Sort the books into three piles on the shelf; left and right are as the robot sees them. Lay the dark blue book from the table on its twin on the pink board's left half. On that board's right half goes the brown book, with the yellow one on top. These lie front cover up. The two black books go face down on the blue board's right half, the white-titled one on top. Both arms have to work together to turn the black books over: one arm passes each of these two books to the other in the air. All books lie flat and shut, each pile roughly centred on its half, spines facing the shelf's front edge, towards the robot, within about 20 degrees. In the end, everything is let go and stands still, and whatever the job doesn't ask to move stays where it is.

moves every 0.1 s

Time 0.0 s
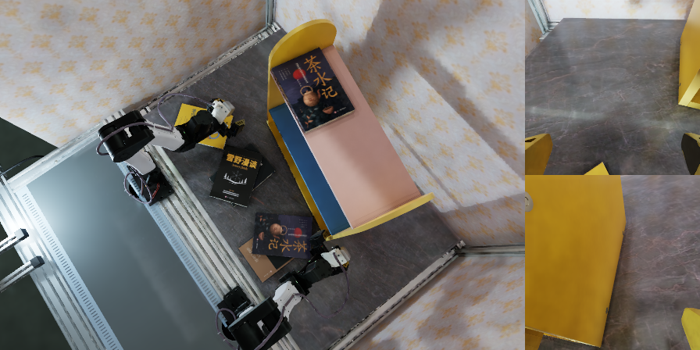C577 R564806265566547558558518420093 L474803387566541563568501427093

R490491502 L512502491493501499493
R481483504 L524503482486502497493
R478480505 L528502481485502497495
R480483501501502504500 L531499478483500496492
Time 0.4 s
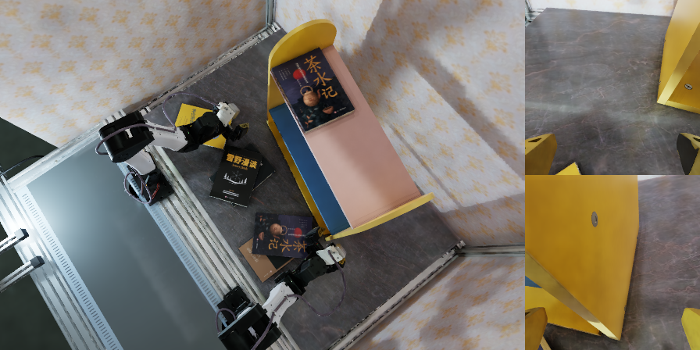C577 R559800268565546561560518422093 L480803382568546557566493425084

R483494494500504509500 L529503474480499498492
R485501492500504510500 L525505475480499499500
R488504492501504513500 L523504473479498500492
R490508493502504516500 L521505469478497501492
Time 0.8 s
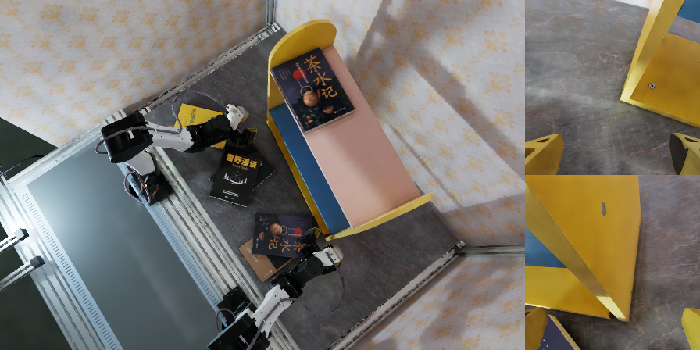C577 R555801266562552559556524421093 L488803374570554547565479427073

R491508493502504516500 L521504468480497501495
R492503496504504516495 L520503466479497502491
R494496497506504516495 L518503465479495504492
R496493498507503515500 L516502466480495504500
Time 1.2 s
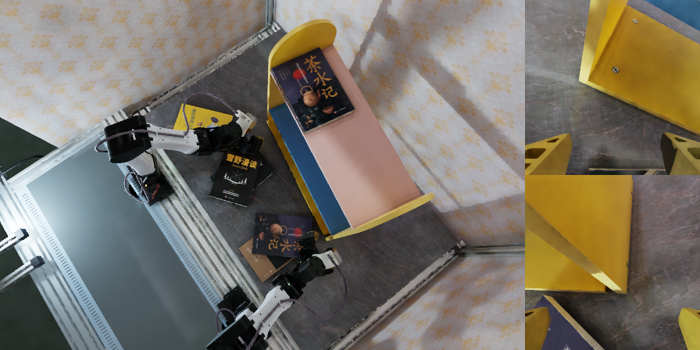C577 R552805264555562556548532418089 L496802362570562536565466432063

R494491498507503516500 L518503464480495505491
R491491498507503517500 L518506465480494506491
R490490499507503517500 L519507464480494507495
R489489498507504517500 L519507461480494507491
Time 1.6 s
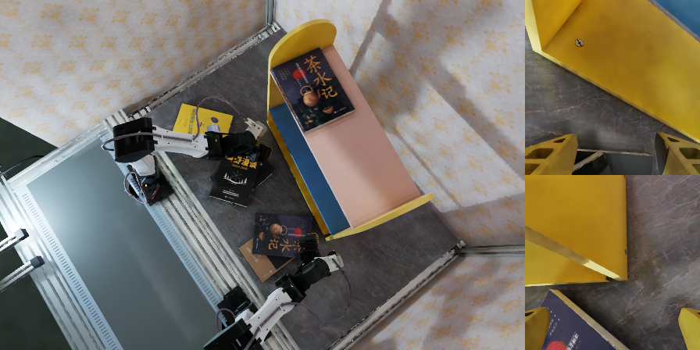C577 R550805262548567556539542418089 L503802351566570527569458441053

R488489497506504517500 L518508460481494507491
R487488497506504517500 L518509458481494508495
R490488499506503513500 L511508469485495507500
R489489498506503513494 L509507468486494508491
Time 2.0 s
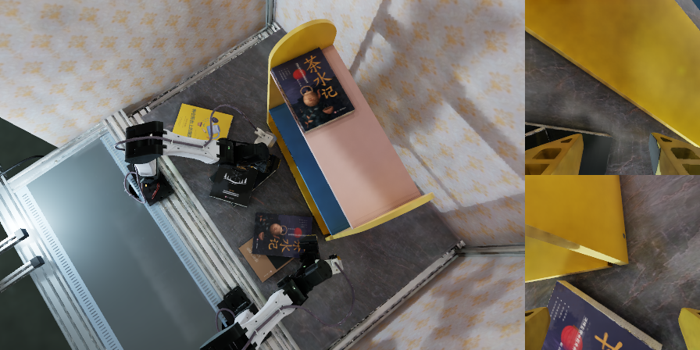C577 R547805260540572556529549417087 L509804340561577518573453450044

R488489498506504514494 L507507465485494509491
R487487497506504515500 L511507457484494510495
R490486499505503512500 L507506465487495508500
R489489499505504513500 L505507466488494510491
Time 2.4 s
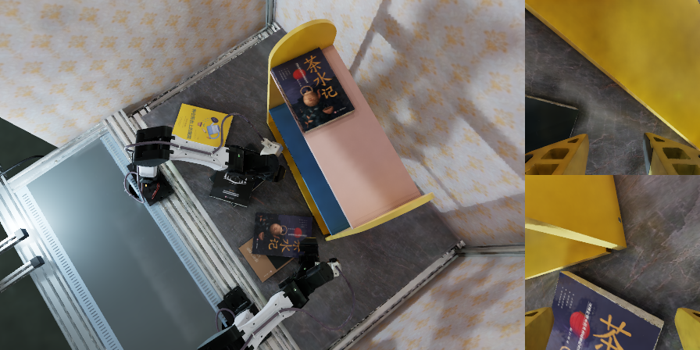C577 R544804259534575556519553418083 L514805328556582511578452459036

R487493498505504514500 L505508464488492512491
R485494497506505516500 L509507458487492513495
R489492498506504512500 L503506466490493511500
R488492500506504512500 L500507467490492513490
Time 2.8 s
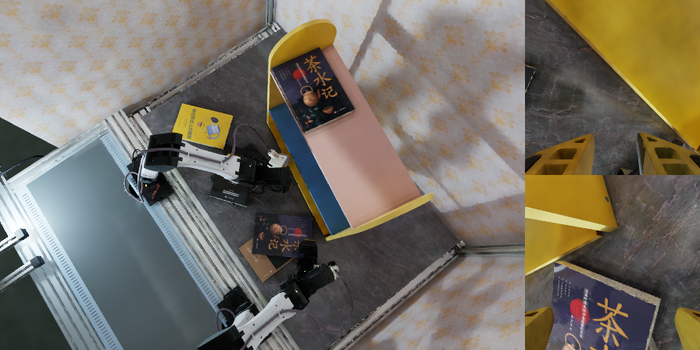C577 R540806257526578556508556418083 L519805317550586505583454468027

R488492500506505513500 L501507467490491515490
R486494499506506515500 L507506461489490516494
R485494498506507517494 L502508455489490518490
R484494498506507517494 L494510455490489520490
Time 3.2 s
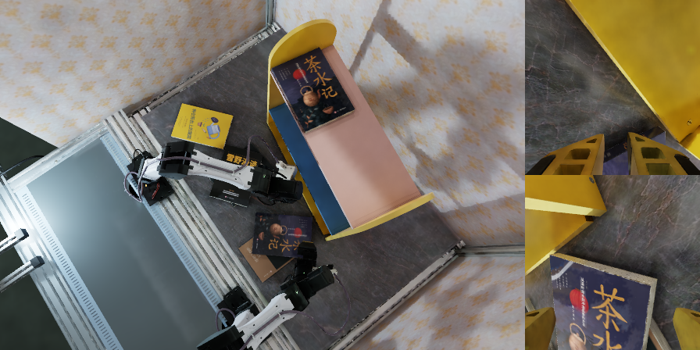C577 R537807256519580557495559419079 L526804305542591500589459479012

R484493499506506516500 L488511461491489520495
R488492500505505513500 L483512474494491518500
R491491501505503509500 L480512480495491517491
R495490502504502505500 L480511484497492516491
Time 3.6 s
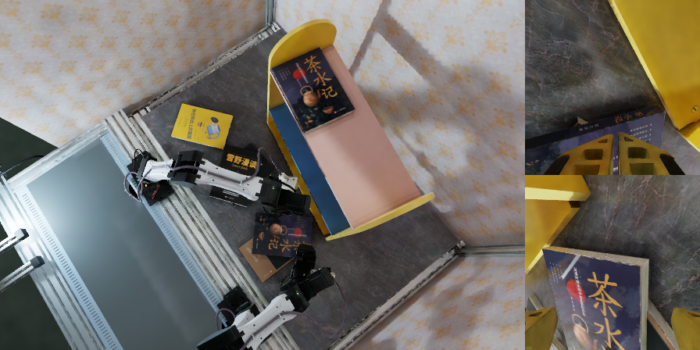C577 R534808255514581557485559421078 L526805295533594497594467489001

R497489503504501503500 L482510483497493514500
R498489503504500502500 L482510483498494513500
R498489503503500502500 L482510485498495513500
R499490502503500501500 L485509488498495512500
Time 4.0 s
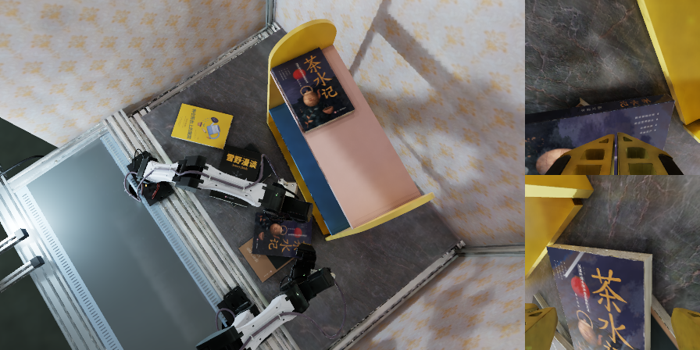C577 R533806256513580559484560422078 L525806290528596496596472494000

R499494501 L485509490499496511500
R499498500 L484509491499496511500
L484509490499497511500
L485508491499497510500
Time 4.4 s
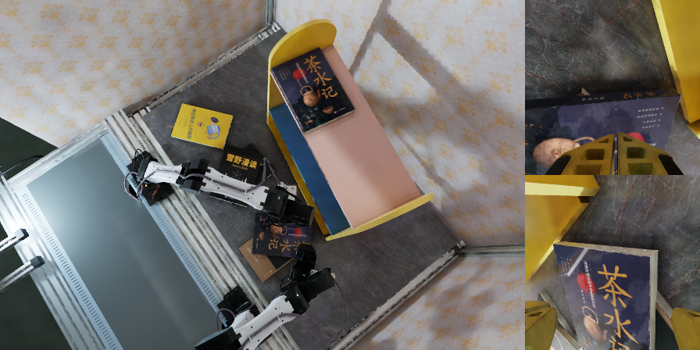C577 R533805256512579560483561423078 L525806287524597495597475498000

L485508494500498509500
L485508497500499508500
L487508498501499507500
L488508499501499507500
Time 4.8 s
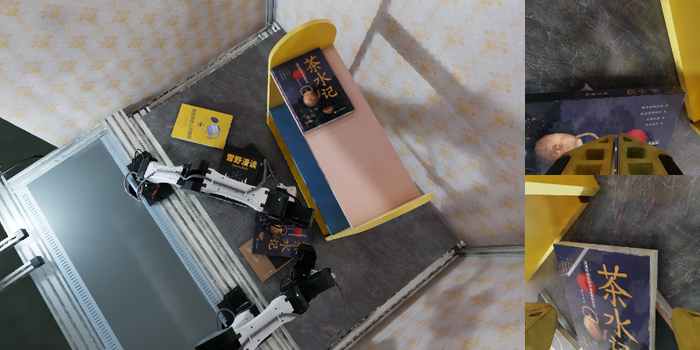C577 R533805256512579560483561423078 L524806287523597495597477499000

L488507499501499507500
L489507499500500506500
L492504499500500504500
L495502500
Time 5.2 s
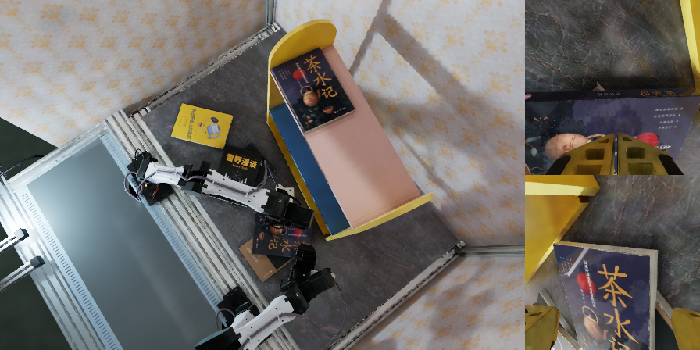C577 R533805256512579560483561423078 L522807286518598495598482499000

L497501500
hold
hold
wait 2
R506506505501501498500 L502509499500500499500
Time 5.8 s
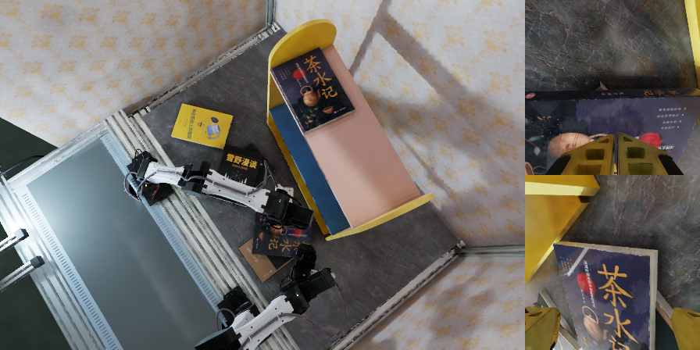C577 R533805256512579560483561423078 L521808286517598495598483499000

R512512509502501496500 L504517496499500498500
R511518511502501497500 L504519497
R506523509 L507515496499500496500
R499524506499500500500 L508509497499500496500
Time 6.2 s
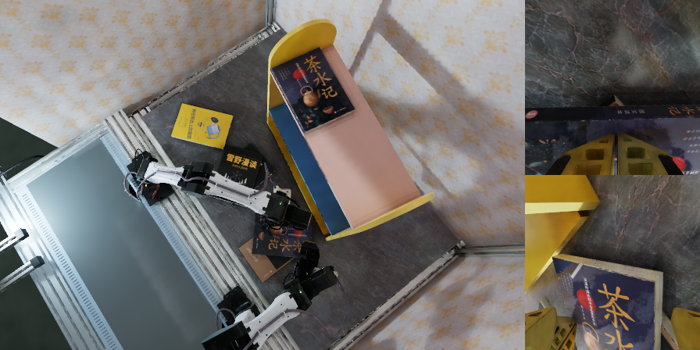C577 R536809258514578561482563424078 L519814286514599496599486499000

R495522505498499501500 L507507498499500496500
R495517504 L505509498
R497513505 L506508498
R497511506 L506508498
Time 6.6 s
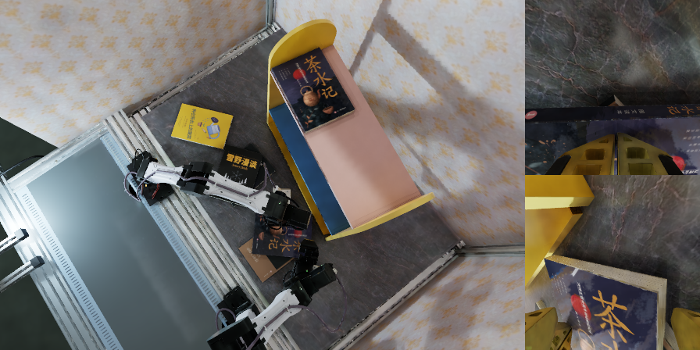C577 R536812260512578561482563424078 L519814286515599496599485499000

R498510506 L505508498
R499508506 L506508498
R501506508 L505509498
R502505509 L505508498
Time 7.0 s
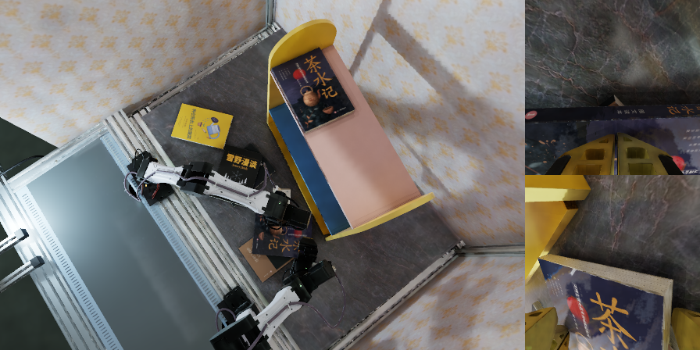C577 R535814261511579560481561423078 L519814286515599496599485499000

R503503508 L506508498
R504501507 L506508498
R504500505500500497500 L505508498
R505499505500500497500 L505508498
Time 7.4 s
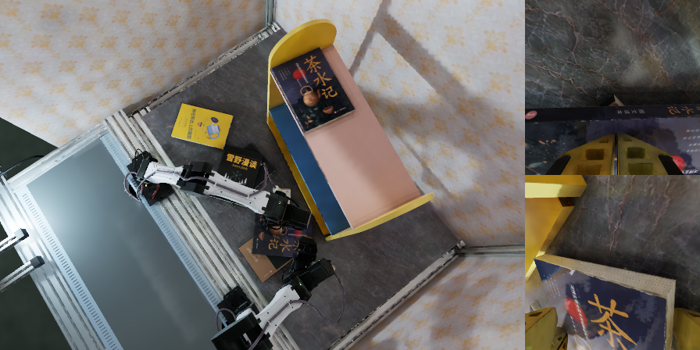C577 R535814262510579560480561423078 L519814286515599496599485499000

R505499505500500497500 L505508498
R505499505500500497500 L506508498
R504499505500500497500 L506508498
R504498504500500497500 L505508498
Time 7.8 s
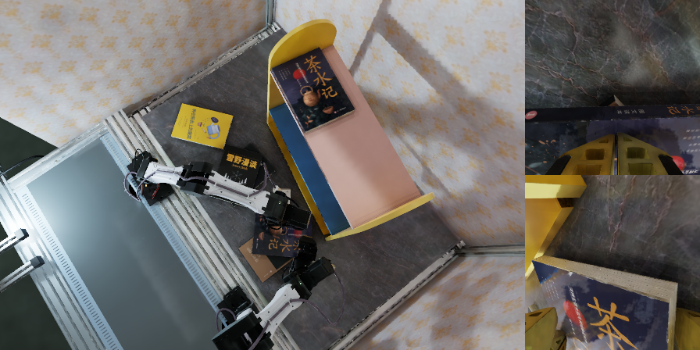C577 R535815262511580559481560422078 L519814286515599496599485499000

R504497504 L505508498
R503497503 L505509498
R503497503 L505509498
R503497503 L505508498
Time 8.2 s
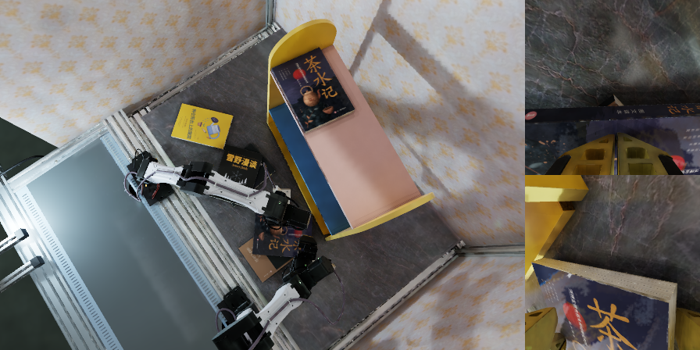C577 R535815263512580558481560422078 L519814286515599496599485499000

R501497503 L505508498
R500497502 L505508499
R500498502 L505508498
R499498502 L505509498
R499498502 L505509498
R499498502 L505508499
R499498502 L505508498
R499498502 L505508498
R499498502 L505508499
R499498502 L505509498
R499498502 L505509499
R500498502 L505509499
R500498502 L505508499
R499486506508498498500 L505508499
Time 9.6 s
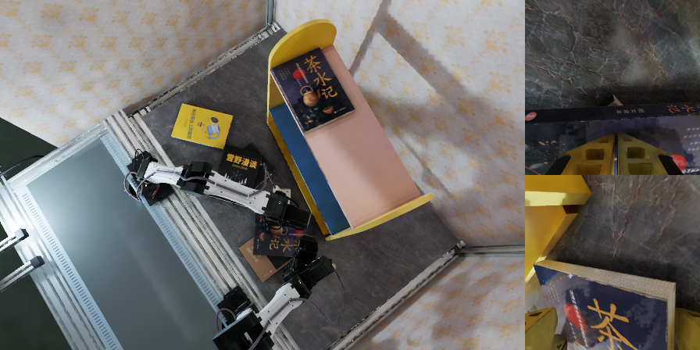C577 R536815263513580558482560422078 L519814286515599496599485499000

R498475510514498497500 L505507499
R499466511520497494500 L505507500
R497463511524496494500 L505507500
R493470507525496495491 L504508500
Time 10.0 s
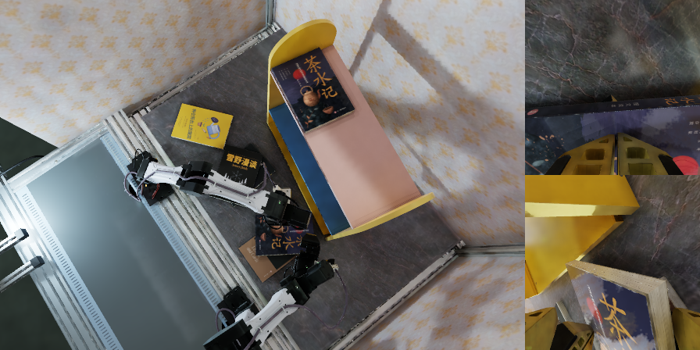C577 R538805265520569569488572432076 L519813287516599496599484500000

R491476502524496496491 L504508499
R492478502524496495488 L504509499
R493477503525496494493 L504509498
R494480504522497494487 L504509498
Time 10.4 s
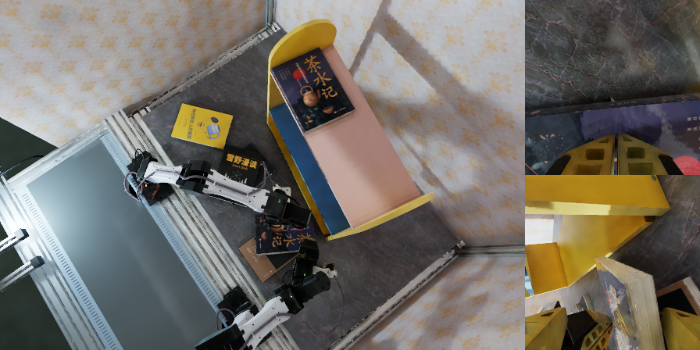C577 R538800265524553581492585447062 L519812288516599497599484500000

R495483505519499494490 L504510497
R493493505513500495479 L504510497
R492504503508501497483 L503511495
R488508503504500498486 L503511494
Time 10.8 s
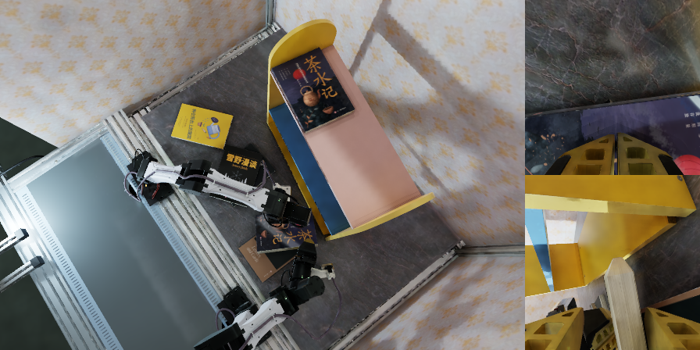C577 R537798267527542587497591458039 L520812289517599497599483501000

R486511502502500499494 L503512493
R487520497499500502463 L503512493
R488527492498500504465 L503513492498502500500
R491523491498500504483 L504513491497502500500
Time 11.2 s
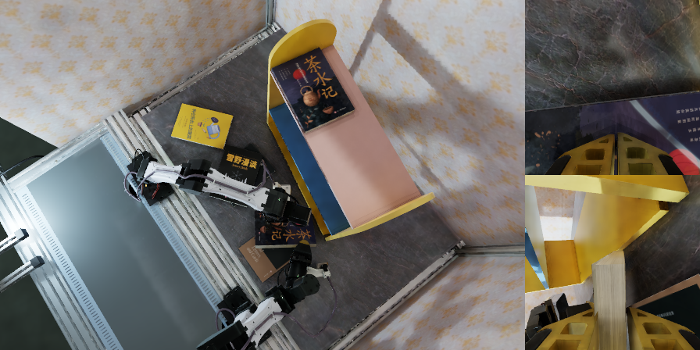C577 R535802267526543586496590457016 L519812290516599499599484501000

R494511495500500502485 L504512489497503500500
R495506493501500501485 L504497489497503500500
R494505490501500501486 L504482489497503500500
R494505489 L504478489497502499500
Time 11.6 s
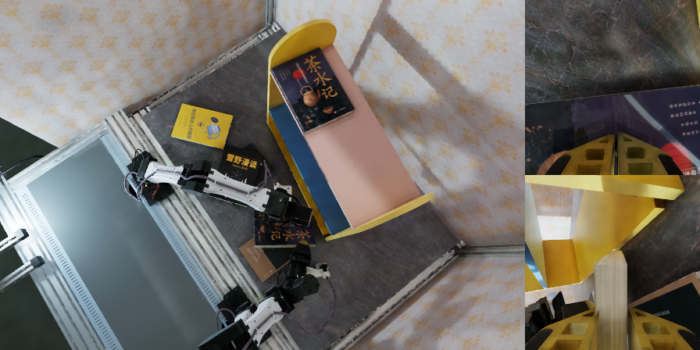C577 R534803267525542587496590457015 L521811288517599497599483501000

R492492489502499501490 L497470505497502499500
R493481486503501501490 L486466526
R491469484504501501490 L478459541
R491459484507500501490 L474452551
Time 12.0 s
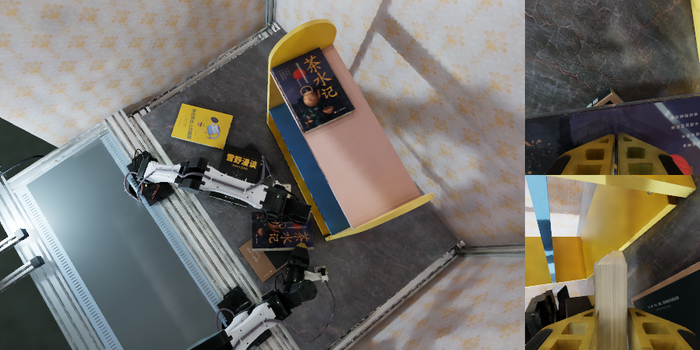C577 R532795264527538588500592460015 L518806291515599494599485500000

R491466486506500503490 L478454546
R491479488504500506490 L483461534501501497500
R490494489501501509490 L486470522501502497500
R491504489499502510490 L488473517501503497500
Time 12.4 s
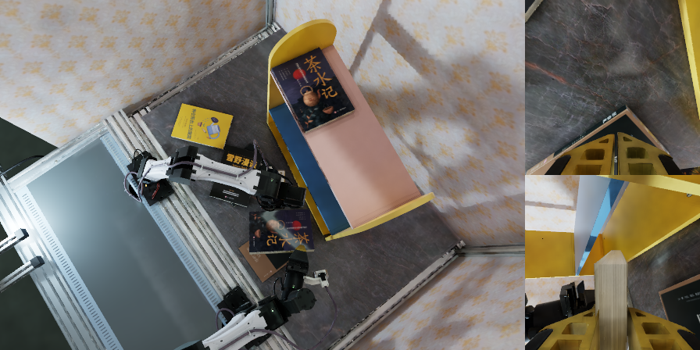C577 R530784262526531591503594467015 L513800299513599495599487500000

R494504489499502509490 L492472516501502496500
R497501490500502507490 L494470518501501495500
R499499491500503506490 L494469518501500495500
R498498491500503505490 L493469518501500495500
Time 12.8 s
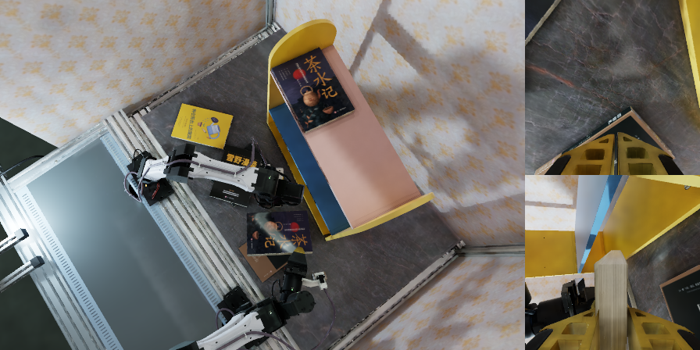C577 R529783261525531592501595468015 L511799301513599495599486499000

R498497492500503505490 L493470517501500496500
R499500492500503505490 L494473515501500496500
R501504493499503505490 L495475514500500496500
R501506493499503505490 L496476512500500496500
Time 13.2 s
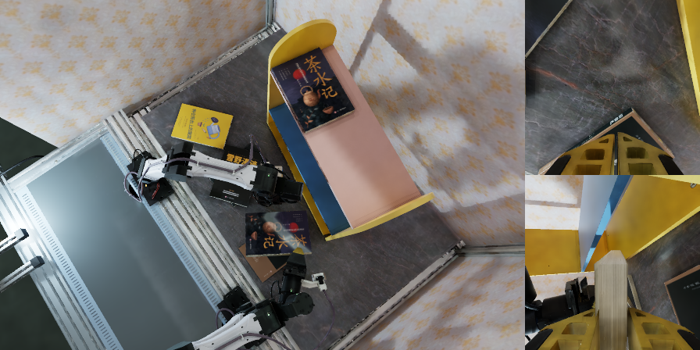C577 R528781261525530592501595469015 L511798303513599495599487499000

R501506494499503505490 L496475512501500496500
R502506494499503505490 L497475511501500495500
R502506494499503504490 L497475511501500495500
R501505495499502504490 L498477510501500496500
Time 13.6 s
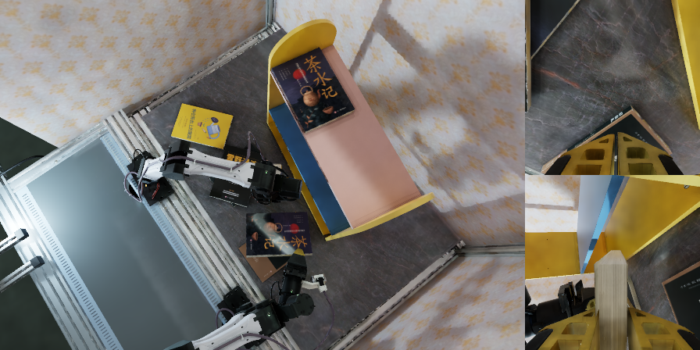C577 R528782260526531591498595468015 L510794304515599494599485499000

R500503497 L499484507501500497500
R499502499 L500494504
hold
L502499500
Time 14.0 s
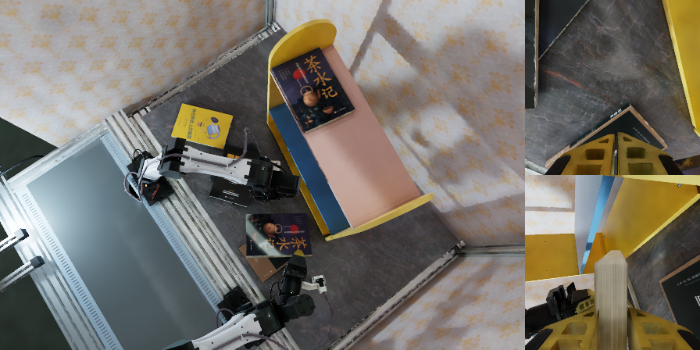C577 R528783259525533591495594468015 L509792305516598494599484499000

L502499500
L502499500
L502499500
L502499500
L502499500
L502499500
L502499500
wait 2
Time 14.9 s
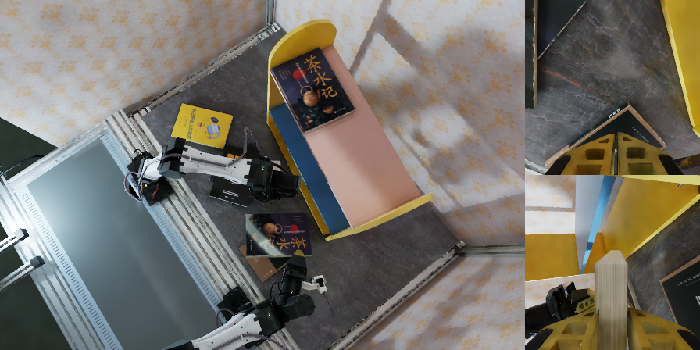C577 R528782259525532591496595468015 L510791305517598494599483499000

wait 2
R493507497496493501490 L499489507494499495514
R486514494492486502490 L497477513487498490509
R479515491493479504490 L493467519481497485512
R471517490495475506490 L493460519477498481500
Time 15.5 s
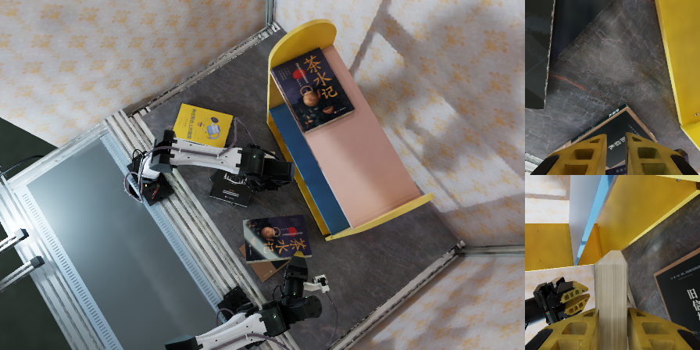C577 R528783257516537591499593463015 L506785313524596488597477506013

R465506490503473507490 L493460512477501478511
R461492490510474508490 L493464506477504477508
R467477496517479507490 L490466503478506476512
R473469502520483508490 L489465503479507475508
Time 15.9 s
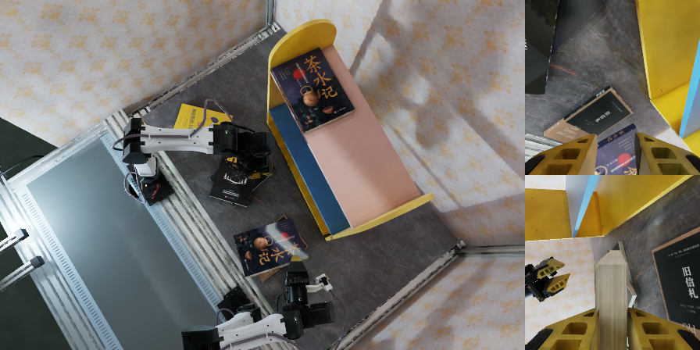C577 R524781255497534594504594466015 L500774320542587473591461514027

R475465514518488509490 L488466501481508474512
R480464523514491511490 L488467499483509474509
R482468525511494512490 L491473496486509476505
R482467524511495513490 L491476495489510477508
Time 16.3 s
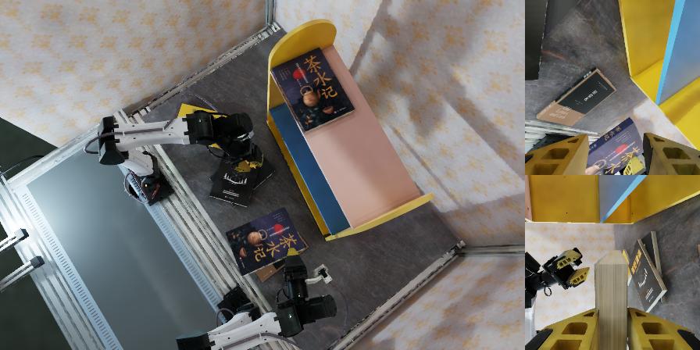C577 R520769261489522597507597479015 L494766323557573462582446519039

R483470520509497516490 L490477494490510478508
R482468519509497515490 L488478495491509478500
R487476514507497512490 L492480495493509481500
R490481519506495512490 L488480494493509479508
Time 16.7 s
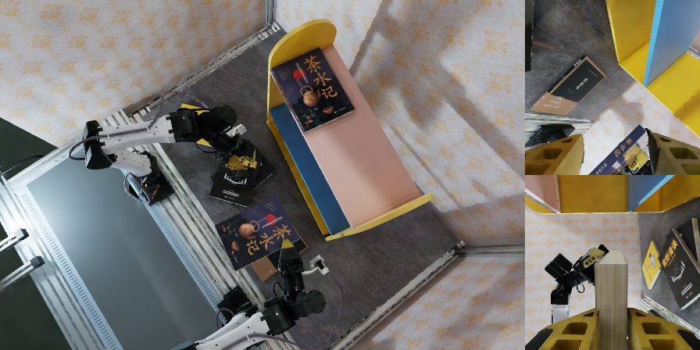C577 R515757267483510598501599490015 L488762325566562457574436521047

R492484525505493512490 L483480495494510476508
R492488525504492511490 L481483495494510477500
R497497531503492509490 L481480493496511476509
R502503538502491507490 L481480491497512475509
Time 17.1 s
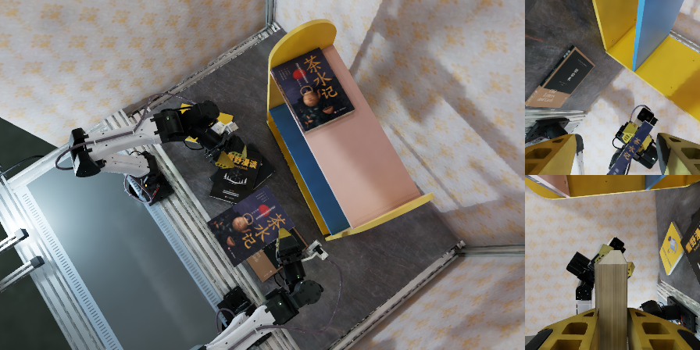C577 R511753275469504595492599493015 L481759326574549453563426522059

R502505544503489504490 L478484491498512475500
R500506545503490502490 L476486490499512475508
R497504543505491499490 L476486488501513475508
R492506543506491499490 L476488488502513475505
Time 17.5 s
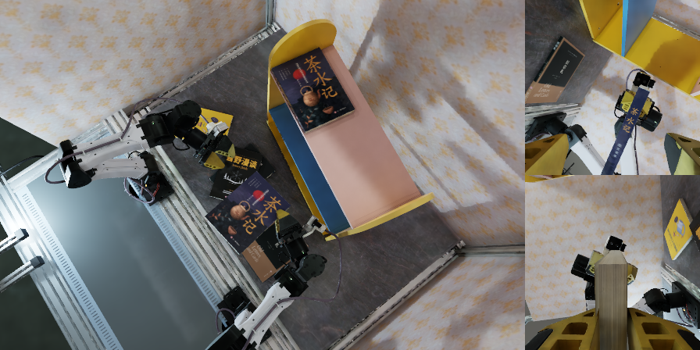C577 R509756289453501588487599492015 L473757326580535450550416521069

R496505531505495499490 L483489489502512479500
R493510529504496500490 L482493488503512480508
R489512529504496500490 L479495487504512479508
R484517535504493500490 L474499487505512478500
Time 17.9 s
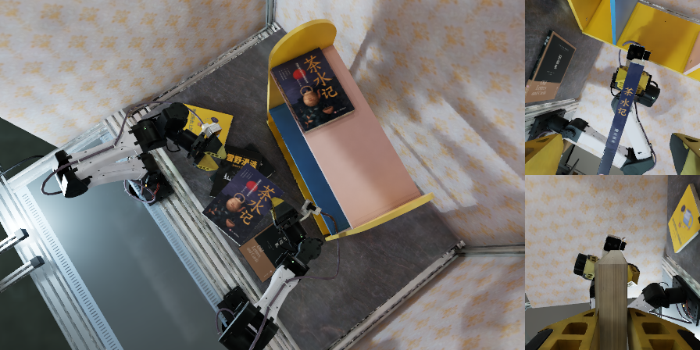C577 R505760298443499582488599493015 L467757324582524448538409517076

R489516529502496501490 L479496487504511481500
R497509518 L479498486506512480508
R502501508503504500490 L478502485507513480508
R504500506502505500490 L476506486508512481505
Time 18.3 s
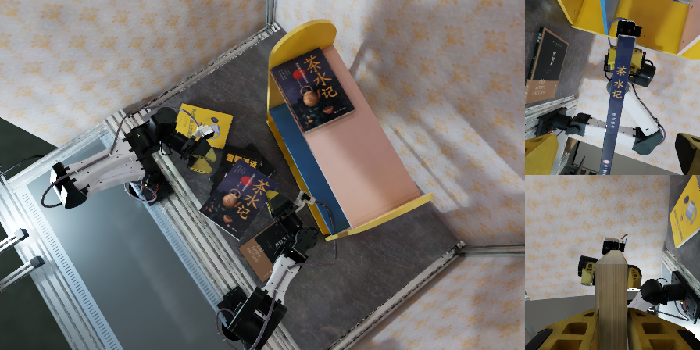C577 R502762303438497579488599495015 L461759323582515445526404513084

R504503506500505501490 L479503486507512483500
R504506506499505501490 L490499485506511487500
R504506506499505501490 L498499485504510490500
R503506505499504501490 L503498485503508492500
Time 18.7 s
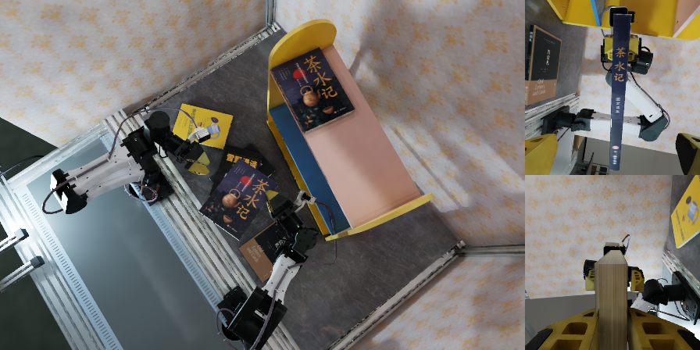C577 R502762303438497578488599495015 L458759320581509442516402507085

R504505505499504501490 L505501487502506495500
R504504504499504501490 L507502491501503496500
R503503502499503501490 L509503494501502497500
R501503501 L510505495
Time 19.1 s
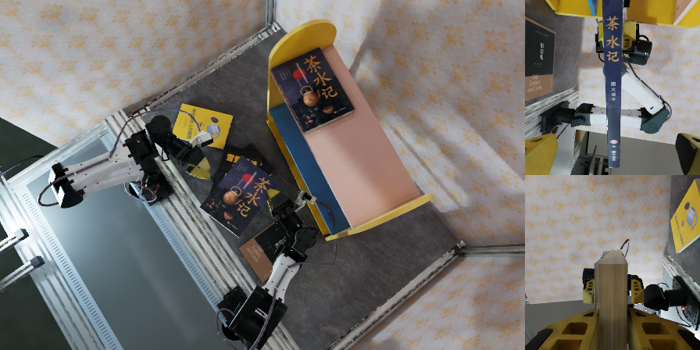C577 R503763304441497581488599495015 L459758316579508439514401505085

R500503500 L508505497
R499503499 L505504498
R499503499 L503504499
R499503499 L502504498
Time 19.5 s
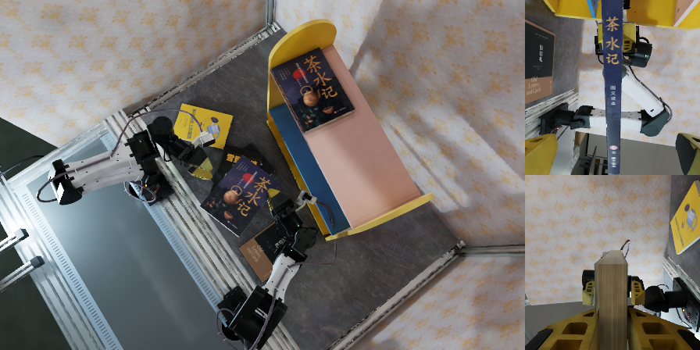C577 R503763304441497581487599495015 L461758316579508439514401505085

R499503499 L501505498
R499502498 L501505498
R499502499 L501503498
hold
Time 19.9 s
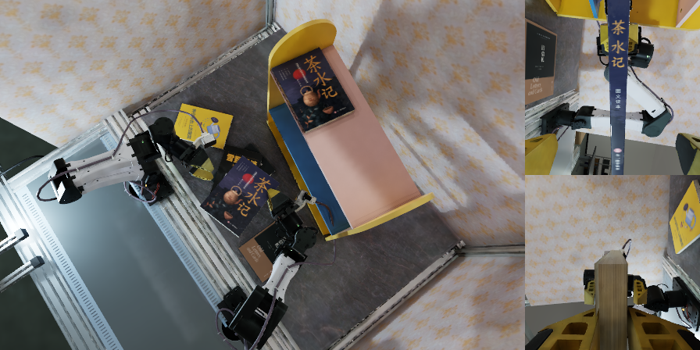C577 R503763304441497581487599495015 L461759316579508439514401506085

L500498499
hold
hold
hold
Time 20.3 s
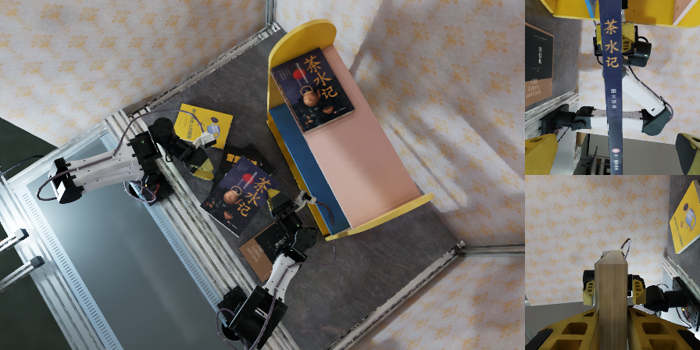C577 R503763304441497581487599495015 L461759316579507439512401504085

hold
L510502493499500500500
L519503489
L524503488498499499500
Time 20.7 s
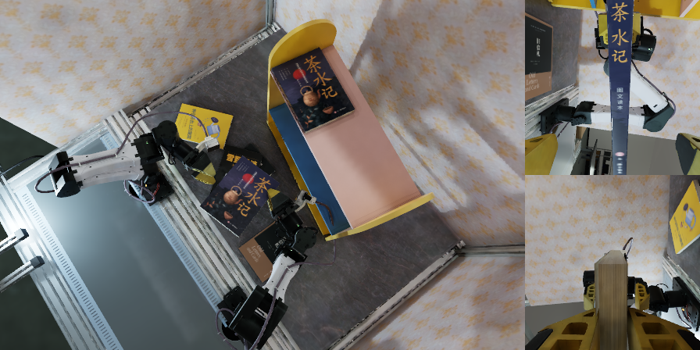C577 R503763304441497581487599495015 L464761312575507435514401506085

L525499495499495497500
L518494501500493495500
L515492501500494495481
L513491500500495495481
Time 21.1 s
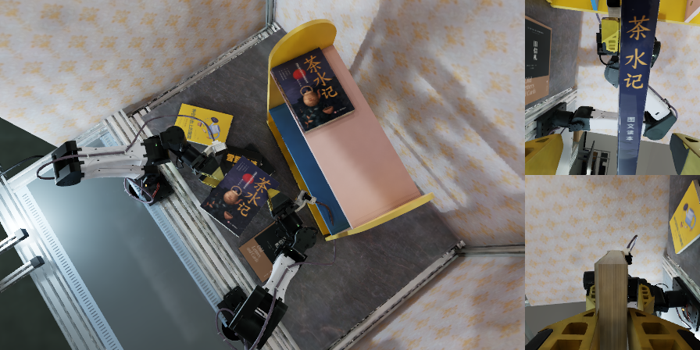C577 R503763304441497581487599494015 L469762310576506436514401507072

L513494498500496496490
L512494498500496497500
L512494499500495497500
L511493499500496496500
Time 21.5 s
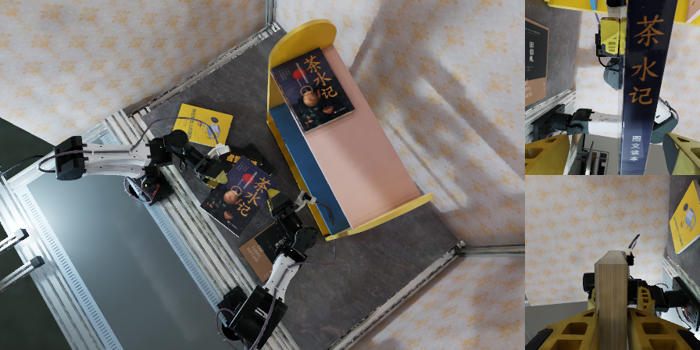C577 R503763304441497581487599494015 L471763308576506436514401508066

L511493499500496496500
L510493500500496497500
L507492501501496497474
L506492503501496497474
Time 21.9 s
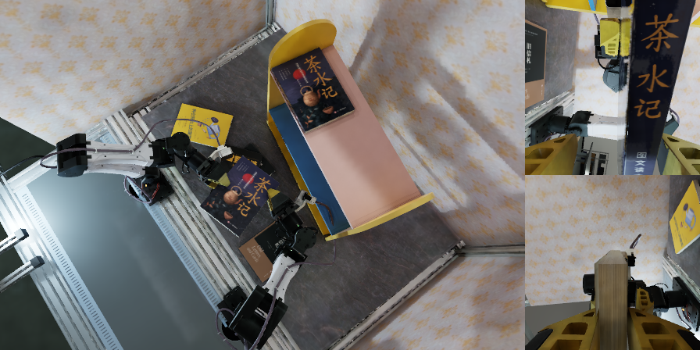C577 R503763304441497581487599494015 L473763306577505436514401508048

L505492504501496497485
L504492504501497497500
L504492503501497497500
L504492503501498497500
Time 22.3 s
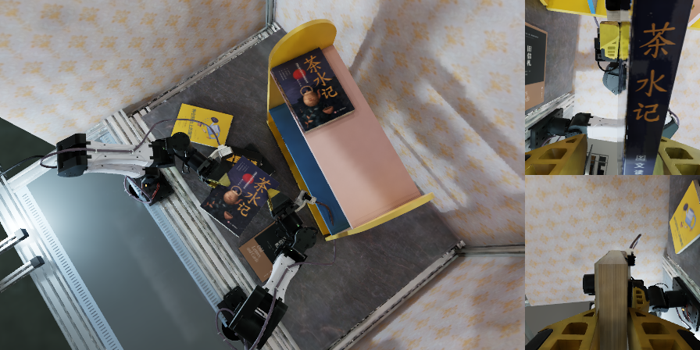C577 R503763304441497581487599494015 L474763307578505437513401508040

L503492502501498497460
L502492501501499497460
R500498500 L501498501500499500483
R500497500 L501499501500499500486
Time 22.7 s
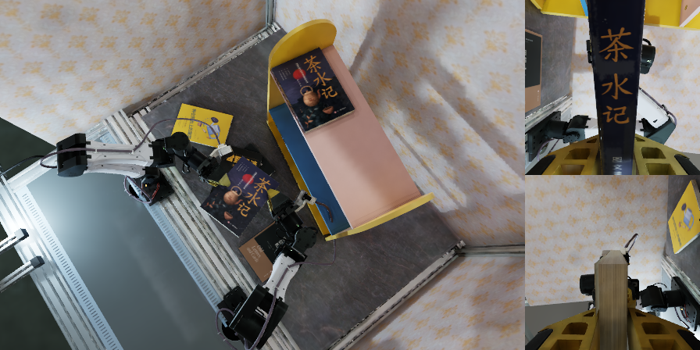C577 R503764304441497581487599494015 L474761307578504438511401508015

R500497500 L501499501500499500486
R500497499 L501499501500499500486
R500497499
R500497500
R500497500
R500497500
R500497500
R499497500
R499497500
R499497500
R499497500501500500526
R499497500501500500526
R499497499502500499521
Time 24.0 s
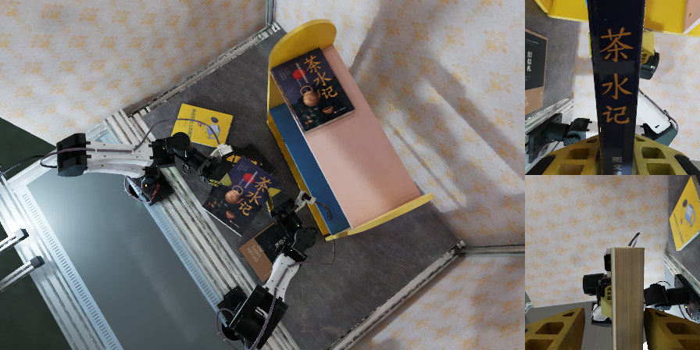C577 R503764304441497581484598492039 L475763308580506440514401509015

R500499499503500497500 L499494498501502497490
R501499499503500496500 L498492497501503496490
R501500500503500496500 L498493497501503496490
R510501488503500497505 L498493497501503496490
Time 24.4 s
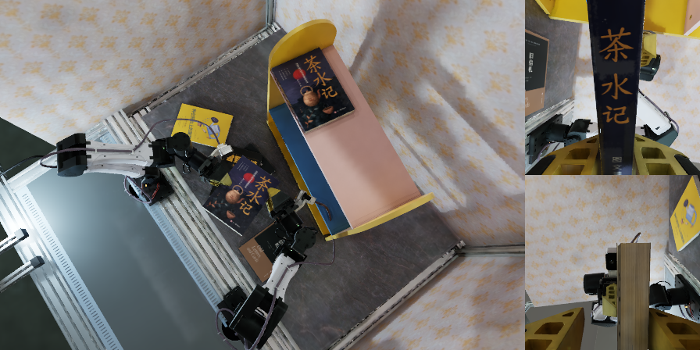C577 R503763304441496581485599493040 L475763308580506441514401509015

R520502477503500498505 L498493498501502496490
R520503476 L498493498500502497490
R521507469499500500506 L498495497500502498490
R517510465497498501506 L498496497
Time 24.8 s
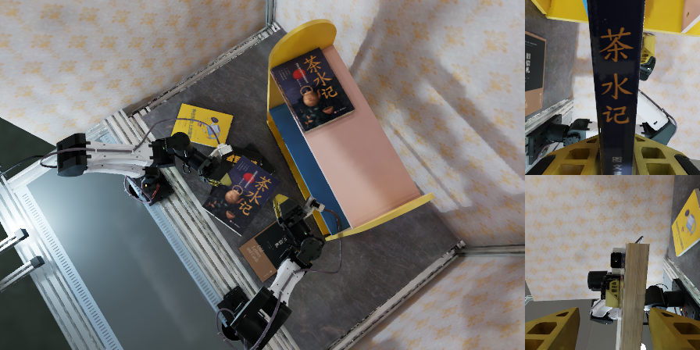C577 R510762298443494582489599499048 L475762308580505440512401508015

R513512469495498502500 L499496498
R506512483499500497500 L505483499501495498490
R498512498502502492500 L511468500501489498490
R497513503502503491500 L512466501502487498490
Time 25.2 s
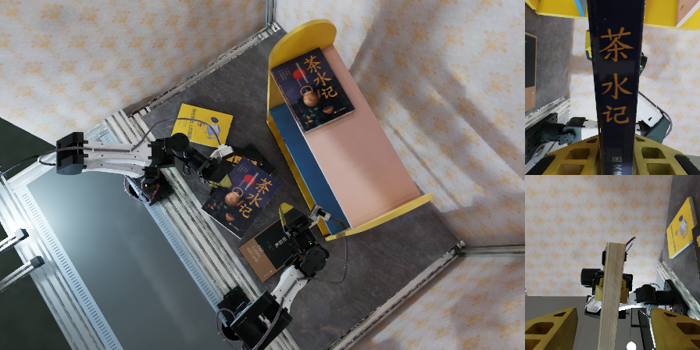C577 R513761293443496582497600503049 L475755305580502439509401507015

R498520505501505489505 L512465510502479500490
R499526509500508488505 L512471517502473503490
R502526508499508491500 L511484518501475505490
R501530507497508489500 L509481524502473505490
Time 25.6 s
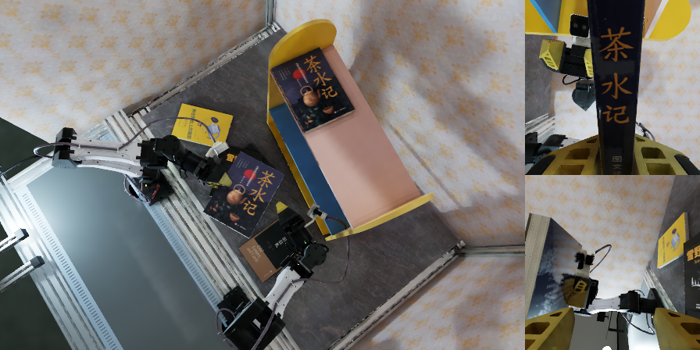C577 R511763294446499584513599510054 L477742305587499452503400507015

R500533506496508486500 L507479528502470505490
R499531504496507488500 L504482526502474505490
R496532505495506486506 L504475528502473503490
R495536506494506484506 L506474533503472503490
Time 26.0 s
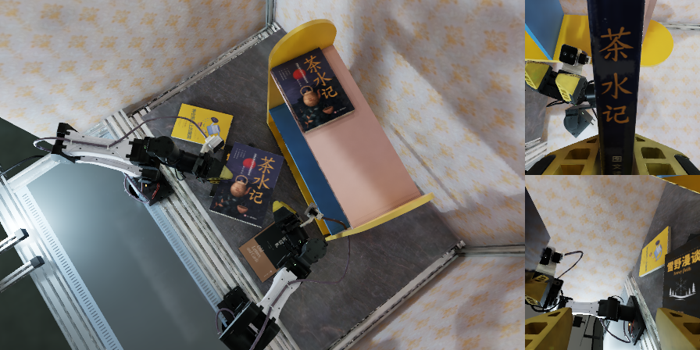C577 R510767296450505587529595511057 L479733308595501469503400507015

R494533505493505487500 L506480530503475503490
R489533511493504485500 L508478531503474503490
R485534517492504482500 L510480532503473504490
R487530516492503485500 L510487528503476505490
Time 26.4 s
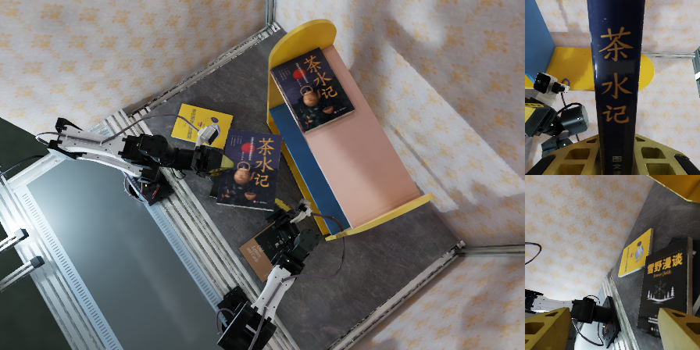C577 R504773300453515587545589509059 L481722314599500488501400506015

R487529517492503483500 L508481529503476504490
R488529520492504480500 L507477530503475504490
R489526516492503483500 L505483525503479504490
R488528514492502483505 L506481527503479503490
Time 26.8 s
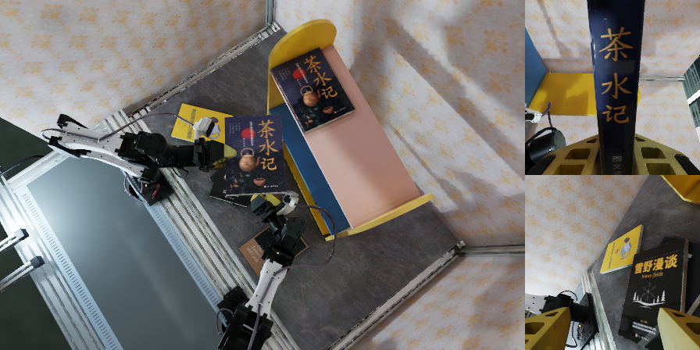C577 R497777306456525586561579508060 L483712319600499504499400505015

R490530513491502482505 L508482530503479504490
R491529512491502484500 L510485528503481505490
R486530511491500482500 L511483530503480505490
R488534509490500481500 L511483533503479505490
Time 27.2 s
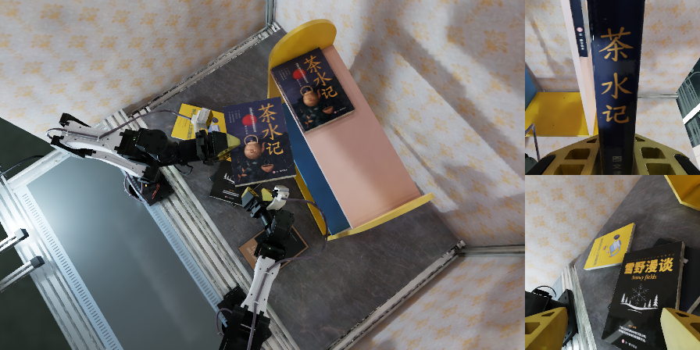C577 R492780309461533586574567508063 L487702323599498517498400504015

R490534507489500483500 L511486533503480505490
R488535506489499481500 L514487534503480506490
R486536505489499478500 L517488534503481507490
R482536504489497475500 L528492531502485507490
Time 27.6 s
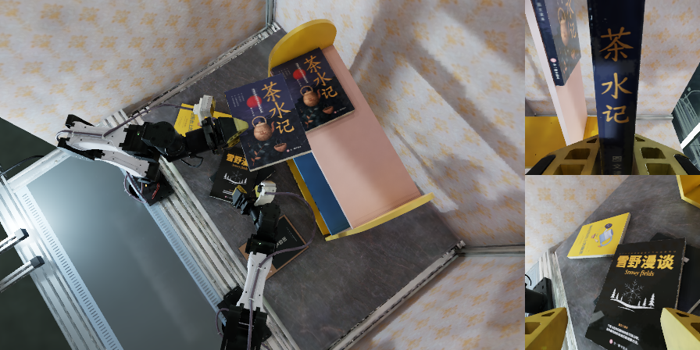C577 R485784312465543583585552509063 L492692331595497531496400502015

R482537503489496473500 L534499529502489508490
R493532501490498480500 L525510521502492509490
R495532498490499480505 L528515519501495509490
R494532497490498479505 L532516517501498509490
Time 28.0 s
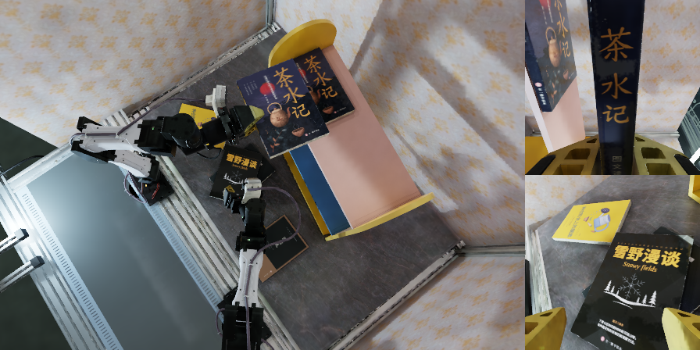C577 R479788313471552580593534512066 L501691337593500538500400501015

R493528497490497482500 L528512516501499507490
R493528495490496480500 L531515518500499507490
R497529493489496478500 L533517519499500507490
R497528493489497481500 L528514518499500506490
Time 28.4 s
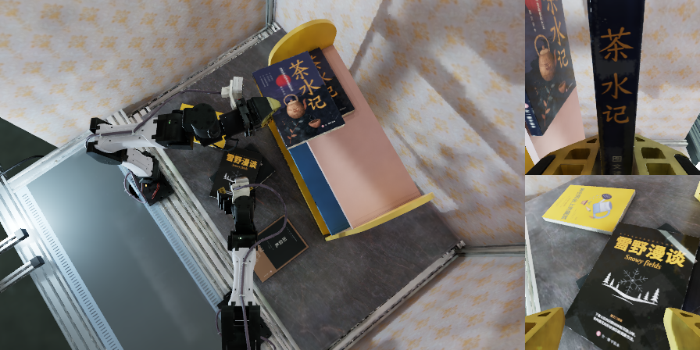C577 R474791312475558577597518517068 L511691343592503538502400501015

R497528491488496480500 L529517521499500506490
R499529490488495478500 L530519523498500507490
R500528490488496482500 L525515520498499505490
R499528488488494480500 L525519522497498507490
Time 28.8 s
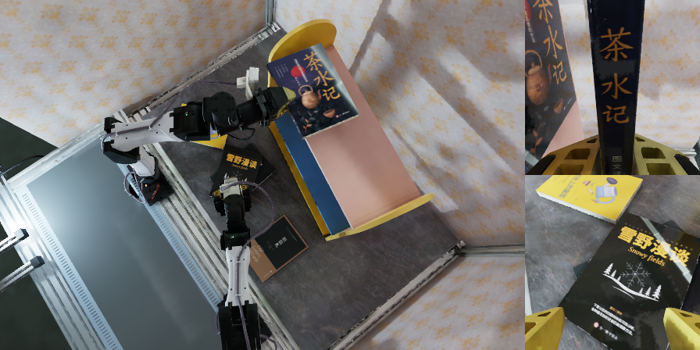C577 R471793311481565574597502523068 L520694349592506539505400502015

R500528487487494478500 L522522521496498509490
R500526488488495481500 L518518517497498507490
R500525487488494479500 L515523517496498509490
R502525485488494478500 L513526514495498512490
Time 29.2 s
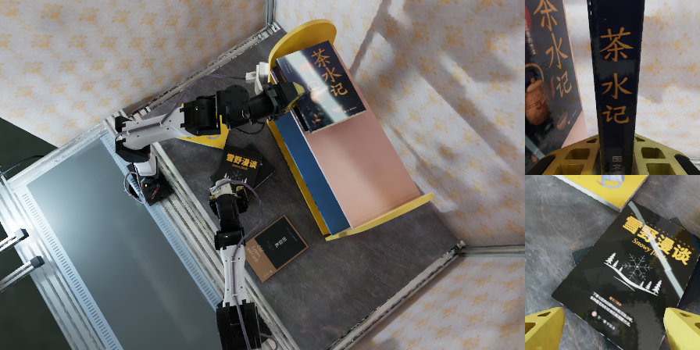C577 R469795309487570570595487530068 L525696353592510539510401503015

R503524487489495481500 L512523512495498511490
R503522487489495482505 L510526512494497511490
R505522488489496483506 L507529511494497511490
R504521488489496484500 L507529512494497511490
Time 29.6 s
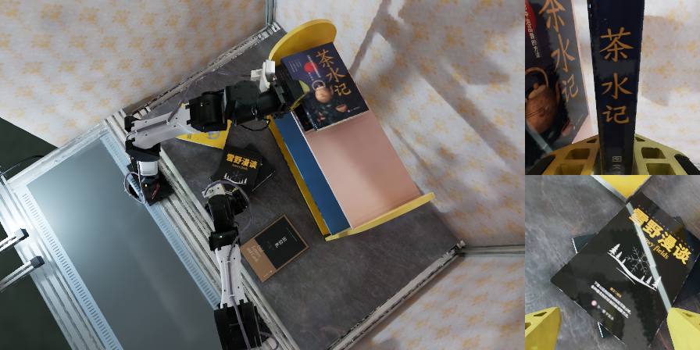C577 R467796307493573568590475537073 L528698355591517538516401506015

R504520488489496485500 L507527512495497511490
R506520489490497487500 L505524511496497509490
R505520488490496485500 L503521509497497507490
R504519487489495483500 L501520507497498506490
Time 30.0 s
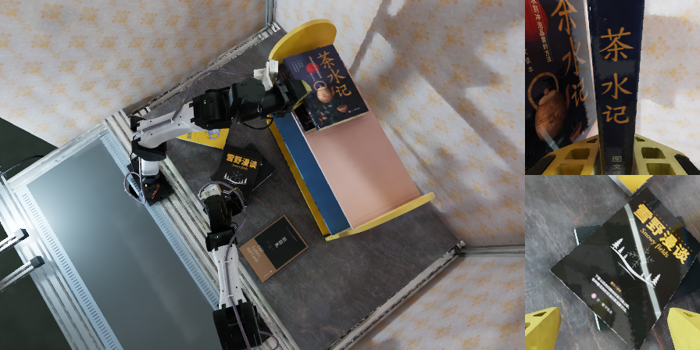C577 R466796306497575566585467542073 L529701356590522538520402508015

R502519486489494481500 L501517507497497505490
R504518488489496484500 L501516507497497505490
R507519489490498488500 L501516508498497505490
R509518491491500492500 L501514507498497504490
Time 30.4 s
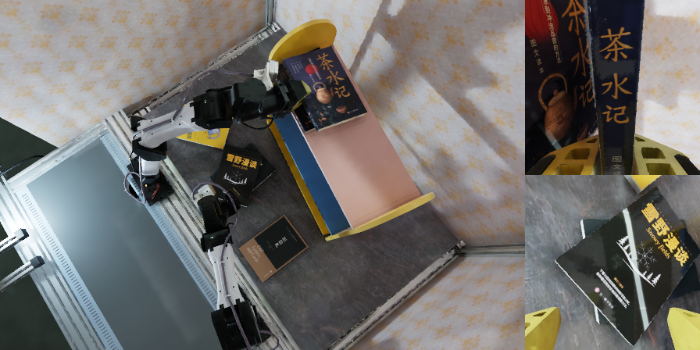C577 R465797304501577564579460547073 L529703357589525538523403510015

R509518492492501493500 L501509506499498503490
R508518492492501494500 L501506503
R508517492492502495500 L501503501
R506515493493501496500
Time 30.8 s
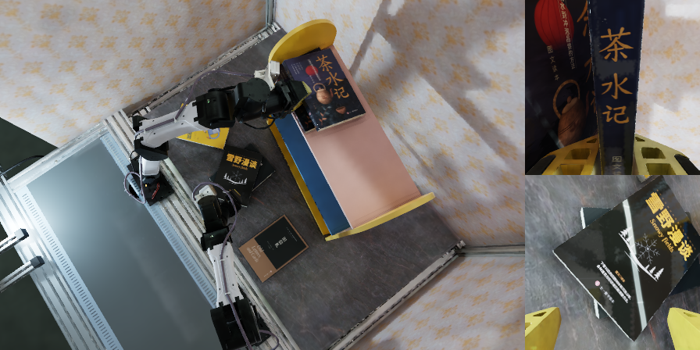C577 R466800303504579561577459548073 L530706358588528538526404511015

R504509495495501497500 L499497500
R503503498 L499495500
L499495501
L499496500
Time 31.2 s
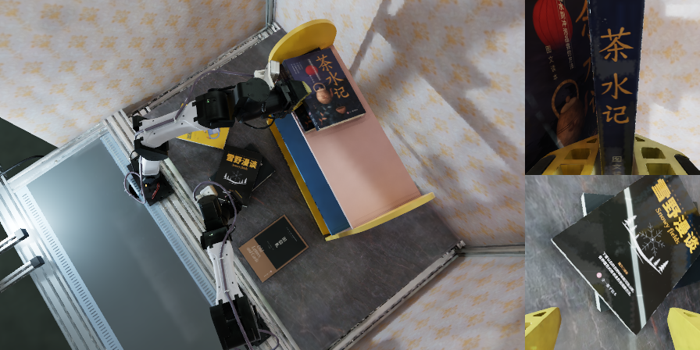C577 R467801302506581558577459549073 L530705358588527538525404511015

hold
hold
hold
R499501502500498498500 L500500501500499499520
R497502504499497495500 L500500501500499500520
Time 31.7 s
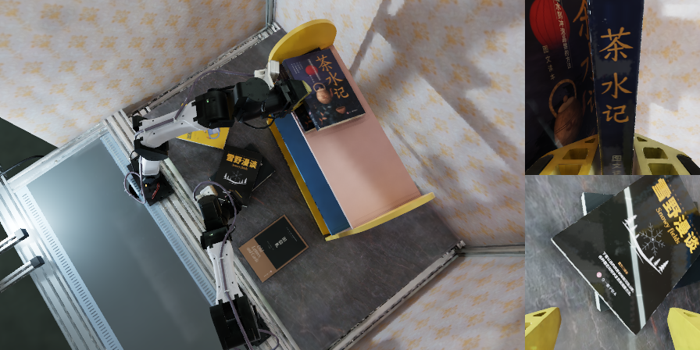C577 R467801302506581558576458550073 L530704358588526538524404511025

R496503505499496493500 L500500501500499500517
R495503505498495491500 L499503501
R495503503498494491500 L491506497498499506500
R496503503498494490500 L484508493496499510500
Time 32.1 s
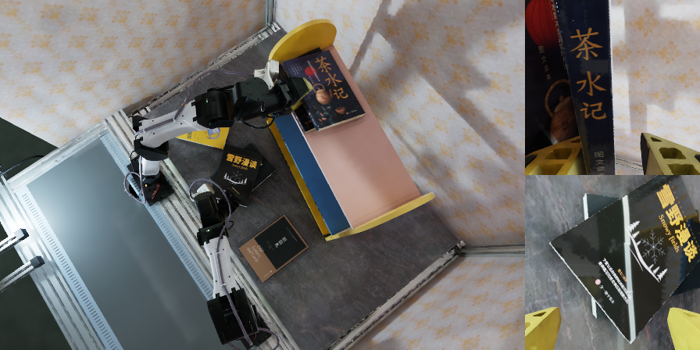C577 R466802304510581557570454554073 L529703358588526539524403511034

R496503503498494490500 L476511489496500511508
R496504503498493490500 L473519487496500512507
R496503503498494491500 L466528483497500512513
R496503502498494491500 L455519478498501509509
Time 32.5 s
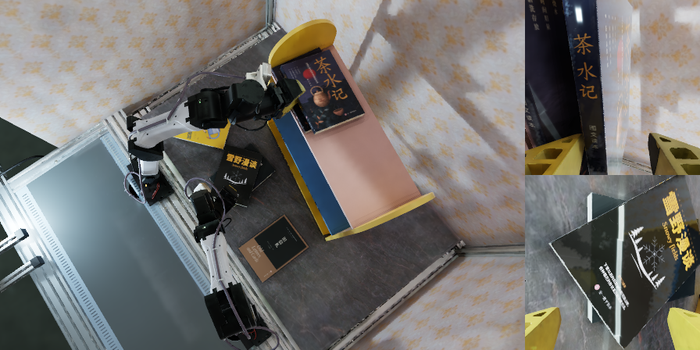C577 R465803306514581556563449559073 L523708356585535539532406514047

R496502501498495492500 L453504478499501504505
R497503500498496493500 L465510485500501506495
R497503500498496493500 L481531491500502512495
R497503501498496493500 L493558494500503520500
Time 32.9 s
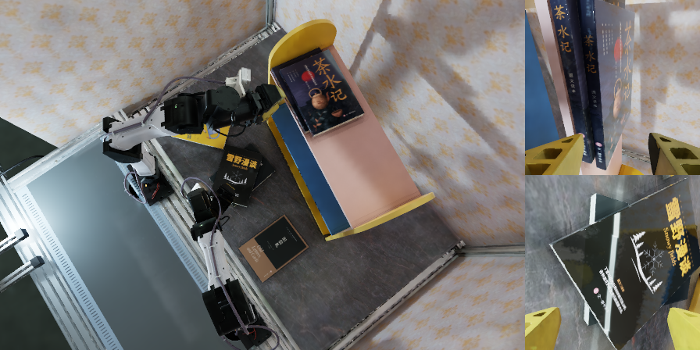C577 R464803307517581556557446562073 L512707352585535539532406514045

R497503500498497495500 L498558494500503520500
R497503500498497495500 L492556493500504521494
R498503499498497494500 L487553492500506521494
R497503500498496494500 L483562491500507524500
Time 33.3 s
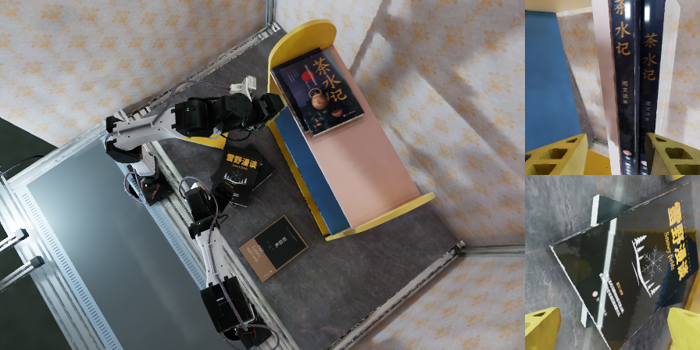C577 R463804308519581556552444564073 L513720352580545538544411514040

R497503499498497495500 L482555491500507522500
R497503500498497495500 L479553490500507522494
R497504500498497494500 L476553489499508522494
R496504500498496493500 L473559488498509524500
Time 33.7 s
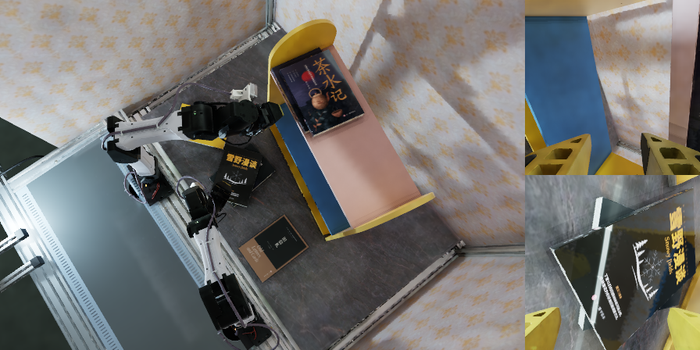C577 R462804308521581555548442566073 L511732352574556537556418512034

R497504499498497494500 L475552489498508522500
R498503499498497494500 L477553490497509523495
R498503500498497494500 L477555492497509523495
R497503500498496494500 L476563494496509526500
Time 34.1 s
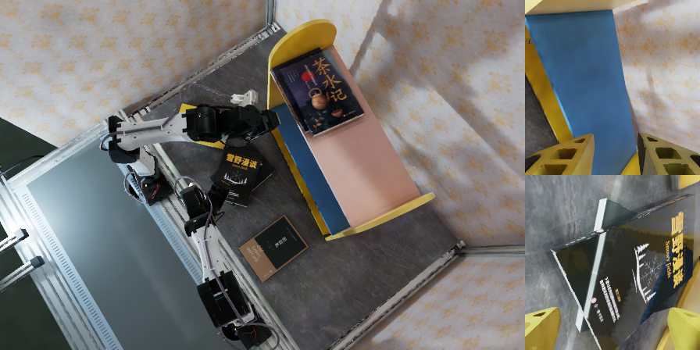C577 R462805309523580555543441568073 L509743351568565534566425510030

R497504499498497495500 L477557495496508524500
R497504498497497495500 L477557496496508524493
R497504499497497494500 L477564496495508526493
R497504499497496493500 L475574496494508529500
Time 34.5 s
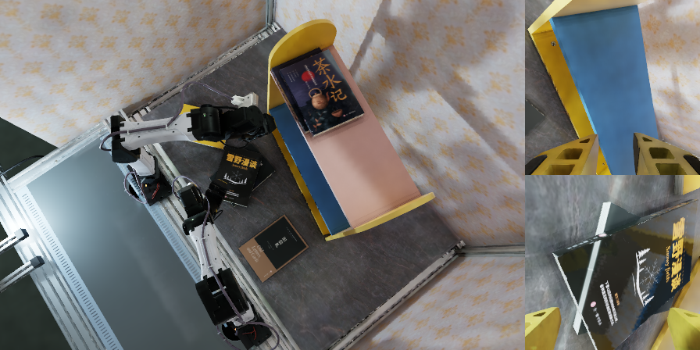C577 R461805310525580555539440570073 L506752352562572531574433508023

R497504498498496494500 L477567495494507527500
R499503497498498496500 L474569494493508527494
R500502497499499497500 L471568493492508528494
R500503497 L467573494491508529500
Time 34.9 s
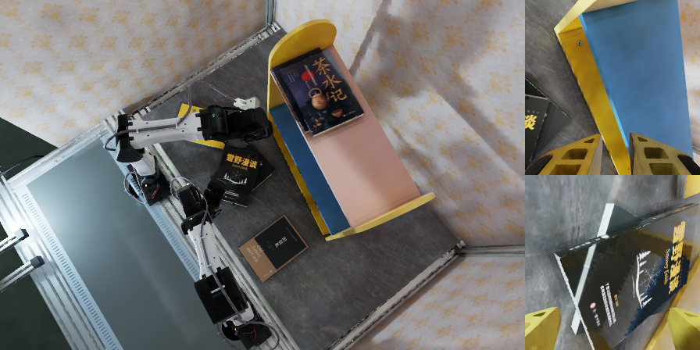C577 R460805310526580555535439571073 L504765353552581527583444507018

R500503497 L470564493491507527500
R499503497 L466564491490508527494
R500503498 L463563490490508527494
R501502498 L458569490489508530500
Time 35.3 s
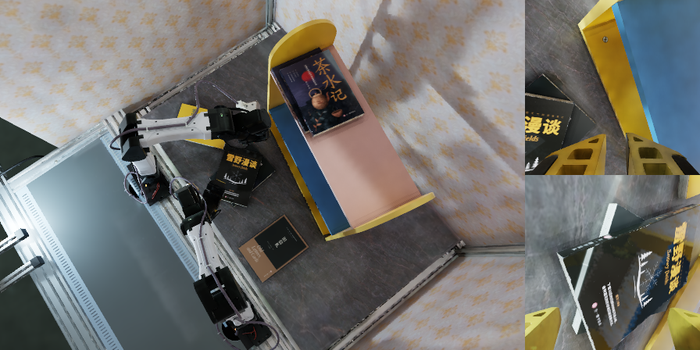C577 R460806310527579555534439572073 L500777354542588523590456505012

R501502499 L462560489490507527500
L459558488489507527500
L455557486487507527500
L451559486487507529500
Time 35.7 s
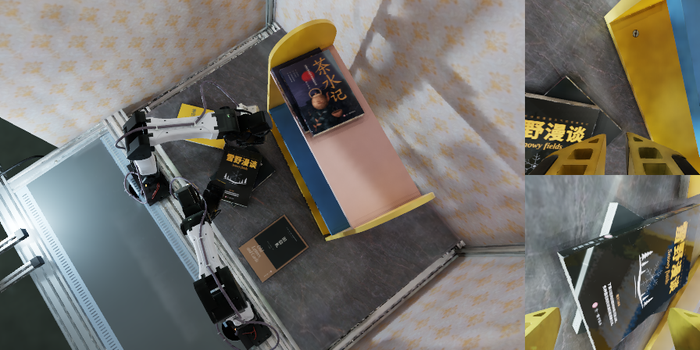C577 R460806310527579554534439572073 L496788355531593518594467503012

L454554486487506527500
L454548484487506526488
L455541484488506524488
L455538484488505523500
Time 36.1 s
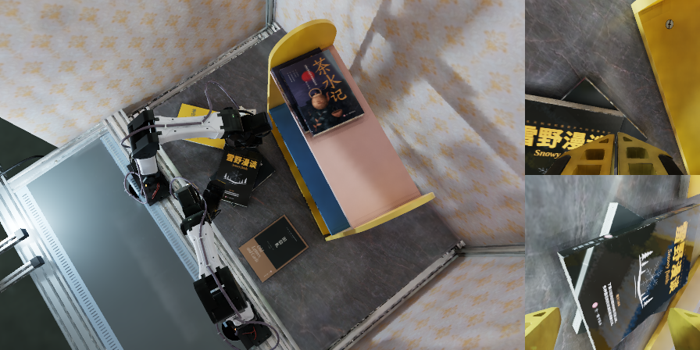C577 R460806310527579554534439572073 L493796355523596513597477501000

L455537483488504523500
L456534483488504522500
L457531484489504521500
L458529484489503521500
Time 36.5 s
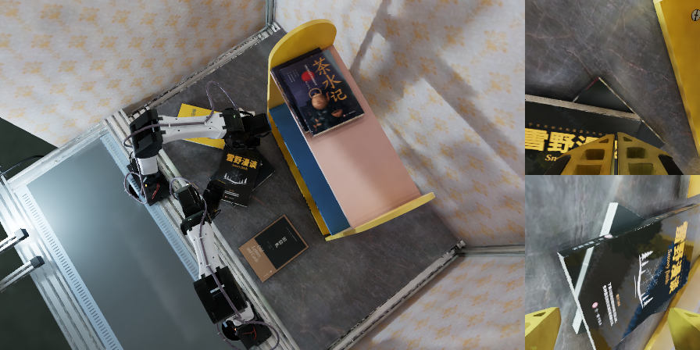C577 R460806310527579554534439572073 L490801354518598510598482500000

L459528484489503521500
L459528483489503521500
L458527483489503521500
L458524484489502520500
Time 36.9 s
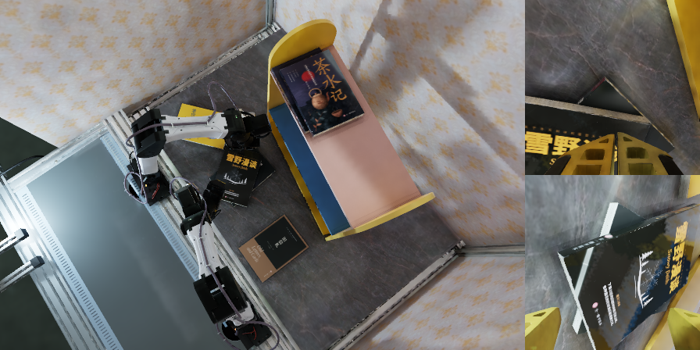C577 R460806310527579554534439572073 L489803354515598509599485499000

L460522484490502519500
L461520484490502518500
L462520484490502518500
L463519484490502518500
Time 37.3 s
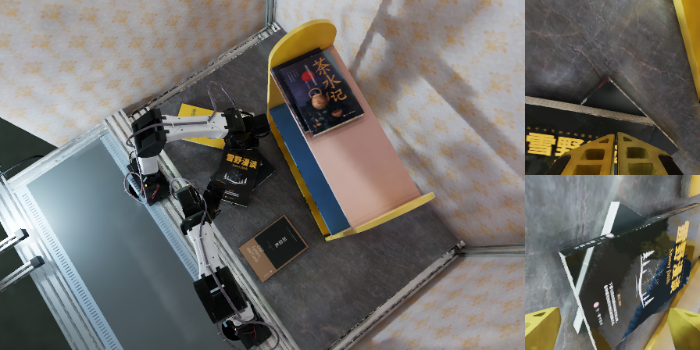C577 R460806309527580554534439572073 L488804354514599507599486499000

L463518484491501518500
L465516485492501517500
L470510488494501514500
L478504492496501510500
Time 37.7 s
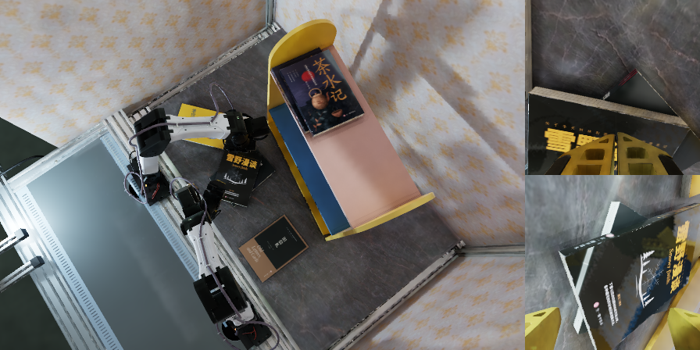C577 R460806309527580554534439572073 L482808351505600502600495498000

L484501495497500507500
L488500497498500505500
L492500498499500504500
L496500500
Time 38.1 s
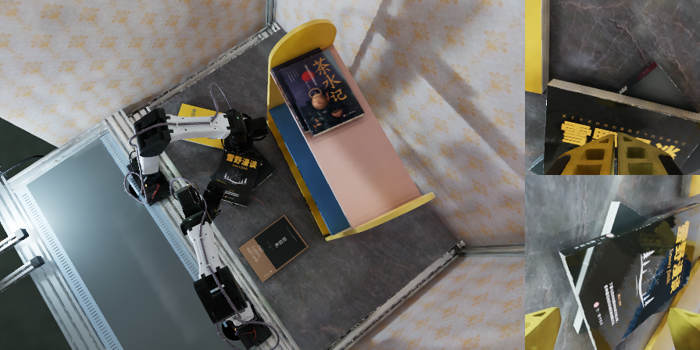C577 R460806309527580554534439572073 L479808350499600499600501498000

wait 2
L502499501
L502499501
L502499501
L502499501
L502499501
L502499501
L502499501
L502499501
L502499501
L502499500
R498505504501498501500 L504505501501500498500
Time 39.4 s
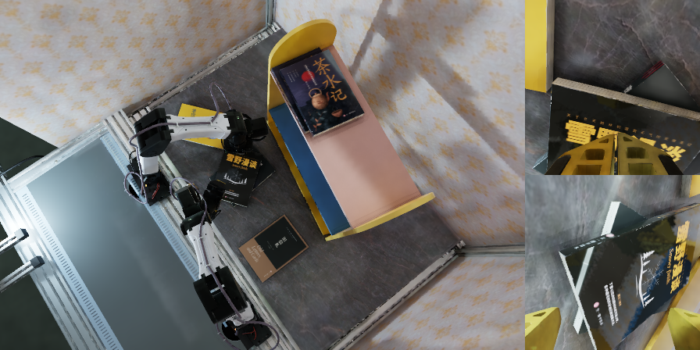C577 R460806309527580554534439572073 L478809350498600499600502498000

R497511509502496501500 L506512503501500497500
R498516510502496501500 L505515502501500497500
R498517510501497502500 L501518501
R500514509501498502500 L498518500500500500500
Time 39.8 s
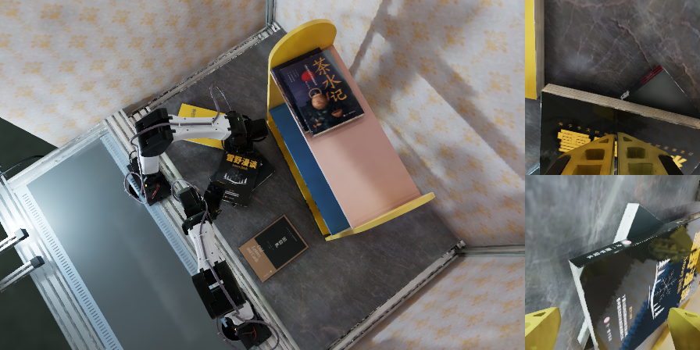C577 R460812310527580554530440574073 L479812350500600500600500498000

R501511509 L498516500
R500507507501499503500 L499512501
R499503509501499503500 L499509501
R499500512501499504500 L500506501
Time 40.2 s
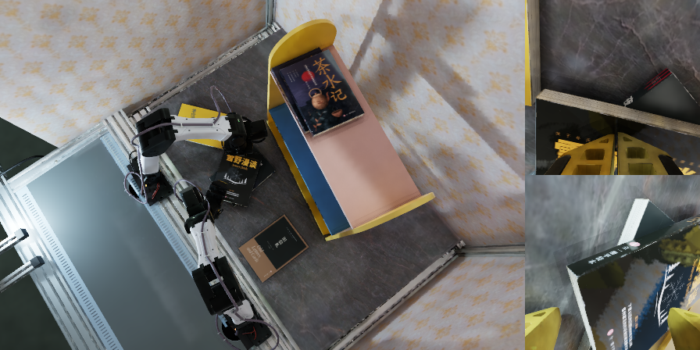C577 R462815311528580554530440574073 L479814350499600499600501498000

R499498513501499504500 L500505500
R499496515502499504500 L499505500
R498496516502499504500 L499505500
R498496516502499504500 L499504500
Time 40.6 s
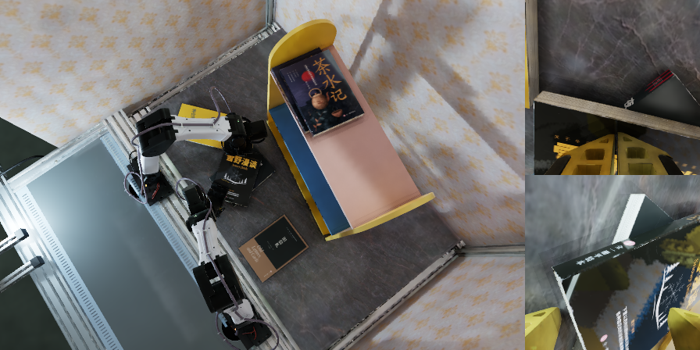C577 R463815312528580554530440574073 L478815350500600500600500498000

R497496514502499504500 L500502500
R496496512501499504500
R495496510501499504500
R495496509501499504500
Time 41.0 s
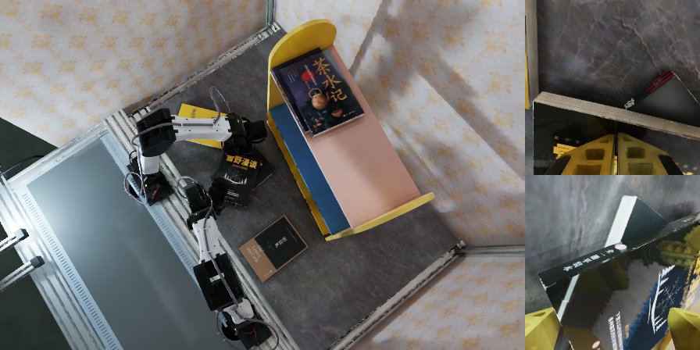C577 R463815314528579554530439574073 L478815350500600500600500498000

R495496508501499504500
R496496508501499504500
R496496507501499503500
R497496505
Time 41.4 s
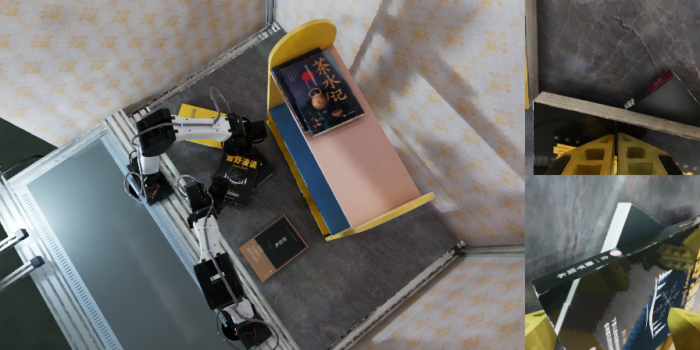C577 R463815315526580554531440574073 L478815350500600500600500498000

R497497503
R498496503
R499496503
R499496503
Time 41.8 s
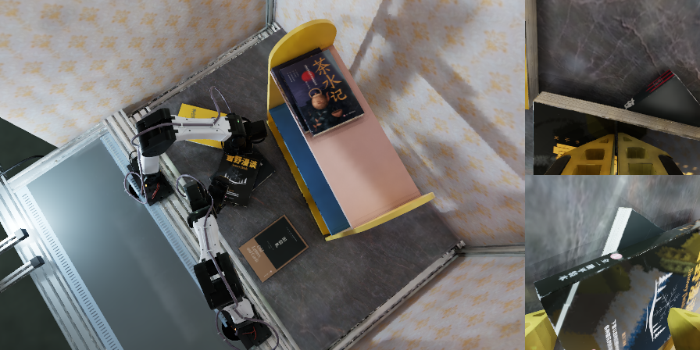C577 R462815315525581554531441574073 L478815350500600500600500498000

R500496502
R500497502
R500497502
R501497502
R500497502
R500497502
R501497502
R500497502
R500497502
R500497502
R500497502
R501497501
R500498501
R502483506508501496500 L500501501
R504469511514502493500 L500500501
R504458513520502490500 L501500501
R506449515527502488500 L501500502
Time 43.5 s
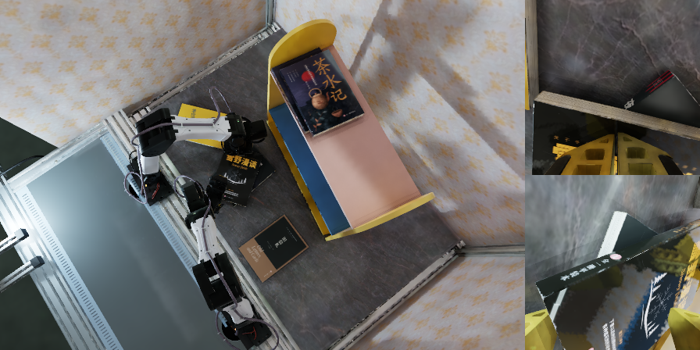C577 R461813316528577557527436572074 L478815350500600500600500497000

R505444513531503488500 L501500502
R506444510532503489500 L501500501
R506446510532504489490 L501500501
R507448510532504489490
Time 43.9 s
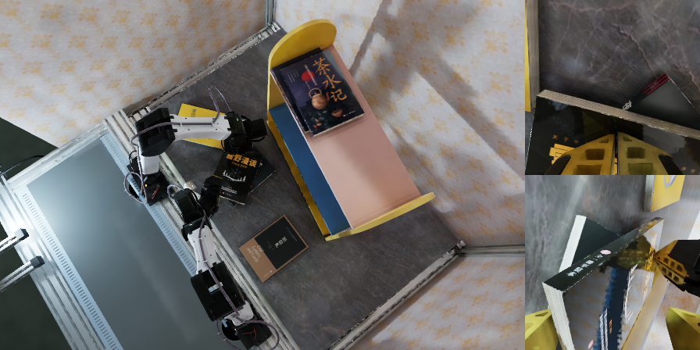C577 R460804316533560573517421558068 L479814351501600500600499498000

R508453510530504489486
R509457508527504490491 L500501499
R511471506519504493479 L499502498
R512485503512505496483 L499503497
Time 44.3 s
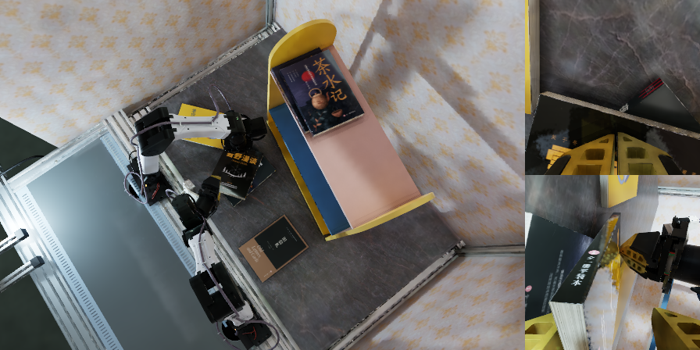C577 R461797319539542582511410542046 L479813352502600501600498499000

R512494500507505498484 L498503496
R513502498504505498492 L497504496499500503500
R512510494502504498462 L497504495499500503500
R511517492501504498465 L497505495498500503500
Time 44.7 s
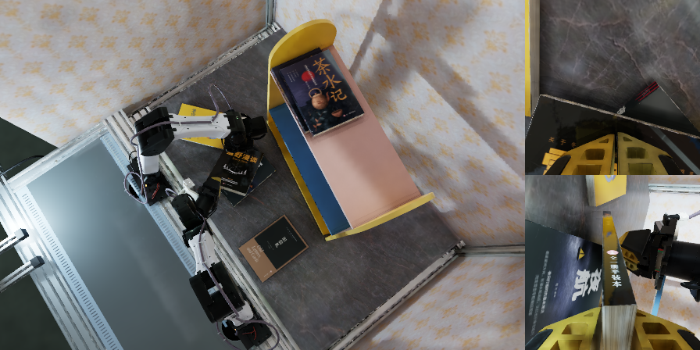C577 R462797319540540582510409540014 L480813353503600502600497499000

R510517492500503498485 L496505494498500504500
R509506496503503499488 L494504494498500504500
R508505493502503499488 L494489494498500504500
R506503490502503499488 L494475494498500504500
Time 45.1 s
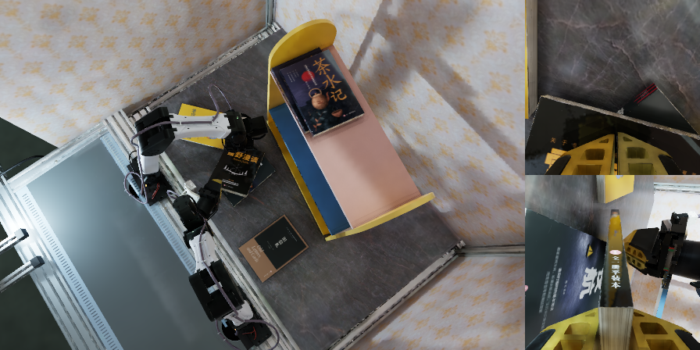C577 R462798319540540582510409540013 L480813353502600502600498499000

R506491491503503499490 L489460509498500504500
R506478492504503498490 L488447524
R507464492506503498490 L482440535
R507451493507503497490 L474438540
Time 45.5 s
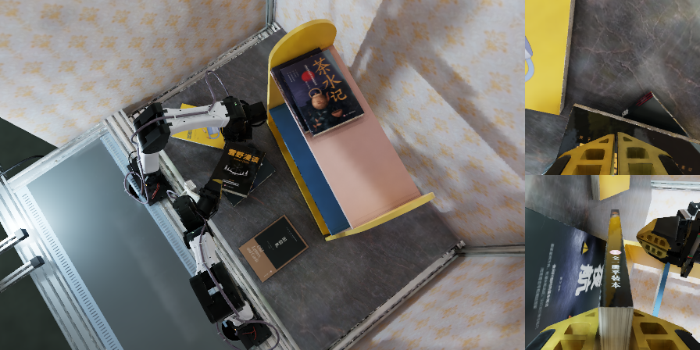C577 R463795318541539583510408538013 L478803362499600501600501501000

R507442493509503497490 L468436534
R506439494509503496490 L465432529499504500500
R504455494507502496490 L473445515500504499500
R503472494504502496490 L481459502500504499500
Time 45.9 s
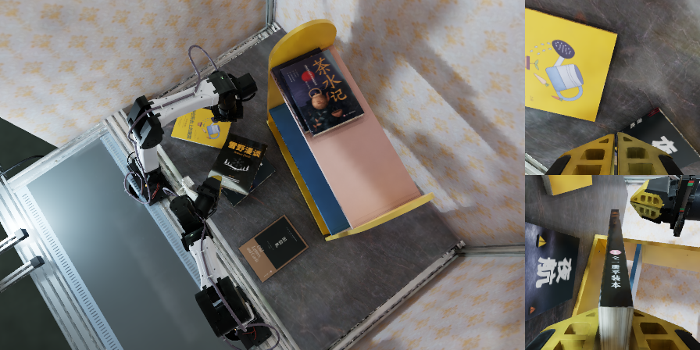C577 R464780319543531585510405530013 L470791373498600500600502502000

R502487493501501497490 L488473492499504499500
R501492493 L494478492500503499500
R500491494 L497478494501502497500
R500490494 L498478495501502497500
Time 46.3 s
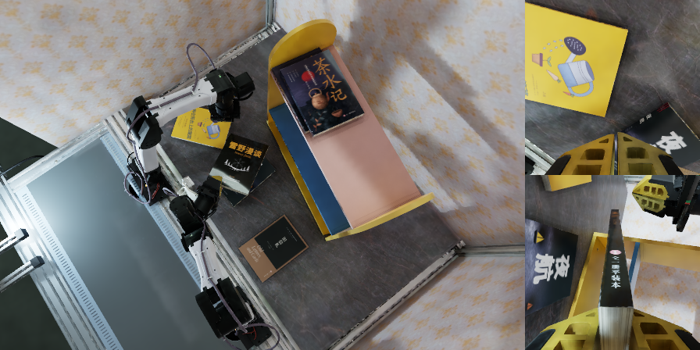C577 R464780318544531584508405531013 L468789373496600499600504500000

R500490495 L499480496501501496500
R501492496 L500485497501501497500
R502497498 L500493498
R501502499
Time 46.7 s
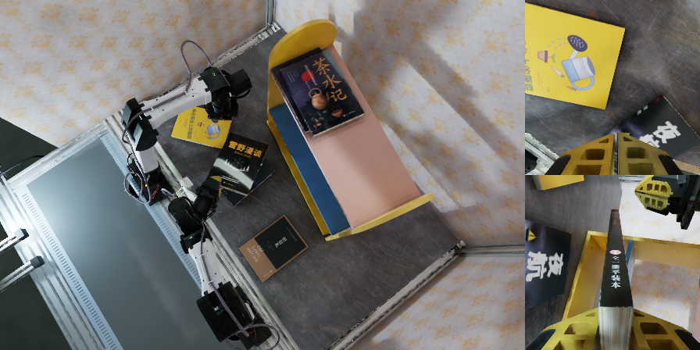C577 R464777317544529585508405529013 L467784372499600500600501499000

R501504499 L501502500
R500504499 L502502500
R500504499 L502502501
R500504499 L502502501
R500503499 L501502501
R500504499 L501502501
R500504499 L501502501
R500503500 L501502501
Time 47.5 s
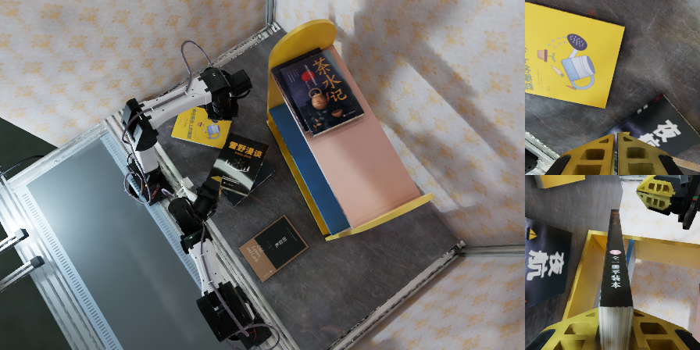C577 R465777317544530585508405529013 L468784372499600500600501499000

L501502501
L501502501
L501502501
L501502501
L501502501
L501502501
L501502501
R503497492501503501490 L507495491504500493514
R507493483502506502490 L513489481508500486510
R512488475503509503490 L516482471510500480515
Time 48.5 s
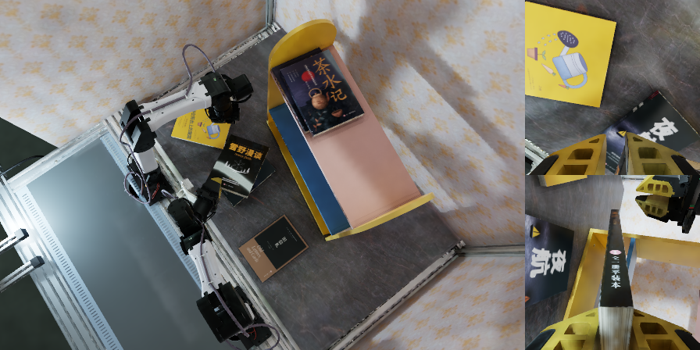C577 R465778315545530584508405529013 L470784368504600502600497496013

R516483471504511505490 L516472468511498474506
R520478472506512505490 L517467471511497471514
R522480472506511505490 L517470472509496470510
R523483474505510504490 L516472472506496470514
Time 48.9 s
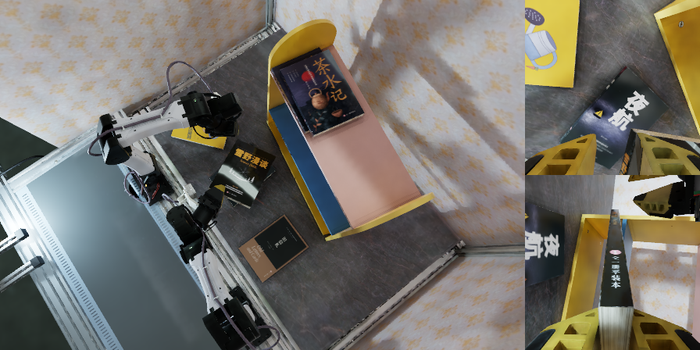C577 R469771308551528582515404523013 L473776355528596510596473492029

R524484476505509504490 L516473472504496470509
R525483481505507504490 L514471472502496469514
R527483484505505504490 L512469472501497468509
R528482489505504504490 L510469472499497468513
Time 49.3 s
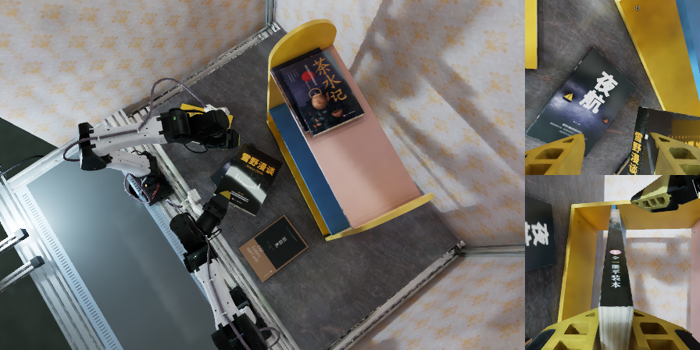C577 R474765302553525581520403516013 L474770344551586510586450490046

R530482494504503504490 L508467472498498467509
R528481499504500504490 L507467473496498467513
R524482502504497505490 L505466474494498467509
R522481504505494504490 L503466476492499468513
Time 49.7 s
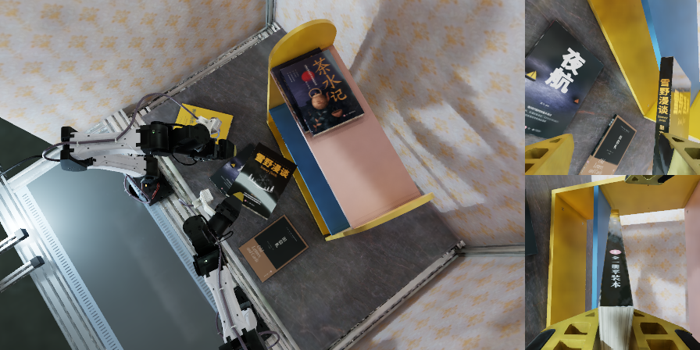C577 R484759301556523580524404511013 L473764333571570504570429491062

R520478507506492504490 L501465476491499468509
R511483507505492503490 L498465476490500468513
R502487507505493503490 L496465476488501468508
R495492507504494503490 L494464479487501468512
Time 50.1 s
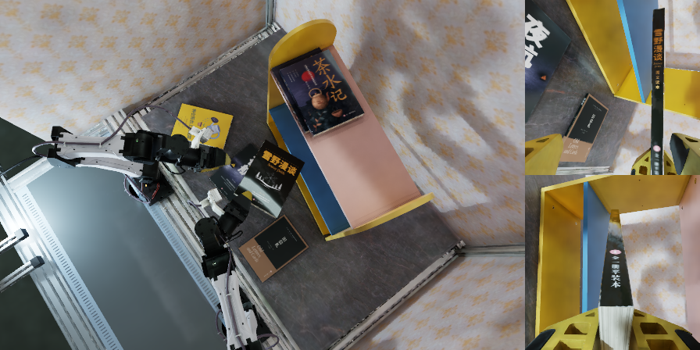C577 R489756301553522581525404510013 L470759323586551494551414496078

R495494506504495503490 L493464481486501470508
R496494505504496503490 L497468488489500476505
R497493505504496502490 L509476496492498482500
R498494504503497502490 L518483501495496487500
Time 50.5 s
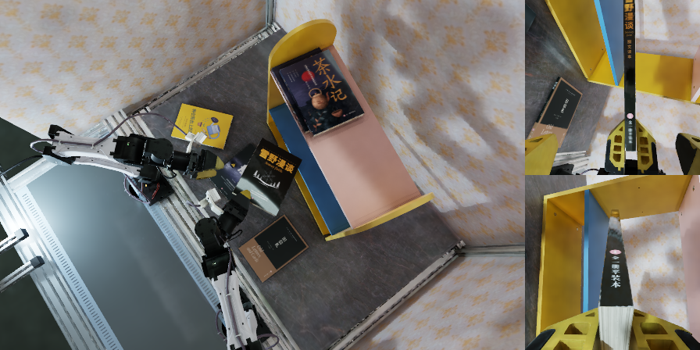C577 R488756302551522583526404510013 L468753318593535487536407503084

R499495502503498502490 L521489502497496490500
R500496501 L520492502498496491500
R501497500 L517491503498496491500
R501498500 L514489503498496491500
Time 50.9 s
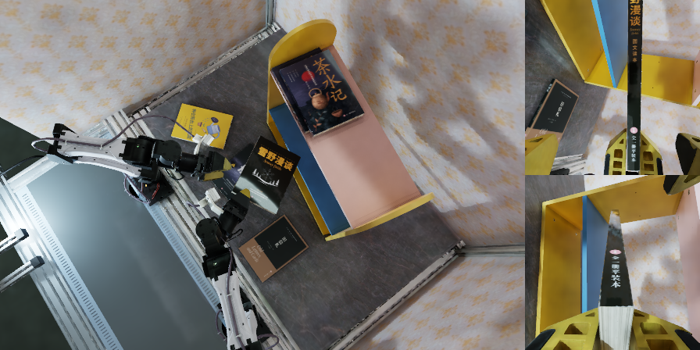C577 R488755303549521585527404508013 L473755317593535487536407504084

L513488504499496491500
L512489504499496491500
L512489504499497491500
L510488504499497491500
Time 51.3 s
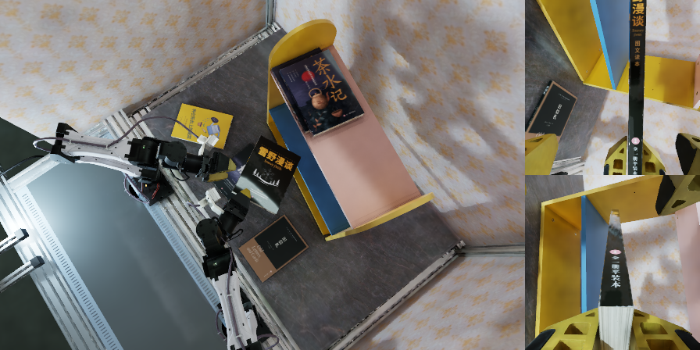C577 R488754303549521585527404508013 L476756317593535487536407504084

L507488505499497492500
L505489505499497492500
L503489505499497492500
L503489504499497492500
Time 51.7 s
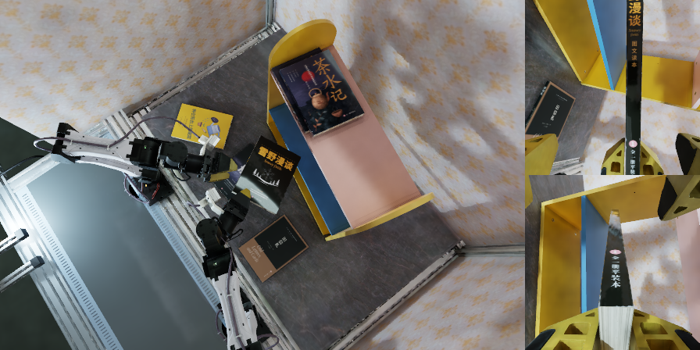C577 R488754303549521585527404508013 L477756317593534487535406504084

L503490504499497493500
L502490504499497494500
L502489504499497494500
L501491503499498495500
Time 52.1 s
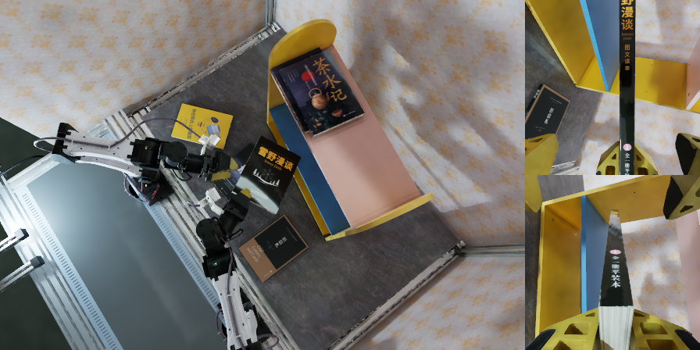C577 R488754303549521585527404508013 L478755317595531488531405505084

L500494502500499497500
L499496501
hold
hold
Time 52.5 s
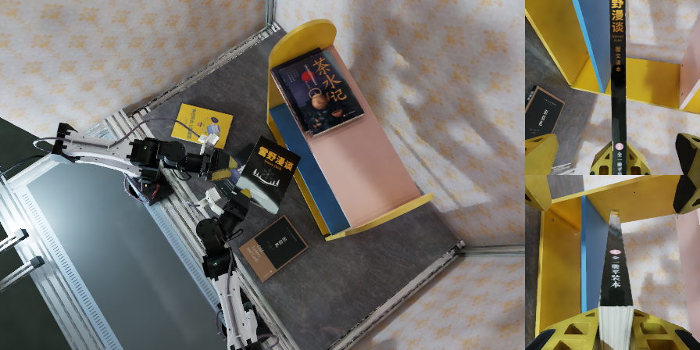C577 R488754303549521585527404508013 L478753318595528489529404506084

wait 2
L510502499
L518504497500499500500
L524504496
L525502497
L518497497
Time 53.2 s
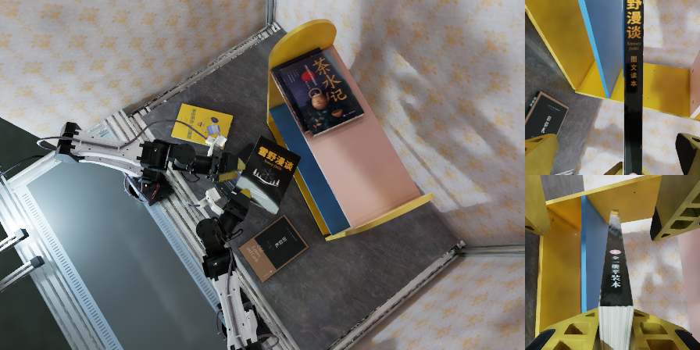C577 R488754303549521585527404508013 L484758318594532490532405505084

L514491497499500496481
L514488497499500496481
L515492497499500497490
L515493497
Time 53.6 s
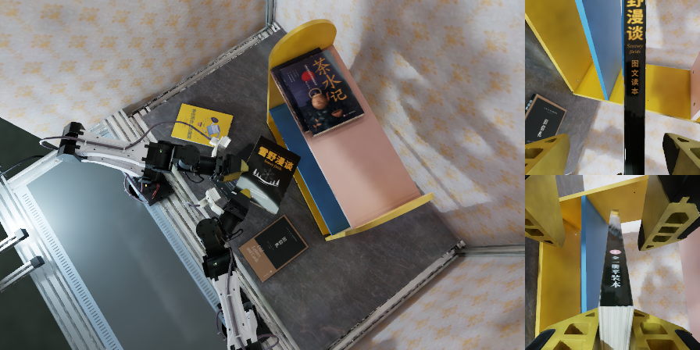C577 R488754303549521585527404508013 L487758317595531491531405505066

L514491497499500497500
L514490497499500497500
L513489497499500497500
L511489498499500497474
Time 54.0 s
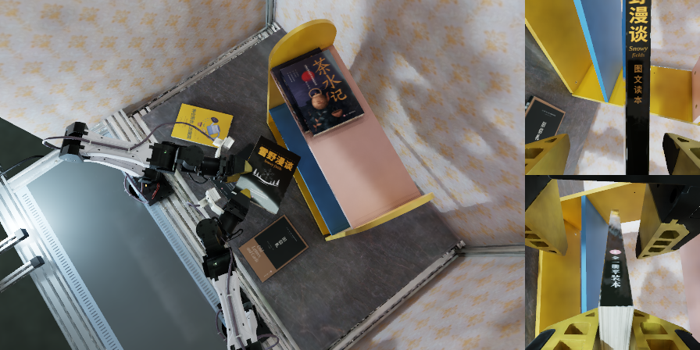C577 R488754303549521585527404508013 L489759317595530491531405506060

L508489498499500497474
L507489498499500497486
L506490498
L506491498
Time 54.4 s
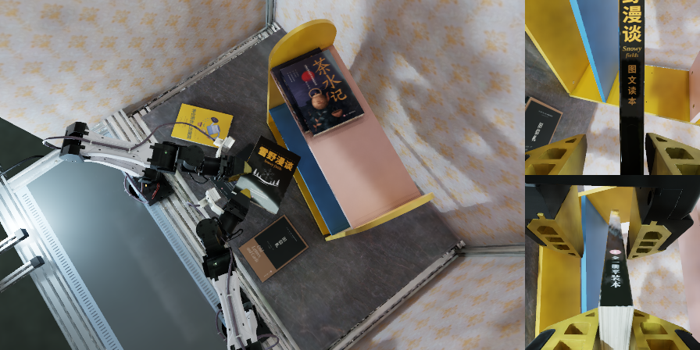C577 R488754303549521585527404508013 L490758317595529491530405506041

L506491498
L505492498500500499460
L503495498500501499460
L501498499500501500483
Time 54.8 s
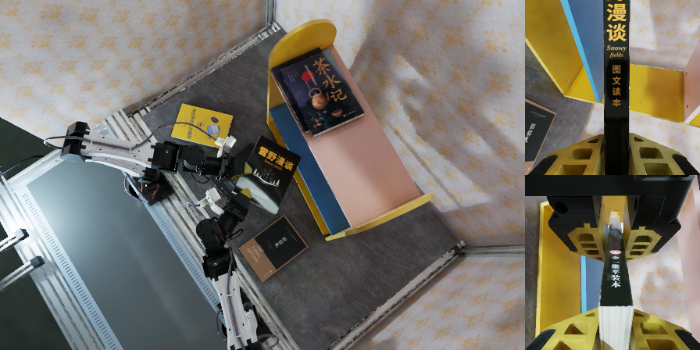C577 R488754303549520585528404507013 L491756317596528491528404507013

L500501499501501501488
L500501499501501501488
L500501499501501501488
hold
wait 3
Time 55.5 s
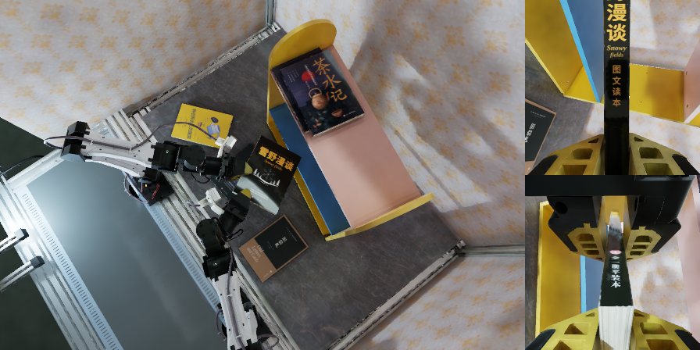C577 R488754303549520585528404506013 L491756317596528491528404507013

hold
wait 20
R500501500499500499528
R500501500499500499528
R500501500500500500522
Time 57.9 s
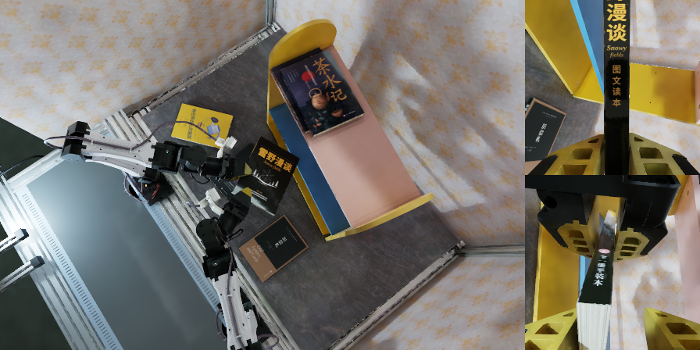C577 R488754303549521584525404509039 L491759317594532491533406503013

L502491499497499496490
R500499500502501503500 L502490499497499495490
R500499500502501503500 L502490500497499495490
R492497488502501503505 L502490499497499495490
R483495476501501503505 L502491499497499495490
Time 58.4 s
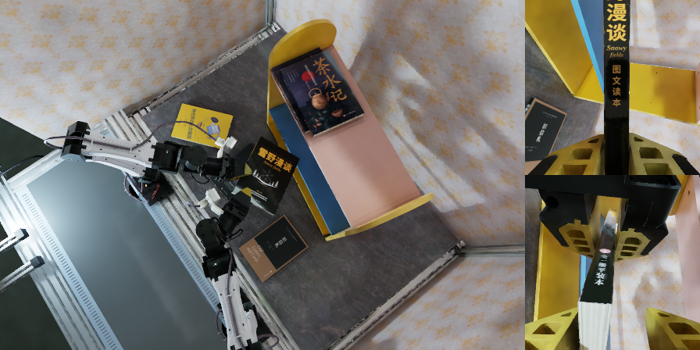C577 R487754302549521585525404509042 L491758317594532491533406503013

R485496474501502503500 L502491499497499495490
R487494466501503502506 L501492500497500496490
R492495461500505500506 L500495500498500497490
R494498466499504499500
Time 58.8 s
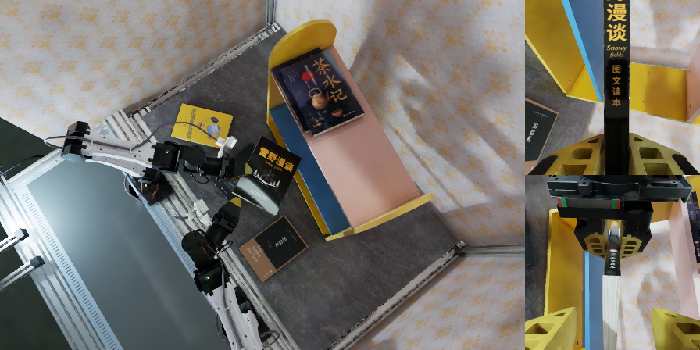C577 R479751293546520587527404508049 L491756316595528490529404506013

R492502470499502499506
R489507475497500499505
R482510474497497499509 L499500501522505498490
R480509473497496500506 L499499501543511496490
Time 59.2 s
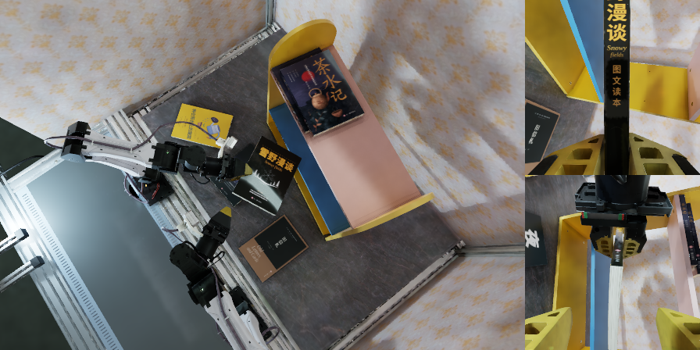C577 R472751287541521589527404510058 L491757316595528490528404498013

R484506471498496500509 L499499501562517494490
R485505470499496499506 L499499501572520493490
R486503469500495499510 L499498500577521493490
R488502469500495498507 L499498500579521493490
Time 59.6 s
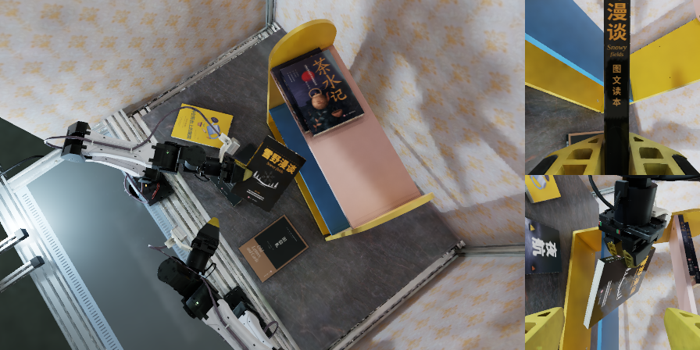C577 R463751279532522592527405513069 L491757316595528491516424438013

R490502469500495498510 L499498500580522492490
R492502469501495497506 L499498500581522492490
R499502478501498497500 L499498500582522492490
R506501487 L499498500582522492490
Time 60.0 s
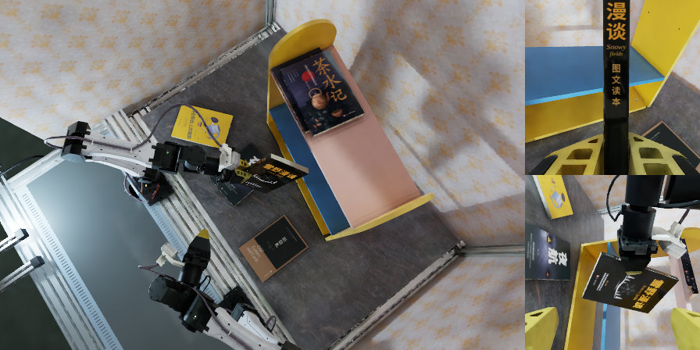C577 R457751271523521595525405515077 L491757316595528491494487401013

R511501494501504498500 L499498500582522492490
R510501496500504498500 L499498500581522492490
R510501496500504498500 L499498500581522492490
R508500497500503498500 L499498500581522492490
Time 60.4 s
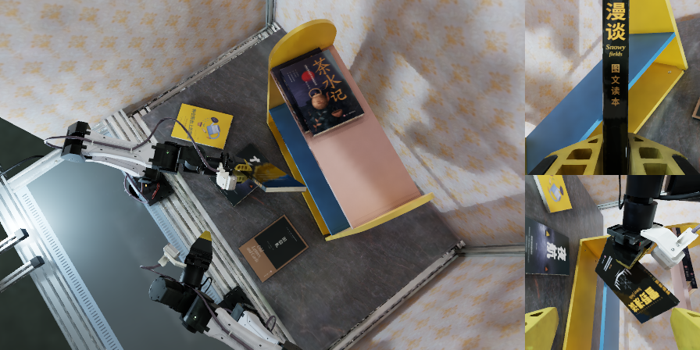C577 R459752270525521594524404515077 L491757317595528490475558422013

R505499498 L499498500581522492490
R502499499 L499498500581522492490
L512499492561513491490
L525499485542505490490
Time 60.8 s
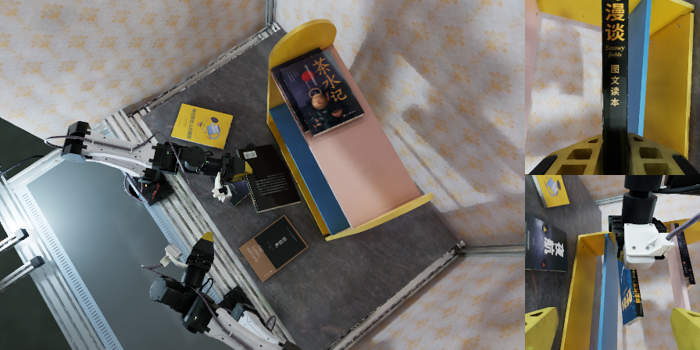C577 R460752270527521594524404514077 L492757315596526490472594481013

L537501480525499488490
L539505479517493487490
L537501480511488484490
L532495481507487482490
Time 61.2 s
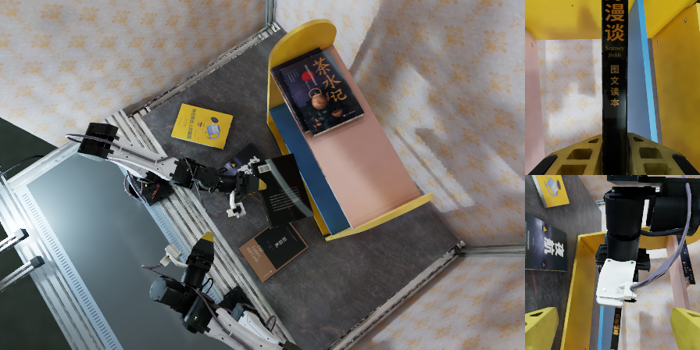C577 R460752270527521594524404514077 L503764305598520494480598499013

L532494483504487482490
L533494485502487483490
L527489491500489485490
L533482496499493488490
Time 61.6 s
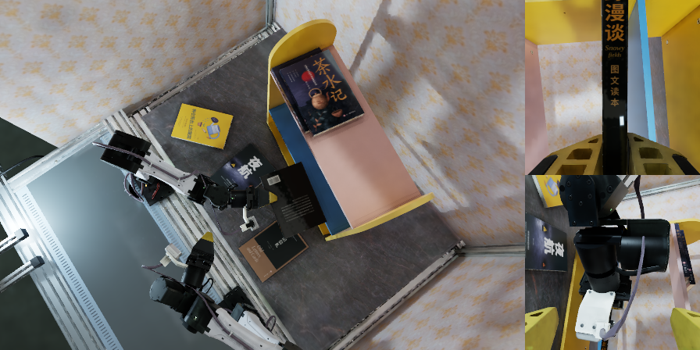C577 R460752270527521594524404514077 L511770298599512502488599502013

L539476502498496490490
L537478503498497493490
L540488508499499497490
L542498511
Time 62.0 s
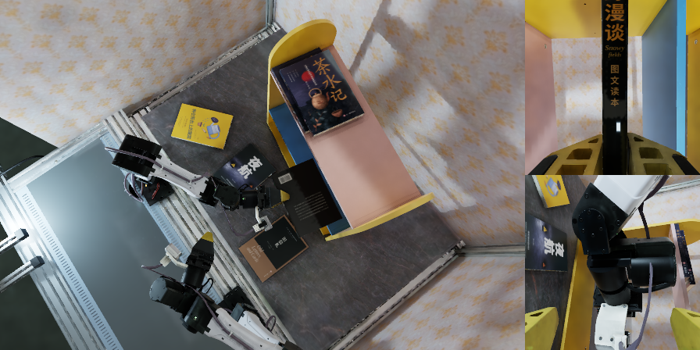C577 R460752270527521594524404514077 L522764299600504505496600499013

L540503508
L540508508500502504490
L541510509500503505490
L538510508500503505490
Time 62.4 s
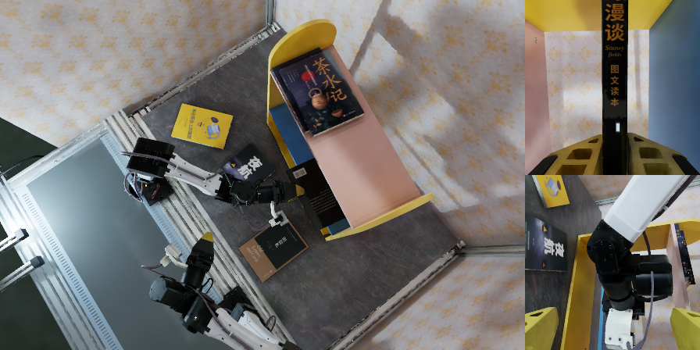C577 R460752270527521594524404514077 L533763303600503507497600499013

L537514512499502507490
L534519512498502508490
L531519510498502508490
L527522508497502510490
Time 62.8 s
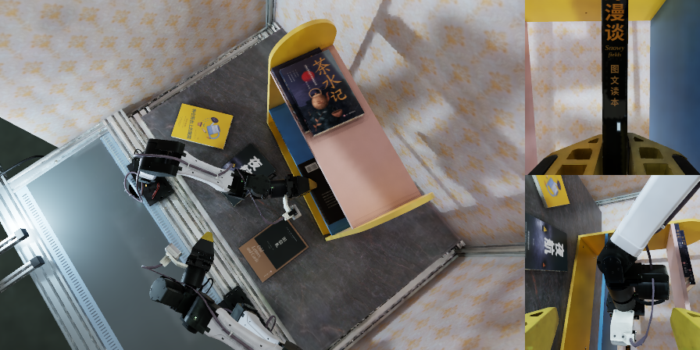C577 R460752270527521594524404514077 L542765308600506507494600498013

L523523505496502511490
L520522503496502512490
L516519501497502510490
L514520502497502510490
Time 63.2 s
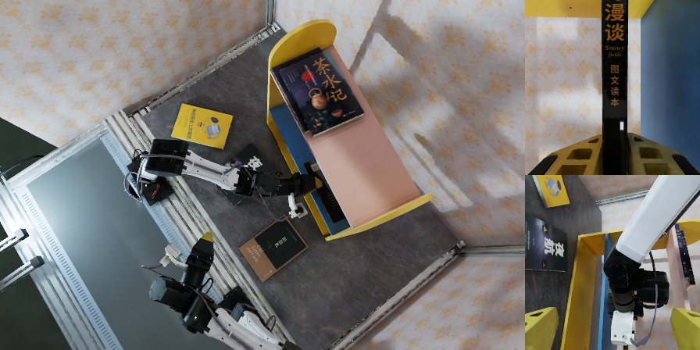C577 R460752270527521594524404514077 L546768309599513507488599495013

L513520502497501509490
L513520503497501509490
L513520504497501509490
L513518504496501509490
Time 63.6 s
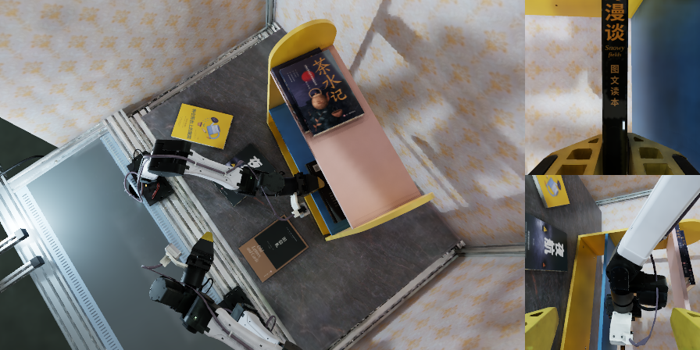C577 R460752270527521594524404514077 L548771310598518506483598493013

L512517504496501509490
L510515502497501508490
L508514501498501506490
L507513501499501505490
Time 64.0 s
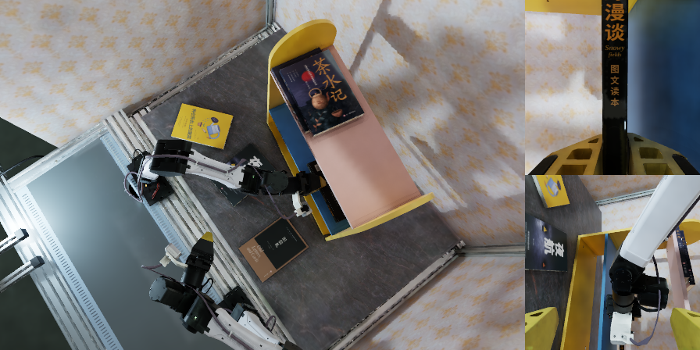C577 R460752270527521594524404514077 L549772310598521506480598491013

L506512501499501505490
L506511501499501504490
L506510501499501504490
L505509501499501503490
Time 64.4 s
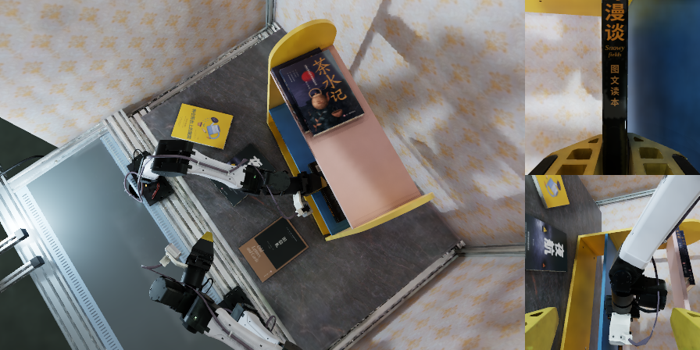C577 R460751270527521594524404514077 L550773310597523506477597491013

L503507501
L501503501
hold
L501498499
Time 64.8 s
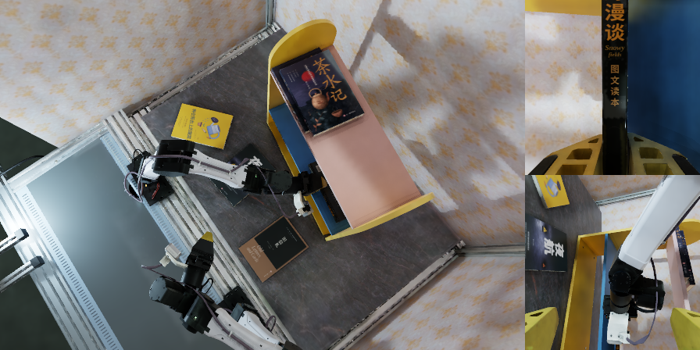C577 R460751270527521594524404514077 L551775310597525505475596491013

L501497500
L500498500
hold
hold
hold
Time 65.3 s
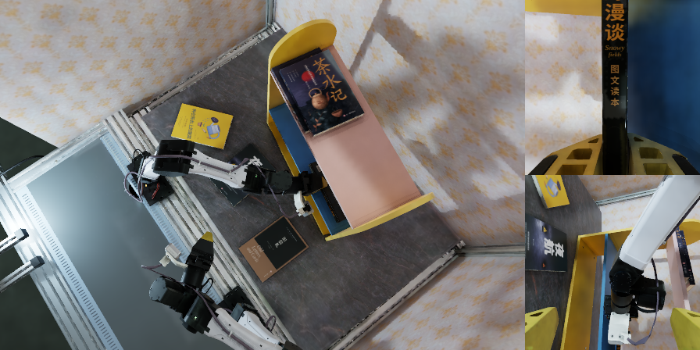C577 R460751270527521594524404514077 L551775310597525505476597491013

R498508504496497497500 L500500500500500500522
R496515508491495493500 L500500500500500500522
R495523510487493490500 L500500500500500500518
R495529512484492488500
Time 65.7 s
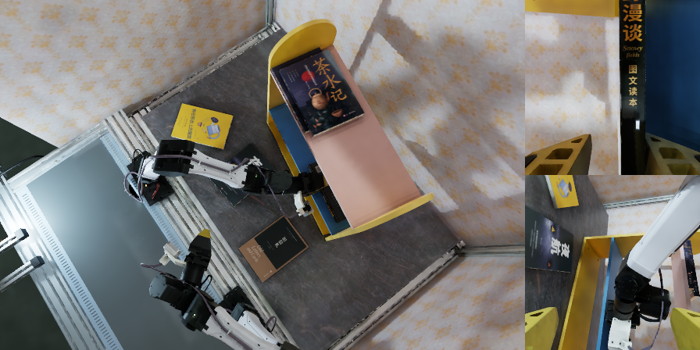C577 R458755272524526594517404522077 L551774310597524505476597491034

R496531511483491488500 L495504498497500508506
R496532510482490488500 L490507496493500516506
R496533509482489489500 L481508492492500519511
R497535508481488489500 L471508489493500519508
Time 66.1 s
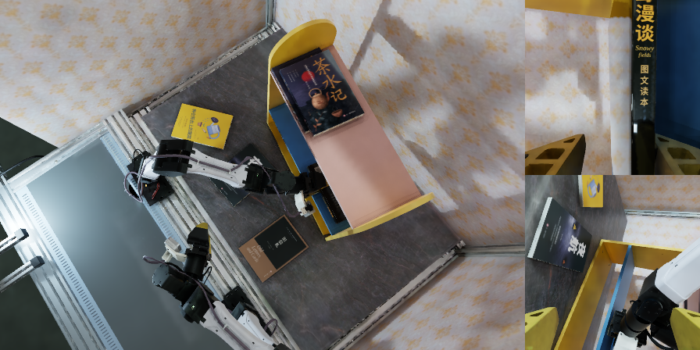C577 R457762275519538590505408538077 L551775310594533504468594485045

R498533506482489490500 L457506487496500515513
R498532504483489491500 L448503488498500511510
R498530502485490492500 L446504486499501508505
R500530501485490492500 L455509504501500512500
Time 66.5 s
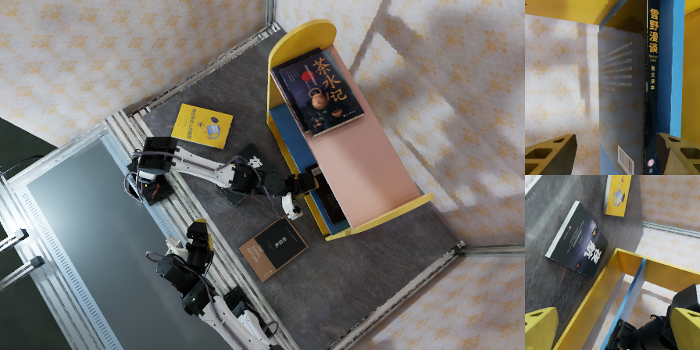C577 R456769277514549586494413550077 L539773306592538501463591482056

R501531501484490492500 L464516524503498518500
R502530500485491493500 L470523532504497521500
R502531499485491493500 L465529539504497525508
R502531497485490493500 L461526537503499527508
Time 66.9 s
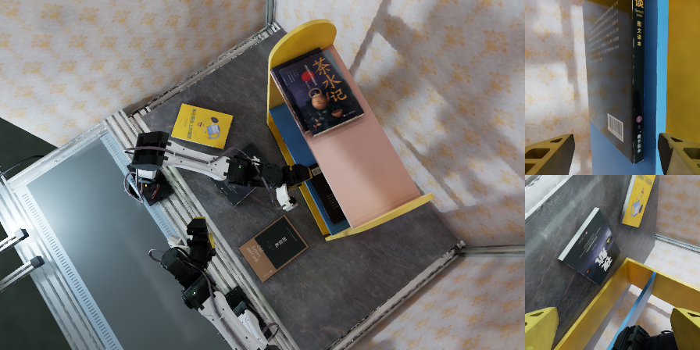C577 R455774279510557582486420558077 L534776316587549506453586481061

R503531497485490494500 L460519529503501525500
R503532496484490494500 L457515528502502525500
R503534495484489494500 L453515527501502525500
R503533493484490495500 L453517525500503525500
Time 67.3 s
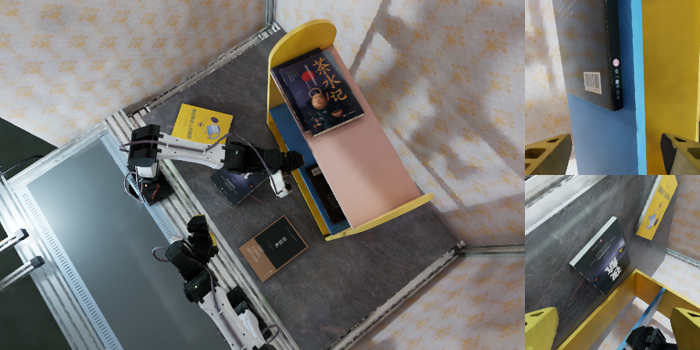C577 R455779280505565576478427564077 L527778327577563508439577479063

R503533492484489495500 L450521525499502525507
R503534491483489496500 L449525523498503526507
R504534490483489496500 L449526520497503525500
R504535489483488497500 L447525519495502526500
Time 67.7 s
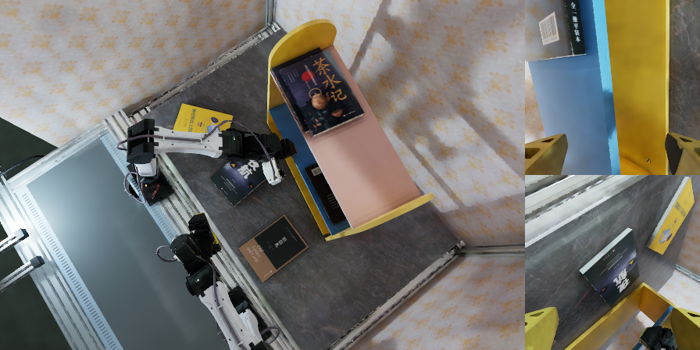C577 R455785281501572569470434569077 L519783337565575508428565475070

R504534487483487498500 L444524517494502525500
R504534487483488498500 L445521514493502524500
R503535485483487499500 L443523512492502524508
R502536483482486499500 L441526511490502525508
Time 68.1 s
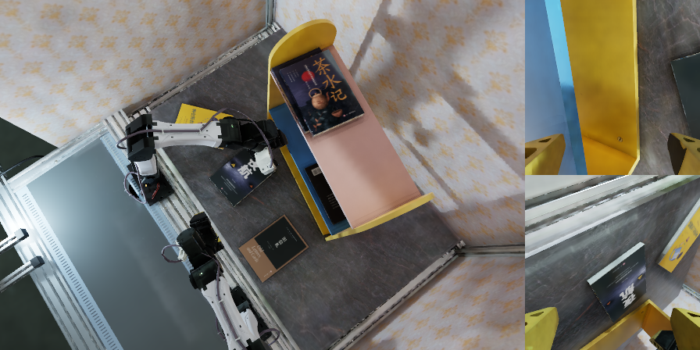C577 R455789281494578562463441571077 L509788346553585506420552469075

R503534482483487500500 L445524507490503523500
R502533481483487501500 L446530505489502524500
R502533480483486502500 L447537502487502524500
R502532480483487502500 L449540500486502524500
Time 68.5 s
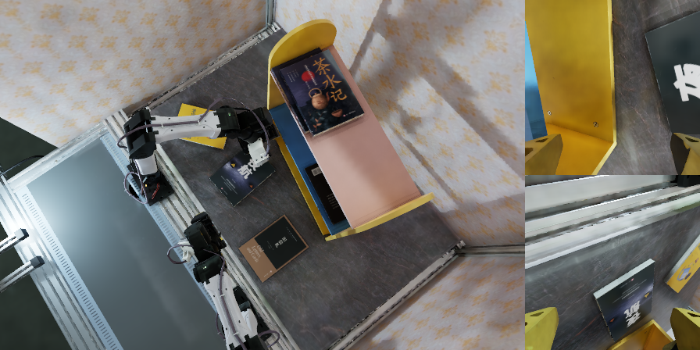C577 R454794280486583554456446572077 L502792353544590501417541463077

R502532478483486503500 L447549499484502526507
R501530477483486504500 L446555496483502527507
R501528477484487505500 L446554492483502526500
R501525477486490504500 L450544487485502523500
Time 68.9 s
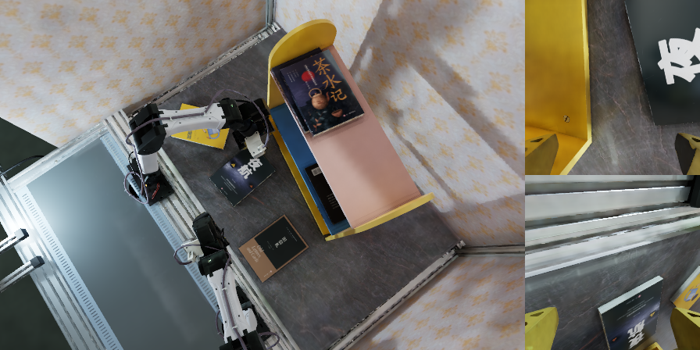C577 R454798280478586546450450571077 L496801358535594494414529458084

R500522478488493503500 L452538484485503521500
R501519479489495502500 L453534482485503520500
R503518480490497501500 L453534483485502521500
R505518481490498500500 L453534482486502521500
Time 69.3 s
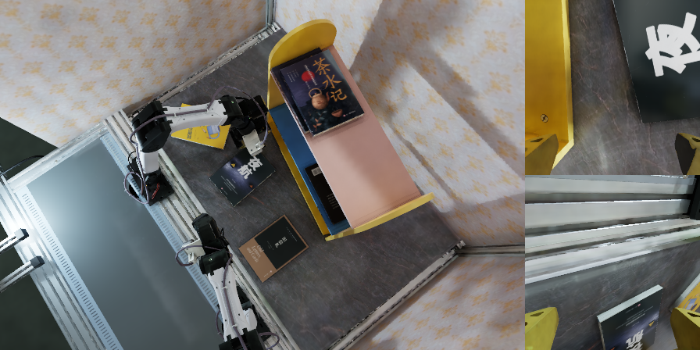C577 R453799279475587543448450569077 L493806360530595490414523455084

R505518481490499500500 L454531480486502520500
R504515484491499500500 L455528479487503519500
R503510489494500500500 L455527479486502519500
R501505494497500500500 L456527480486502519500
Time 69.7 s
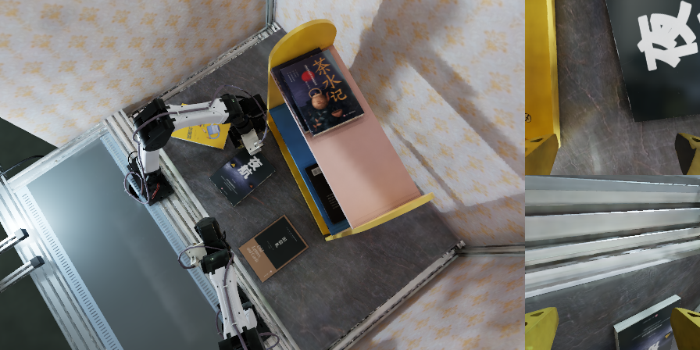C577 R455803275475590536447456573077 L491809361528595487414519453084

R501502497 L455527479486502519500
L457524478487503518500
L459521476488503517500
L461518476489503517500
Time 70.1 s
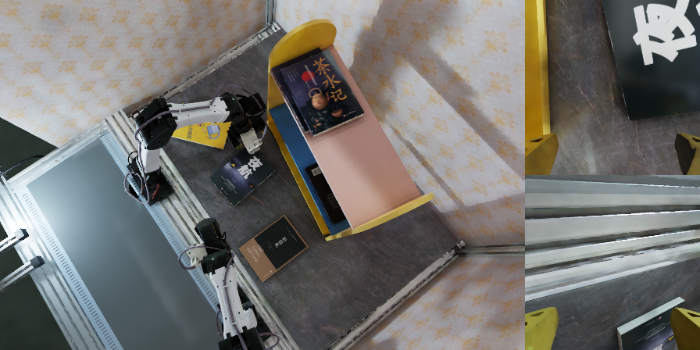C577 R455803274475590535447457573077 L490810362526595485414516452084

L461518476489503517500
L461518476489503516500
L461518476489503516500
L464516478490503515500
L472509484492502513500
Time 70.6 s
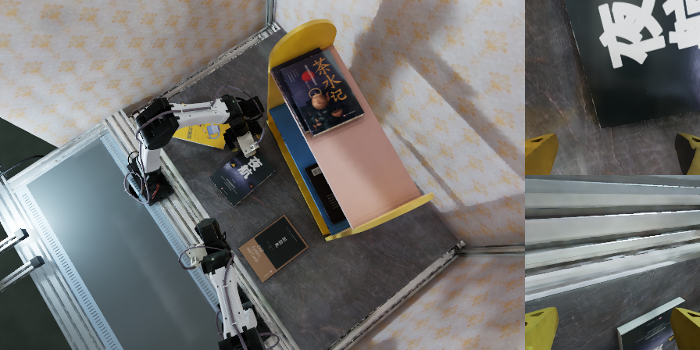C577 R455803274475590535447457573077 L485814358519596480412508454084

L479504488494501509500
L484501492496501507500
L489500494497500505500
L492500497499500504500
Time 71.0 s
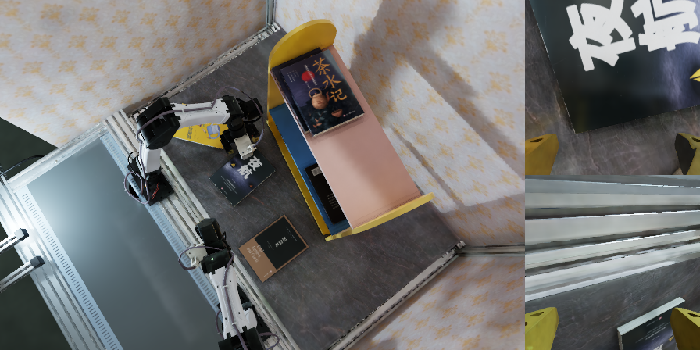C577 R455803274475590535447457573077 L481815356513596476411500455084

L496499499
hold
hold
L502499502
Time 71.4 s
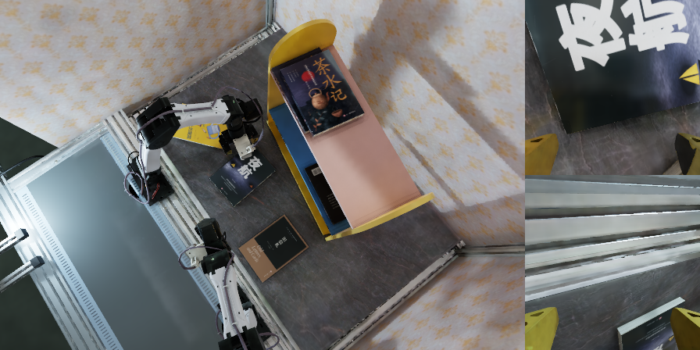C577 R455803274475590535447456573077 L480815355511596475411498455084

L502499502
L502499502
L502499502
L502499502
L502499502
L502499502
L502499502
L502499502
L502499502
L502503501
L502506500
L503509499
L502510499
L502513498500499500500
L500515497
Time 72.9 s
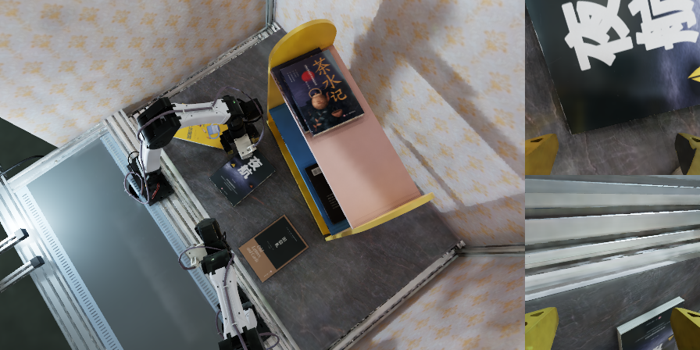C577 R455803274475590535447456573077 L481816356512596476411500454084

L499515495
L498513495
L499510495
L499508496
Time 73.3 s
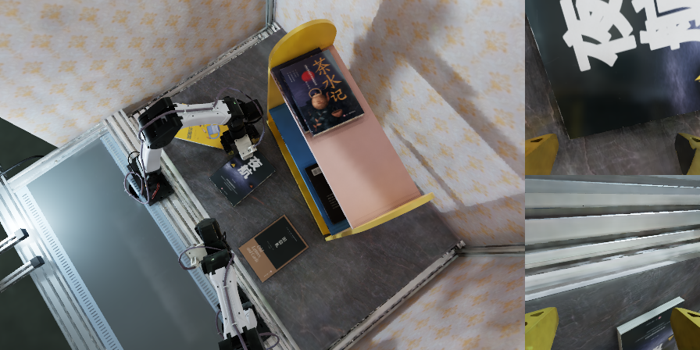C577 R455803274475590535447456573077 L481817356513596476411500454084

L498508495
L498508495
L498508495
L498507496
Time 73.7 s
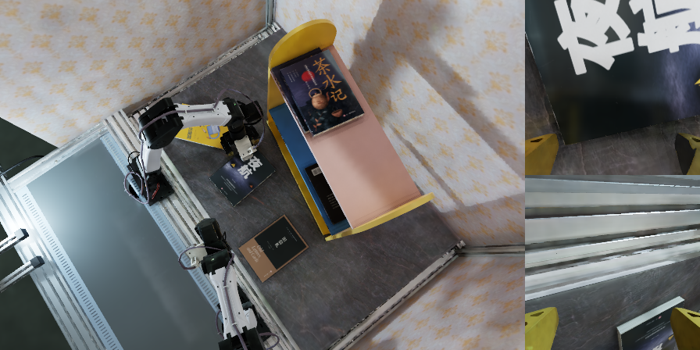C577 R455803274475590536447456573077 L481818355512596475411499454084

L499505498
hold
hold
hold
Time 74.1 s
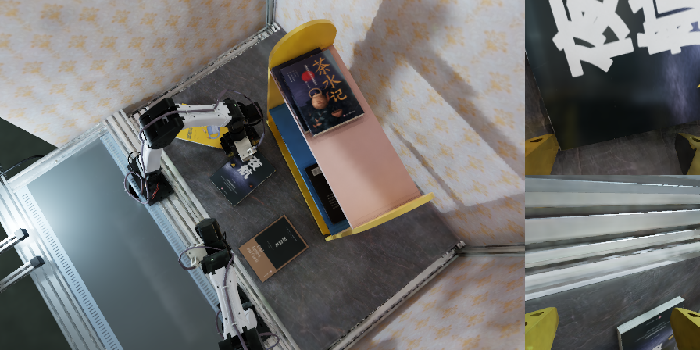C577 R455803274475590536447456573077 L481819355512596475412499453084

hold
L502500496500499500500
L505500491500498499500
L502499489500495499500
L498498489500493499500
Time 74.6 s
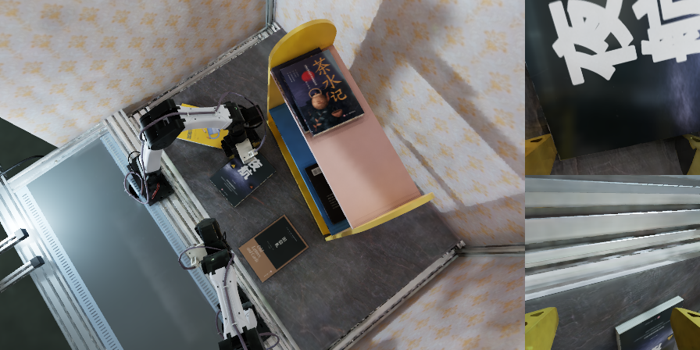C577 R455803274475590536447456573077 L481821353512596476413499451084

L492495488500490499500
L487492486500488498500
L483491483499487499500
L481491482499487500500
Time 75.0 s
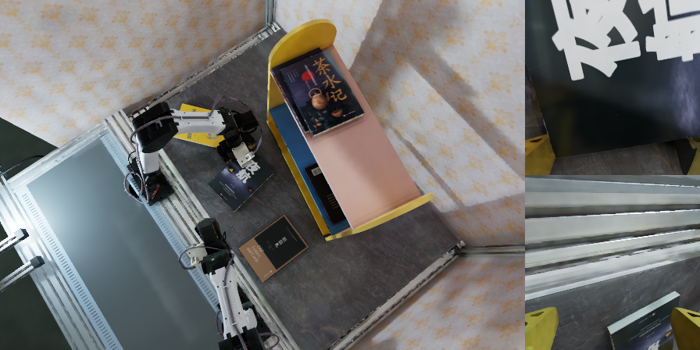C577 R455803274475590536447456573077 L477821349516596478418500442084

L483491482499487500500
L483492482499487500500
L483492482499486499500
L483492482500486499500
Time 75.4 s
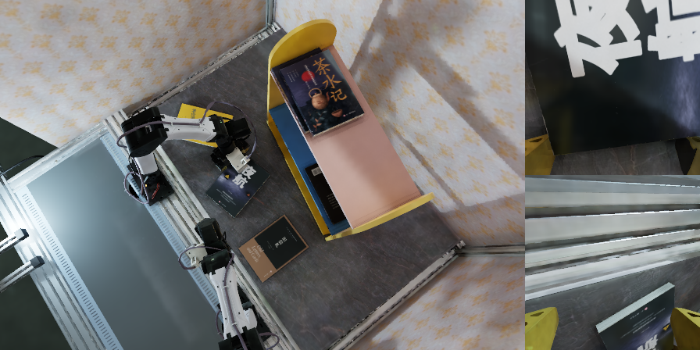C577 R455803274475590536447456573077 L472821344518596480426500433084

L484492482500486499500
L486492482500486499500
L490492482499486499500
L492492481499485499500
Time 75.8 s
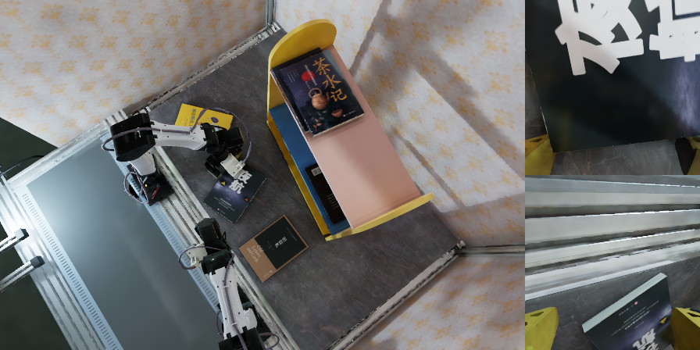C577 R455803274475590536447456573077 L467821338519597483435499424084

L495492479499486498500
L496492478499486498500
L497492478499486498500
L498492478499485497500
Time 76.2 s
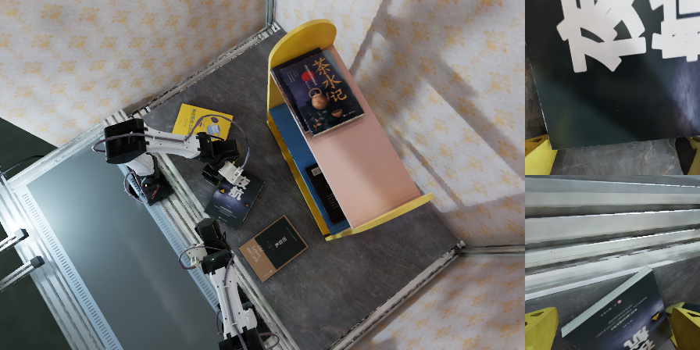C577 R455803274475590536447456573077 L464821331519597485444499417084

L499493478499485497500
L500493478499485497500
L501492477499488497500
L499493475499492496500
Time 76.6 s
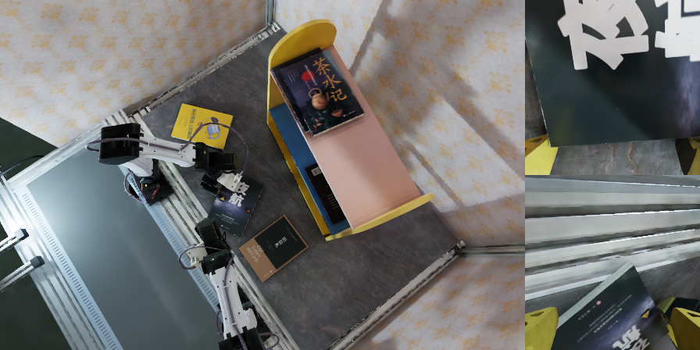C577 R455803274475590536447456573077 L463821323520597489452500412084

L502493481498495496500
L505493488498496496500
L503485497498497497500
L499478500498498497500
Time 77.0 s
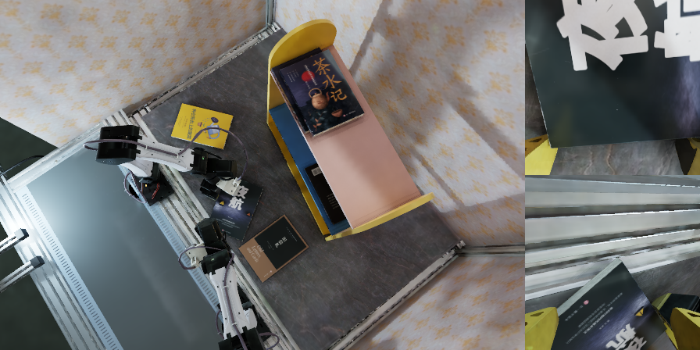C577 R455803274475590536447456573077 L462821320520597490455500411084

L497466501498499496500
L497454502498499495500
L514455497498498499500
L531460493499496503500
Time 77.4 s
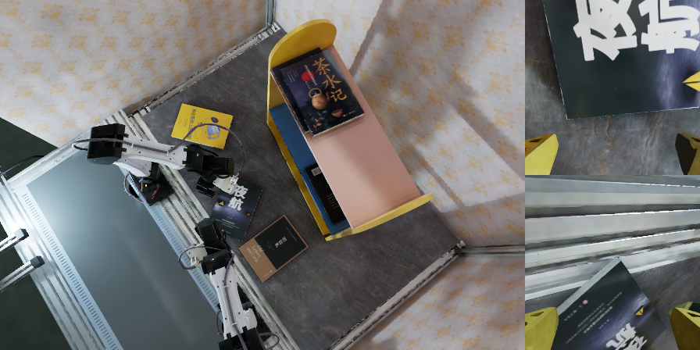C577 R455803274475590536447456573077 L462812320520597490456500410084

L540470490499494507500
L528481492499494508500
L525487490501494509500
L527488489502493510500
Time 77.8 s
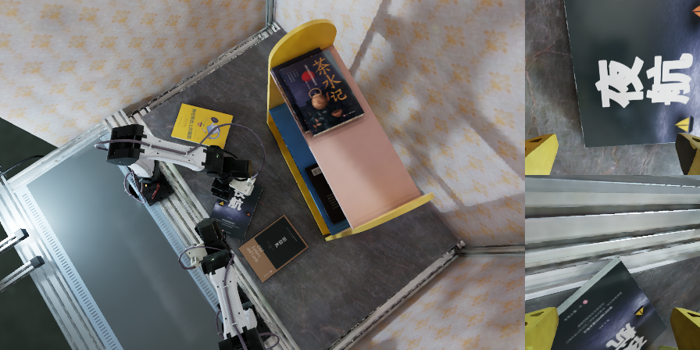C577 R455803274475590536447456573077 L474808317513599490461496408084

L537488486503493511500
L528489491503493508500
L524493491504493508500
L523498490506492510500
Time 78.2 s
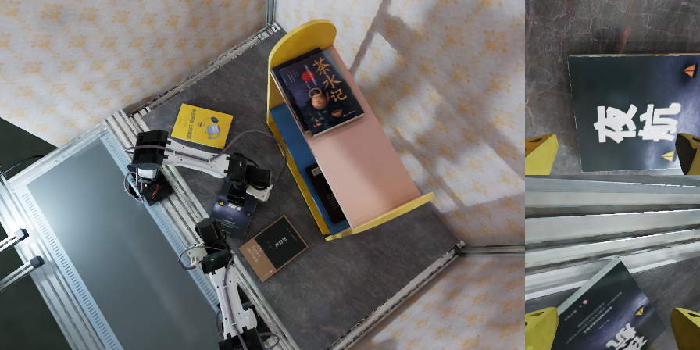C577 R455803274475590536447456573077 L485807311504600491466493406084

L530501486506492511500
L523501489506493509500
L513501493506494509500
L507500495506494508500
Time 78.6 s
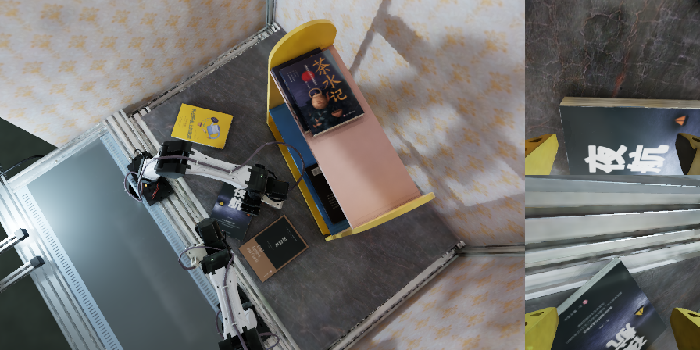C577 R455803274475590536447456573077 L494811306496600495472494404084

L509502495506495507500
L507503495506496506500
L505501497506496505500
L504498499505497504500
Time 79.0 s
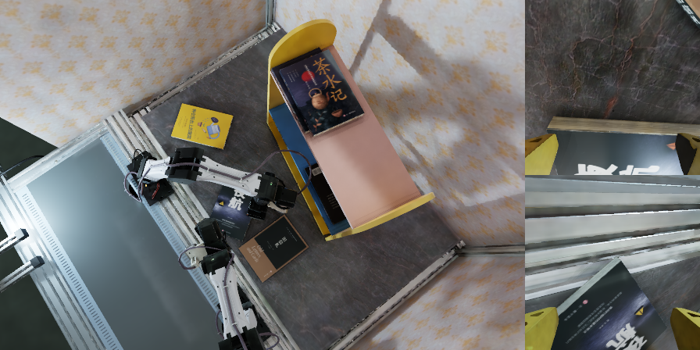C577 R455803274475590536447456573077 L497814302490600498476496403084

L504497500505497504500
L504497501504498504500
L503498501504498504500
L502498500504498504500
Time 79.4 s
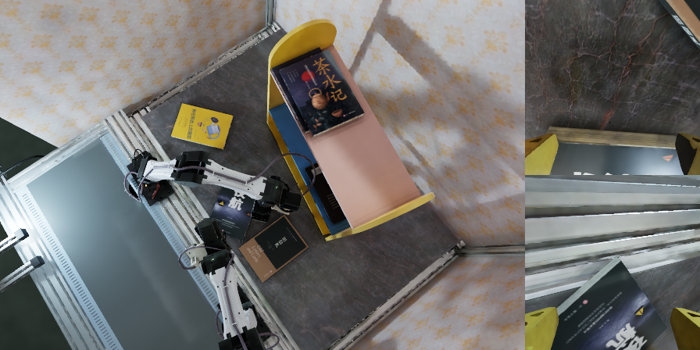C577 R455803274475590536447456573077 L499816301488599500478497402084

L501497501504499503500
L499495502503499502500
L498494504503500501500
L499493505503500501500
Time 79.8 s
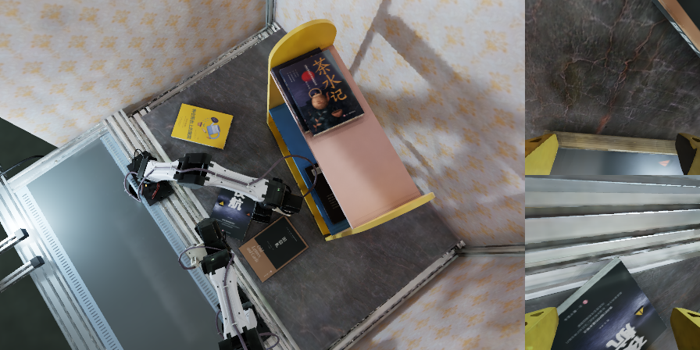C577 R455803274475590536447456573077 L499816300486599500479498402084

L499493505
L499493505
L499495504
L499497503
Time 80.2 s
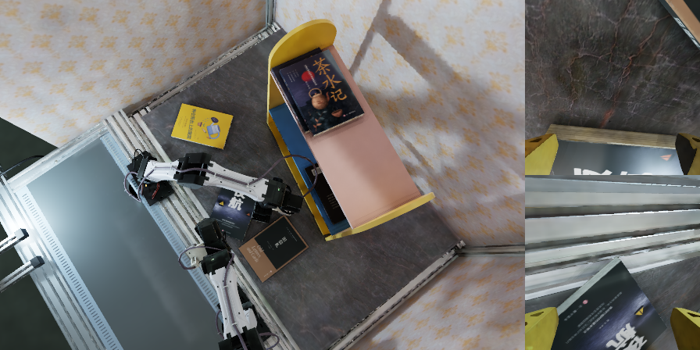C577 R455803274475590536447456573077 L499815301486599502479499402084

L500498502
hold
hold
hold
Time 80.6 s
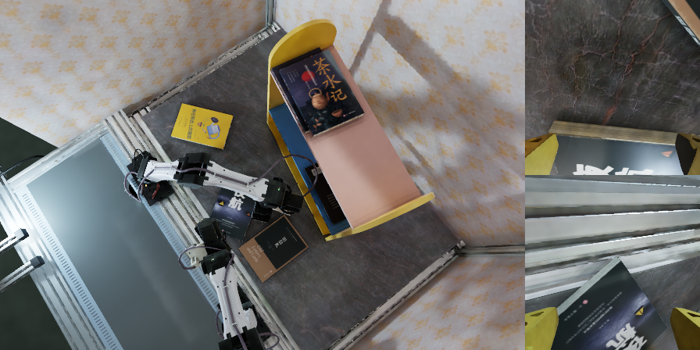C577 R455803274475590536447456573077 L499814301486599503479500402084

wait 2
R486500494497503501500 L491494493500503500495
R472500488494506502500 L483486487499505499495
R461500482492509502500 L474478481499508499500
R468500486492510502500 L478474482499507497500
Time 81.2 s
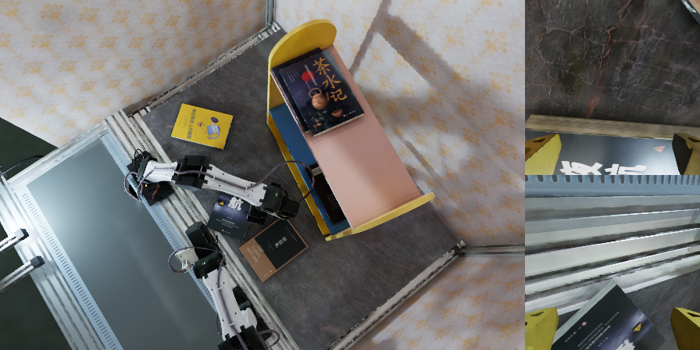C577 R446803270473590533450457575077 L494815298482598505474500403080

R472500485491513501500 L481463482497508494492
R473501481491514500500 L478461485497508493492
R467501475490514499500 L470462485498509495495
R474502480492512499500 L475469487498508495500
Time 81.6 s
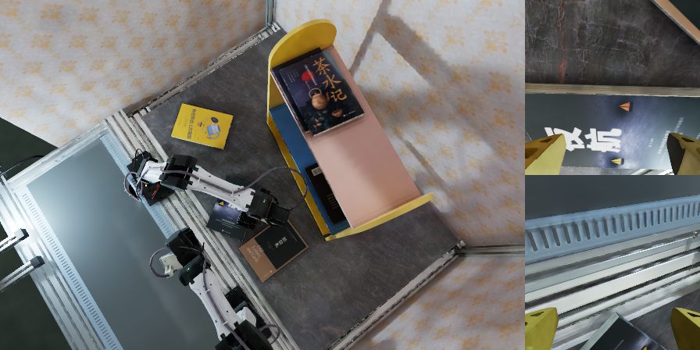C577 R435802264473592530458461582077 L487807293485599505467500406072

R480502480492515498500 L473470487497509495491
R483502477493516498500 L468471489498509496491
R478501471493515498500 L464468489497511496495
R495501475492515498505 L462466487497512495490
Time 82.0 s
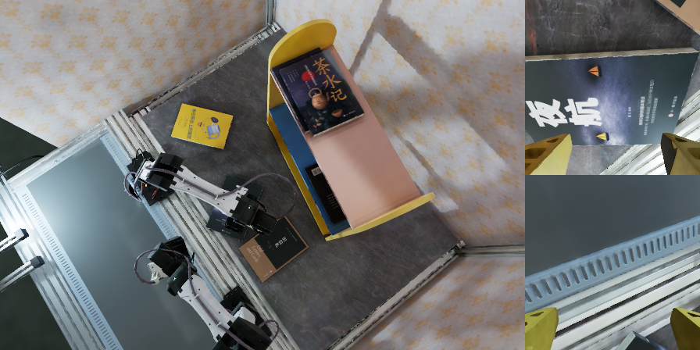C577 R428802256475593527467465588078 L477801288487599506459500409061

R515501482492516498505 L459468490497513495490
R528501486492516498500 L457471493497512496495
R540502485493515498500 L456475497497512496490
R547505483492514498500 L457477499497512496490
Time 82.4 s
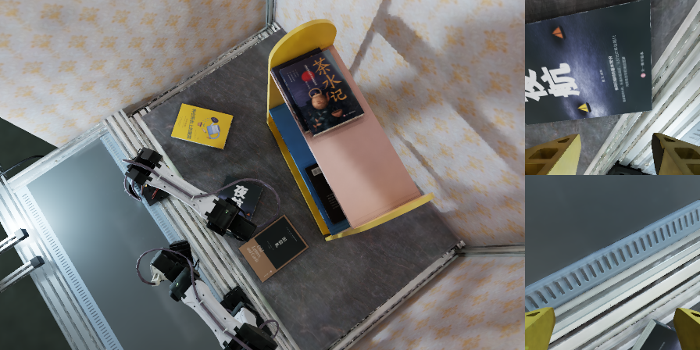C577 R434802253477593527481468593081 L464795286490599506449500414047

R551508482491513498500 L457479500497513496494
R540508483491509498500 L468483500497510497500
R536510478490508499500 L467485503497511497489
R535513474489507501500 L463487506497511497490
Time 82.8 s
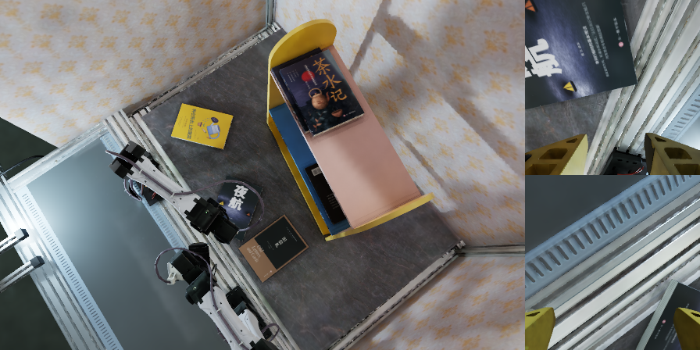C577 R447803251480594527494471596081 L454791285492599506441500419037

R540515470488509502500 L456487507497513497495
R529512474489506501500 L467487504497511496500
R520506483489504501500 L467490507497511496489
R514503492488503501500 L464495511497512497489
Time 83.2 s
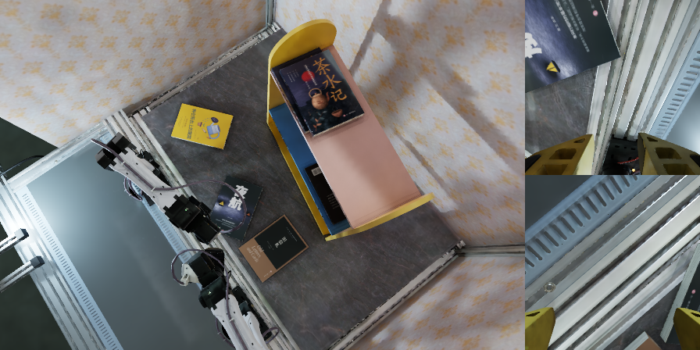C577 R457805248481595524506476597081 L443788286494600505433500426027

R516502498489505501500 L457497514497513497494
R512497510489503501500 L458497515496514496488
R506490522490501502500 L460499516496514496488
R502485534492501503500 L460503518496514497493
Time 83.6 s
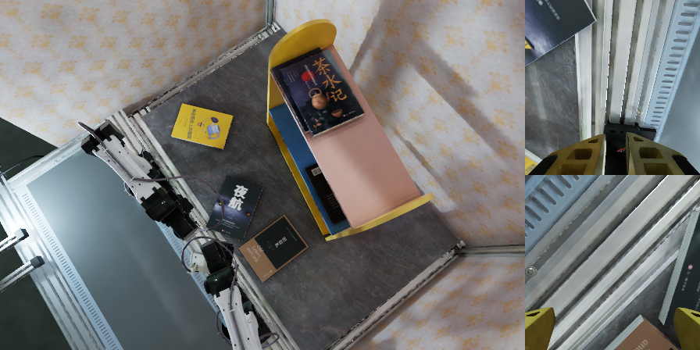C577 R463804254484597519516483597081 L429788291496600504424500435013

R498489524493498503500 L471502514497511498500
R501492524494498503505 L473505516497511498488
R505494526494498504505 L472509518497512498488
R509496534493500504500 L467513522496514498500
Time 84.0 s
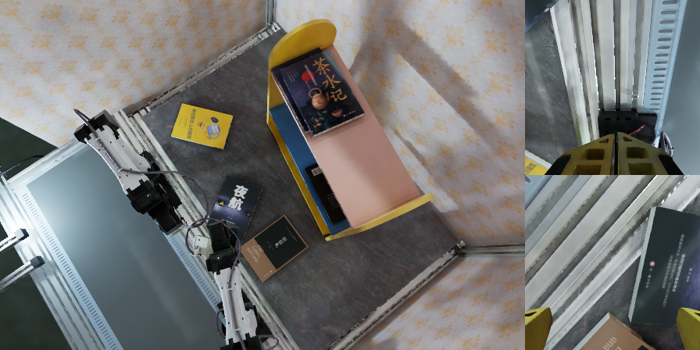C577 R466802265484597517520487597086 L420790296497600504418500443000

R506497525494499503500 L474509517496512497500
R506499524494498504500 L486505510496508498500
R509501524494498504500 L494503504498505498500
R515504531493500505500 L498503502498503499500
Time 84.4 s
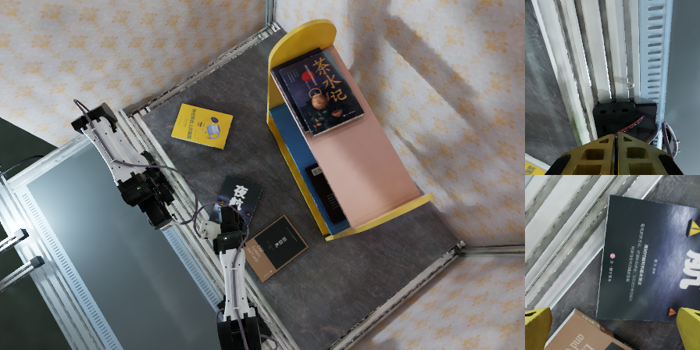C577 R471802276484597516524489596086 L415791299499600502414500449000

R511504522493499505500 L498503502498503499500
R512506520494499505500 L498503502498502499500
R513507520494498506500 L498503502498502499500
R519510525493500506500 L499502501498502499500
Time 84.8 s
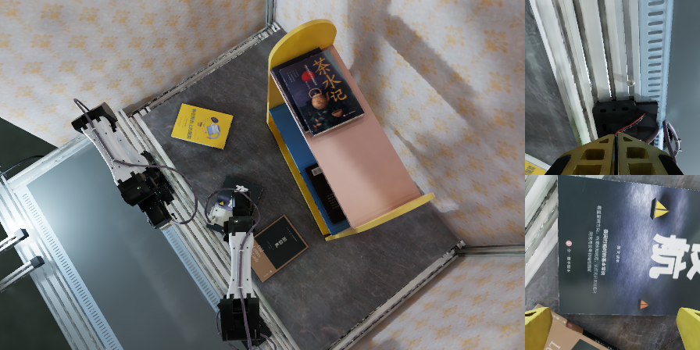C577 R478804286483597515529491595086 L415792300498600502414500450000

R514510519493499506500 L500500499497502499500
R514512515494499506500 L501500498
R516513514494498507500 L501501498
R521515518494499507500 L501501497
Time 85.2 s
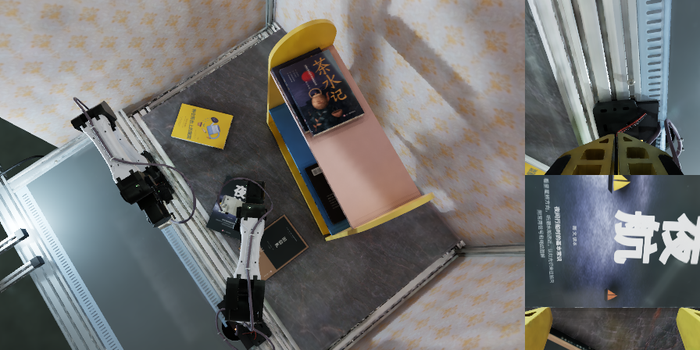C577 R486807294482597514532493594086 L414792300499600501412500452000

R517514514494499506500 L501500497
R512513508494498506500 L501500497
R508512505495498507500
R508512504495498507500
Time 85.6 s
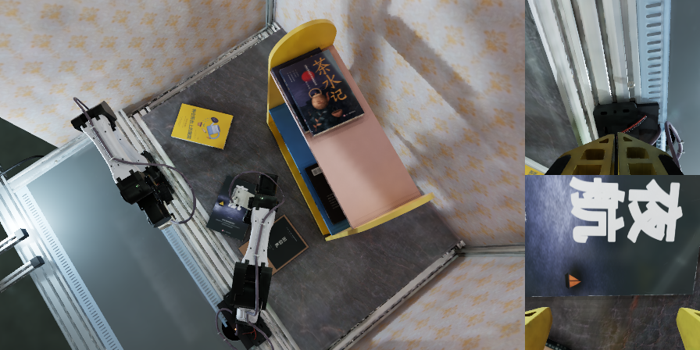C577 R493811299481597513535494594086 L415792299500600500412500452000

R508512502494498507500
R504511501495498507500
R501509500495498507500
R499509498495498506500
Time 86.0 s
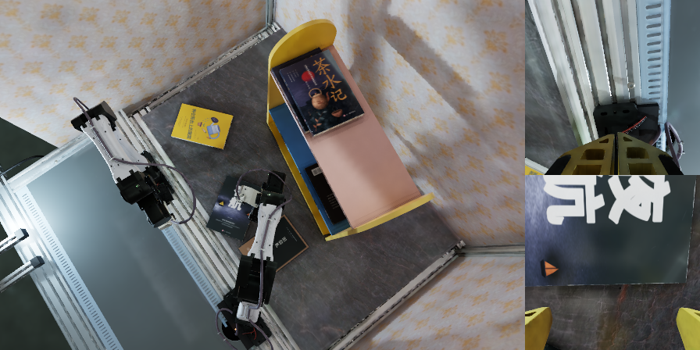C577 R498813301480597513536495593086 L415792299500600500412500452000

R499509499495498506500
R499509499495498506500
R500509499495498506500
R498508498495498506500
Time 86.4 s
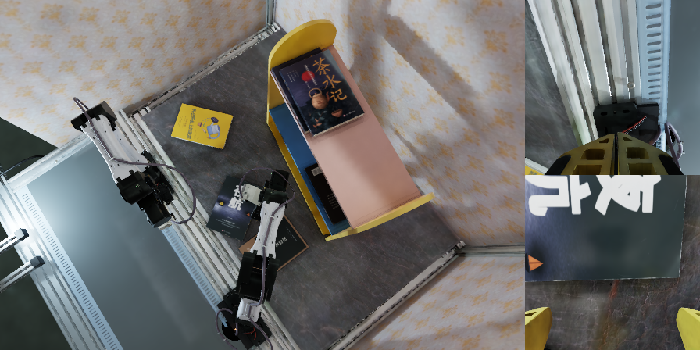C577 R500814303480597513537495593086 L415792299500600500412500452000

R495507496495498506500
R493506494495497507500
R492506494495497506500
R492506494494497506500
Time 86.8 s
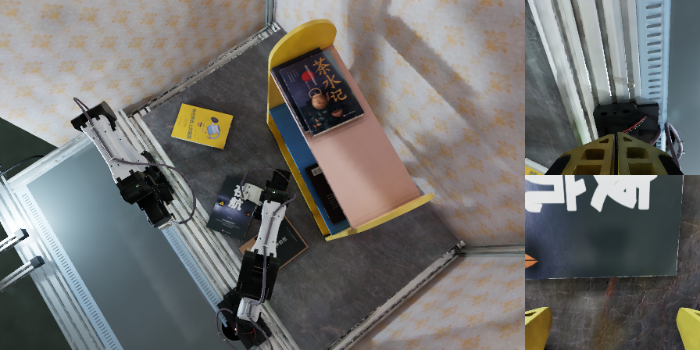C577 R500814303480597513536495593086 L415792299500600500412500452000

R492506494494498506500
R493506493495498505500
R495503493496499504500
R497501495498499502500
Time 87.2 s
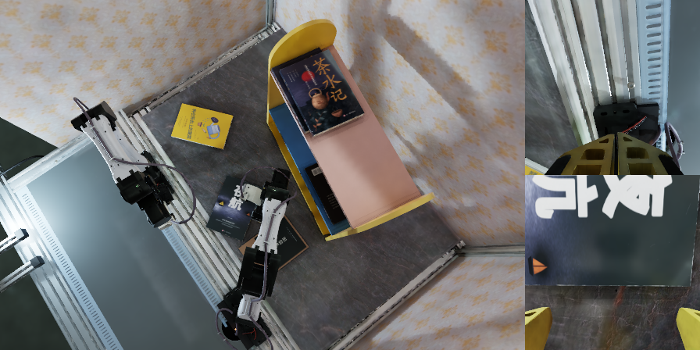C577 R498815302475596509535500594086 L415792299500600500412500452000

R499500498
hold
hold
hold
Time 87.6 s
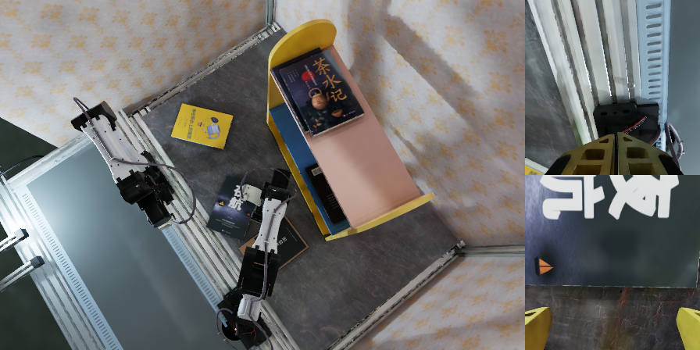C577 R498815301474596508534501594086 L415792299500600500412500452000

hold
R501504501
R501507500500501500500
R501510500
R501510500
R499511501
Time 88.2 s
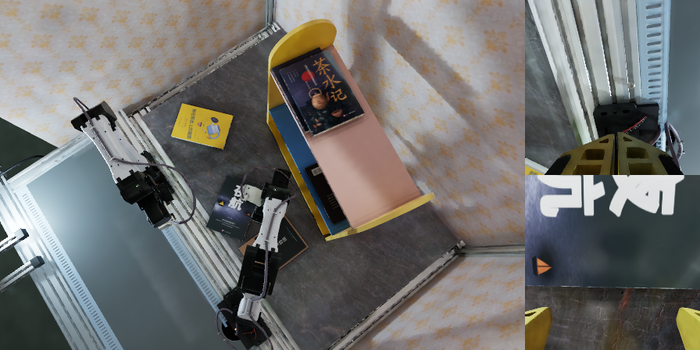C577 R498817301474596507535502594086 L415792299500600500412500452000

R498513501
R497513501
R497511500
R497508501
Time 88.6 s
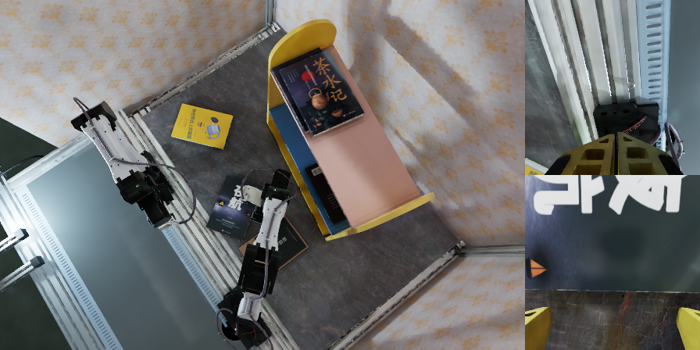C577 R498818301474596507535502594086 L415792299500600500412500452000

R497507501
R497507501
R497507501
R498505501
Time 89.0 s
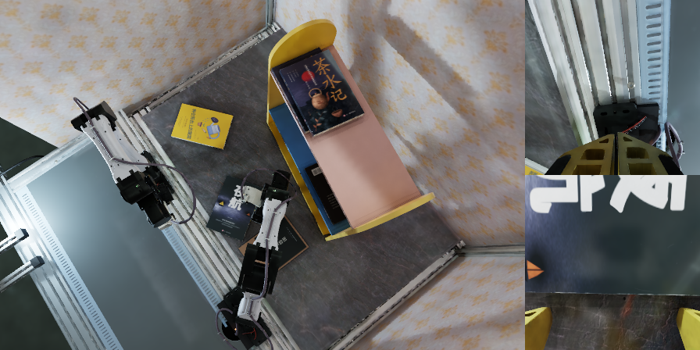C577 R498820301474596508535502594086 L415792299500600500412500452000

R499502502
hold
hold
hold
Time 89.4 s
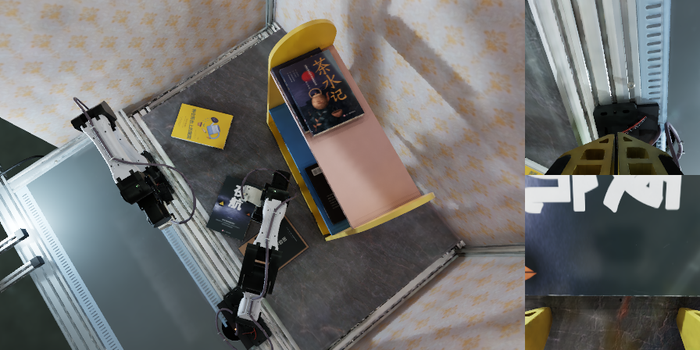C577 R498820302475596509536501593086 L415792299500600500412500452000

hold
hold
R493500500
R488500502
R483500505499495500500
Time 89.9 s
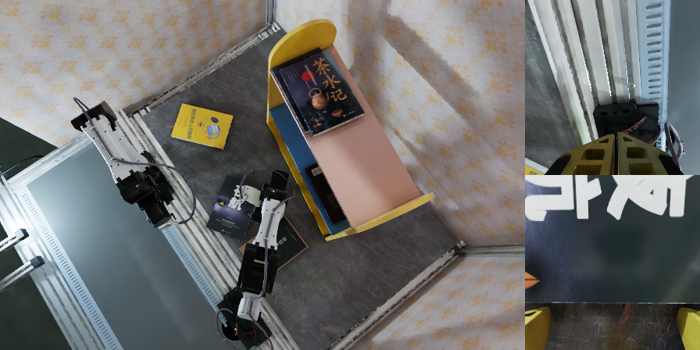C577 R496820302474596508535502593086 L415792299500600500412500452000

R481499509500490500500
R481499513500487500500
R479497514500485500500
R477497512499483500500
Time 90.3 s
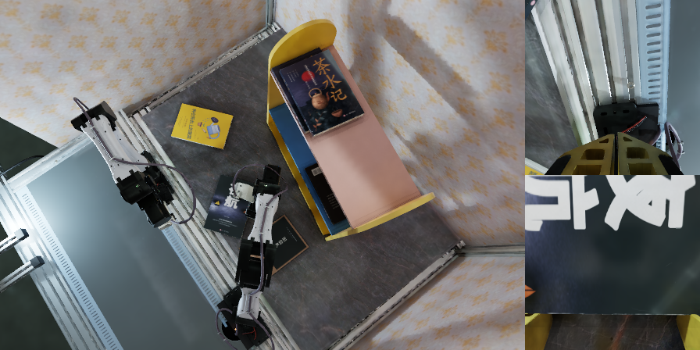C577 R491821306474596507527501596086 L415792299500600500412500452000

R476497509499482500500
R475496507498481501500
R475496506498481501500
R474496505498481501500
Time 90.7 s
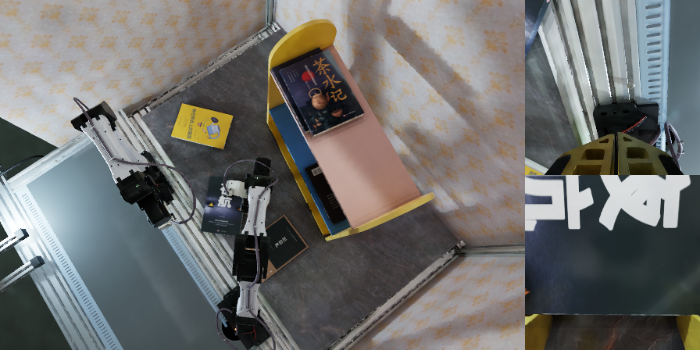C577 R484821310474596503511500599086 L415792299500600500412500452000

R474497503498481501500
R473497502498481501500
R473497501498481501500
R473497500497480501500
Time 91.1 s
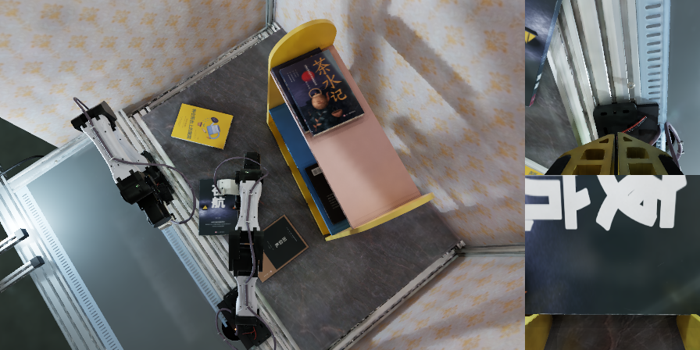C577 R477821313474596499496500600086 L415792299500600500412500452000

R473497499497480500500
R473497497497481500500
R473497495497481500500
R474497494497481500500
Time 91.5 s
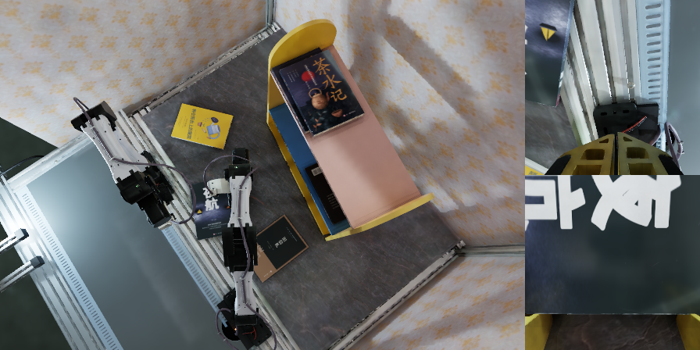C577 R469821315474596495479499598086 L415792299500600500412500452000

R474497493497481500500
R475497492497481500500
R475497491497481500500
R474498491497482500500
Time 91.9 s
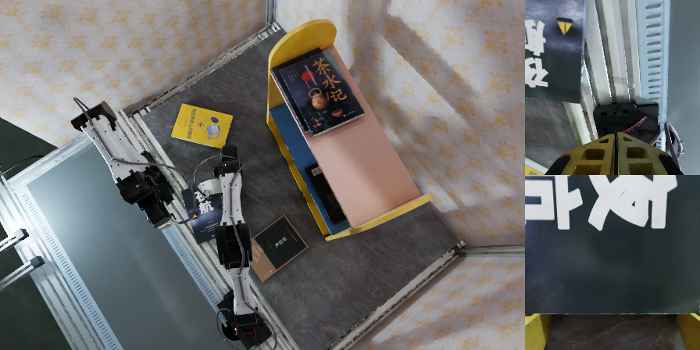C577 R461821315475597492464498593086 L415792299500600500412500452000

R474498491497483500500
R480498490497487499500
R487498489496491499500
R497491492496495499500
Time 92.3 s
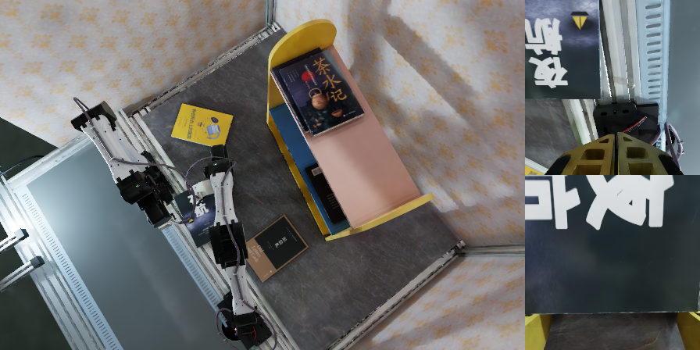C577 R455821315476597490455498589086 L415792299500600500412500452000

R505484495496496499500
R507476496496497499500 L509499512
R509472496496497499500 L519498523500501500500
R510471494496497499500 L526497533501503499500
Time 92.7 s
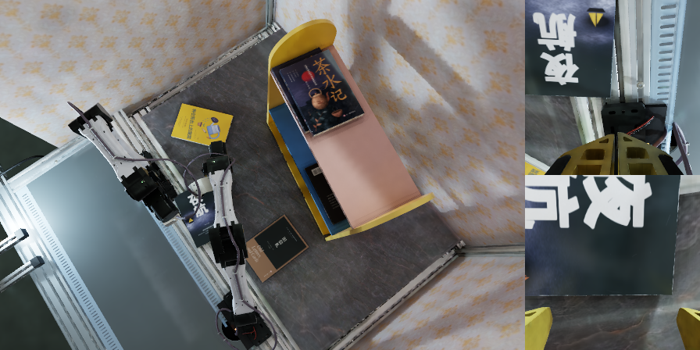C577 R455814317476597491453497588086 L419792303500600500415499447000

R509479491495497499500 L517497527501507499500
R506483479500497498500 L511497530501510500500
R502483469505497498500 L509497536501511500500
R498476464511496498500 L510496544501509500500
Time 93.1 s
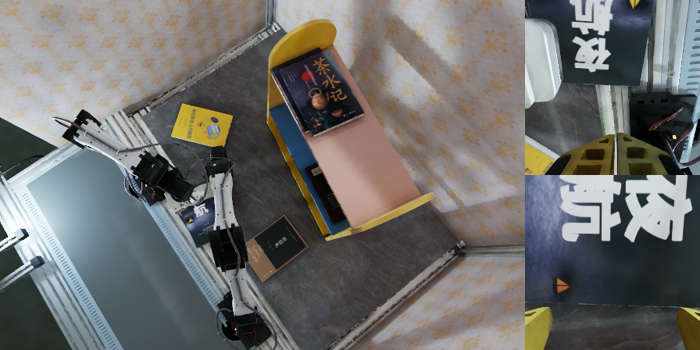C577 R456815307477596484452503588086 L426791313500600500415500447000

R497464488518496499500 L504497532501511500500
R494464494523496499500 L498498532501513501500
R496474487524497498500 L494498536501513501500
R500483472522498497500 L492498545501510500500
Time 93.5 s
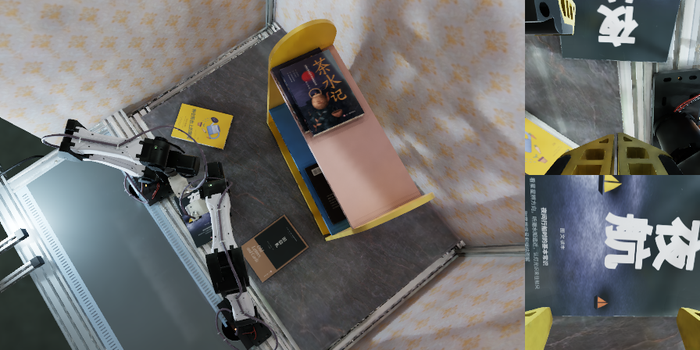C577 R454809297476597496449491585086 L428790325501600500414501448000

R500481486520499497500 L491499531501511501500
R500482492523499498494 L486500527501513502500
R502488490524500499494 L483501527500512503500
R504494474523500498500 L479500534500508502500
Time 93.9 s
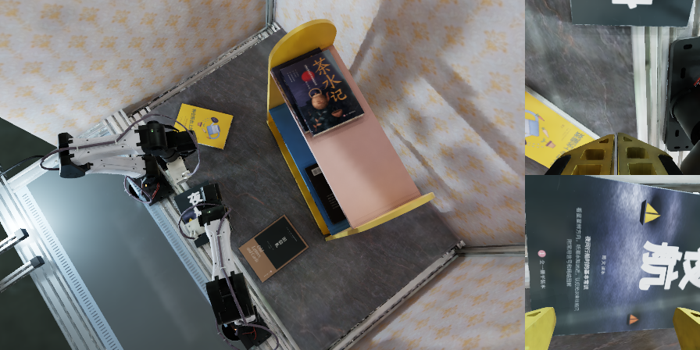C577 R454809285476597508447480582081 L426790336502600500413502450000

R502489488521500499500 L482500523500509502500
R502490495523501500500 L493501510500508502500
R504496495524502501500 L504502501499505502500
R507504482524502500500 L510502501499499502500
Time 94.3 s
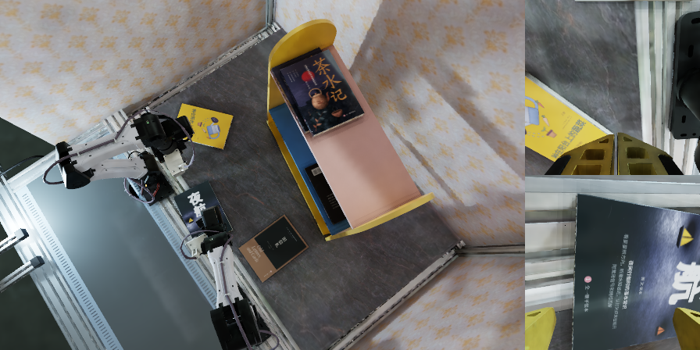C577 R454812274474595520446469578081 L424790341501600500412501452000

R505497491521502500500 L510501502
R501488510518503500500 L522501495501493499500
R500483523515503500500 L533501487501489497500
R501485520512503500500 L542500480502485496500
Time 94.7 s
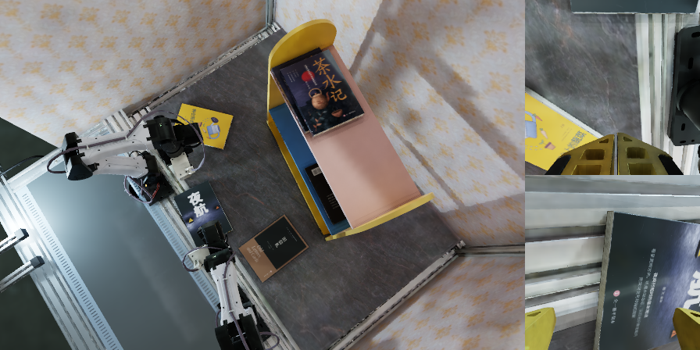C577 R455814270473592528447461575081 L429792338496600499413496451000

R502487516510502499500 L535499487502484496500
R503488514509502498500 L533502483502481495500
R503488512508502498500 L531506478502480495500
R503489510507502499500 L532508473501480496500
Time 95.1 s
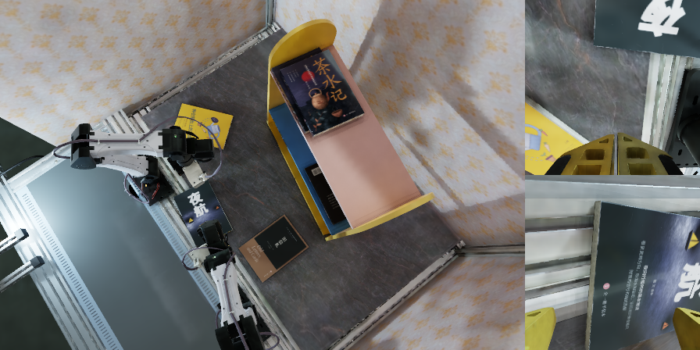C577 R455812273474591533447458574081 L437795330495600500419496441000

R501492507505501499500 L527517473501477496500
R501495504 L521522476501476495500
R500499502 L515525478501477495500
L509520486500482497500
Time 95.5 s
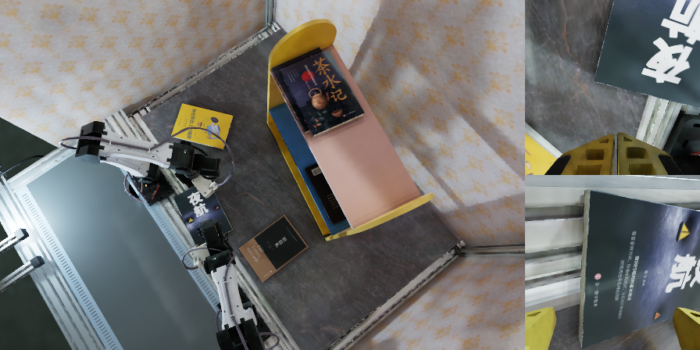C577 R456811274475590536448456573080 L441801323497600500430498428000

L506518490500484497500
L505517491500486497500
L501519490500488498500
L501516491500489498500
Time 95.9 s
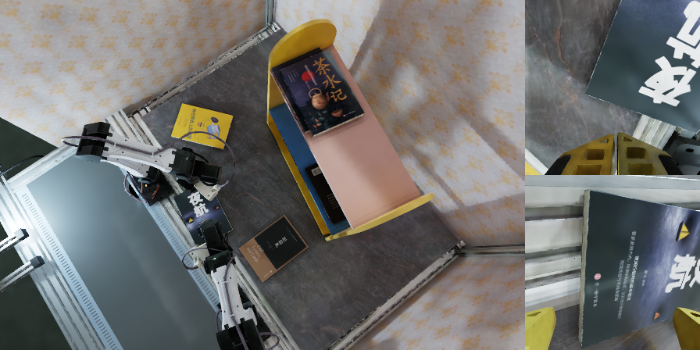C577 R455811274475590536448456573080 L441806320498600500439499421000

L502514493500490498500
L503512494500492498500
L502511494500493498500
L502511494500494498500
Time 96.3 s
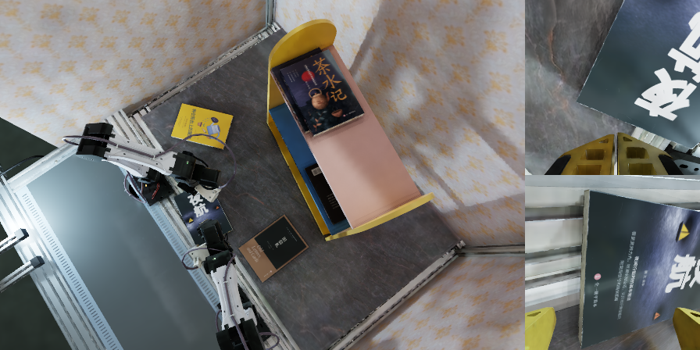C577 R455811274475590536447456573080 L441809318499600500445499417000

L501511494500494499500
L501509496500495499500
L502507497500496499500
L502505498500497499500
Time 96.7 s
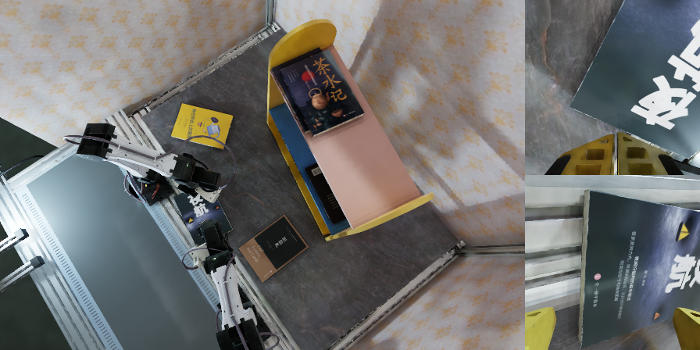C577 R455811274475590536447456573080 L441811317499600500448499415000

L502504499
L501504499
L500503499
L500503499
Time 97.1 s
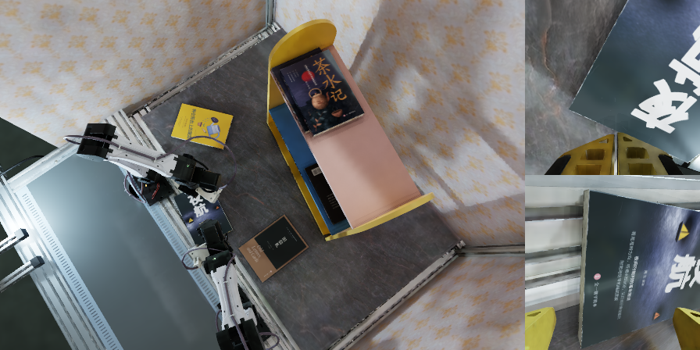C577 R455811274475590536448456573080 L441811317499600500449500414000

hold
hold
hold
hold
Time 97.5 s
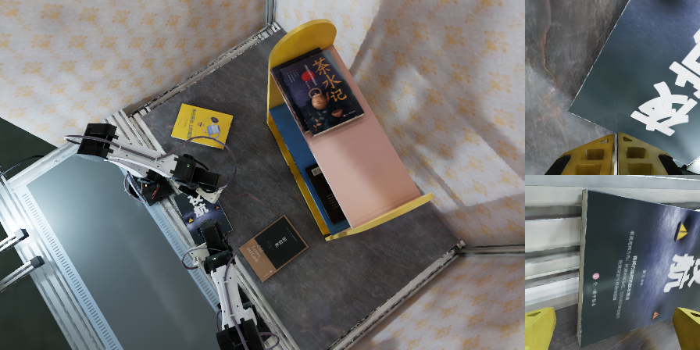C577 R455811274475590536448456573080 L441812317500600500449500414000

hold
R497506504501500501500 L504506497500500499500
R494512509503501502500 L509512493500499497500
R494518507 L508515493500500498500
R495523503500500501500 L506513496
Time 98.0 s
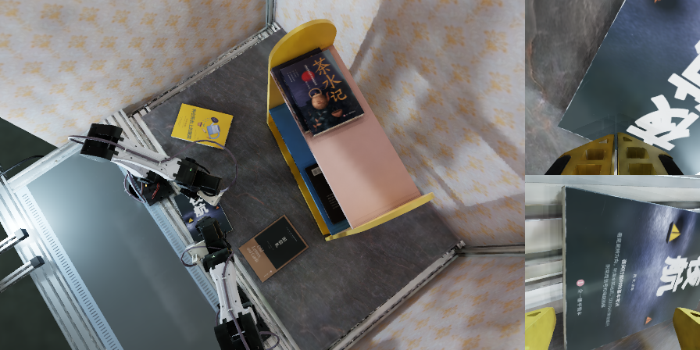C577 R453812277474588539448453572080 L442815315499600500449499414000

R499520497 L506507499
R500520495497500499500 L503506500500500499500
R501519493497500499500 L500507501
R501520492496500498500 L498507502
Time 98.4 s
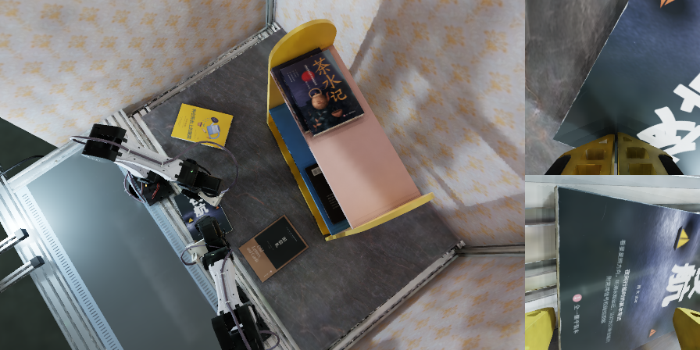C577 R452816278474588538448453572080 L442818315500600500449500414000

R501516494496501498500 L499504501
R500512497497501499500
R500509498
R499507502
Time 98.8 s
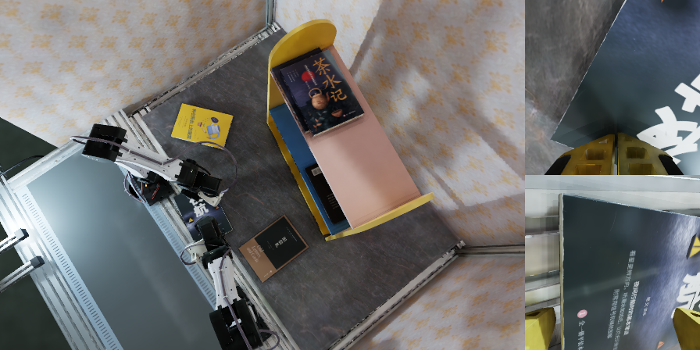C577 R452818278474589536448455573080 L442818315500600500449500414000

R498505504
R498504505
R499502504
R500502502
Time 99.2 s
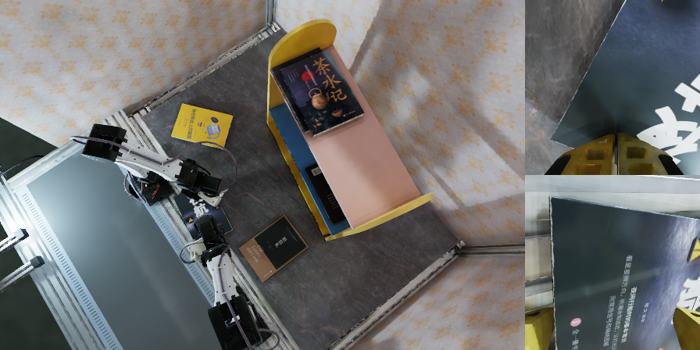C577 R451819278474590536448456573080 L442818315500600500449500414000

R501502502
R501502502
R501502502
hold
hold
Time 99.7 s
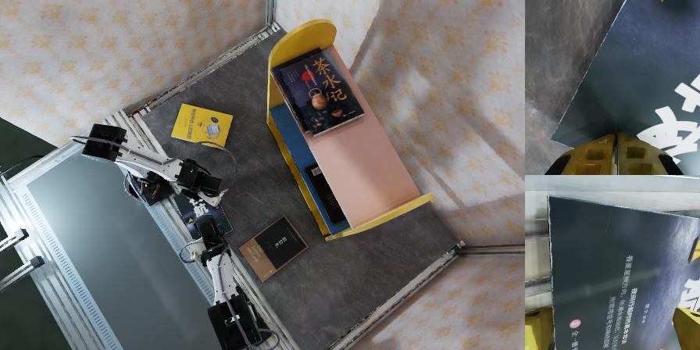C577 R451819279474590535448456573080 L442818315500600500449500414000

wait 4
R497488504505499504500 L500501501
R494477507509499508500 L500500502
R494468509515499512500
R492460511520499517500 L500499502
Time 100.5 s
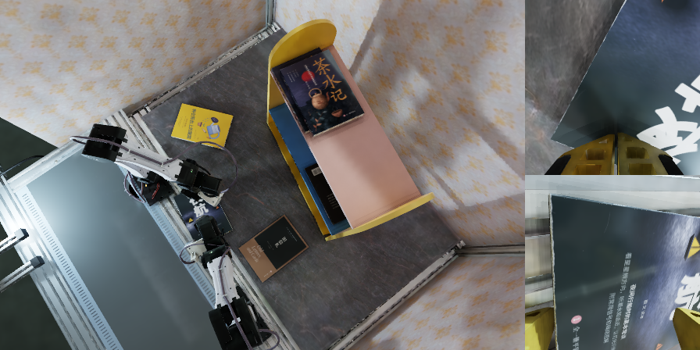C577 R451818278473588539449453572080 L442818315500600500449500414000

R491456512524498520495 L500499502
R491455514525498521495 L500499502
R491454515526498522492 L500499502
R490451516528498522494 L500499502
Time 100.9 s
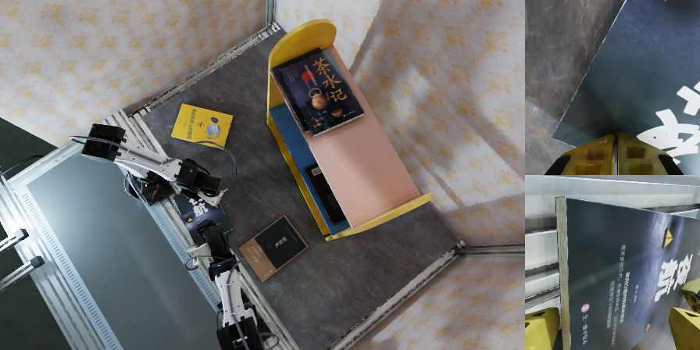C577 R452813277463578550457438565073 L442818315500600500449500414000

R490448517530498523492 L500499502
R489444519532498523494 L500499502
R488443520533498523492 L499499502
R488439522535497523494 L499498502
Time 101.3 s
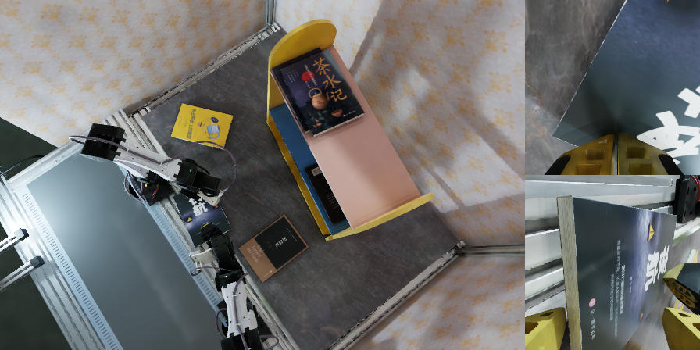C577 R453810276455566560467425558064 L441817315500600500449500414000

R487438523535497522489 L499498502
R488436524535497521492 L499498502
R487445524530497516480 L500498502
R487457522524497512484
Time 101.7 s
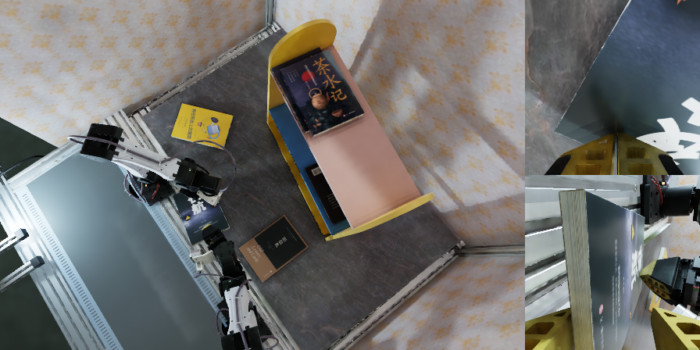C577 R451806278449552569477415547045 L441816316500600501449501414000

R488467517519496509485
R488472512517496508493
R492480506514496507462
R494487502511496506465 L499502499
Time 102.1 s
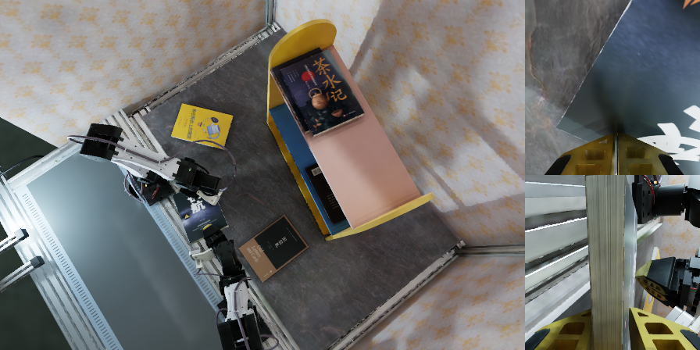C577 R450805280447545572480411541016 L441816316500600502449501414000

R494484503511497505483 L500503499
R497495498505497503487 L500504498
R499496495503497501487 L501490498
R500495492503497501488 L501476498
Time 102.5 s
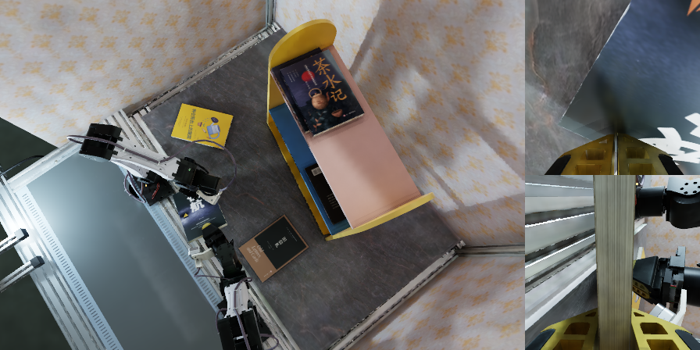C577 R450803281446540574483409536013 L441815316499600502449501414000

R500485492502497501490 L498466512
R499474493501497500490 L495459527
R499462494501497500490 L485457540
R497451499502497501490 L476459542500504502500
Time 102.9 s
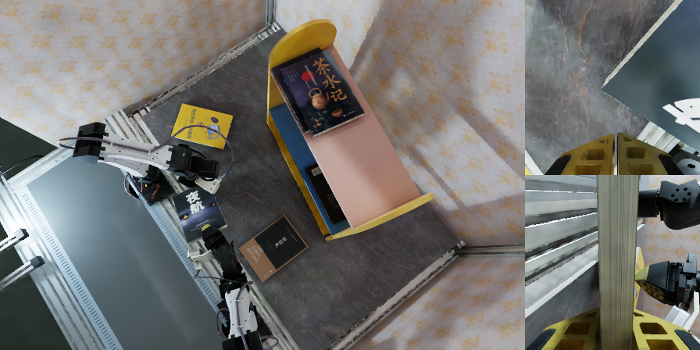C577 R450797280446541574482409537013 L441806325502600501454502411000

R498445500503497501490 L467461537500506503500
R499447495501497501490 L462461533500508503500
R499465493500497500490 L470471520499508503500
R499480493500497500490 L480480508499508503500
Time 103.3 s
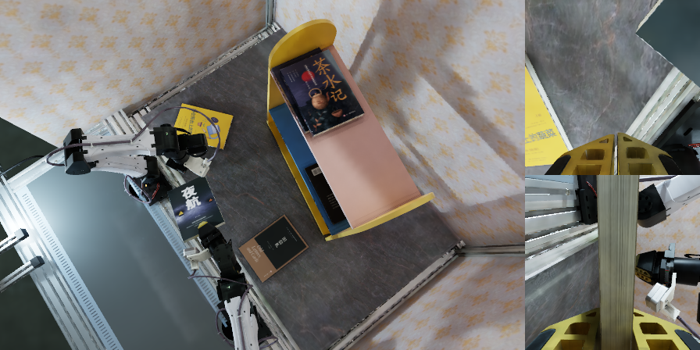C577 R450783281446539574483408536013 L433797336502600501454502411000

R498492494500497500490 L489489500499508503500
R499492496502497501490 L493491499499506501500
R498486499505497502490 L496491499499504500500
R497482500507497502490 L497491499499503500500
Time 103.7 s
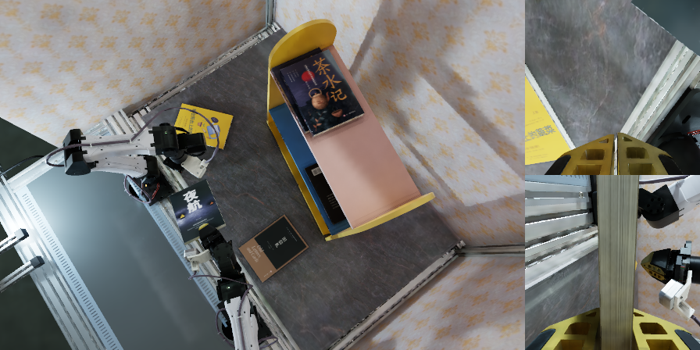C577 R450786279446544572481411541013 L431796336499600501450500414000

R496482500507496502490 L498492499
R497484501506497502490 L499494499
R498488502504498501490 L499497499
R499491503503499501490
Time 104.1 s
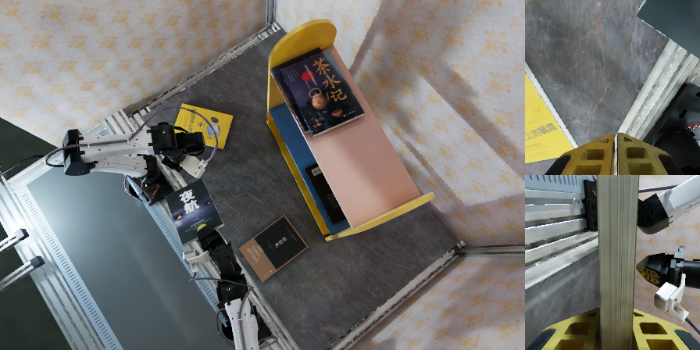C577 R449783278443541571481409537013 L430795335499600500448500415000

R501493503503500501490
R501496502
R501497502
R500498501
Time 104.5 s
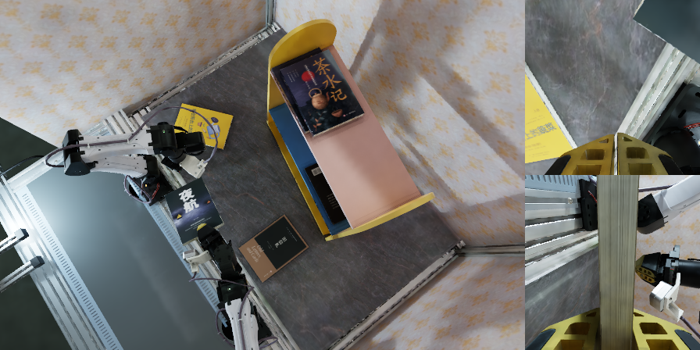C577 R449782279443539572482408536013 L430795335499600500448499415000

hold
hold
hold
hold
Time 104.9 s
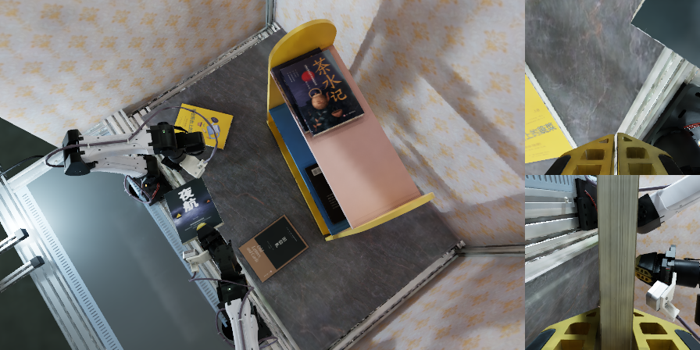C577 R449781279443538572482408534013 L430795335499600500448499415000

R501502500
R500503499
R500502499
R501503499
R501503500
R500503499
R500503499
R516503500499503500490 L509499503506504497514
R531504501498506500490 L518498506511509495508
R532505500498506500490 L519498507512510494506
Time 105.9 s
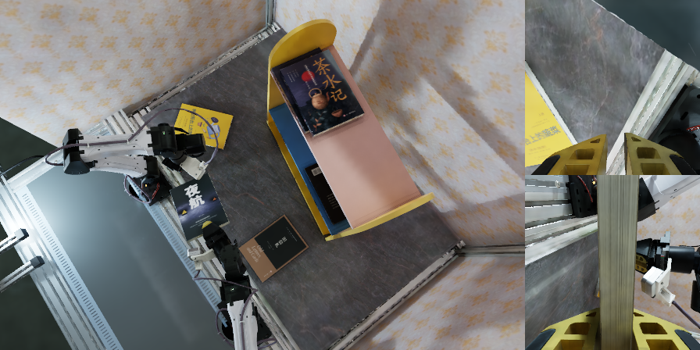C577 R456778281447535577485407532013 L432794335501600502444502417009

R532511494495505501490 L525496510516511493500
R530516488493503502490 L528496512518512492506
R525518487492502502490 L526496511517510493505
R527517485493502503490 L529494511518510492510
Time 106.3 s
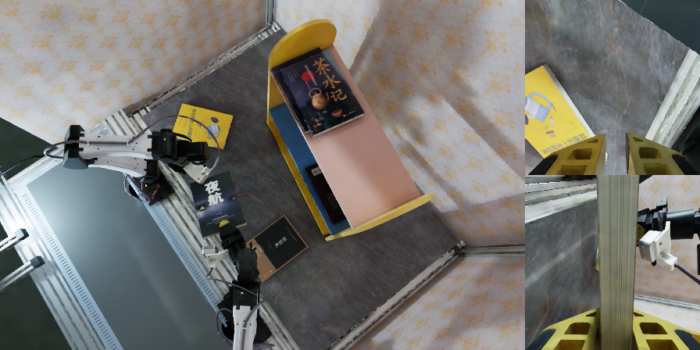C577 R468777282455533583489406532013 L438793335509599512436515425014

R526517483493502504490 L532492509520511491507
R522517483493501505490 L530492508518510491500
R522515481494502506490 L533490506518510489508
R522515478495502507490 L535488504519510488508
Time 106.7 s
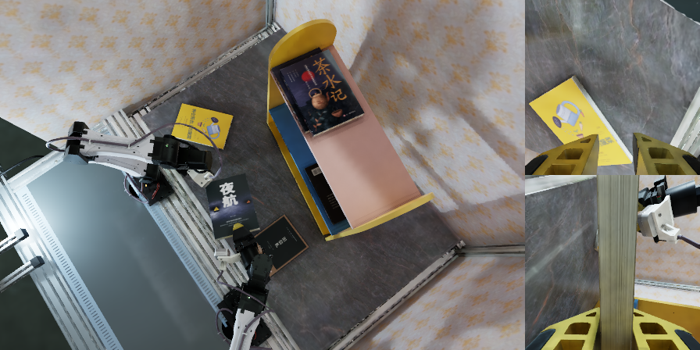C577 R480777279461531587494405531013 L445791335518596523429529435025

R518515479494501507490 L532488503517509489500
R518514476495503508490 L535485500518509487508
R517513474496502509490 L537482497519509485508
R512513476496501509490 L533484497517509487500
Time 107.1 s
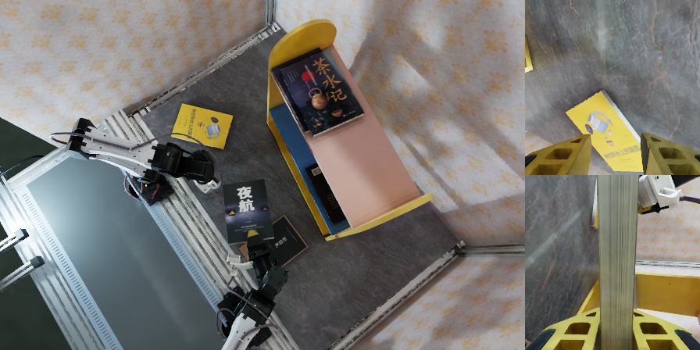C577 R492776274471527592499404528013 L452788332531590531426543448034

R512511479497502510490 L535480493517508484507
R510510481499502512490 L537476490518509482507
R504510484498500512490 L533479490515508484500
R507505493499500512490 L533476487515507482509
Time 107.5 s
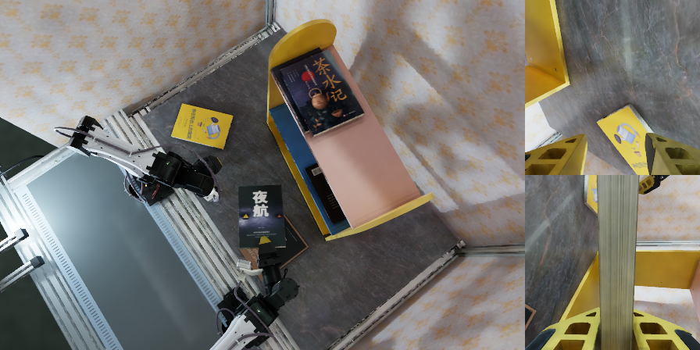C577 R500775269479523595503403524013 L460783327545582536428557461043

R507500502500499512490 L533473484515506480509
R507498504501498511490 L530474483514506482505
R512492512502500511490 L529471480513505480509
R514486519504500511490 L527468478513505478509
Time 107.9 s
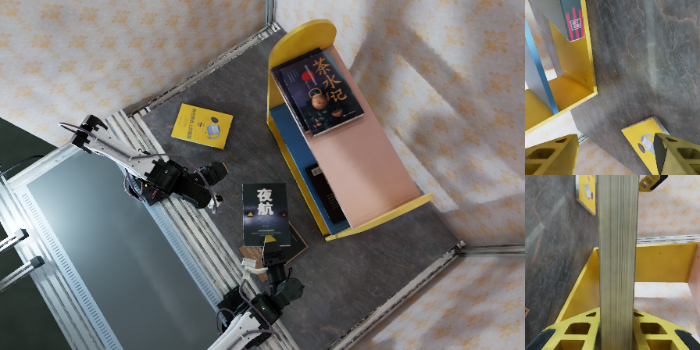C577 R504774271479519596509403521013 L466778320559571538433569473055

R512483520504499510490 L524470477512505479505
R511473525506498509490 L523464471511505476509
R509463529509495508490 L522458465511505473509
R504454531511492507490 L517452455509505470514
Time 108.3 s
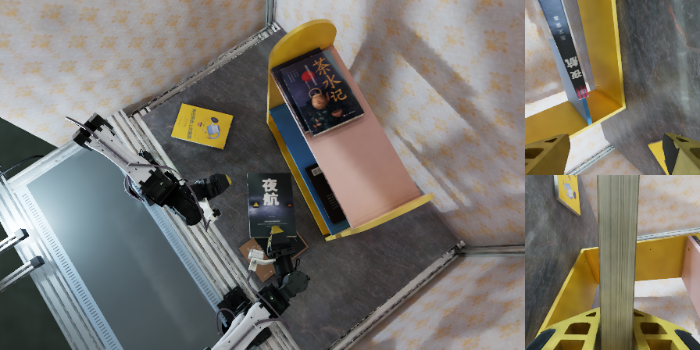C577 R508768279477512597515402516013 L470770309574557535444582486068

R500452531511489507490 L513448451507504467510
R495464520507490506490 L505451457505502469515
R494478511504493505490 L500454464503499471510
R496493504500496506490 L498459471502497474505
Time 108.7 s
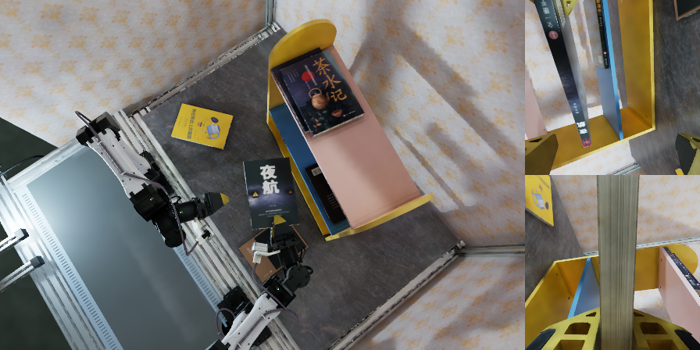C577 R508757284470502595515401506013 L470760293588537528463593494085

R497501503497497506490 L498466479501496478500
R498504504496498506490 L508477492500495483500
R499505504496498506490 L515485502500494488500
R500505504496499506490 L518492506501495491500
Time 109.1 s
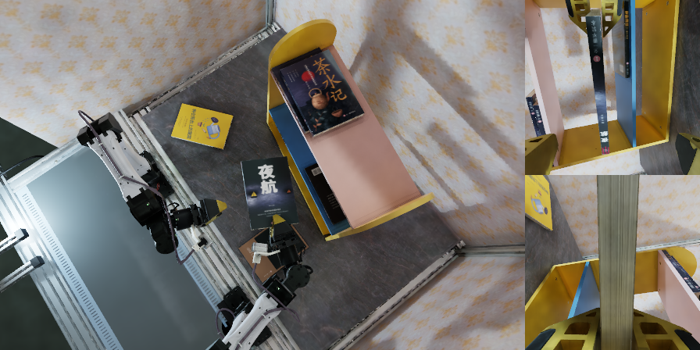C577 R508757285468501595517402507013 L472753289592527527474596492085

R500504503497500505490 L516499508502495494500
R500503502498500503490 L513503506503496495500
R500502501 L512503503502498496500
R502502501 L511505502501498497500
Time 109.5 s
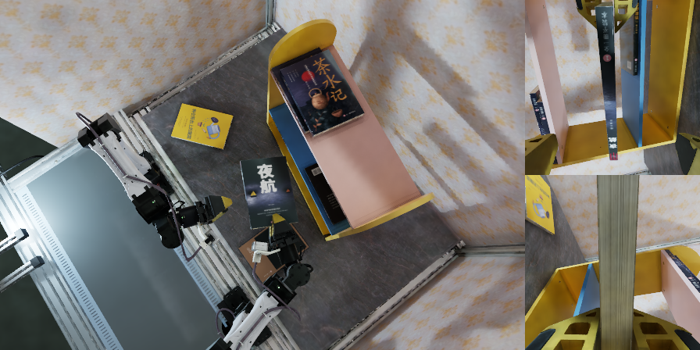C577 R507757285467502594519402509013 L476752292592524530478597493085

R502502500 L511506502
R501502500 L511507501
L509509500
L506510499
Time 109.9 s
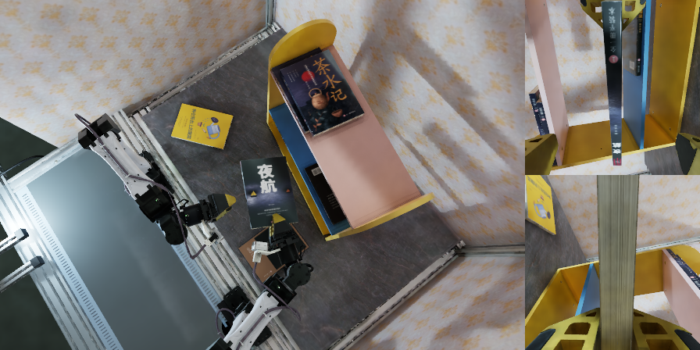C577 R507757285467502594520403509013 L478752293592523531478597492085

L504509498
L503508498
L503508499
L503509499
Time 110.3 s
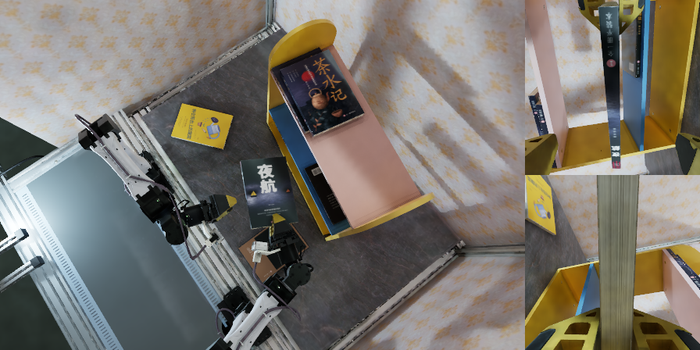C577 R507757285467502594520403509013 L479753292593523530478597493085

L502507500
L501502501
L500498502
L500497502
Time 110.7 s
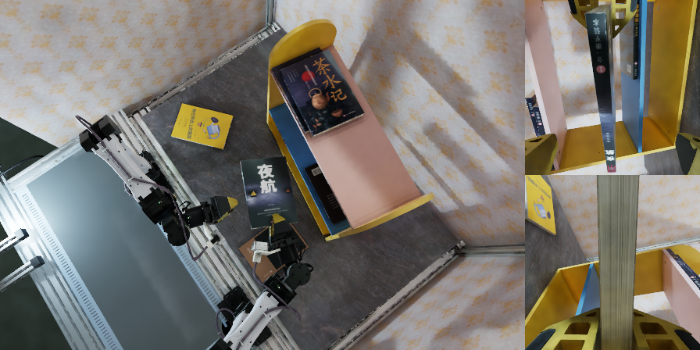C577 R507757285467502594520403509013 L479755291593523530479597493085

L499498503
L499499503
L499500503
L499500502
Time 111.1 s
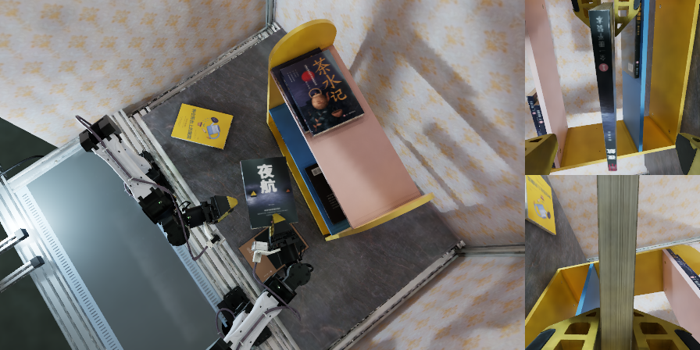C577 R507757285467502594520403509013 L479754292593522531479598493085

hold
hold
hold
hold
L511501504
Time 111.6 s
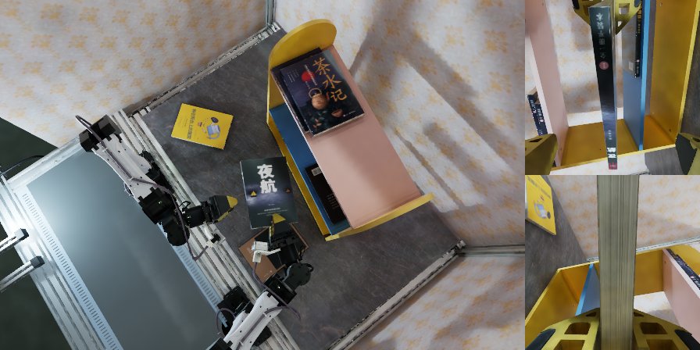C577 R507757285467502594520403509013 L479754292592522532480598493085

L520502508499500501500
L526502508
L525503501497504501500
L517501493497507501500
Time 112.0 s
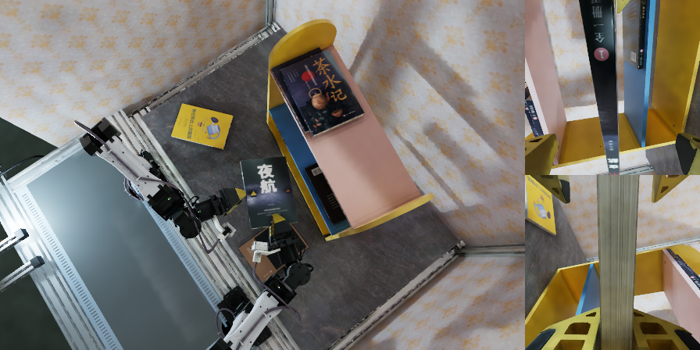C577 R507757285467502594520403509013 L485755298590522537479598493085

L515499491496507500481
L514499491497507500481
L515500493497506500490
L514500493497506500500
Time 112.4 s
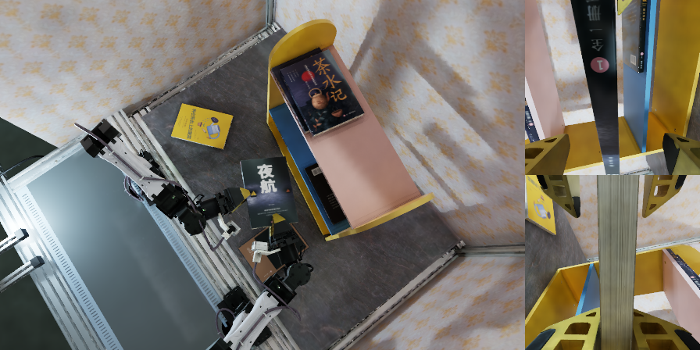C577 R507758285467502594520403509013 L489756299590523536479597493066

L514498492497506500500
L513498492497506499500
L514498492497506499500
L511496491496506499500
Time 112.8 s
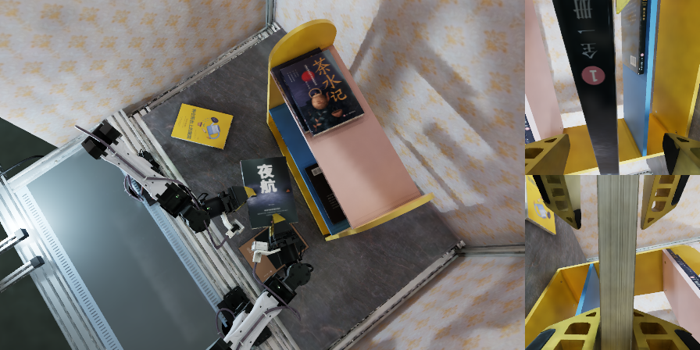C577 R507758285467502594520402509013 L491757300590523536478597493066

L509496490496506499474
L507496489497506499474
L506495489497505499486
L506495490497505499500
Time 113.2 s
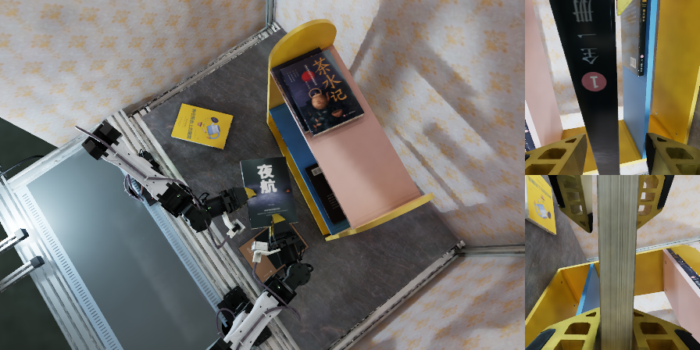C577 R507758285467502594520403509013 L492757300591523535478597493041

L505495490497505499500
L505494491497504499500
L504494493497503498460
L503494496498502498460
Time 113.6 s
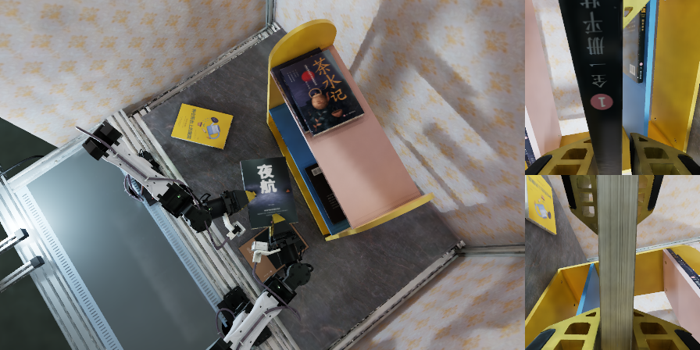C577 R507758285467502594520403510013 L493757298592524532478597491015

L501496498499501499483
L500499498500501500489
L500499498500501500489
L500499498500501500489
L500499498
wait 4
R501499500500500499528
R501499500500500499528
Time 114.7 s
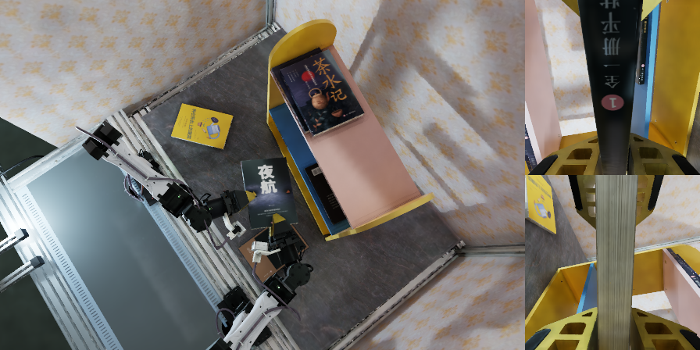C577 R507758285467502595520402509028 L493757298592524530478597491013

R500499500500500500522
L499497504
L498496505499496498490
L498496505499496498490
R507502487498500502506 L498496505499496498490
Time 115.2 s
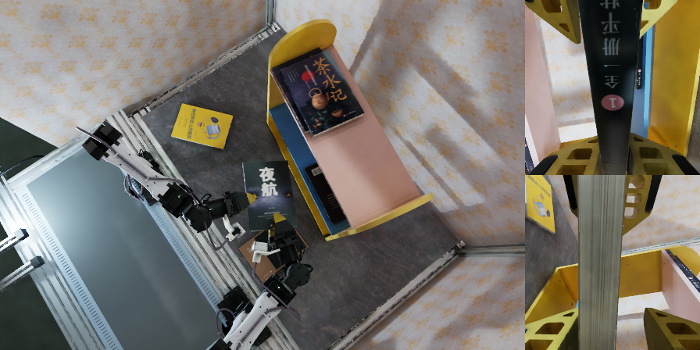C577 R508757285468502595518402508040 L494757297593525529477597492013

R513502473498500502506 L499496506499496498490
R511503473 L499496506499497498490
R505507467497496503506 L499497504
R500510463497494504505 L499499503
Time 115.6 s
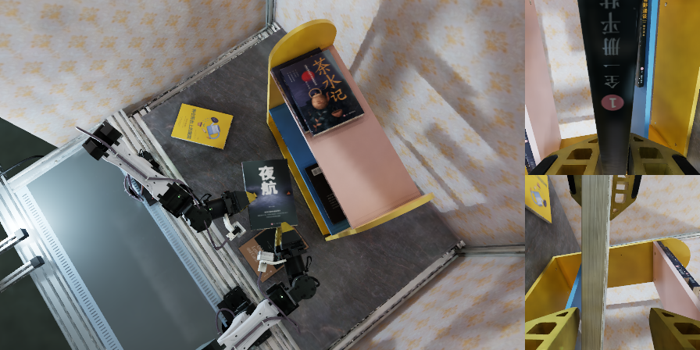C577 R514755276472501596516401506048 L494756297592524530478597491013

R500511468497495505500 L499499502
R505518480494498510500
R514527492490502515500
R525532494487507519506 L499500500479495493490
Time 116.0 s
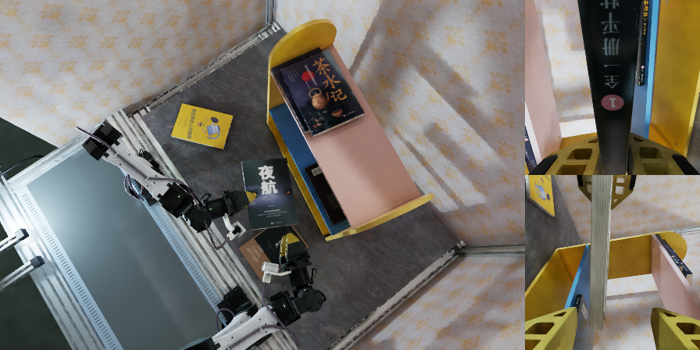C577 R518756270475503597517402507050 L493756298592523531479597489013

R532531494485510520506 L499500500458490486490
R532531492485511520506 L499500500441486480490
R530534489484512520500 L499500500433484477490
R526537486483512520500 L499499500429483476490
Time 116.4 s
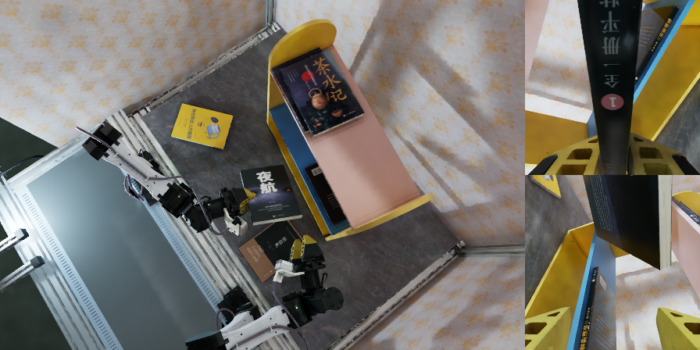C577 R529761268485512598531406516057 L493756298592523531499581441013

R522538484482512521500 L499499500427482475490
R516539483481511521506 L499499501425482474490
R511539483481510522506 L499499501425482474490
R506541485481509522506 L499499501425482474490
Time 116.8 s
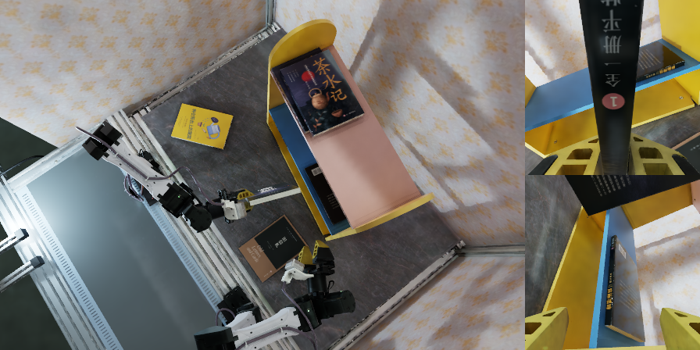C577 R537769264495526597545414525063 L494756297592524531527520406013

R502542488480508521500 L499499500424482474490
R500543490480508520500 L499499500424482474490
R500542490479508519500 L499499500424482474490
R499541490479508518506 L499499500425482474490
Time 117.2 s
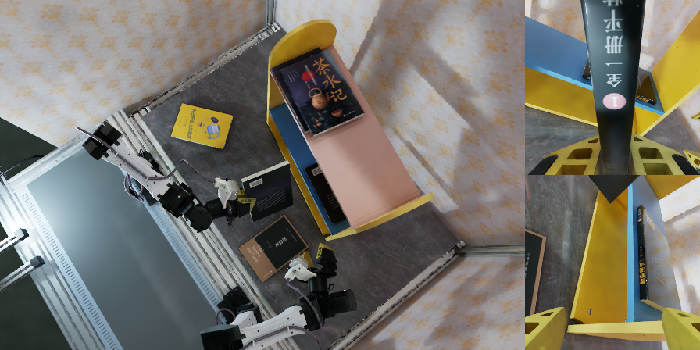C577 R540779261500542591557426534066 L494756297592524531539447425013

R498541490478508518506 L499499501425482474490
R496541489478508518506 L499499501425482474490
R494541489478508518500 L499499501425482474490
R492537488479507517500 L513502497447490478490
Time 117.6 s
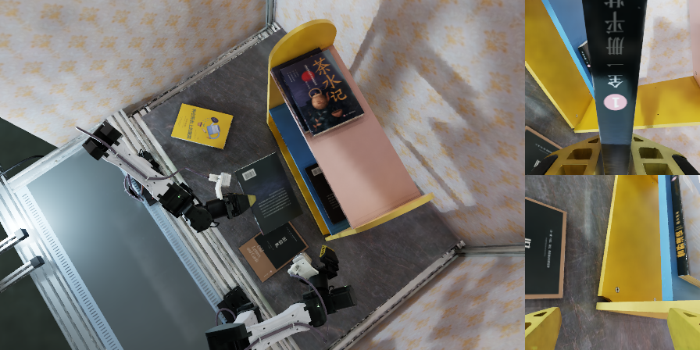C577 R542788259503559581566438543072 L494756297592523531529405487013

R489532489481506517500 L527506492469498481490
R487528490483505516500 L539511489487503484490
R483528491482505517505 L545518488498507486490
R479529491480504518505 L547516488504511486490
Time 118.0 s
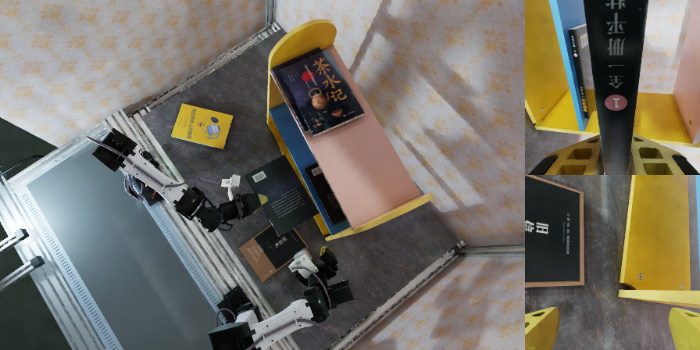C577 R541794257502571571572450548076 L505759296594514532513401505013

R480525492484503516500 L535506490505511488490
R479524490483503516500 L536498493504511490490
R477524489482503516500 L538494494503510493490
R477521490483502516500 L537496494503509495490
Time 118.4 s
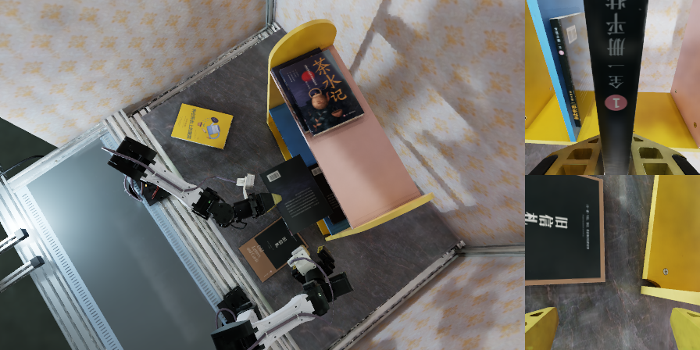C577 R538799256499580560576462553077 L515762298595506530506400503013

R476520488482502515506 L542496494503509498490
R476520486481503515506 L543497495502510499490
R476519487482502514500 L541498496502510500490
R475519485481502514500 L542505500503509502490
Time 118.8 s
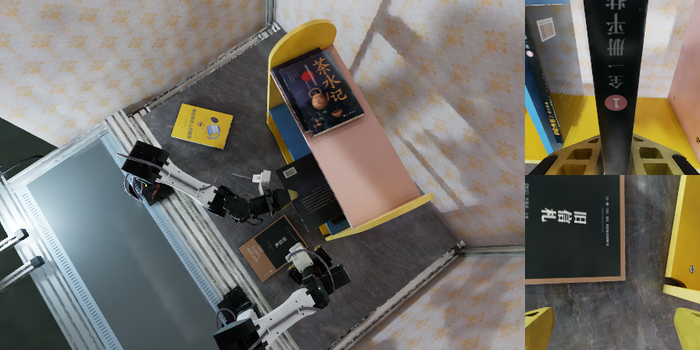C577 R536802255495587549578473557082 L527759300596503529502400504013

R474519483479502514500 L543512501503509505490
R475517483481502513500 L540514500503510506490
R475516481479502512506 L539517503502509507490
R475515479478502512506 L536518504501508507490
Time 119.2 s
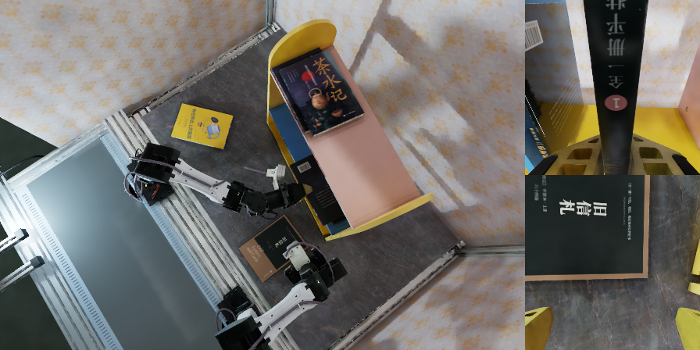C577 R533805253492593536579484559086 L538761305596506529505400504013

R476514480479502511500 L533517503500507506490
R479512482484502511500 L528520501499507508490
R482509484488502510500 L523521498498507509490
R483507487491501509500 L521520496498507509490
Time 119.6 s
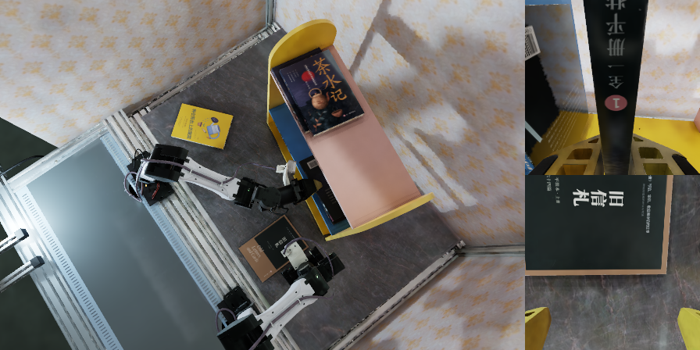C577 R531806251491596527580491560088 L545763308595512529510401506013

R484507489493501509500 L517519495498507508490
R484507490493501509500 L514519495498507508490
R483506490494501509500 L513519495498507508490
R485505491494500508500 L513518495498506507490
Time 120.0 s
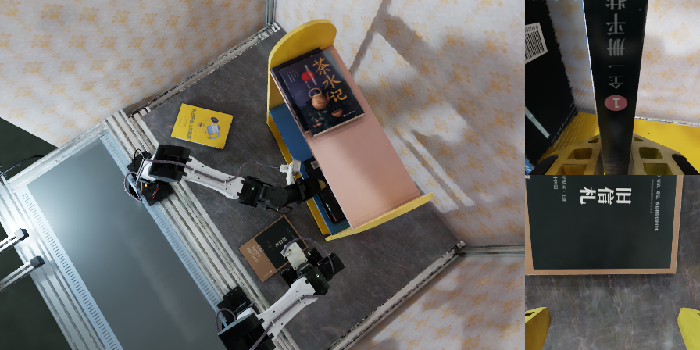C577 R530807249488596524581495559088 L548766308594518528516402508013

R488503493496500506500 L513518496498506507490
R492502495497500504500 L512518496498506507490
R496501498 L512518497498506507490
R498501499 L510515496499506506490
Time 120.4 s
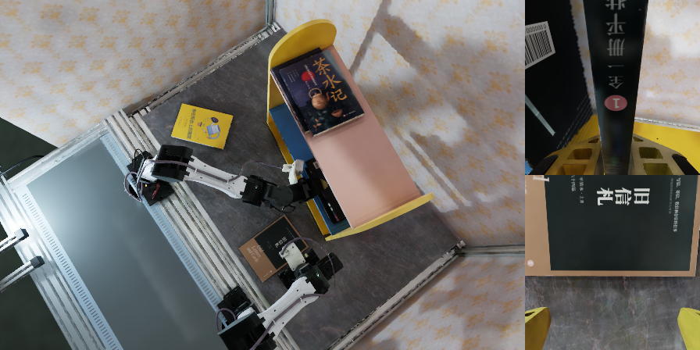C577 R527808248484596521581501559088 L550768309594523527521403510013

L509513495499505504490
L507511494499505503490
L507510494499505502490
L507509494500506502490
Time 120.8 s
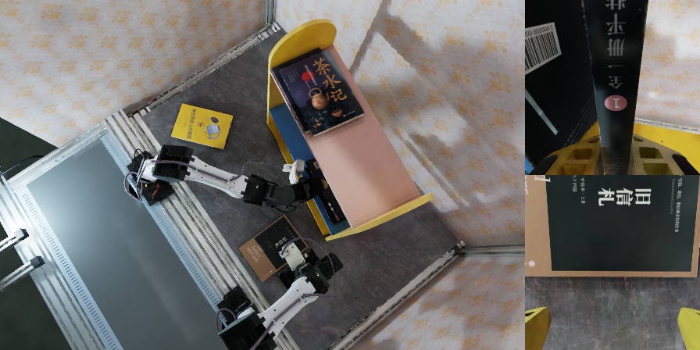C577 R527808248484596521581501559088 L550769309593525527523403511013

L507508494500506502490
L506507495500505501490
L503504497501503501490
L502501498
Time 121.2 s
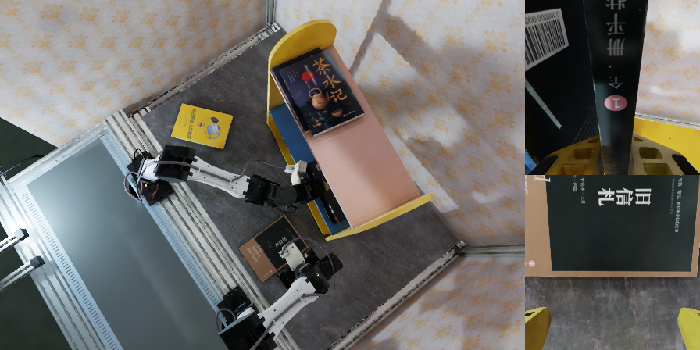C577 R527808248484596521581501559088 L552772308594526523525404511013

L501498499
L500497500
hold
hold
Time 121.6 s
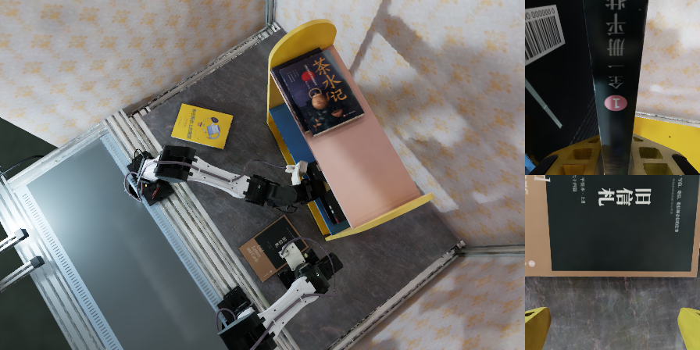C577 R527808248484596521581501559088 L552772307594526523525404510013

hold
R501504500 L500499501500500500522
R501508500 L500499501500500500522
R501511501 L500500500499500500518
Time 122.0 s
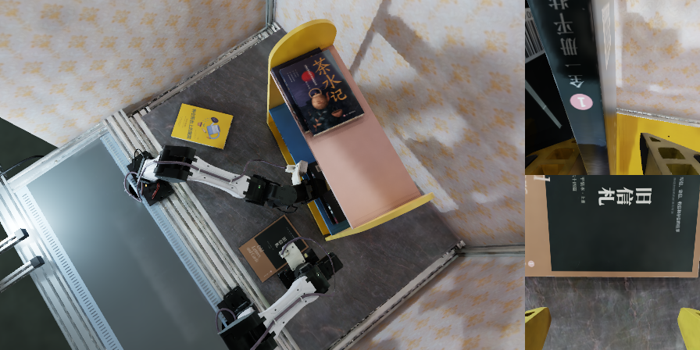C577 R527809248483596521581501559088 L552771307594526522524403509033

R501514501
R501514501 L495503499497500506505
R502514501 L492506497494500512500
R502514502 L487508495492500517507
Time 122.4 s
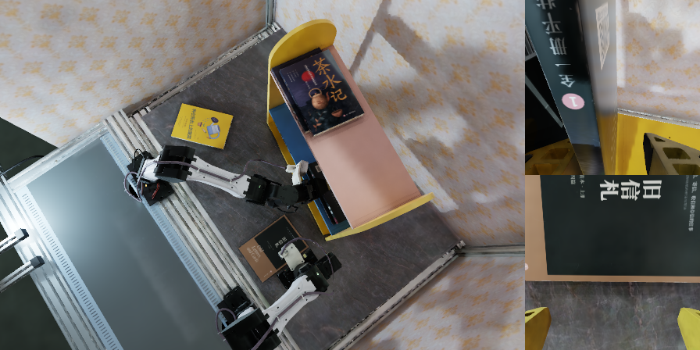C577 R526812247482596520581502559088 L552771307593529522528405511039

R503514502 L481510493491500519505
R502510502 L471513491493500516509
R502506502 L463512488495500513507
R502503502 L453505486497500508510
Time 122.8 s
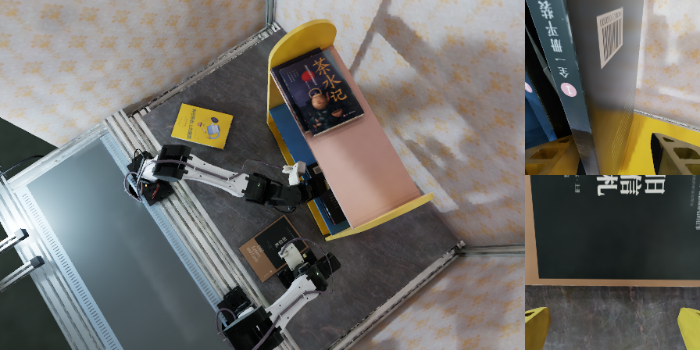C577 R527815248483596520581502559088 L548774306589541521539409517050

R502503501 L446501483498500505507
R501503501 L456499486499500504500
R501502500 L459501493504503508500
R500502500 L459506499510506513500
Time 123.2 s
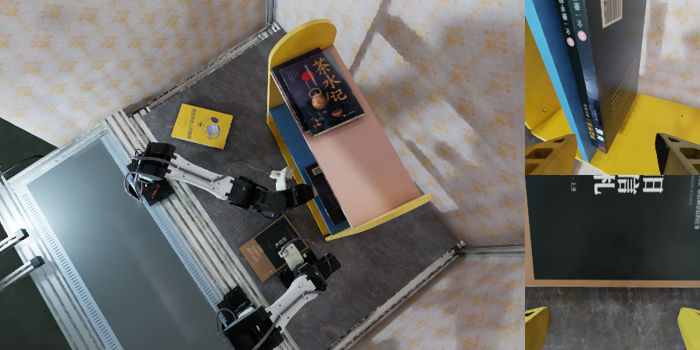C577 R527815248484596521581501559088 L537771301589543516540410516055

L449514501515511519506
L444517500518515522506
L440520498518518524506
L437525496519520525500
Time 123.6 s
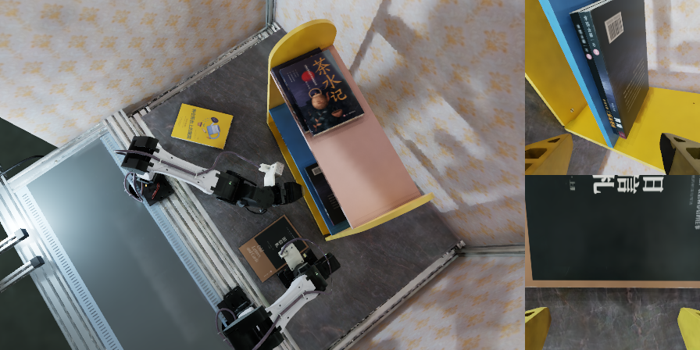C577 R527815248484596521581500559088 L526768302586550513551414499063

L434529496519521526505
L432532496519522527500
L445530497514517523500
L444530498514517522500
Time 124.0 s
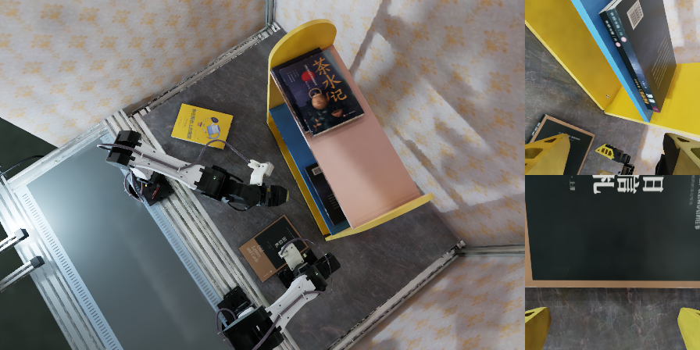C577 R527815248484596521581500559088 L513769301579560506560423479067

L441531499514517522500
L444531500512515521500
L442527501512516520506
L439528502512517521506
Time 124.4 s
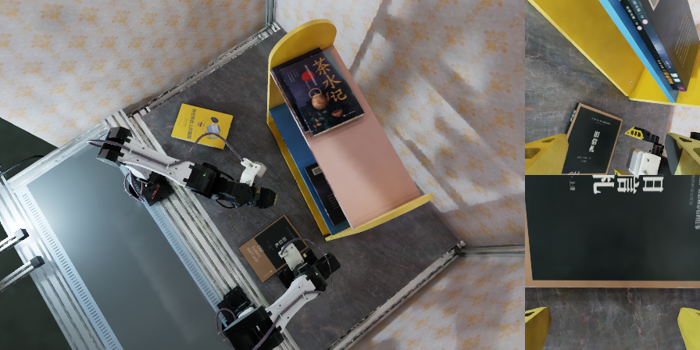C577 R527815248484596521581500559088 L503772301573568502564432464071

L442529503512516520500
L439529503512517521500
L436530504512518522500
L438531504511517521500
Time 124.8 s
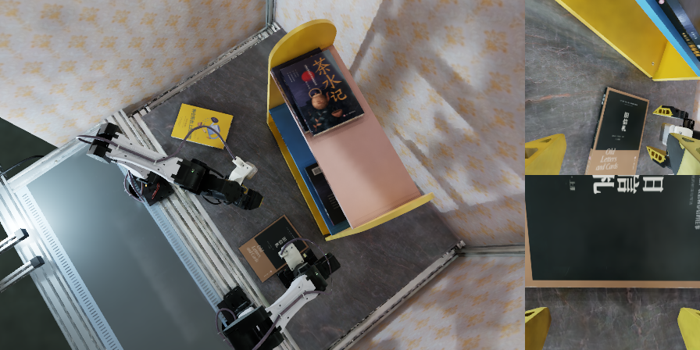C577 R527815248484596521581500559088 L491773302566575498564442449072

L435531505511517521507
L433531506511518522507
L435531506510517521500
L433531508510518521500
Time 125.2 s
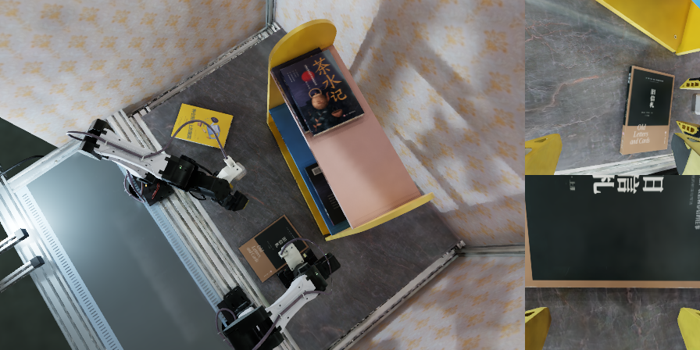C577 R527815248484596521581500559088 L479776303558581495560453436079

L431532508510519522500
L432531508509518522500
L431530509509518522506
L430531510508518522506
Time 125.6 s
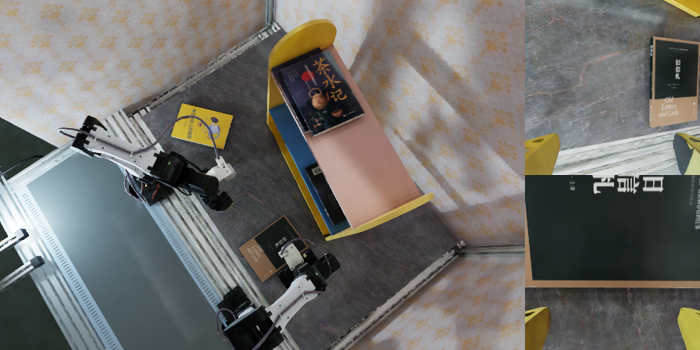C577 R527815248484596521581500559088 L467779304549587491554462425083

L431530510508518522500
L442527509507514519500
L447526508507512518500
L450526508506511517500
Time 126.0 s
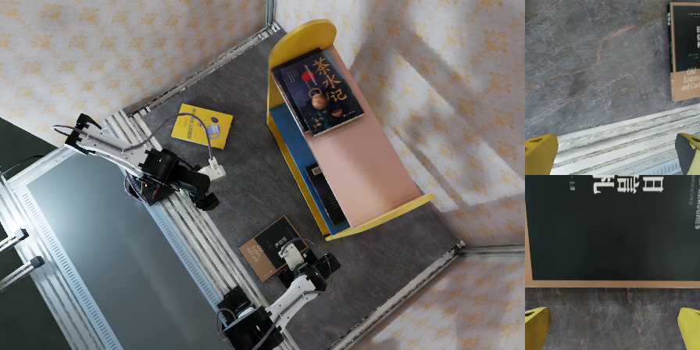C577 R527815248484596521581500559088 L457781305542590489546469417084

L451525509506510517500
L453523509505509516500
L457522508505508516500
L459522508505507515500
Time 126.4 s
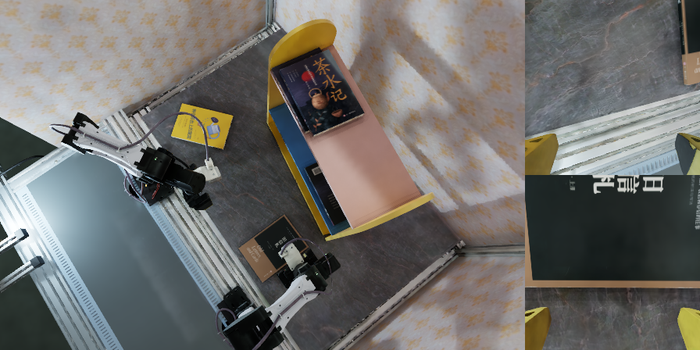C577 R527815248484596521581500559088 L452782306537592488542472414084

L460521508505506515500
L460521508504506515500
L461520508504506515500
L462520508504505514500
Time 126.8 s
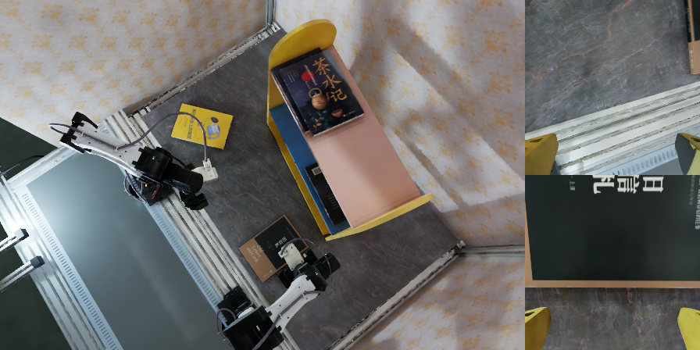C577 R527815248484596521581500559088 L449783306534593487538474412084

L466519508504504513500
L468519508504503513500
L470518507504502513500
L471518507504502513500
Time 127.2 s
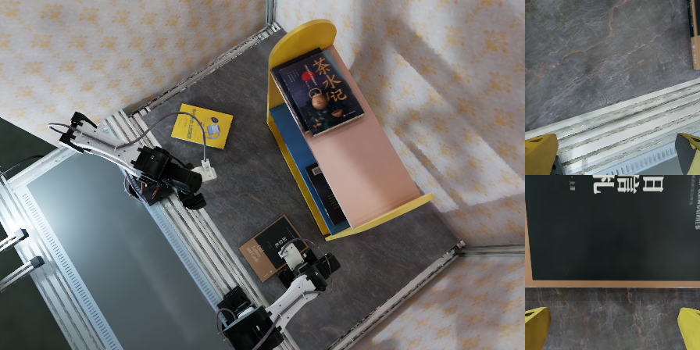C577 R527815248484596521581500559088 L448783307534593487537474411084

L471518507504501512500
L472518507504501512500
L474515506503501511500
L481509505502500508500
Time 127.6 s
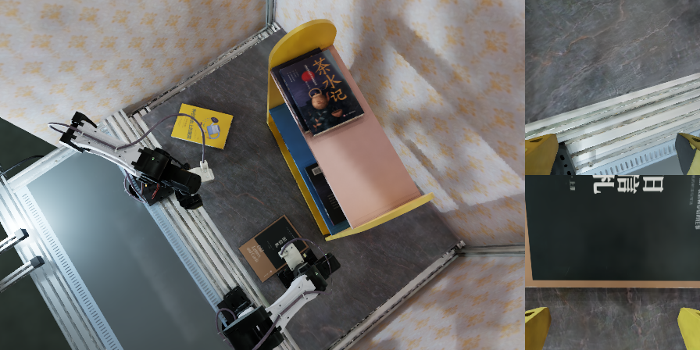C577 R527815248484596521581500559088 L443787308527596489537479410084

L488505504502500506500
L492503503501499504500
L496502502
hold
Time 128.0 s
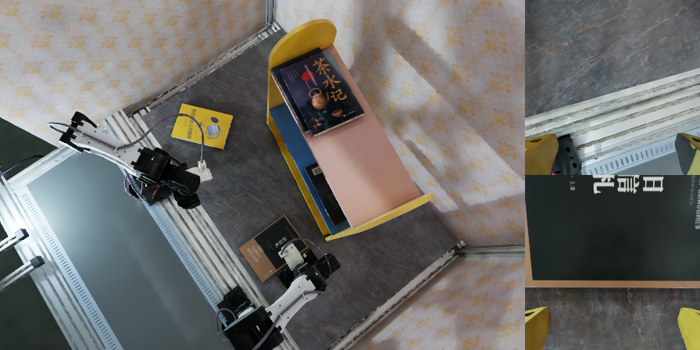C577 R527815248484596521581500559088 L441787308524597489538481409084

hold
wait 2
R500503500
R500506500
R500509500
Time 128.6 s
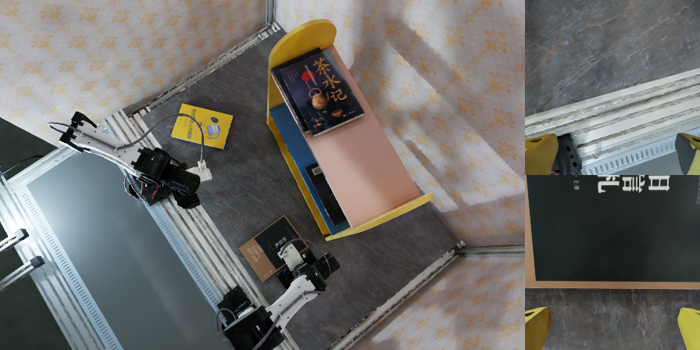C577 R526816247483596521581502559088 L441788308523597489538481410084

R502509501
R503509503
R503509505
R504508505
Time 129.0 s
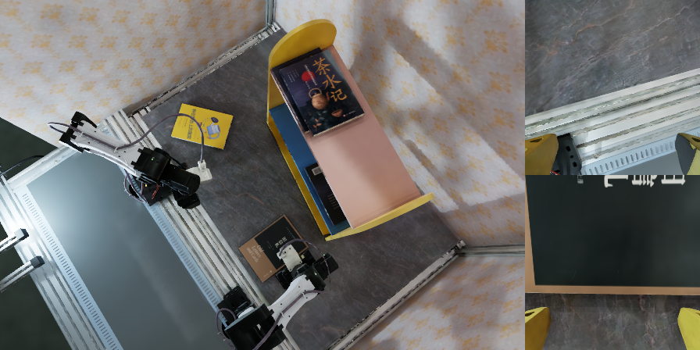C577 R525819247482596520581503559088 L441788308523597489538481410084

R504506505
R504503506
R504502505
R503502505
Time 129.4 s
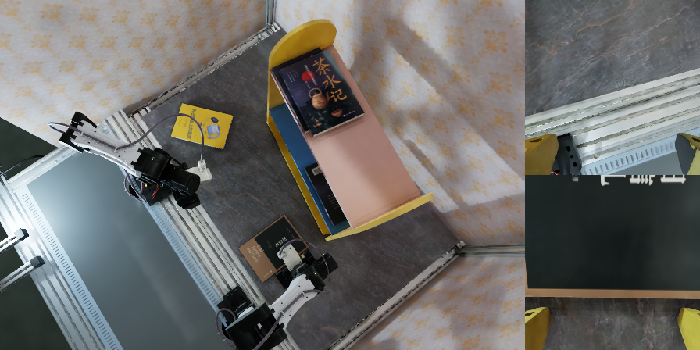C577 R526819247483596521581501559088 L441788308523597489538481410084

R503502504
R502501503
hold
hold
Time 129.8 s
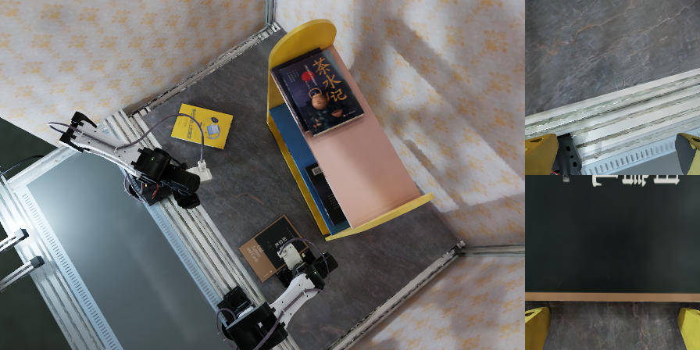C577 R526820248484596521581501559088 L441788308523597489538481410084

hold
hold
R497499505500501501500
R494499511500502500500
R491499517500499500500
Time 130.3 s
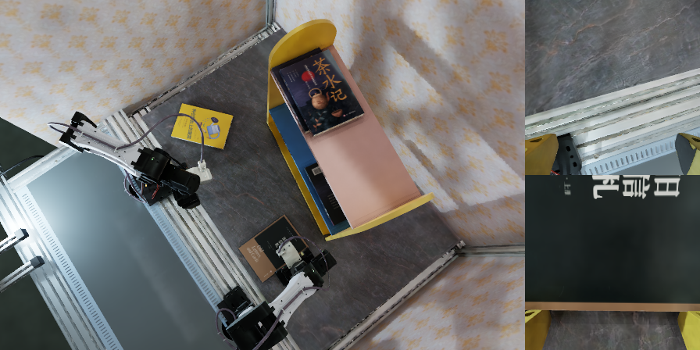C577 R525820250484596521580501559088 L441788308523597489538481410084

R491499520501497500500
R492499521501493500500
R493498524501490500500
R494496527502488500500
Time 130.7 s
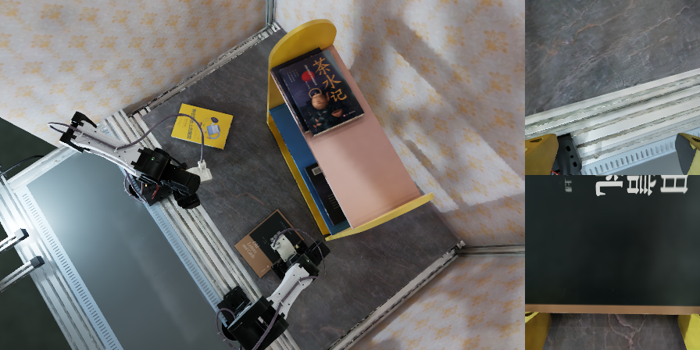C577 R521821255482597518575502566088 L441788308523597490538481410084

R493496527502486500500
R491496526502486501500
R490496525502485501500
R487496524502484502500
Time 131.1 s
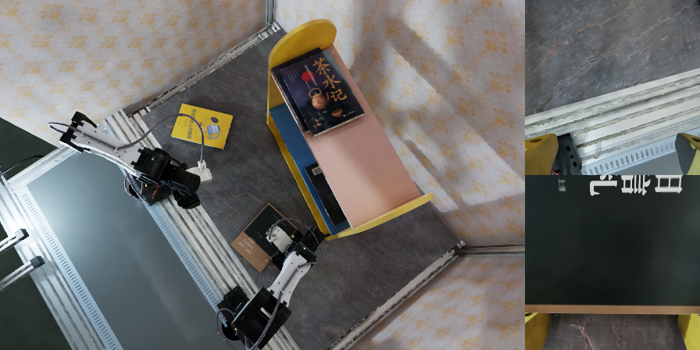C577 R519821263481597516566501575088 L441788308523597490538481410084

R486496523501484502500
R484496522501483502500
R482496520501483503500
R480496518500483503500
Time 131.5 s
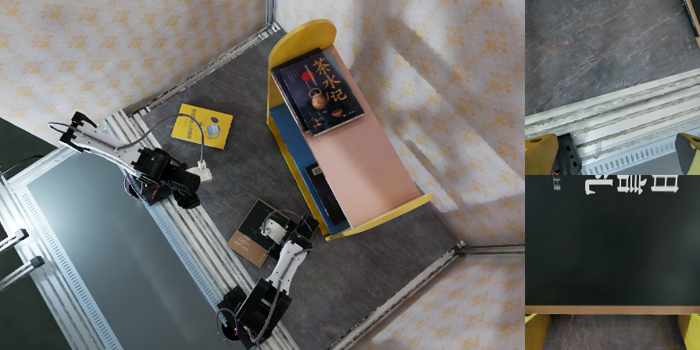C577 R516821271480597514554500584088 L441788308523597490538481410084

R479496517500483504500
R478496517500483504500
R477496516500483504500
R476496515499483504500
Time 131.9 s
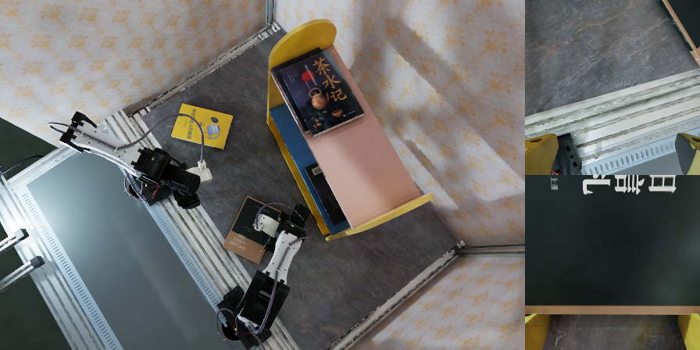C577 R511821277478597510541499591088 L441788308523597490538481410084

R475496514499483504500
R475496513499483504500
R475496512499483504500
R474496510499483504500
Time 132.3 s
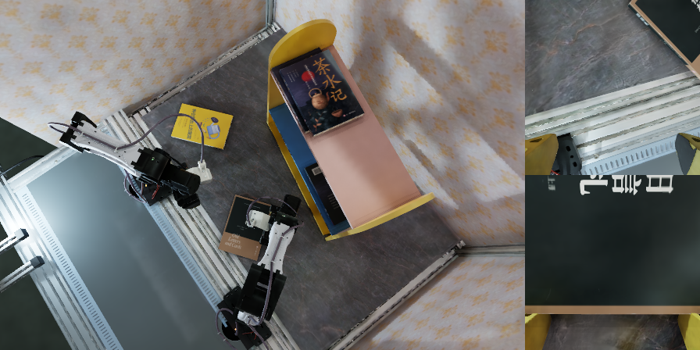C577 R504821282477597507526499596088 L441788308523597490538481410084

R473496509498482504500
R473496508498482504500
R473496507498483504500
R472496506498483504500
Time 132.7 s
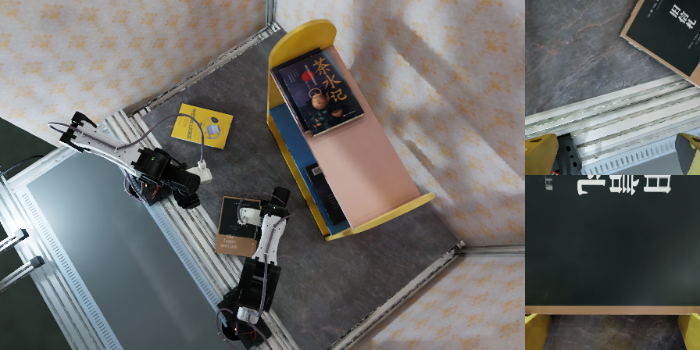C577 R497821286477597503511499599088 L441788308523597490538481410084

R472496505498483504500
R471497504497483504500
R471497503497483504500
R471497501497483504500
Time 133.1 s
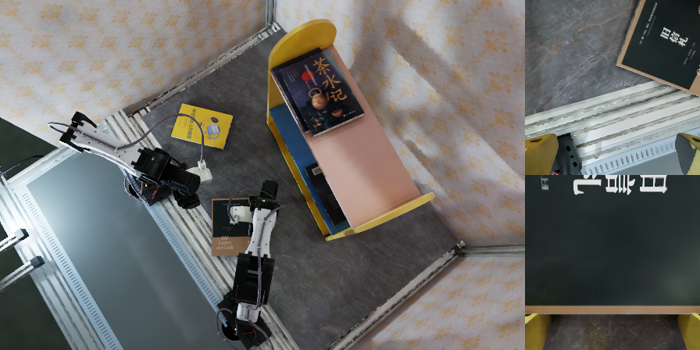C577 R490821290477597500495499600088 L441788308523597490538481410084

R471497500497483504500
R471497499497484504500
R471497500497484504500
R477497497496489504500
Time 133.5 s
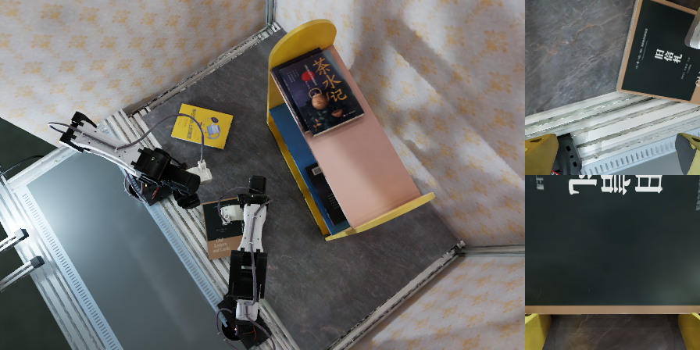C577 R482821292477597497481499598088 L441788308523597490538481410084

R483497495496493504500
R493490494496496504500
R500483495496497504500
R503470496496497504500
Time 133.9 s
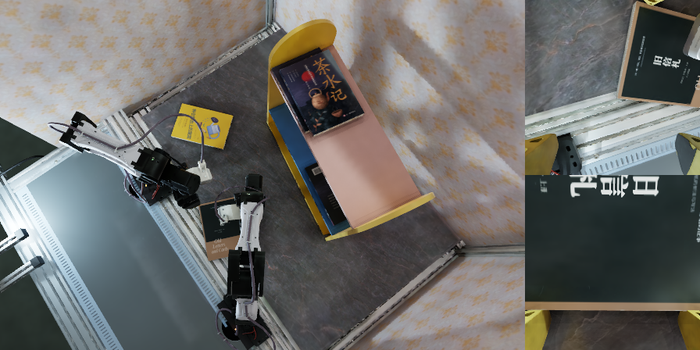C577 R481819293477597495477499597088 L441788308523597490538481410084

R506461496497498504500
R509463494497500504482 L503512492503505499500
R514468491497502504482 L506524483506510499500
R513474491497502503490 L508525483506510499500
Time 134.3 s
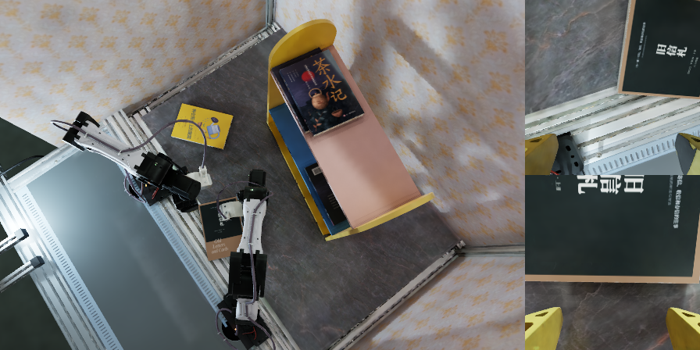C577 R484813293476597494478501598071 L439793305518598490532485406084

R513473493499503503482 L513526482507510495500
R513471495500503503482 L517526482507511491500
R512473495500503503490 L515521484506510491500
R514471495501504503482 L513524484507510491500
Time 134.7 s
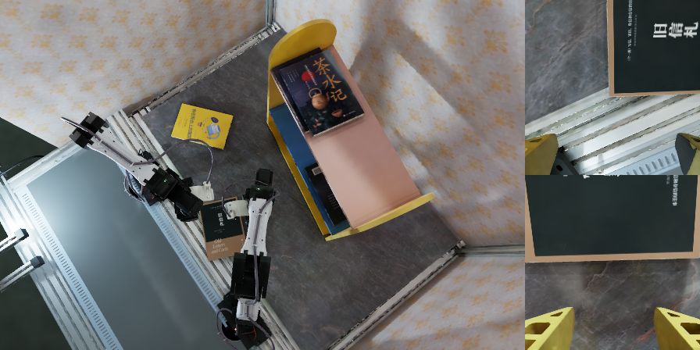C577 R488810293476597493483503598049 L439802300516599494520491402084

R513470494501504503482 L513523483507510489500
R511471494501503503490 L510522485506509491500
R511470495502503503481 L510519488505508491500
R509472494502502503482 L511515489504507490500
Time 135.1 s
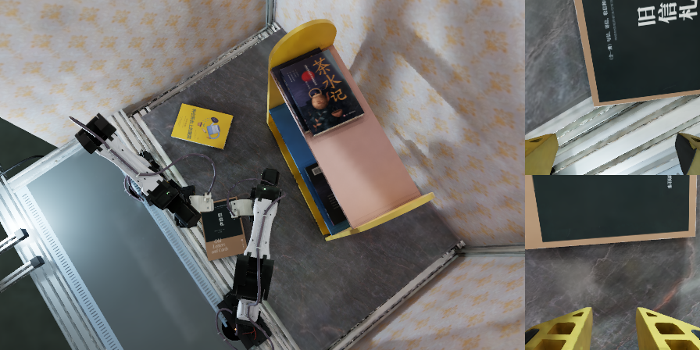C577 R491808293476597494487503599023 L438810295518598498508496400084

R508473494502502503490 L508515489504508490500
R507474494502502503500 L507513491504506491500
R506475495502501503500 L509509493504505491500
R506475495502501503482 L511504496503502492500
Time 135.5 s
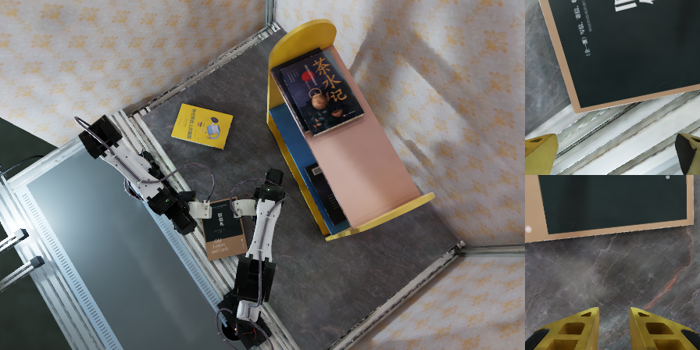C577 R494806292475597494489503599012 L437815292521598499500499400084

R507474495502502503482 L511501498502501493500
R507474494502502503494 L510499500501500494500
R507474494502502503500 L509499501502500495500
R507474494502502503500 L508499502502500495500
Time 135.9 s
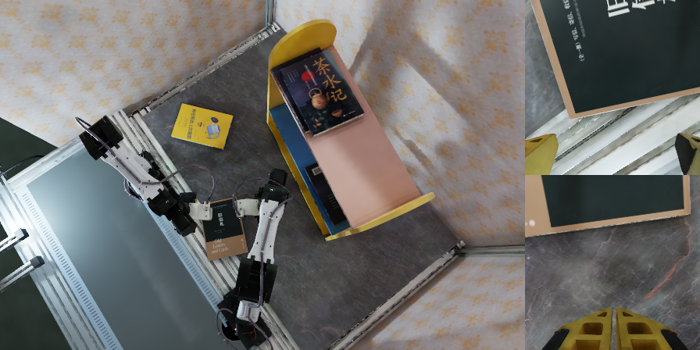C577 R496804292475597495492503600000 L438815292523597499500499400084

R505475494502501503500 L508499502502500495500
R503477494502501503500 L506499501502500496500
R500479494502500503500 L504499501501500497500
R500479495502500502500 L502500500
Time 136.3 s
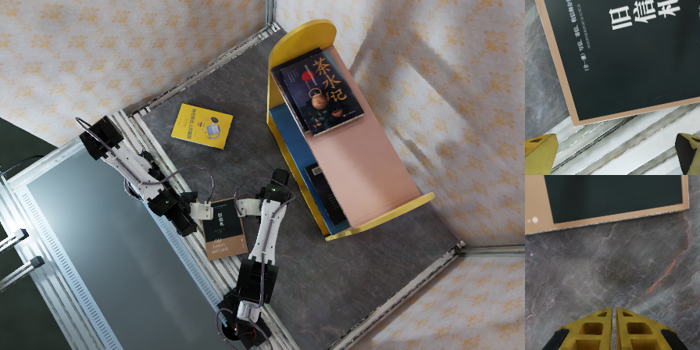C577 R497803292475597495493504600000 L439815292526597501500501400084

R500480495502500502500
R500480496502500502500
R500482496502499502500
R500489497
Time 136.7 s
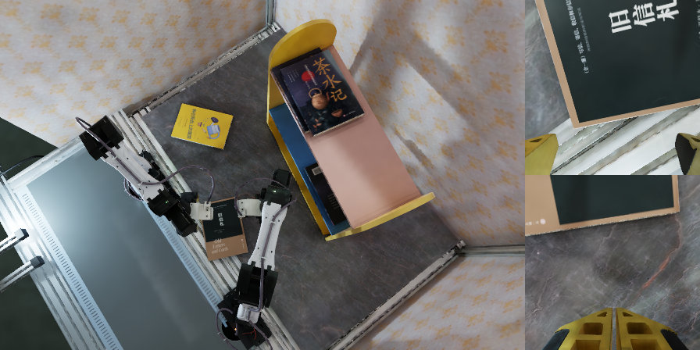C577 R497798292474597497493501600000 L439815292527596501500501400084

R499497497
R499502498
R499502500
R500503501
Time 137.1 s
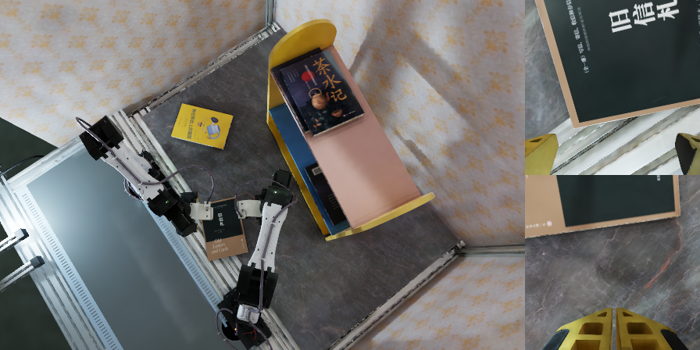C577 R497797291473596497492501600000 L439815292527596501500501400084

R500502501
R500503501
R500502501
R500502501
R500502501
R500502501
R500502501
R500502501
R500502501
R500502501
R500502501
R500502501
R500502501
R500502501
R500502500 L501503499
L502506499500502500500
L503509498
L504508497
L506507496499502500500
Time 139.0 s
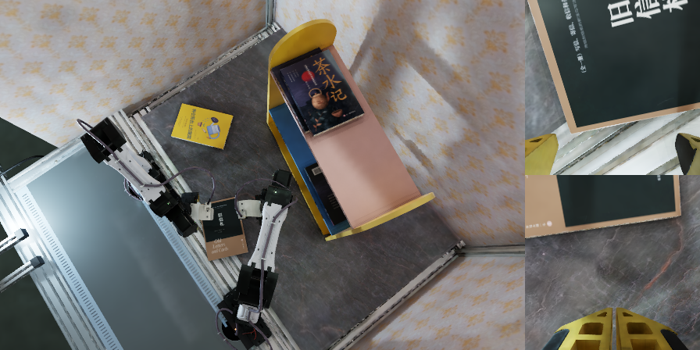C577 R497797291473596496492501600000 L439818292526597502499502400084

L507506496
L507506496499502500500
L505504497
L504502498
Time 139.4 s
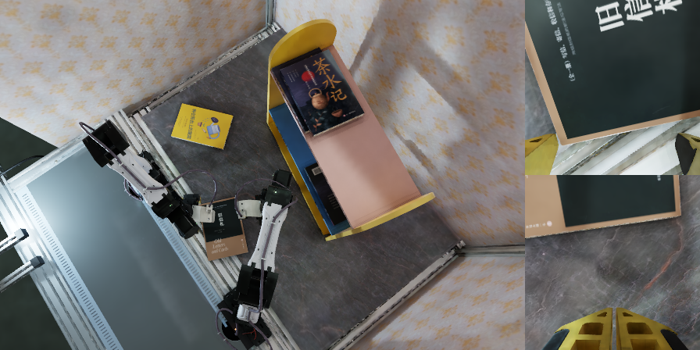C577 R497797291473596496492501600000 L440820291526596501496502400084

L503500499
L503501500
L502501500
hold
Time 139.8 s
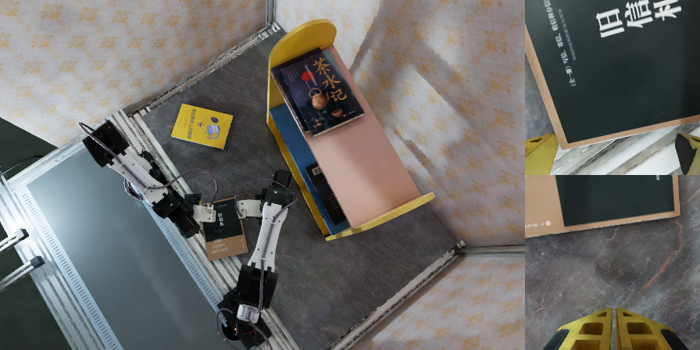C577 R497797291473596497492501600000 L441820291527596501496502400084

hold
hold
hold
hold
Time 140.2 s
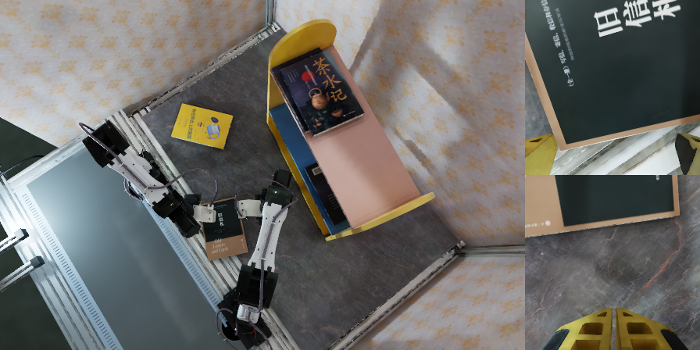C577 R497797291473596497492501600000 L441820291526596500496501400084

hold
L506499499499499500500
L512499498499498499500
L513499492499493499500
L513496485499489499500
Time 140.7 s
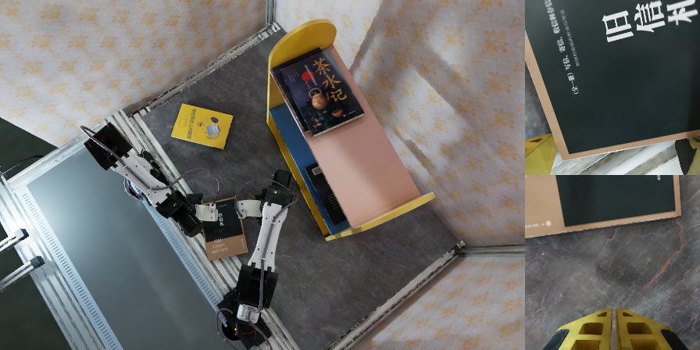C577 R497798291473596497492501600000 L442821292525597502499502400084

L500500500500500500500
L500500500
L498500504
L497500503
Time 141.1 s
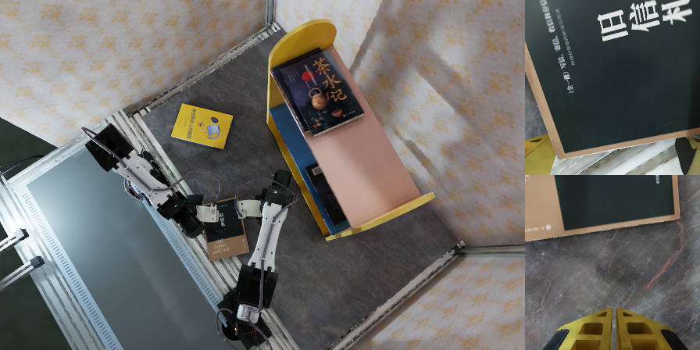C577 R497798291473596497492501600000 L443821291525597501499502400084

L497500502
L497500503
L496493502
L495486502
L494476502
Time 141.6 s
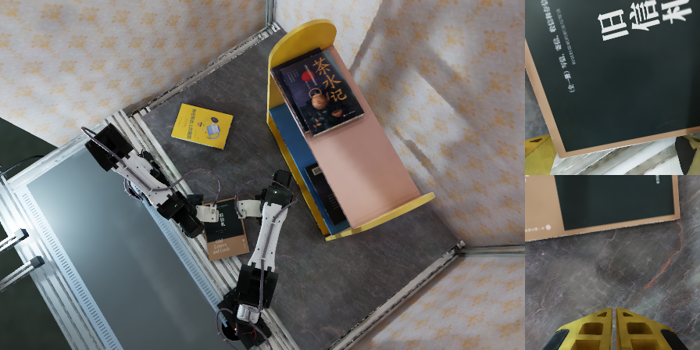C577 R497798291473596497492501600000 L443820291525597501499502400084

L494466501
L496469499
L498477498
L496487500
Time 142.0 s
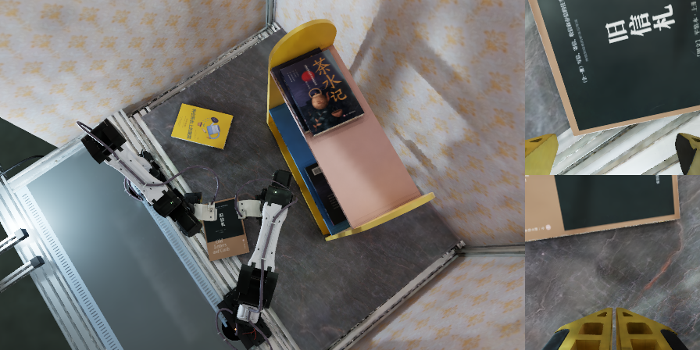C577 R497798291473596497492501600000 L442815292525597501499501400084

L497490500
L498489498
L500490497
L502492497
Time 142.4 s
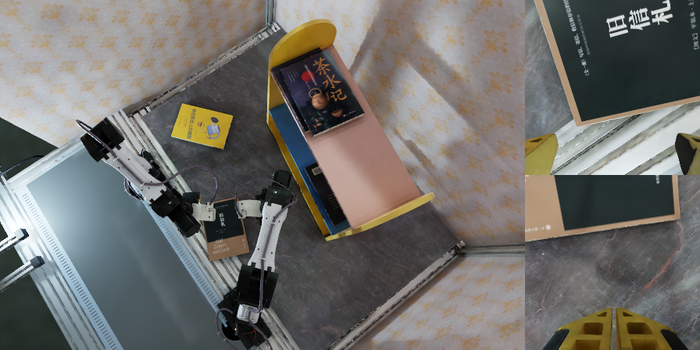C577 R497798291473596497492501600000 L441813292524597501498502400084

L501496499
L501499500
hold
hold
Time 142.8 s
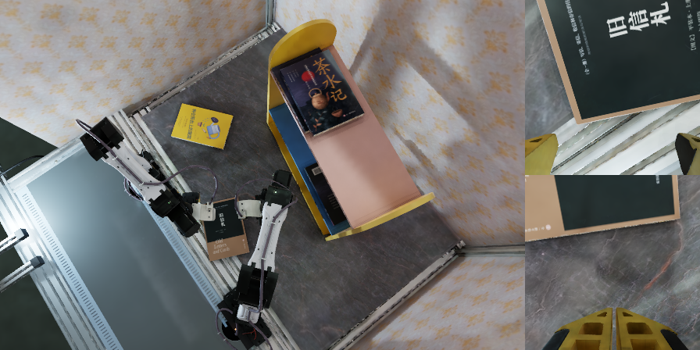C577 R497798291473596497492501600000 L441812292524597501499501400084

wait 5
R498498490500500498500 L503501505501507502500
R495496480500501496500 L505502509503515504500
R494493473500502494500 L505503512503522506500
R495484473504502492500 L504503513502526507500
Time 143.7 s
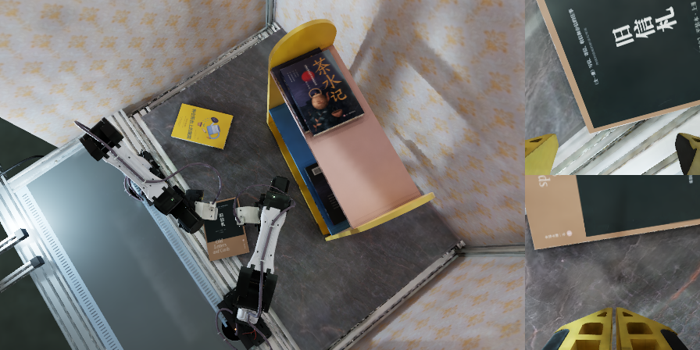C577 R495800283474596491493507599000 L443812295523597502489505401084

R496481475506502491500 L501504512501529508500
R496485474505502491500 L499504511500531509500
R497490474504502491500 L498501510499532508500
R498493474504502491500 L498499509498533508500
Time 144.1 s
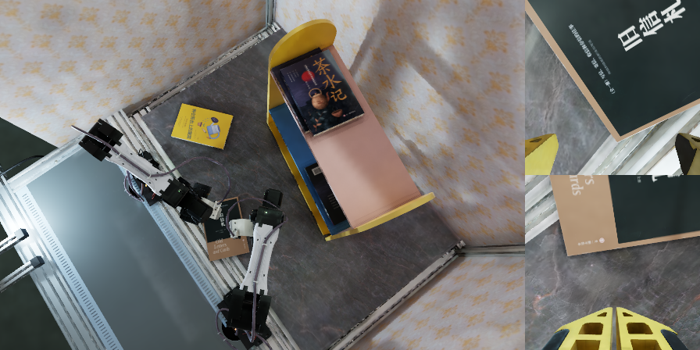C577 R493798273480598492494507600000 L445813300518598499465506406084

R499495474505502491500 L500495508497533507500
R499495474505503490500 L502492506496533506500
R500497475505503490500 L502490505495533505500
R500498476505503491500 L500490505495534505500
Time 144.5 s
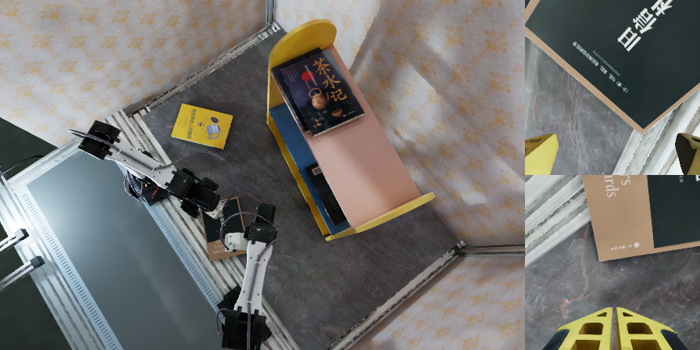C577 R491799263486599493496507600000 L449810303514599494441504419084

R502501476505503491500 L500494505494534505500
R502502476506503491500 L500497504493533504500
R503503476506502491500 L501504502493533503500
R503504479506502491500 L501509500493532503500
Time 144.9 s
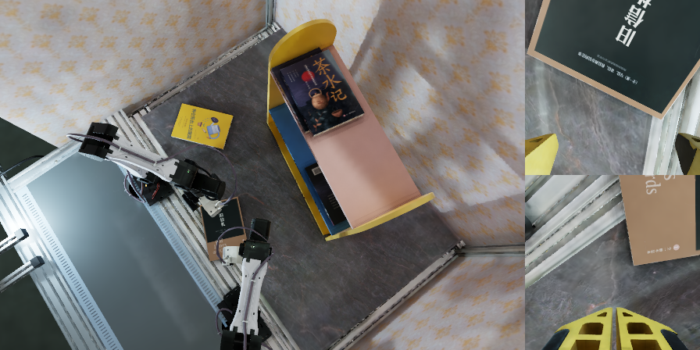C577 R490802253492599494498506600000 L451808307512599489422502438084

R504501488506502492500 L500511497493525503500
R504502491505502493500 L502511496492522502500
R504501493505502494500 L504510495492520500500
R504502492505502494500 L504510495492518500500
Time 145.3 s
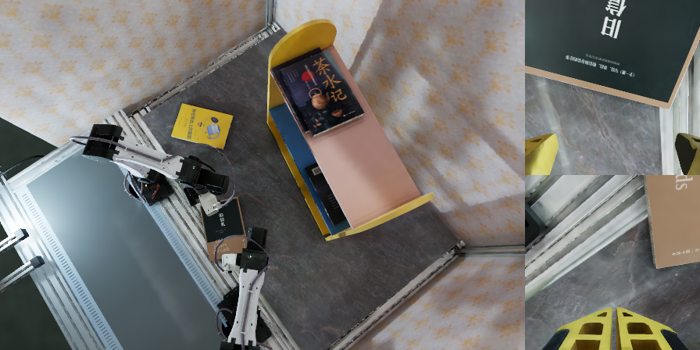C577 R490805247495600494500506600000 L451810308508599485411500454084

R504501494506502494500 L504510495492516500500
R504499497506501495500 L503509494493512501500
R504497501505501496500 L503510495493512500500
R504496504505501496500 L503511496492513500500
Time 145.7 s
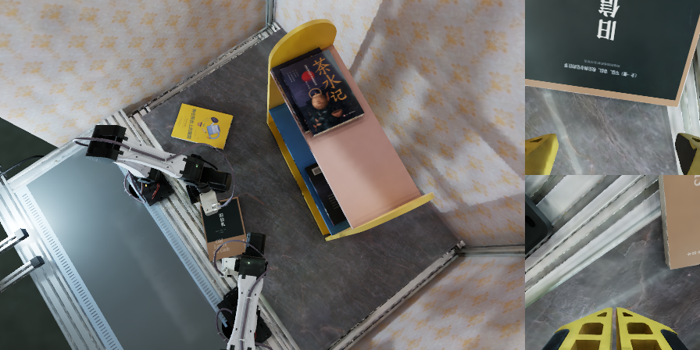C577 R490806245497600496501504600000 L453811309507598482407501464084

R503495505504501496500 L504512497492514499500
R503496504504500497500 L503513497492515499500
R503495504504500497500 L501511495492513500500
R503496504504500498500 L498510494493509501500
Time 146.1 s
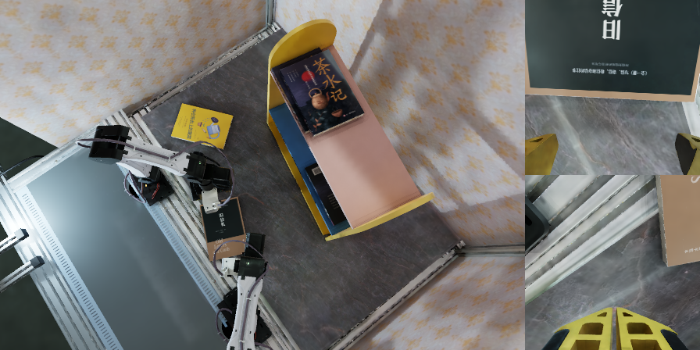C577 R491805245499600497501503600000 L455812310509597479403503474084

R502497503503500498500 L496509494494506502500
R501498502 L495509493494504503500
L494509494494503504500
L494509494494502504500
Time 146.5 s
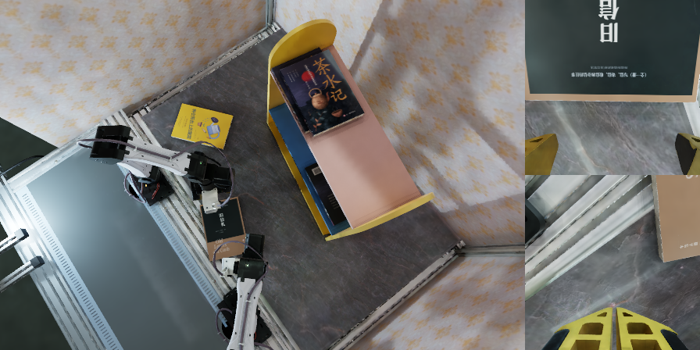C577 R491805246500600499501501600000 L456813309508597477403503477084

L494508495495501503500
L495505496496501502500
L496503498
L498502499
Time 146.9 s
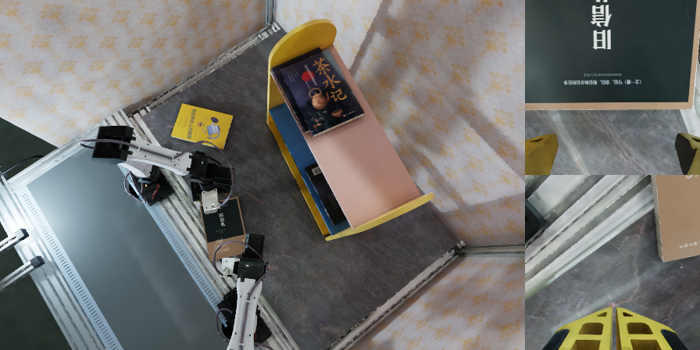C577 R491805246500600499501501600000 L455814308507596473402501478084

hold
hold
hold
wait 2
L499504501
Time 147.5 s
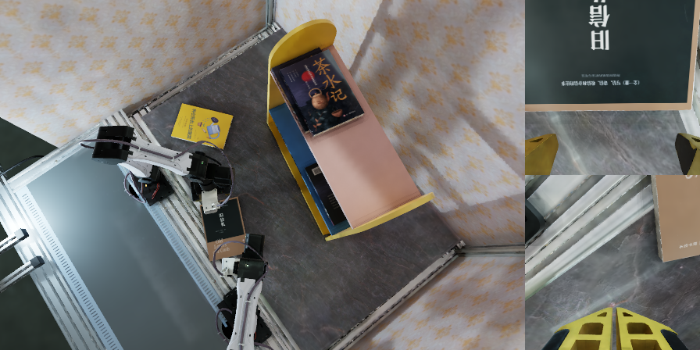C577 R491805246500600499501501600000 L455815308506596473402500478084

L498507500
L498509500
L500507500
L502506498
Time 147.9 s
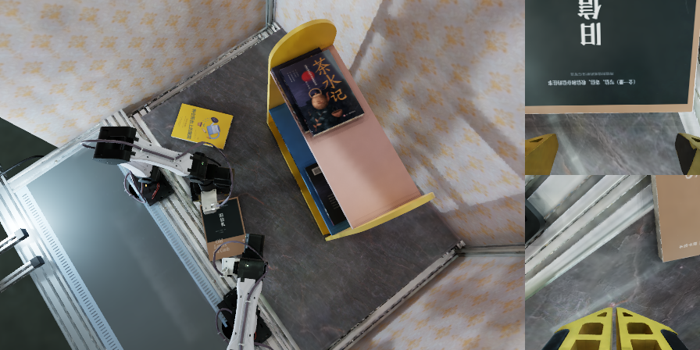C577 R491805246500600499501501600000 L454817308505596473402499478084

L503507497
L502506496
L502504497
L502501498
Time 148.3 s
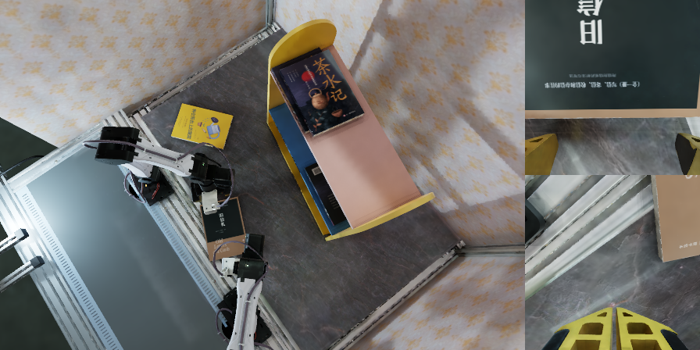C577 R491805246500600499501501600000 L454819308506596473402500478084

L502500498
hold
hold
hold
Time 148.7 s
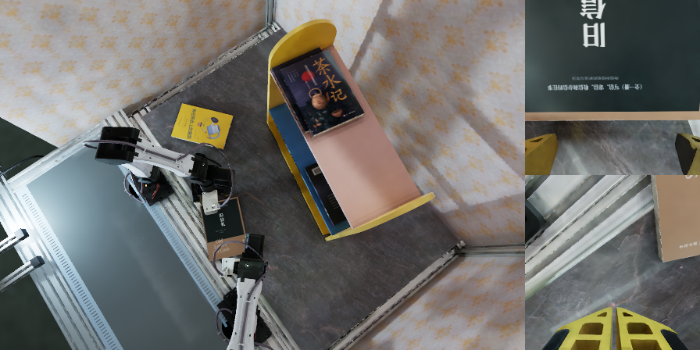C577 R491805246500600499501501600000 L454819308506596473402500478084

hold
hold
L503500495501497500500
L506500489501496500500
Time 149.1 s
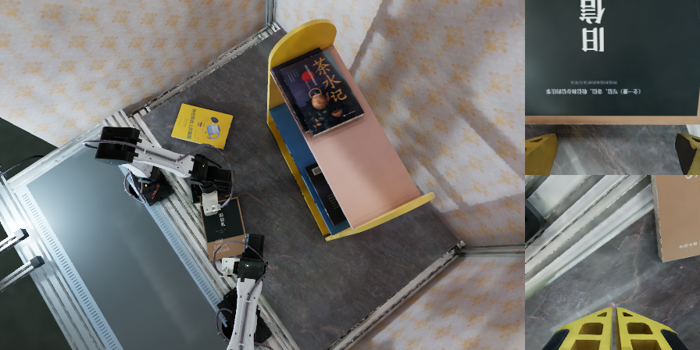C577 R491805246500600499501501600000 L454819306506596473403499477084

L507500484501493500500
L510498482501490499500
L511496480501487498500
L513495477500486496500
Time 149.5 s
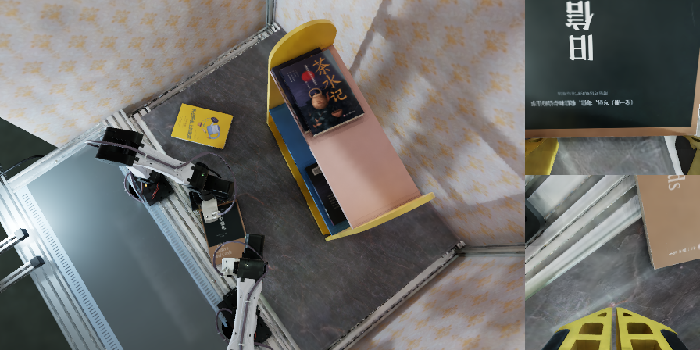C577 R491805246500600499501501600000 L452820301504597474404496471084

L514494476500485496500
L515495476500485496500
L517494476500485496500
L518494475500485495500
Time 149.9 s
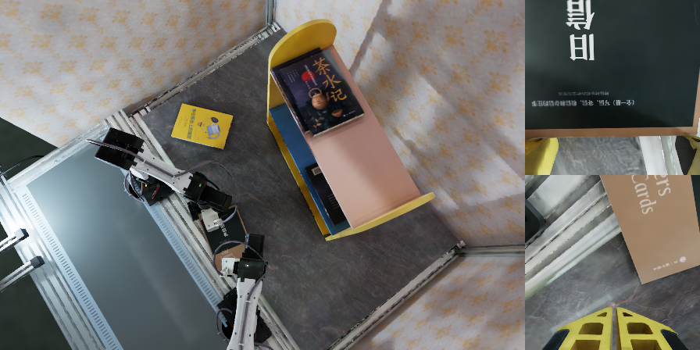C577 R491805246500600499501501600000 L452820293506597476408496460084

L517495474500488495500
L516495473499491495500
L516494479499494495500
L517494484498496496500
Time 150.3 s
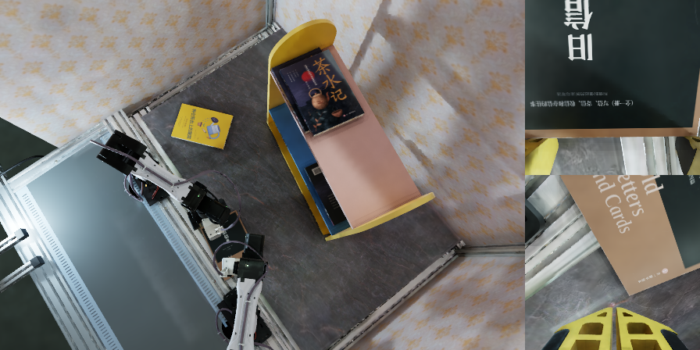C577 R491805246500600499501501600000 L453821287508597478411497454084

L514488494499497496500
L511481500499498496500
L508468503499499495500
L508455505498499495500
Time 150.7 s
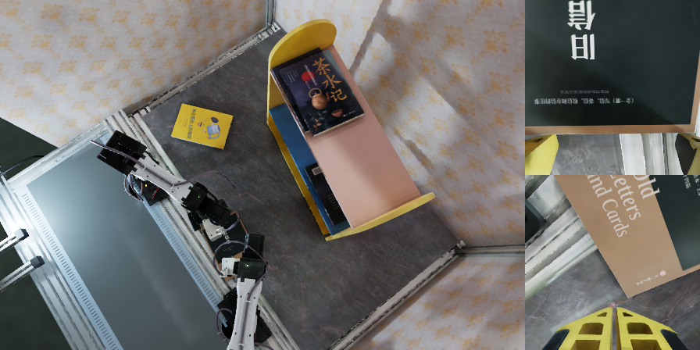C577 R491805246500600499501501600000 L454818286509597478412497453084

L507459502499507492500
L505471500500515490500
L501486500502522490500
L500491499503526489500
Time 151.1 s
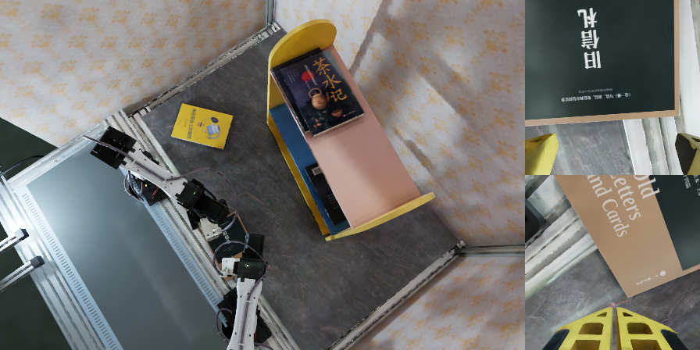C577 R491805246500600499501501600000 L455812286513596475407503463084

L501491498502528487500
L500492497502530486500
L501492495502530485500
L504492493502531484500
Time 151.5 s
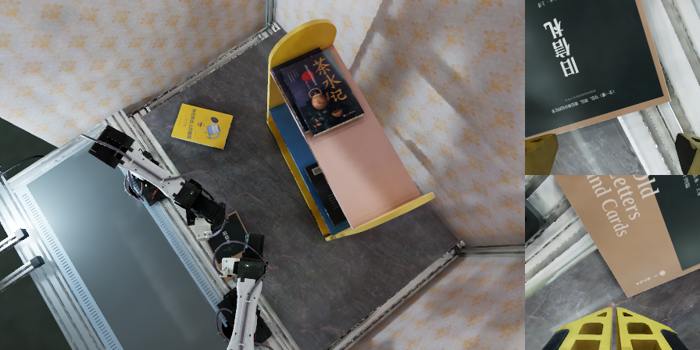C577 R491804246500600499501501600000 L452812286513596475401510488084

L505491492501530483500
L506491493501530483500
L506490493501530482500
L506490492501530482500
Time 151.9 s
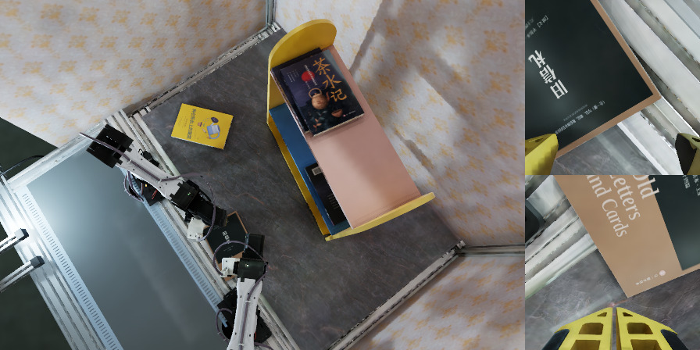C577 R491804246500600499501501600000 L452813284515595472403520515084

L506490492502530482500
L506490492502530482500
R494507501500496500500 L506490492502529482500
R489512502500493500500 L506490494502526482500
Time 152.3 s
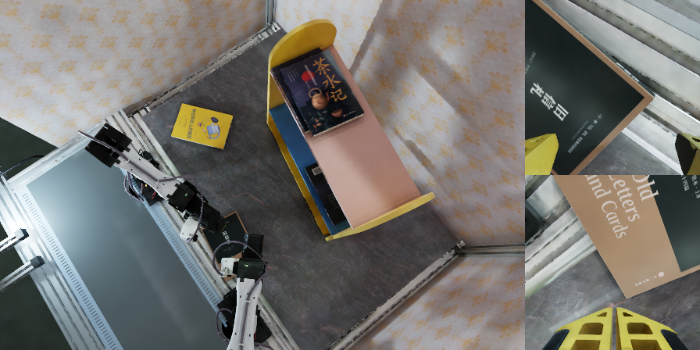C577 R490804247500600500499500600000 L451813282517594470413529541084

R488515501500491500500 L507489494501522484500
R489519497498493500500 L507489495501518485495
R491519495497494500500 L508489496501515487495
R492518495497495500500 L507490497501513488500
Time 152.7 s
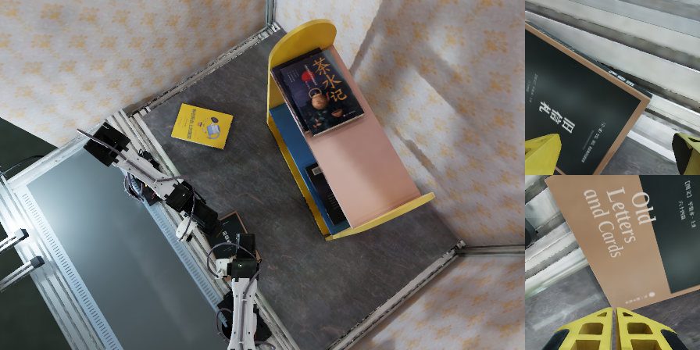C577 R486807248500600502489498599000 L451813281519593468424535555080

R493517495497496500500 L507490498501512489500
R494517494496496500500 L507491498500511489500
R494516493496496500500 L507490498500510489500
R497514493496498500500 L506490496501515487500
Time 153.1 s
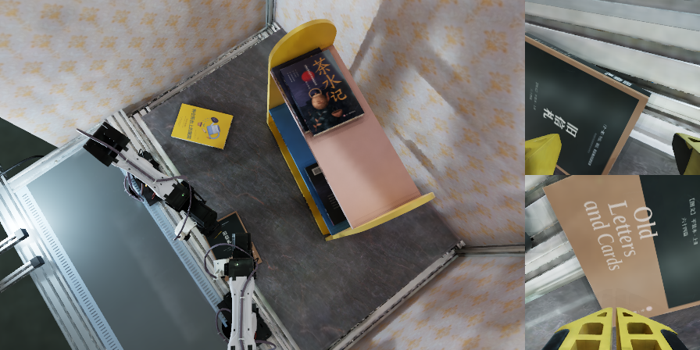C577 R484809248500600502485498599000 L451813280520592467431537562080

R499512493497499500500 L505490495502520484500
R500511493496500500500 L505490496501517486500
R500511492496500500500 L507490498501511489500
R500510492496500500500 L509489498500506491500
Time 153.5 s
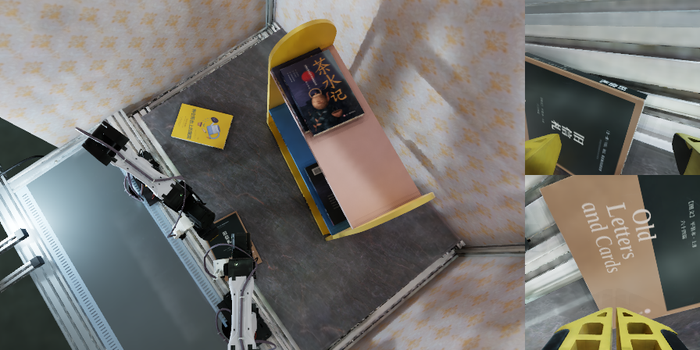C577 R484810248500600503484497599000 L450813280521591465443540571080

R501510491496500500500 L509490498499504492500
R500508493496500500500 L509490498499502493500
R500504496 L508490499499502493500
R500502499 L507491500500501494500
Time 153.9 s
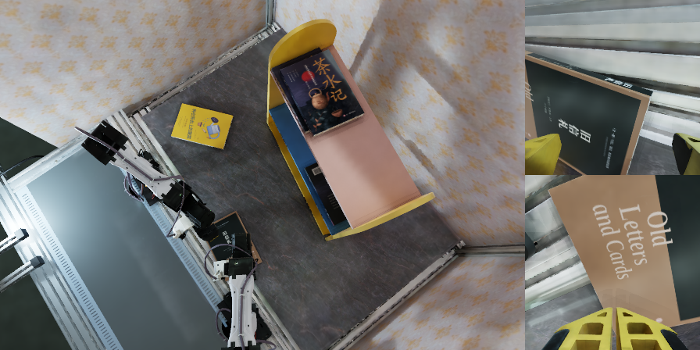C577 R484812247500600499484501599000 L451812279523590464446543572080

L505493500500500496500
L503497501
L502499500
hold
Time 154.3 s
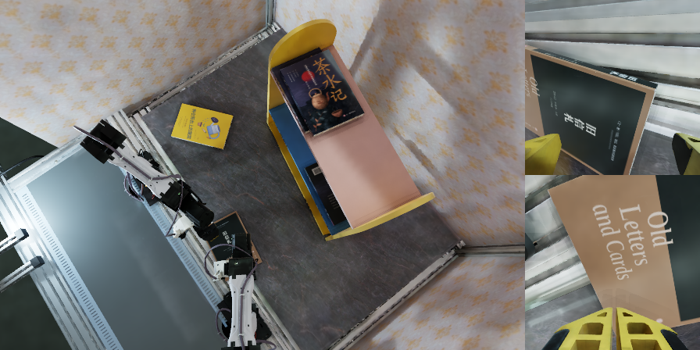C577 R484812247500600499484501599000 L452811279526590464447544573080

hold
hold
hold
R496506503501501500500 L505505495498500498500
R491512506503501500500 L509510490497500497500
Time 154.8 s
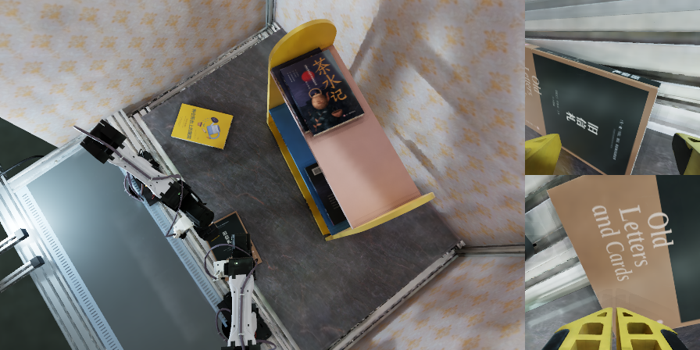C577 R484813247500600499484501599000 L453810279527589463448546572080

R492515505 L508517490
R495514505502501500500 L503526493
R498507506 L499523498
R499507504 L497521499502499503500
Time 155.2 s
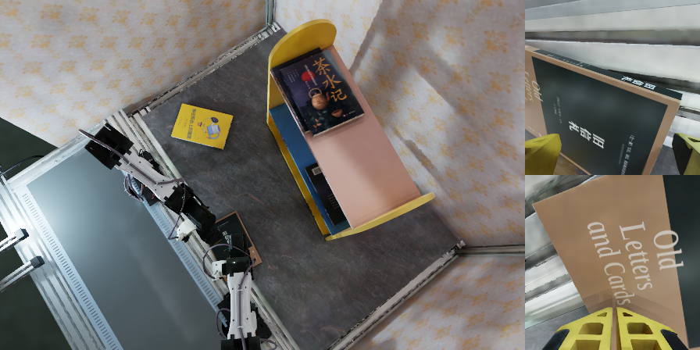C577 R482817247500600499484501599000 L455814276529588462450548572080

R499507501501500500500 L497519500503499504500
R500507499 L495519501503499505500
R500504500 L497515500502499504500
R499502501 L500510497501498503500
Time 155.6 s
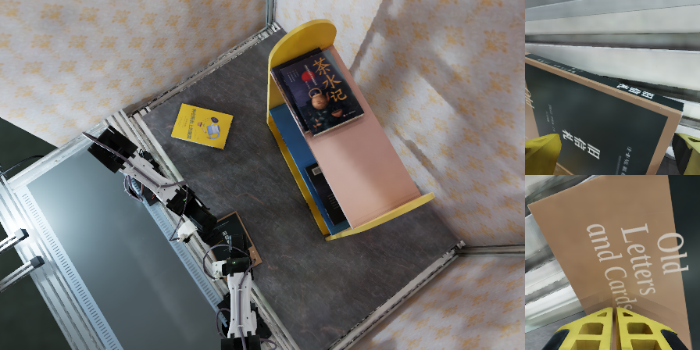C577 R482818246500600499484501599000 L455817275528589463450546573080

R499503501 L501509496501498503500
R499503501 L502508495501498503500
R499503501 L505505493
R500503501 L507503492
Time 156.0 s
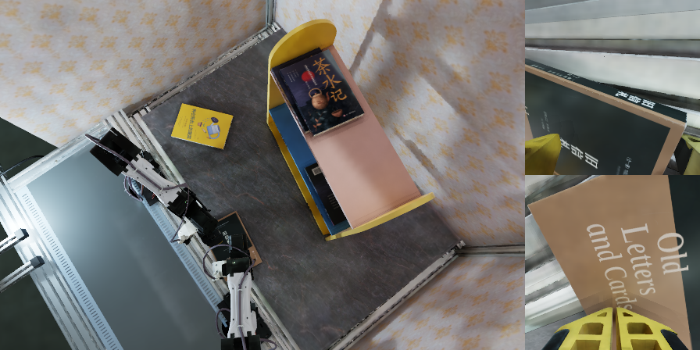C577 R482818246500600499484501599000 L455819275526589464449545574080

R500503501 L505503494
R499503501 L504503495
R499503501 L503502496
R499503501 L503502496
R500503501 L503502496
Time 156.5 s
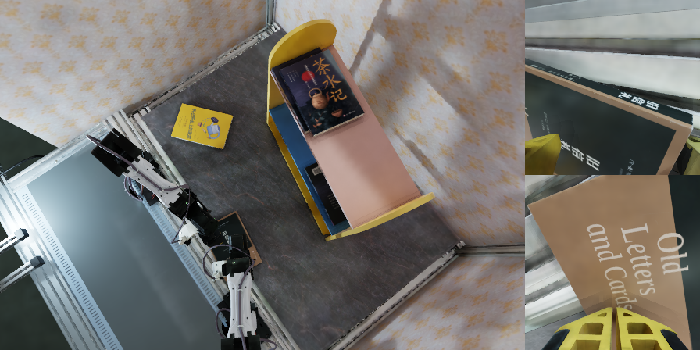C577 R482818246500600499484501599000 L455819274526590464449544574080

R499503501 L503502496
R499503501 L503501496
R499503501 L503499496
R499503501 L502498497
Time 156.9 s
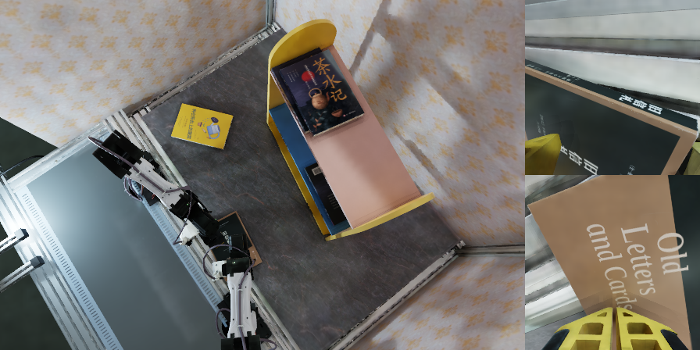C577 R482818246500600499484501599000 L455820274525590465447543573080

R499503501 L502498497
R499503501 L502498497
R500503501 L502498497
R499503501 L502498497
R499503501 L502498497
R499503501 L502497497
R499503501 L502497497
R499503501 L502498498
R499503501 L502498498
R499503501 L502498498
R499503501 L502498498
R499503501 L502498498
R499503501 L502498498
R499503501 L501498498
R499503501 L502498498
R499503501 L502498498
R500502501 L504486494494501495500
R500502500 L506475490490501491500
R500501500 L507466488484501487500
L508459486479502482500
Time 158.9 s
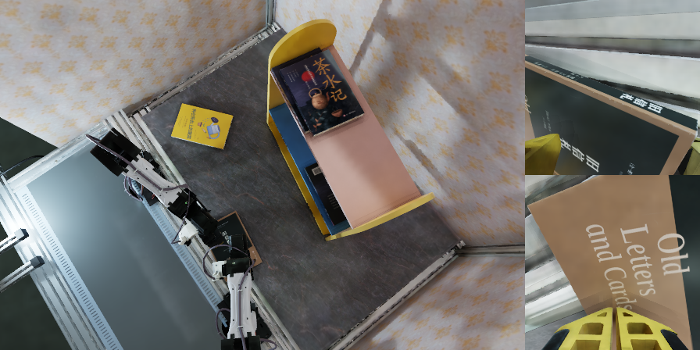C577 R482818246501600499484501599000 L455817274528588462449548571080

L508458486476502480500
R500501501 L508459487475502480500
R500502500 L508459488475502479491
R500502501 L509458489474502478491
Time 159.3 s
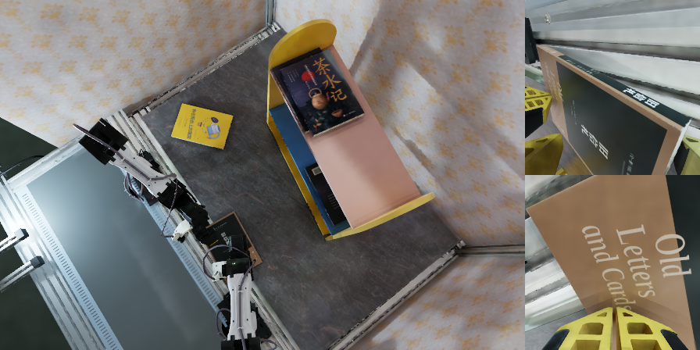C577 R482818246501600499484501599000 L453811273538577448457564563074

R500502501 L510456490474501477490
R500502501 L512453490473501476494
R500502501 L513452490473500475492
R500502501 L513452490473500475494
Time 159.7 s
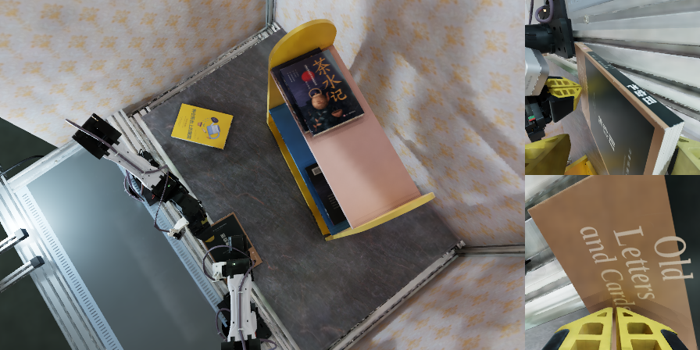C577 R483817245501600499484501599000 L454805272547560436467580551064

R500502501 L512456491475500476490
R500503500 L510458493478500478492
R499503501 L508472495484499484480
R499504502 L506489497491498490484
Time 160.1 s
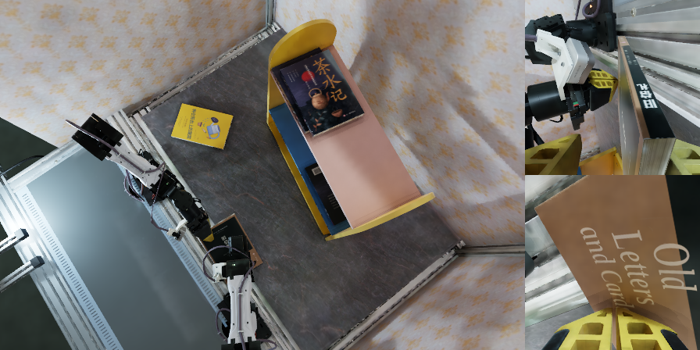C577 R483816245502600498484502599000 L457798270555541427480591536044

R498505502 L502500498495498494486
R497505503 L500504500497498495494
R497506503 L496510505498497497462
R498506503 L494517508500497499465
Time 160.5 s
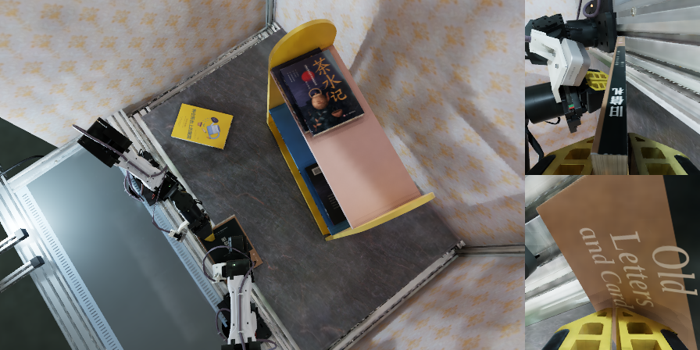C577 R483816244502600498484502599000 L457802269555540427480591535013

R498506504 L496511508499497498486
R497505504 L498502505499498497489
R497491504 L497500508499498498489
R497477504 L495499510500498498489
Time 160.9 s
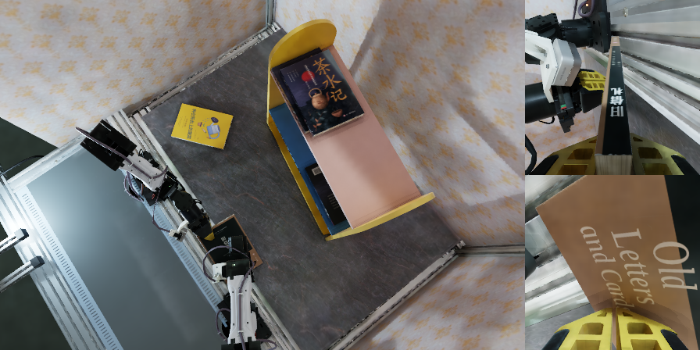C577 R483816244502600498484502599000 L456803269556540427481592535012

R503455511 L496485510500495498490
R510435516 L497471508500493498490
R516425511 L497460510501488500490
R519425498496499501500 L500457511502483502490
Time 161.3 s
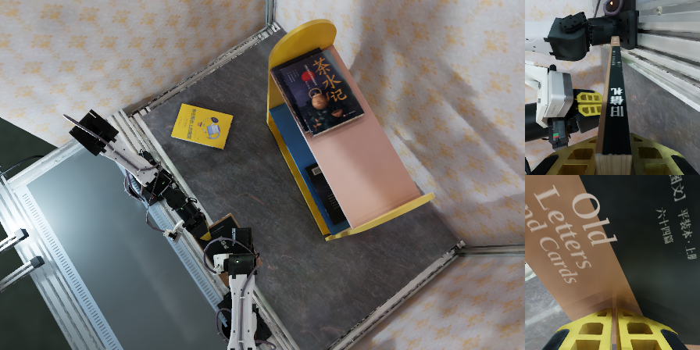C577 R487798253502600506486495599000 L455790268560533427485594530012

R512450487493497501500 L501478514504484504490
R505474482492496502500 L502499516506487505490
R500494480491497502500 L503517517507489506490
R500497485494498502500 L503518515506491505490
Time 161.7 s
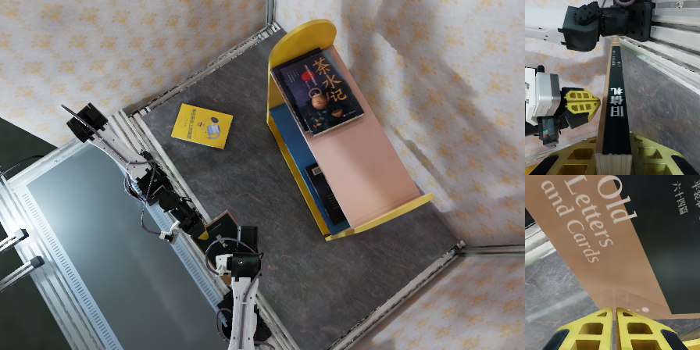C577 R489789252502600503485498599000 L455785269564536432480593530012

R499496491496499502500 L503510512504493502490
R499496493497499502500 L503506510503494500490
R499496495 L502504508502496500490
R498496498 L501502506501497499490
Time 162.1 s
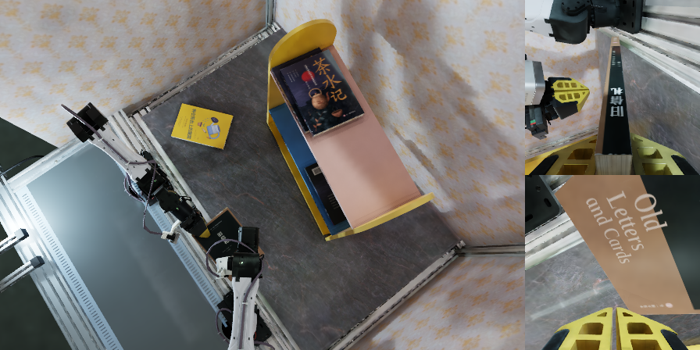C577 R489789249502600499484501599000 L455786271566539436477592532012

R498496500 L500500503
R498498501 L499501502
R499499501 L499503501
L498504501
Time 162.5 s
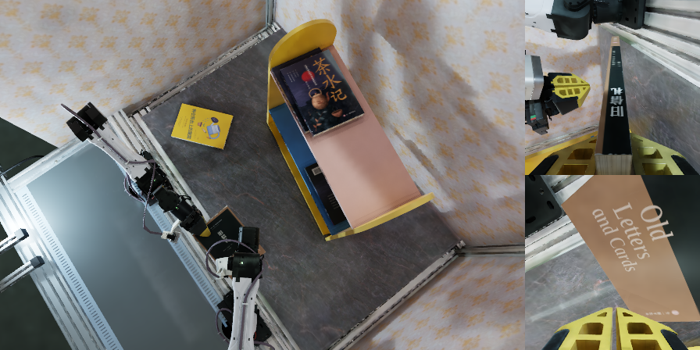C577 R489788249500600499483501599000 L456786272568538437478592532012

L498504500
L499503500
hold
hold
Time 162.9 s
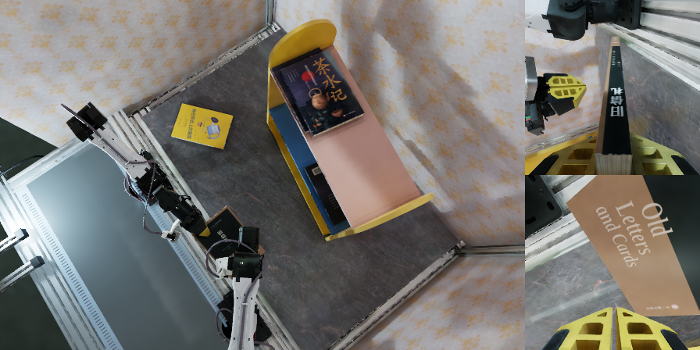C577 R489788249500600499483501599000 L455787272567539437477592532012

hold
R502495506505501498514 L506497513499500501490
R503491511510502496509 L512495526499500503490
R505488515515502494507 L516494537499500504490
R506489515514502494500 L509498527500503504490
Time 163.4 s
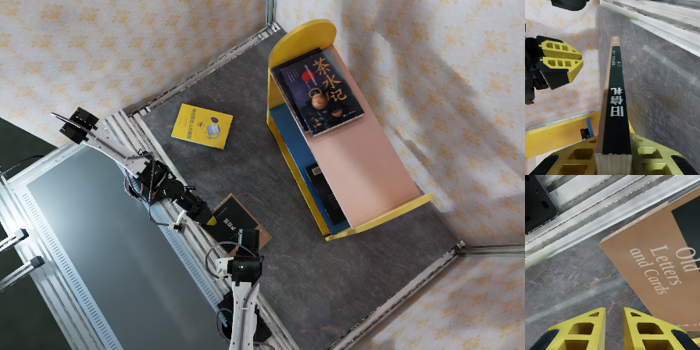C577 R489786250501600505484495599009 L462785283572538442474592528012

R508487518516504492508 L500497521499507504490
R509486521517504492508 L496491522497509503490
R510483523519505491505 L496485529495508502490
R509485521517504492500 L496486520496508502490
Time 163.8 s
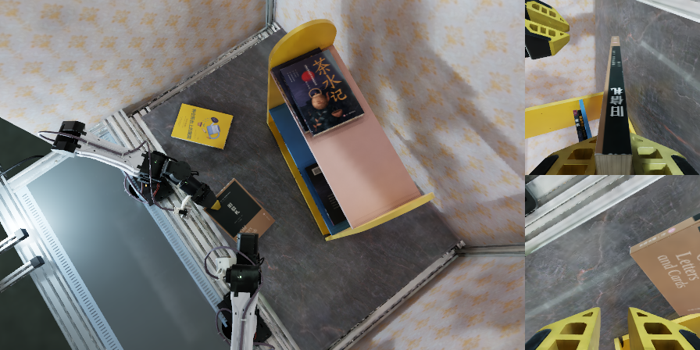C577 R490783253504599516486484598017 L464785295573538444470592524012

R509483521517505492510 L490483515495510501490
R510481522519505491510 L486479516493510500490
R510477523521506491505 L485473525491508498490
R509480521519506492500 L487475516493508498490
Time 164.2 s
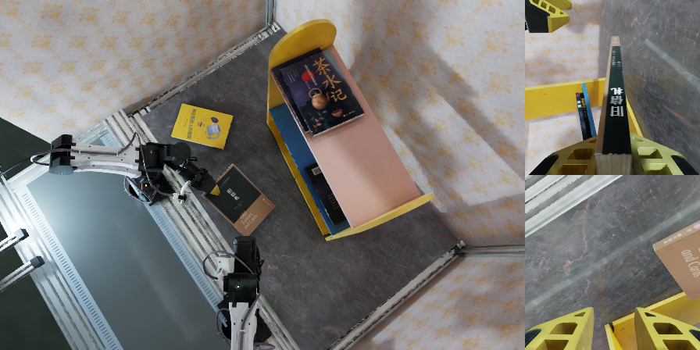C577 R491779255509596528487473596026 L463780306576534444470594518012

R510475523522507493509 L486471513492509496490
R512468525525508492509 L486467515490508495490
R512460526530509492513 L505461514490503495490
R512454525533510492509 L524457506492500496490
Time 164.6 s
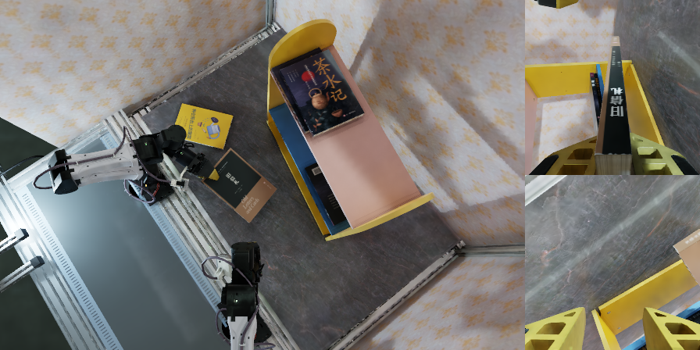C577 R493772258515589544489457590040 L464772315580527446475596511012

R512455523531511494514 L535459491492502496490
R512457521529511495510 L541465490491498497490
R511460520527510496505 L543467495492493496490
R509466518522509497500 L534470499494492495490
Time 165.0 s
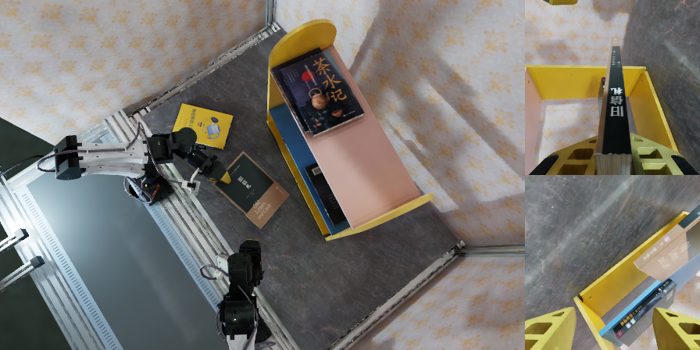C577 R494764260520578560492441580051 L475767311579523444475597504012

R510459516526510498509 L541459495491491492490
R510452514529511498509 L549452489488490490490
R511443512534512499513 L548443475485493489490
R512437508537512500508 L542434470484495487490
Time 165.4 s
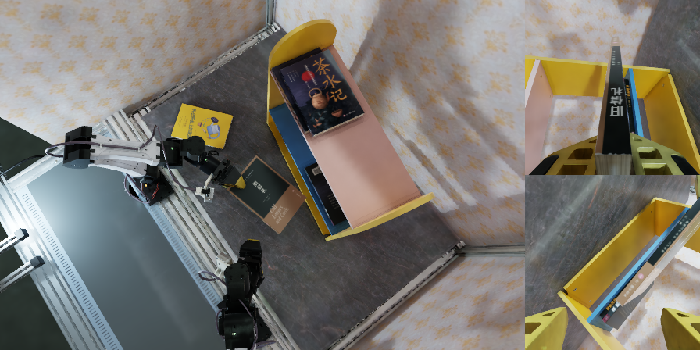C577 R496755260524565572495427568065 L487759304583515446478597493012

R514435505538513501513 L529425465483498486490
R513433502538513503509 L522422462483500486490
R512437500536513504514 L515442476487500490490
R512442498533512505509 L511464491492498493490
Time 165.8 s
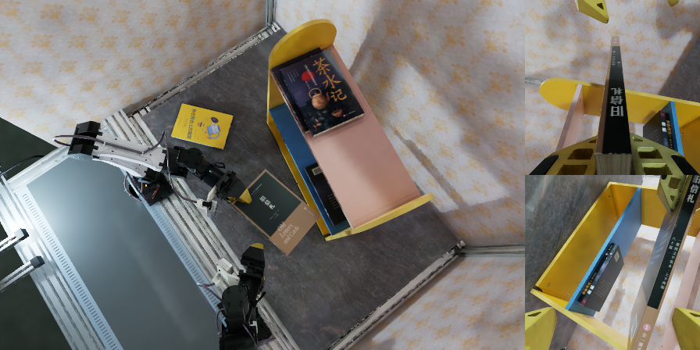C577 R498743258529545584500412547082 L491741291581498441489598481012

R512447497530511505505 L509483503495496497490
R512454498526510505500 L509490505497496499490
R511463505521508504500 L508491504498497499490
R510470511518507503500 L508491503499498498490
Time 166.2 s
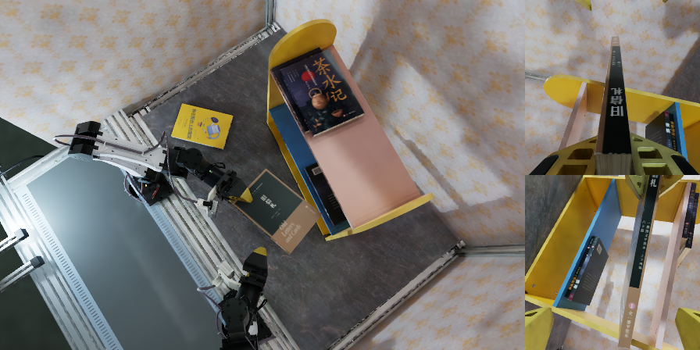C577 R500737256533535588504407536084 L492740291582497443489597479012

R509475514516506503500 L506490502
R506479516514503502500 L504489502499499497490
R504484518511501502500 L501491501
R503488520510500501500 L501495501
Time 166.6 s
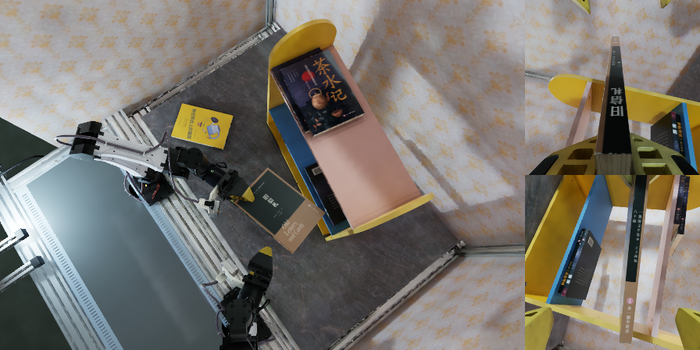C577 R503734257537531588507405531084 L493737291582494443491597478012

R501489521509500501500
R500490519509499501500
R500488516509500501500
R501487513509500500500
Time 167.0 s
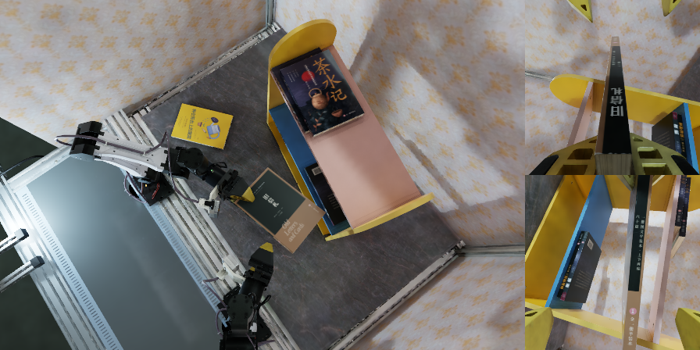C577 R503735260536531588507405531084 L493737291582494444491597477012

R501487512509500500500
R501488512508500500500
R501488511508501500500
R500488510508501500500
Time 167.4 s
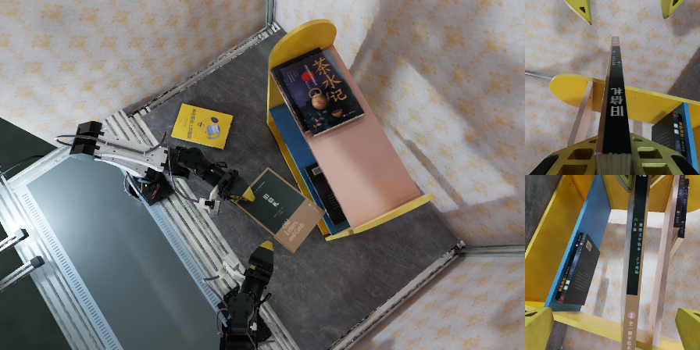C577 R503735261535530589507405530084 L493737292582494444491597477012

R501487507508501500500
R501487504507501500500
R501488502506501500500
R501492501504501500500
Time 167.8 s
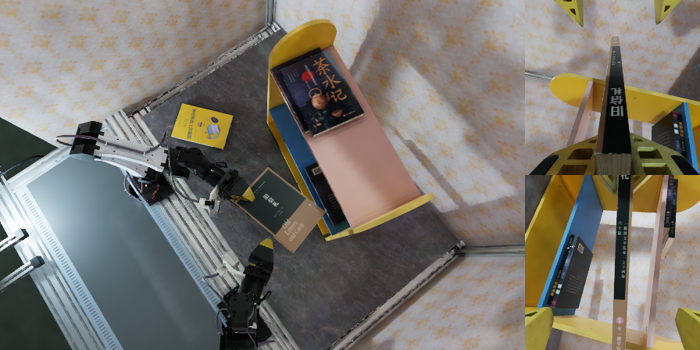C577 R503732263535525590507403525084 L493737292582494444491597477012

R501496500
hold
hold
R501501499
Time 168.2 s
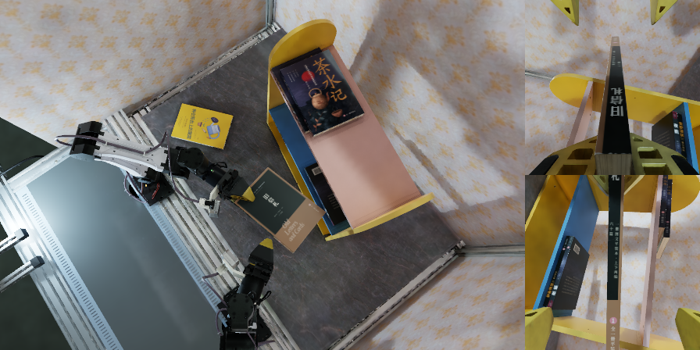C577 R503731263536524590507403523084 L493737292582494444491597477012

R501501499
R501501499
R501502499
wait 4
R503503509500500501500
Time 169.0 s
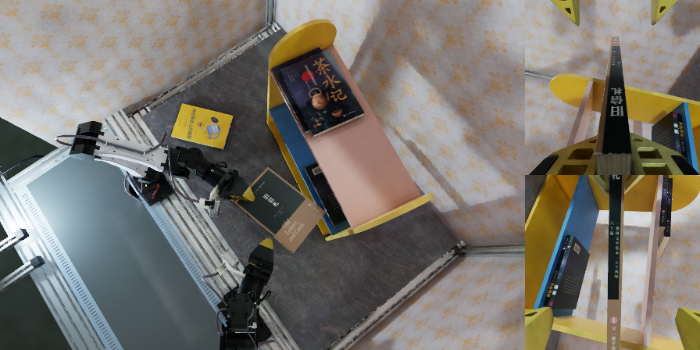C577 R503732263536524590507403523084 L493737292582494444491597477012

R506505517
R506505524
R503503526501497502500
R498498520503495501500
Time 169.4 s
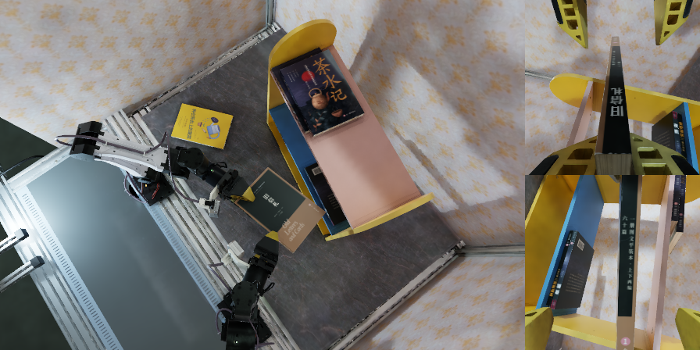C577 R506735268540527588509404525084 L493737292582494444491597477012

R497495516504495501482
R497494514504495501482
R498496514503495500489
R499499515502495500500
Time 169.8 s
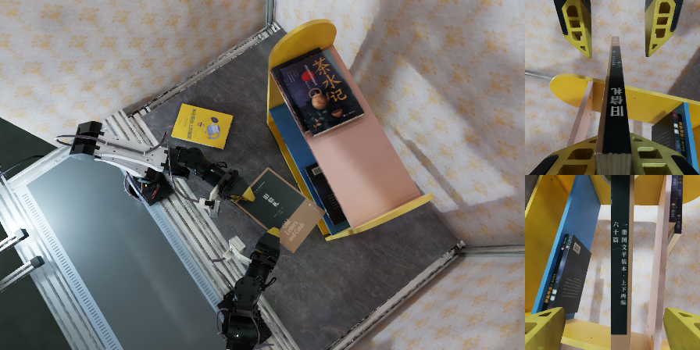C577 R507735271539525589510403523067 L493737292582494444491597477012

R498499514502495500500
R498498514502495500500
R498497513502495500500
R497497510502496499473
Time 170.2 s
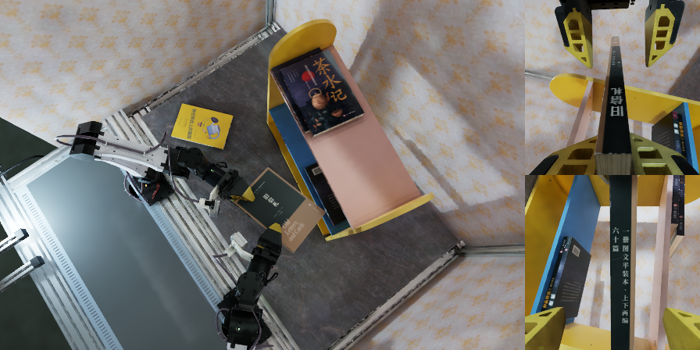C577 R508735274538525589510403523060 L493737292582494444491597477012

R496497507501496499473
R495497505501496499486
R496497505501496499500
R495497505501496499500
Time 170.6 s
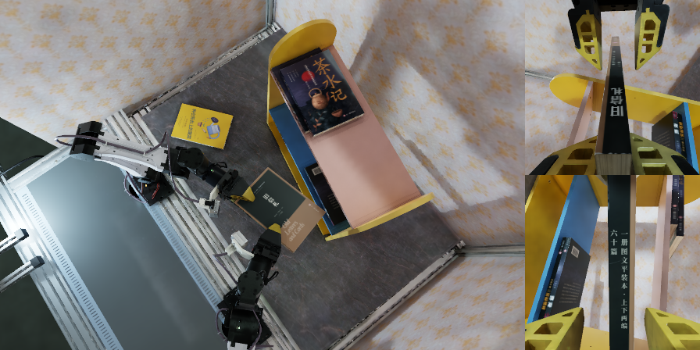C577 R508735274538525589510403522040 L493737292582494444491597477012

R496497504501496499500
R497498503501497499460
R498499501500498499460
R500499500500499500482
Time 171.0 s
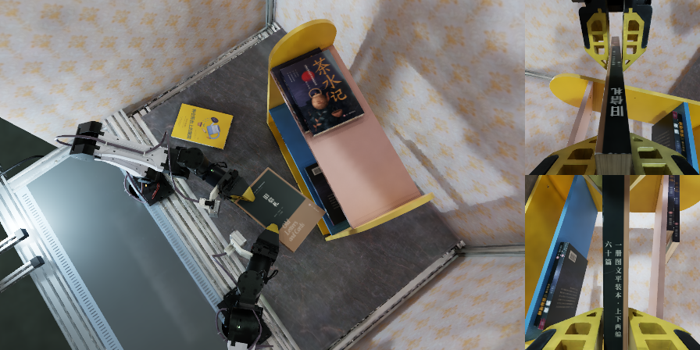C577 R507735275536524590509403522012 L493737292582494444491597477012

R500500500500499500489
R500500500500500500489
R499500500500500500489
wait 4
L500500500500500500529
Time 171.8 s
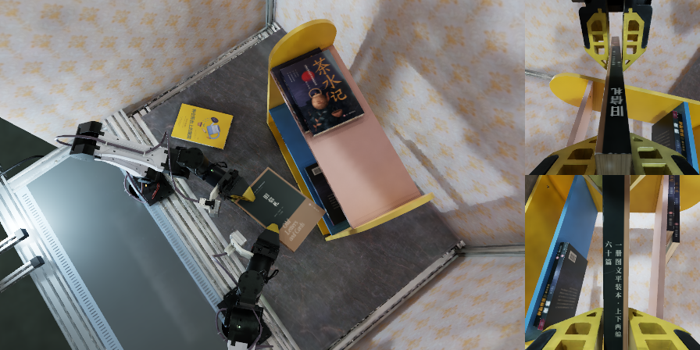C577 R507735275535524590509403522012 L493737292583494444492597477015

L500500500500500500529
L500501500500500501522
R501496499 L500509500501500503500
R501496499 L500509500501500503500
R501496499 L500509500501500503500
R501496499 L488510509501500503506
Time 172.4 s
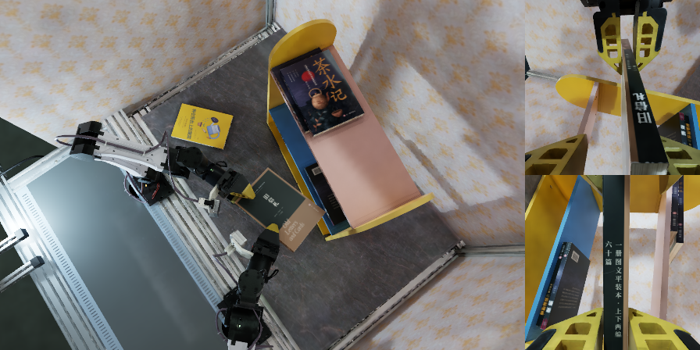C577 R507736275535525590509403523012 L493735292583492444494597477041

R501496499 L476511518501500503506
R501496499 L474512517501500503500
R500497499 L467514515501502504505
R500498499 L465516514501503504505
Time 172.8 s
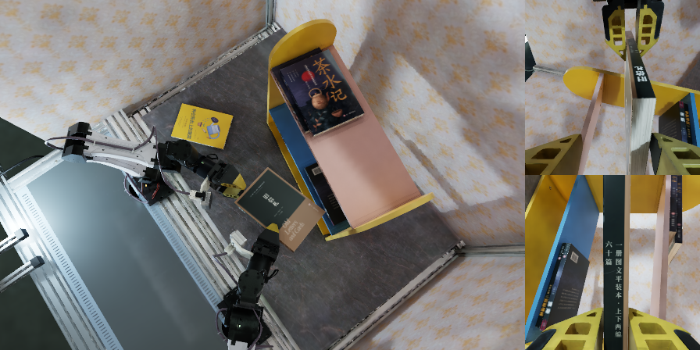C577 R507735275535525590509403523012 L486734299584491447496597477048

L470518512500503504500
R497484501502504498490 L486526512501500509500
R493469501504508495490 L504536514501497515500
R491454500506512493490 L514545522501493519500
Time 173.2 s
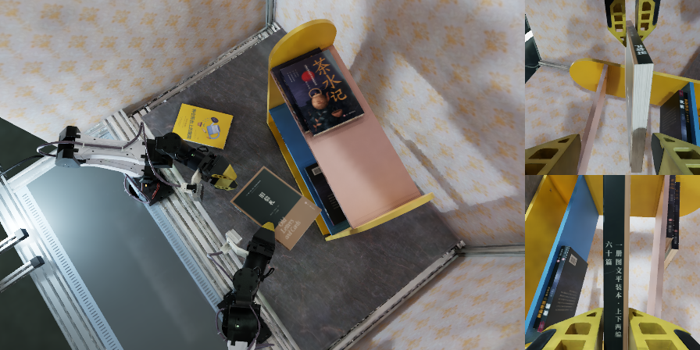C577 R503732277535524591506403523012 L482735305586492450496597477050

R500458497507513495490 L511539516501495516500
R513457495508519496490 L511539518501493516505
R519457497508522496490 L511538522501492516505
R517451499510522496490 L512539528501489517500
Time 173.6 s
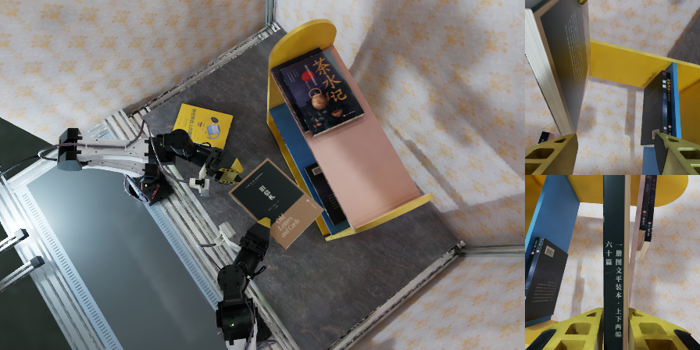C577 R503721278546517587503402518012 L485743312590502457487596477054

R517449505511520496490 L512541532501488518500
R522451510511520497490 L510538532502487518500
R524450514511520497490 L509536534502487517500
R526450517512517498490 L506536536502486517506
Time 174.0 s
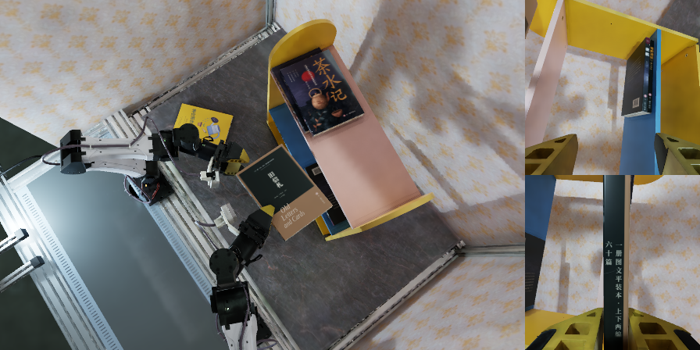C577 R506711285559511580501401514012 L488752322594515469477594476055

R529454520512515499490 L504538538501486518506
R529462518511512499490 L502536534501487517500
R530471520509507500490 L499536534501487518500
R530478521507502500490 L496537535501487518500
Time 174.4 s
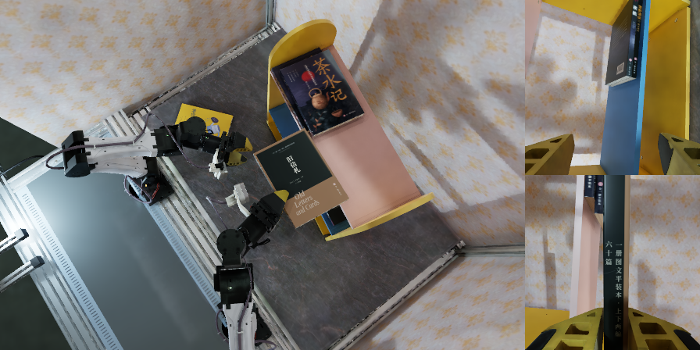C577 R515703292569507572501400508012 L489760333594528482468591473060

R528482520506499501490 L495535533500488517500
R527485521505496501490 L492537534500488518505
R528488521505494502490 L489538533499488519505
R527488518505495502490 L488535530499489518500
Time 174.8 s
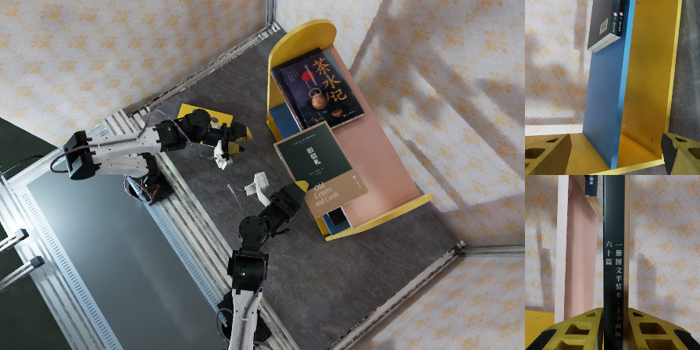C577 R527703297571508570503400509012 L488768344591541495459585467064

R530489515505495502490 L485536530499488518500
R532490514505495503490 L482537530499488519500
R530489512506496503490 L482535528499489518500
R531492509505497504490 L479535528498489519505
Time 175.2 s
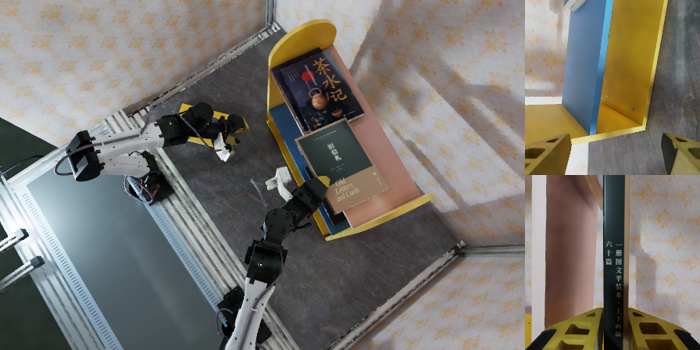C577 R539704300571511569505401510012 L484775354585553505453579461065

R529495508504497504490 L476536528497489520505
R527495505504498504490 L476533524497490519500
R523499504502499506490 L472534523496490519500
R519502505501498508490 L469535521495490520500
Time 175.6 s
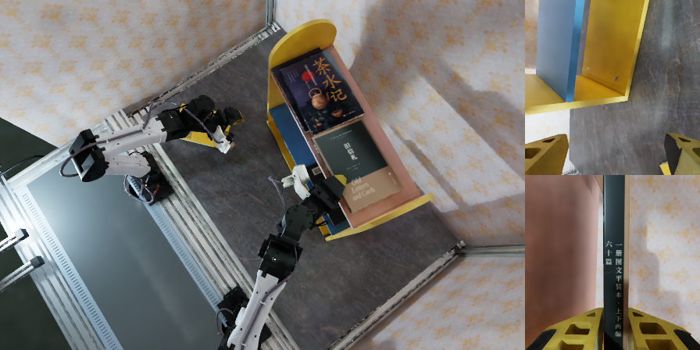C577 R549706301572513568509401510012 L478782363575564514447571454069

R514503505501498509490 L470533519495491519500
R514507504500498510490 L468533517495491520506
R512509504499498511490 L466532514494491520506
R512509504499499511490 L466530513494492519500
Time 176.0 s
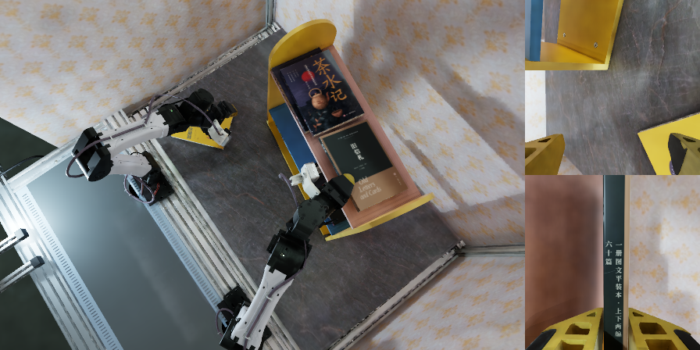C577 R554708302571521567517402513012 L470789371563575520444562445074

R508506503500499508490 L473524507495495515500
R503502502501499506490 L476521503495496514500
R500499501502498504490 L477519500494497513500
R500498501502498503490 L477519501494496513500
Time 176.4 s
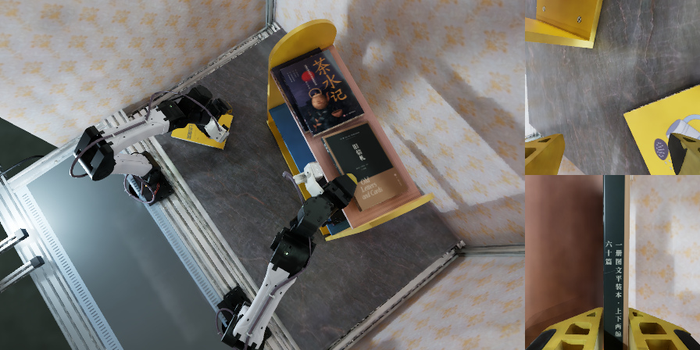C577 R555710302570525567521403513012 L465792374556580521442556441074

R501499502502498502490 L478518500494497512500
R501498502502499502490 L481517498495498511500
R500498502 L482516497495498510500
R500498501 L483515497495498510500
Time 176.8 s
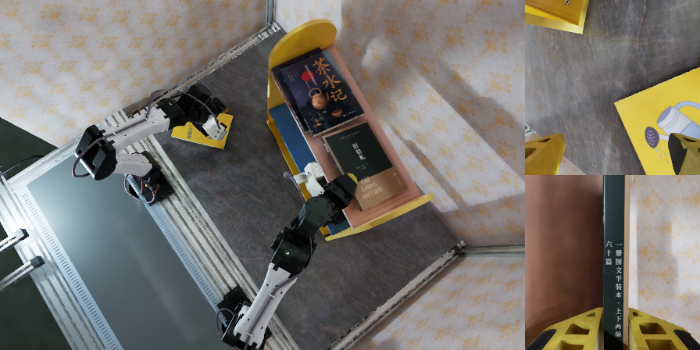C577 R555710303569525568523403513012 L462794376551583522442552438074

L483515497495498510500
R501498500 L483515497495498510500
R501498500 L485514496495499509500
R501498500 L487512495495500507500
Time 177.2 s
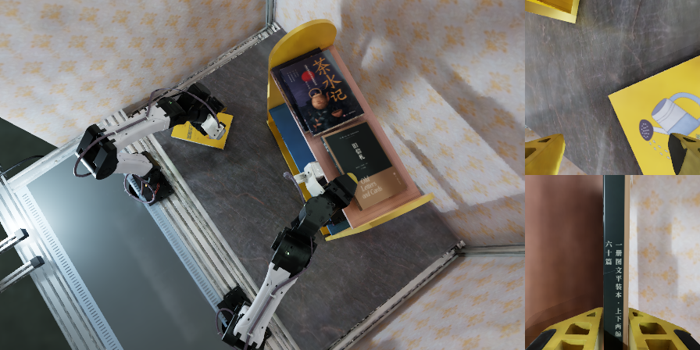C577 R555710303569525568523404512012 L460796377547585522441549436074

R501498499 L489511494495500507500
R501498499 L491510493496501506500
R501498499 L491510492496501506500
R500498500 L492510492496501506500
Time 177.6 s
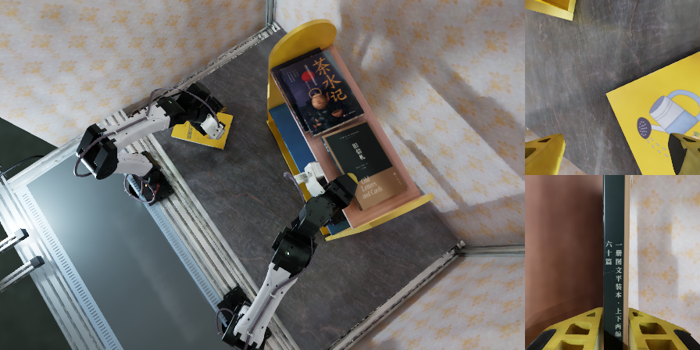C577 R555710303569525568523404512012 L459796377546586521441548435074

L492509493496501505500
L494507495497501504500
L497503497
hold
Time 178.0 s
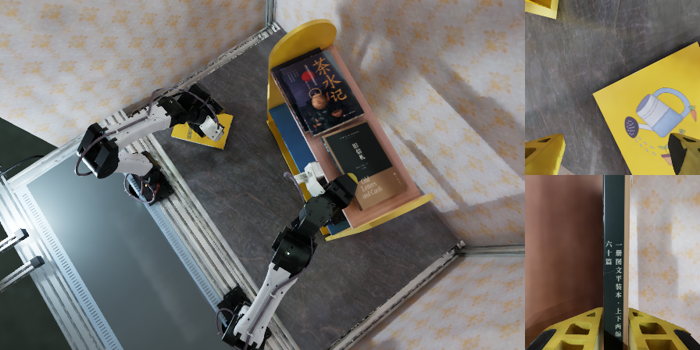C577 R555710303569525568523404512012 L457798375543589518438543434074

hold
hold
hold
R500499500500500500523 L492499504499497502500
R500499500500499500523 L484500508499494504500
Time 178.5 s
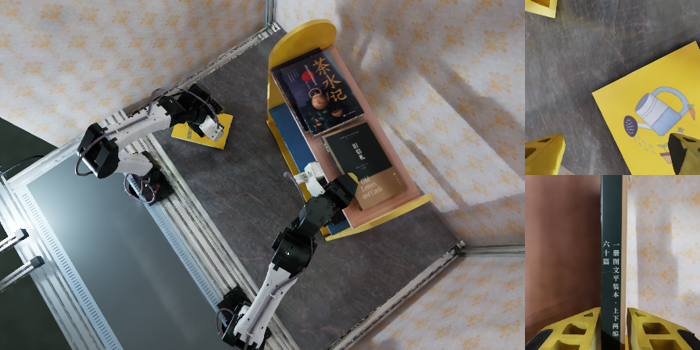C577 R555709303569524568523403512024 L456798376542589519439543434074

R500499500500499500519 L476500511498492505505
R500505500 L473501510497492506505
R496508498495500508505 L472501507496492507500
R492510497491500516505 L472500506496492507500
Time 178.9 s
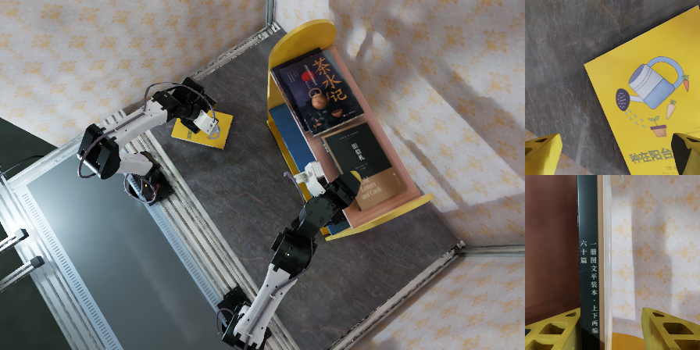C577 R555706303569524568524403510037 L449798380535592520443538427079

R483512492490500519511 L471501504496492507500
R475521487488499520509 L470502504495492508500
R465533478487499516514 L472503502495493507500
R459534476488498512509 L475503502496494507500
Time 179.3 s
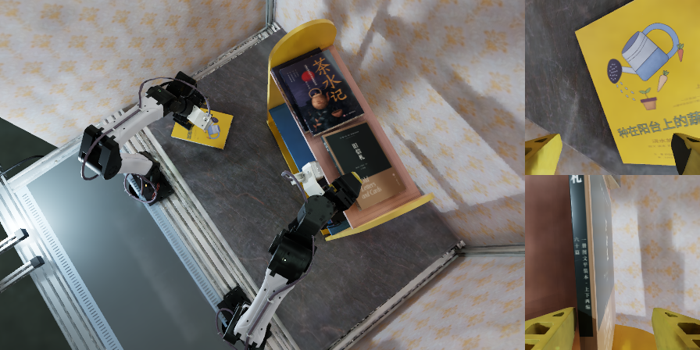C577 R550705300565534568535407513053 L441798383528594520448532421079

R459529473490499509505 L478505500496495506500
R467533470488499508500 L480505499496495506500
R477544471484499508500 L480505500496495505500
R483563476478498510500 L480505501496495505500
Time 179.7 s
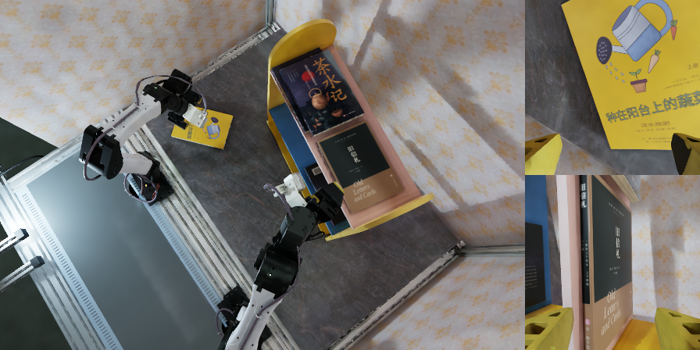C577 R541708294561539569539409517055 L435799384523596519452528417079

R488559484480498509500 L485504500496497504500
R485559484480497510508 L486505499496497504505
R481557479480495510508 L485505498496497504505
R477560474479494511500 L481506499496495505500
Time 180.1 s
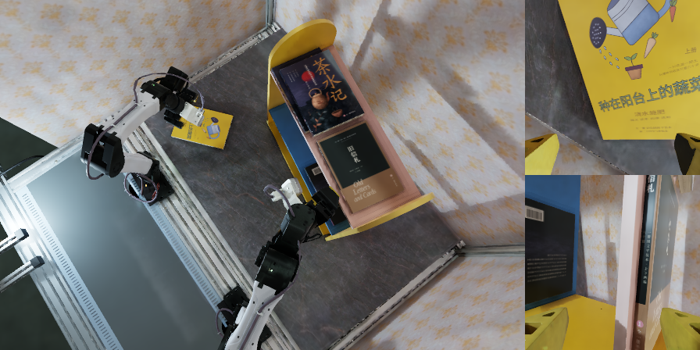C577 R539721292558551563544415529062 L431800385519597517454524414083

R479550477482494510500 L485505498496497504500
R478551477481494510500 L485507498496497504500
R477555475480493511500 L485507498495496504500
R475563471477492512500 L482509498495495505500
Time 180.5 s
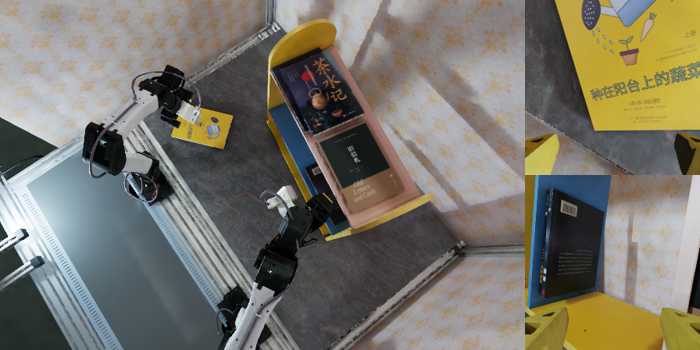C577 R536731288553561560548421538062 L427801386515598515457520412083

R477553474480493511500 L486507497496497504500
R479552474481492511507 L486508496496497504500
R480555473480492512507 L485510495495496504500
R479563470478491514500 L482513495494495505500
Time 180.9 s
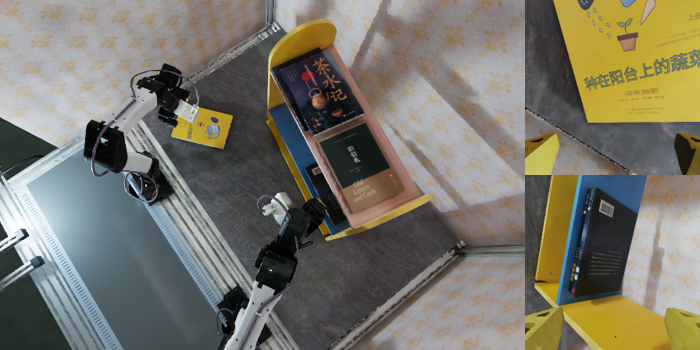C577 R532742285545570555551429548069 L423803387512598514461518410083

R480566467478492516505 L481516493493495505500
R479566465478492517505 L481518492493495505500
R478563464479491518500 L481519490492495505500
R475561463480491518500 L480522488492495506500
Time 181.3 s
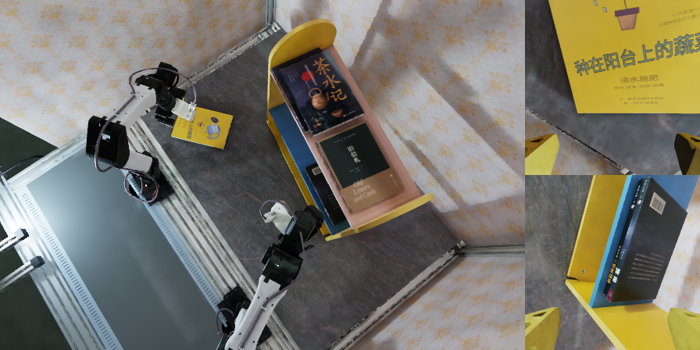C577 R531757280534581547556442559073 L419806388509599511466513407083

R473559461480491519500 L480524487492495506500
R470558460480491520500 L481524487492495505500
R468556459481491521507 L482524488492495505505
R466555457481491523507 L482524489493495505505
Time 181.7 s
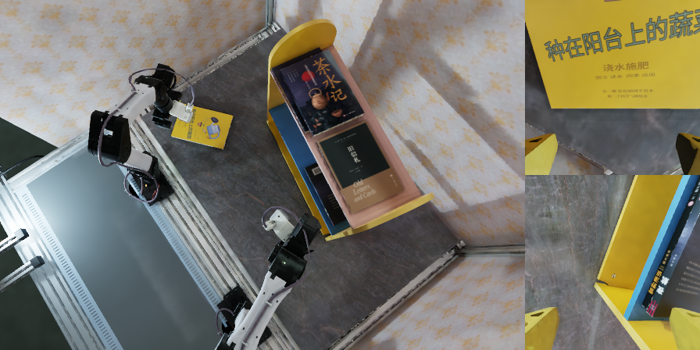C577 R528770274522590539560456567078 L414811387504600505470506405086

R464553456482491523500 L483523488493495504500
R461550455482492524505 L487518489495497503500
R459548455483492524500 L491512490497498502500
R459543456484492524500 L495509491497500502500
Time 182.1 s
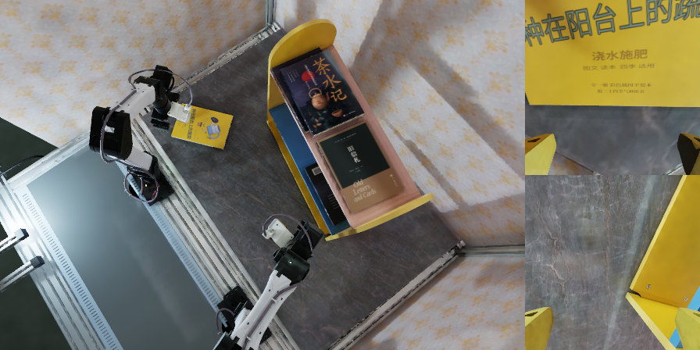C577 R525782268508595531562471573084 L411814386502600502474503404087

R463534461486493521500 L496508490497500502500
R463528463487494520500 L496508490497500502500
R462525465488495520500 L496508490497500501500
R462525464487495520500 L497506491
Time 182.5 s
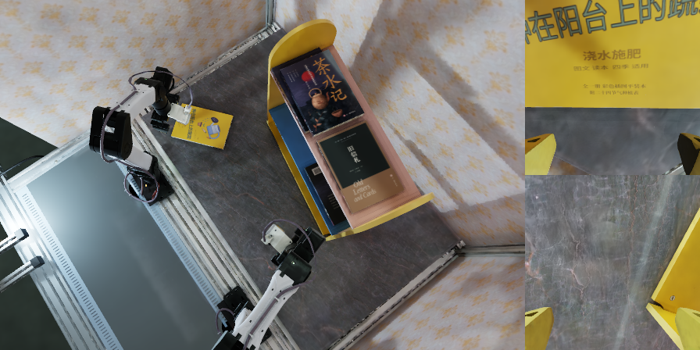C577 R522787264499596528562478575084 L411815385501600501473501404087

R463523464487495519500 L498504495
R464520466488496518500 L499502498
R465519466488496518500
R465518467488496518500
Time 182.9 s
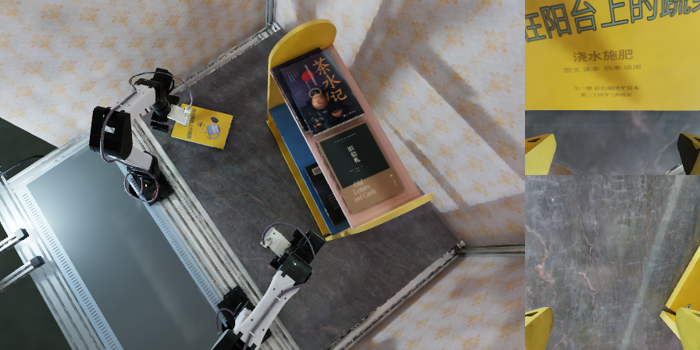C577 R520790262494596526562483577084 L410816384501600500473500404087

R465517467488497518500
R465518467488497518500
R466516468488497517500
R467514469488497516500
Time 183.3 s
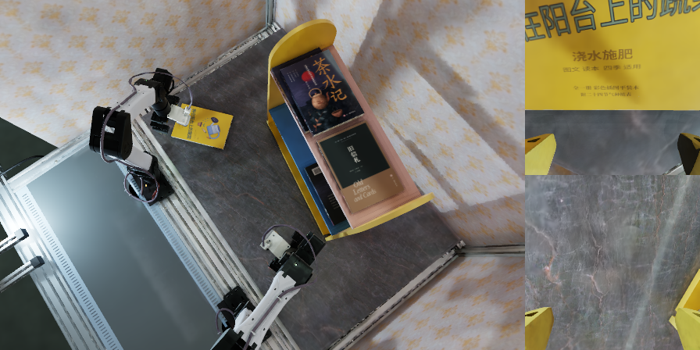C577 R519792260491596525562485577084 L410816384501600500473500404087

R468512471489497515500
R469511472489497515500
R469511472489497515500
R470510472489497515500
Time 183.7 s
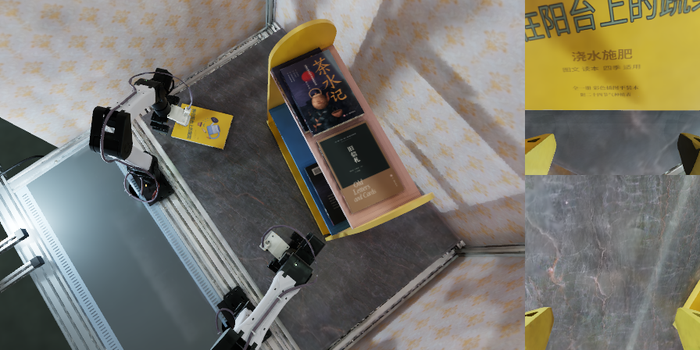C577 R517793259488596524561488578084 L410816384501600500473500404087

R472509474489498513500
R477505478491499511500
R483503482492499508500
R487501486494499506500
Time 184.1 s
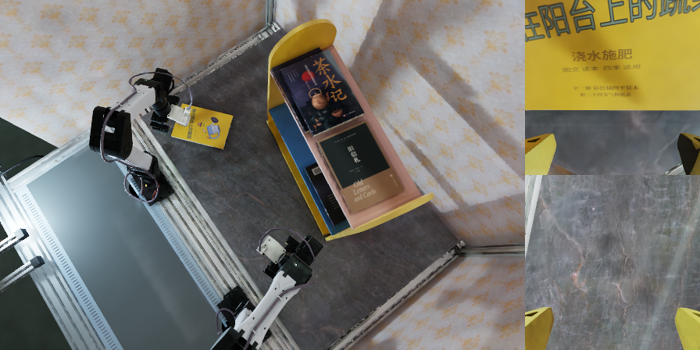C577 R513795255481596519560496580084 L410816384501600500473500404087

R491500490495500504500
R494500493497500503500
R497500496
R499500498
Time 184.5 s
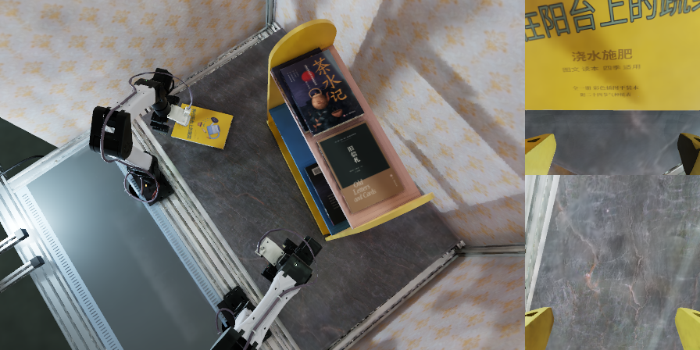C577 R511795253478596516560501580084 L410816384501600500473500404087

hold
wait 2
L500503500
L501506500
L501509500
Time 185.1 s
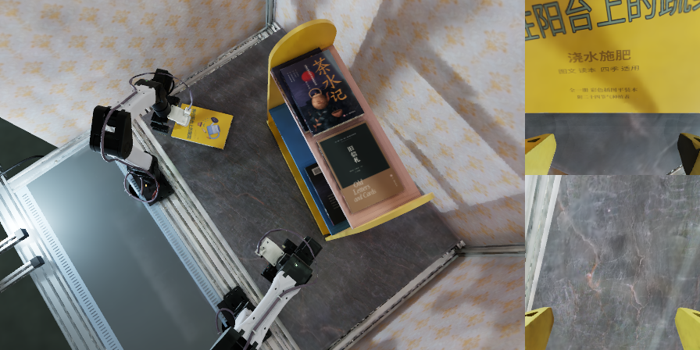C577 R510795253477596516560501580084 L410817384500600499473499404087

L502508501
L503507501
L505506502
L505506501
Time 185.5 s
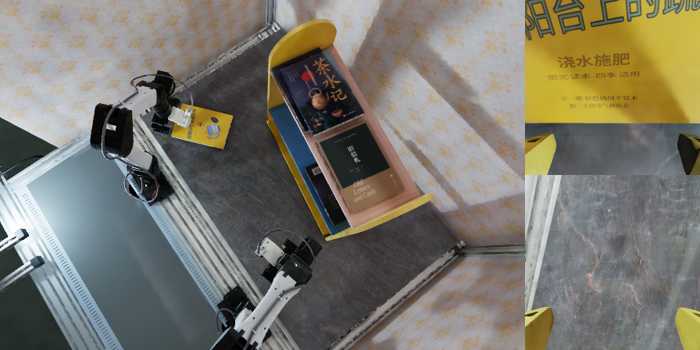C577 R510795253477596516560501580084 L410820383500600499473499404087

L505504501
L504501502
L504500502
L504499501
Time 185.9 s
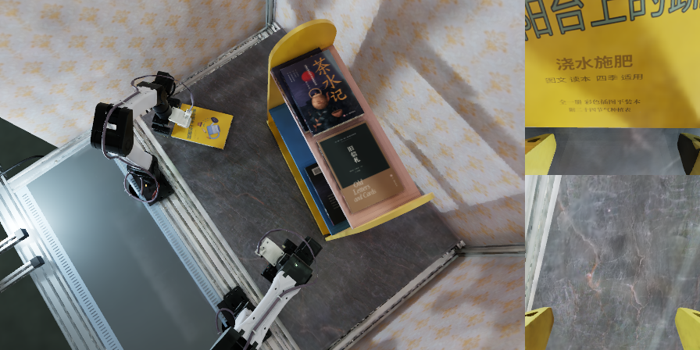C577 R510795253477596516560501580084 L410820384500600499473499404087

L504499501
L503499501
L502499501
hold
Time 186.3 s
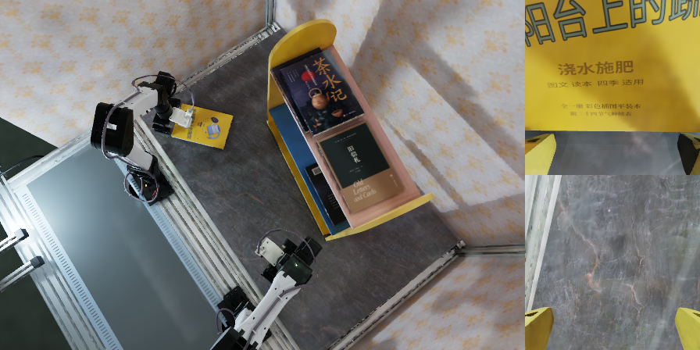C577 R510795253477596516560501580084 L411820383500600499474499403088

hold
L507499500
L513499498
L519499499500503497500
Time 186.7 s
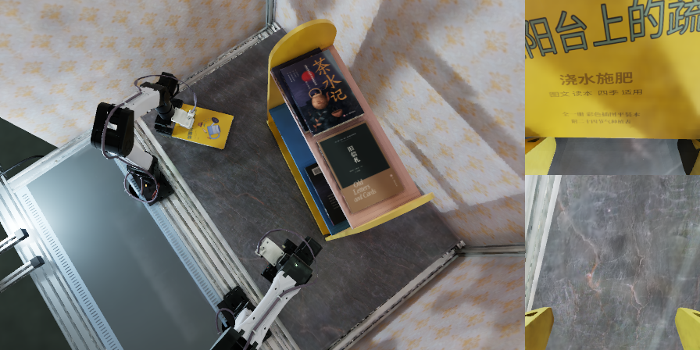C577 R510795253477596516560501580084 L413820383500600500473500404088

L522498501499505495500
L525498503498508493500
L530497504497510491500
L533496503497512490500
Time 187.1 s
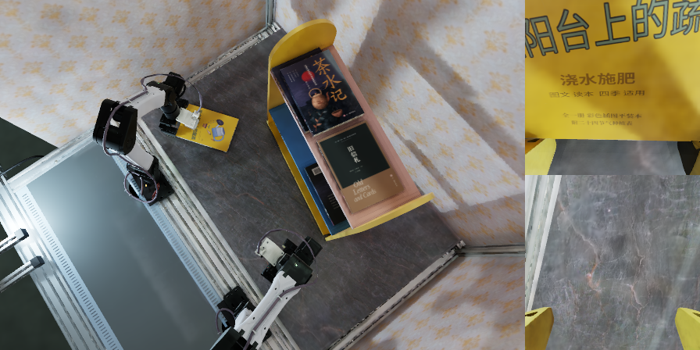C577 R510795253477596516560501580084 L418821383501600498468499405088

L534495502497513489500
L534495500496513489500
L534495499495514488500
L534495497495514488500
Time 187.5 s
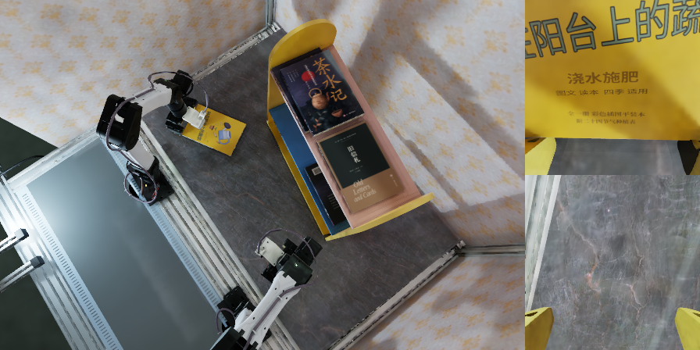C577 R511795253478596516560501580084 L426821385507600496458500409088

L534495495494514489500
L534494493494514489500
L533494492493514489500
L531494489493514490500
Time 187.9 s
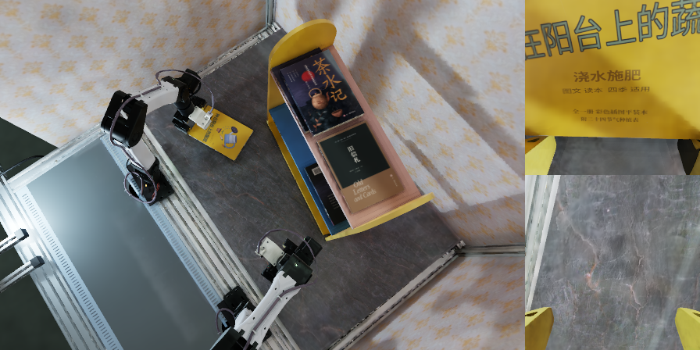C577 R511795253478596516560501580084 L434821385513599493448501415088

L531494488492514490500
L531494487492514491500
L530494486492514491500
L529495485492514493500
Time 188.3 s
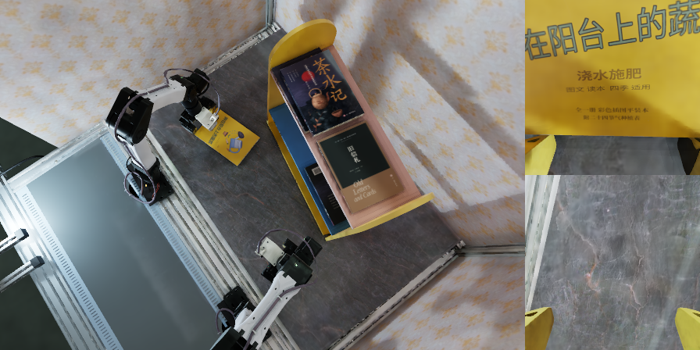C577 R511795253478596516560501580084 L442820384516598489438501421088

L528495484492514494500
L527495484493514495500
L526495483494514496500
L525495482494513497500
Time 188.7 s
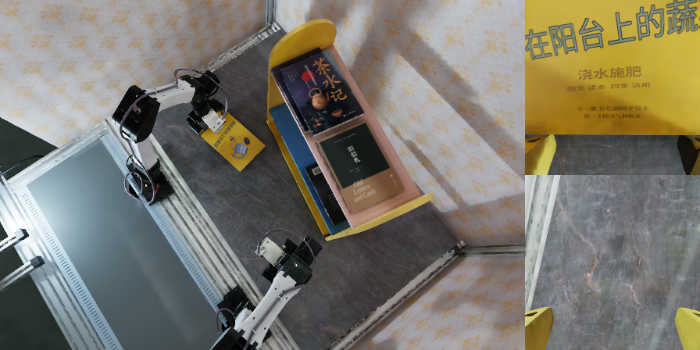C577 R511795253478596516560501580084 L450820381517597485429501429088

L525495482494513497500
L524496481494513497500
L523495481494513498500
L522496479494513498500
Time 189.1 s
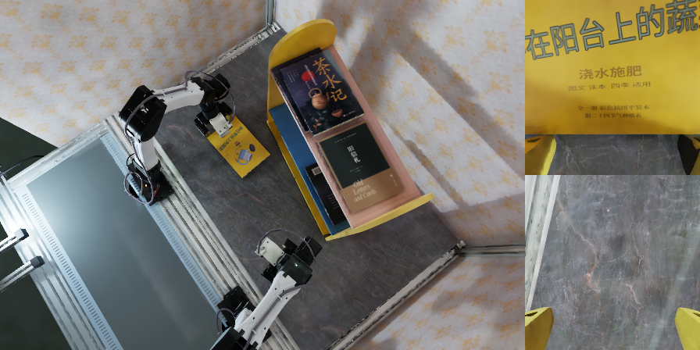C577 R511795253478596516560501580084 L458820378515597483422501438088

L522496478494512498500
L520496476494511499500
L520496476494511499500
L519496475494511499500
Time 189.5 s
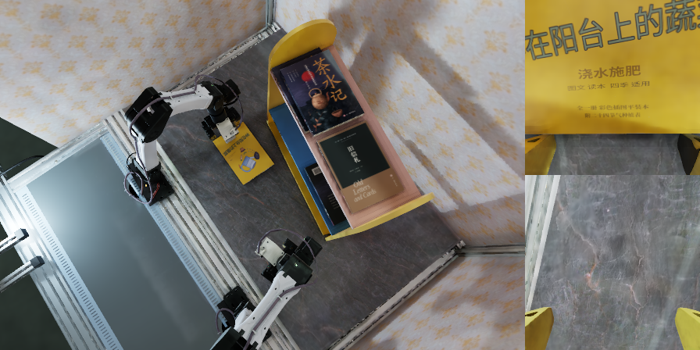C577 R511795253478596516560501580084 L464820373513597481416501446088

L518497475494510499500
L517497475494510499500
L517496475494510499500
L516496474494510500500
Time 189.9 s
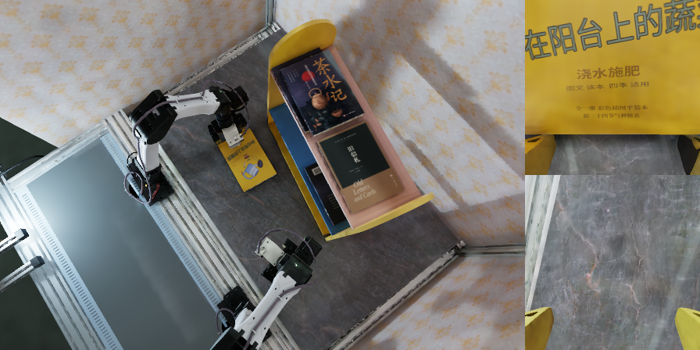C577 R511795253478596516560501580084 L470820368512597480411502454088

L516496473494510500500
L515497473494510500500
L514497473494510500500
L513497473494510501500
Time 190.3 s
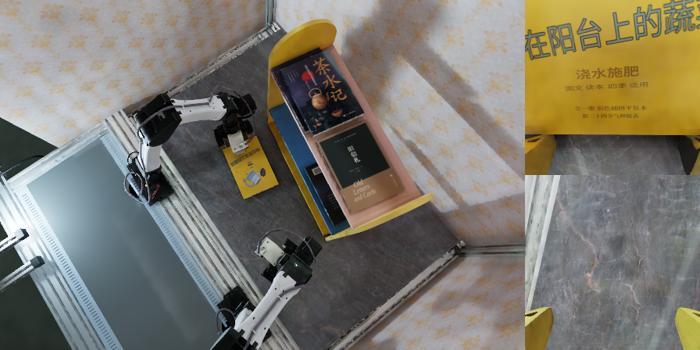C577 R511795253478596516560501580084 L475820362510597479407502463088

L513497472494510501500
L512497472495510501500
L511497472495510501500
L510497473496510502500
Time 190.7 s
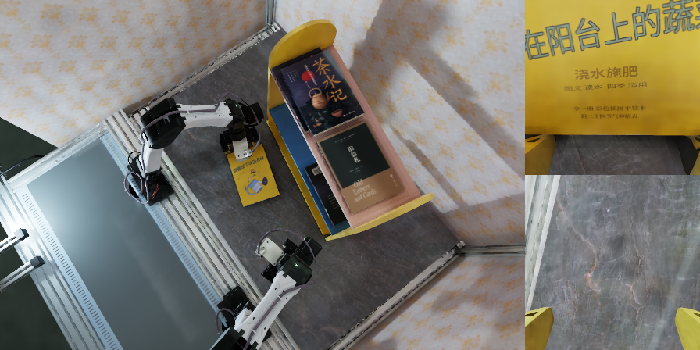C577 R511795253478596516560501580084 L480820355508597478404502472088

L510497474497509502500
L508498475498509502500
L506498477500508503500
L504499482500507503500
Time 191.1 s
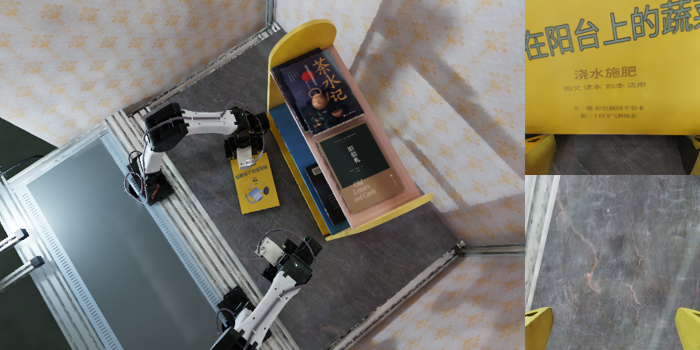C577 R511795253478596516560501580084 L484820348507598479402502481088

L502499486500505503500
L500499489500504504500
L499499490500504504500
L500499489500504503500
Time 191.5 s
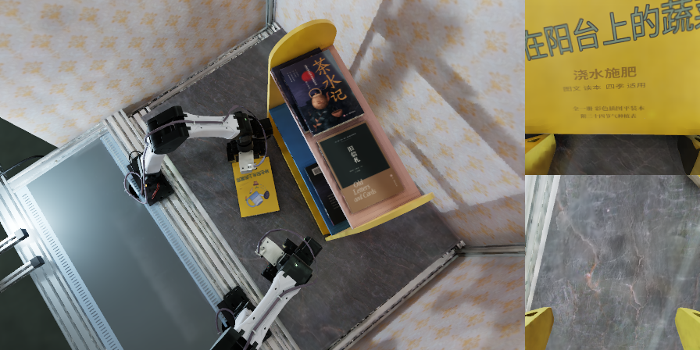C577 R511795253478596516560501580084 L486820346505598481401502485088

L499499488499504503500
L499499490499503503500
L498499492499502503500
L497499495499502503500
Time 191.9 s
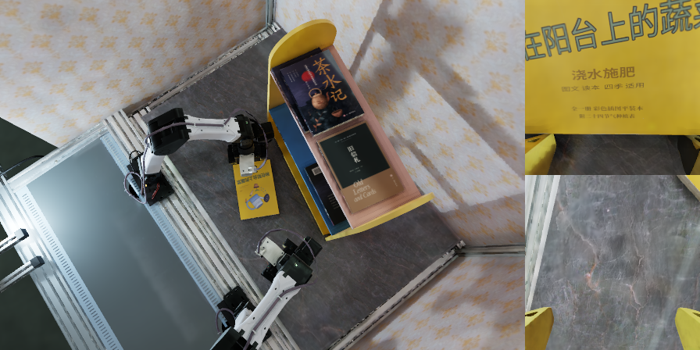C577 R511795253478596516560501580084 L486820344505598481401502487088

L497499496498501503500
L497499496498501503500
L497499496498501503500
L497500496498501503500
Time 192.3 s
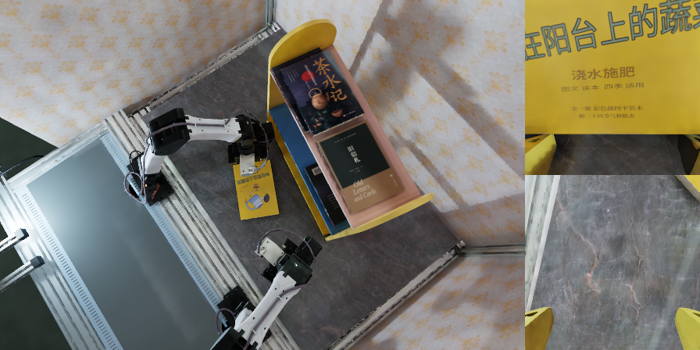C577 R511795253478596516560501580084 L486820343504598481401501487088

L497500497
L497500497
L498500498
hold
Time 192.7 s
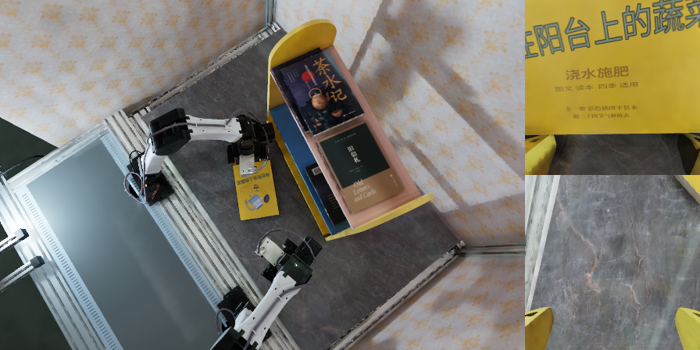C577 R511795253478596516560501580084 L485820343501598481401499487088

hold
hold
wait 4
L504499491499503499500
L507499484499506499500
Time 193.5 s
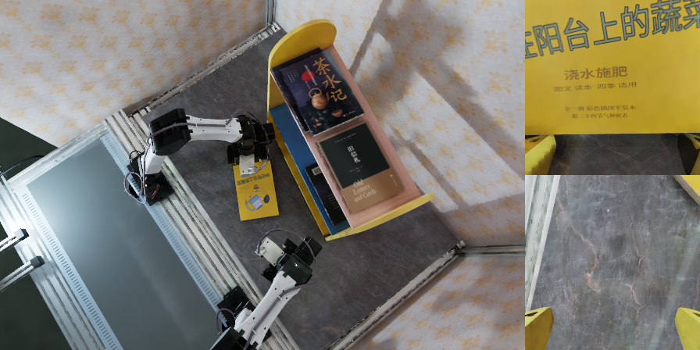C577 R511795253478596516560501580084 L486820342501598480401499489088

L509499478499508499500
L508500475499509500500
L507500475498509500500
L505500476498509500500
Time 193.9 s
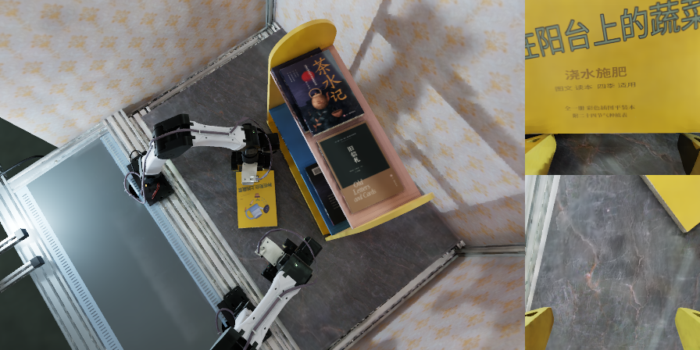C577 R511795253478596516560501580084 L489820334500598479400500498088

L505500476496509501500
L504499476495508501500
L504500476495508501500
L502500476496508501500
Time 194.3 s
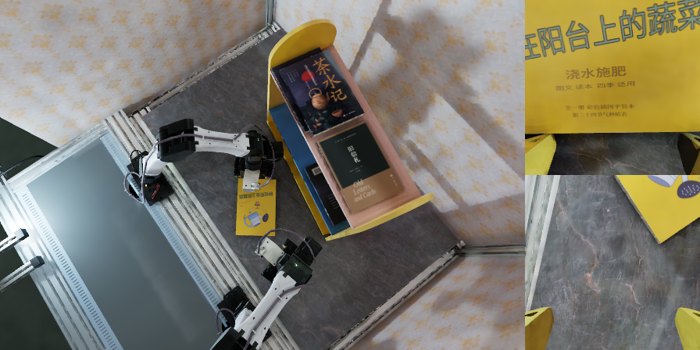C577 R511795253478596516560501580084 L491820327498597475400500507088

L502500476497508501500
L502500476498509501500
L501500476499508501500
L501500476499508501500
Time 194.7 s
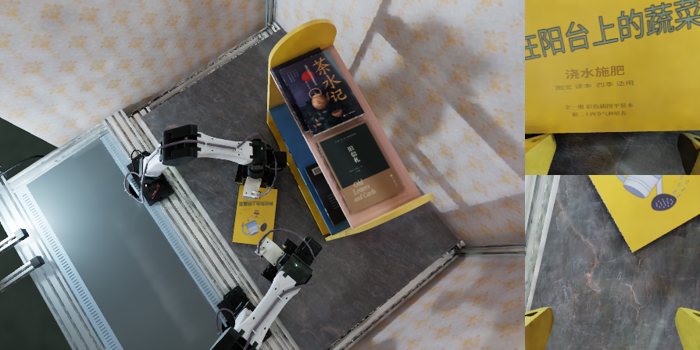C577 R511795253478596516560501580084 L493820319496596473401500516088

L500501476500508501500
L500501477500508501500
L499501477500508501500
L498501478500508501500
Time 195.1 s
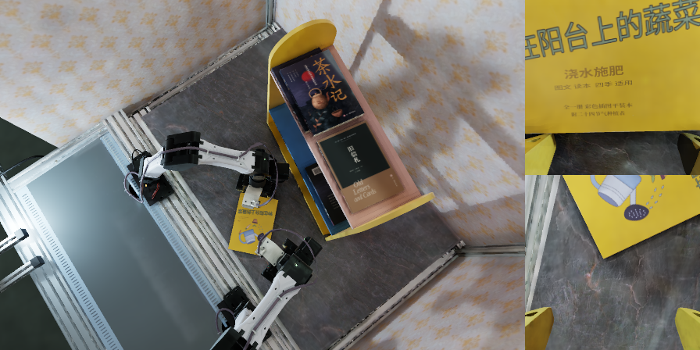C577 R511795253478596516560501580084 L493820311493596473403500525088

L498501478500508501500
L497501477501509501500
L497500477501509501500
L496500477501509501500
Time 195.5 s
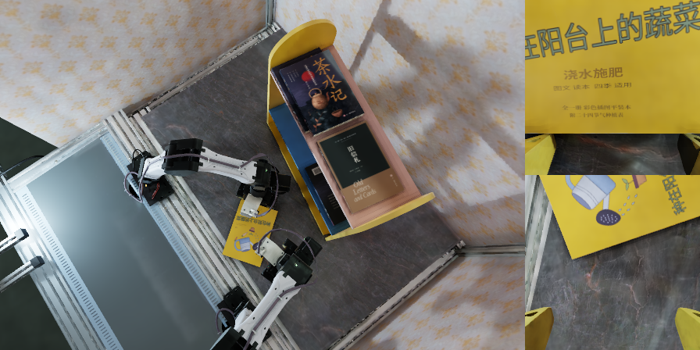C577 R511795253478596516560501580084 L493820303491596474406500534088

L495501479501508501500
L495501480501508501500
L495502479501508501500
L495502478501508501500
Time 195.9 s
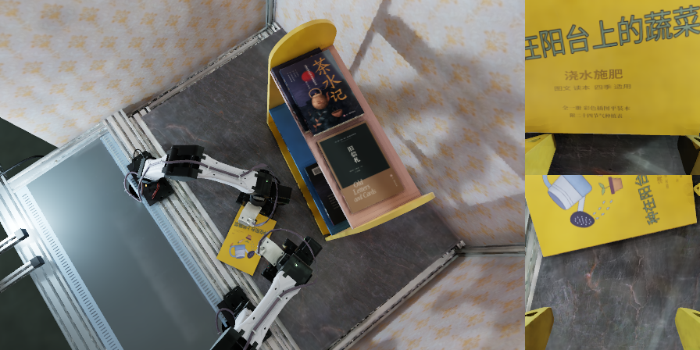C577 R511795253478596516560501580084 L493819295489596475410500543088

L495502484501505501500
L495501491
L499494501
L502487508
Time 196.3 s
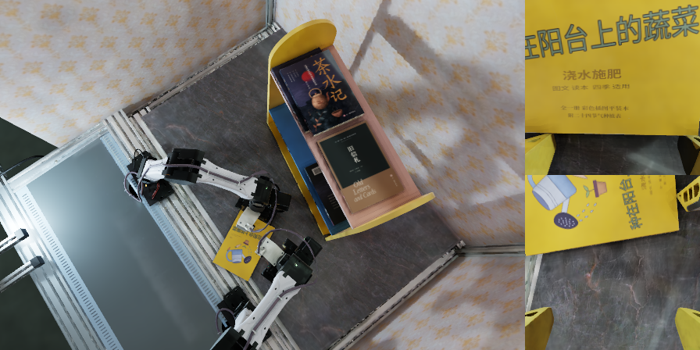C577 R511795253478596516560501580084 L492819292487596475411500546088

L503475511
L503467513
L491463507501495501491
L479462502500490501491
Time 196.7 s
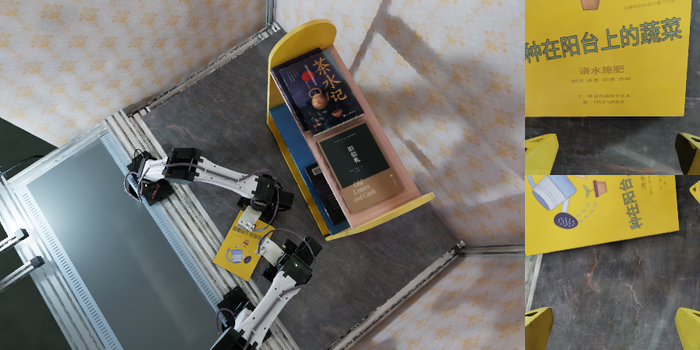C577 R511795253478596516560501580084 L492812292486596475411499547082

L470459497499486500494
L465455494499483499489
L463456491498481499489
L462461490498481500494
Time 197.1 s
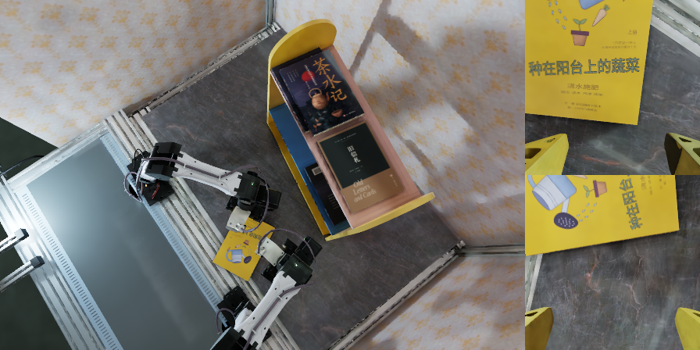C577 R511795253478596516560501580084 L482801289489595472406499535069

L461467492497480501489
L461470494497479501489
L460472495497479501494
L460474495496479500488
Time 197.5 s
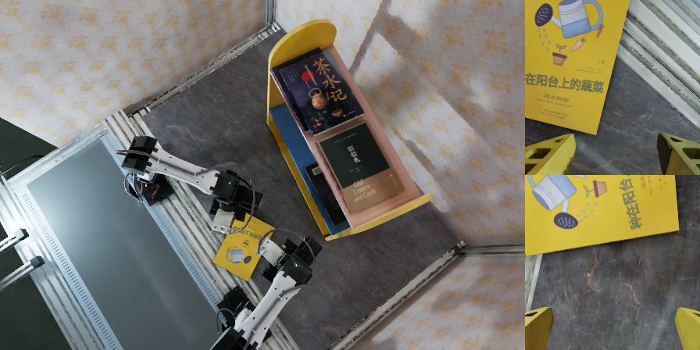C577 R511795253478596516560501580084 L468793287490594469402496520055

L460476496495479500488
L460479497495478500494
L462483497494478500488
L462486498494478500488
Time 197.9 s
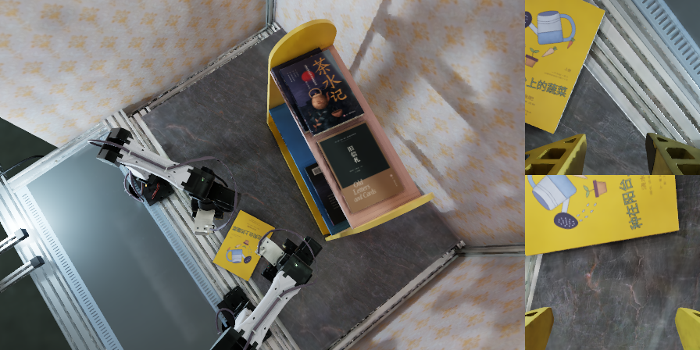C577 R511795253478596516560501580084 L453788286492593465400493504038

L464489498494478500493
R495514504500497500500 L466492499493479501488
R491528507500494500500 L467495500492479501488
R487539511500491500500 L468498501492479502494
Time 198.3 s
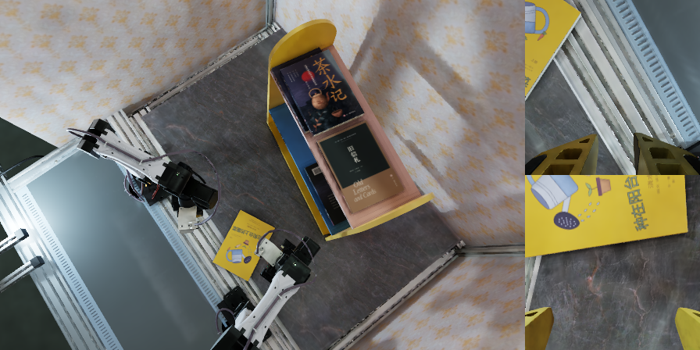C577 R509799253477596515558502581084 L439786287493591460402487488024

R485542513500489499500 L468502501492479502488
R485542514501489499500 L471504500492480502488
R487539512502490498500 L475506501492481502493
R491530511502493498500 L484504499493484501500
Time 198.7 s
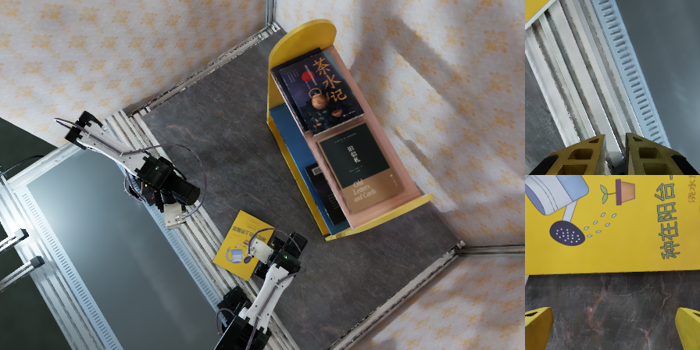C577 R503811254475596511549503587084 L426788289494589455406480474012

R496519510502496498500 L490504498493486500488
R500510508501498499500 L492505498493488500488
R500507505 L493506499493489499500
R499506502 L496505498494490498500
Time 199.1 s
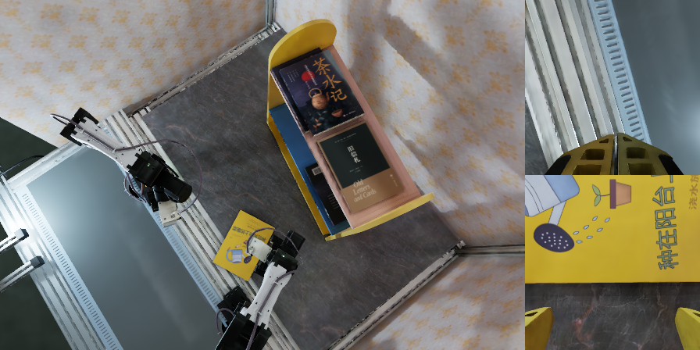C577 R503813256476596513547499588084 L420790290493588452409475466000

R498506501 L499504497494491497500
R498506501 L501503496495492497500
R498505501 L501503497495492497500
R499503500 L501503496494493497500
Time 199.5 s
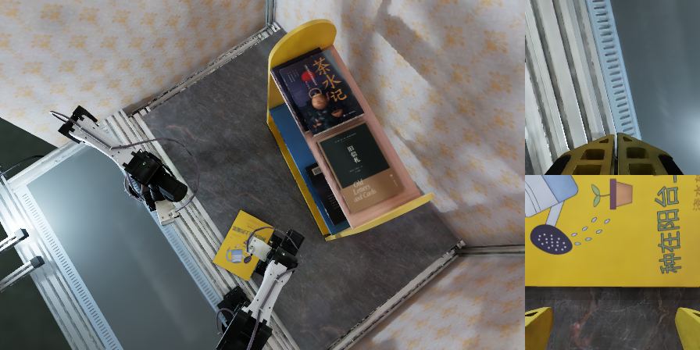C577 R502815257475596512546501589084 L417791290494587451412472462000

L501503497494493497500
L504502496495494496500
L506500495495495495500
L508500495496496495500
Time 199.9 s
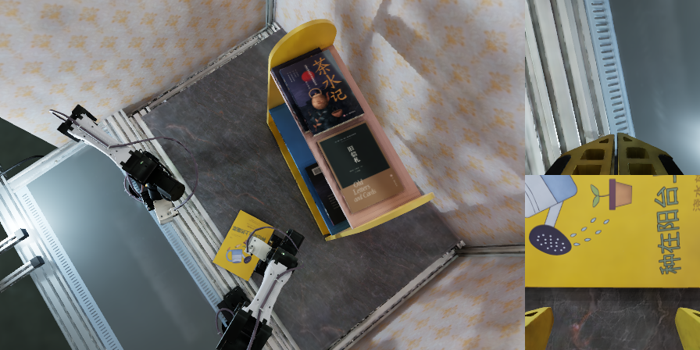C577 R502815257475596512546501589084 L416792291493586450414470460000

L509500496496497494500
L509500496496497494500
L509500496496497494500
L509499496496498494500
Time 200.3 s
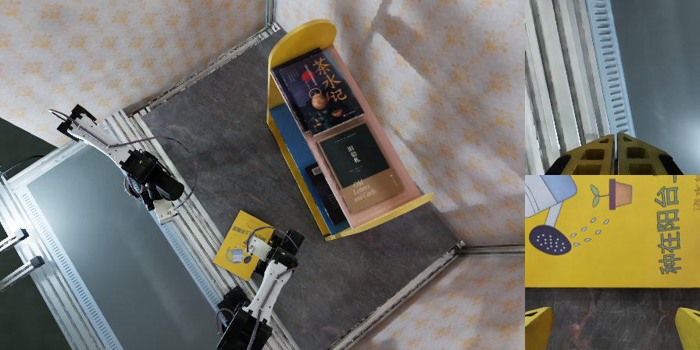C577 R502815257475596512547501589084 L416792290496585448414471459000

L508499496497498495500
L506499497499499497500
L504500499
L502500500
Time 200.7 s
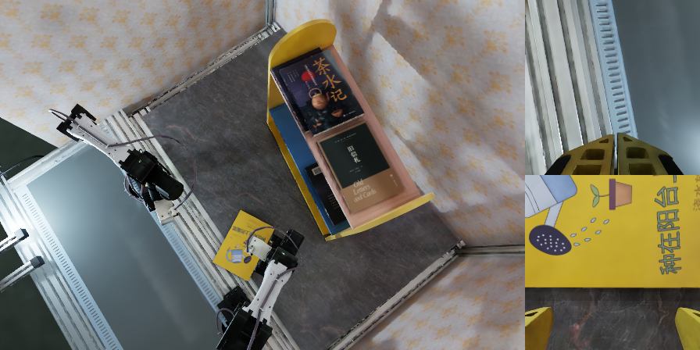C577 R502815257475596512547501589084 L418792289499584446413472459000

hold
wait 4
L501500502
hold
hold
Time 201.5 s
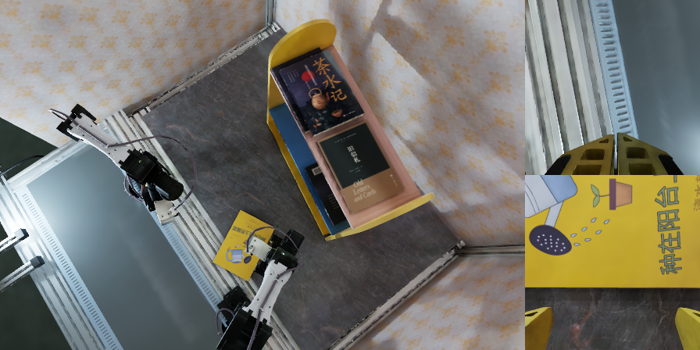C577 R502815257475596512547501589084 L418792289499584446413473459000

R500503499
R500506498
R501509498
R502508500
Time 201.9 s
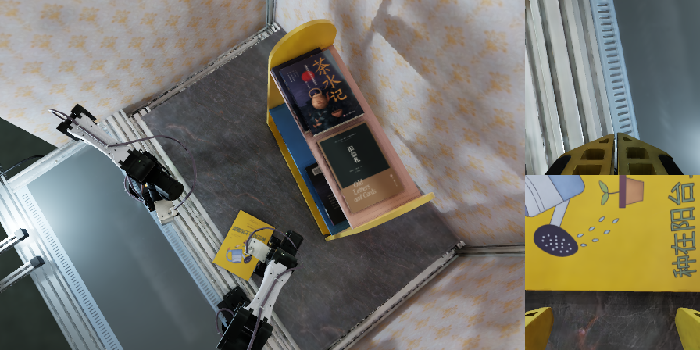C577 R501817255474596510546503588084 L418792289499584446413473459000

R502507502
R502507504502500498500
R502506504
R502504504
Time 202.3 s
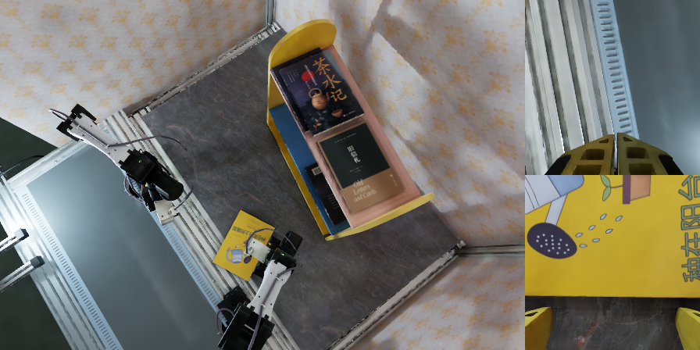C577 R501819255475596510547503588084 L418792289499584446413473459000

R502502504
R502500504
R502500503
R502500503
R502500503
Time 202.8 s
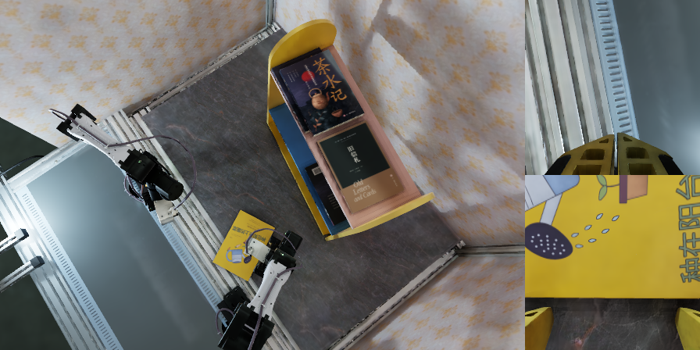C577 R502819255475596511547502588084 L417792289499585447413473459000

R502500502
hold
hold
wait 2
R495500505500503500500
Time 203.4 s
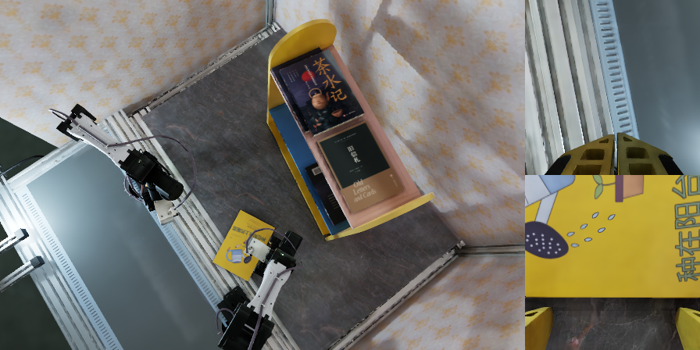C577 R502819256476596512547501588084 L418792289499584447413473459000

R490500509500505500500
R484500510500508500500
R482500509500512500500
R479499509501514501500
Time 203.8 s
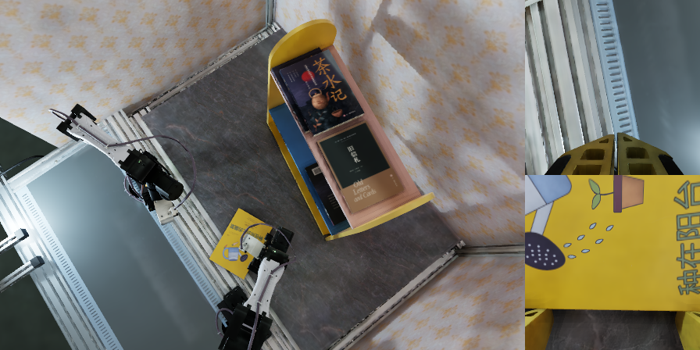C577 R497821258477597510551503586084 L418792289499584447413473459000

R479496511502515501500
R478495512503515500500
R478495513504515500500
R479495514504515500500
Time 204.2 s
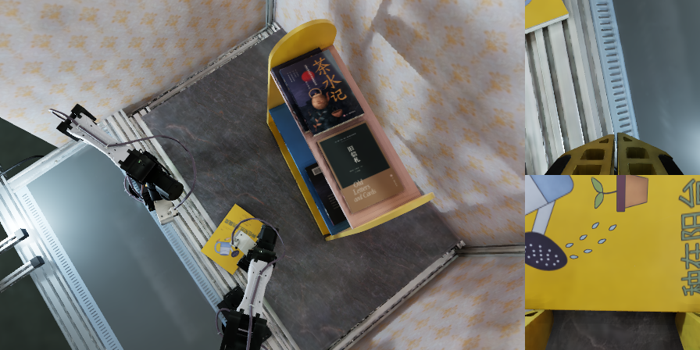C577 R489821260479597512559503580084 L418792289499584447413473459000

R480495516504516500500
R480494517504516501500
R480494518504515501500
R480494518505515501500
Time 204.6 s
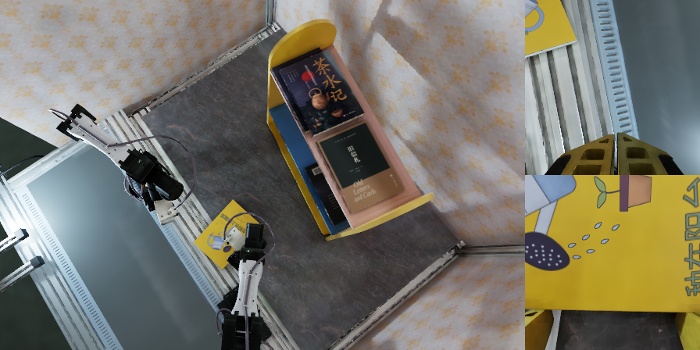C577 R482821262480597513568504573084 L418792289499584447413473459000

R481495520505515500500
R481494522505515500500
R481494523505515501500
R481494525505515501500
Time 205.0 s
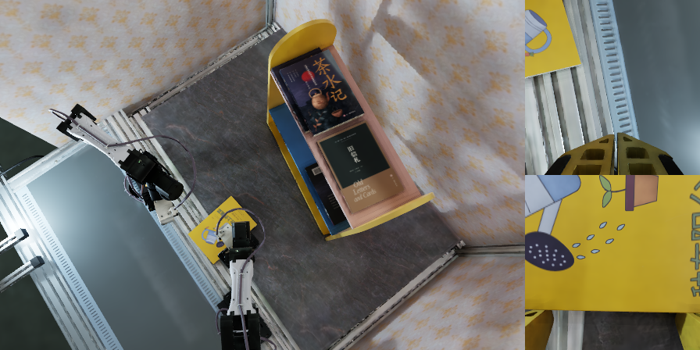C577 R475821264483597515575503566084 L418792289499584447413473459000

R481494528505514501500
R480493530505514501500
R480493531505514502500
R480493531506514502500
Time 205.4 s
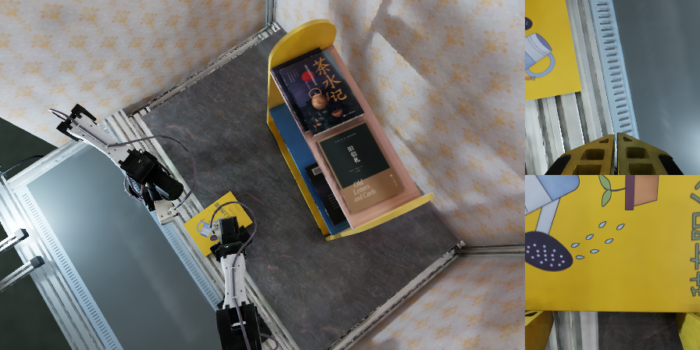C577 R469821268486598516582502557084 L418792289499584447413473459000

R479493531506514502500
R478494531506511502500
R477494531506508502500
R483494528506506502500
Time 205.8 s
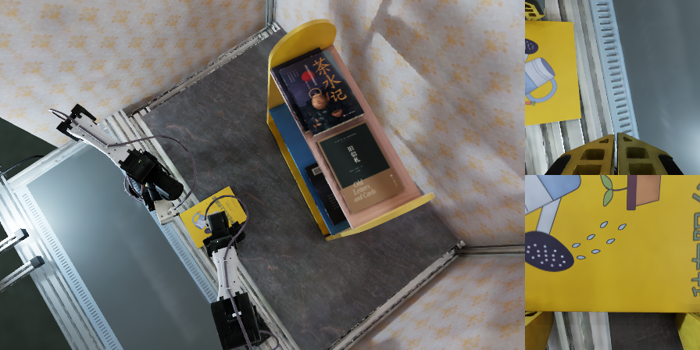C577 R463821273488598518586501550084 L418792289499584447413473459000

R488494523506504502500
R494487515505503502500
R498480510505502502500
R500467507505501502500
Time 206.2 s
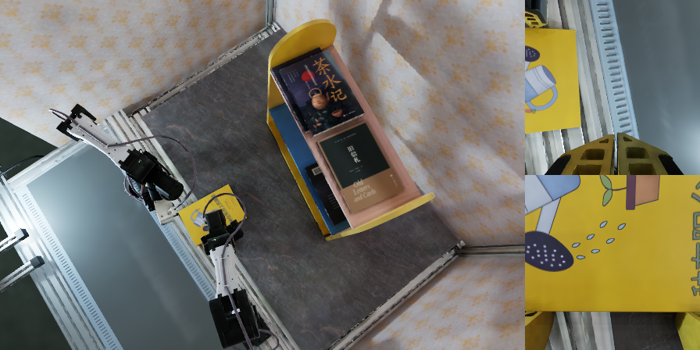C577 R462821274489598518587501549084 L418792289499584447413473459000

R501454505506501502500
R499458506505509505500
R497471505503517507500
R496487502500523509500
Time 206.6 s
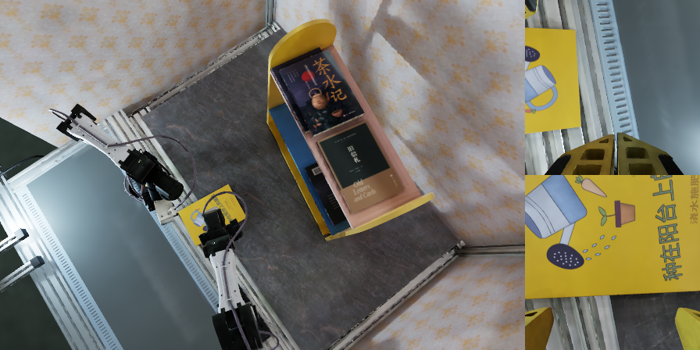C577 R462812276487596523591502541084 L418792289499584447413473459000

R494491502499526510500
R492491504500528511500
R491492503501528512500
R491492504501529513500
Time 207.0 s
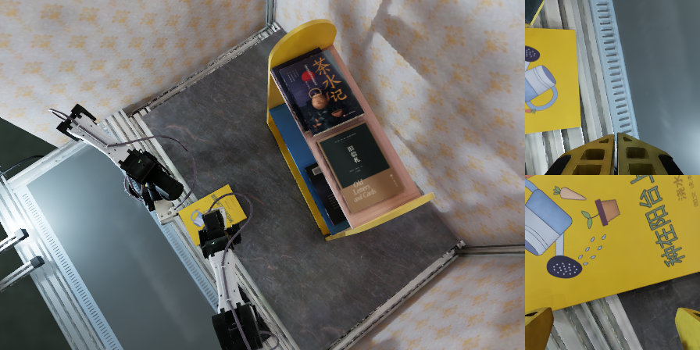C577 R461813275487597523598510516084 L418792289499584447413473459000

R490492505502529514500
R489490509503529515500
R487489510503528515500
R487489510503526515500 L513506504500494500500
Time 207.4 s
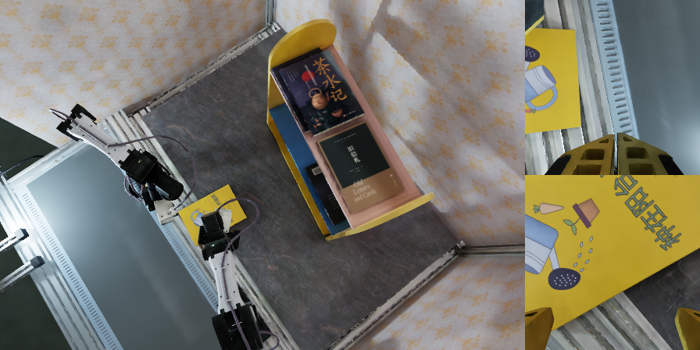C577 R460813274485596524598518488084 L418792289499584447413473459000

R487489509504524515500 L526513509500488500500
R489489508504521513500 L533516510499486500500
R489488509504519513500 L535521511499487500500
R488488510504519513500 L534525512499488500500
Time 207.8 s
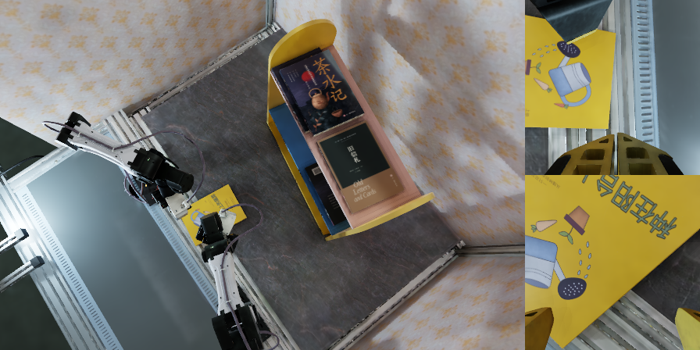C577 R458813275483595527591525467084 L428795294508585449422474444000

R489488509504518513500 L533524512498488499500
R489489508503518513500 L533525513497488498500
R489488509503518513500 L533525515497487498500
R488488509504517512500 L531524515497488498500
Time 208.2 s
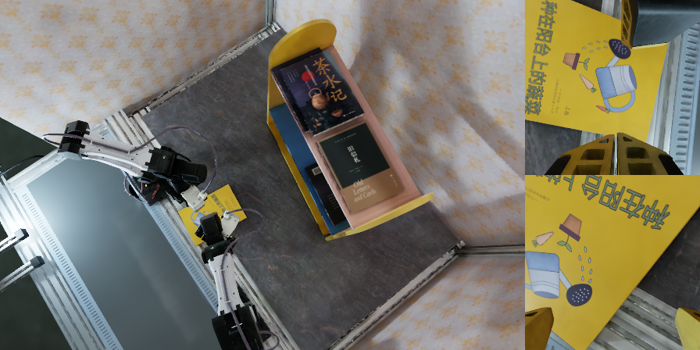C577 R457814275481594528581531451084 L439803300516586452433474431000

R490488508504513510500 L522517508497492498500
R490488508504511510495 L517516507497494498500
R492488508504510509495 L513516508497494498500
R492488508505509509500 L511518510497493500500
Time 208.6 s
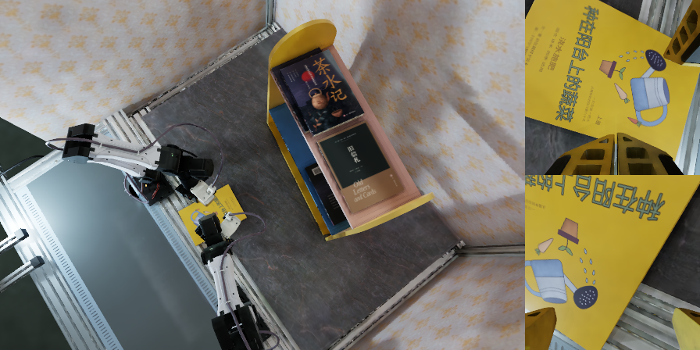C577 R456814275480594529573534441080 L445806304522586453439475425000

R492488507505508508500 L507517508497494500500
R492488507505506508500 L506514505497496500500
R492487508505505507500 L504512504497497500500
R492488508505504507500 L503512503497497501500
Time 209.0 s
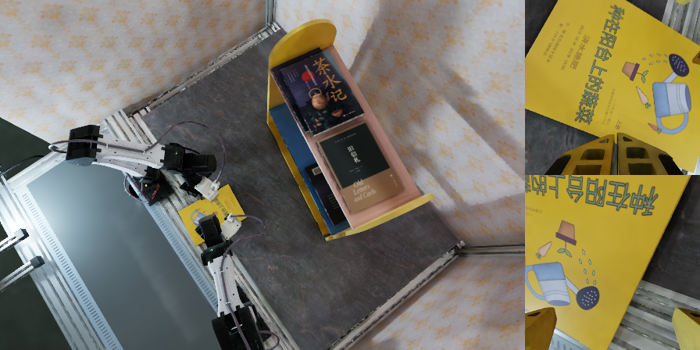C577 R456814275479593530568536436080 L448809307525586455443475422000

R492488508505504507500 L501512503497497501500
R492488507505503506500 L500512502497498501500
R491488507504509509500 L498510500497499501500
R489488507503516512500 L497509498497500501500
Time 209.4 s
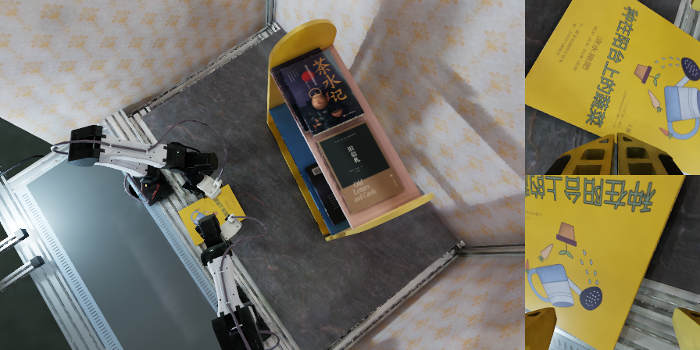C577 R455814275479593531563537432080 L450810308527585455445476420000

R490488507503514511500 L495508497497500501500
R491488507504509509500 L494508497497500502500
R493487508505504507500 L494508497497500502500
R494488508505502506500 L494508497497500502500
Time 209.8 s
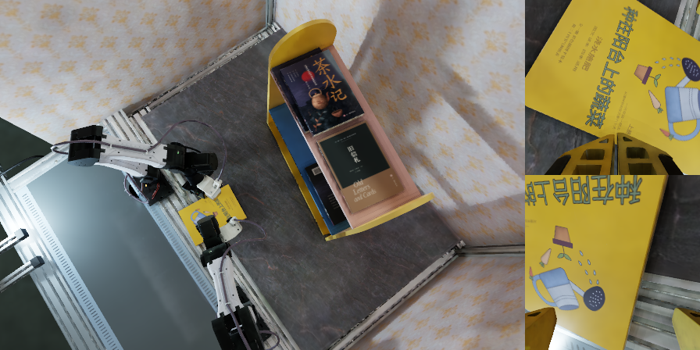C577 R454814275478592532554539425080 L450811308527585455445475420000

R494488507505501505500 L495506498497500502500
R494488507505500505500 L498503499
R495490506505500504500
R497494504503499503500
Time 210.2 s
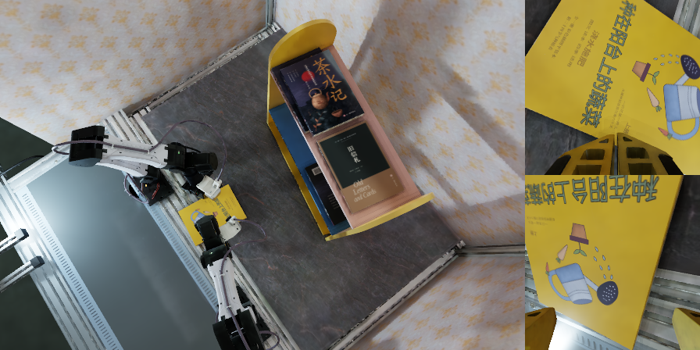C577 R453811277475590536552544427080 L449812307526584453446473421000

R499497502
hold
hold
hold
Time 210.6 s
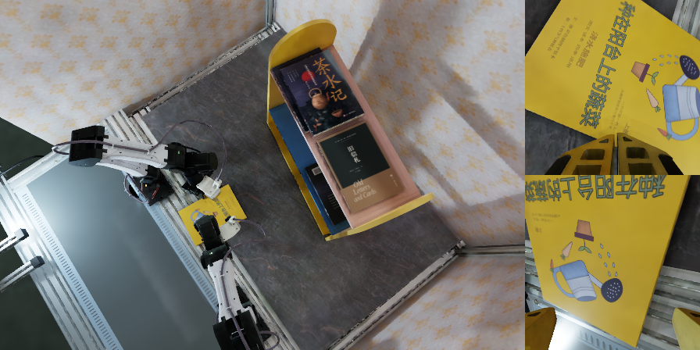C577 R452811277473589536552545427080 L449812307526584453445472421000

hold
R500505504502500500500 L504506497500500499500
R499509507503500500500 L510511494500499497500
R499515506 L508514494
R500519505 L507512496500500498500
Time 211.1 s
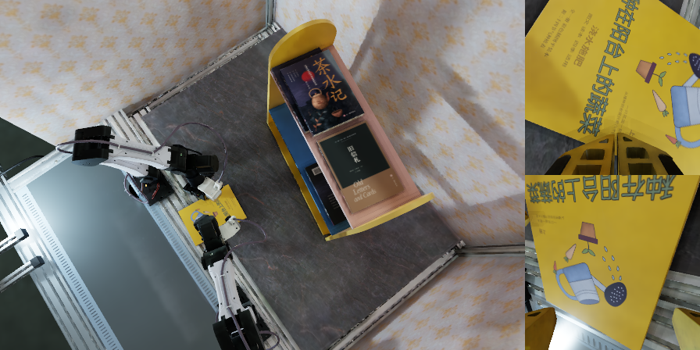C577 R452812278472588539551548429080 L449816307526584452445472421000

R500521504 L506509498
R500520504498500498500 L505509499
R499517504 L501510500501499499500
R499516503498500498500 L498512501501499501500
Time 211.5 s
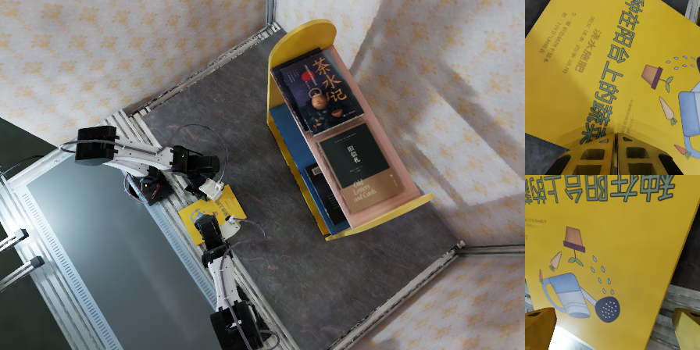C577 R451817279472588538551547428080 L451817306528583451444473422000

R500513502 L495513502502499503500
R500511503 L494513503503498504500
R499509505 L492513504504498504500
R498508505 L491513505504498505500
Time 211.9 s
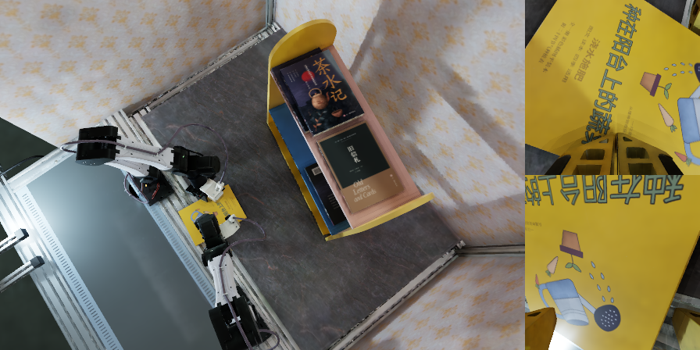C577 R451818279473589537552546428080 L452817305529581449443472423000

R497506507 L491513505504498505500
R495503511 L491513505504498506500
R494501512 L490513505504498506500
R494500511 L490513505505498506500
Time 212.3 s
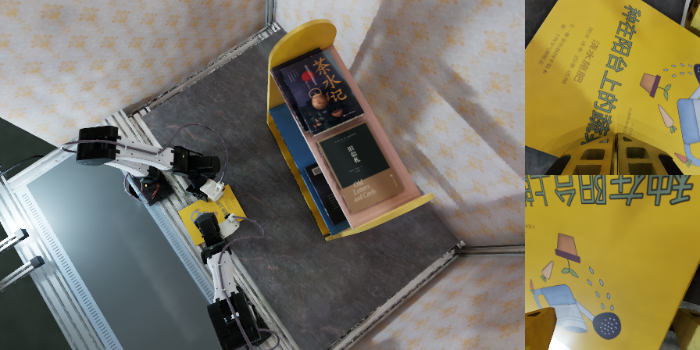C577 R451819280473589536552545427080 L452817305529581449443472423000

R496501508 L490513505505498506500
R497501507 L490513505505498506500
R498502507 L490513506505498506500
R498501507 L490513506505498506500
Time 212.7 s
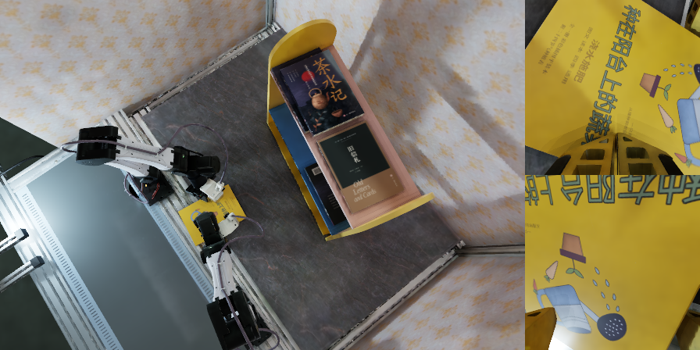C577 R450819281473589536552545428080 L452817305529581449443472423000

R498501505 L490513506505498506500
R499500503 L490513506505498506500
R499499503 L490513506505498506500
R500499503 L490513506505498506500
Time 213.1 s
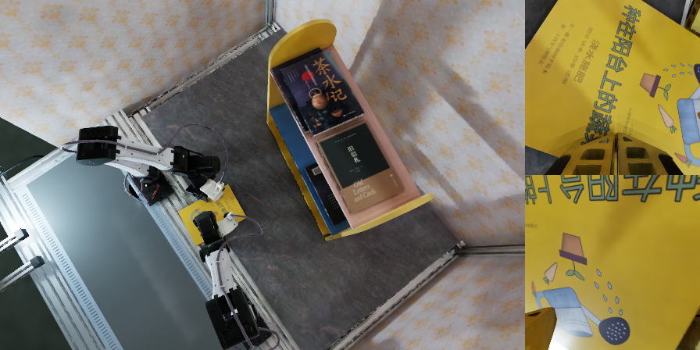C577 R449820281473590535552544427080 L452817305529581449443472423000

R500498503 L490513505505498506500
R500498503 L490513505505498506500
R500498503 L490513506505498506500
R500498503 L490513506505498506500
R500498503 L490513506505498506500
R500498503 L490513506505498506500
R500498503 L490513506505498506500
R500498503 L490513506505498506500
R500498503 L490513505505498506500
R500498502 L490513505505498506500
R500498502 L490513506505498506500
R500498502 L490513506505498506500
R500498502 L490513506505498506500
R500498502 L490513506505498506500
R500498502 L490513506505498506500
R500498502 L490513506505498506500
R497487507506500505500 L490512506505498506500
R494475512512499510500 L489510507505498506500
R493467513518499515500 L489509507505498506500
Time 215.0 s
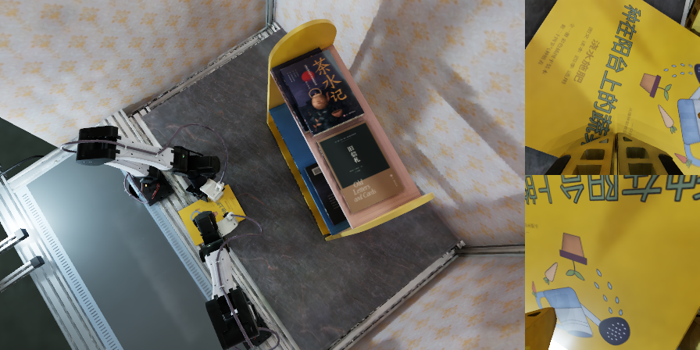C577 R449819281473589537551546427080 L452817305530581449443472423000

R490459514523499519500 L488509507505498506500
R491458515526499522494 L488508508505498506500
R491459514527498523494 L488508508505498506500
R491458514528498523490 L488508508505499506500
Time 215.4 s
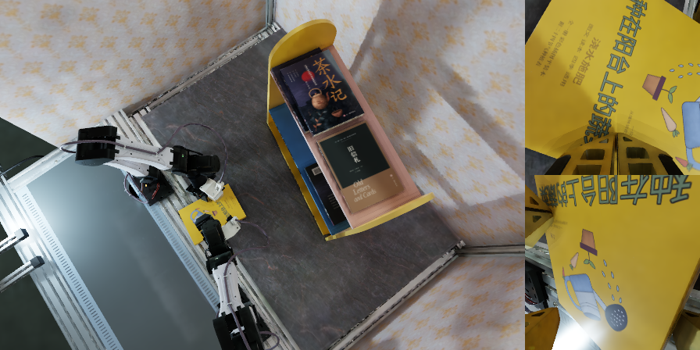C577 R450813281463578550543562435074 L452817305530580448443472423000

R490455515530497524493 L488507509505499506500
R489453516531497524491 L488507509505499506500
R489450517532496524494 L487506509506499506500
R489452515531496523490 L487506508506499506500
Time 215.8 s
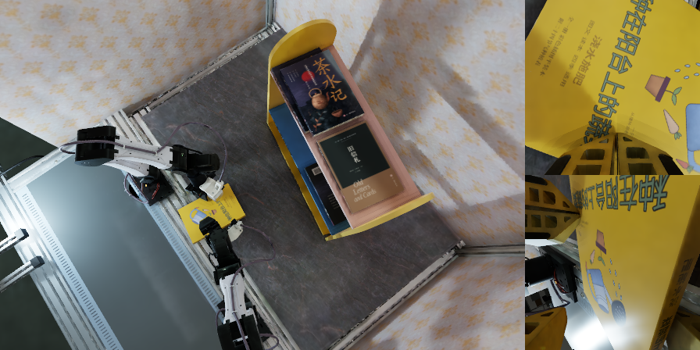C577 R451809282454562564531578446063 L452816306531580448443472423000

R489455512530495522492 L487506508506499507500
R491470509521493516479 L488506508506499507500
R494484508513491511482 L488507507506499507500
R498491508509491508484 L488508506505499507500
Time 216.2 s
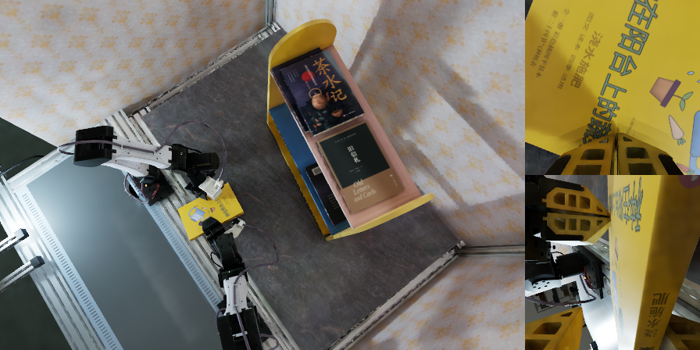C577 R451806285448548570522588457040 L452816306531580449443472423000

R501494507508492506493 L488508506505499507500
R501499501506493504462 L488508506505499506500
R501504496504495503465 L488508506505499507500
R499500495505495503485 L488509505505499507500
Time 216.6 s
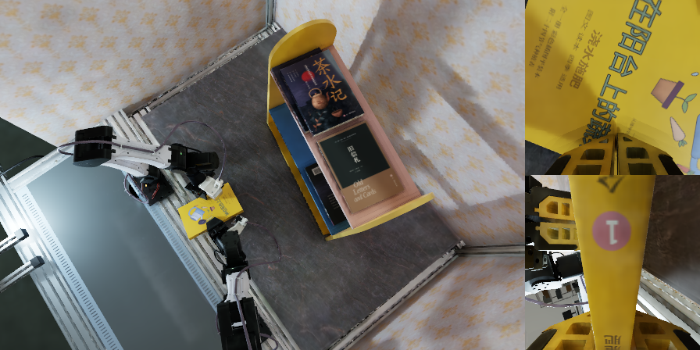C577 R452808287445546570521589459011 L452815307531580449443473423000

R499500495504496503490 L489509505505499507500
R500499493503497503489 L489494504505499507500
R501498490502497503489 L490479503505499507500
R501498489502497503490 L491475502505499506500
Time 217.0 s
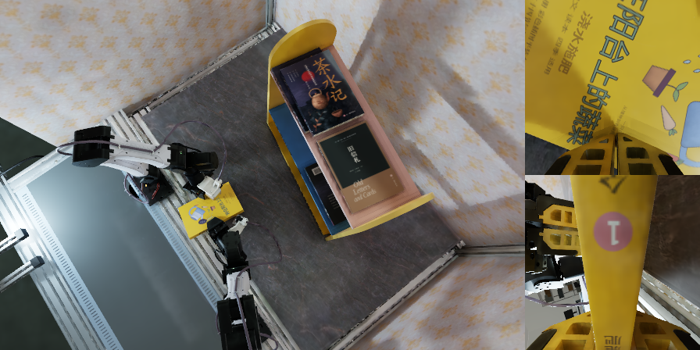C577 R453808287445544571521589460011 L449814307527582449444470422000

R500489489503497503490 L489470512505499502500
R499479489505496504490 L481474523506499503500
R498475489505496505490 L476479526506499504500
R498471488506496506490 L468475525505501504500
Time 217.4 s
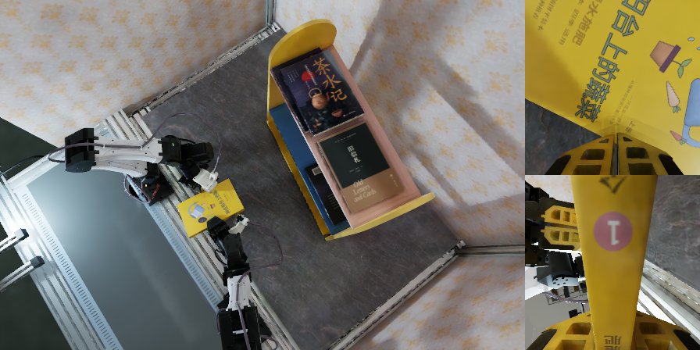C577 R453800288445538575519592467011 L447806313529583453447473420000

R497470487506495507490 L459471522503503503500
R496463487508495509490 L451465517501504502500
R496457487511494510490 L445462508499505502500
R495471487507494508490 L456471496498507503500
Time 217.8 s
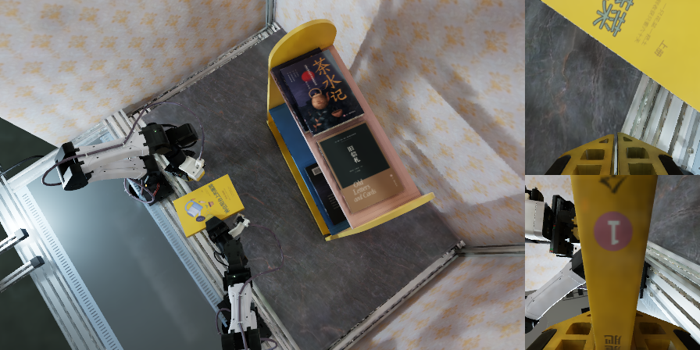C577 R454787287444525579513597478011 L436798322532584457450477417000

R495487488503494506490 L468481489497507503500
R495500489499494504490 L480490487496507504500
R495503489499494503490 L488492491497504503500
R495503489499494503490 L492492493498503501500
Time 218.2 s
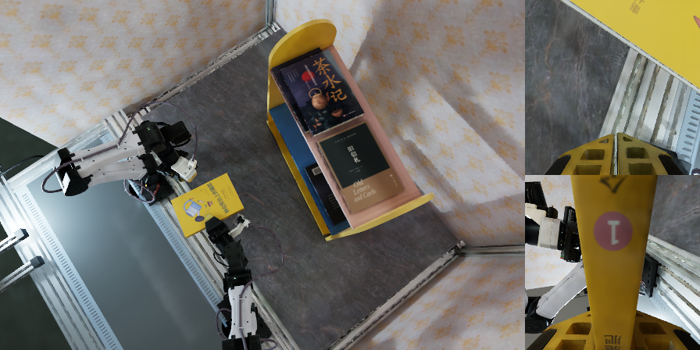C577 R454785287443523579511597480011 L431796320528584454446474420000

R495503489499494502490 L494492495
R496503490499494502490 L496492496
R496502492500495501490 L497494497
R497500494500497501490 L498497498
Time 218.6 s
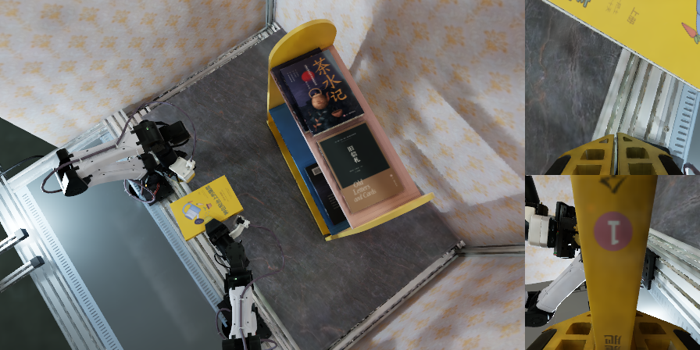C577 R453786285439523576510597479011 L430794319527584453445473421000

R498499497
R499498499
hold
hold
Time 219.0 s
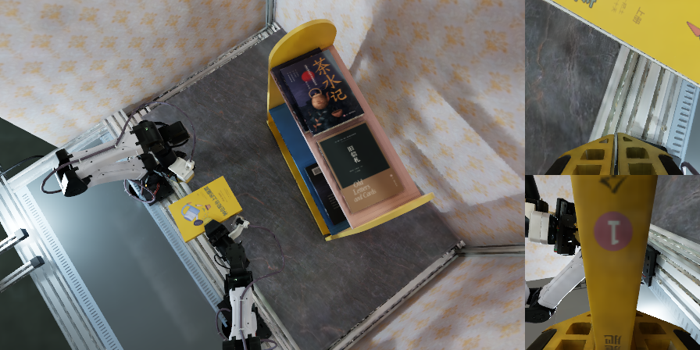C577 R452785284438522575510597479011 L430794319527584452445473421000

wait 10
L504500510500492500500
L507499519500485500500
L507499526500479500500
L505499528500477500500
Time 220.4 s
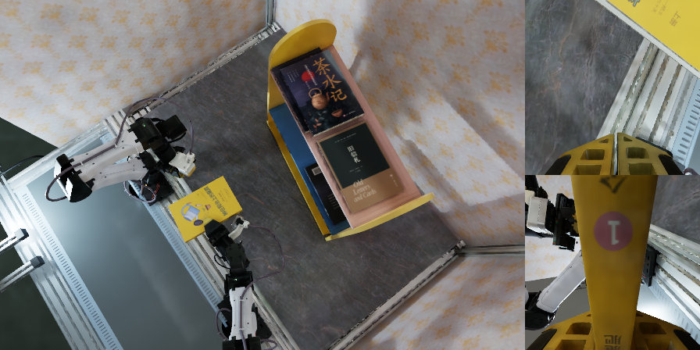C577 R452785284438522575510597479011 L431794324534584457458473413000

L503499529500477500500
L501500529500477500500
R503490512501506499490 L499500525500480500500
R506480522502511498490 L498499521501483500500
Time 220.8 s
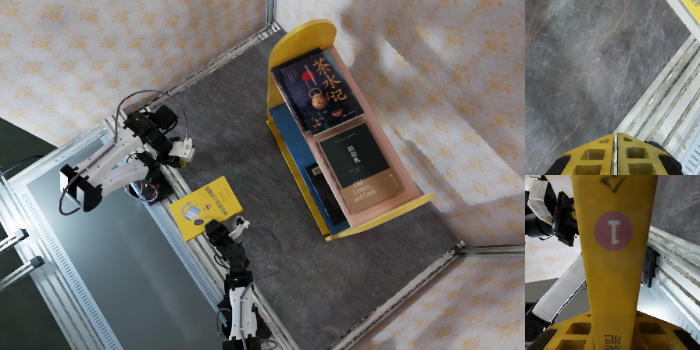C577 R453785285440523577510597479011 L431794333543584467481473406000

R508470533503515497490 L498500519500485500500
R506471529503513497490 L498500513500490500500
R509470528502515497490 L497500514500489500500
R511474526499517497490 L496500515500488500500
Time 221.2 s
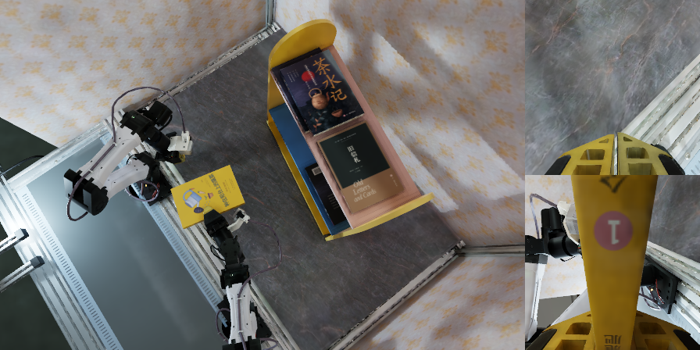C577 R455776293451519585510598483011 L430794338547584474494473404000

R512470529498519496490 L495500518500485500500
R514461528500520497490 L494500518500485500500
R516460526501521497490 L493500518500485500500
R517463522500522497490 L492500518500485500500
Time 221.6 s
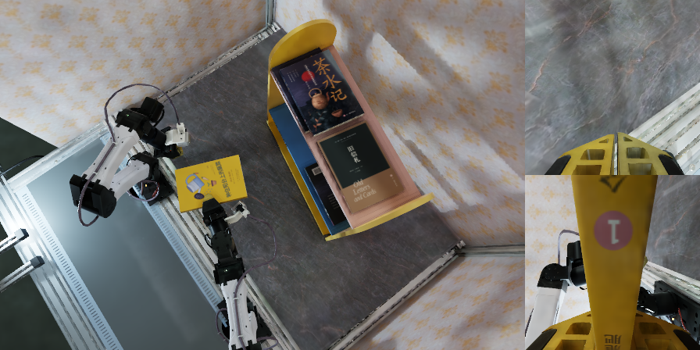C577 R457763302466517593509599485011 L428794343551584482511473404000

R519464518499522497490 L495500512500490500500
R521463517499522497490 L498500506500495500500
R522463515499522497490
R525465514499523497490
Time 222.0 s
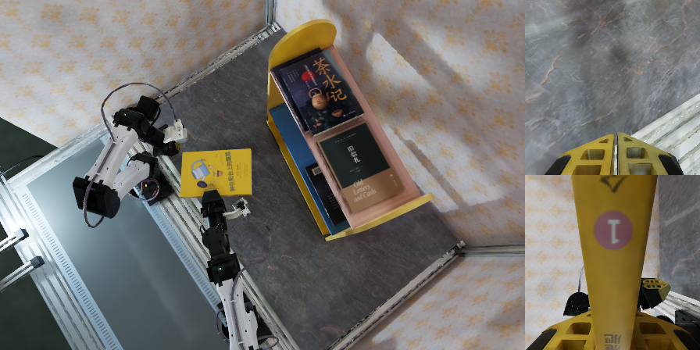C577 R462749306485513598507599488011 L427794345552584485516473405000

R526467513498523497490
R527471513498522497490
R528470511498522497490
R528469508498522497490
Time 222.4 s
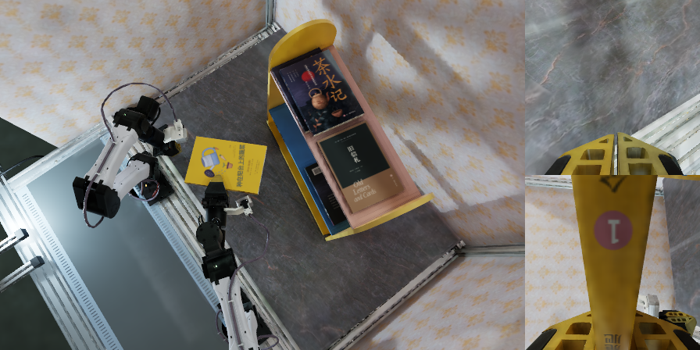C577 R469737310505510599506599490011 L427794345552584485516473405000

R527470506498521497490
R527469503498522498490
R528470500498522498490
R527473499497521498490
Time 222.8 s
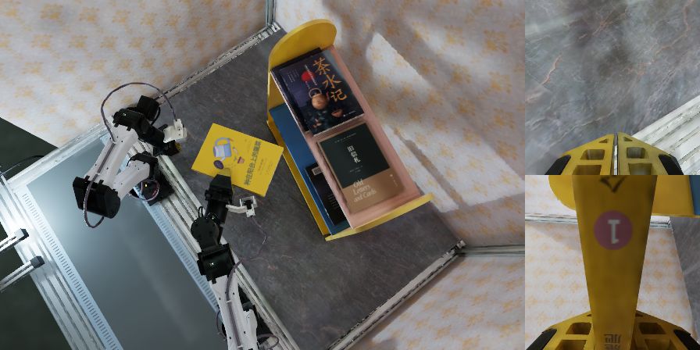C577 R477724311525506597504600493011 L427794346553584486517473405000

R529474496497522498490
R532476494497522498490
R531480494496521498490
R534482492496522498490
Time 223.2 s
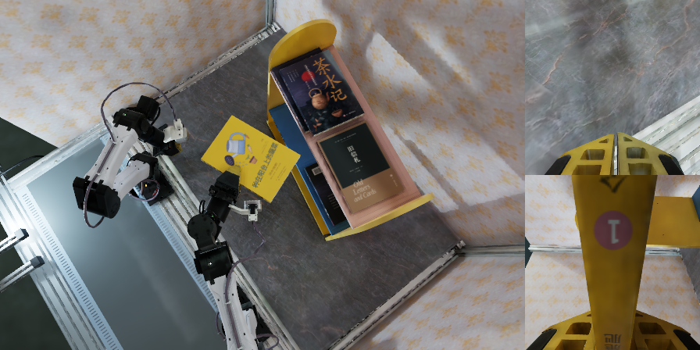C577 R484713310542502591502600497011 L427794346553584486517473405000

R537483491496522498490
R537487491496521498490
R540486488496523498490
R539485486495523499490
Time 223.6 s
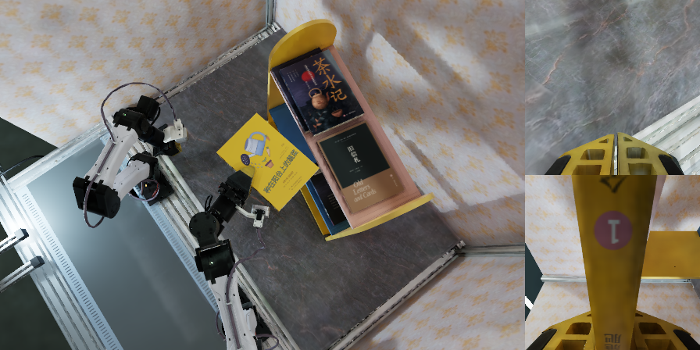C577 R494705307559499581500600501011 L427794346553584486517473405000

R536487487495521499490
R537488484495522499490
R537489483494522499490
R532493486493520499490
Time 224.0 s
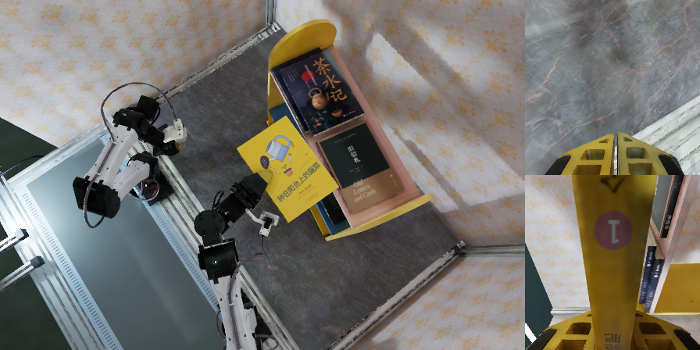C577 R505696302574497567499600506011 L427794346553584486517474405000

R536497494492516499490
R540502502491513499490
R533507506490509499490
R531511514489505500490
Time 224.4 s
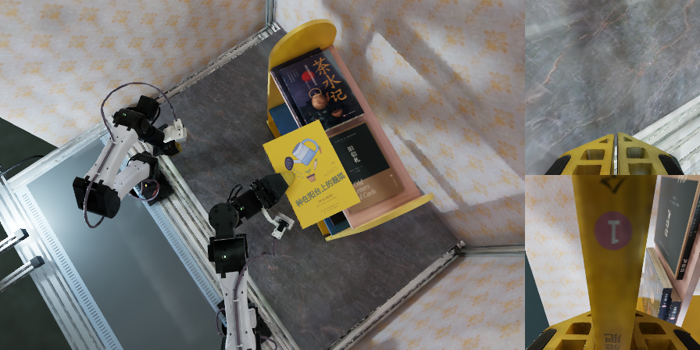C577 R517693300584497555499600507011 L427794346553584486517474405000

R531514519489500500490
R533514523489498501490
R536517524489496502490
R534517525489494503490
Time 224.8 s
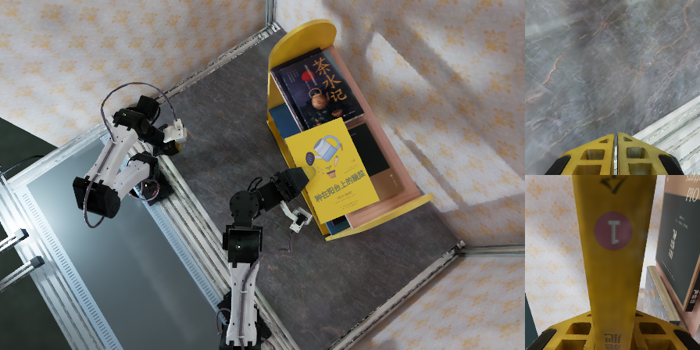C577 R530693303586499551498600505011 L427794346553584486517474405000

R532518523490494503490
R534520522490494504490
R533521520490493505490
R530519518491493505490
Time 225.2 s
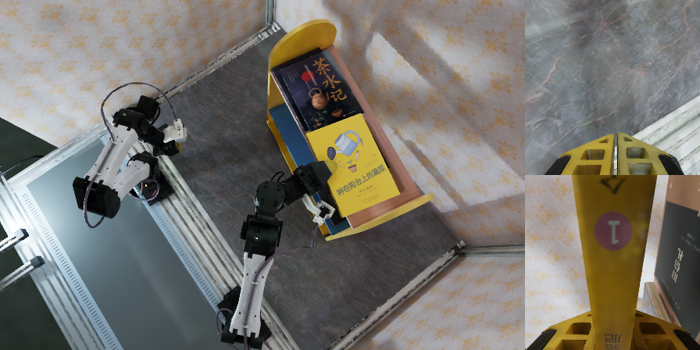C577 R542695307586502551496600502011 L427794346553584486517474405000

R524522516490494507490
R517523516490494509490
R514523515490494510490
R510523511491495509490
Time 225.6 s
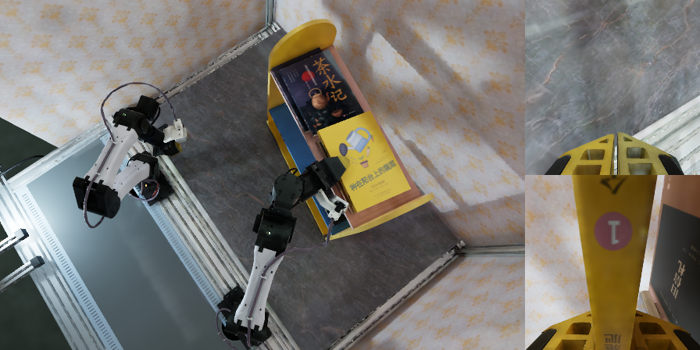C577 R549697310584508553490600499011 L427794346553584486517474405000

R508524508491496508490
R506524506491497508490
R507522506491497508490
R508520505492498508490
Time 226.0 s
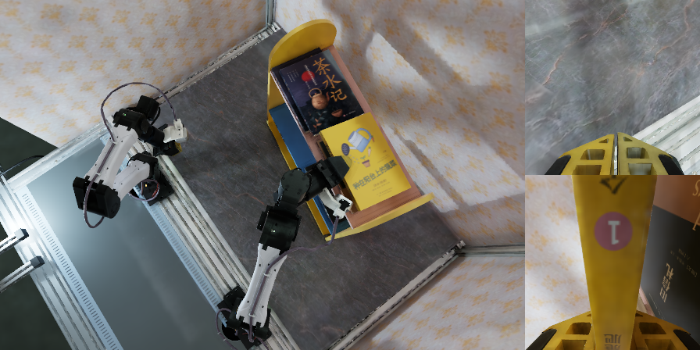C577 R551701311583515554485599496011 L427794346553584486517474405000

R508521505492498508490
R508522504492498508490
R506521504492498507490
R504518503493499505490
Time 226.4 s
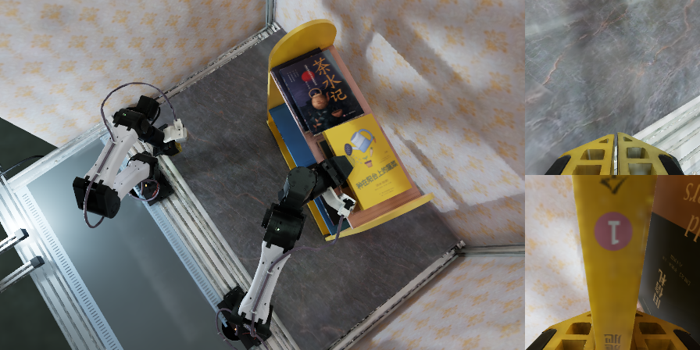C577 R553703311582520554481598494011 L427794346553584486517474405000

R502515502494499504490
R502513502494499503490
R502512502494499503490
R502511502495499502490
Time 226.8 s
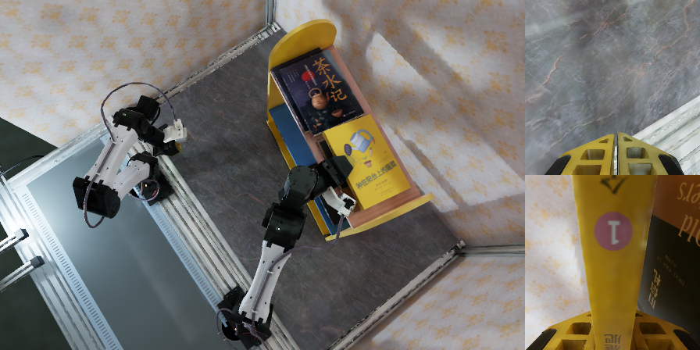C577 R553704312581521554479598492011 L427794346553584486517474405000

R502510502495499502490
R501509500496499502490
R501506500
hold
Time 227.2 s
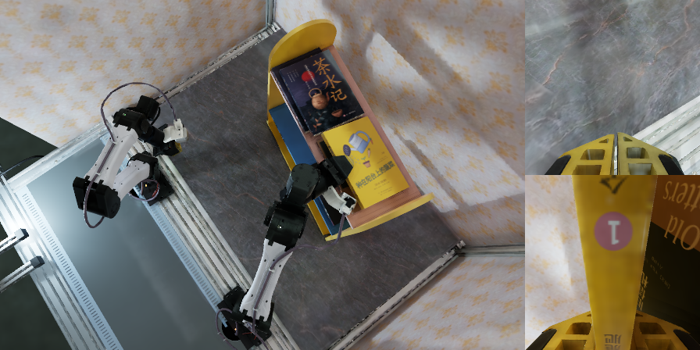C577 R553707312580526554477597488011 L427794346553584486517474405000

hold
R500497500
R500497500
R500498500
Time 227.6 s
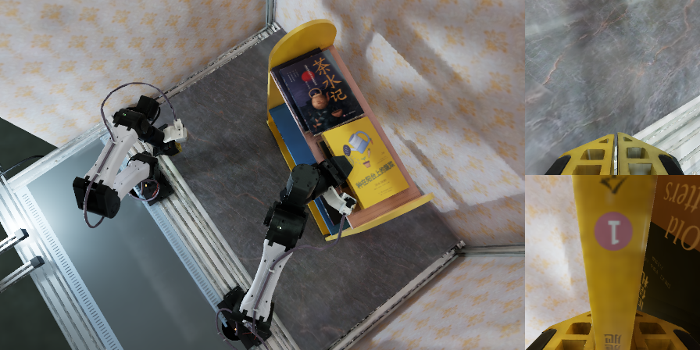C577 R553707312580526554477597488011 L427794346553584486517474405000

hold
hold
R500499500501501499523
R500499500500501499523
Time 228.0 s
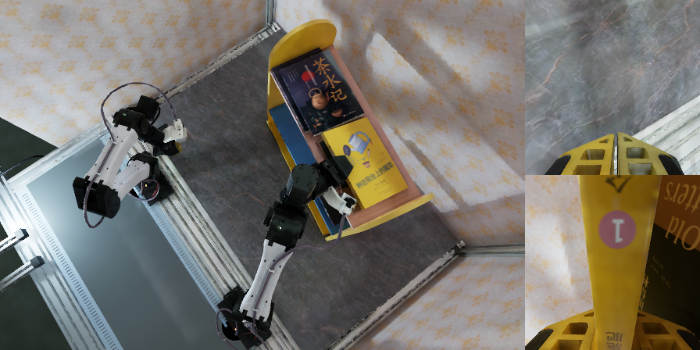C577 R553706312580525555477597488023 L427794346553584486517474405000

R500499500500501499519
hold
hold
hold
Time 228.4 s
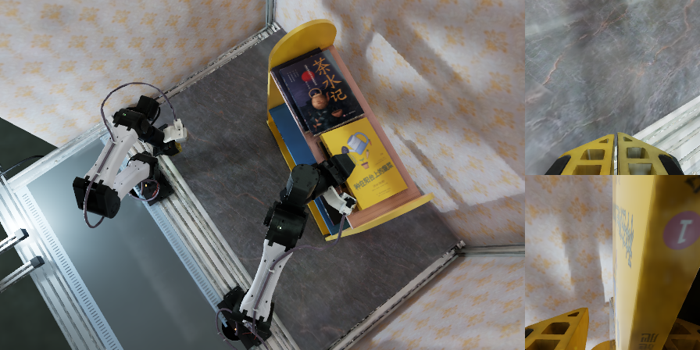C577 R553706312580525555477597489033 L427794346553584486517474405000

hold
hold
R495503496498501503500
R488505493496500507500
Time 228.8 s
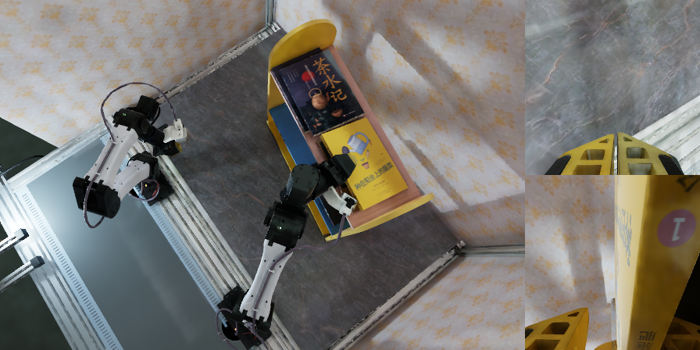C577 R553705311581525554477597489033 L427794346553584486517474405000

R482506491495500509505
R476509490494500510505
R471516488494499509507
R470521486494500507505
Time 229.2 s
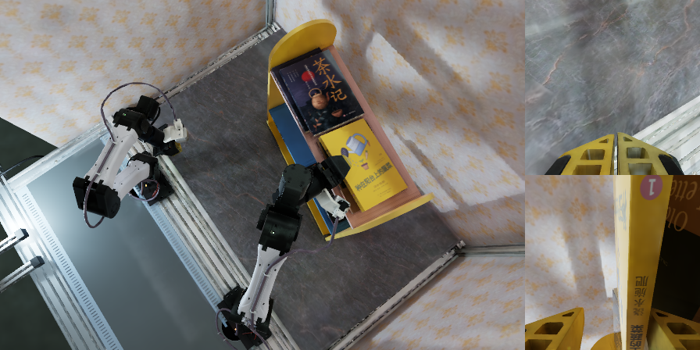C577 R548704310579529554472595489041 L427794346553584486517474405000

R465520480494500505510
R461510472496500504508
R465498468
R472497467
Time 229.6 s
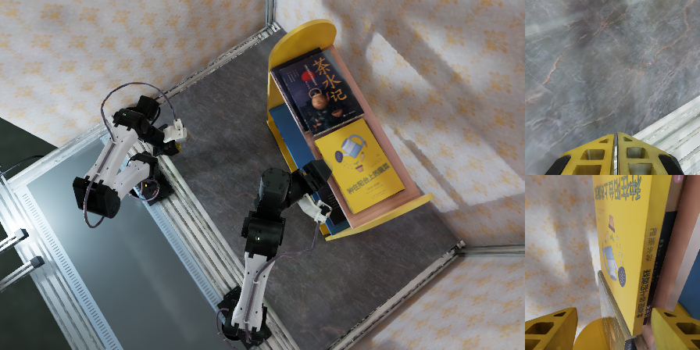C577 R537705306577531555471595488049 L427794346553584486517474405000

R479507471496503502500
R482516478494502502500
R484518482492501502500
R487516482493501502500
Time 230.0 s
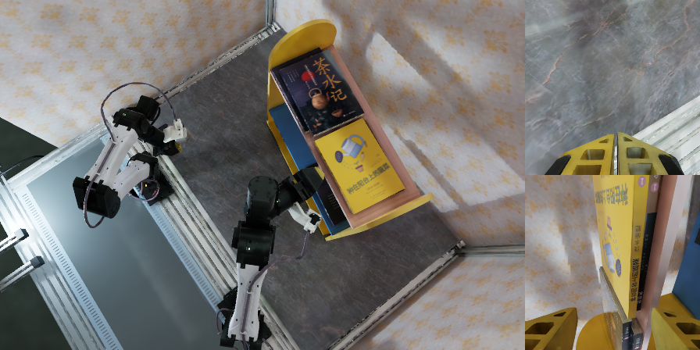C577 R532705302578530555471595489049 L427794346553584486517474405000

R488512482494501502500
R489512481494501502500
R489511482494501502500
R489513482493501502500
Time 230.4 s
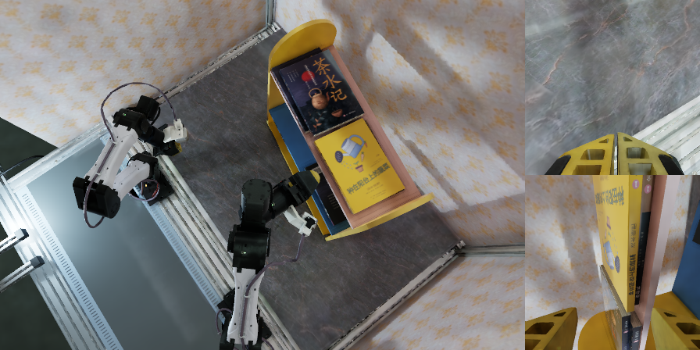C577 R529704300579530554471595491049 L427794346553584486517474405000

R490513484493500502500
R493514485493500502500
R495513486493500502500
R496513487493500502500
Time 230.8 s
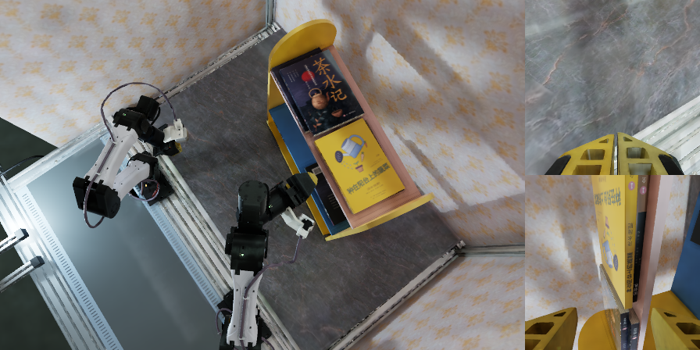C577 R528705300579530554470595491049 L427794346553584486517474405000

R496513488493500502500
R496513488493500502500
R496513489493500502500
R496511490494500501500
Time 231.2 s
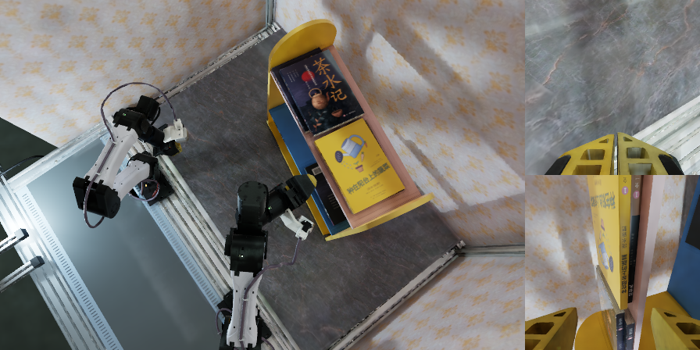C577 R527706298578532554469595489049 L427794346553584486517474405000

R498509492495500501500
R499507495496500501500
R500504498
hold
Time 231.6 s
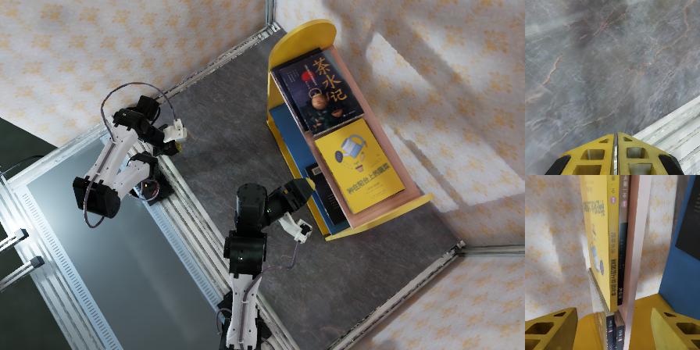C577 R527708296578535552469594485049 L427794346553584486517474405000

hold
R500499502
R500498502
R500498502
R500498502
R500498502
R500499502
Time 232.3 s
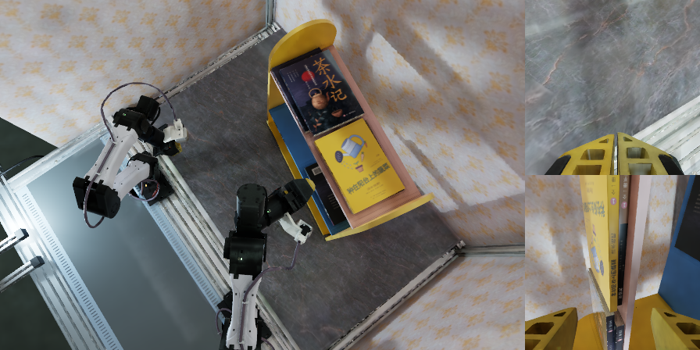C577 R527708296578535552469594485049 L427794346553584486517474405000

R500500502
R500501502
R500501502
R500501502
R500501502
R500501502
R500502502
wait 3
L499500500500500500540
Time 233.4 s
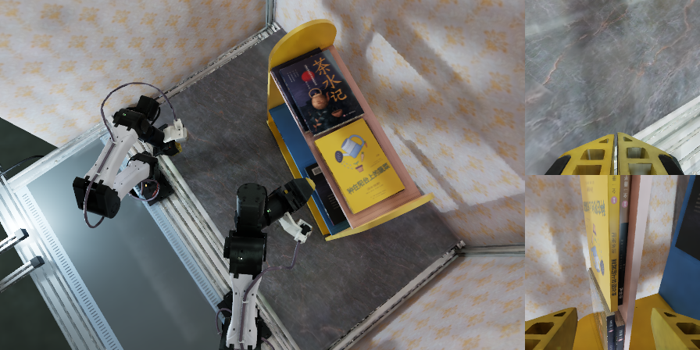C577 R527708296578535552469594485049 L427794346553584486517474405007

L500500500500500500540
L500500500500500500535
L500500499500501500511
L500500499500501500506
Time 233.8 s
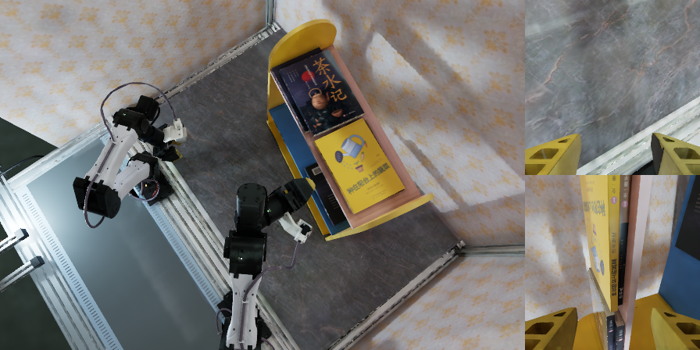C577 R527708296578535552469594485049 L427794346553584486517474405049

hold
hold
hold
hold
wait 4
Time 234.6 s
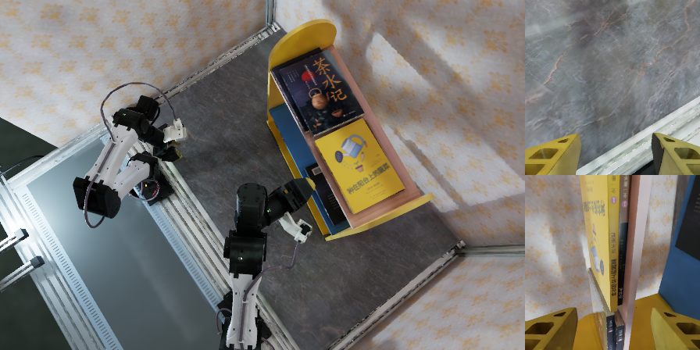C577 R527708296578535552469594485049 L427794346553584486517474405050

hold
hold
hold
hold
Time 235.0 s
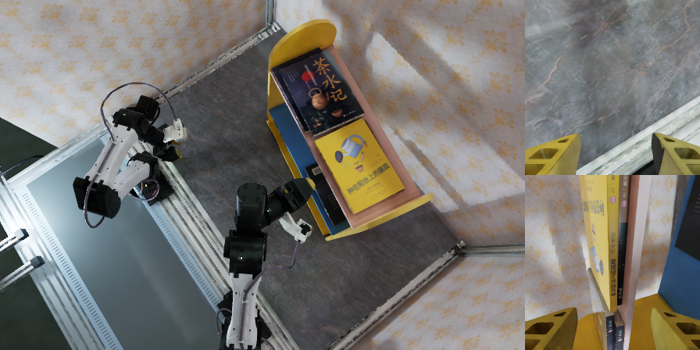C577 R527708296578535552469594485049 L427794346553584486517474405050

hold
hold
hold
hold
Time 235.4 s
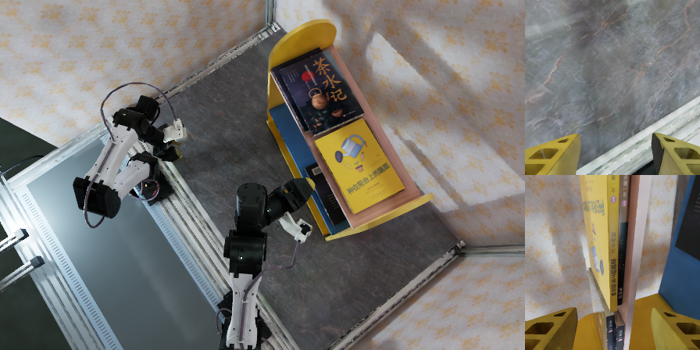C577 R527708296578535552469594485049 L427794346553584486517474405050

hold
hold
hold
hold
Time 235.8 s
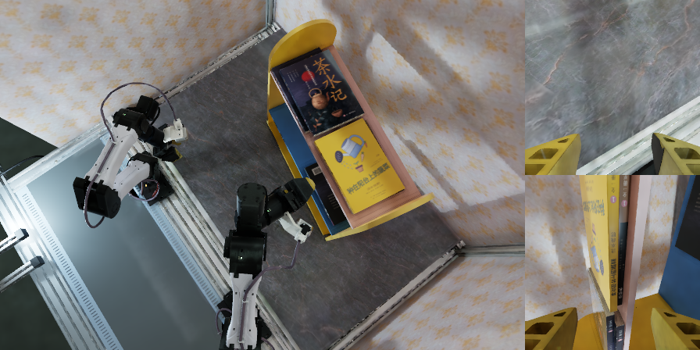C577 R527708296578535552469594485049 L427794346553584486517474405050

done
